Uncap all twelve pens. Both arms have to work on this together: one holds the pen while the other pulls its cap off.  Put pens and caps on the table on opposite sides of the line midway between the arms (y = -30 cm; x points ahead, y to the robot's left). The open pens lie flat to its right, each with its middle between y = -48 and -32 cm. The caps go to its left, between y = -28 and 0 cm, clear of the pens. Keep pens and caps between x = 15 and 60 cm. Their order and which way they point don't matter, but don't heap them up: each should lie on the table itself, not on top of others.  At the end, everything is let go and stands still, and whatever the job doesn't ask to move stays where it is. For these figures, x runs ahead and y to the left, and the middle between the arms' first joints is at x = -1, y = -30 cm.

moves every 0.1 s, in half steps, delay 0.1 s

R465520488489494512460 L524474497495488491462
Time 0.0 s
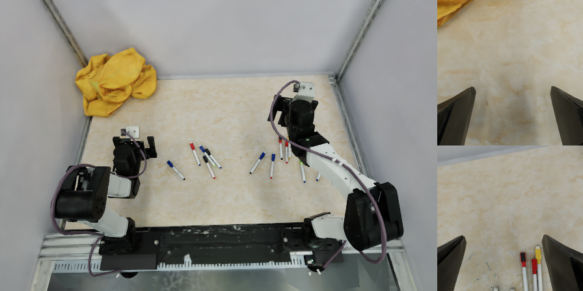C560 R551688401505534594599513490086 L416719389495524597600505504085

R429540477477490526460 L550446493490476485462
R375556464460476546469 L545476439462446478472
R334562458447464563500 L526516388436420476500
R318546455440456574500 L512550372410398471500
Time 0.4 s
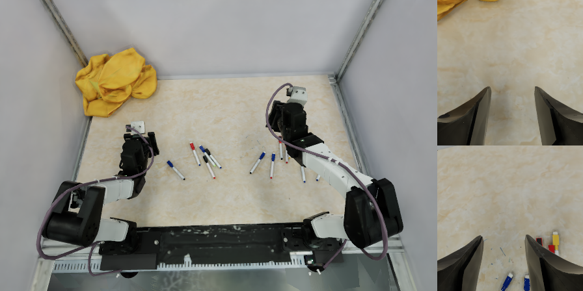C560 R540696397495545589597522495045 L425712387491528595599497510048

R313528455436452581500 L513564370391388468500
R322516465437454577500 L545534391405392472500
R330508477436454573500 L578492410427394472500
R353502494460470557500 L591498422445414480500
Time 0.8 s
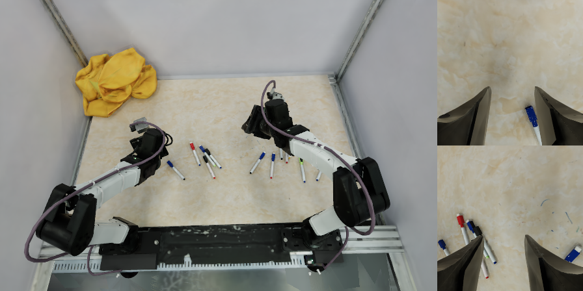C560 R516705392460563567585553501045 L431717378471561574590491542048

R376496505485486546500 L591518430458432489500
R410498495498494528500 L548538436466454501500
R431494494505496517500 L494552442474472510500
R462496499504496510500 L464528460485482510500
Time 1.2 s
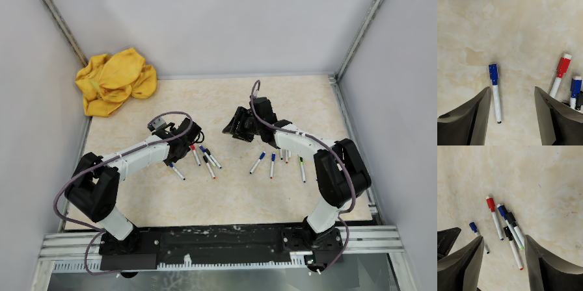C560 R499709390444563554574567499045 L447721373463578551577494564048

R481498503502498506500 L470510476492490509500
R490496506 L478506482494494508500
R493492507504500504500 L481504485494496508500
R493492507504500504500 L482504486495496507500
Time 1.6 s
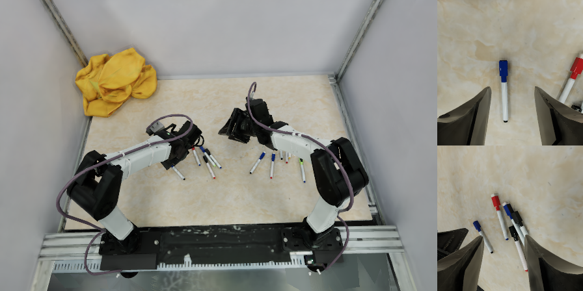C560 R497710389442562553573568500045 L446723371461579548574496567048

R493492507 L482504486494498508500
R493494504 L482504486495498507500
R494496502 L485502489495498507500
R496498501 L489502494
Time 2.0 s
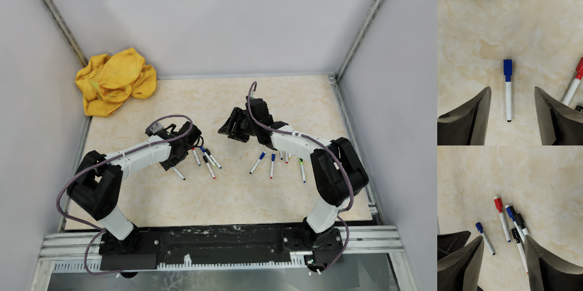C560 R496709390442561554572569500045 L445723369459579546573499568048

L494498500
L498496504
L500496506
L500498506
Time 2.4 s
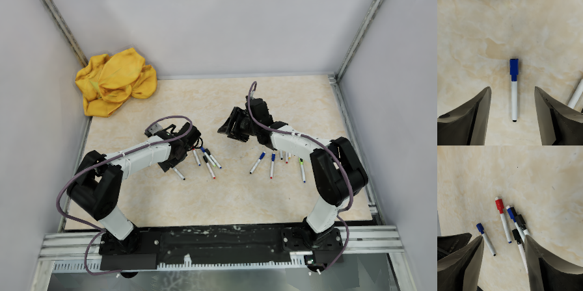C560 R496709391442560554572569501045 L444723368458579544573501568048

L501498507
L502498506
L502498506
L504496504
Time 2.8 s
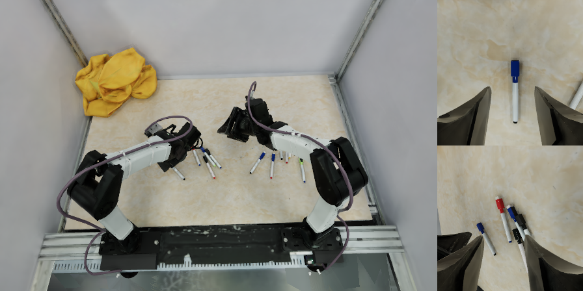C560 R496709390441560554572569501045 L443723368457579544573501568048

L504496504
L504496504
L504496504
L504496504
L504496504
L503496503
L503498503
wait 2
L496512520507502502500
L493524538513504502500
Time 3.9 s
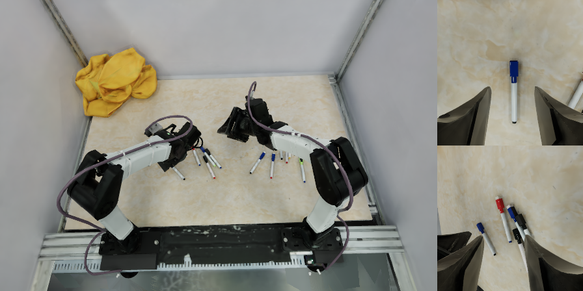C560 R496709390441560554572569501045 L444723369457578545573501569048

L490544533506502498500
L486564515495502494500
L486564496488502495500
L494554487486504494500
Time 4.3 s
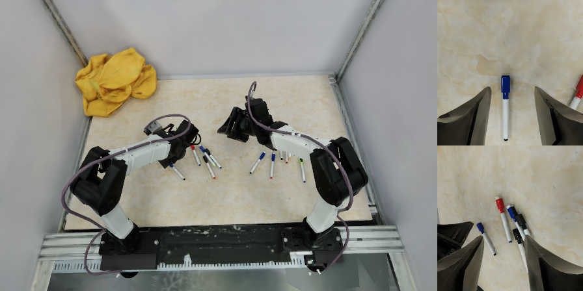C560 R496709390441560554572569501045 L441727374457577547572498570048

L502544485488506492500
L504540483489506494500
L504540483489506494500
L503542482486506494500
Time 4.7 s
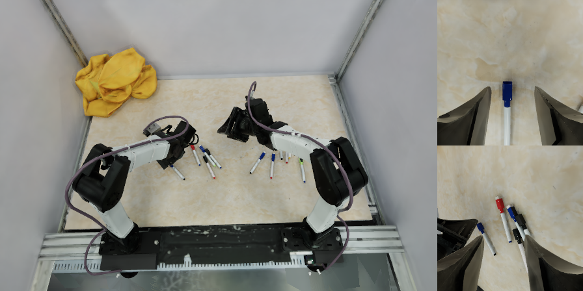C560 R496709390441560554572569501045 L441731375458579545571498570048

L503542482488504495500
L500540482489504494500
L500540479489504497500
L497538476489504497500
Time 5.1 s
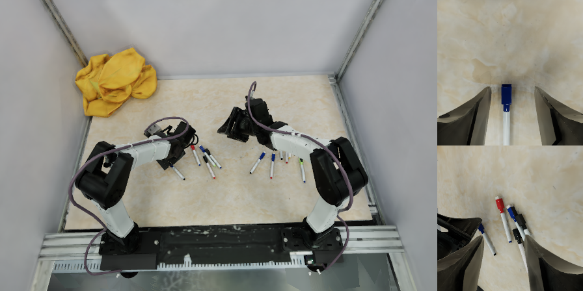C560 R496709390441560554572569501045 L441734375459580544571498570048

L500532479490504498500
L500528479490504498500
L500522479492504497500
L500520482492504497500
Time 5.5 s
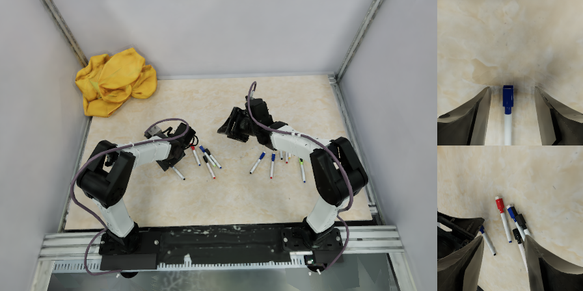C560 R496709390441560554572569501045 L441736375459580543571499570048

L500520479492504497500
L501520480492504497500
L500518482493504498500
L502510490
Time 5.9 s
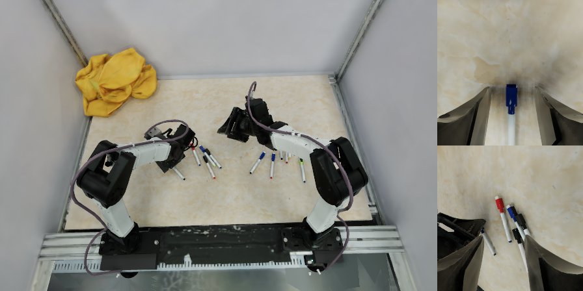C560 R496709390441560554572569501045 L440737373460581542572500569047

L502506496
L500506494
L500506494
L499506493496500498460
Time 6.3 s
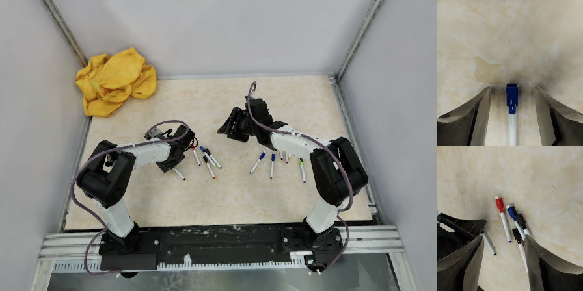C560 R496709390441560554572569501045 L440738373460582542573500569047

L499506493496500498460
L498506491497500500465
L496506490496500501489
L496506490496500501489
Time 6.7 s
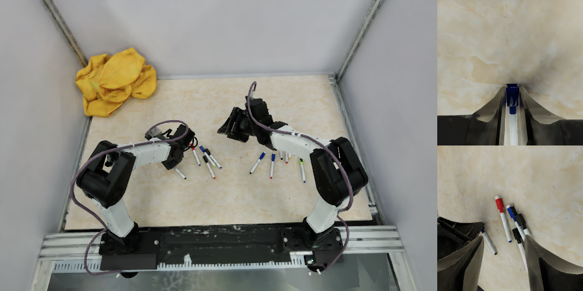C560 R496709390441560554572569501045 L441738373461582543573499568012

L496506490496500501489
L504458504501500499490
L513410518507500493490
L530366522506510486490
L548328530508518479490
L609348574525544456490
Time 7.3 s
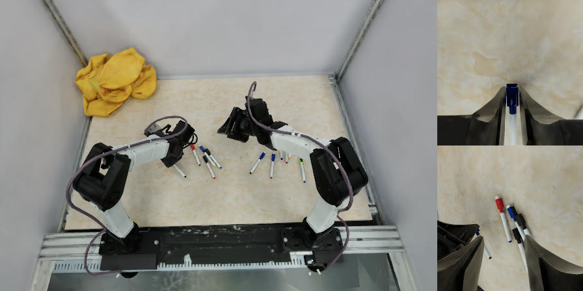C560 R496709390441560554572569501045 L443729374465583543574497567012

L658390609538564437490
L672444609538578429490
L676464608540584422490
L664470606540578422490
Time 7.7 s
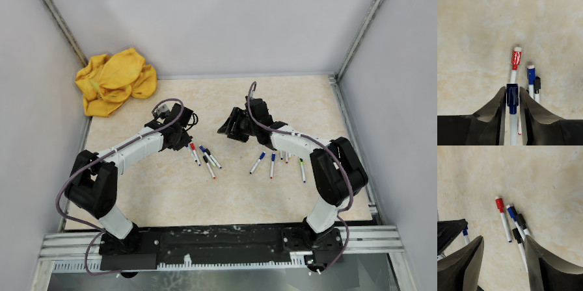C560 R496709390441560554572569501045 L461716386501582558584468544012

L654474598540574424490
R500520500 L636480590533560438490
R500540500 L620480584527546449490
R500538500 L595470574523530463490
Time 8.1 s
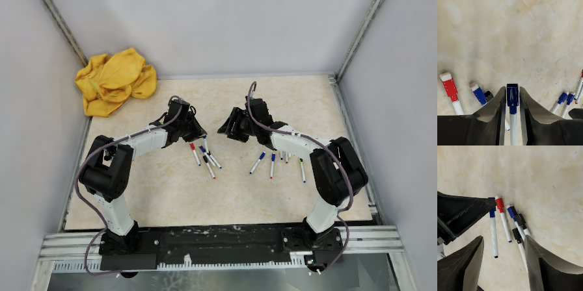C560 R496709390441560554572569501045 L478723397540571557579441518012

R501534499 L576454574523518474490
R503520497 L553444557524510482490
R501508499 L536444543521506487490
R503510497 L527450530518504490490
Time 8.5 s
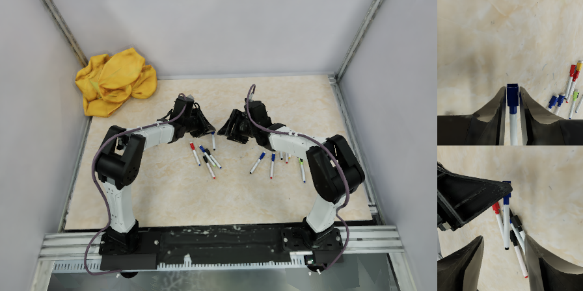C560 R496713391442561553572569500045 L485725404551566555574434511012

R503512497 L524454527515504490490
R502510496 L524454527516504491490
R501506499 L524454527516504491490
L521458524515502492490
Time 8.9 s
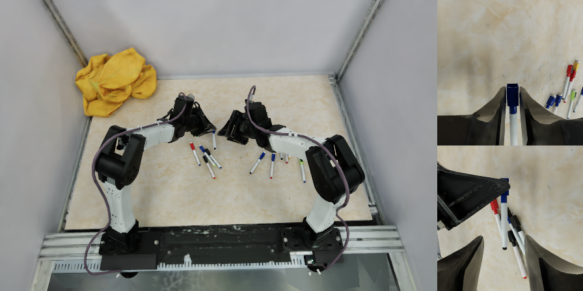C560 R496714390441560554572569501045 L486723405552564556573432509012

L516470515509502495490
L510486505
L506496498
R501504499 L504502496
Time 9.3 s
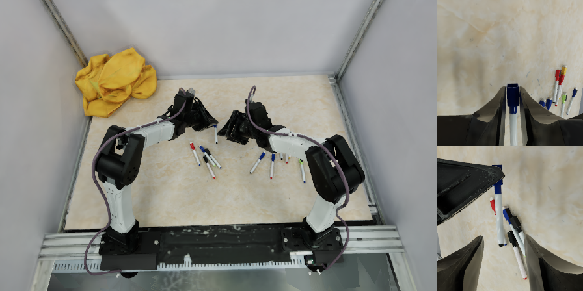C560 R496714390441560554572570501045 L488719408555559560571430504012

R501504499 L503504495
L503504495
L502504496
L499504499
L499504499
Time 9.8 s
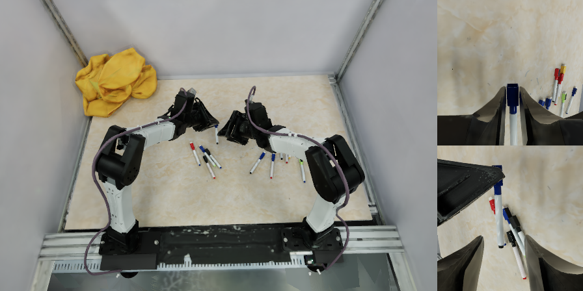C560 R496714390441560554572570501045 L489719408555559559571430504012

L497504500
L499504499
L499504499
L497504500
L499504499
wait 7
R487504509501502501500
R475508517
R466514519
R459510517
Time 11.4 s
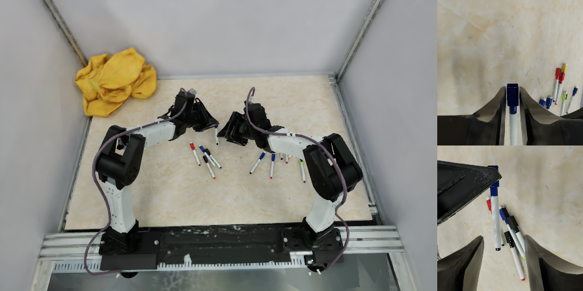C560 R495717390442562552572569499045 L489719408555560559571430504012

R462492520508502503500
R467480524512502505500
R477472528512504505500
R483468529512506505500
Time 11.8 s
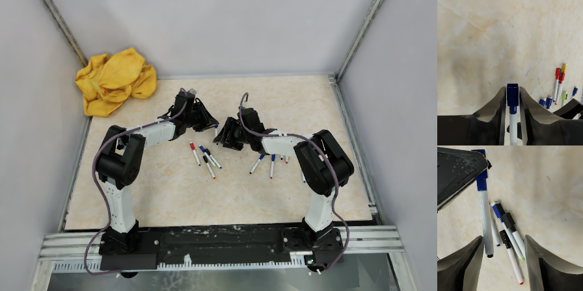C560 R491723388441564549573568499045 L489719408555560559571430504012

R486468529511506503500
R486468526511504503500
R486468526511504503500
R486468526511504503500
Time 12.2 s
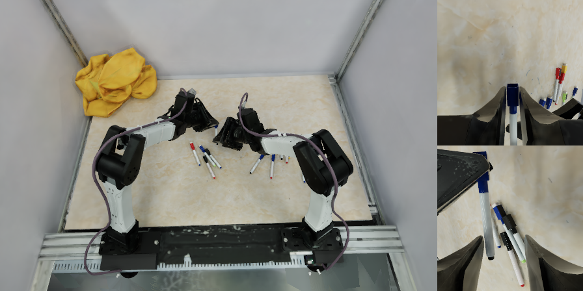C560 R491723388441564550573569499045 L489719408555560559571430504012

R489472523510504502500
R494482514507502502500
R500494506
hold
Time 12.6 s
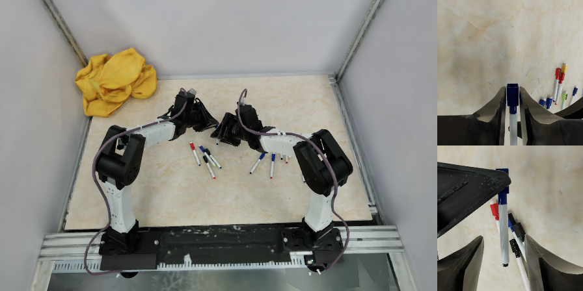C560 R489719392441560553572570501045 L489719408555560559571430504012

hold
hold
R501502499500500500460
R501502499500500500460
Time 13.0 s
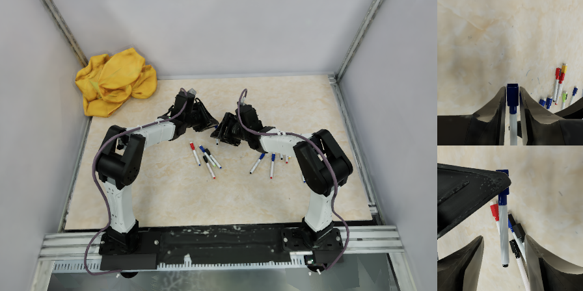C560 R489719392441560554572570501039 L489719408555560559571430504012

R501502499500500500468
R501502499499500501493
R501502499499500501493
R501502499500500500493
R502500487500502500493 L498502510
R504498478 L497502518497502500490
R506496455500504500493 L495502539
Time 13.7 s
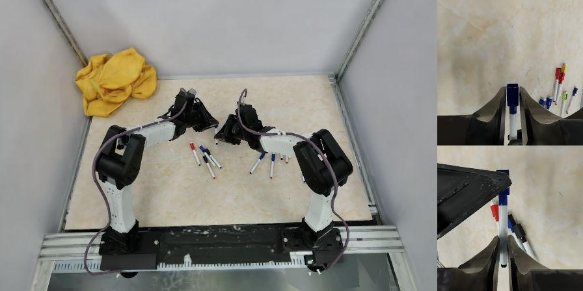C560 R489719392441560554572570501008 L489719408555560559571430504012

R506494431 L492500558496502501490
R501488408 L487492576
R492486389493492501493 L476486599507494505490
R490492386493486498493 L460492600508490509490
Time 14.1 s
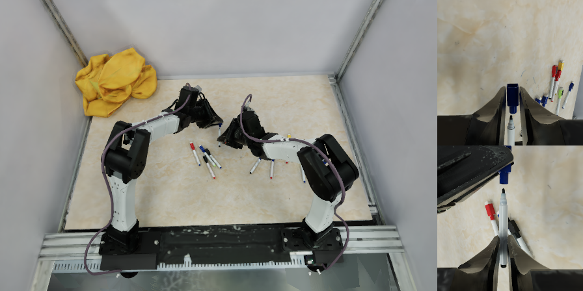C560 R491719386445559559572569499008 L493719413559561553570429504012

R507502405493490493493 L459510574502494514490
R555524459495496470493 L435532529498498540490
R593542503496498450493 L410546495493498562490
R634540560505502421493 L395548475492498582490
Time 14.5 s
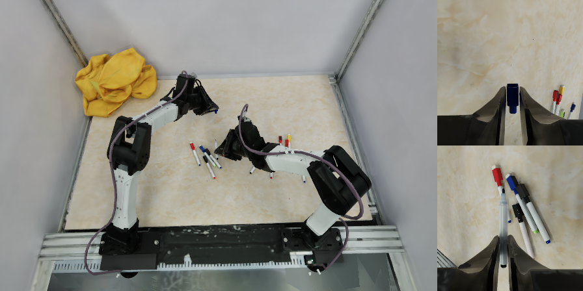C560 R490718374442562554574567503008 L487719426552563558575434505012

R664528603515504399493 L388540474494498593490
R658516630522504395493 L406530482499500595490
R651526625521502394493 L427532484500502594490
R629554594507500408493 L454546485498504582490
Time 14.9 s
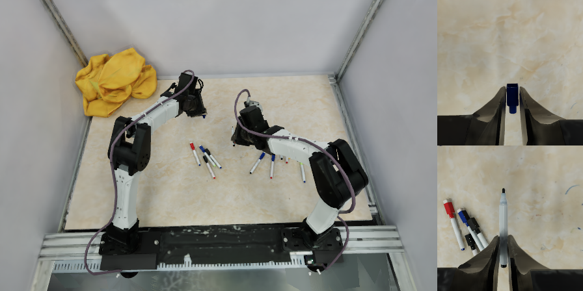C560 R507718392469572563593536504008 L475723424524578558594466507012

R610568576500498425493 L468564485494504572490
R586572552489498448493 L474566486493502552490
R570568540482498468493 L478554493495500534490
R548552524483500481493 L480532496497500518490
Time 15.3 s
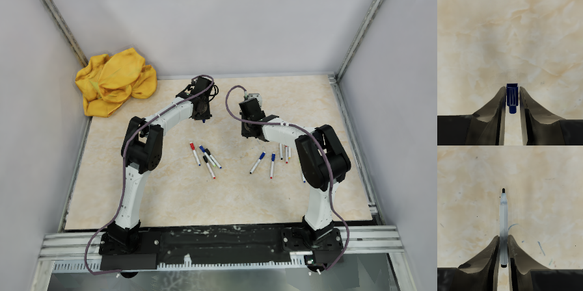C560 R520729404493577564600506505008 L475731423503582557600494504012

R535542515484500488493 L484518500501500510490
R521532500485500492493 L486514499499500508490
R513526497486498494493 L486518499499500508490
R513522494488498495493 L486520496499500508490
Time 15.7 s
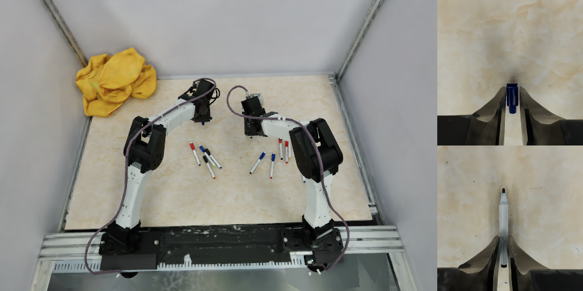C560 R524735408497580560600501503008 L475734423500583556600497504012

R513518494489498497493 L487522498499500508490
R513514494489498497493 L487518498498500507490
R510508494492498497493 L488518495498500507490
R510506494492498497493 L486518494498500507490
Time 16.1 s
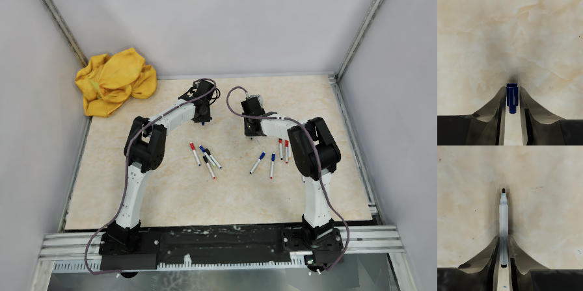C560 R524737408498581558600500503008 L474735423500583556600497504012

R510504494492498497493 L488514495498500507490
R510504494492498497493 L488514495498500507490
R510504494493498498493 L488514495498500507490
R507506493 L489514494
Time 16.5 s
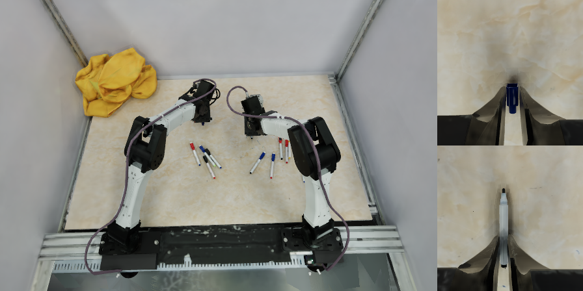C560 R525737408498582557600500504008 L474735423499582557600498504012

R505506493 L492512494
R500504494 L496508496
hold
hold
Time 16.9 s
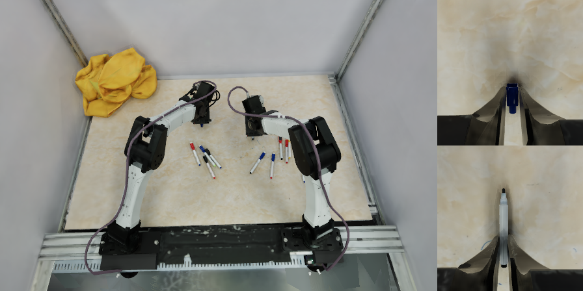C560 R526737407498583555600499504008 L473737422497583556600501504012

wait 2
R500500500501500499516 L500498500501500499516
R500498500501500499516 L500496500501500499516
R495454512517500504514 L506448510517500495515
R490410525534502508500 L513396523533500492500
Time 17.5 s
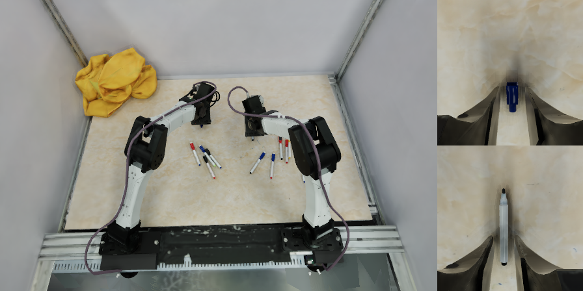C560 R526737407498583555600499504022 L473738422497583556600501504026

R471382504542500508500 L527358500534506454500
R456360480548498509500 L542320478531510414500
R426384435538488507517 L526322451515514385517
R398426398522480504517 L506338441503512371517
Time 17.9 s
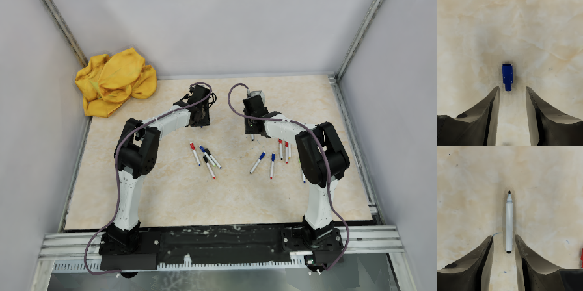C560 R523725406495575566600501507024 L474728416511579561599485501029

R391466375511476503512 L471378437496510384512
R393488368504474502500 L459414427490510399500
R403496367503476503500 L473444436494508430500
R406490370504478504500 L487454450498506456500
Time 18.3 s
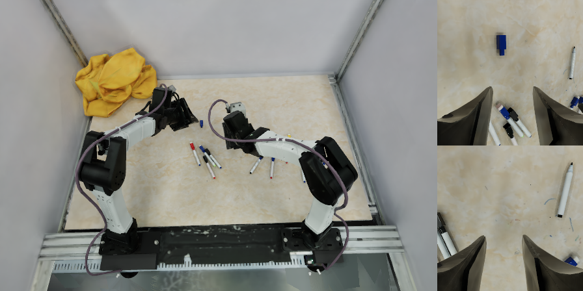C560 R503721386481572566597502526039 L464717406544568559581442506044

R414500373501482501500 L505448479506506473500
R424512378500486500500 L509450495508504482500
R446532400492492494500 L508452503508504485500
R468552422487496488500 L505456503506502486500
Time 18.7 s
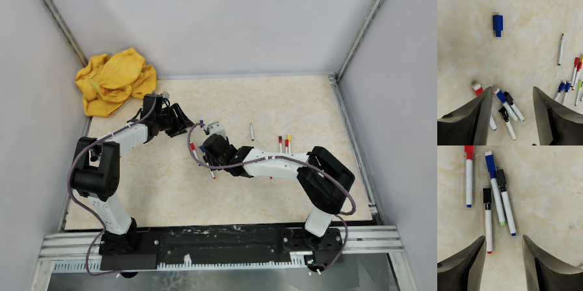C560 R487721366469572562591503541039 L463717401551564557575434507044

R498564456485502484500 L504458502508502488500
R514564480488506484500 L503460503508502488500
R513530497495506491500 L503464503508502491500
R504508502499506499500 L503474503505502493500
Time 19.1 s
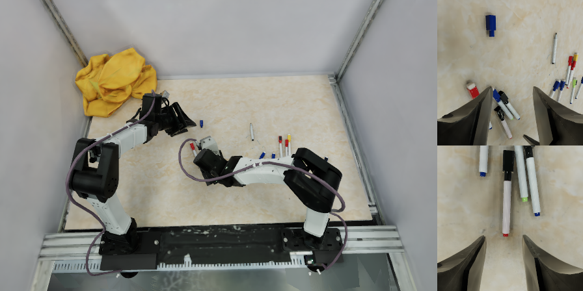C560 R485731357474579555589499545039 L464714401554561558573431505044

L501490501
R503498503
hold
L499504501
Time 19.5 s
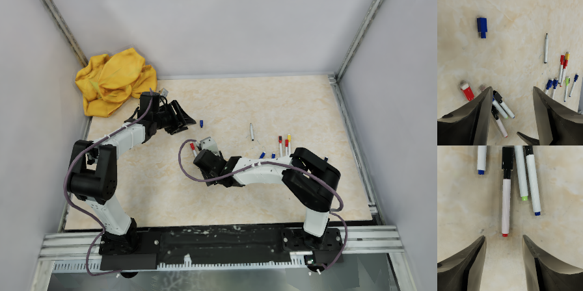C560 R485731357474579555590499544039 L464711401556559559571429503044

L499504501
L499504501
R503498503
R501496504
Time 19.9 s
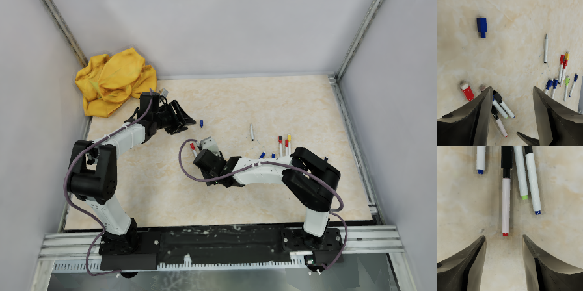C560 R485732357474580555590499543039 L464711401556559558571429503044

R501496504
R500496503
R500496503
R499496501
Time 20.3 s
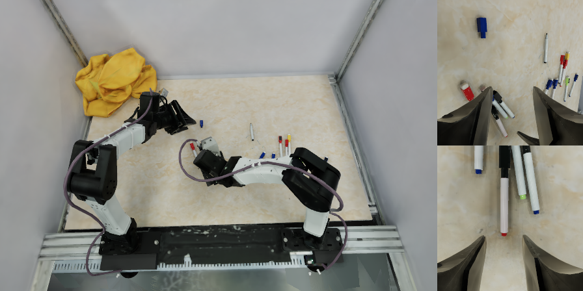C560 R485732357475580555590499543039 L464711401556559558571429503044

R499496501
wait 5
R497504503496500498500
R495510507492502497500
R494516508492504497500
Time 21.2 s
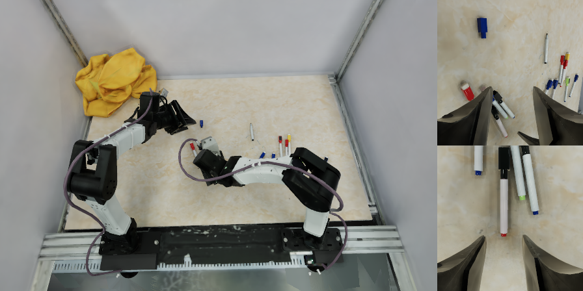C560 R485731358475579556591499542039 L464711401556559559571430503044

R498526507490504495500
R503534500489502497500
R502532496489500497500
R499528496490500498500
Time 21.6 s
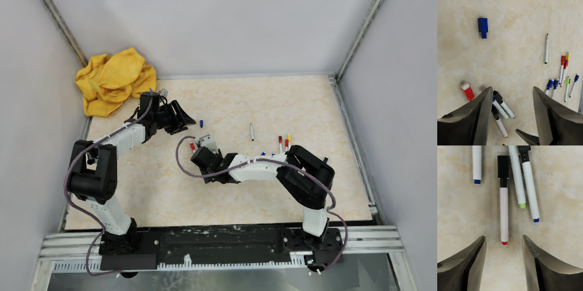C560 R484733360478581555592497540039 L464711401556559559571430504044

R496528496492498499500
R498528494493498501500
R501528492493498501500
R499522493493498501500
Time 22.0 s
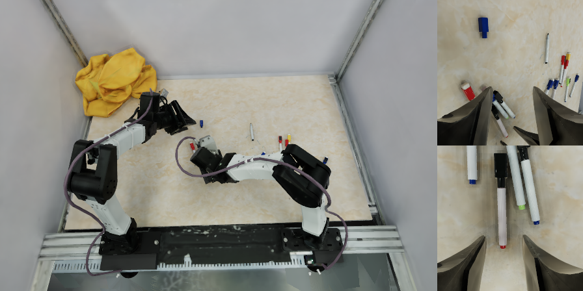C560 R485735360480582554592496540039 L464711401556559558571430504044

R498520491494498502500
R499520493494498502500
R498518491494498502500
R498518491494498502500
R499518493494498502500
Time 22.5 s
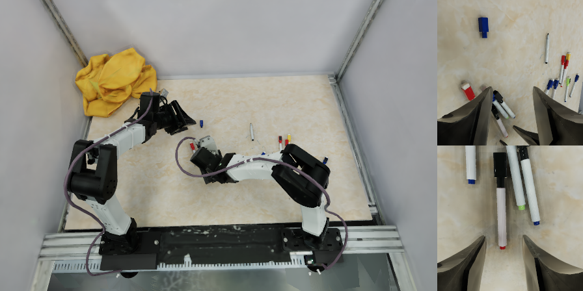C560 R484735360480582554592496540039 L464711401556559558571430504044

R499516493494498502500
R502514493
R505510493
R506508495
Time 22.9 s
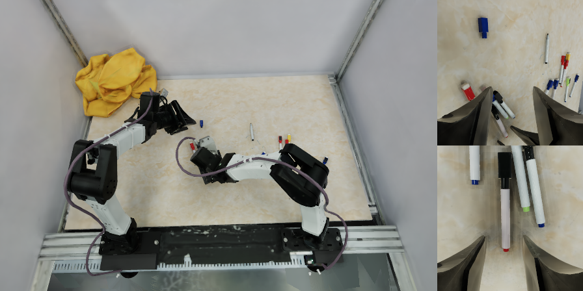C560 R484737360478583552591499540039 L464711401556559558571430504044

R506506498
R504502499
hold
hold
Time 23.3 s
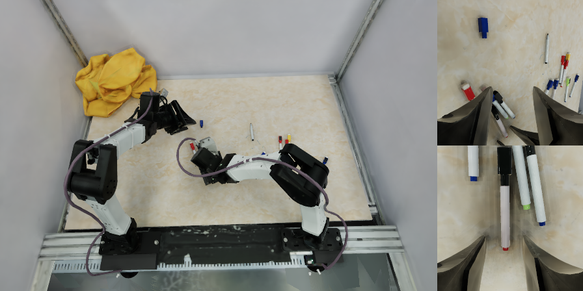C560 R484737359478583551591499541039 L464711401556559558571430504044

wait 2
R501502499
R501504499
R501508499
R503508500
R503508500
R504508499
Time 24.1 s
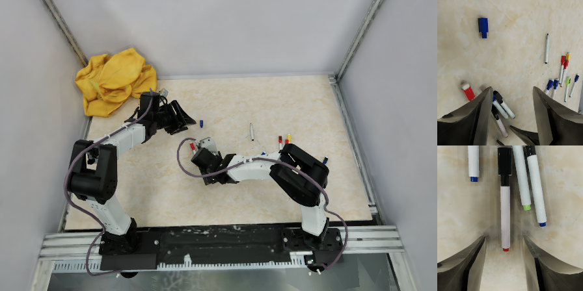C560 R484738359478583551591500541039 L464711401556559558571430504044

R504508499
R504508499
R504508499
R504508499
R504508499
R504508499
R503508497499500496461
R503508497499500496461
R504508496497500497474
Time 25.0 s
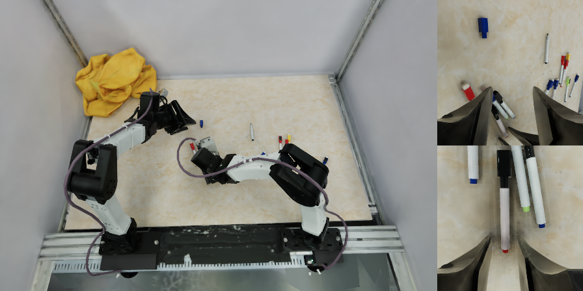C560 R484738360478582552591499540017 L464711401556559558571430504044

R503508495497500497493
R505508493497500497493
R503508495497500497493
R502476496503500500493
R502444496510500505493
R491406502510504526493
R481368509509510546493
R474360540494520572493 L519500507500496500500
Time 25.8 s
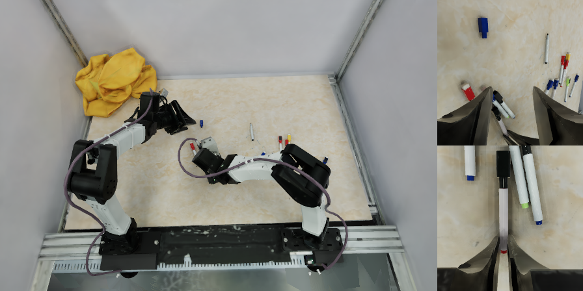C560 R485737359478582552592499540008 L464711401556559558571430504044

R468372563476524591493 L542502514501490499500
R483402587470528599493 L573506516501490499500
R493422592470528599493 L607508509
R492430582480524592493 L609504502503502497500
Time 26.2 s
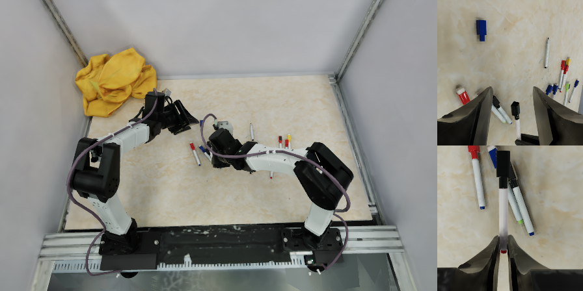C560 R487725370460576551592535521008 L469713402553560559571430507044

R488422583489522587493 L595498501504504499500
R489434572498516564493 L555492505
R496452559502512541493 L526490509506498498500
R490460533506504524493 L512492505
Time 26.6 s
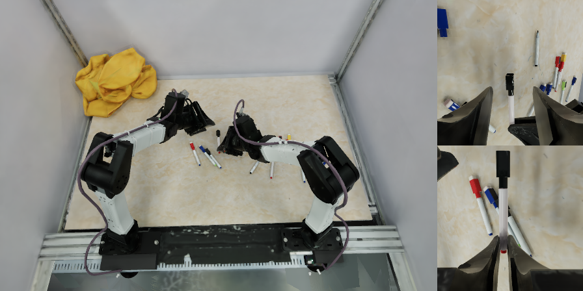C560 R492723382447567551578562500008 L482714402556561557572430504044

R483460517507498517493 L510494505
R480456510510496515493 L510494505
R480458510512496513493 L508494503
R482460510511496512493 L508496501
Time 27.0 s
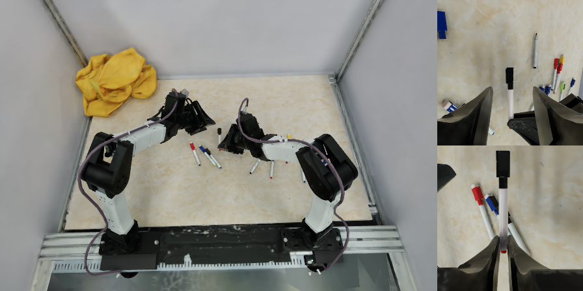C560 R492724384445566552576566497008 L482714402555560558571430505044

R482460510511496512493 L507498499
R485462510509496510493 L507500496
R488466508508498509493 L504504496
R493472507507498505493 L500504497
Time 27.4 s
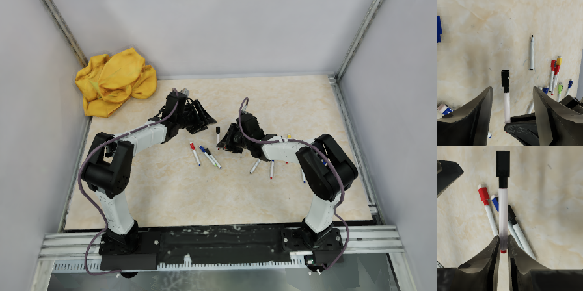C560 R491722384442563552573568499008 L484713403556558559571429503044

R495476507505500503493 L497506497
R497478505 L497506497
R497480505 L497506497
R497484505 L497506497
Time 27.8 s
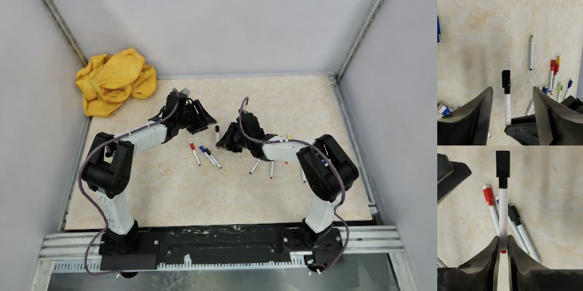C560 R490721384441561553572569500008 L484713403556558559570429503044

R498492504 L497506497
R498496504 L497506497
R498498504 L497504497
L497504497
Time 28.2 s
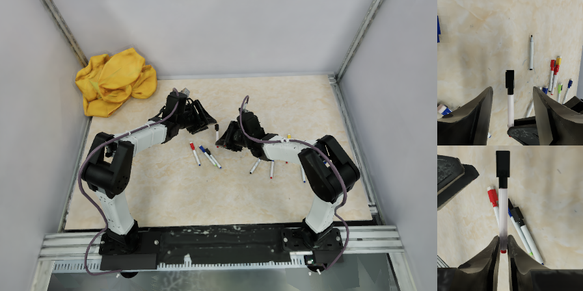C560 R490719385441560553572570501008 L484713403556558559570429503044

L497506497
R503506497 L497506497
R503508497 L497504497
R503508497
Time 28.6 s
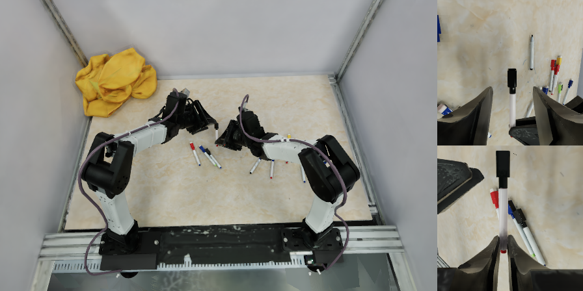C560 R490718385440560554571570502008 L484713403556558559571429503044

R503508497
R503506497
R501506499
R500504497
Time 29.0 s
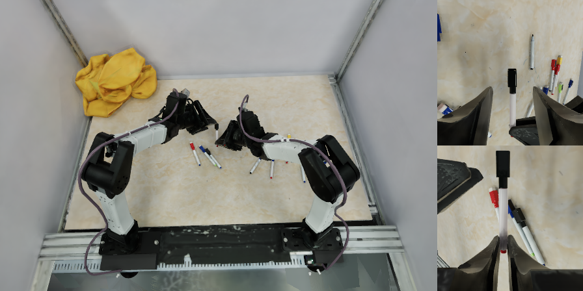C560 R490718385441560553572570501008 L484713402556558559571429504044

R500504497
hold
L509510510
L520518520503498500500
L529526520
L537518521
L540498518507500496500
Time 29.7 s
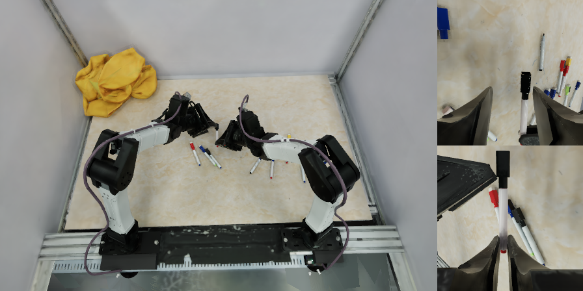C560 R490719385441561553572569501008 L484720402554562557572431507044

L536490516509502495500
R497496503 L527486516507502496500
R497496503 L522484515507502496500
R497496503 L516478515509500498500
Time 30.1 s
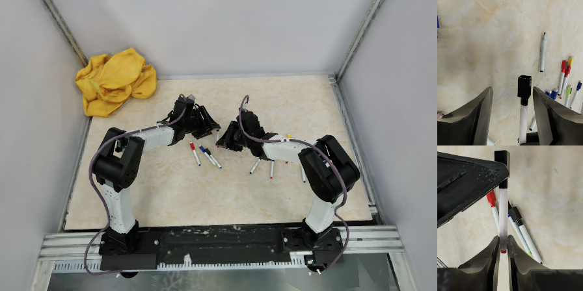C560 R491719385442562553573569500008 L487722402555562557572431507044

R497496503 L515476516509500498500
R497498503 L515476516509500498500
L515476516509500498500
L513478515507502496500
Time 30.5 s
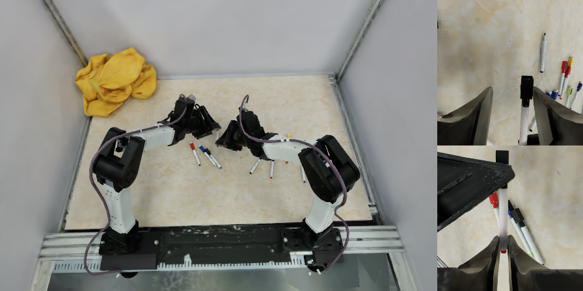C560 R490718385441560554572569501008 L488722403554561557572431506044

R500504497 L509482510506502498500
R502506496 L505490506
R502506496 L503496503
R503506497
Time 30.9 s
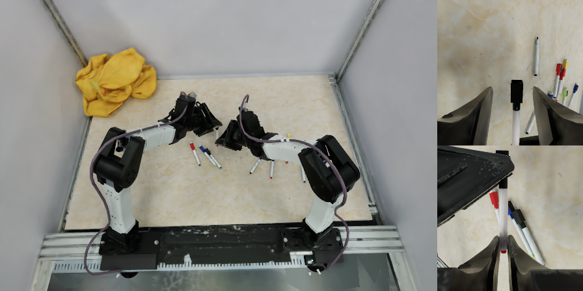C560 R490718386441560554572570501008 L489720404555560559571430505044

R503504497
R502504496
R502506496
R502506496
R502504496
R502506496
R501504499
R503504497
R501504499
R500504497
R500504497
R501504499
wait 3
L500500500500500500460
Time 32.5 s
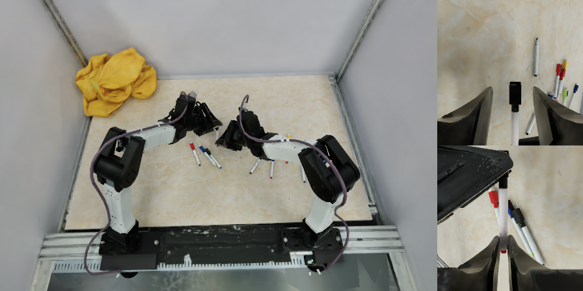C560 R490718385441560554572569501008 L489720405555559559571430504044

L500500500500500500460
L500500500500500500469
L499500499500498500489
L499502499500498500489
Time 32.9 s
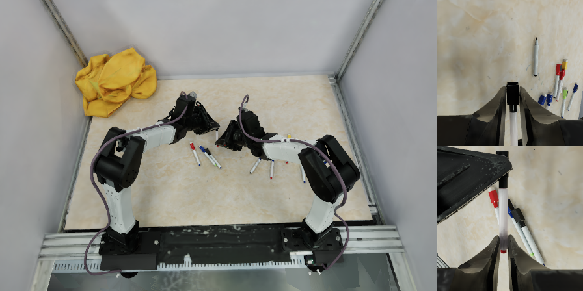C560 R490719385441560554572569501008 L489719405555559559571430504012

L499500499500498500489
R501500489 L499502508497500500490
R503498479500504500493 L499504517496502501490
R505496458 L498504537
R508490440 L494498559
R504484417 L484490581
R493480399 L470484604505490503490
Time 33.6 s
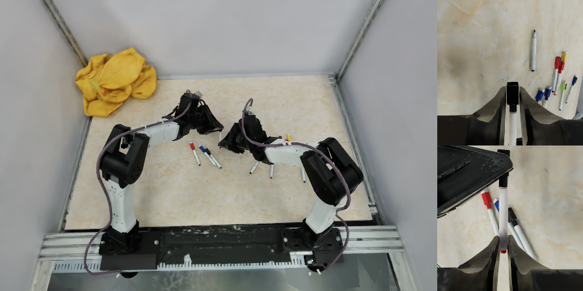C560 R494720384446560559573568497008 L494721404561562550570429503012

R483490381493484498493 L447490622512482511490
R482498380493478495493 L436498618512480516490
R529506463500490476493 L416526550499490538490
R569518524504498456493 L399548501491496559490
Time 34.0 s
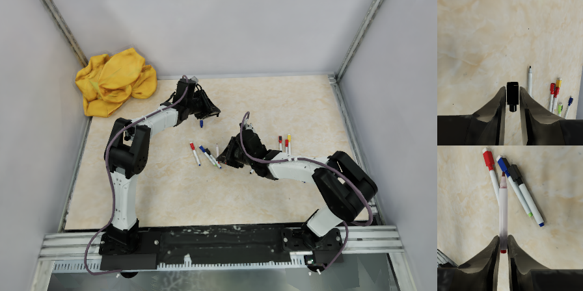C560 R491719367442563553574567502008 L489717422556559559572430502012

R604518587513504427493 L378550474487498581490
R624504633523506405493 L356544473487496597490
R616500651529506400493 L363528485494496599490
R613508646529504397493 L373522492497496596490
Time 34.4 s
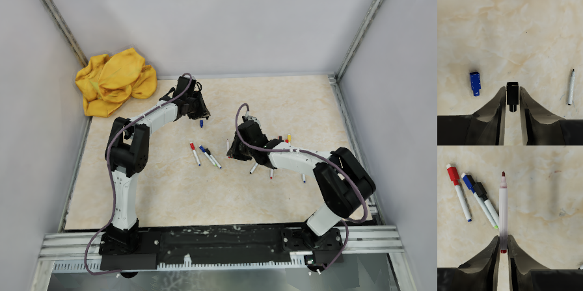C560 R502721378462574556590544503008 L477723422533575557590457504012

R596530618518500415493 L403538493497496581490
R580540600509500428493 L431556489494498569490
R562544579499500453493 L458570483491500548490
R547540565493502471493 L473570481490500531490
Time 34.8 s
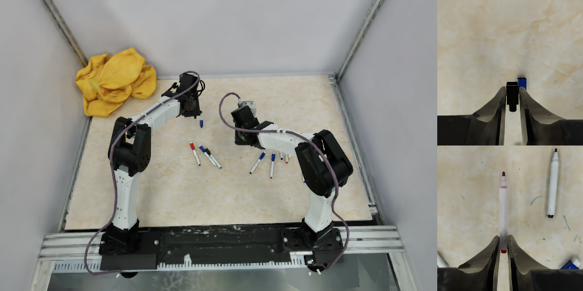C560 R512727393487578561599511506008 L467724424508579561599487504012

R533530546494502484493 L478550485492498518490
R522520534495504491493 L480536486494498511490
R511510522498502494493 L481532488494498508490
R503504519 L483536483493498507490
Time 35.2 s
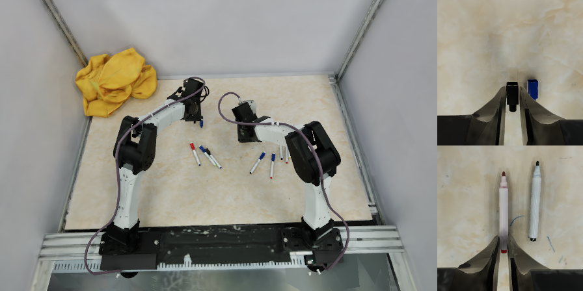C560 R517736400497583556600500505008 L466731423501581559600497503012

R503498519500502497493 L480540480491498508490
R505502517 L481542479491498508490
R506502516 L481538479491498508490
R508500512 L481532482493498507490
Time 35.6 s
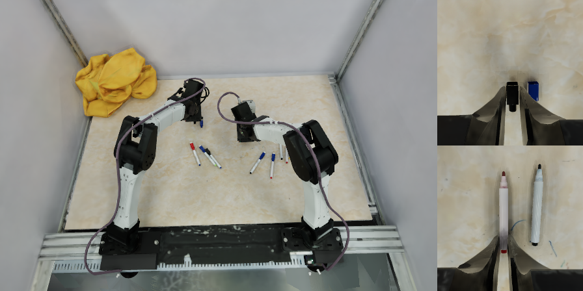C560 R517737401497583556600500505008 L466733423501581559600497503012

R508500512 L481528482493496507490
R508500512 L481528482493496507490
R508500512 L481528482493496507490
R508500512 L481528479493496507490
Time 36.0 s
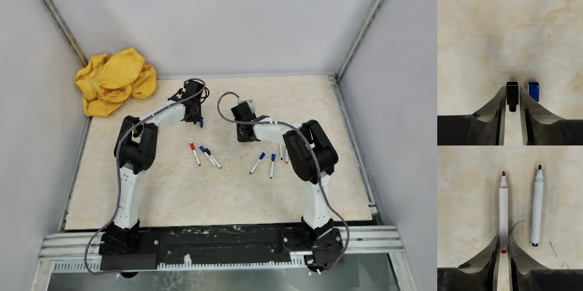C560 R517737401497583556600500505008 L466733423501581559600497503012

R508498509 L484524482493498507490
R507498505 L488516489496498504490
R504498502 L493504495
R503498500 L495502497
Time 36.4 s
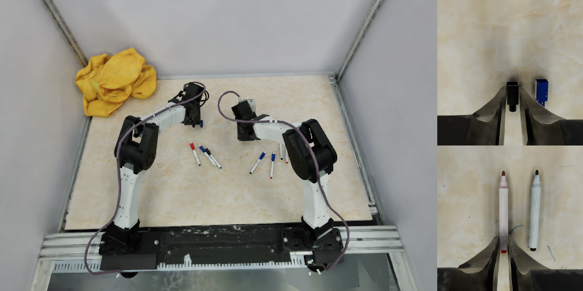C560 R518737402498583556600500504008 L464736421498582557600500504012

L496500498
hold
hold
hold
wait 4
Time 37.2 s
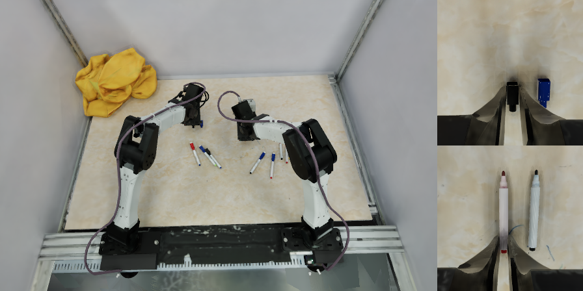C560 R518737402498583556600499504008 L464737421498583556600500504012

hold
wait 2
R499496501500500500516 L500496500500500500516
R499496501500500500516 L501496499500500500516
R495454510515500505514 L506442513519500497515
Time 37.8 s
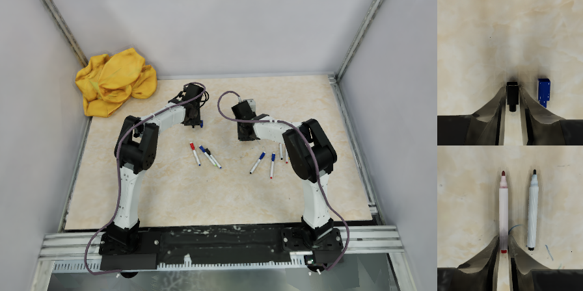C560 R518737402499583555600498504015 L464737421498583556600500504019

R487410522529500509500 L513388526537500494500
R467378508527496543500 L495378464537456499508
R444356491520492576500 L483370405535414504508
R444372467502490602521 L514394368528390502506
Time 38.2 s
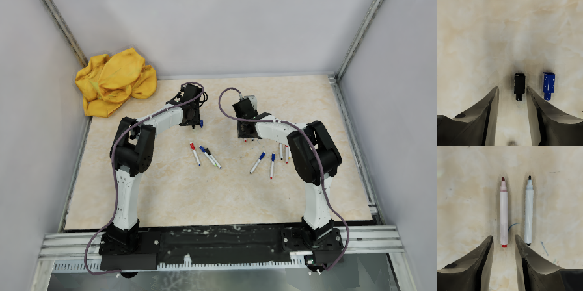C560 R517729403495580560600503504023 L461731418491579561599502512032

R449398452485488615521 L543434350521384497500
R464426444478486613516 L549502368506412495500
R470434439477484606500 L541544389495438494500
R472448447487488579500 L508568431487464501500
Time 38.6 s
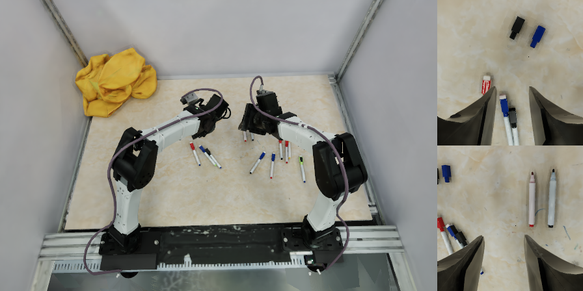C560 R517716399461572557588547501043 L472720398469575558586496551035

R474454459497490551500 L491572463484482503500
R472460474504492531500 L488548484490492504500
R476466482506492522500 L492528488494496502500
R477472486507492517500 L496516493
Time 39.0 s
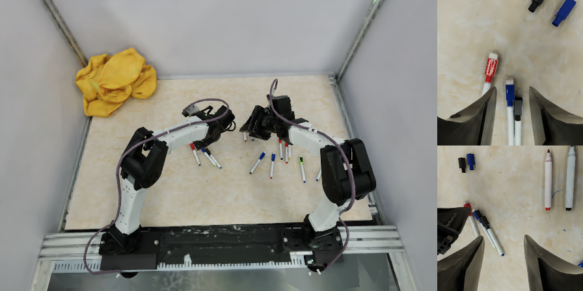C560 R517714394447566553577564497043 L472728392463578551580500559035

R480476486506492516500 L498514494
R481478488506492513500 L498514494
R481476488506492513500 L498514494
R485478489506494510500 L499512496
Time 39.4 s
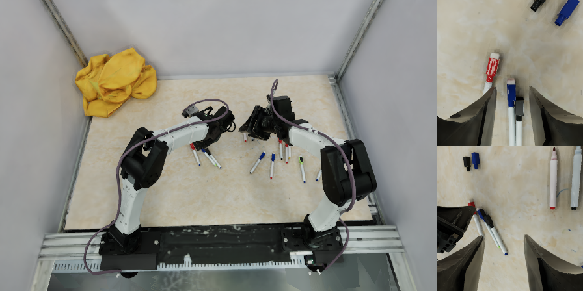C560 R516713394445564553574567497043 L472729391462578550580500560035

R489484494505494509500 L497510497
R493492498 L499508499
L499504499
R499506499
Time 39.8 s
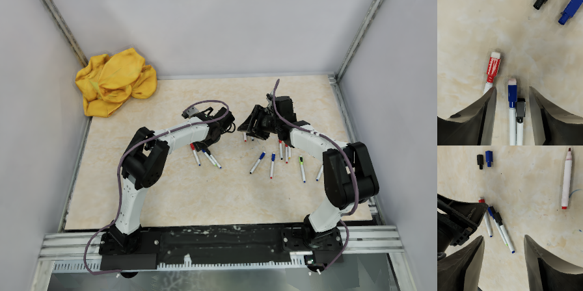C560 R514709393440559554571570502043 L472730391462578549580501561035

R501508499
R503508500
R503508500
R501508499
R501508499
R501508499
R503508500
R501508499
R501508499
R501506499
R501508499
R501506499
R501506499
R503504500
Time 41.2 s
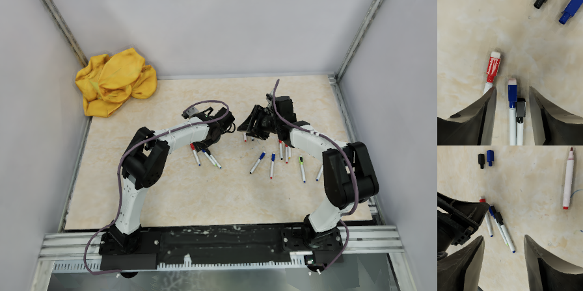C560 R514710393440559553571571502043 L472730391462578549580501561035

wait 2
L509514498496502496500
L516528497492504491500
L514534498491504492500
L510536499492504494500
L503532500493502498500
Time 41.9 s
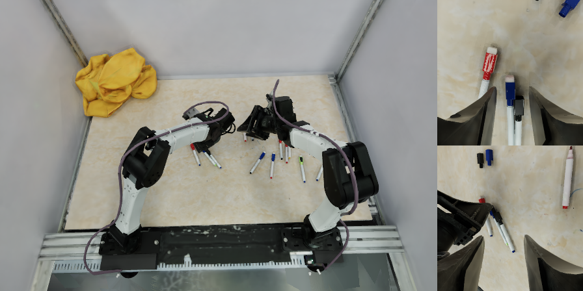C560 R514710393440560553571571501043 L473733390465581547580500560035

L499524501
L501520501
L503518503
L503514503
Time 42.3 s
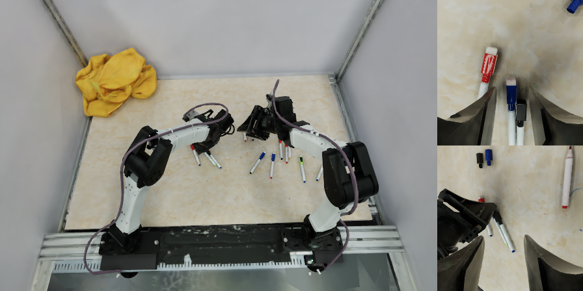C560 R514710393440560553571570501043 L473736390465582546580501560035

L503512503
L501508501
L501506501
L501506501
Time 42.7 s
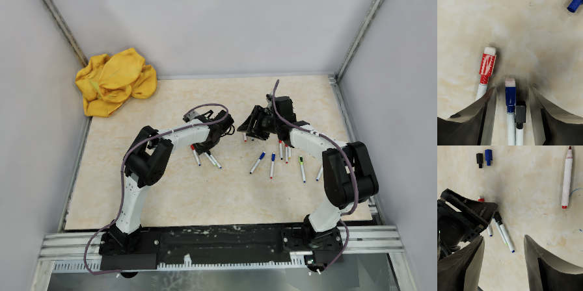C560 R514710393440560553571570501043 L473737390465582546580501560035

L501506501
L501506501
hold
hold
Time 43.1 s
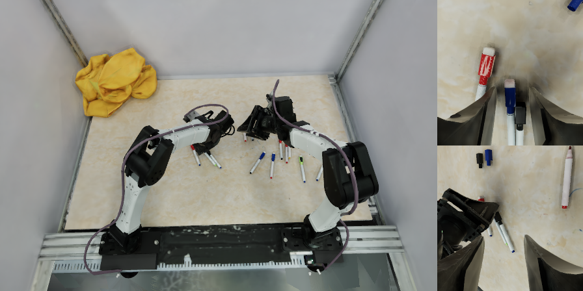C560 R514710393440560553571570501043 L473737390465582546580501559035

hold
L500502500499500499465
L500500500499500499465
L500502500499500499478
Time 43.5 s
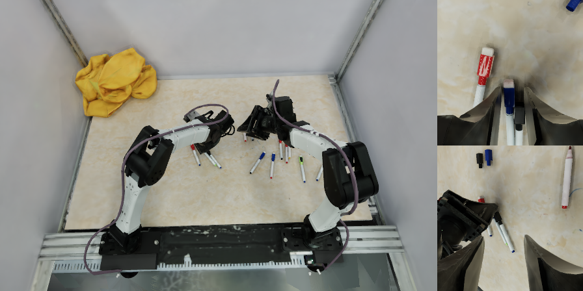C560 R514710393440560553571570501043 L473737390466582546581501559023

L499500499499500499490
L499500499499500499490
L499500499499500499490
L507456507503500497490
L513412515507500493490
L529372520508512482490
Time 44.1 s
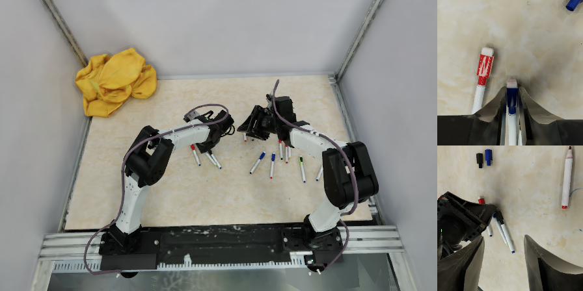C560 R514710393440560553571570501043 L473737390466582546581501559011

L544338522510524469490
R478500506500506500500 L570342542525548443490
R457500512501510499500 L594356567539566420490
R424504511501510501500 L595392571547574408490
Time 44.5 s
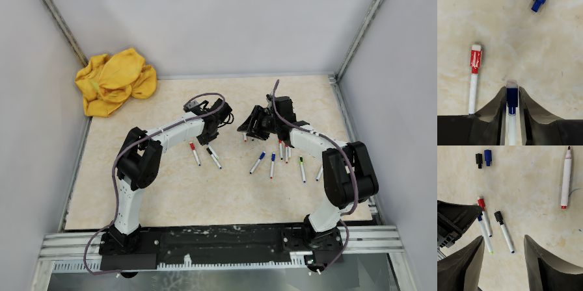C560 R514711393441561553572570500043 L478723393483585550586488550011

R396500509503508503500 L595420571547576405490
R399486515508506506500 L587442565544572411490
R411470526512504508500 L584444562543568413490
R433468536516506509500 L566452556535548434490
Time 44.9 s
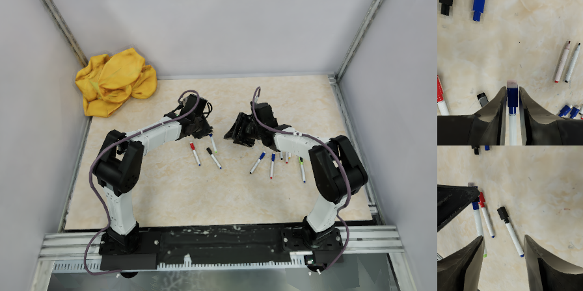C560 R502717388442565549574567498043 L482722399524579557585455527011

R444474536515506511500 L547476550525530456490
R454486530512506508500 L536484532517520474490
R456492523509504508500 L532480515514514482490
R460486522509502508500 L526466511515510487490
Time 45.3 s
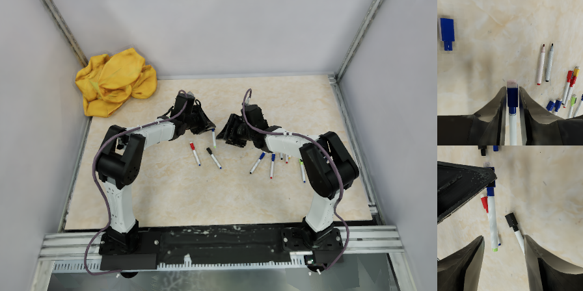C560 R494720389442564551574567499043 L485723406549566557575434511011

R466482522509502508500 L522460513515508490490
R473472524511502509500 L519462512513506491490
R476466524511504509500 L518466511512506492490
R479462524511504509500 L515468511512504492490
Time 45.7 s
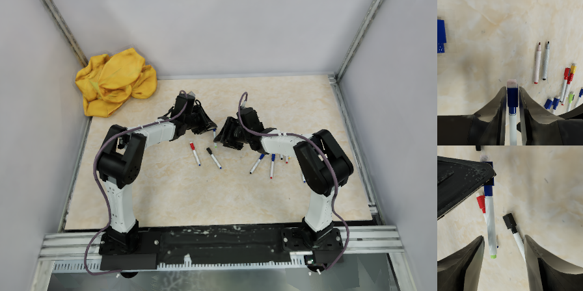C560 R492723389443565550574567499043 L487723406552563557573432508011

R479462524511504509500 L511472509509502495490
R480464523511502509500 L508476506507502496490
R482464524511502509500 L505482503
R483468520509502508500 L504484502
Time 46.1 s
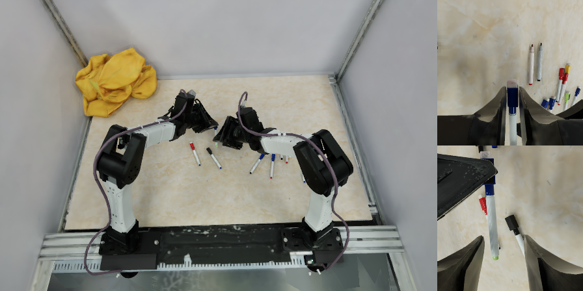C560 R491722389443564551574567498043 L488721407554561558572431505011

R488478513507502505500 L504486502
R494490505 L503486500
L501486501
L501488501
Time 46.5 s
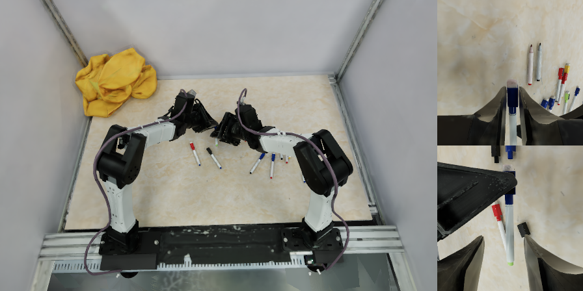C560 R489718392441560554572570501043 L488721408555560558572430505011

L501490501
L503494500
hold
hold
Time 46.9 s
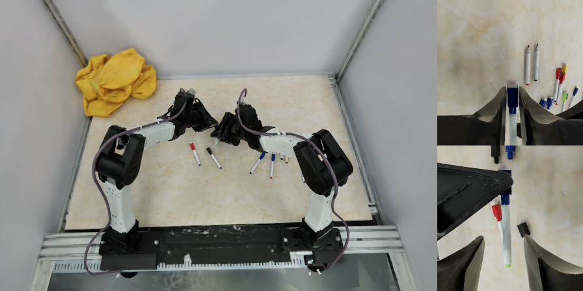C560 R489718392441560554572570501043 L488719408555559559571430504011

hold
R503502500500500500460
R501502499499500501460
R501502499499500501469
R501500499499500501493
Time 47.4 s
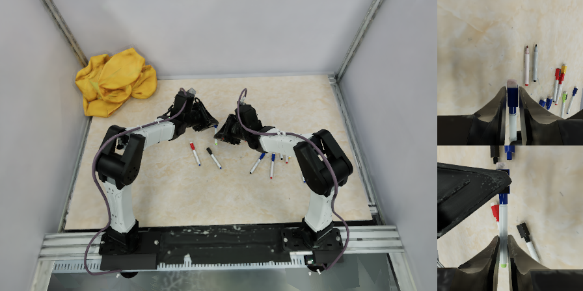C560 R489718392441560554572569501008 L488719408555559559571430504011

R501500499500498500493
R501500499500498500493
R502498487500500500493 L498506507496500501490
R500496476 L499508517494502502490
R503494455500502500493 L498506537494502502490
R507496432 L497508556
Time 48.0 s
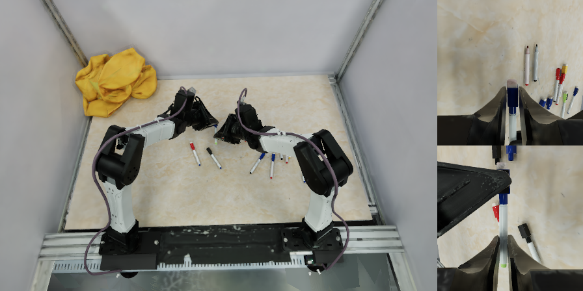C560 R489718392441560555572570501008 L488718408554560559572431504011

R507504405 L494516575
R497510382490494498493 L483522593499494501490
R491520363486484494493 L464526610504486507490
R482530345481472490493 L444528627512478513490
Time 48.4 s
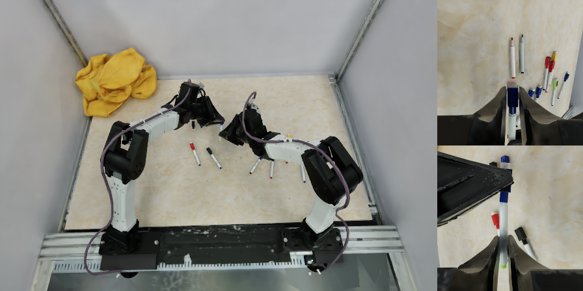C560 R495714392451555568572570496008 L496716409564562544569428501011

R499548375476464470493 L391538621520472538490
R518562409475460450493 L342550614528468558490
R577552520492484422493 L319562543511482584490
R616538595507500400493 L319564495497492602490
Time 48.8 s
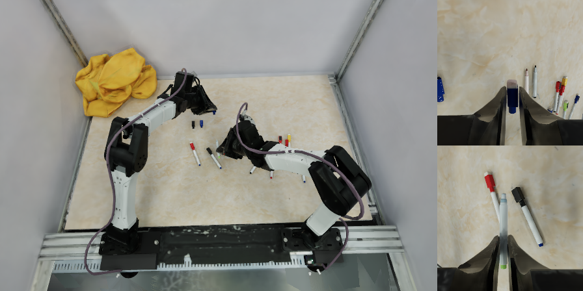C560 R492717377449564557579561502008 L484716424551566556578437503011

R612536620515504393493 L342548482497498605490
R607544614516502392493 L351534488500498602490
R590568586504500408493 L377540494502496584490
R577578568496498423493 L404548497503496567490
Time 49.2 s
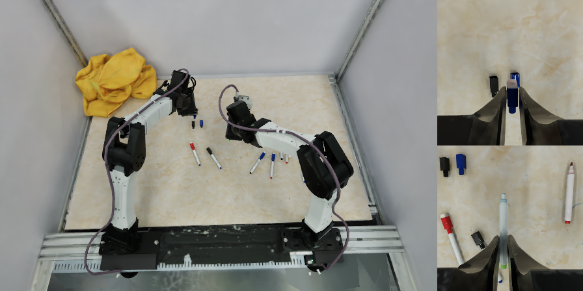C560 R500718395474572564595531504008 L467722424522579557596471503011

R562578546488500447493 L435558496500498545490
R550572533482500465493 L455574489497498530490
R539554516483502478493 L467582484493498519490
R531542507485502486493 L473586481491496514490
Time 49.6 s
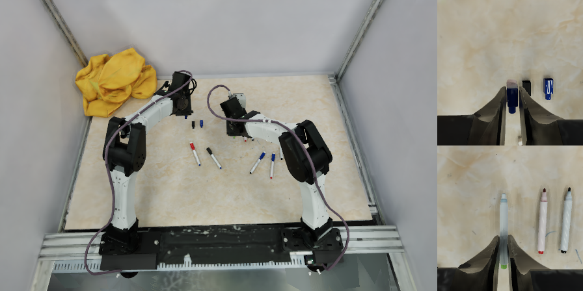C560 R506730406494579561600504505008 L457724424503580560600495503011

R526532499488500489493 L478578485490496509490
R520528496489500491493 L481576485490496509490
R517526495491500492493 L481578482488496508490
R516524494491498492493 L480580480487496509490
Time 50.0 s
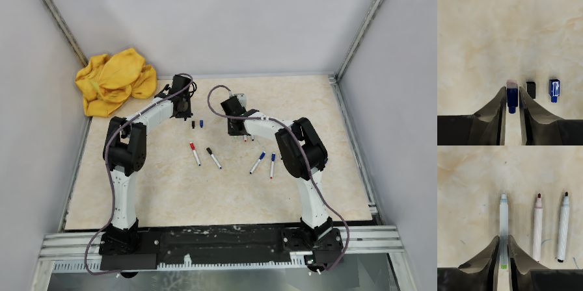C560 R508734407496581559600502504008 L457727424502580560600496503011

R517520493491498492493 L480576480487496509490
R517516493492498494493 L481570482490496509490
R516512494492500494493 L481566482490496509490
R515512492493500493493 L481564482490496509490
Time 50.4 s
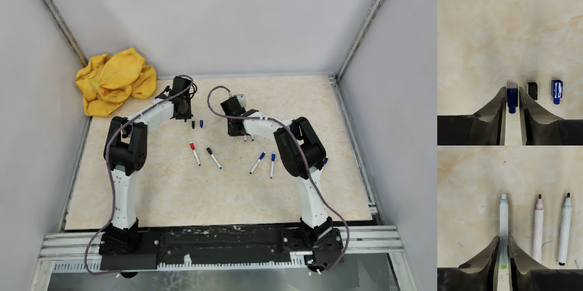C560 R508735407497581558600501504008 L456729424501580560600496503011

R515512492493500493493 L481562482488496508490
R516512491493500493493 L481562482488496508490
R515512492495500494493 L483556483488498508490
R512508495496500496493 L485540486493498507490
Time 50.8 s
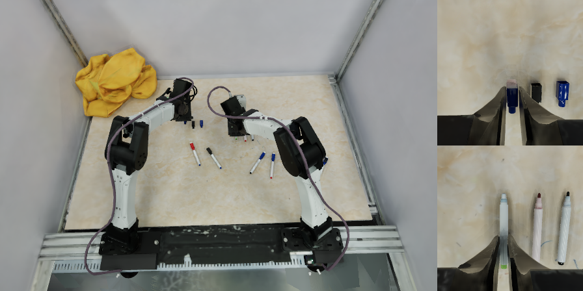C560 R508736407497582557600501504008 L456733423500582558600498503011

R510506496 L490514495
R509506495 L494494502
R506506495 L497492503
R504506496 L497492500
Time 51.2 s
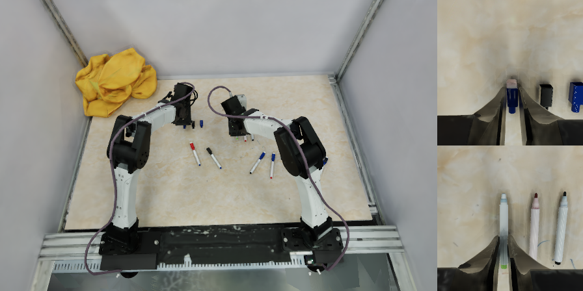C560 R509736407498583556600500504008 L454737421498583556600500504011

R504506496 L497492500
R504506496 L497494500
R504506496 L499494501
R504506496 L497494500
R503506495 L499494501
R503506495 L499494501
R504506496 L500494500
R504506496 L500494500
R504506496 L499494501
R504506496 L499494501
R503504495 L500494500
R503504495 L500494500
R504504496 L500494500
R504504496499500499516 L500494500501500499516
R502502496499500499516 L500494500501500499516
R495458507514500504514 L505442514520500496515
R483402526533500510500 L510390529537500494500
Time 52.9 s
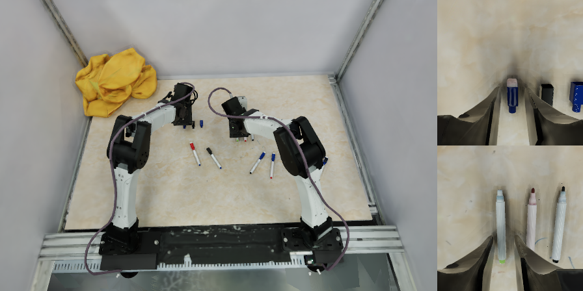C560 R510738406500584554600498504022 L454737421497583556600501504025

R458368510533498546500 L508372485543472494521
R431336494526494581500 L507370448543442497521
R419326481515492613522 L525428384526430499515
R415334474504492631522 L546486344507430499500
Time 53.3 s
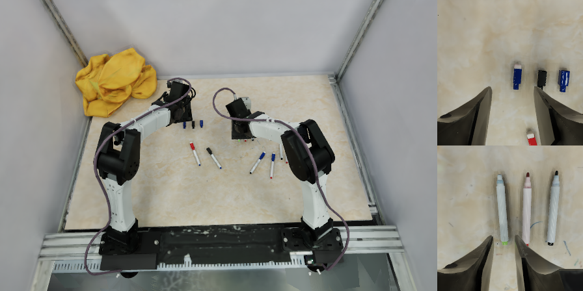C560 R511731401490582556600509504025 L453720416491573568599498516046

R431360465498492625516 L546552353490450498500
R442380455496490616500 L534586379479468500500
R447402461503490585500 L510588433480480502500
R455412476511492557500 L498576470484488503500
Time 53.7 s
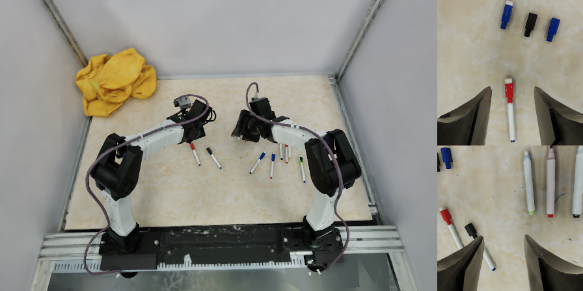C560 R510722394457575550585553494044 L463722395480575563594497533047

R456412499520492538500 L498562489488494505500
R460414512522492528500 L496556490490496506500
R462418515524492524500 L498544491493496504500
R464422516523492523500 L499536493494496502500
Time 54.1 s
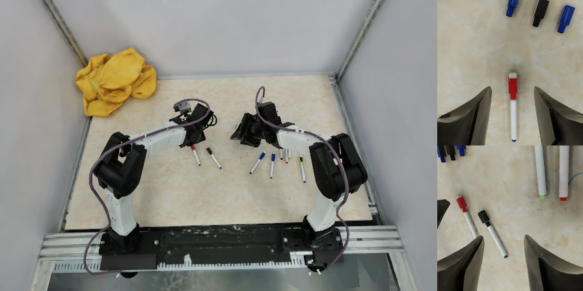C560 R508721390449571549578562492044 L462726394478577560594499535047

R466422516523492523500 L500536494494496502500
R466424516524492521500 L500534494494498502500
R471430515522494518500 L500532494494498502500
R477448513518496514500 L500520497
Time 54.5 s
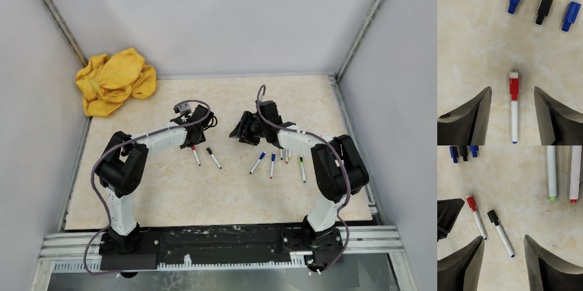C560 R507716391445566551575566496044 L462728393477578558593500536047

R488474511509498508500 L503508500
R491494505 L504500502
R496504501 L504498502
R499506501 L504498502
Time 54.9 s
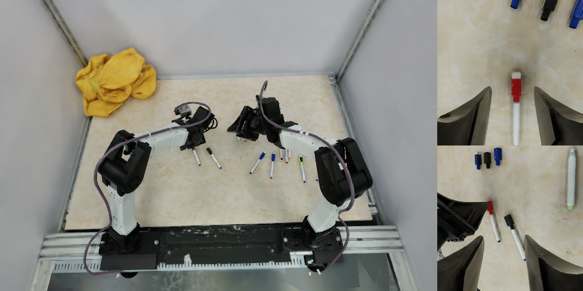C560 R505711393441560554571570501044 L462731393476579557593501537047

R500508500
R500508500
R500508500
R500508500
R500506500
R500506500
R501506501
R501506501
R501504501
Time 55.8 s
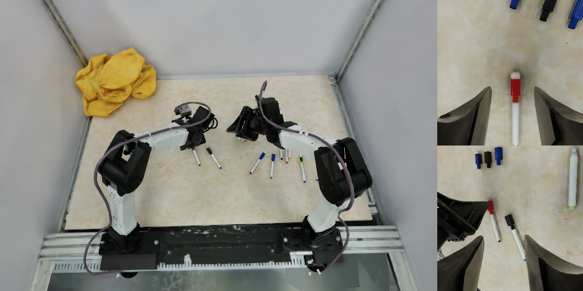C560 R504711392441560554571570501044 L462731393477579557593501537047

hold
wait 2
L506512500497500497500
L511528498493502495500
L510534496490502495500
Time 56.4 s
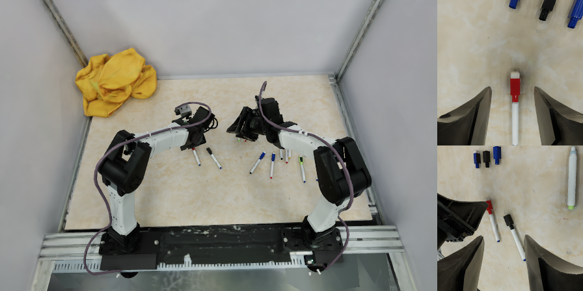C560 R504711392441560553571570500044 L462731393477579557593501537047

L509532498490502495500
L506522500493500495500
L504512504495500494500
L501510507498498494500
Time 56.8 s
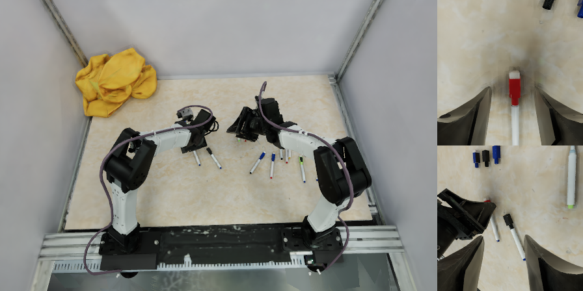C560 R504712392441561553572570500044 L463736391477582553593503536047

L501508507
R500496503 L499504508
L498502507
L497502505
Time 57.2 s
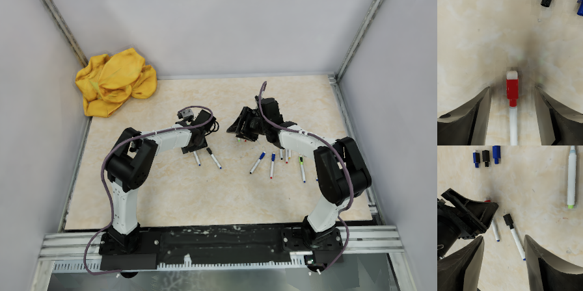C560 R504711392441560553572570500044 L464737391478582553594502535047

L497502505
L497502505
L498502504
L497502503
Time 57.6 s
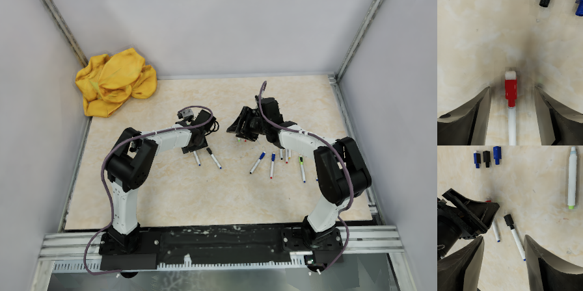C560 R504711392441560553571570500044 L464737392479582553593501536047

hold
hold
hold
hold
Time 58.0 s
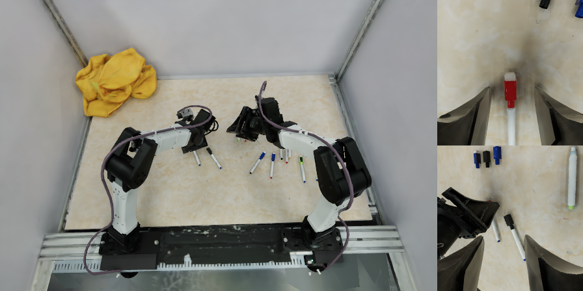C560 R504711392441560553571570500044 L464738392480583553593500536047

L497500500499500501460
L497500500499500501460
L499502499500500503465
L497500497500502503489
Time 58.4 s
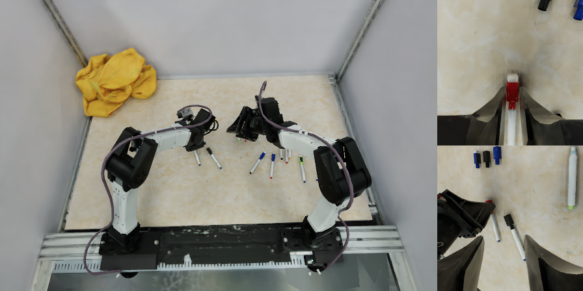C560 R504711392441560553571570500044 L464738392480583553593500536012

L496500496500502503489
L496500496500500503489
L504458507504500499490
L509414516507500496490
L521376511505506488490
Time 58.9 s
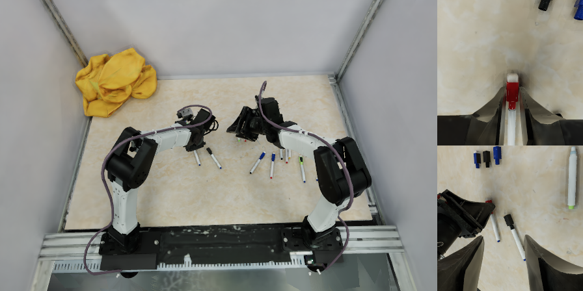C560 R504711392441560553571570500044 L464737392479583552593500536012

L531344505504514475490
L572352521515530441490
L609374542525542414490
R481502503500502500500 L622412553530548401490
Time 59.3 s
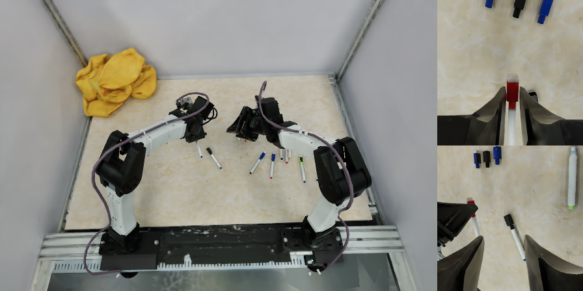C560 R504711392441560553571570500044 L469721395494583555594487531012

R461502505501506501500 L622444553532550397490
R443504505 L608468540528546408490
R432506502501502501500 L601468541528542414490
R442510506 L581480537521528439490
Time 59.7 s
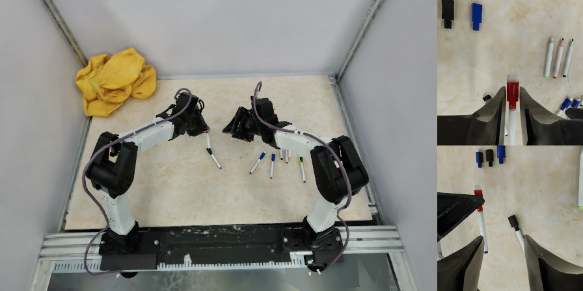C560 R499712392441561553572569500044 L480718401535573559584447515012

R454514511507502505500 L559502525511518461490
R464522511505504503500 L539498511507512478490
R467526508505504503500 L528484505508508485490
R473524503504502502500 L522472504509506486490
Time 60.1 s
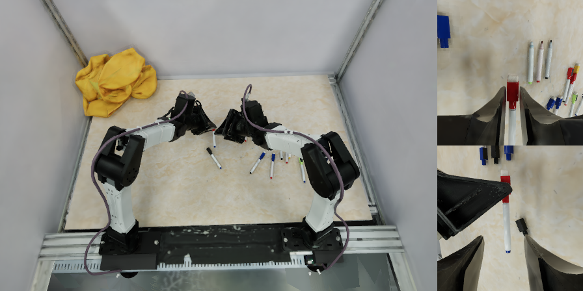C560 R492715392441561553572569500044 L486722405550565557575435509012

R476520500503500500500 L520470504511506488490
R484512500 L518472505511506488490
R491508502 L517474504509506489490
R494504502 L514478501508504491490
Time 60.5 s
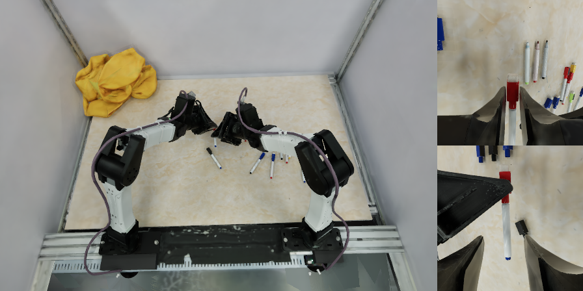C560 R490718391441562552573569500044 L487721406552563558574433507012

R494500505 L510484499505502493490
R494500502 L506490498
R494500502 L503490497
R494502502 L501490499
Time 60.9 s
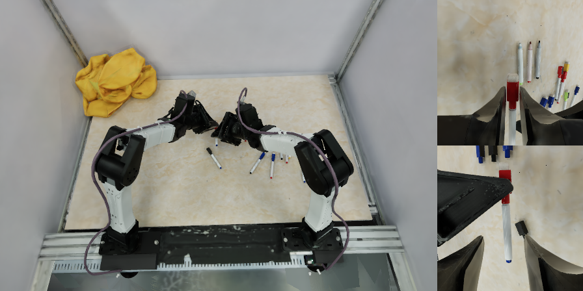C560 R489718392441561553573569501044 L488720406555560559571430505012

R497504500 L501492499
R499506499 L501492499
R501504499 L500492500
R502504496 L500492500
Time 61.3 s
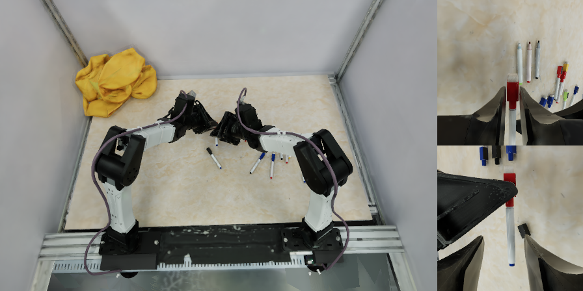C560 R489718392441560554572570501044 L488720406555560559571430505012

R502506496 L500492500
R502506496 L500494500
R502506496
R503506497
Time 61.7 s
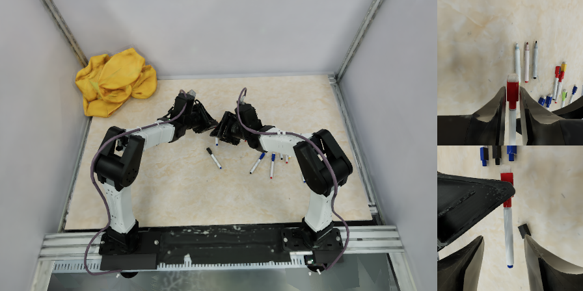C560 R488718392441560554572570501044 L488719406555559559571430504012

R503506497
R502504496
R502506496
R502506496
R503504497
R503504497
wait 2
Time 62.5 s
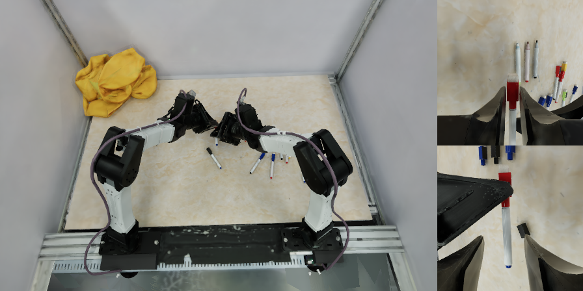C560 R489718392441560554572569501044 L488719406555559559571430504012

hold
hold
hold
R500498500499500501460
R500498500499500501460
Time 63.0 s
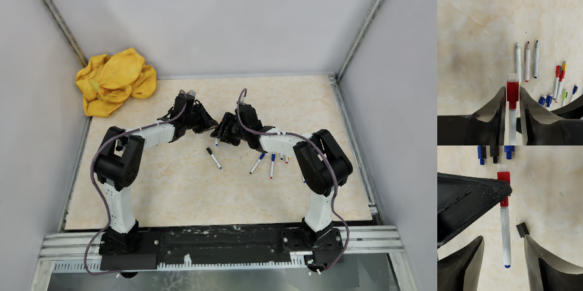C560 R489718392441560554572569501038 L488719406555559559571430505012

R500498500499500501468
R500498500500500500493
R500498500500500500493
R500498500500500500493
R501496492501502501493 L501500510499502501490
R501494480 L499504520
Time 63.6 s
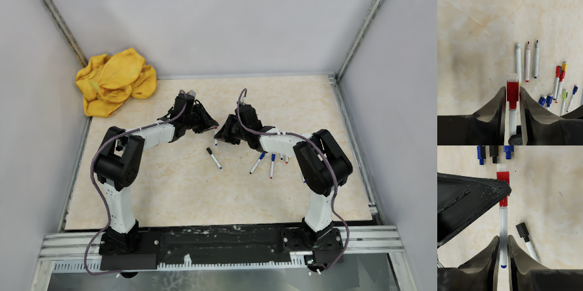C560 R489719392441561554572569501008 L488719406555560559571430505012

R503492458 L498502540497502503490
R505490437500504500493 L499500562
R504490417 L495498585
R495490395494494500493 L484498605507494502490
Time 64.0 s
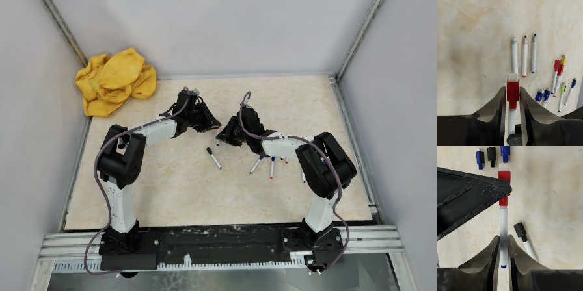C560 R492718391445558560572570498008 L492719405559563551571430505012

R486500376490484495493 L464500623514488506490
R479512358485472492493 L446502638521482511490
R502522421488476471493 L404520596517486531490
R548526509497492452493 L383546531504496550490
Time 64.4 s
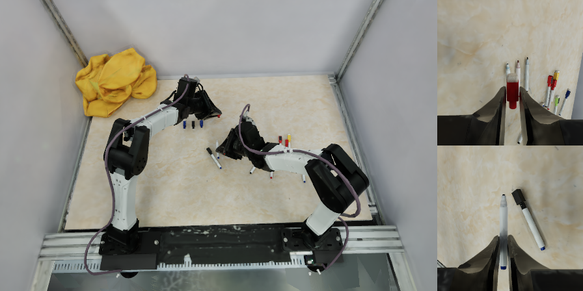C560 R490719375444562556574567500008 L490715420557561556571430504012

R574520584509502423493 L346562487494502580490
R583512627519504403493 L316556471491504601490
R575514636523504397493 L309532480498502606490
R574522629522502395493 L312506496505500602490
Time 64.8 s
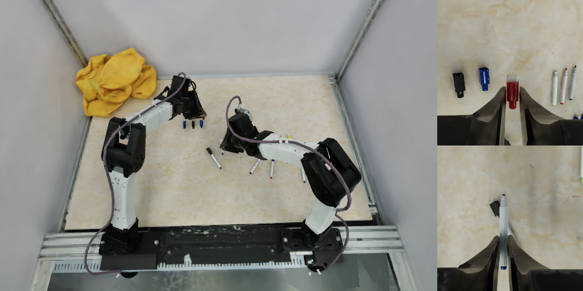C560 R495721385463573557590544502008 L473724420535576554590456505012

R563542602511500410493 L342508506509500583490
R550552584503498428493 L373520511509500567490
R536552559494498451493 L403540506504500544490
R530548546489500470493 L424558495501500528490
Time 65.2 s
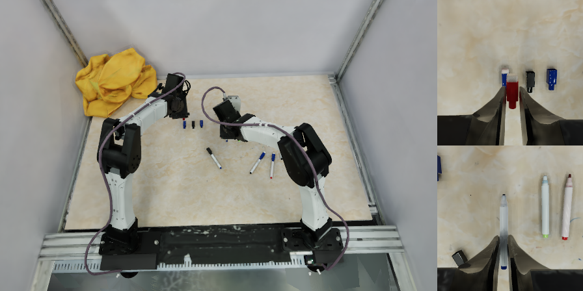C560 R499728401490578561600508505008 L454724421506581558599490503012

R525532534491502484493 L443566489496498517490
R520518525494502490493 L455560492497498511490
R515508516496500493493 L467546499498498507490
R508502515 L473546497498498507490
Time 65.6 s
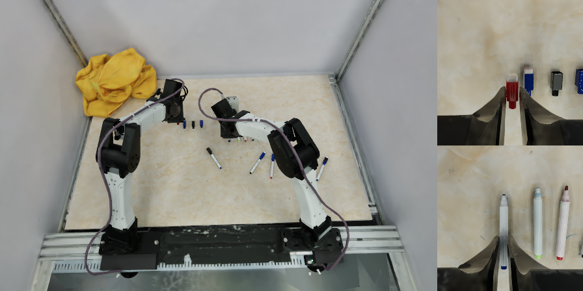C560 R501736405497582557600501504008 L449730420501582558600497502012

R505502514499500496493 L473550494495498507490
R505504512496500496493 L474552489493498507490
R506504510 L472550490493496507490
R509504508 L474548489493498507490
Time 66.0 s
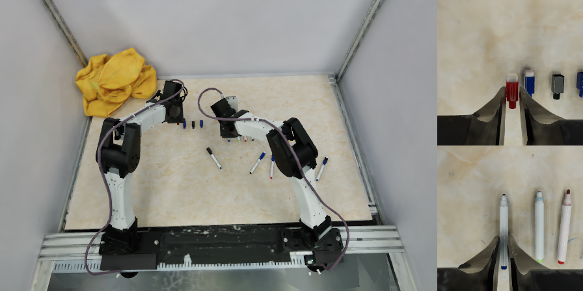C560 R501736406497582557600500504008 L448731421501581559600497502012

R511502503 L475546490493498507490
R511502503 L475546490491498508490
R511502503 L475544490491498508490
R513502502 L475544490491498508490
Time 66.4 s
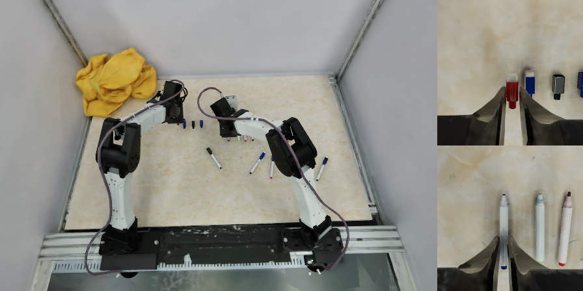C560 R501736407498582557600500504008 L448731420501581559600497502012

R510502499 L475540490493498507490
R506502498 L481528493494498505490
L489512497
hold
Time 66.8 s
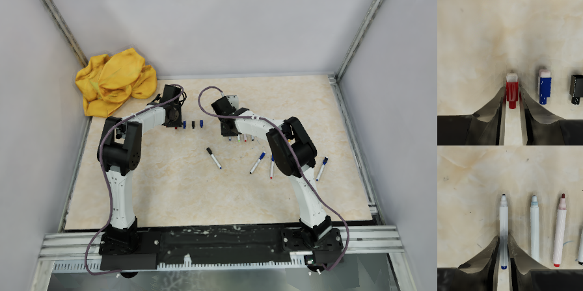C560 R502737407499583556600499504008 L445737419498583555600500503012

L503494503
L504494502
L504494502
L501494501
L501496501
L501494501
L501496501
L501496501
L501496501
L501496501
L501496501
L501496501
L501496501
L501496501
L501496501
R500500500500500500516 L501496501501500499516
R499500499500500500516 L501494501501500499516
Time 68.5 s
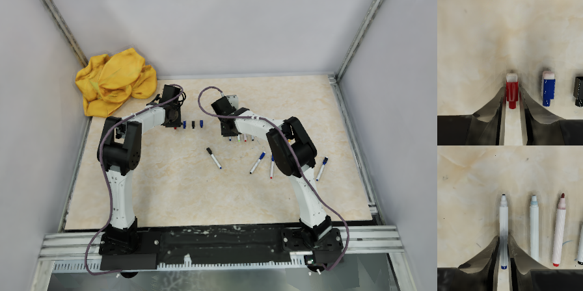C560 R502737407499583555600498504008 L444737419497583556600501504012

R491454511517500507514 L506442516521500497515
R480404529535500515500 L510390529540498494500
R477362513537496539500 L521382479537468499520
R477324499536492564500 L533386425528440505520
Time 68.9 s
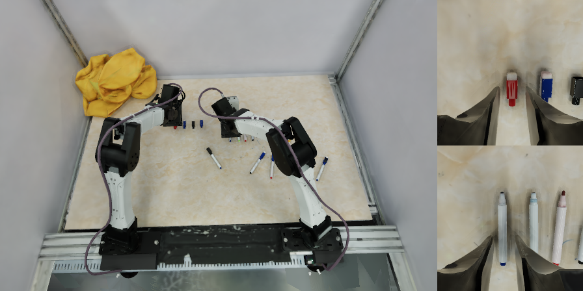C560 R502737406499583556600499504022 L444732420497580560600500505029

R501324467520488589522 L579420384518420503515
R519344449504486606522 L613464359507414499500
R552388435489488606516 L619510351497420500500
R565422423481488599500 L615526358494426502500
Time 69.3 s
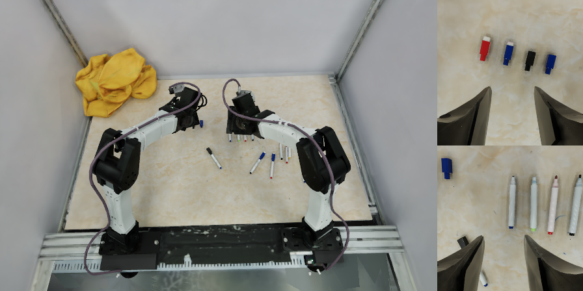C560 R507718399470576558594532507044 L461717406481572567595496531047

R558438430488488583500 L590552388490446504500
R549438438496490568500 L569576406483464505500
R531440462507494544500 L521584436481480509500
R518448478514498528500 L489576464482490510500
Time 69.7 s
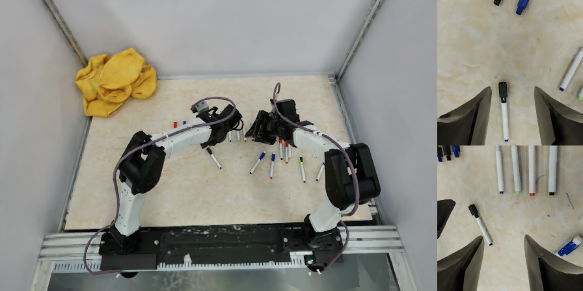C560 R522716389449570550580560497044 L481721392473575560587494548047

R501458492515498516500 L481550482488494508500
R493466498513498512500 L481534485490498506500
R493468504514498509500 L484530485491498508500
R494468505514498509500 L483530483491498508500
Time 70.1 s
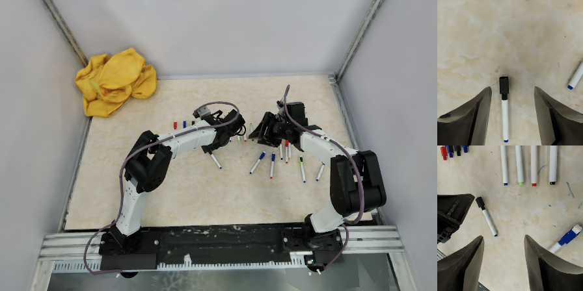C560 R524713386443566550574567496044 L482727389470577556586496551047

R495470507515498508500 L483530483491498508500
R495470507515498508500 L481530485491498508500
R495472507514498506500 L484528485491498508500
R495476507511500506500 L488524487493498507500
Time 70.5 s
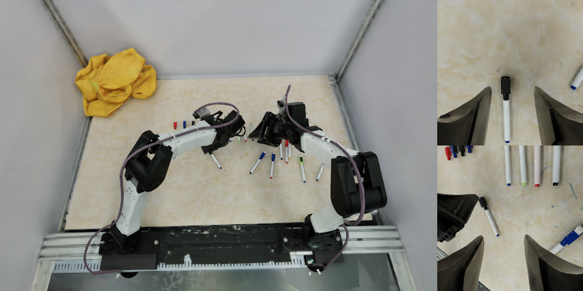C560 R524712386442563551573569498044 L482728388469578555586498551047

R498486504505500503500 L492512491
L493502495
R501504499 L496498498
R501506499
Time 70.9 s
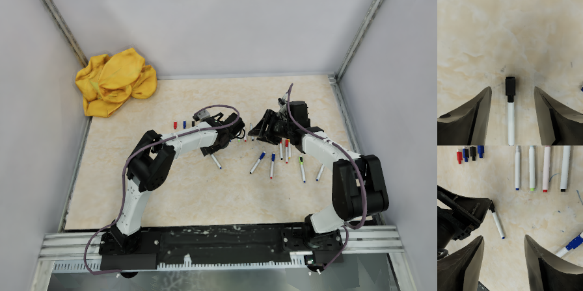C560 R524709387440559554571570501044 L481731387467578553585501552047

R501506499
R501506499
R501506499
R501506499 L501496501
R501506499
R501504499
R501504499
R500504500
R500504500
R500504500
R500504500
R500504500
hold
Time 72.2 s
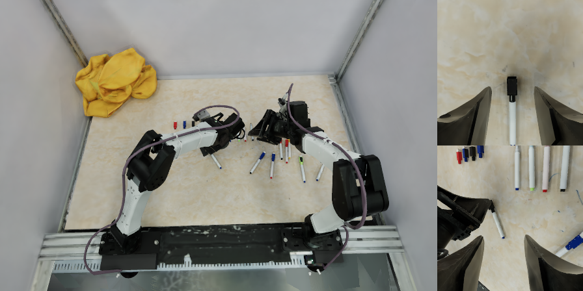C560 R524709387440560554571570501044 L480731387467578553585501552047

hold
hold
hold
hold
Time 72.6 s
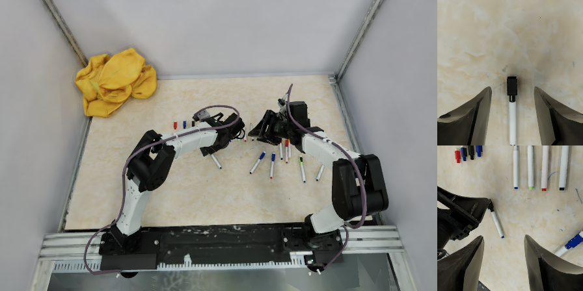C560 R524709387440560553571570501044 L480731387467578553585501552047

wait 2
L504512499498500494500
L506528498494502490500
L504534496492502491500
L500536497492502494500
L501530499495502497500
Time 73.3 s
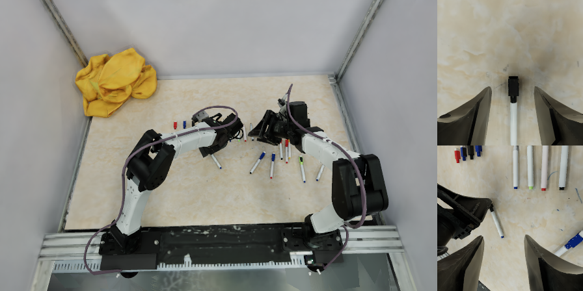C560 R524709387440560553571570500044 L480733386469581550585500553047

L500530497494502500500
L499534496494502500500
L498536494494502502500
L496534496494502502500
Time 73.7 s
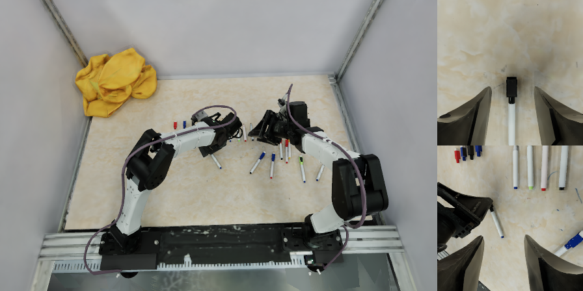C560 R524709387440560553571570500044 L480733387470582549585499553047

L496532496496502504500
L499528496
L499526496
L499526496
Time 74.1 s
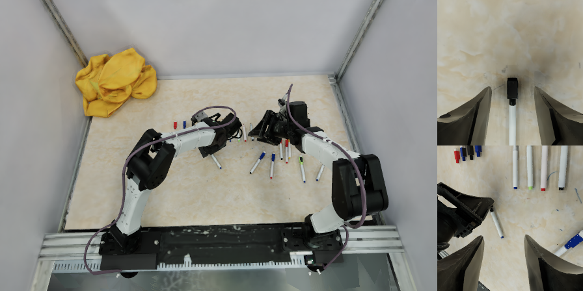C560 R524710387441560553571570500044 L480734387470582549585499553047

L497524497
L497516497
L500506500
hold
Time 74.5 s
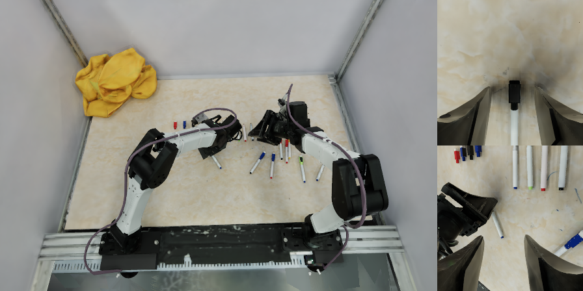C560 R524710387441560553571570500044 L480737386469582548585501553047

hold
hold
hold
hold
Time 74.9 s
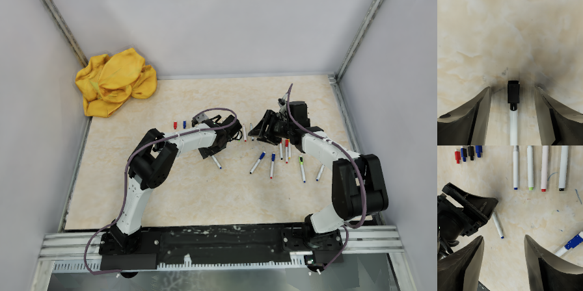C560 R524709387440560553571570501044 L480737387469582548585501552047

L499502499499500499460
L499502499499500499460
L497502497499500501465
L496502496499500501489
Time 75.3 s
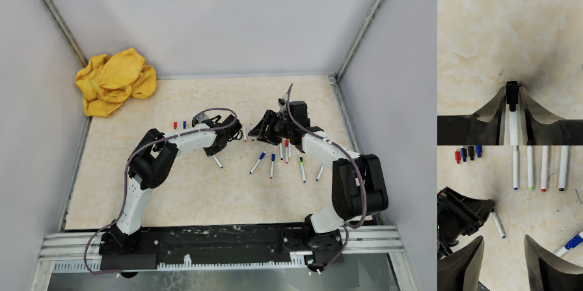C560 R524709387440560553571570501044 L481737387471582549585499552012

L495502494497500503489
L495502494499500501489
L503460503501500499490
L512418511506500495490
R481500506503506500500 L523382511505510485490
R462500515503512500500 L537348515507518475490
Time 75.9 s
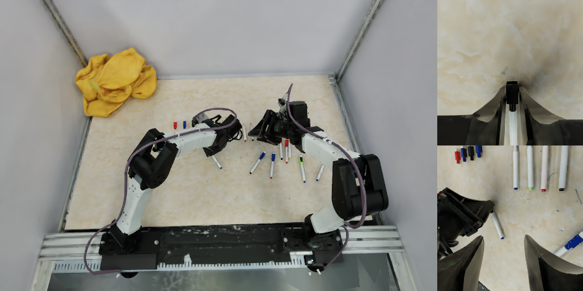C560 R524709387441560553571570500044 L480737386470583547585502552012

R424502517504512502500 L563340538523538445490
R389506510504510502500 L583342560538554416490
R378508507504506502500 L581372567544562402490
R383504507504506502500 L581398573549566398490
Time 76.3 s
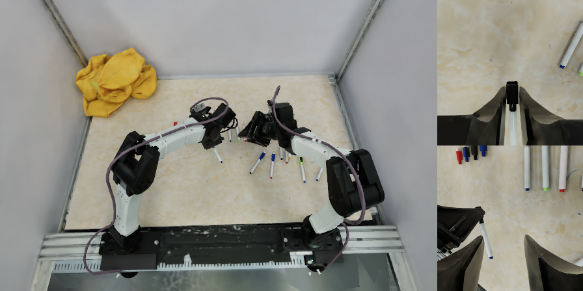C560 R512712386442562553572569498044 L484722388494585552590482539012

R409498512505506503500 L577422571547564402490
R427494514508506503500 L573432567545562406490
R447500512508504503500 L553446560537544427490
R455508513508504503500 L536456559529528445490
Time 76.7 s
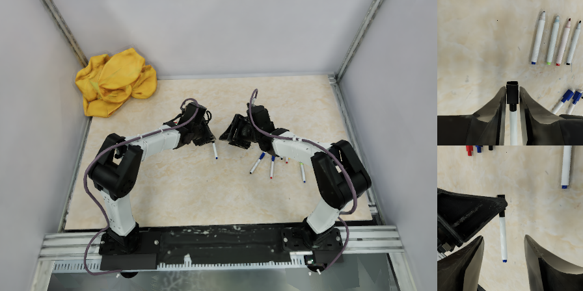C560 R496713385441562552572569500044 L485724393537575555582446518012

R464518511505502503500 L534458547525518465490
R467522508505502503500 L534464529520514477490
R474516504 L533460519518510484490
R477510501504500502500 L529452520518508487490
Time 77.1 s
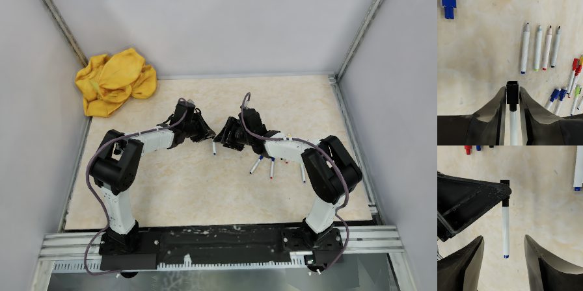C560 R491718385441562552572569499044 L485725398550567556575435511012

R486502502 L526454520516506488490
R491500502 L524456518516506488490
R494498505 L522458518515504490490
R494494505 L517462517513502491490
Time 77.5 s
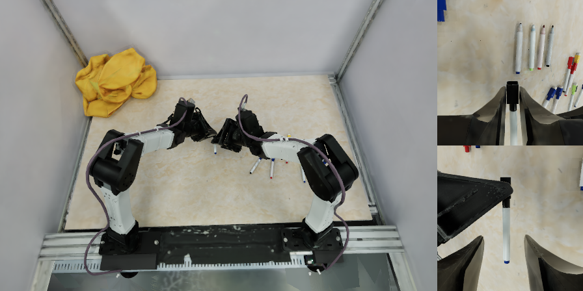C560 R490719385441562552572569500044 L486724398552565556574433509012

R494494505 L513470512510502494490
R496494504 L511476509507502496490
R496496504 L508480506
R497496503 L505484503
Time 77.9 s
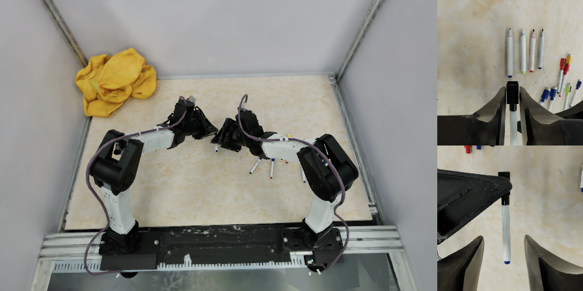C560 R489719385441561553572569500044 L488721400555560558571430505012

L504488502
L501492499
L501494499
L501494499
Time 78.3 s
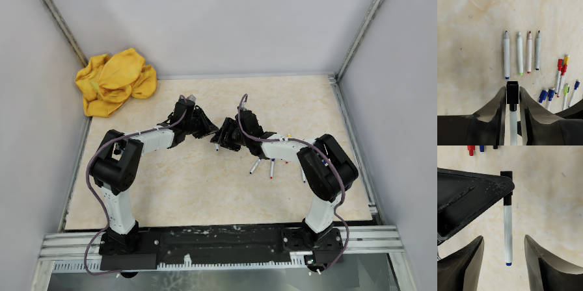C560 R489718386441560554572570501044 L488720401555559559571430504012

L500494500
hold
hold
hold
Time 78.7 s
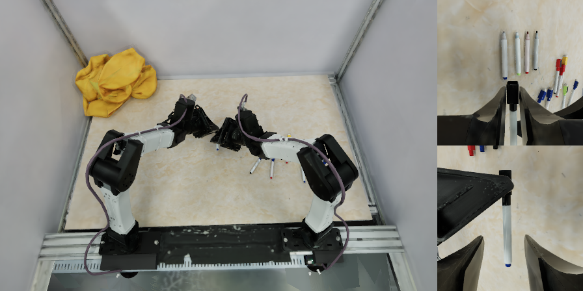C560 R489718386441560554572570501044 L489719401555559559571430503012

L497504497
L497506497
L497506497
L499504499
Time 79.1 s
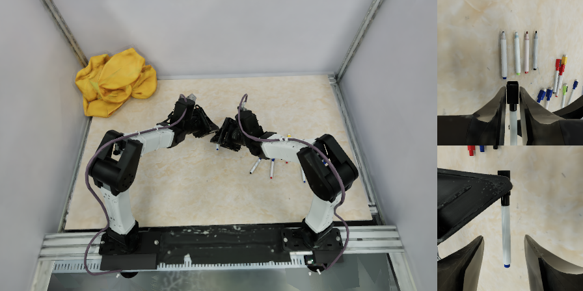C560 R489718386441560554572570501044 L489719401555559559571430504012

L499504499
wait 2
R500502497500500500460
R500502497500500500460
R500502497500500500468
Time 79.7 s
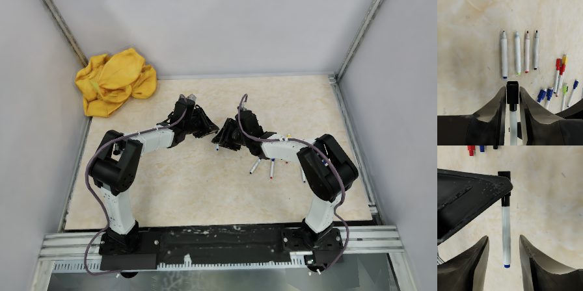C560 R489718386441561554572569500020 L489719401555559559571430504012

R499500499501500501493
R499500499501498501493
R499500499501498501493
R499498487501500501493 L499504508499500501490
R501496477501504501493 L497506518496502501490
R504494456 L498504540
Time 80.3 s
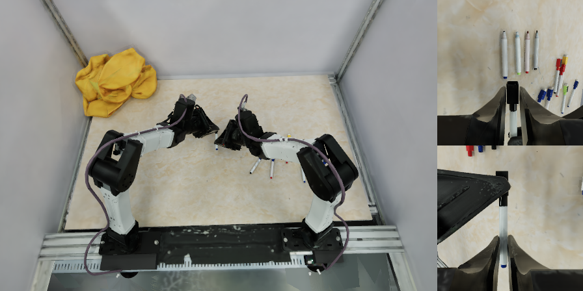C560 R489719386441560554572570500008 L489719401555560558572430504012

R507490435 L499500562
R508490415 L495500585
R498494395493494498493 L484500605504492502490
R493508375488482492493 L460510624509482510490
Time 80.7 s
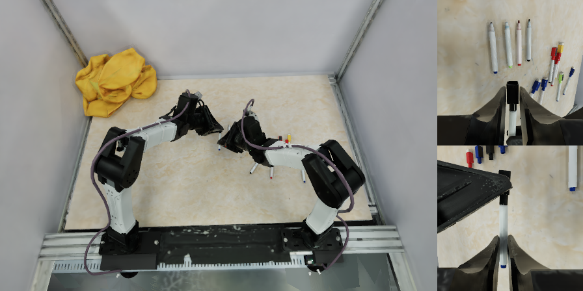C560 R493717385449557564572570496008 L494718400563562547570428501012

R489520358482472486493 L439516642516472518490
R517538381481466461493 L394530621524466548490
R570544443487478434493 L368544553516472572490
R624542529504500408493 L377558476503484597490
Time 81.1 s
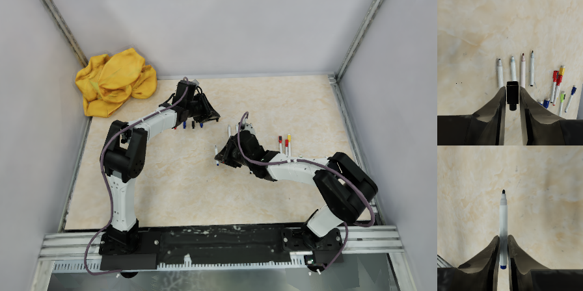C560 R491718368446562557577564502008 L487717416553564555575434504012

R642528567516510392493 L393552440496492607490
R618532569519506392493 L417544443499498605490
R601554557512504396493 L433546458503498599490
R579574532498502416493 L453552477501498577490
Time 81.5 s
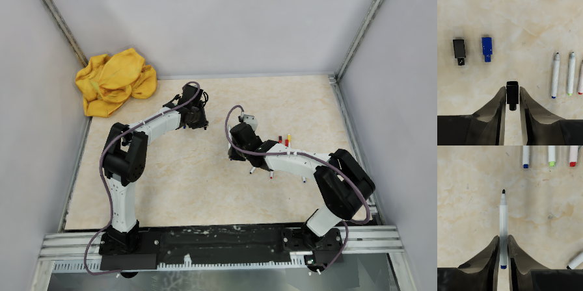C560 R503721377474573563595530504008 L477724409520580556596472504012

R558576518488500436493 L469560493502496557490
R536552508487498461493 L476572497496496535490
R521534508489498478493 L479574497495496521490
R518520505491500487493 L480560499494496514490
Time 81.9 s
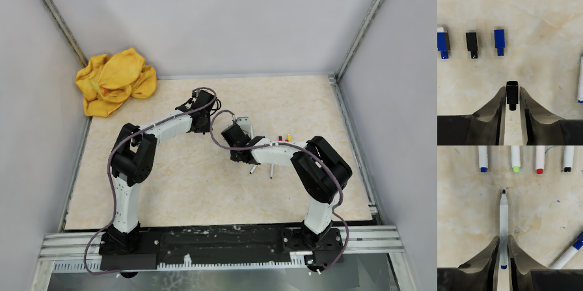C560 R509734380494580559600504504008 L476728407503581558600495502012

R518514505494502490493 L483550499497496511490
R517512504492500491493 L482550497497494511490
R515510502492500491493 L480552496497494511490
R514506504493500493493 L481552493495494510490
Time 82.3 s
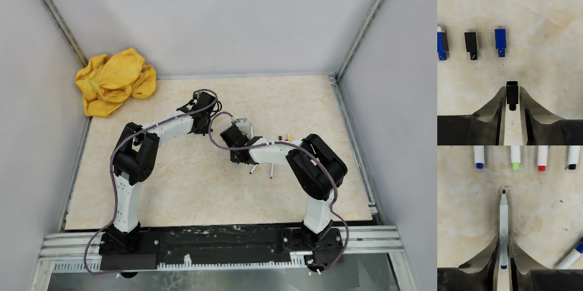C560 R509736379496582558600502505008 L476730407502582558600496502012

R514502504495502494493 L481548493495496510490
R515502502493502493493 L479548492494496511490
R515502502493502493493 L481548490494496511490
R515502502493500493493 L481548490494496511490
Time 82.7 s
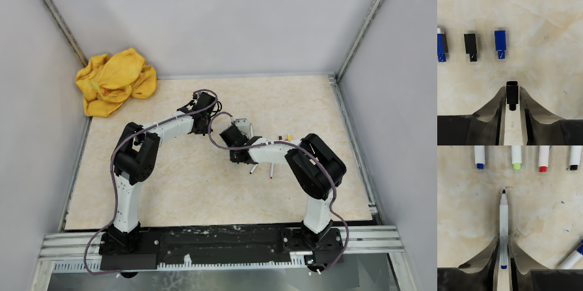C560 R509737380496582558600502505008 L476731407502581558600496502012

R517502501493502493493 L479548492494496511490
R517502501495500494493 L481544490494496511490
R514502498496500496493 L485528492495496507490
R509502498 L492506499
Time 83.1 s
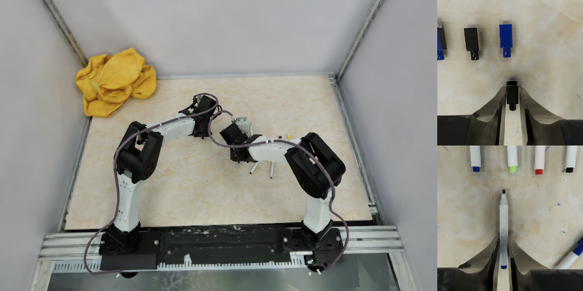C560 R510737380498582557600500504008 L474737406498583556600500503012

R504502496 L497494503
R503502495 L499494501
R502502496 L499494501
R502502496 L500494500
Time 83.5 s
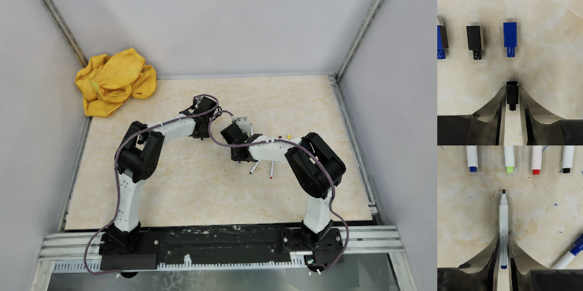C560 R511737380498583556600499504008 L473737406497583556600501504012

R502502496 L500494500
R502502496 L500494500
R502502496 L500496500
R503502497 L501494501
R502502496 L501494501
R503502497 L501496501
R503502497 L500496500
R503502497 L500496500
R502502496 L501496501
R502502496 L501496501
L501496501
L500496500
R503500497499500499516 L500494500501500499516
R503500497499500499516 L500494500501500499516
R500460500511500501514 L506450510517500495515
R495418510525500504500 L514408522533500492500
R527384497535542504500 L539378516531502459500
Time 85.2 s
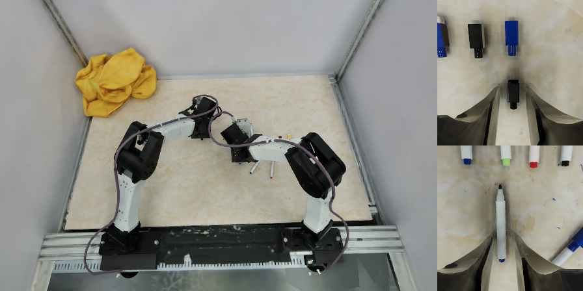C560 R512737379499584554600498505023 L473737406497583556600501504027

R560362489541584501500 L566362508527506428500
R571400469533606501520 L576386486509510404517
R575444458523612501520 L573420470492514392517
R565504461510592502515 L555448465484514394512
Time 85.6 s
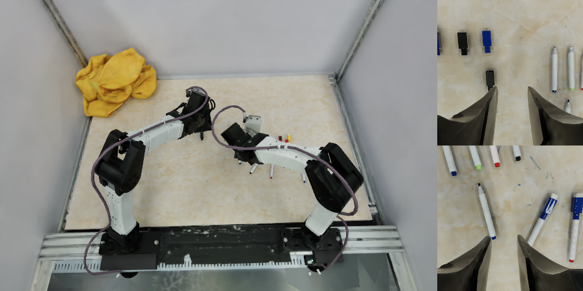C560 R518722375516577561597500475035 L479717404521572566596471502037

R557544462499570501500 L546458462485514399500
R538556480497542500500 L540476464490512429500
R526556493496520496500 L536482474497508454500
R514534501499510496500 L535478491503508473500
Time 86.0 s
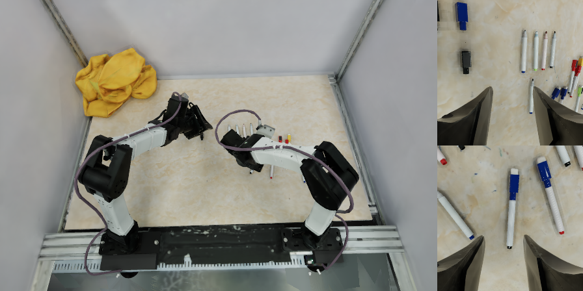C560 R525727368533579551585498448042 L480717399547565560577437508044

R505516512503506500500 L526480499504506483500
R496504514507504502500 L523482501506508489500
R495502512507504502500 L518484500506508492500
R495502512507504502500 L517486501505506493500
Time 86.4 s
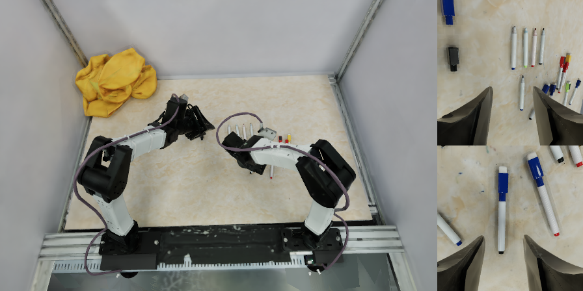C560 R527730367536579549584495446042 L482716398551562559573432507044

R497502511507504502500 L516488500503506495500
R497502511506502500500 L513490499503506495500
R498502507 L510492499503504497500
R501502504 L507496499
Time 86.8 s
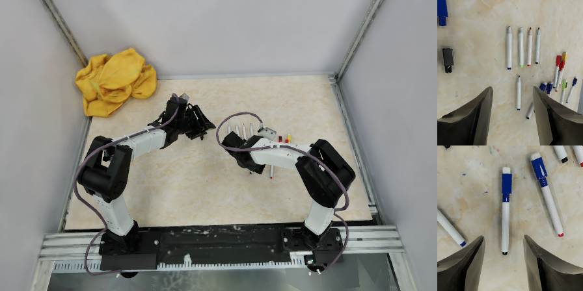C560 R526730368535579550584498445042 L483714398554560559572430506044

R503500503 L504498499
R503498503
R504498502
R504498502
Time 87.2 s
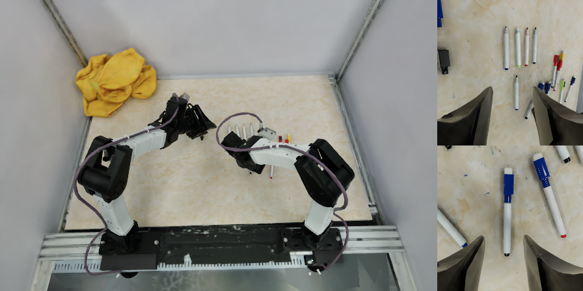C560 R526731369535579550583498445042 L483714398555559559571430504044

hold
hold
hold
hold
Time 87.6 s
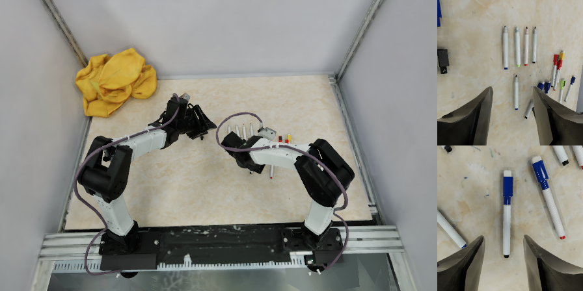C560 R526730369536578551583498445042 L484714398555559559571430504044

R497516497496502504500
R495530494492506509500
R495536494491504511500
R496534496491504511500
R493526498491502511500
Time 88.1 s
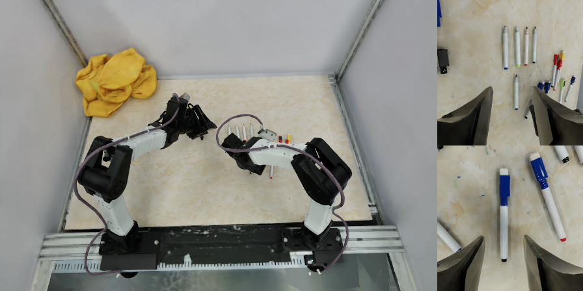C560 R527734369537579549583496444042 L484714398555559559571430504044

R489520499492502512500
R489520497492500509500
R492518494491500508500
R493514493493500507500
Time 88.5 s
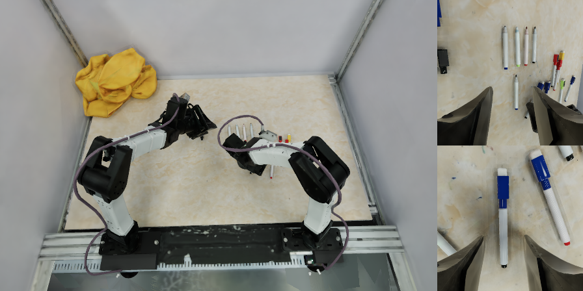C560 R527736369537580548582497443042 L484714398555559559571430504044

R493510493493500507500
R492508494494500508500
R492506494494500508500
R492506494494500508500
R493506495494500508500
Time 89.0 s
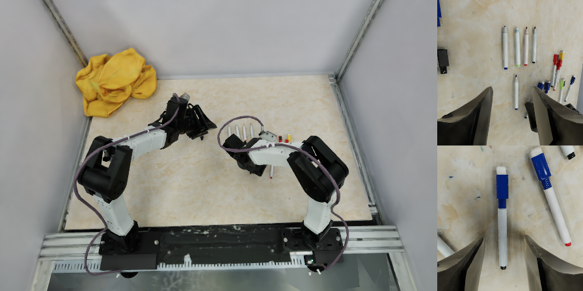C560 R528737369537580547582496443042 L484714398555559559571430504044

R493504495495500507500
R495502497
R495502497
R495502497497500505460
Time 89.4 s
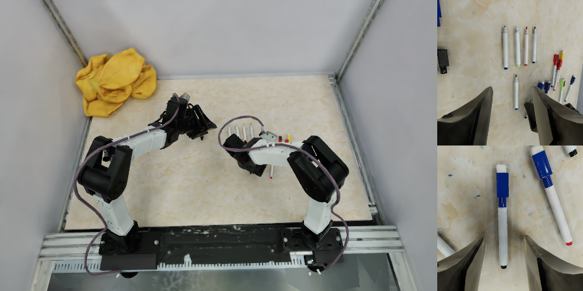C560 R527737368536581546582497442042 L484714398555559559571430504044

R495502497497500505460
R499502496497500503470
R500502494497498500493
R500502494497498500493
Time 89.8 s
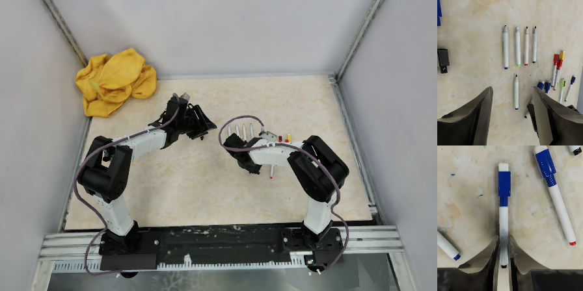C560 R527738369534582546582499442008 L484714398555559559571430504044

R500502494497498500493
R493458504507500499493
R484414515517500498493
R441378533533482516493
R397348562552464534493
R356360569556442563493
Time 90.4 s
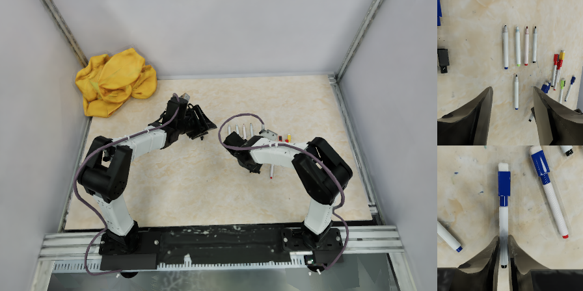C560 R525731369531581549583501444008 L484714398555559559571430504044

R333388568550424581493
R344428553536416589493
R350444545527412591493
R367446552519422585493
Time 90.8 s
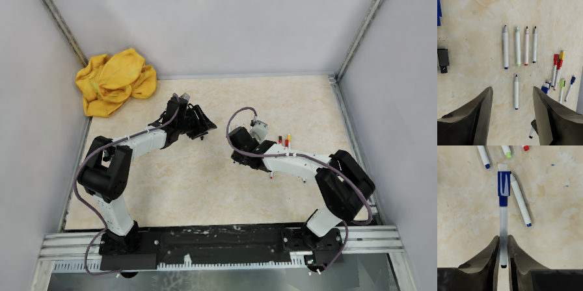C560 R507722374486576563588538473008 L484714398555559559571430504044

R374444553515428577493
R399464552512450553493 L512508505501500499500
R426476549509470532493 L522514510503498497500
R445456546517484522493 L529524509
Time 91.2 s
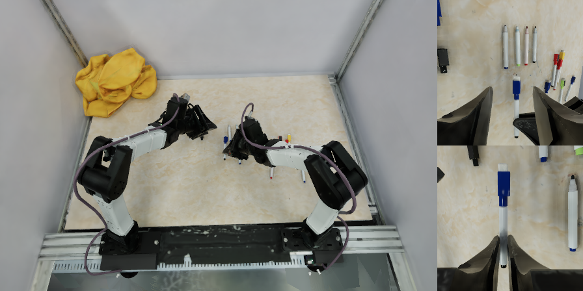C560 R497725378450570551578562492008 L484714398555559559571430504044

R453440547522492518493 L532532509
R465438542522496515493 L526542509497498500500
R471444539522498513493 L519546507
R474446540521498511493 L509538508
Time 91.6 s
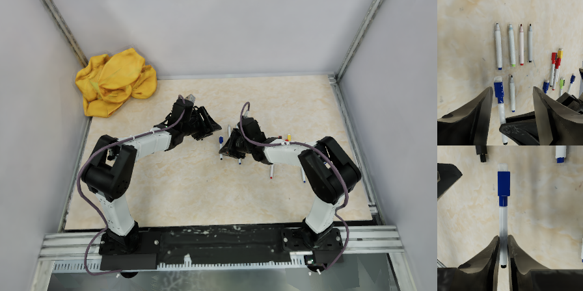C560 R493725379444568548575566495008 L489716397556558559571430502044

R474448540521498511493 L505526512
R477454537519500510493 L503518513
R484470525514500506493 L502518511
R494488511505500503493 L504520510
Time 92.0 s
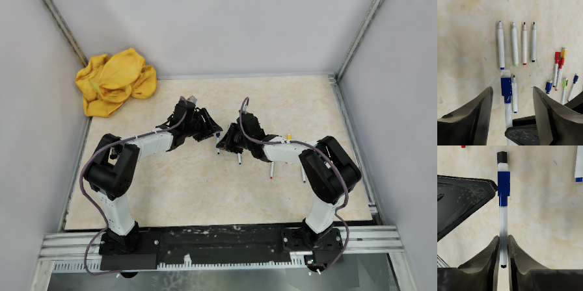C560 R491719383441561553572569500008 L489717397556559559572430502044

L504520510
R501504499 L502518509
R501506499 L501510507
R501504499 L501500504
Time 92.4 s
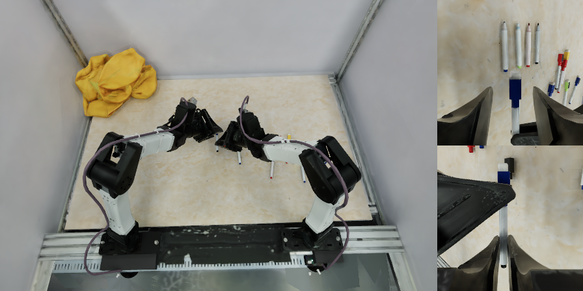C560 R490718384440560554572570502008 L489720397555560558572430504044

R501504499 L501494504
L500494503
L500496503
hold
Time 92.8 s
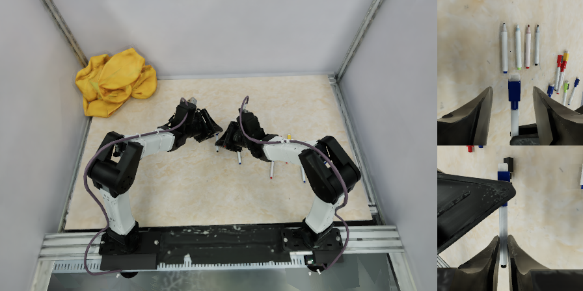C560 R490719384441560554572570501008 L490720398555559559571430504044

hold
L500498500500500500460
L500498500500500500460
L500498500500500500469
L500498500500502500489
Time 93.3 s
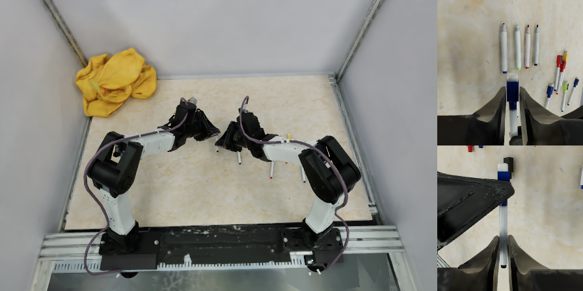C560 R490719384440560553572570501008 L490720398555559559571430504012

L500498500500502500489
L500498500500500500489
R502500487500502500493 L498500510499502501490
R504498478500504500493 L496502520497504503490
R506498455 L496500541
R508496431497504500493 L492500558
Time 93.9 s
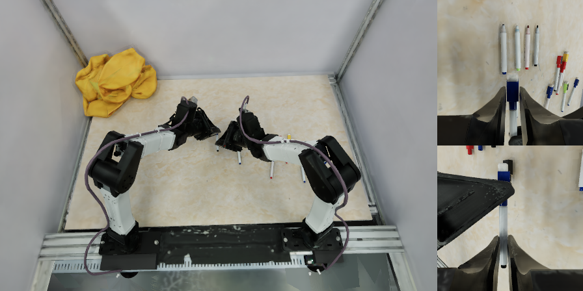C560 R491718385442560555572569501008 L491720399556560557571430504012

R506496407 L490498573
R497496385493494501493 L473498593504494504490
R488508366489482497493 L452506612508484512490
R479520347483470493493 L433512629514476519490
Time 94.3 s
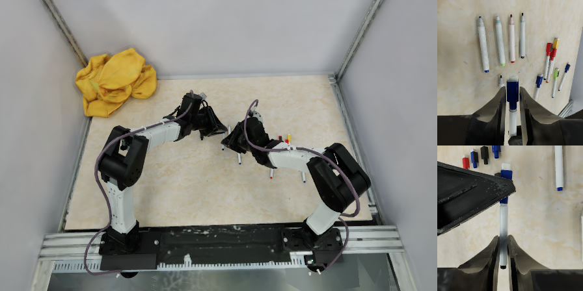C560 R496716384451557566573568495008 L498718400565561545568427501012

R511534370483466475493 L388524602519472542490
R578544447491486454493 L380538521508486560490
R640546510505500424493 L381544459496498583490
R668540538513506403493 L375530437493502597490
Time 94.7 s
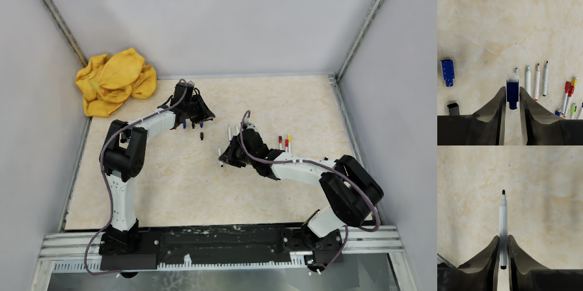C560 R496718368448565555579561503008 L483722416547567558579439507012

R657524553522506398493 L382516439498502600490
R641512562527504401493 L395506448501504598490
R616534549518500417493 L423516461504504580490
R600562537503500431493 L442528471505504565490
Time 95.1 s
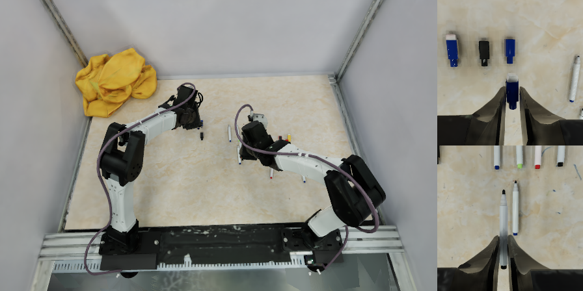C560 R514720377478574564597524505008 L470726410515581557597477506012

R575574521490500453493 L459536481502502544490
R556568515486500469493 L471548480498500528490
R534548508488502484493 L477556477495500518490
R522536504491502490493 L480562475492500512490
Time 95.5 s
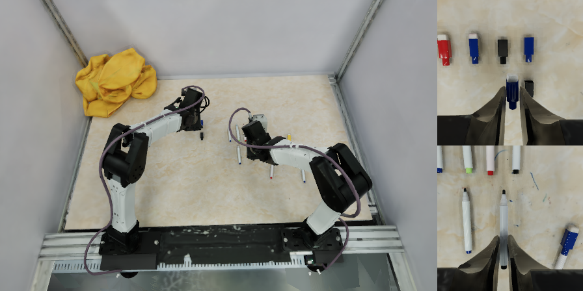C560 R525731380495580560600502505008 L466727409502580560600494504012

R510524502493502495493 L483558475491502511490
R506520500495500497493 L487550477491502511490
R506516500 L487544479492502509490
R504514499496500498493 L487542479492502509490
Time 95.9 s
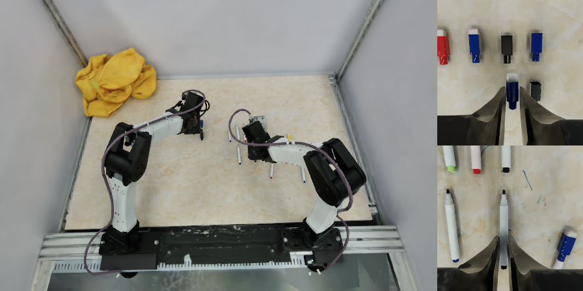C560 R526735381498582557600500504008 L466732408500581558600496505012

R503510500 L487536479494502508490
R503506500 L487534479494500508490
R501504499 L486532478494500508490
R501504499 L486530478494500508490
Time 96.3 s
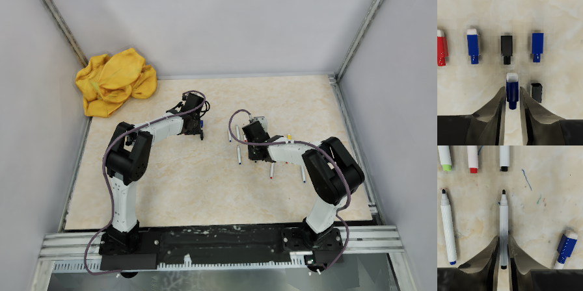C560 R527736381498583556600499504008 L466733408500581558600496504012

R501504499 L487530477494500508490
R501504499 L487526479494500508490
R501504499 L494516487497502505490
R501504499 L498506494
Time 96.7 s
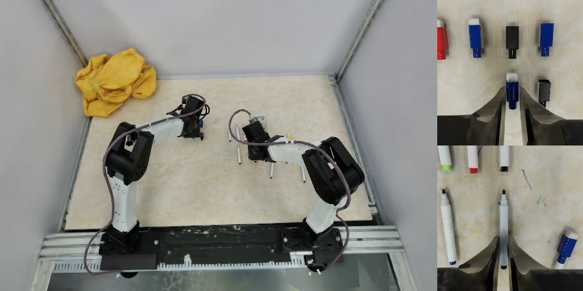C560 R527736381498583556600499504008 L464736406498583556600499505012

R501504499
R501504499
R503504497
R502504496
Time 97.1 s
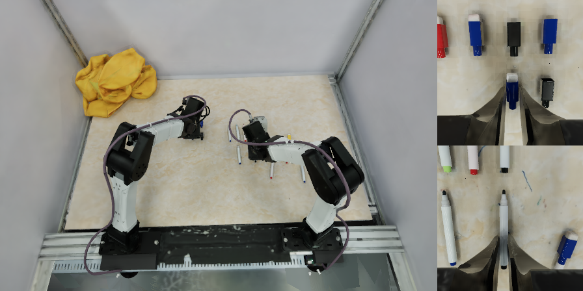C560 R527736381498583556600500504008 L464737405497583556600500504012

R502504496
R502504496
R502504496
R502502496
R502502496
R502502496
R502502496
R502502496
R503502497
R502502496
R502502496
R502502496
R503502497
R503502497499500499516 L501498501500500500516
R502500496499500499516 L501496501500500500516
R501464499510500499514 L506452513516498497515
R498426504521500503500 L511406522532498493500
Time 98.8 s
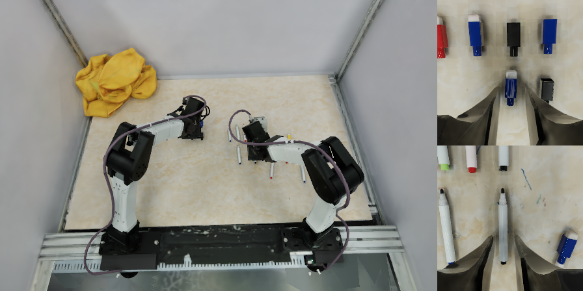C560 R527737381498583555600499504022 L464737405498583556600500504026

R527400482530516500500 L546374510529500458500
R559382461533532498500 L578350498524500422500
R579418430526540499520 L596366487509504396517
R587460412516544500520 L601398475494506382517
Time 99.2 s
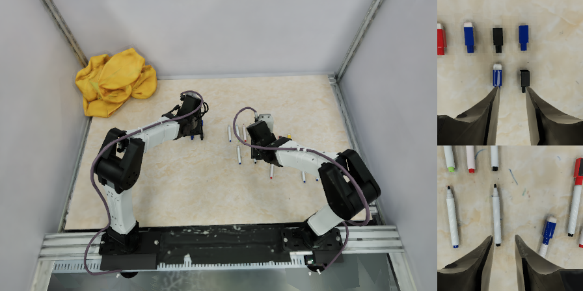C560 R531725378500577564600500499025 L470723404511575565599484502029

R571514423504534502515 L587436471484508389512
R549544446497524503500 L571452472482508398500
R529550472492514499500 L555466478487504428500
R521548487490510498500 L542470487496502456500
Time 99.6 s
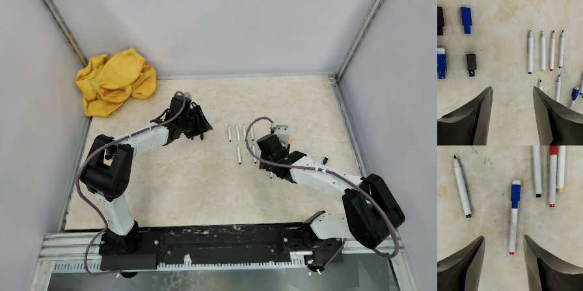C560 R540726366509577563599500486042 L480718399545567559581442504044

R510528499496506498500 L528464499503502473500
R504514504501506501500 L518464505505502482500
R498500507504504504500 L514468504505502485500
R495496510507504505500 L513470502505502488500
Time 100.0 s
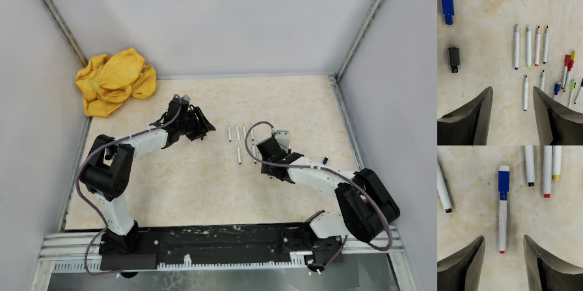C560 R543731363513580558599495484042 L482717398551563558575434506044

R495496510507504505500 L510472502503502489500
R497496508507504505500 L510472502503502492500
R497498508507504505500 L507474502503502492500
R498498504 L505480503503500495500
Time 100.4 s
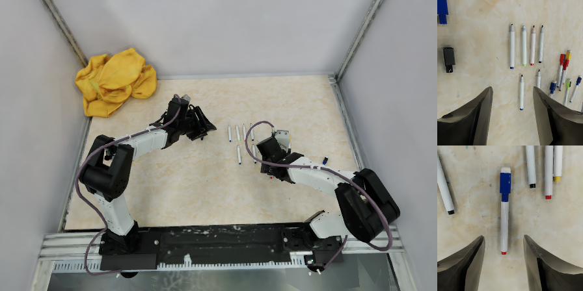C560 R542731364512580559599497484042 L483716398553561558573432505044

R500498503 L503488503
R500496503 L500496503
R501496501
R501496501
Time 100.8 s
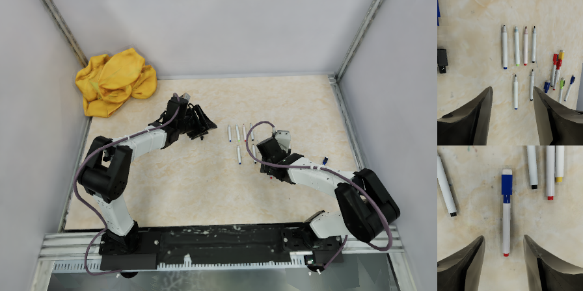C560 R542731364512579560598499482042 L484714398555559559571430504044

hold
hold
hold
hold
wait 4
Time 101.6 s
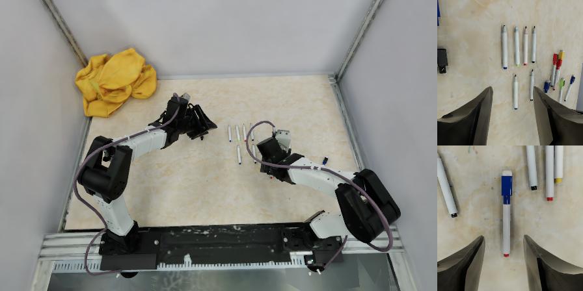C560 R542731365512579560598499482042 L484714398555559559571430504044

hold
R499514499494500502500
R497528500491502505500
R499534499490500504500
R497540497487500503500
R495536497488498505500
R492532497490498506500
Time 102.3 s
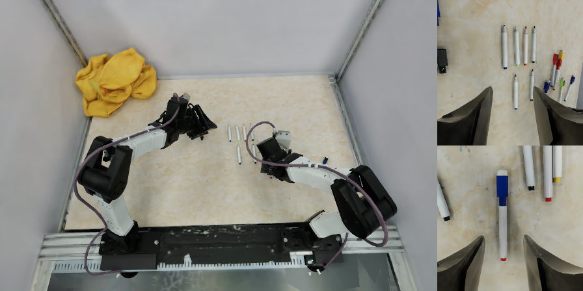C560 R543733365514580558598497481042 L484714398555559559571430504044

R493528495491498505500
R495526494493498504500
R495522494493498504500
R495520494493498504500
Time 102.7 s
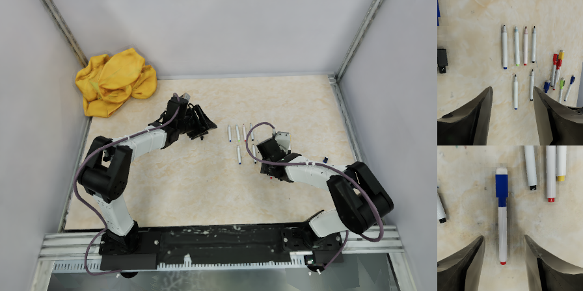C560 R543736365514581557598497481042 L484714398555559559571430504044

R493516495494498505500
R493516495494498505500
R495516494494498505500
R495516494493498504500
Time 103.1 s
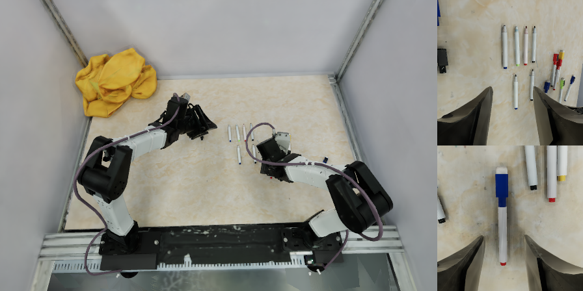C560 R543736365513581557598497481042 L484714398555559559571430504044

R496514496494498502500
R496508496
R496502498
hold
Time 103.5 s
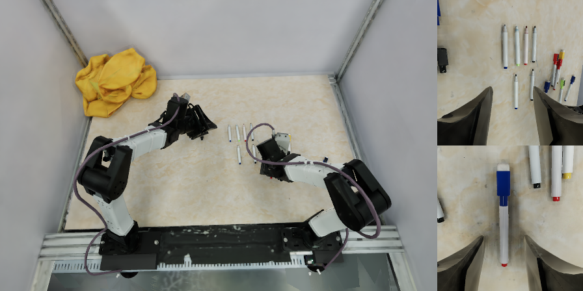C560 R543737364512582555598498481042 L484714398555560559571430504044

hold
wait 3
R500502497499500501460
R500502497499500501460
R503502497499500499470
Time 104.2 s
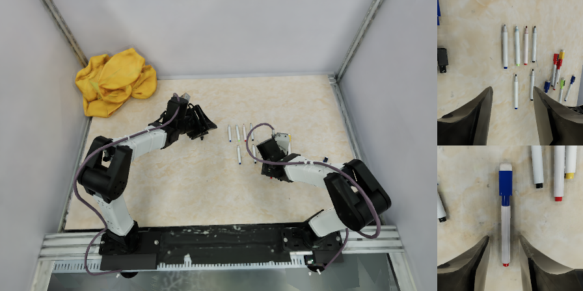C560 R542738364511583555598499481019 L484714398555560559571430504044

R504502496499500499493
R504502496499500499493
R504502496499500499493
R500462506510502499493
R495424515520502501493
R469384522529500512493
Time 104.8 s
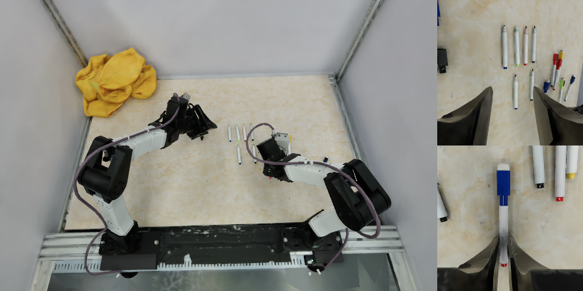C560 R542737364511583555598499482008 L484714398555559559571430504044

R443350535538500522493
R378364558532490552493
R332394569523482574493
R318438566508474587493
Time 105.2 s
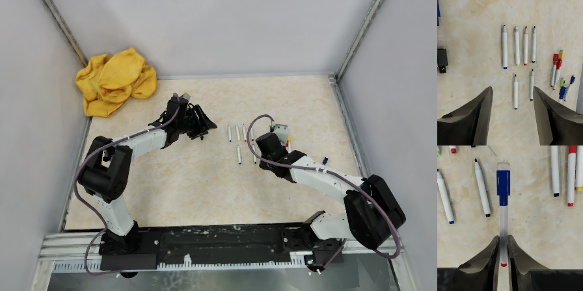C560 R533721368498576565598515486008 L484714398555559559571430504044

R311458558500466594493
R321454560500468591493
R327440568503470585493
R352434575507478571493
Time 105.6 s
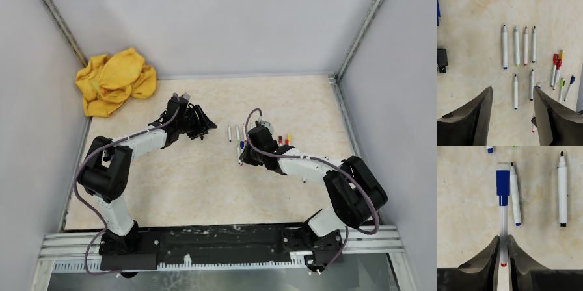C560 R513724372468576557590543493008 L484714398555559559571430504044

R374436572509484556493
R404442558510490539493 L512508505501500499500
R428448548513494526493 L522516510504498499500
R450450537514496519493 L531526507
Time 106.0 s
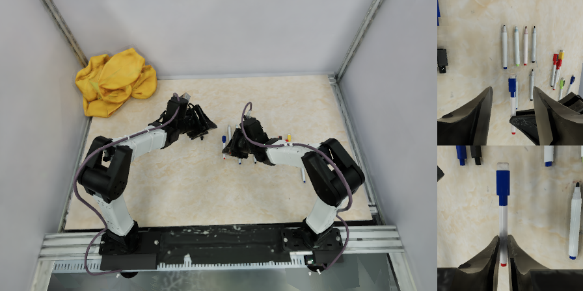C560 R496725380447568551577564496008 L484714398555559559571430504044

R464450529515498516493 L538534504501500499500
R472450525515498514493 L537532497
R473450524513498512493 L533524495500504500500
R473452524513498512493 L523512499
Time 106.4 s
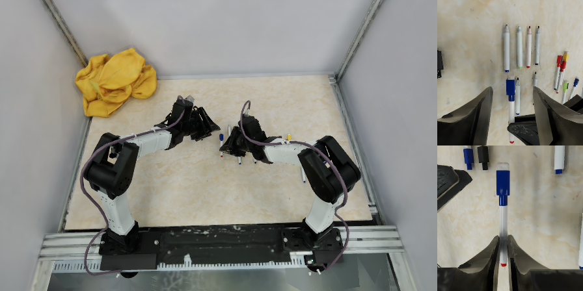C560 R494725381445566551576565496008 L487718398554560558572430505044

R475452523513498512493 L517506501
R478456520512498511493 L514504501
R484470512509498508493 L513506499
R490482504505498503493 L514506498
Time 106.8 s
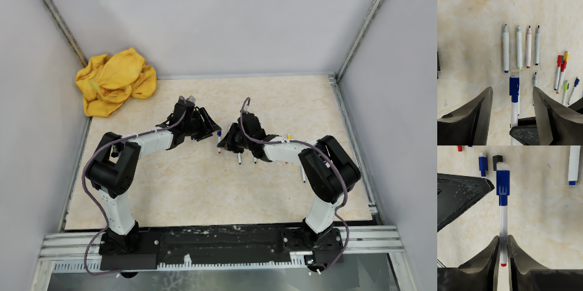C560 R492721384442562553573568499008 L488719398555560558572430505044

R494490500 L513506499
R499494499 L511506498
R500496500 L507502499
R501496499 L503500500
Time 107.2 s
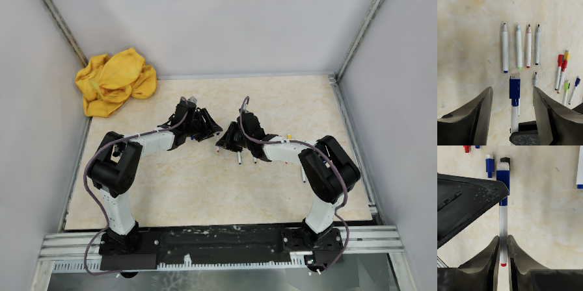C560 R491719384441561554572569500008 L489720398555560558572430504044

hold
hold
hold
hold
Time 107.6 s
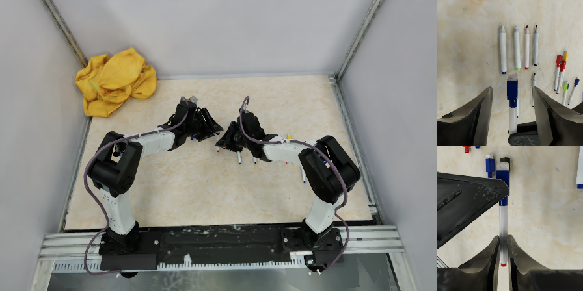C560 R491719384441561554572569500008 L490719398555559559571430503044

hold
hold
hold
hold
R501504499
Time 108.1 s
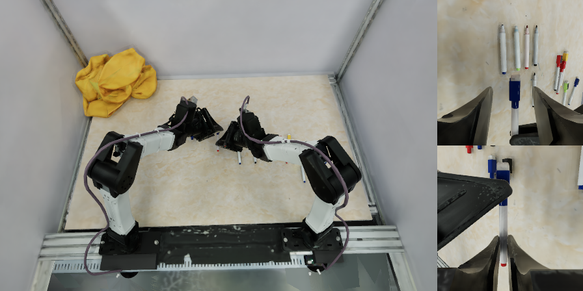C560 R491718384441560554572570501008 L490719398555559559571430503044

R501504499
R501504499
R501504499
R501504499
R501504499
R503504500
hold
L500502497500500500460
L500502497500500500460
L500502497500500500469
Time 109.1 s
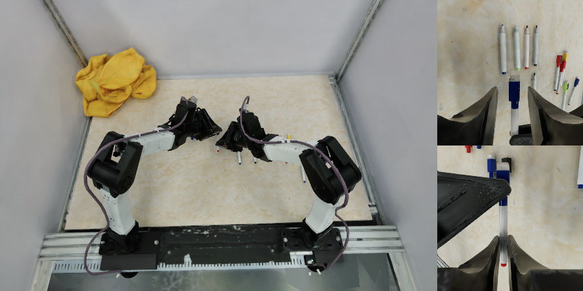C560 R491719384441560554572569501008 L490719398555559559571430503021

L499502499500500500490
L499502499500500500490
L499502499500500500490
R502500490500502500493 L498504507499500501490
R503498479500504500493 L498506515496502501490
R505496458 L496504538
R507494435 L495502561
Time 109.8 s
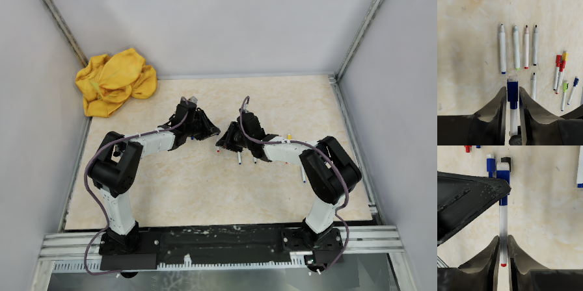C560 R491719384442561554573569500008 L491719398556559558571429503011

R504492417 L488498583
R496490408498500504493 L480494595500496506490
R505506418497502497493 L477492585501498507490
R518524427496504490493 L479490575501500510490
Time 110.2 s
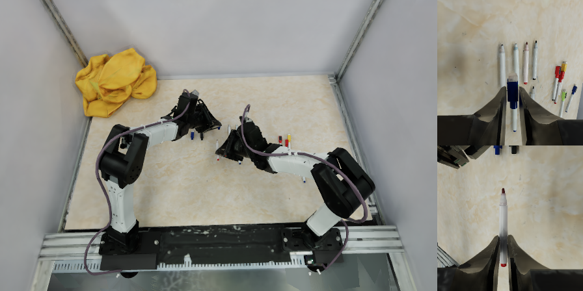C560 R490715372440559554572570503008 L491720409556560557571430505011

R559542464498504467493 L441506533500502530490
R597556494499506445493 L405522499496502549490
R628554533506510420493 L363526469494502578490
R648544558516514400493 L334512458496502597490
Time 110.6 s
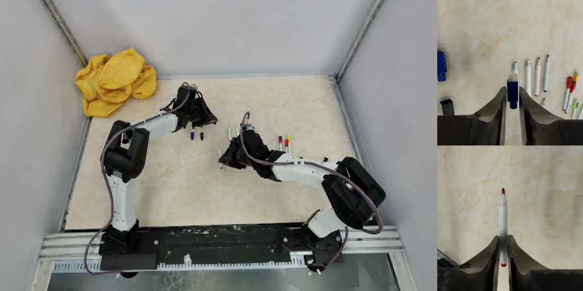C560 R495718366447566554579561504008 L485724413548567556579439506011

R634530573523512399493 L334490463502502602490
R622536571524508401493 L346478471508502600490
R600570550507506414493 L375494480509502580490
R584586535494504427493 L399516483507500566490
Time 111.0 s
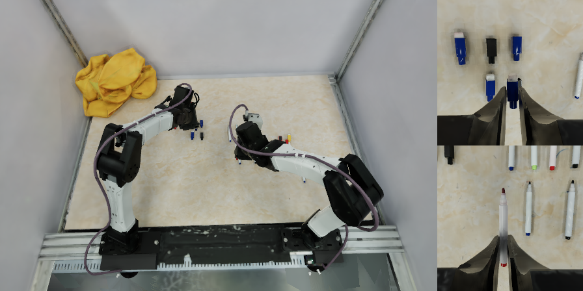C560 R509719376477573564597525506008 L466726409516581557597477505011

R561582526487504450493 L430532482503502543490
R544572520486504469493 L454534485501502526490
R533556513488504481493 L476524494503502513490
R525546510489504488493 L486520502504502507490
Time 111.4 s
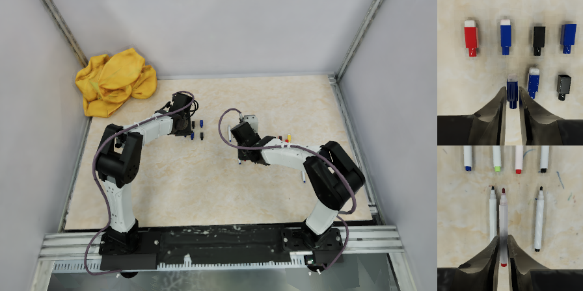C560 R516730379494580560600503506008 L456732405500583556600497505011

R517536507492504491493 L490516504502502506490
R514530506493504493493 L491516505
R513528502493504495493 L490520501
R513528502493504495493 L489522497498500507490
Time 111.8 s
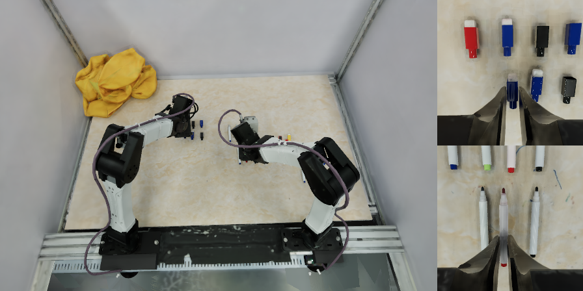C560 R517733380496581558600501506008 L456734405500582557600497504011

R511524503493504495493 L488518495497500505490
R510522502495502497493 L489512499497500505490
R508520503495502497493 L490508501
R510518502495502497493 L490506501
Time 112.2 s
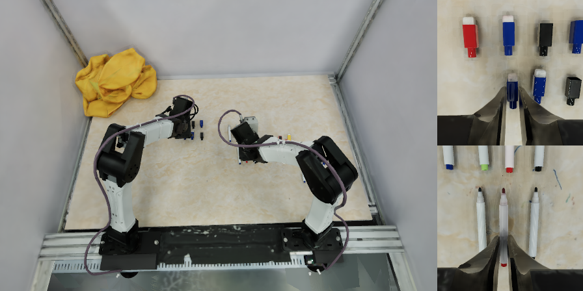C560 R518734380497582557600500505008 L456736405499582557600498504011

R508518501496502496493 L490506501
R508518501 L490504501
R507516499 L490504501
R507510502 L493502501
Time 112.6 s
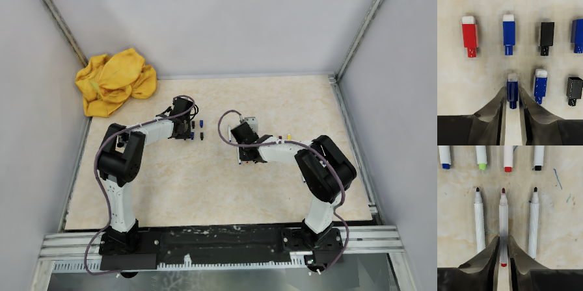C560 R518736380498583556600499505008 L455736405499583556600499504011

R504502502 L493500501
L496498501
L496498501
L496498501
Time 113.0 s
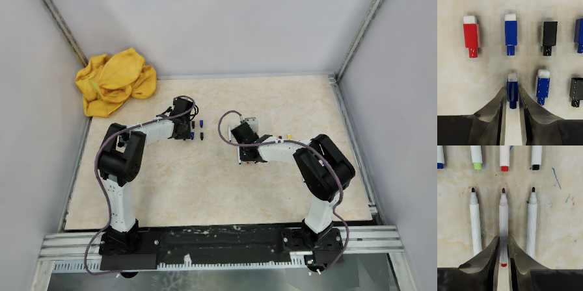C560 R519737380499583556600499505008 L455737405498583556600500504011

hold
hold
hold
L501496501
L503496503
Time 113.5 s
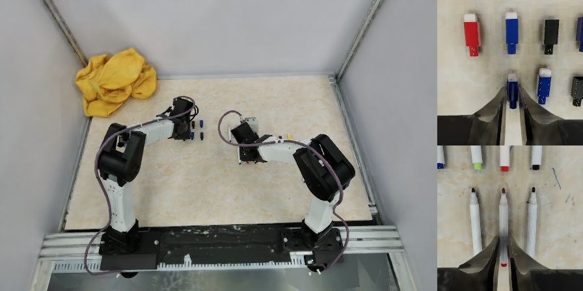C560 R519737380499583556600499505008 L455737404498583555600500504011

L503496503
L501496504
L501496504
L503496503
L503498503
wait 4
R500498500500500500516 L501500499501500501516
R500498500500500500516 L500498500503500500516
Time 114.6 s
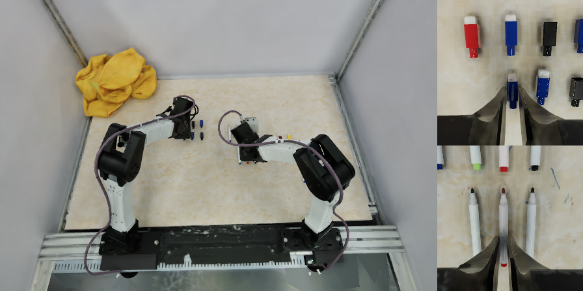C560 R519737380499583556600498504008 L455737405498583556600500504011

R500460503511500503514 L504450510519500497515
R498422504522500504500 L507402523536500495500
R530398489527496503520 L556372506530498455500
R565392474528492502520 L607350485522500416500
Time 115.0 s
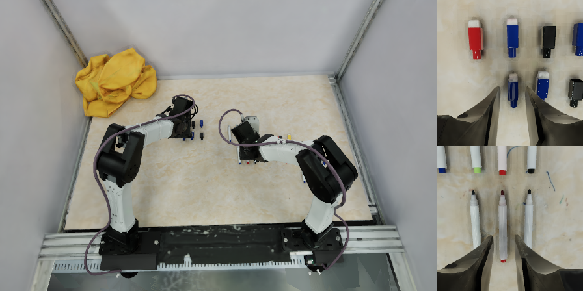C560 R519732381498580560600499504025 L455733406498580559600499504026

R615436440516488497515 L642372467505504388518
R651486423502488493500 L653408452492510376518
R666522416493488493500 L639448446484514389513
R660532415489484497500 L622466448483514403500
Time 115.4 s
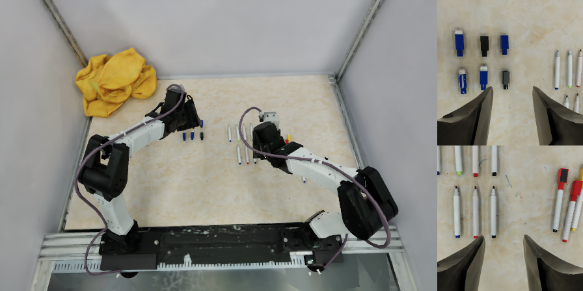C560 R536718376497572570600500505042 L470715405530570565590457504043

R641532421492482499500 L592474459490510434500
R629532428496482501500 L570480470497508460500
R602548447493488501500 L550484477501508477500
R579564459489492502500 L537492478501508486500
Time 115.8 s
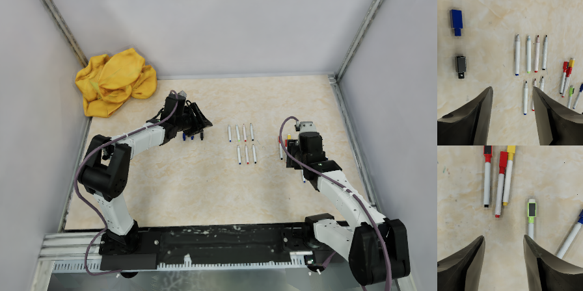C560 R564718366502571570600498499042 L480714401549562561575434507044

R533576468480492504500 L525498477499508490500
R506580471477492507500 L520500480499506490500
R487556482485492508500 L517500480499506493500
R485534492494492508500 L517500480499506493500
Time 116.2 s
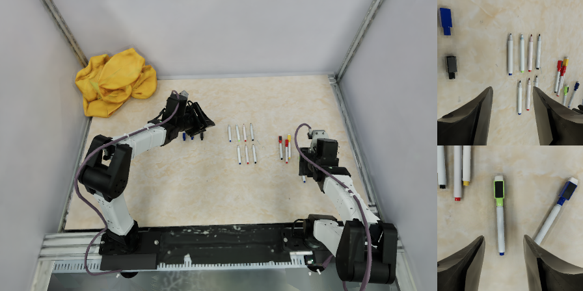C560 R573727361505579562600496497042 L482714401551561561573432506044

R485518498501494507500 L517498483500506494500
R485514498502494509500 L515492490500506494500
R485516498501494507500 L509488495502504496500
R485516495501494507500 L503490500
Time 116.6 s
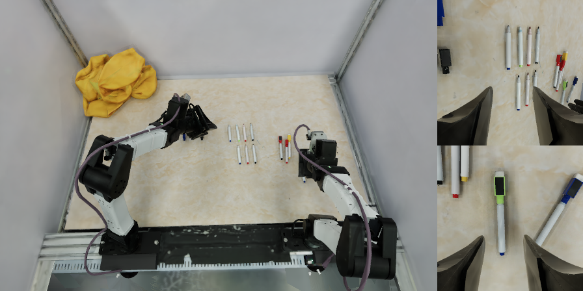C560 R573729361504579561600497498042 L484715398554560558572431505044

R486514496501494507500 L499492501
R490510498500496506500 L497492503
R496504501 L497494503
L497494503
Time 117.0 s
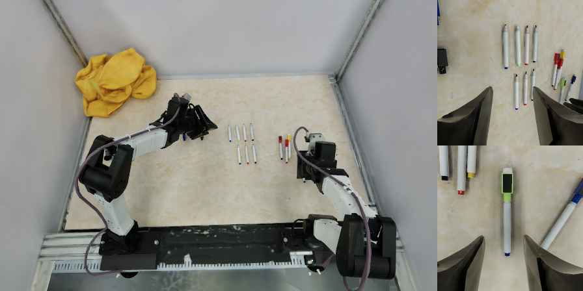C560 R571730360500579561600500500042 L484715398555560558571430504044

L497494503
L497494503
L497496503
hold
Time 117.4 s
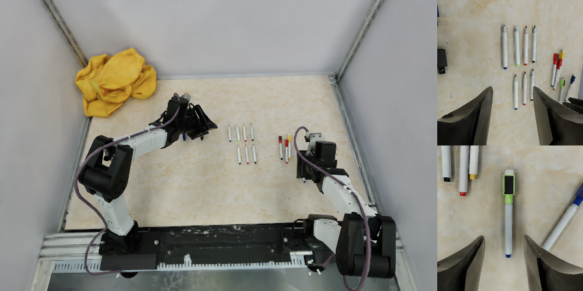C560 R571730361499579561600500501042 L484714398555560558571430504044

hold
hold
R504512502497502500500
R510524505496504498500
R508530503493504498500
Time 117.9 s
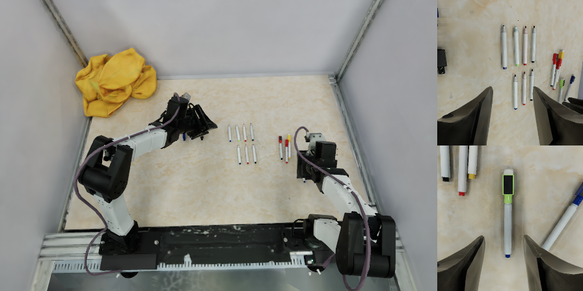C560 R571731360499580560600500500042 L484714398555559558571430504044

R505528503493502498500
R504518504
R502514506499502499500
R503512503499502499500
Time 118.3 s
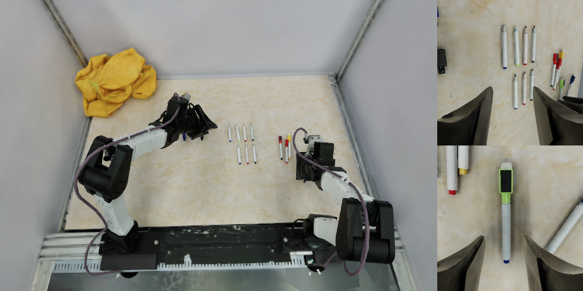C560 R572736360499583556600501500042 L484714398555559558571430504044

R503512500
R503508497
R501504499
R503504497
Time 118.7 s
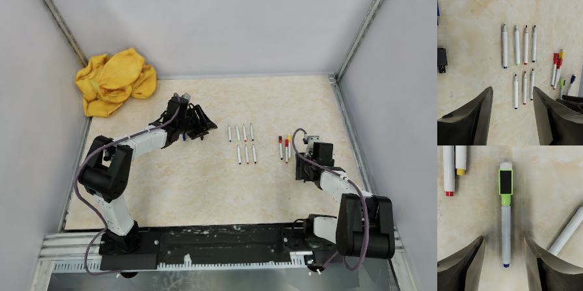C560 R572737360499583556600501500042 L484714398555560558571430504044

R503504497
R503504497
R502504496
R502504496
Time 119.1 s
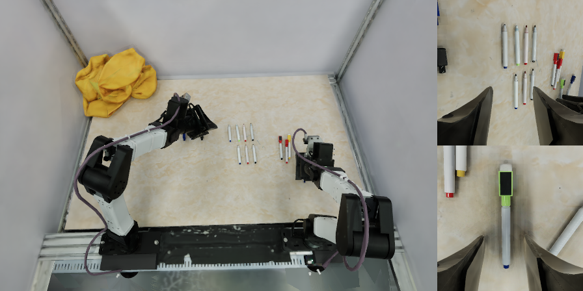C560 R572737361500583556600501500042 L484714398555560558571430504044

R502504496
R502504496
R500504494
R500504494
R500504494
R500504494497500500460
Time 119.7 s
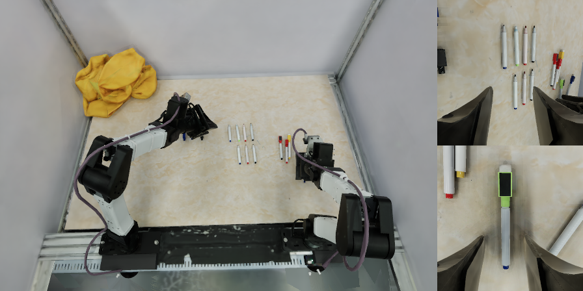C560 R572737361500582557600500500042 L484714398555560558571430504044

R500502494497500500460
R498502494496500501470
R495502494496498501493
R496502496496498501493
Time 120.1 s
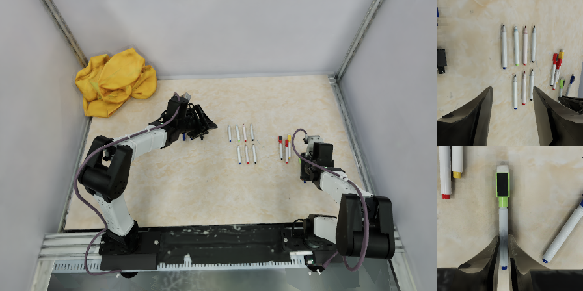C560 R573737361501582557600499499008 L484714398555560558571430504044

R496502496497498503493
R500460506508498501493
R499418517521498500493
R476380521529506509493
R454352536537514518493
R397364568533512537493
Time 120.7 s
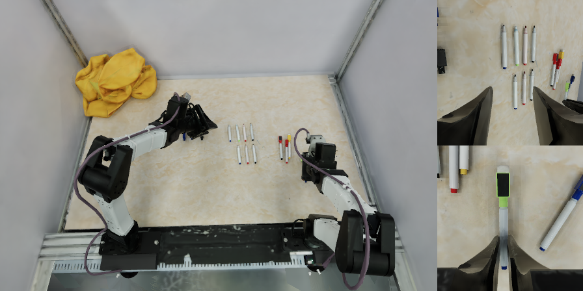C560 R572730360501579562600500497008 L484714398555560558571430504044

R349390589527508551493
R318426590513502563493
R308442588507500568493
R312446581504500571493
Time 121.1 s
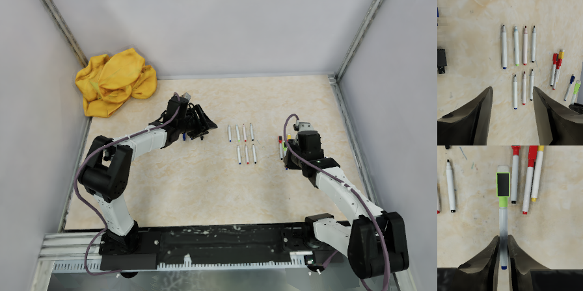C560 R550721367485575564598520499008 L484714398555560558571430504044

R310436581508498576493
R310442575504496574493
R309450568500494572493
R315446568503494564493
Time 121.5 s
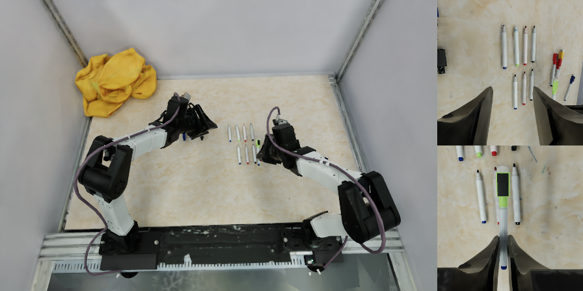C560 R526723373466575557590544496008 L484714398555560558571430504044

R319438573508492560493
R340434570513494550493
R359432567513494542493
R390436557515494532493 L511508503503498500500
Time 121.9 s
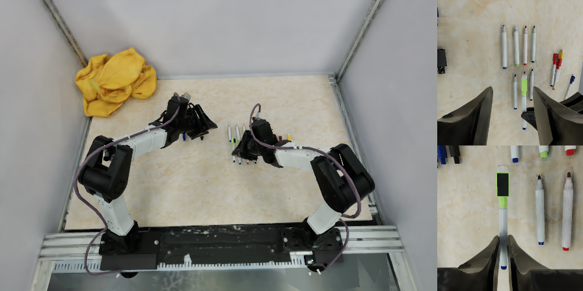C560 R504726378451570551580560494008 L484714398555560558571430504044

R411440547514494525493 L522516507504496499500
R437442537516494521493 L528524507
R454444530516496518493 L537534502501500499500
R463442528516496515493 L537538494
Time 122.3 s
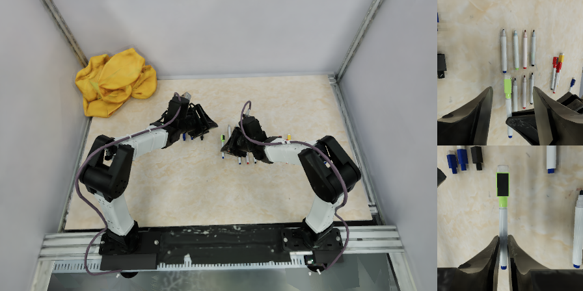C560 R495726381447568551577564495008 L485714399554559560571430504044

R466442528516496515493 L533534492496502498500
R467444526516496515493 L524522494
R467444526516496515493 L519514497
R470448524515496514493 L514508498
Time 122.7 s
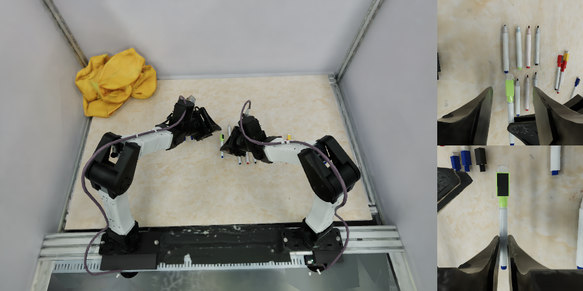C560 R494724382446566552576565496008 L488718398555560559572431504044

R479462516511496509493 L514508498
R490478506505498506493 L514508498
R497492500 L514508498
L513508497
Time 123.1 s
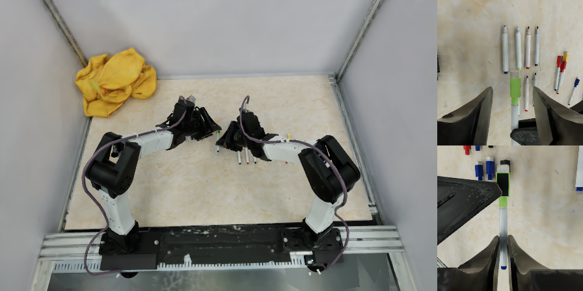C560 R491719385442561554572569500008 L488719399555560559572430504044

L510506496
L504502499
hold
hold
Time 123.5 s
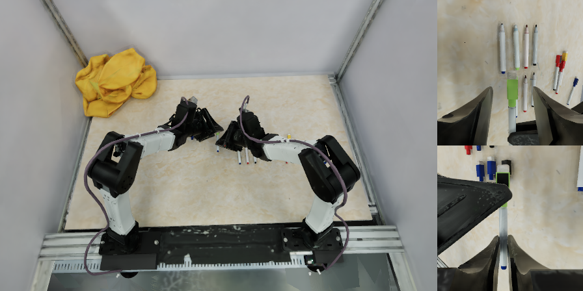C560 R490719385441560554572570500008 L490719398556559559571430504044

hold
hold
hold
L499502499500500500460
L499502499500500500460
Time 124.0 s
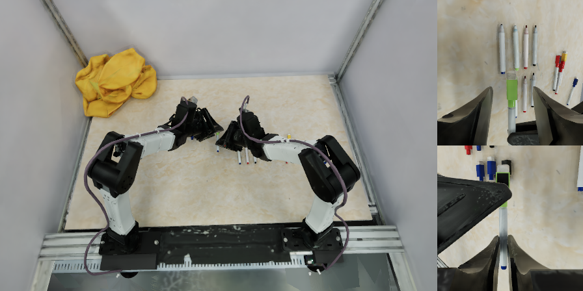C560 R490719385441560554572570500008 L490719398555559559571429504038

L499502499500500500469
L499502499500500500490
L499502499499500501490
L499502499500500500490
R504500486 L497504508499502501490
R506498476500502500493 L496506517497502503490
R506496455 L496504538496502504490
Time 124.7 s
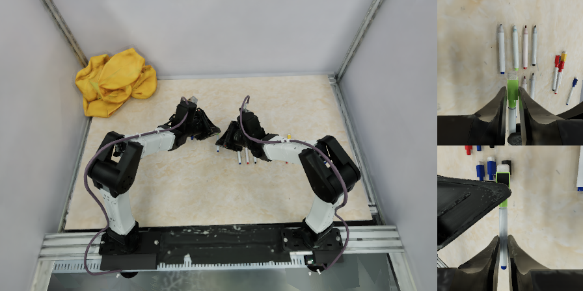C560 R491719385442560555572569500008 L491719398556559558570429503011

R504496438500502500493 L489504560497500505490
R495496419 L481502581498496507490
R498498422 L477502579498498507490
R515514436498504491493 L477500571497500508490
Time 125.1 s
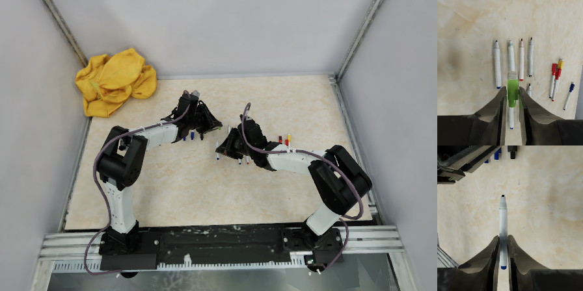C560 R490716374439559553571571502008 L492719407556559558570429504011

R525528443497506484493 L481502560498502510490
R551542485500508460493 L441518521495504528490
R575558519502510436493 L400532484493506546490
R590562554509514414493 L347534457491506577490
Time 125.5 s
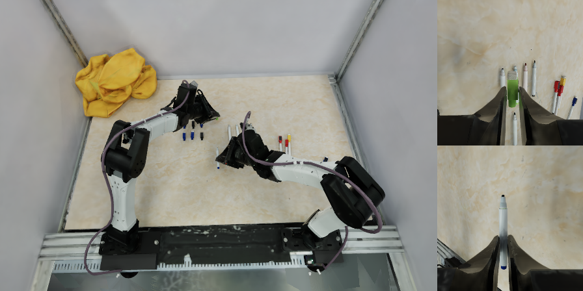C560 R491714366440559553572569504008 L490719417554560560572431504011

R590550575516514400493 L308522443493504600490
R579556574516512398493 L304500444498504606490
R574572563512510396493 L313490449501502603490
R559586539501504408493 L344508460502502584490
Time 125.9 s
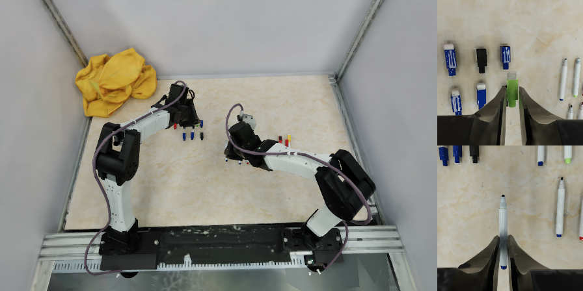C560 R499718376469572562593537503008 L467723412526577558594466505011

R544588525493500420493 L369532461500502569490
R532578517489500443493 L397550463496500547490
R523566514490500461493 L421548471498500528490
R521552508490500474493 L444532488502498514490
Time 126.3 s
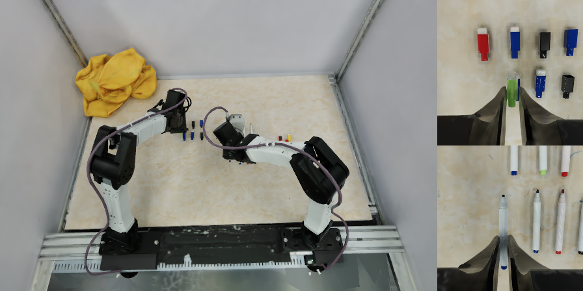C560 R501729380491579560600508504008 L452730406503582556600495503011

R517542507491500481493 L461524495504498507490
R518536508493502483493 L475514498
R518534508494502484493 L480516496501500504490
R518534505492502485493 L481518493497500505490
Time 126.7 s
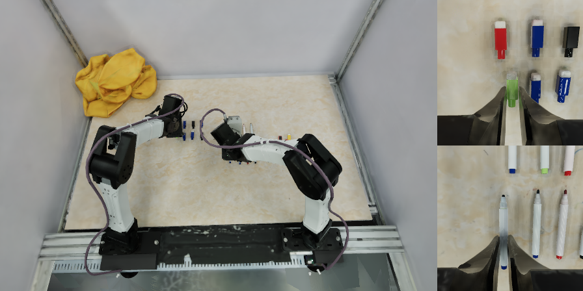C560 R501732380493581558600505505008 L448734406500582557600497504011

R520534504492502485493 L481520490495500507490
R518532505494502487493 L481520488495498507490
R517528504494502487493 L480518486494498505490
R515526502494500487493 L478516487494498505490
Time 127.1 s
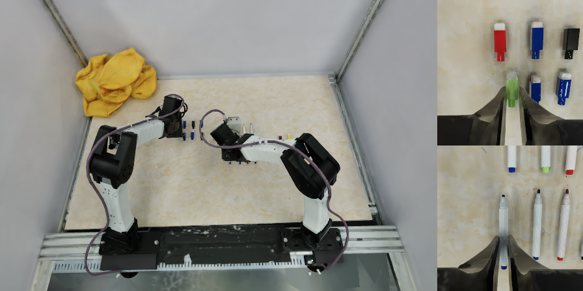C560 R501734380494581558600504505008 L448735406500581558600497503011

R514524504495500488493 L478514487494498505490
R514524504495500488493 L481514488494498505490
R514524504495502488493 L481514488494500505490
R515522502495502488493 L484512488494500505490
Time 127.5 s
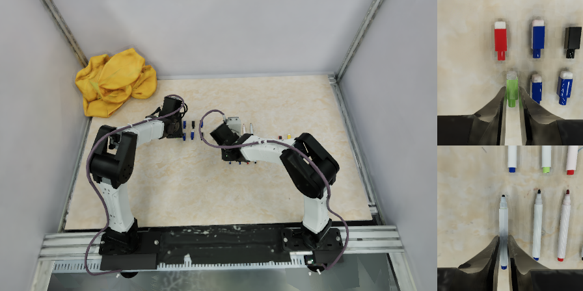C560 R501734380495582557600503505008 L448735406500582558600498503011

R515514502496502490493 L486510491496500504490
R514504504499502493493 L491506492
R511498506 L495506494
R507498505 L498504494
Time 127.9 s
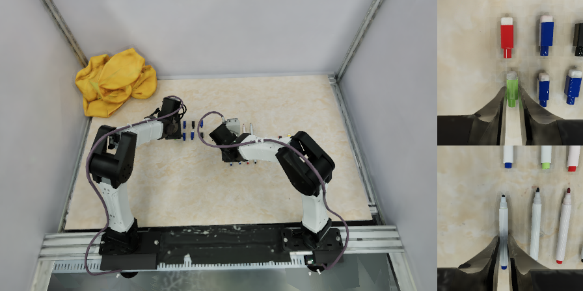C560 R502737379498584555600499505008 L446736405499582557600499503011

R504498504
hold
hold
hold
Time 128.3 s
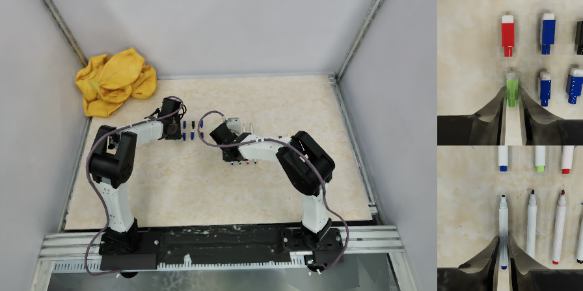C560 R503737380499583555600498504008 L446737404499582557600500503011

hold
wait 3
R499500499501500501516 L501498501501500501516
R499498499501500501516 L501496501501500501516
R499460501511500503514 L505450514517500498515
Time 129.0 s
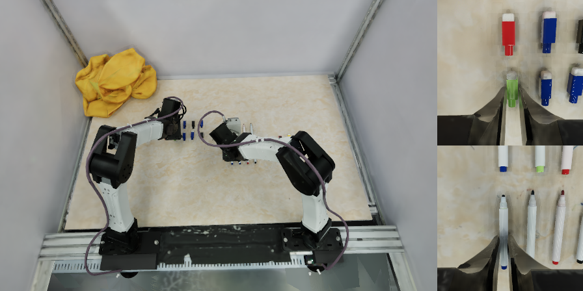C560 R503737380499583555600498504015 L445737404498583556600500503018

R497420503522500504500 L508404527536498495500
R534396499532506506520 L548378503532496469500
R571380493538512507520 L594352486530494444500
R626416471524520503515 L649354472519498410518
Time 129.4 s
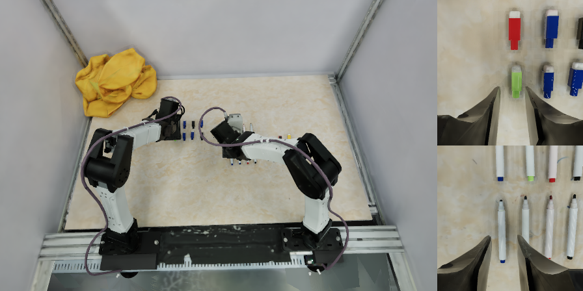C560 R505728381499578562600500502034 L445731403499580561600497505026

R660458460513524499500 L687380454507504387518
R684494454502532496500 L685420440495510386513
R693514446495534494500 L672442435488510393500
R682512446496532496500 L648448441492510413500
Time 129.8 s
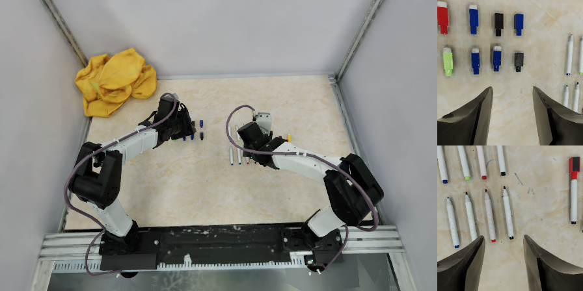C560 R529719377508573568599501488042 L465719396529572563590457507043

R675512447495530497500 L630440454500508431500
R667512453499524499500 L602440471506508452500
R657512460501518501500 L581446479509508468500
R649516466504512502500 L556448491511508477500
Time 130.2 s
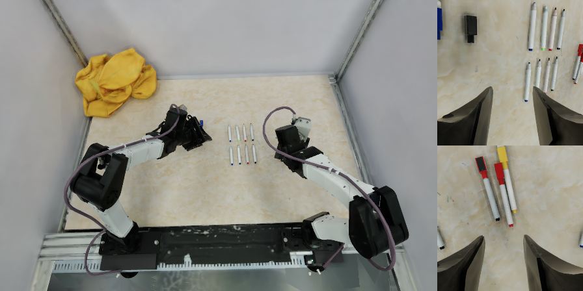C560 R560718371525572565594499466042 L479720388548567557577437509043

R640514480508508503500 L539454495511506482500
R610534482500504506500 L528458499511506485500
R583556479491500508500 L527456500509506486500
R535570477484496512500 L527456500509506486500
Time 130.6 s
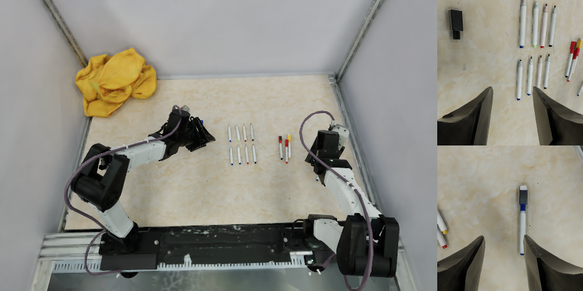C560 R586720366536571560586499450042 L482719387550565558575435509043

R505578472478494514500 L527458500509506486500
R484556482487492512500 L524460500509506489500
R482534492495492510500 L520466501508504491500
R483520496501492507500 L510480502505502493500
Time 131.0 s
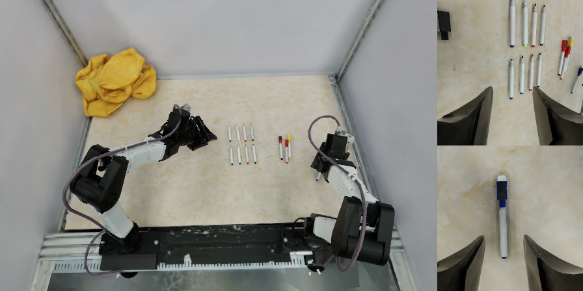C560 R590728362534579551586496449042 L484716387553561558573431506043

R485516498502494506500 L505492503
R485516498502494506500
R485516498501494507500 L499504501
R487512498501494507500 L499504501
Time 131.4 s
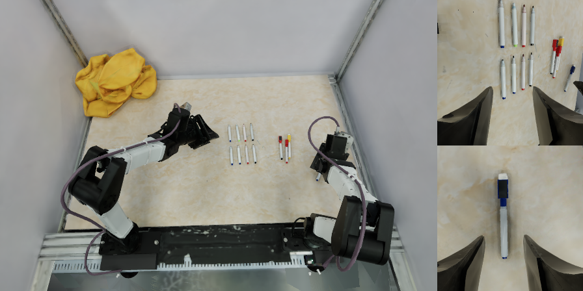C560 R590729362534579552586497449042 L486714387555559559571429504043

R491504502501496504500 L499504501
R496502501 L499504501
L499504501
L499504501
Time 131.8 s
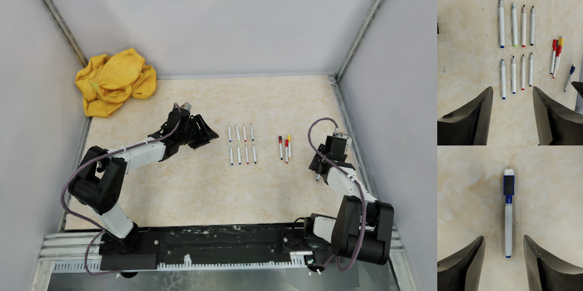C560 R588730362530579553587499451042 L486714387555559559571429504043

L499504501
L499504501
L499504501
L499504501
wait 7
R506512500499502501500
R508524501496504504500
R508532501494504505500
R504532499494502505500
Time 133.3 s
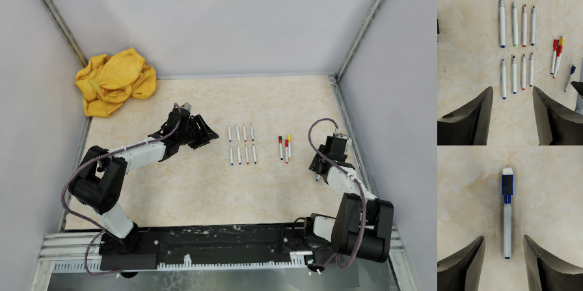C560 R589731362530580552587499451042 L486714387555559559571429504043

R500524503
R498518504498500504500
R498516504
R499516501
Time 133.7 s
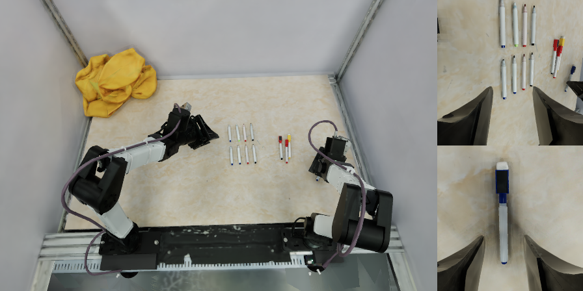C560 R590736361530583548586498449042 L486714387555559559571429504043

R500510503
R500506503
R498504504
R498504504
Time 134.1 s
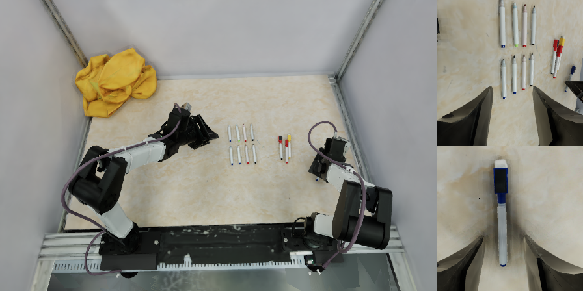C560 R590737361530583547586498449042 L486714387555559559571429504043

R497504503
R497504503
R497504503
hold
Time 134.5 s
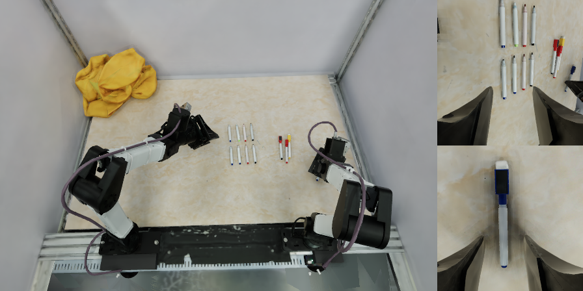C560 R590737361529583548586499449042 L486714387555559559571429504043

hold
hold
hold
hold
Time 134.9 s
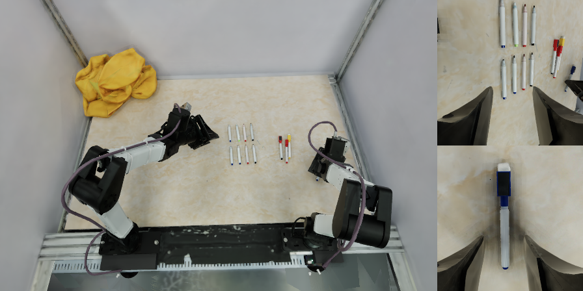C560 R590737362529583548586499450042 L486714387555559559571430504043

hold
R499502496
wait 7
R500502497499500501460
R500502497499500501460
R499502496499500501470
R496502498499500501493
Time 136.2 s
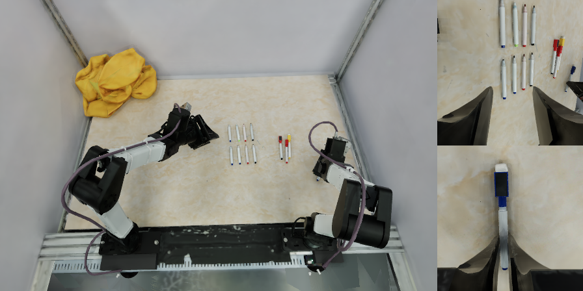C560 R590737361529583548586499449008 L486714387555559559571430504043

R496502498499500501493
R496502498499500501493
R498462507507500496493
R502424514519500491493
R479386513529504493493
R463358519536508495493
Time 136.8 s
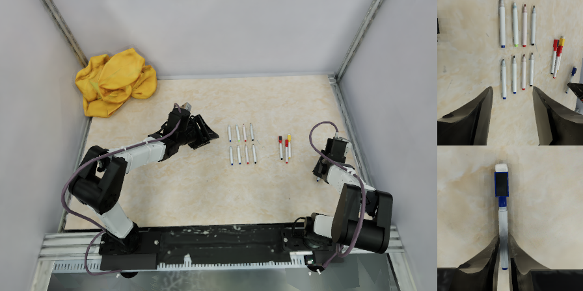C560 R589734360529582550586500449008 L486714387555559559571430504043

R406376533535502512493
R366402544531496526493
R331430557529486539493
R316438567531480547493
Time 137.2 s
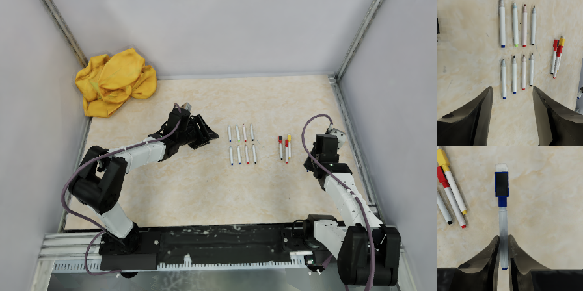C560 R573720364519575563589514456008 L486714387555559559571430504043

R315436568532476552493
R309432571533472559493
R305436561529466563493
R303440552525464564493
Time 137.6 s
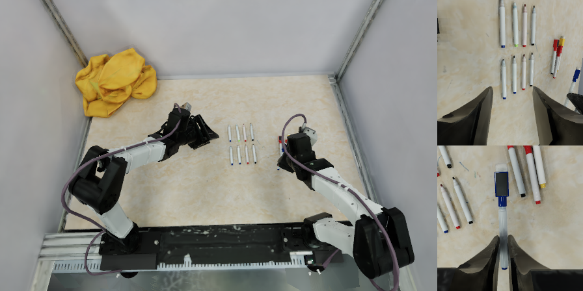C560 R546721366493575566589534471008 L486714387555559559571430504043

R303448544519462561493
R305452537514462557493
R313446543512464553493
R319438549514468549493
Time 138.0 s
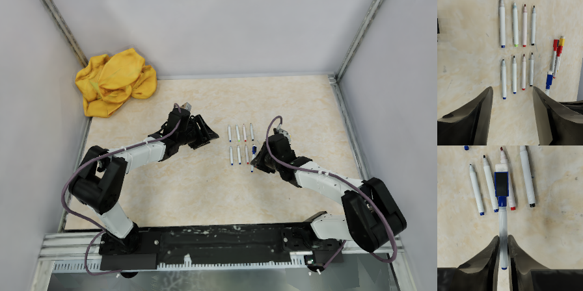C560 R521725366465573559584553485008 L486714387555559559571430504043

R338434553517476541493
R355436551518480535493
R387440544518486527493 L510506505503498500500
R411444541517490522493 L521514508
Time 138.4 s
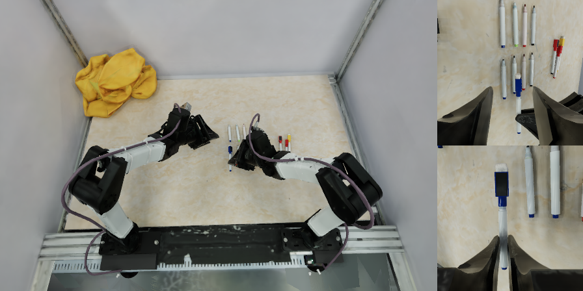C560 R501725368448569551578563493008 L486714387555559559571430504043

R438444536517494517493 L529522506
R455444534518496514493 L538522504
R464446532518498514493 L534516499
R467446532518498514493 L530508500506502498500
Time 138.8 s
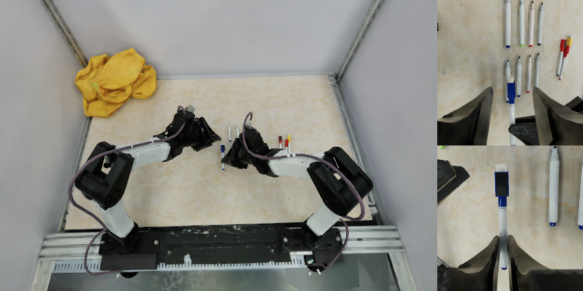C560 R495725369445568550576565495008 L488719387554561558572431506043

R468448531518498514493 L520500504506500498500
R468448531516498512493 L514496504
R470454527515498511493 L511492503504500496500
R479466519512500508493 L511490503504500496500
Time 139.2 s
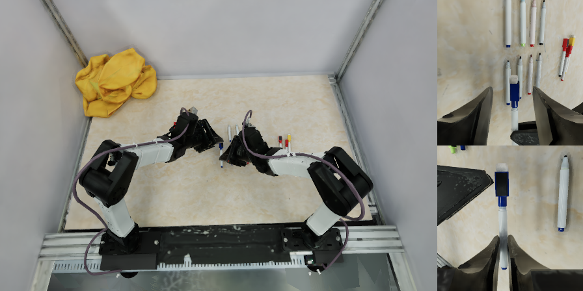C560 R493722371443564552574567498008 L490721387554562557572431506043

R491486508505500503493 L513490502506502498500
L510492502506502498500
R504504499 L508494501
R504504499 L503496500
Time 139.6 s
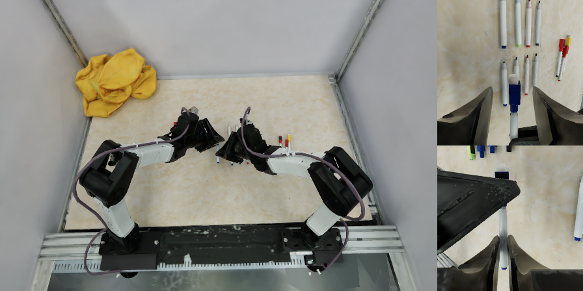C560 R491718373441560554572570501008 L491720387555560558571430504043

R504504499
R504504499
R504504499 L497504497
R504504499 L497504497
R503504497 L499504499
R504504499 L497504497
R504504499 L497504497
R504504499 L499504499
R503504497 L499504499
R501504499 L499504499
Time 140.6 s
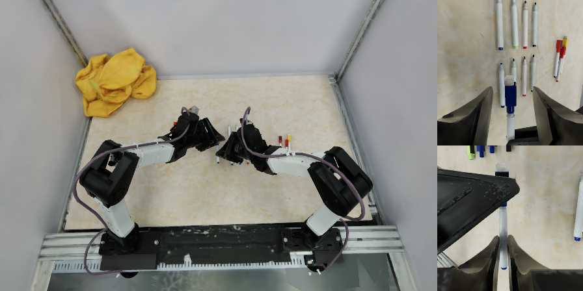C560 R491718373441560554572570501008 L492719388555559559571430503043

R501502499 L499502499
L499504499
L499502499
hold
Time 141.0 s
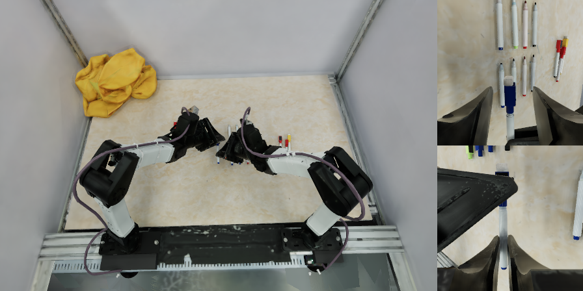C560 R491719373441560553572569501008 L492719388555559559571430503043

hold
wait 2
L499502499499500501460
L499502499499500501460
L499502499499500501469
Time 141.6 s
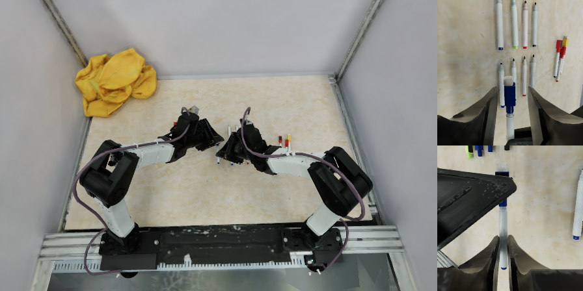C560 R491719373441561553572569501008 L491719388555559559571430504021

L500500497499500499490
L500500497499500499490
L500500497499500499490
R503500489500502500493 L499502508497502500490
R504500478500504500493 L499502517
R507498456 L498502540496504501490
R510494435500504500493 L495498561
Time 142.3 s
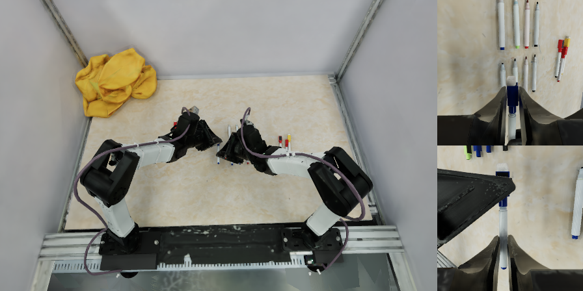C560 R491719372443561555573569499008 L492720387556560557571430504011

R505490418 L491490583
R495488398497494503493 L474486609507490505490
R487500383493482501493 L453490628512482511490
R498510395492484494493 L451498610509484513490
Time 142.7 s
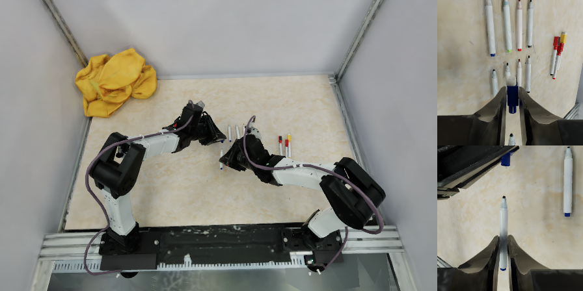C560 R493717363445560558573568499008 L494720395559561553570429503011

R560534438495496470493 L441514536503492537490
R611552463498502446493 L426528483498496558490
R651548484508506418493 L405530453497496581490
R676540493516508400493 L399512440499498592490
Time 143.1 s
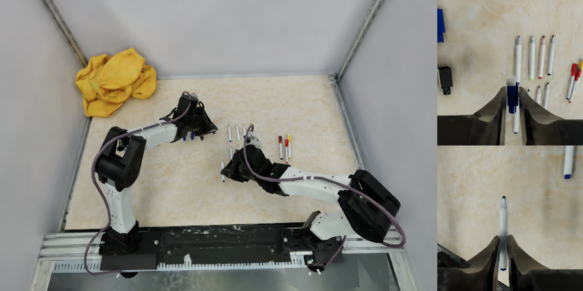C560 R497717354448565555579561502008 L485724402545569556580441508011

R668542503520508396493 L414498445504502592490
R651532513524506401493 L426494459509502591490
R611538514516500419493 L448506477510502577490
R584546511507496435493 L461518486509500564490
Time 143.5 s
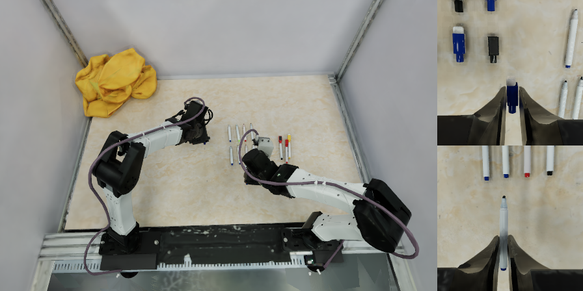C560 R518723354481575563597523502008 L477728393516582555597477506011

R555556505496494456493 L475530496506500543490
R541562501488494471493 L482542500502498530490
R531552499488498484493 L484534503502498517490
R526548499488500489493 L488524505502498509490
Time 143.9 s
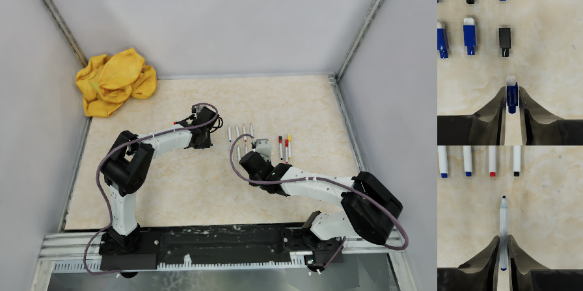C560 R525729355495579561600503504008 L475732391501583556600496503011

R517542493489498494493 L491516505502498506490
R512540489490498495493 L491516502502498506490
R513536488490498495493 L489522499501498507490
R515532490490498495493 L487522498501498507490
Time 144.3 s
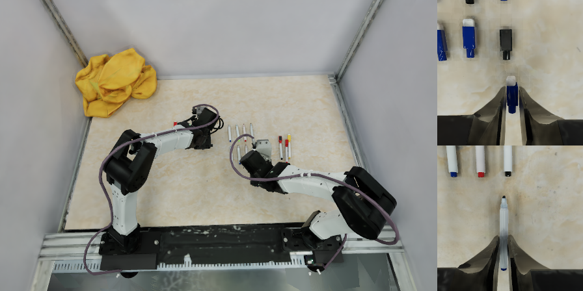C560 R527733355497581559600501503008 L475734392500583556600497504011

R513528491493498495493 L487518498501498507490
R513524491493498495493 L487514498501498507490
R512522489493498495493 L489512499501498507490
R511520488493498495493 L487512498501500507490
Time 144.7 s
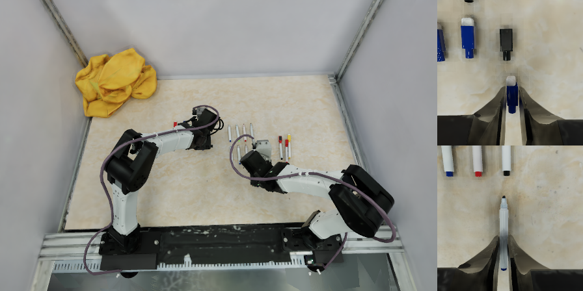C560 R527734355498581558600500503008 L475735392500583556600497504011

R511520488493498495493 L487512498501500507490
R512518489495498497493 L490510498501500507490
R512516489495498497493 L493506498
R509512492
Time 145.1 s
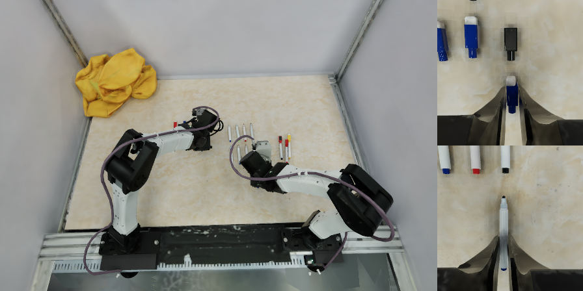C560 R528736354499582557600499504008 L474736391498583556600500504011

R503504497
hold
hold
hold
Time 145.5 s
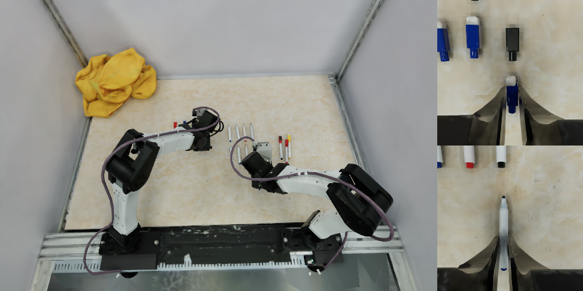C560 R528737354499583556600499504008 L474737391497583556600501504011

R500498500500500500516 L500498500500500500516
R500498500501500499516 L500496500501500499516
R494456508514500504514 L504458504513500497515
R486412515525500507500 L508418509524500494500
R500378545534494508500 L538382509526502460500
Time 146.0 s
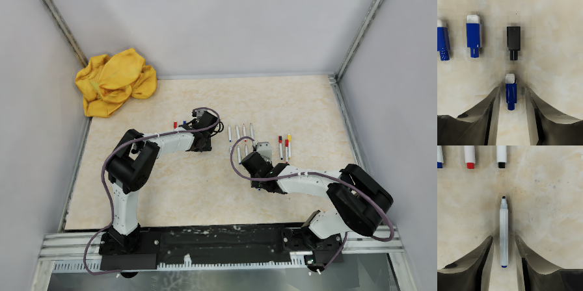C560 R528736354498582557600500504023 L473737391496582557600502504026

R518360575538490504500 L566350514527502425500
R548384629537494502500 L575360506513504397518
R572416666531498502500 L574386493497506382518
R590460661518502500500 L559418488487508386513
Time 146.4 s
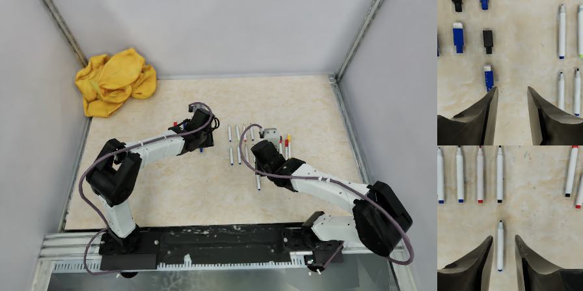C560 R533720365495572569600503504023 L480721390519574565597475500037

R586484648513502499500 L549430483484510391500
R562512606500498500500 L542448484491508420500
R545532575490498501500 L535456488495504446500
R521542535484496500500 L530454498502504466500
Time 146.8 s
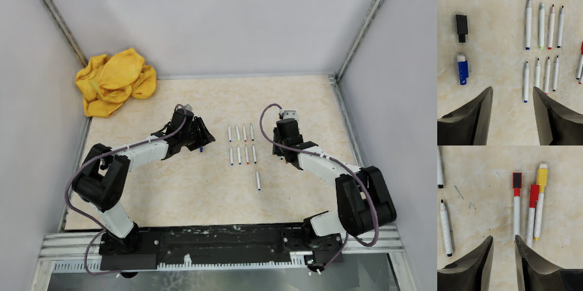C560 R550724383503574567600500495023 L482720387546567559580440506044

R508544509484498500500 L521454505504502475500
R494518505493498501500 L517456507507502481500
R491498511 L512460505505502485500
R492488512 L510462505504502486500
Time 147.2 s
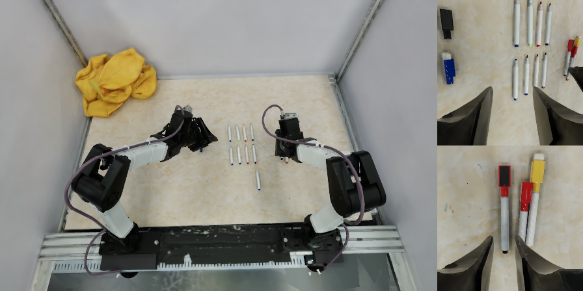C560 R554733383504581559600498495023 L484719387551564558575435506044

R491486514 L508462503504502486500
R491486514 L507466505505502488500
R491486514 L504472507505500490500
R492486512 L501486504
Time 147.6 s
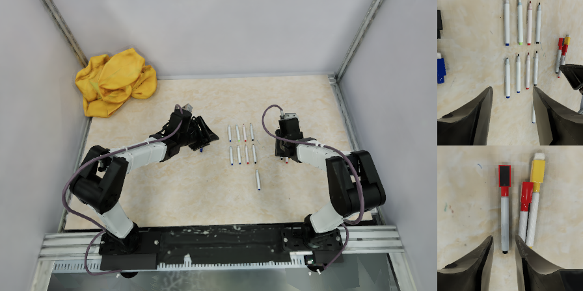C560 R553733383504581559600498495023 L486715386554560558572431504044

R494490511
R496496504 L496506501
L496506501
L497506500
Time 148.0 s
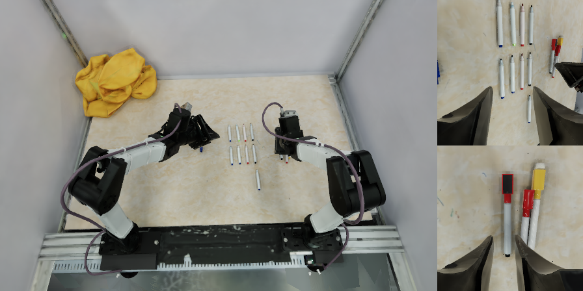C560 R553731385504580560600499495023 L486713387556558559571429503044

L497506500
L499506499
L499506499
L499506499
L500504500
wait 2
R500512500496500501500
R500524500491502502500
R499528501491502502500
R499524501493500501500
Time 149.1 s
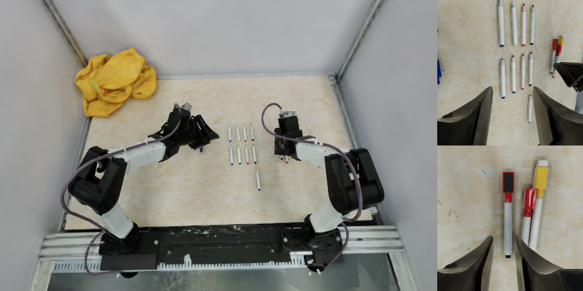C560 R553733385503581558600499496023 L486714387556559559571429504044

R500516503
R499510508499500501500
R501508507
R501506507
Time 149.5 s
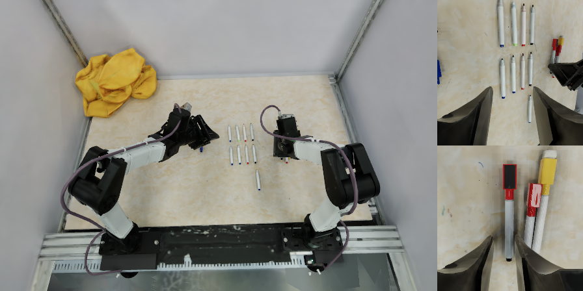C560 R552737384503584554600499496023 L486714387556559559571429504044

R502502509
R502500509
R502500509
R502500506
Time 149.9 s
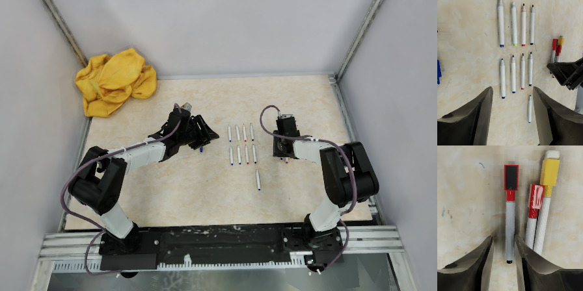C560 R552738384503584554600499496023 L486714387556559559571429504044

R502500506
R502500506
R503500503
hold
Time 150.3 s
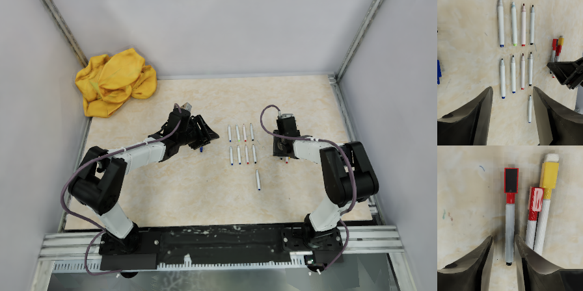C560 R552738385503583555600499496023 L486714387555559559571429504044

hold
R500502497
R502504496
R502504496
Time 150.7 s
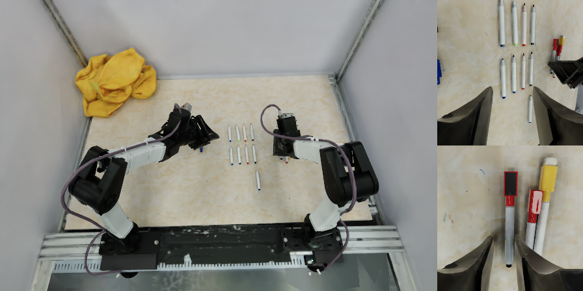C560 R552737385503583556600500495023 L486714387555559559571429504044

R502504496
R502504496
R502504496
R500504494
R500504494
R500504494
R502502496
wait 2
R500500497497500500477
R500500497497500500477
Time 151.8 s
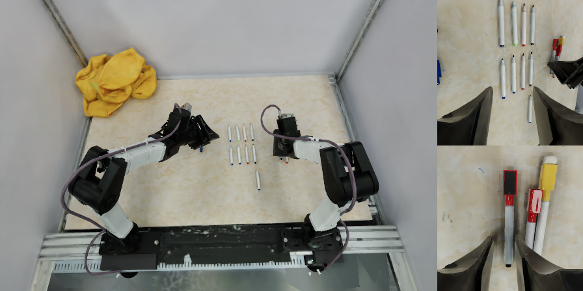C560 R552738385503583556600500495019 L486714387555559559571429504044

R500500497497500500486
R500500497499500499493
R501502499499500499493
R501500499499500499493
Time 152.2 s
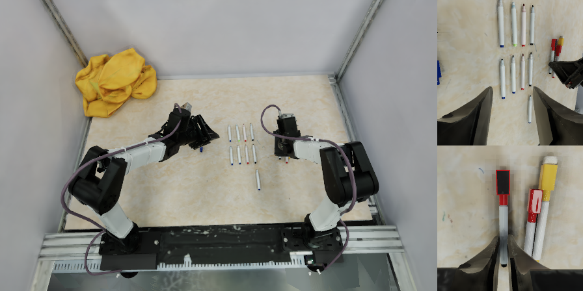C560 R552738385503583556600500495008 L486714387555559559571429504044

R500464500508500501493
R500428503518500500493
R466390498525506516493
R431362497531510529493
R369386488519506555493
R318418482507500574493
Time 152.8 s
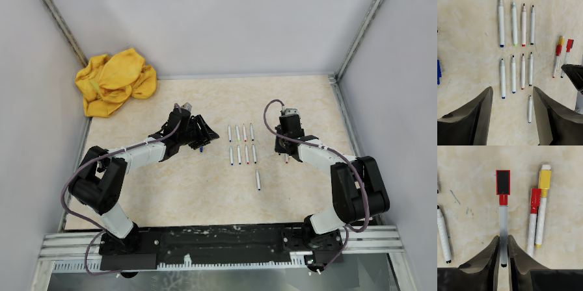C560 R548724384498577564600508494008 L486714387555559559571429504044

R297448479498494588493
R289460476493490595493
R297462479495488590493
R306464480496488583493
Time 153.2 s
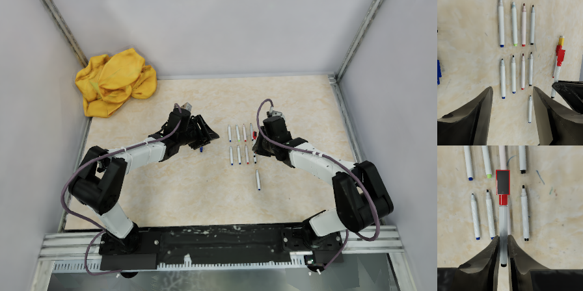C560 R522719379470573561591541496008 L486714387555559559571429504044

R334474479497488566493
R360480480498490552493
R395484487501492534493 L510508505
R420488488503492521493 L521514508504498499500
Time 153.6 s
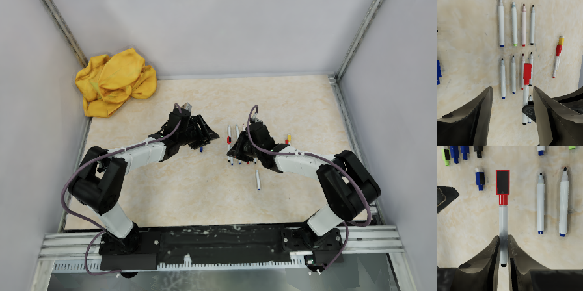C560 R499721374448566554578563498008 L486714387555559559571429504044

R448482495506496516493 L528524507
R463476503508498515493 L532526503504500499500
R474470510509500513493 L534518496
R478474511509498510493 L530512495503502497500
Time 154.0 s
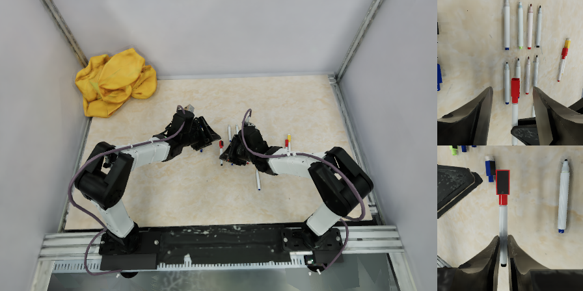C560 R494722371444565552575566498008 L488719388554561558572431506044

R481476509508498509493 L521502497
R481476509508498509493 L517498498
R483478507507498507493 L514494498
R486482505505498506493 L513494499
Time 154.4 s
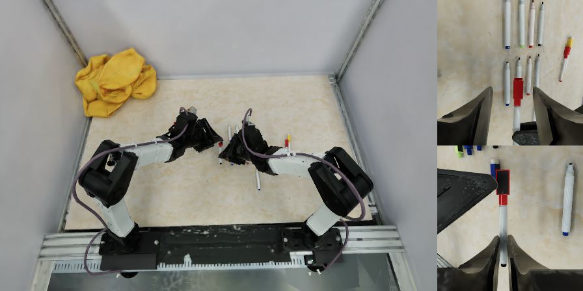C560 R493721372443563553574568499008 L489720387554561558572430506044

R490488504504498504493 L514494498
R493490504 L514494498
R497494503 L511496498
R499496501 L507498499
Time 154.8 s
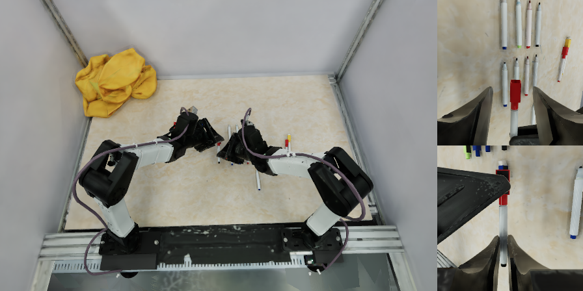C560 R492719373441561554572569501008 L490720387555560559571430505044

hold
hold
L497504497
L497504497
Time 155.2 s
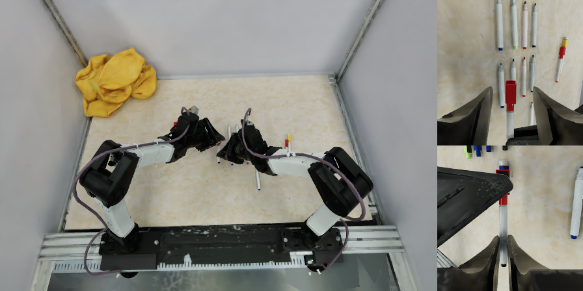C560 R491719373441560554572570501008 L492719388555558559571429504044

L497504497
L497504497
L497504497
L497504497
L497504497
L497504497
L497504497
L497504497
L497504497
L497504497
L497504497
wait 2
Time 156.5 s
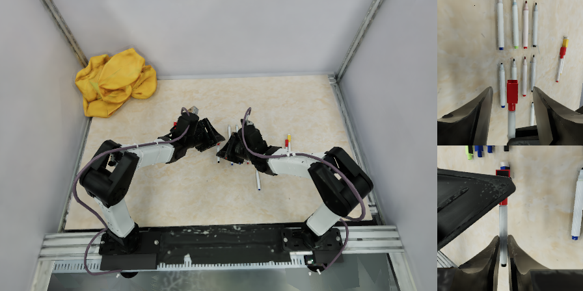C560 R491719373441560554572570501008 L491719387555559559571429504044

hold
hold
L500500500500502500460
L500500500500502500460
L500500500500500500469
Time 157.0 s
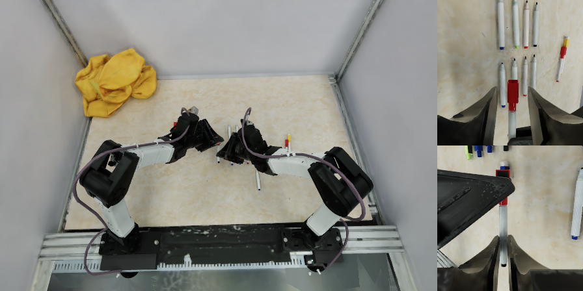C560 R491719373441560554572570501008 L491720387555559559571429504021

L499500501500500503490
L499500501500500503490
L500500500500500500490
R502500490500502500493 L499500508499502501490
R504498478499504499493 L499502520497504503490
R507498456499506499493 L497500542
R509494438 L499494562
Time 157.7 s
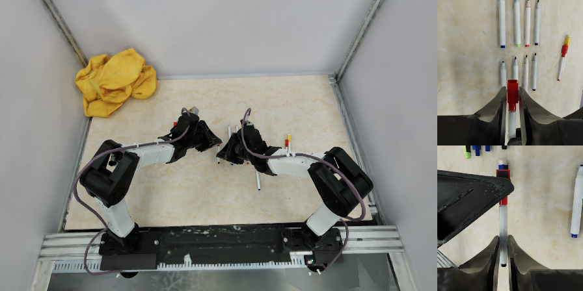C560 R492719372443561554573569499008 L492720387556560557571430504011

R506490417 L493488586
R498490398500494503493 L479486609507492505490
R497502388497486497493 L462492620512486511490
R522524413495496486493 L469498589506492513490
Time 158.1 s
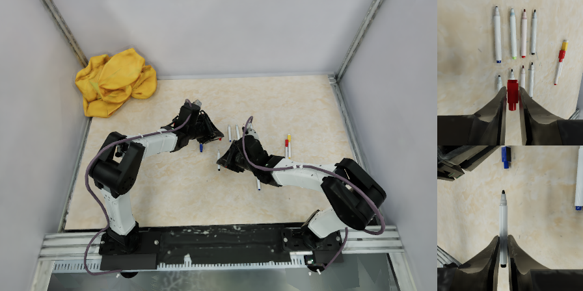C560 R491716361442559556572570501008 L492721397557561555571429505011

R587554450497506454493 L442510525502498538490
R638570471502512426493 L409522482498500564490
R666562491513514403493 L372520453499498592490
R677552501522514387493 L355500442502500608490
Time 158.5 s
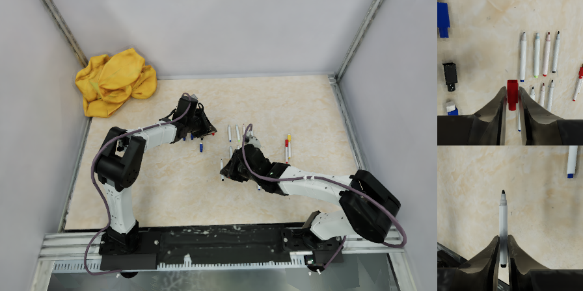C560 R497717353450566555580559502008 L484725401544571555582443508011

R651558508522510389493 L373492450509502604490
R621556510520504399493 L399498456511504597490
R586568509508500421493 L435522466508504573490
R563578505497498439493 L455538473505502551490
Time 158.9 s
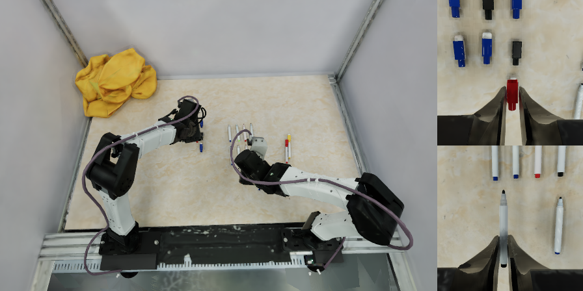C560 R513723353482576562598520504008 L469726394511582557598483506011

R544566504491500463493 L468544483502500530490
R529550506491500478493 L479548489499500517490
R522532507497502487493 L490540495501500510490
R518528508498502491493 L497530500502502506490
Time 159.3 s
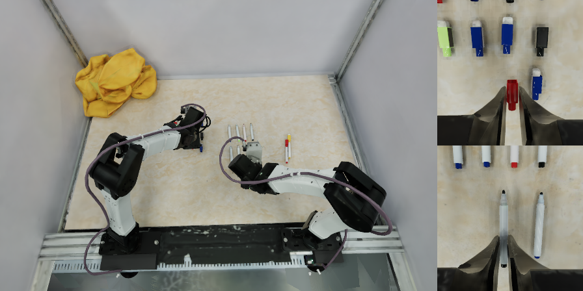C560 R518733352495581558600502505008 L465733391500583556600497505011

R518524508496502493493 L497520500502502506490
R519526507496502493493 L497516500502500506490
R520522504496502493493 L497512500502500506490
R517518501499500493493 L497510500502500506490
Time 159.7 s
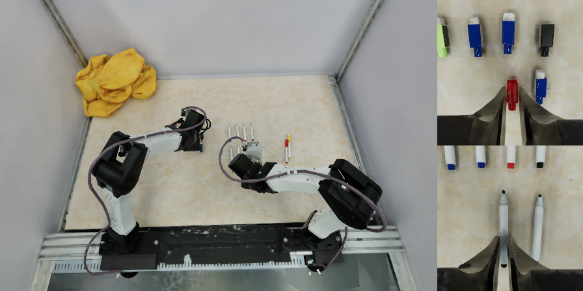C560 R518735353496582557600501504008 L465735390499583555600498504011

R517514501499500493493 L497508500
R517514501499500493493 L497506500
R517514501499500493493 L497506500
R517514501499500493493 L497506500
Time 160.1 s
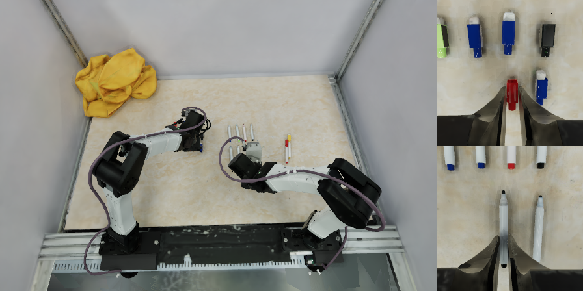C560 R518735353496582556600501505008 L465736390499583556600498504011

R517514501499502493493 L497506500
R516512500498502494493
R513508497
R510506496
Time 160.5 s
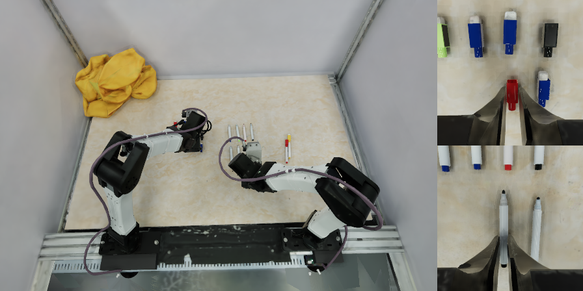C560 R519736354497583556600500505008 L464737390497583556600500504011

R509504495
R507504496
R506502498
R504500499
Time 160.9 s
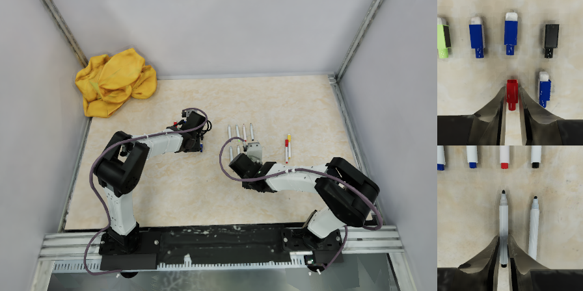C560 R520737353498583556600499504008 L464737390497583556600501504011

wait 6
R503500500501500499516 L501498499500500500516
R503498500501500499516 L501496499500500500516
R493452507514500504514 L503458503511500498515
R484404515528500510500 L505418509526500496500
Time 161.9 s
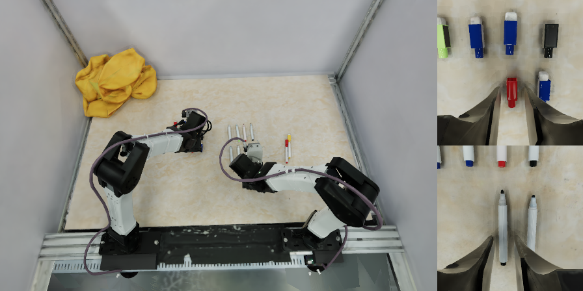C560 R521737353499583555600498504022 L464737390497583556600501504025

R518390529529494506514 L542382505525500459500
R553392541528490502514 L583348506526502421500
R590418580525494502511 L605358503512502393518
R617444608524500503500 L609386494497506379518
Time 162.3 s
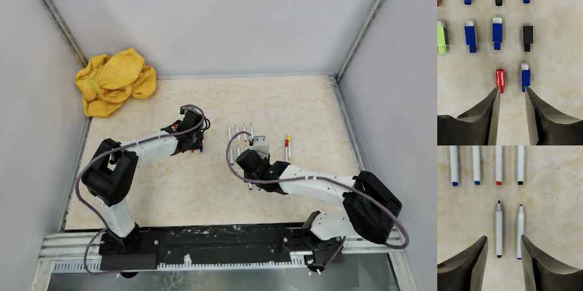C560 R525723358496575566600502504036 L470724389511576564599485502028

R630482607514502501500 L594424486487508386513
R620498602508500503500 L579440486485508396500
R590520578500496506500 L563454487490506426500
R567540561493496507500 L549460494497502452500
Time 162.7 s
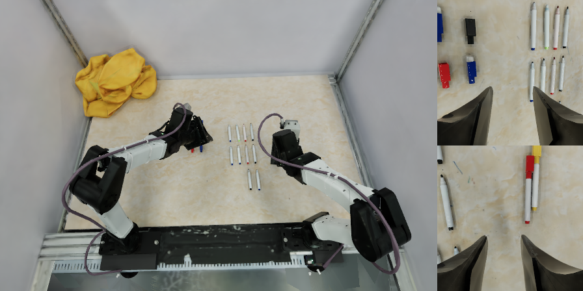C560 R549720371507572569600498491036 L479719387541569560584446504044

R527554527485492508500 L532460503502502472500
R502554509483492507500 L521468505503502482500
R485526508492492509500 L515474502504502486500
R479508513499492508500 L514474504503502489500
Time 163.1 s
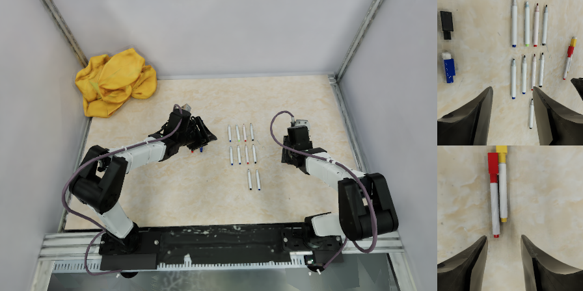C560 R561730374512580559599495487036 L484717387551563559575434506044

R479496516505492509500 L513476502503502489500
R481492517507494507500 L511478501502502490500
R481492517507494507500 L510480502503502492500
R481492517505494509500 L507482502502502493500
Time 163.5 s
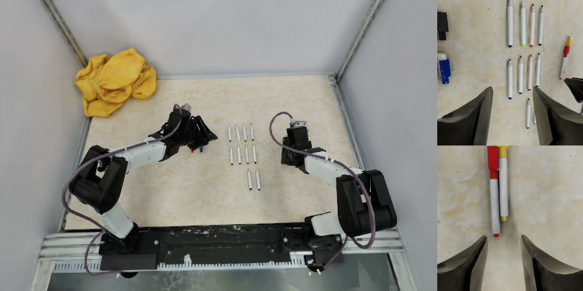C560 R561731373511581558599495487036 L484716387553561559573432505044

R482492516507494507500 L504486502
R486494515505494506500 L501488501
R489492512505496503500 L500490503
R494494508 L498492504
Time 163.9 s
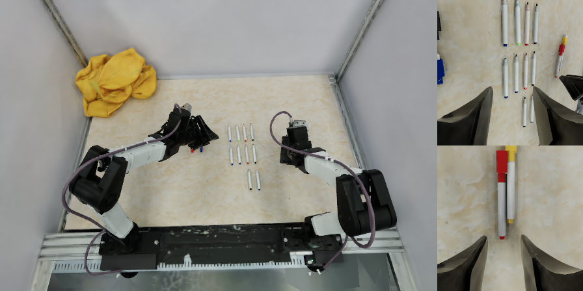C560 R559731375507580560599499489036 L485715387555560558571430505044

R498496504 L498492504
L497494503
L497496503
L497498503
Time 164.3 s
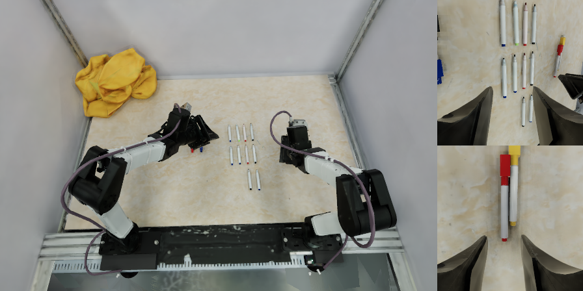C560 R558731375506579560600499490036 L486714387555559558571430504044

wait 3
R500512506496502501500
R498524510494502502500
R498530510491502502500
R497524508494502502500
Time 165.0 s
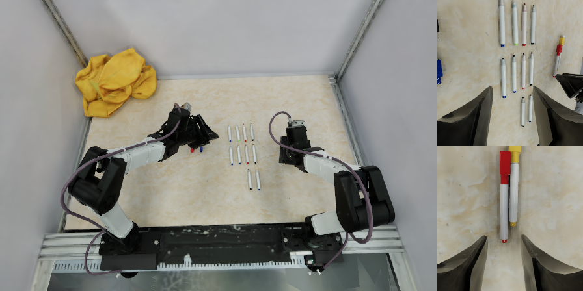C560 R558734375507581558600498490036 L486714387555559559571430504044

R499512511498502504500
R499506514501502504500
R499506511500502503500
R502508509
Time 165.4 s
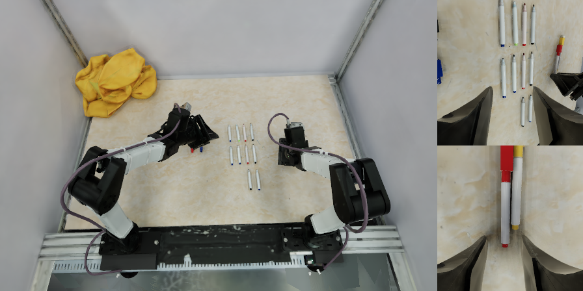C560 R558737375506583555600498491036 L486714387555559559571430504044

R501504507
R502502506
R504504502
R503504500
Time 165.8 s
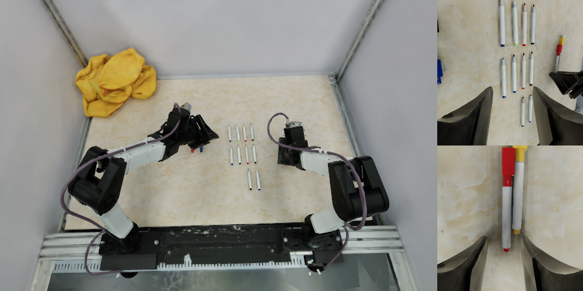C560 R558738376506583556600499491036 L486714387555559559571430504044

R503504500
R504504499
R504504499
R503504497
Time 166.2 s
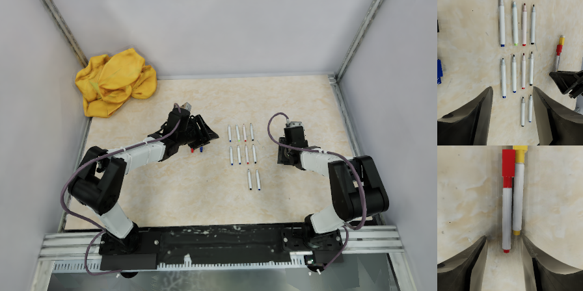C560 R558738376506583556600499491036 L486714387555559559571430504044

R503502497
R502502496
R502502496
R502502496
R502502496
R502502496
R502502496
R500502494
R500502494
R502502496
R502502496
R500502494
R500502497
R500502497
R500502497
hold
R500502497
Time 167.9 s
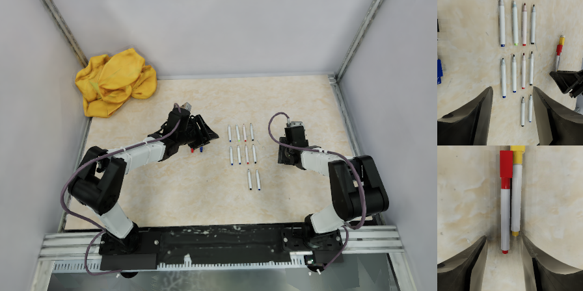C560 R558738376506583556600499490036 L486714387555559558571430504044

R500502497497500500464
R500502497499500501464
R500502497499500501476
R500498497499500501493
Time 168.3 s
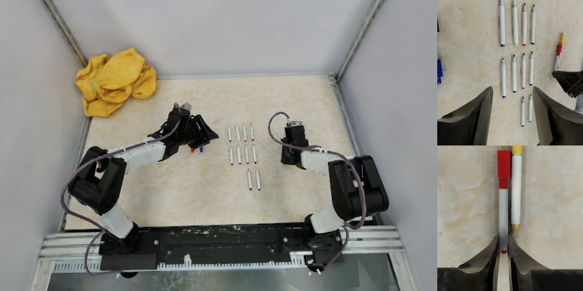C560 R558737376506583555599499490008 L486714387555559558571430504044

R497498497499500501493
R497498497500500500493
R497460500511500501493
R497422503521500500493
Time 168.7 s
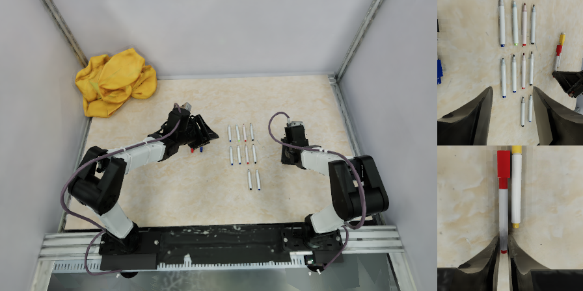C560 R558737376506583555599499490008 L486714387555559558571430504044

R459380505530504516493
R416352513538508531493
R352380511528504555493
R303416507515498575493
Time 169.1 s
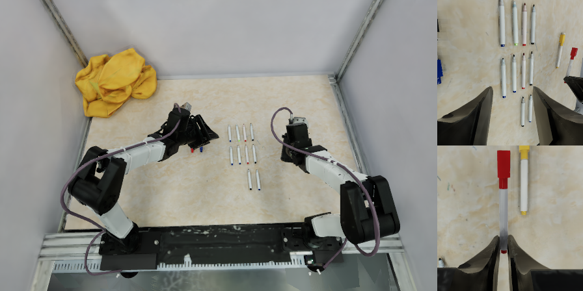C560 R552723375501578563599508489008 L486714387555559558571430504044

R287456492502490587493
R281470483497484593493
R287462492500482591493
R291454496505482587493
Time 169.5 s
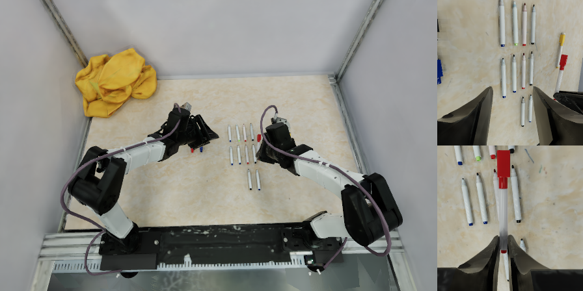C560 R525720372472575560592540492008 L486714387555559558571430504044

R316464495506484570493
R340470492507486556493
R380472494508488539493 L512508505503498500500
R408472499508490527493 L524514508504496499500
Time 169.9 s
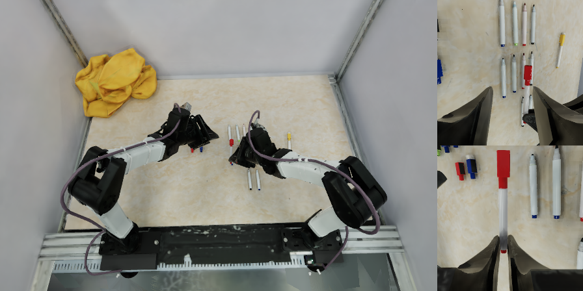C560 R501722368450569553579561495008 L486714387555559558571430504044

R437462508511492522493 L529524509
R452454516514494519493 L538530504501500499500
R462450518517496519493 L536530498
R465450518517496517493 L531524496500502497500
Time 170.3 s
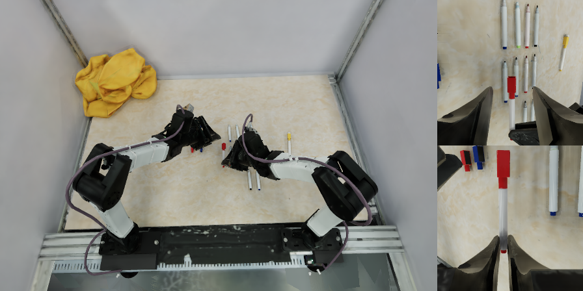C560 R496724366447568550577564495008 L488717387554560559572431505044

R466452516516496515493 L524512500
R468454515516496515493 L518506500
R471458512515496514493 L516504500
R478466511513496512493 L516502500
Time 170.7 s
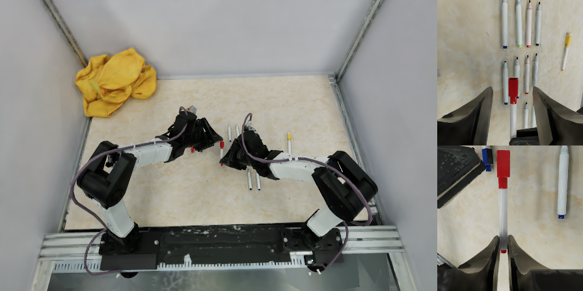C560 R494722367445565552575566497008 L489719387555560558572430505044

R487474509509498508493 L514502498
R493482507505500506493 L514504498
R497488503 L511504498
R500494500 L507504499
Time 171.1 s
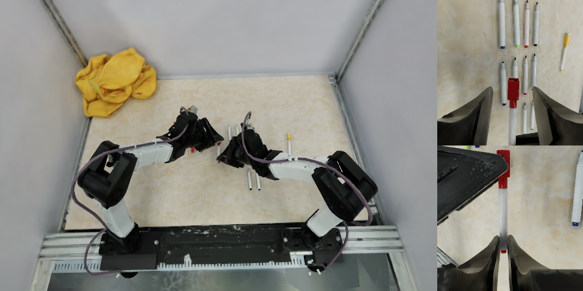C560 R491719368442561554573569500008 L490719387555559559571430504044

R501496499
hold
hold
hold
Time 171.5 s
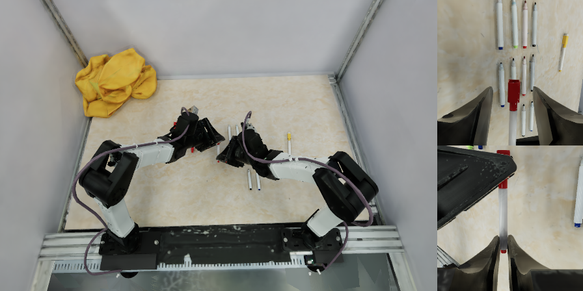C560 R491718369441560554572570501008 L491719387556559559571429504044

R503504497
R501504499
R501504499
R503504497
R503504497
R501504499
R501504499
R501504499
R501504499
R501504499
R501504499
R501504499
hold
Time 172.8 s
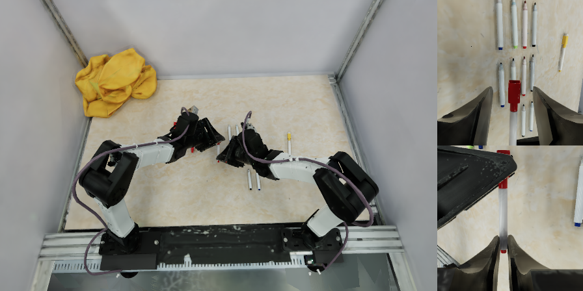C560 R491718369441560554572570501008 L491719387556558559571429504044

hold
L499502499499500501460
L499502499499500501460
L499502499499500501469
L499502499499500501489
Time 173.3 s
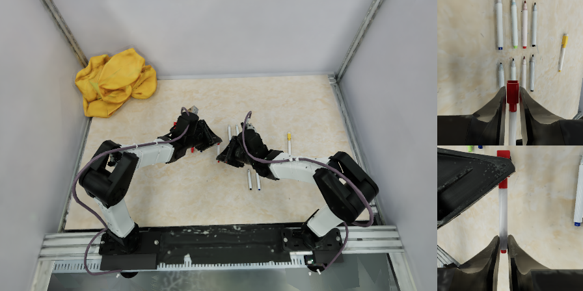C560 R491718369441560554572570501008 L491719387556558559571429504012

L499502499499500501489
L499502499499500501489
R503500489501502499493 L499502508499502501490
R505500479500504497493 L497502518497504503490
R508498458500506497493 L498500540
R511496437 L495498563
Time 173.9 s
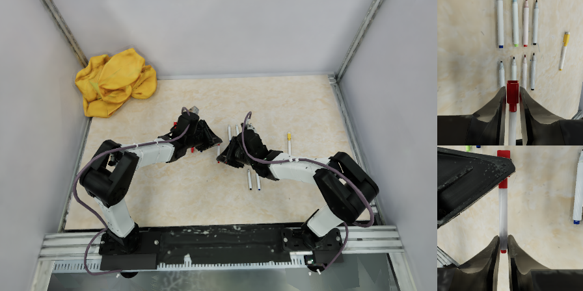C560 R492718368443561555573569499008 L492720387556560557571429504012

R506496417 L489494584
R498496398497494503493 L475490608507492505490
R507508408496496496493 L470492599507492507490
R531530430494502484493 L476492578505498509490
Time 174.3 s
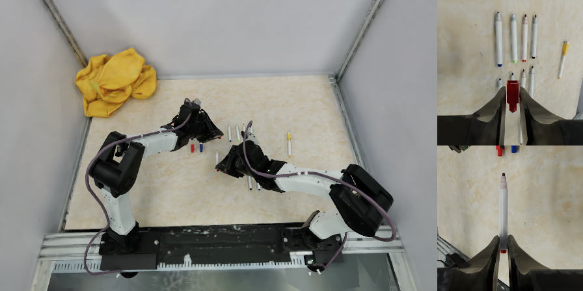C560 R490714356440558555571571502008 L492720397556561556571430506012

R576552456498508456493 L444508531504500529490
R610564477503512434493 L407524494500502548490
R632562495512516414493 L362528462498500576490
R636554505520516402493 L329514449500500596490
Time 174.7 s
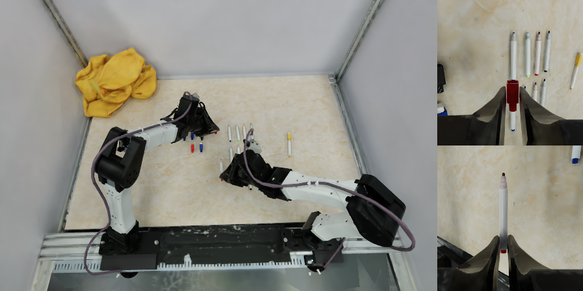C560 R497716349449566555579561501008 L487723402548568555579439506012

R611548508521510401493 L330496450505500599490
R589544512521506406493 L340494455507500598490
R567560510511502416493 L370518463508500581490
R558572505502500426493 L399540464505502565490
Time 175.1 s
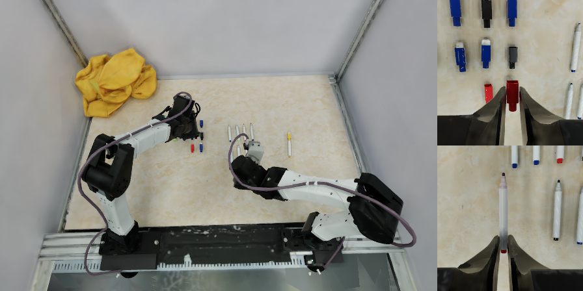C560 R507722349477575561596527503008 L467723397516580558597476506012

R542564505498498446493 L431550468502502544490
R528552507495498464493 L453544480504502526490
R519536507496500477493 L471534494505502512490
R518526508497500484493 L483530499505502506490
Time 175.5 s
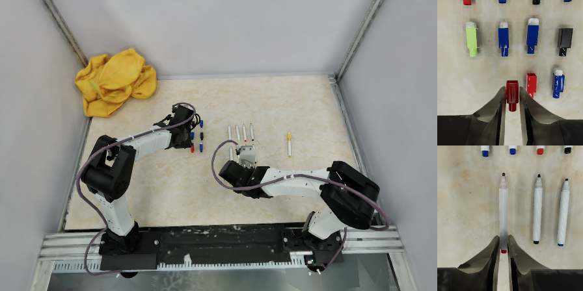C560 R511732348493581558600505504008 L457731390500583555600497504012

R518520508499500487493 L488524505504500504490
R518520505499500487493 L490522506
R517522507498502489493 L487524501
R517524507496502490493 L485524498
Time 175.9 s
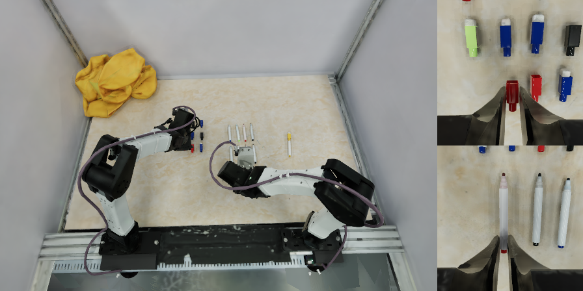C560 R511733348495582557600503505008 L457733390500583556600498504012

R517518507498502491493 L486518499
R514512506499502493493 L489514502
R512510505499500493493 L490510504
R512510505499500493493 L489508502
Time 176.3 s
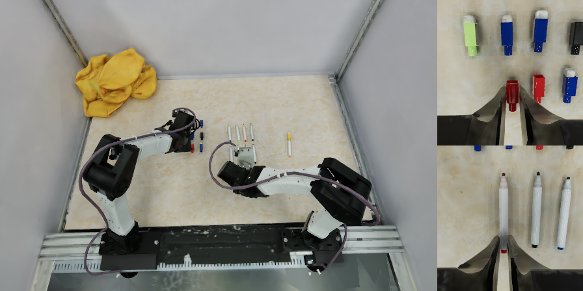C560 R511735348496583556600501504008 L457736390499583556600498504012

R512510505499500493493 L487508501
R512510505500500494493 L487508501
R508506503 L489508499
R505502503 L491504502
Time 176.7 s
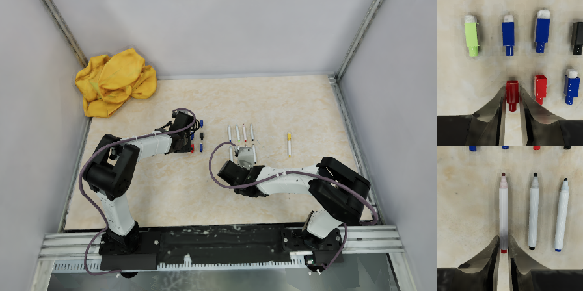C560 R512736348498583556600500504008 L456736390499583556600499504012

R506502500 L494502502
R506502500 L494500502
R506502500
R506502500
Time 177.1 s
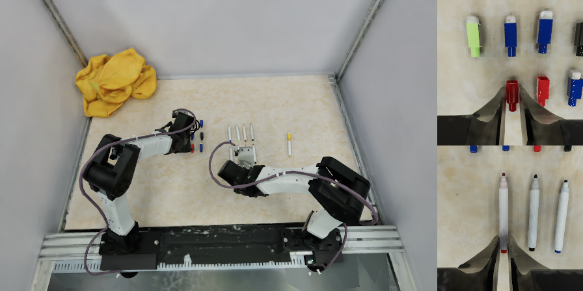C560 R512736349498583556600500505008 L456736390498582557600500504012

R506502500
R504502499
R504502499
R504502499
R504502499
R504502499
R504502499
R504502499
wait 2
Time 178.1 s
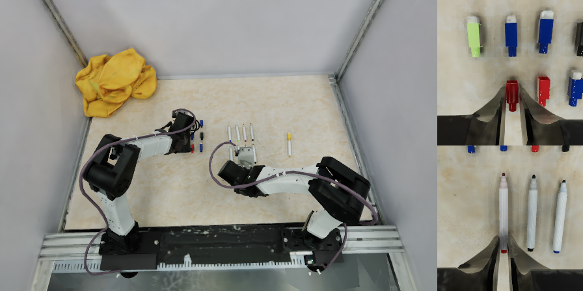C560 R513736349498583556600499505008 L455737390498582557600500504012

hold
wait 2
R499498499500500500516 L501500499499500501516
R499498499500500500516 L501498499500500500516
R488448508512502505514 L503456503513500499515
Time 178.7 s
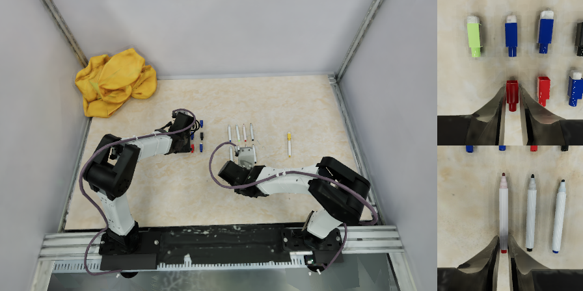C560 R513736349499583556600499505015 L455737390498582557600500504019

R477398513526502511500 L504414507526500499500
R507380542533494510520 L555380499522500459500
R537376572536486511520 L611354495516500419500
R584408607529488506515 L648370489504504390517
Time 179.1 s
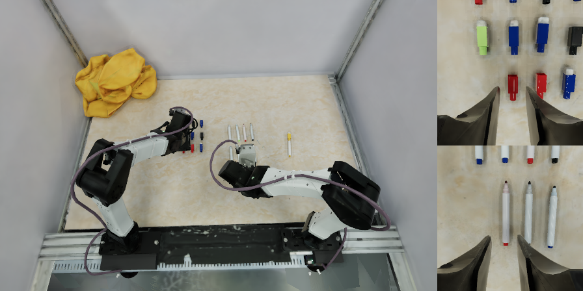C560 R513726351495577564600502506035 L456728390502578563600494505027

R623446629521494500500 L664398483492510376517
R637478630510494496500 L652426485491512388512
R630488628506492498500 L633440484492510400500
R621484628508490501500 L599460487494508433500
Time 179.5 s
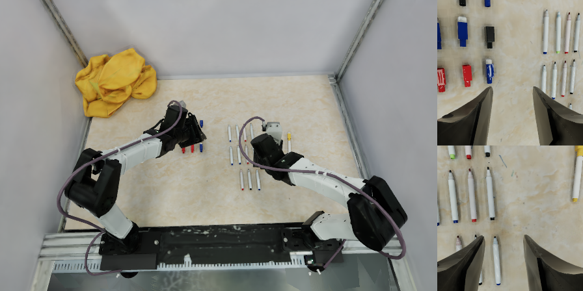C560 R536718371502570571600501496042 L475716388539569561585448504044

R614482629510490502500 L573478494498506459500
R592508603500490503500 L551486497500506476500
R570520585494492505500 L539492495501506486500
R531534547488490508500 L530490492501506489500
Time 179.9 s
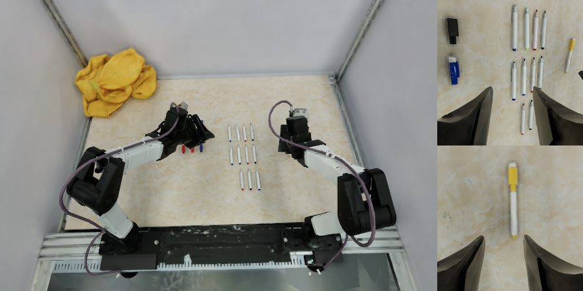C560 R560723384511574566599497487042 L482715388551562560574433506044

R506546516483492507500 L527488495502506490500
R487522509491490508500 L526488493502506490500
R481500514499490508500 L526488493502506493500
R480484520505490509500 L523490493502506493500
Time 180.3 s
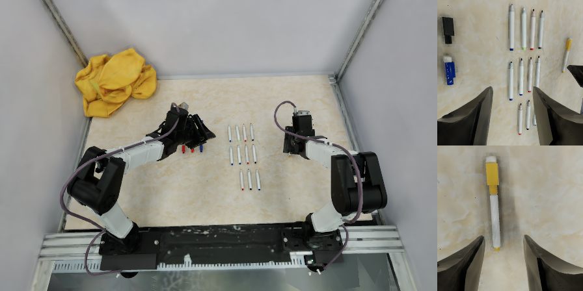C560 R565732385511581558599496487042 L483714388552561560573432506044

R482482522507492507500 L514494495
R482482522507492507500 L507496499
R483482520507492507500
R485482522507492507500
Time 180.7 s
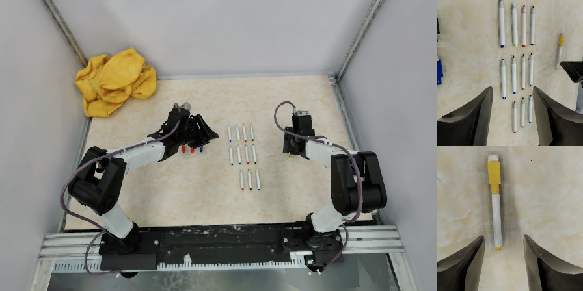C560 R564732385510581558599496488042 L485713387555559559571430504044

R489484518505494506500
R494488514505498503500
R500496506
R501498501
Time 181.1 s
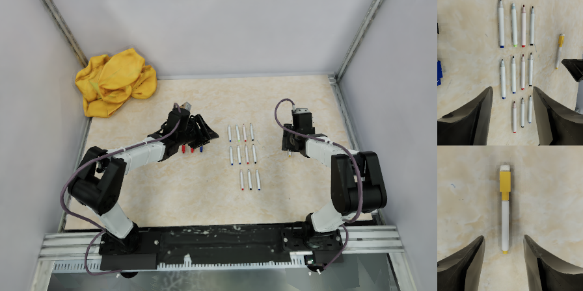C560 R563730387506580560600499491042 L486713387555559559571430504044

hold
hold
hold
hold
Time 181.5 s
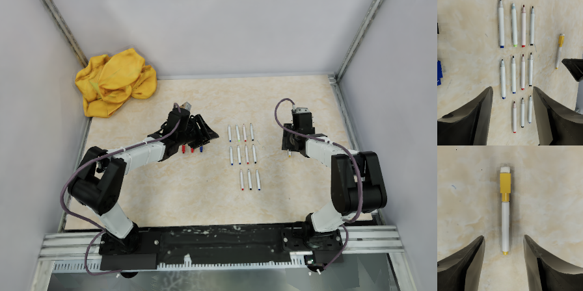C560 R563730388506579561600500491042 L486713387555559559571430504044

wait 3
R501516499494502500500
R501530499490502501500
R501536499489502502500
R503538500489502502500
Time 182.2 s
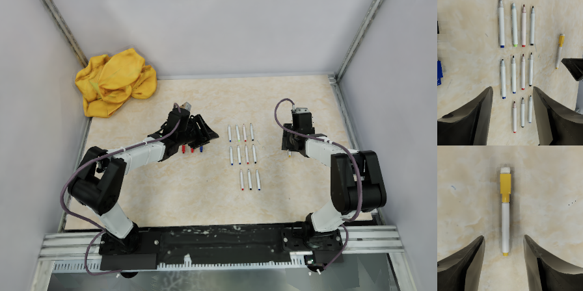C560 R563731387506580559600499491042 L485713387555559559571430504044

R501526504491502502500
R499518508
R498514510
R497512508
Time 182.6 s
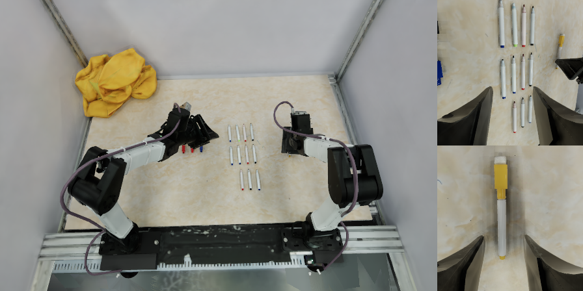C560 R563736386507583555600498490042 L485713387555559559571430504044

R497508508
R498506507
R498508504
R497508503
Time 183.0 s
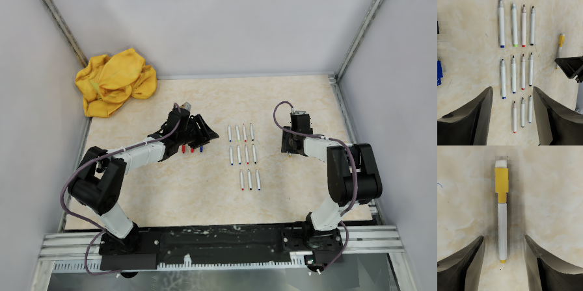C560 R563736387507582556600499490042 L485713387555559559571430504044

R499508501
R499508501
R499506501
hold
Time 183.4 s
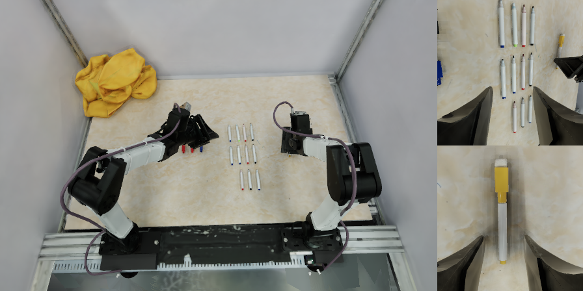C560 R563737387507583555599499490042 L485713387555559559571430504044

R498498504
R500498503
hold
hold
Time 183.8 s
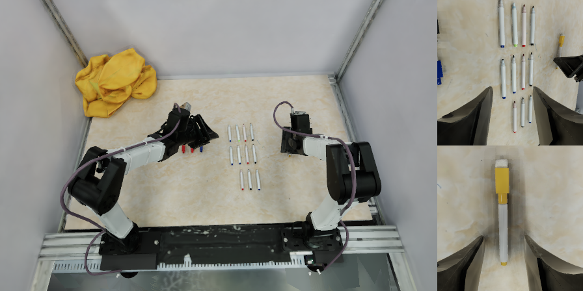C560 R563737387506583555599499490042 L485713387555559559571430504044

hold
R500502500
R500504500
R500504500499500499460
R500502500499500499460
R500502500499500499470
R499502499497500500493
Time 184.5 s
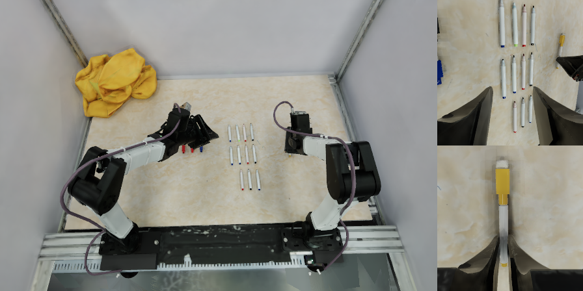C560 R563738388506583555599499489008 L485713387555559559571430504044

R497502497499500501493
R497502497499498501493
R499466499507500499493
R500432500517500498493
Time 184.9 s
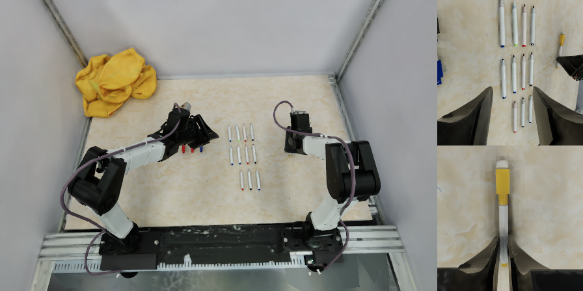C560 R563738388506583555599500489008 L485713387555559559571430504044

R472400490524504508493
R446378481529508517493
R390400469519504539493
R341438459505498554493
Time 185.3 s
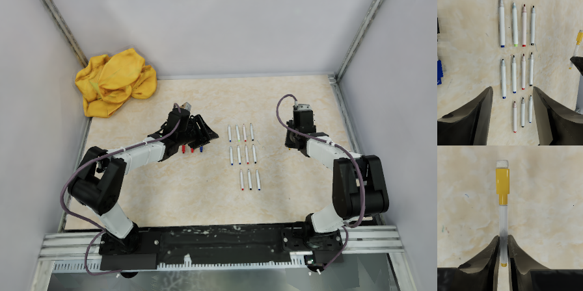C560 R559723389503575566599507488008 L485713387555559559571430504044

R314474456495492566493
R303484458493488573493
R306482459493486576493
R311486459491486577493
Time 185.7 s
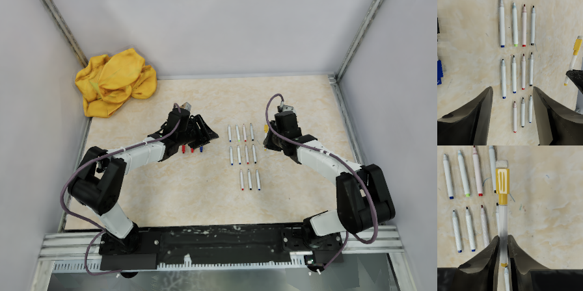C560 R532717384478572566594534494008 L485713387555559559571430504044

R323496457489484569493
R334504452489484560493
R360508456490486546493
R381506459494488535493
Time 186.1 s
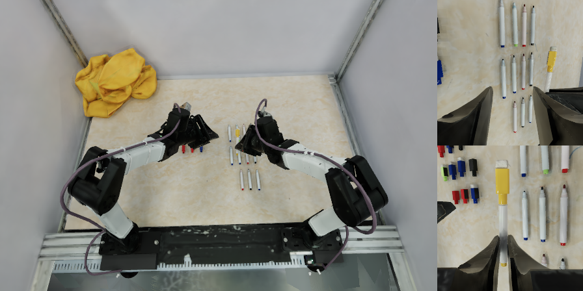C560 R506716378452565559579561498008 L485713387555559559571430504044

R415508468495492521493 L511508506501498499500
R438508472498492513493 L522514510503496497500
R464504484501494507493 L529522509
R478496493504498504493 L534524508504498499500
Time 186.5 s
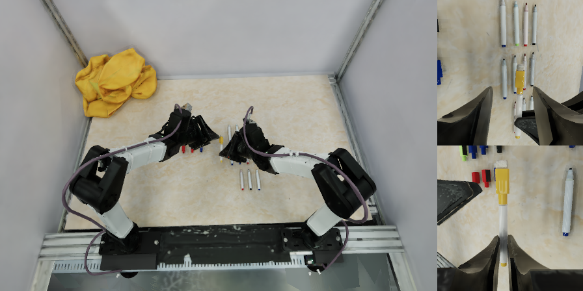C560 R493719373443562554573568499008 L487716387555560558571430505044

R487492498504498504493 L528516507504500499500
R489492499 L522510507
R490494498 L515500511506500498500
R492494499 L511492512507498496500
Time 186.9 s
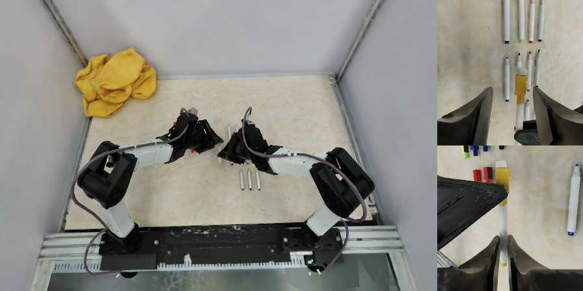C560 R492719372442562553573569499008 L490721385555562557572431505044

R492494499 L508488512507498496500
R496498498 L506488513507498496500
L506488510506498498500
L506490510
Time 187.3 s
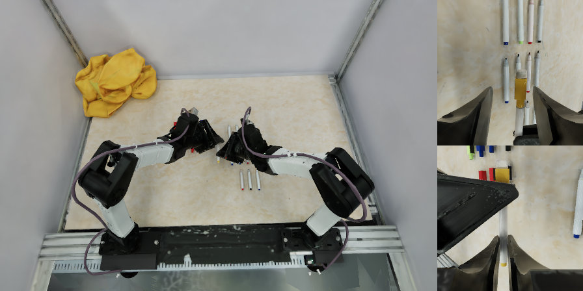C560 R491718373441560554572570501008 L490720386555561557572431505044

R503504497 L505490509
R503504497 L504492507
R502504496 L502494506
R503504497 L504496504
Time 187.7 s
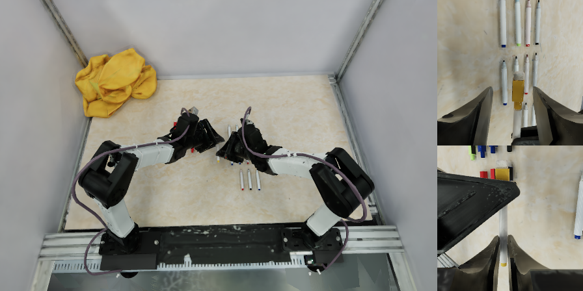C560 R491718373441560554571570501008 L491720387555560559572430504044

R503504497 L503496503
R503504497 L503498503
R503504497 L501496501
R503504497 L501494501
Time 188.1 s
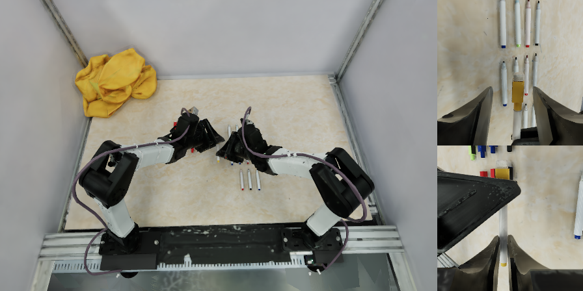C560 R491718373441560554571570501008 L491720387555560559572430504044

R503504497 L501496501
R502504496 L501494501
R502504496 L501496501
R502504496 L501496501
R503504497 L501496501
R501504499 L501496501
L501496501
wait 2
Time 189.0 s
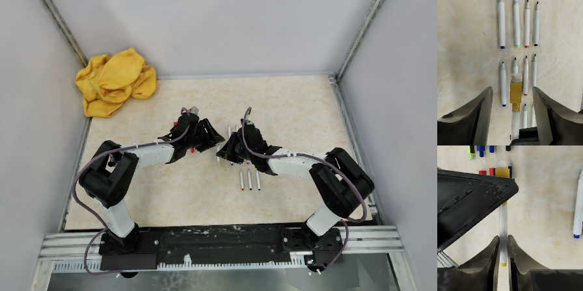C560 R491718373441560554572570501008 L491720387555559559571430504044

hold
hold
L500500500500502500460
L500500500500502500460
L500500500499500499470
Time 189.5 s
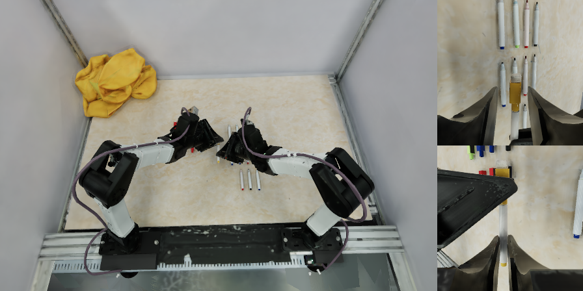C560 R491718372441560554572570501008 L491719387555559559571430504021

L500500500500500500490
L499500501500500500490
L500500500500500500490
R503500489501504499493 L498502510497502500490
R504500478500506497493 L497504518496504501490
R508498455499506499493 L496502541
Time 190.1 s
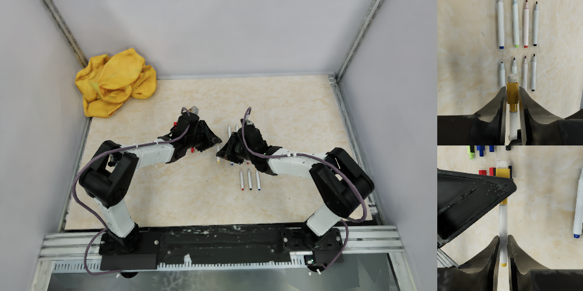C560 R491718372441560554572570501008 L492720387555560558571430504011

R508492437499506499493 L493496562
R504486417 L488486586
R492486398496494501493 L472484613510488502490
R489498382490484498493 L453490630515480508490
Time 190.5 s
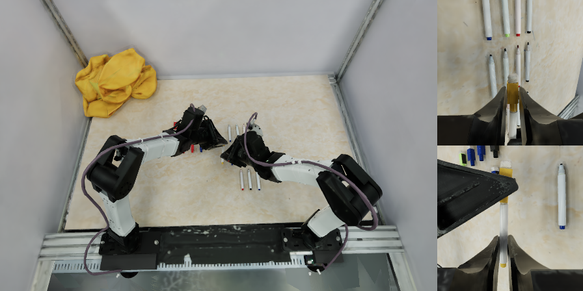C560 R495718371449560562574567495008 L497720386562563547570429502011

R484510367486474494493 L436492651523472514490
R506526371483468472493 L380506636532466536490
R530540383483468451493 L328516623536464556490
R569536455500494431493 L302522526521482583490
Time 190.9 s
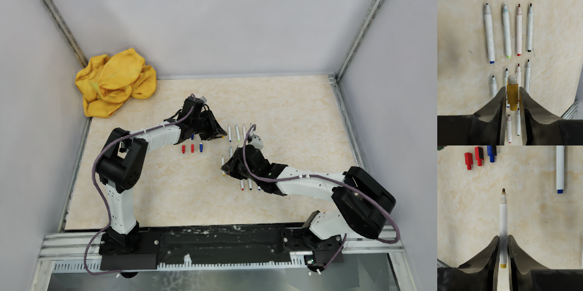C560 R496719356450563559578562499008 L492721399558565550573432504011

R589536501512510417493 L306520450505500602490
R566528511518508415493 L316510428504504606490
R543526515518504417493 L314512432502502605490
R530534513512502426493 L339536445500500588490
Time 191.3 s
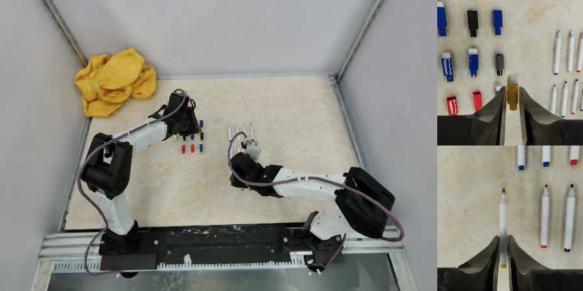C560 R503725351473577558595532502008 L469720400527576559593464504011

R523536514505502434493 L363558451497500572490
R512526516503502455493 L392570457496500549490
R502518517502502472493 L414566464498500531490
R503506516504504486493 L439550477500498516490
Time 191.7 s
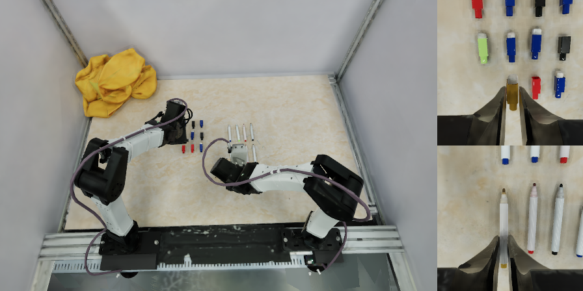C560 R505734351494582556600503505008 L453727393504582557600494502011

R502498517505504493493 L455540489502496509490
R500494518506504495493 L471528494502496506490
R502498517504504496493 L476528494502498506490
R500500516503504495493 L474532489498498507490
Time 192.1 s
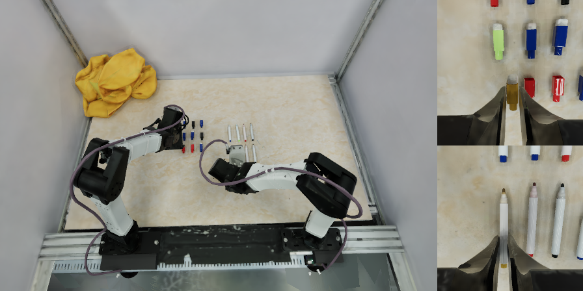C560 R505736351497583555600500505008 L449732391502582558600496503011

R502502514 L471536483495498510490
R501500513 L473534481494498508490
R501498513 L473532481494498508490
R501498510 L473528481494496508490
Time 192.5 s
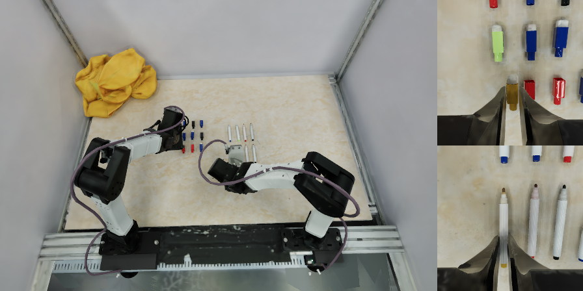C560 R504736351498583555600499505008 L449733391502581558600496502011

R501496510 L474526483494496508490
R502496511 L474526483494498508490
R501496510 L474526483494496508490
R502496509 L477524486494498508490
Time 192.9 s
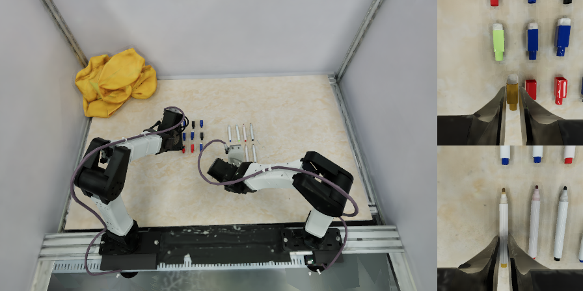C560 R504737351498583556600499505008 L449734391501581558600497502011

R504496507 L484514491497498505490
R504494504 L492504497
R504494504
R504494504 L501496501
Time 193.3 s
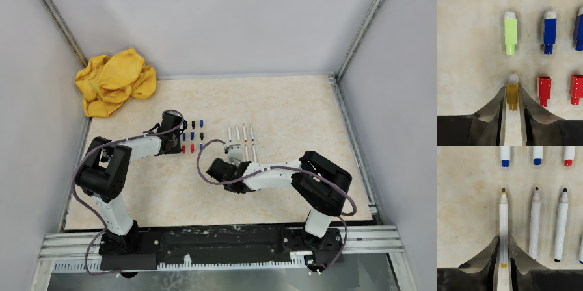C560 R504737352499583556600498505008 L446737389498583556600500504011

R501496504 L503496503
R498496504 L501496501
R498496504 L501496501
R497496503 L501496501
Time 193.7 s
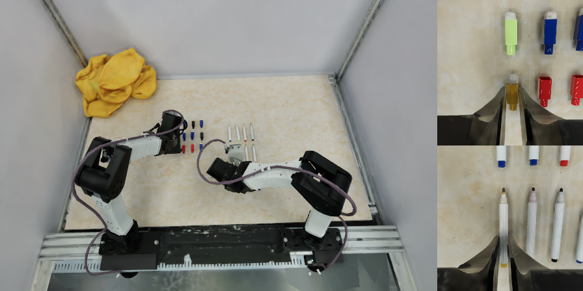C560 R505737352500583556600497505008 L446737389498583556600500503011

R497496503 L501496501
R496496501
R496496501
R496496501
R497498500
R497498500
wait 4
R499496501500500503516 L501496501500500500516
R499496501500500503516 L501496501500500500516
R491452505511500506514 L503460503513500499515
R482408510523500511500 L504424507523500499500
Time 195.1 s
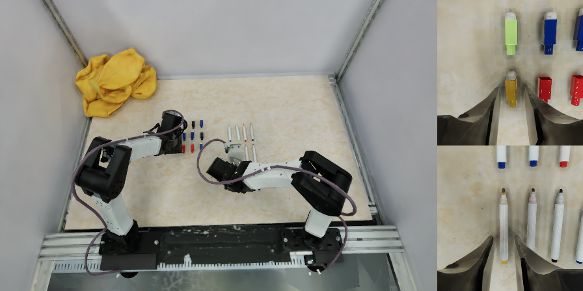C560 R505736352500583556600497504022 L446737389498583556600500503025

R522382510525494502500 L488392487523502501514
R565378507523488490500 L471380464519504507514
R615410513512482484517 L439406423505508509510
R646444520503478482517 L412440391491510511500
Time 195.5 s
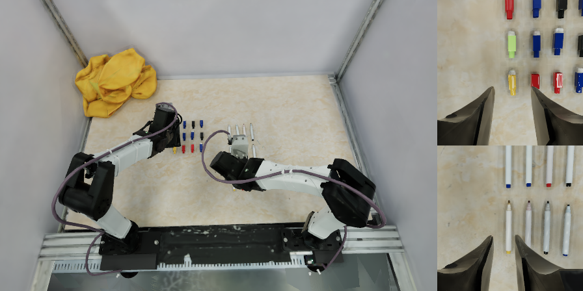C560 R504720355493575566600505505022 L445721390500574567600497503039

R677480530496480480513 L394470378484508509500
R676500523488476481500 L391484380480506507500
R660508518485474484500 L414492397483508505500
R646510514482472486500 L431498414483508502500
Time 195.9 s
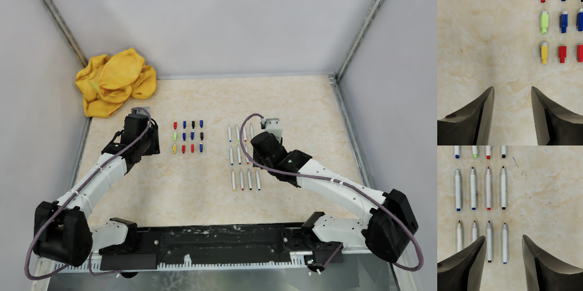C560 R533705364496569572600503503039 L428706375498571570600499504040

R624516510481476490500 L451504436487506501500
R604520509482478495500 L462506454492502499500
R572518506485484498500 L483512469492504499500
R552510507490490501500 L497518481490504498500
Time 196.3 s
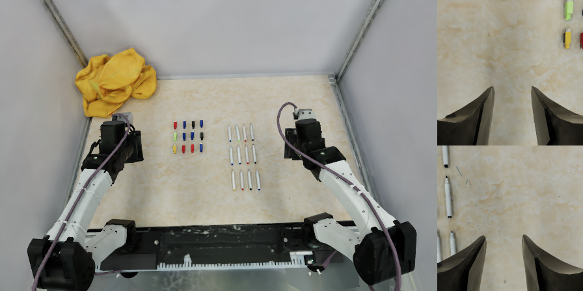C560 R558704369502572569600498500039 L417702367495570571600501507040

R517506504493488504500 L508522488490506498500
R496504504494488505500 L508524491490506498500
R484506503495486507500 L509522492490504498500
R481508503494488505500 L507522493490504498500
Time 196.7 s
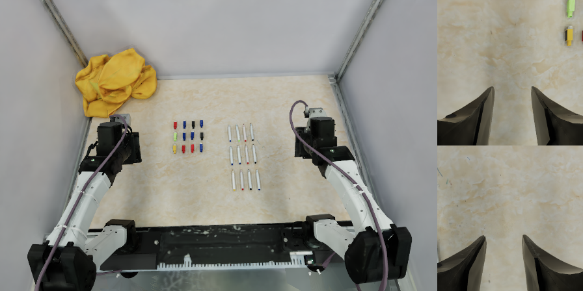C560 R565704370503573568600497499039 L417702366495571571600501506040

R483508502494488505500 L507522493490504498500
R484508503494490505500 L504518496493502498500
R486508502496492504500 L503510497
R490504501498494504500
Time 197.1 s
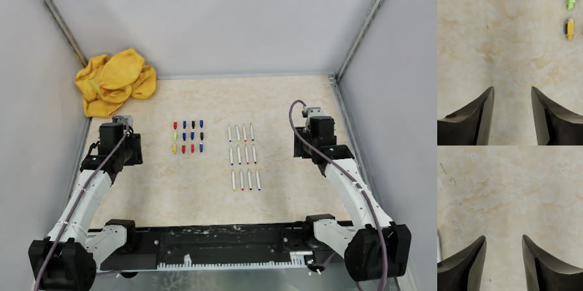C560 R564704370500574567600499502039 L418704365497574568600500504040

R494502500
hold
hold
hold
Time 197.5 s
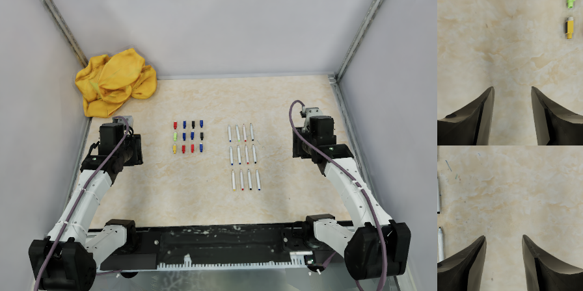C560 R562705370497575566600500505039 L418705365497574567600500504040

hold
hold
hold
hold
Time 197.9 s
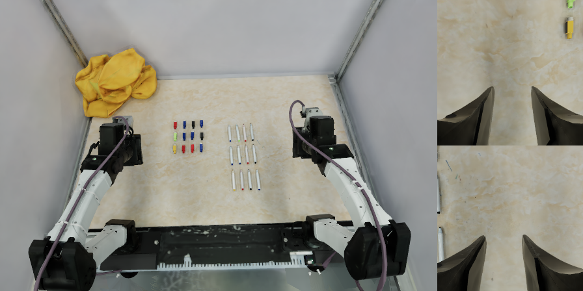C560 R562705370497575566600500505039 L418705365497574567600500504040

hold
hold
hold
hold
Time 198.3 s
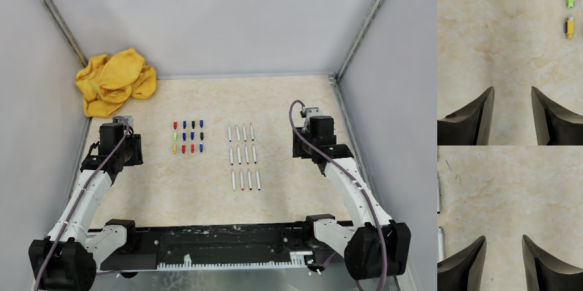C560 R562705370497575566600500505039 L418705365497574567600500504040

hold
hold
hold
hold
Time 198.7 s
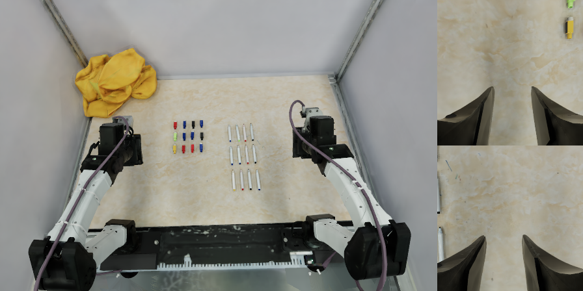C560 R562705370497575566600500505039 L418705365497574567600500504040

done
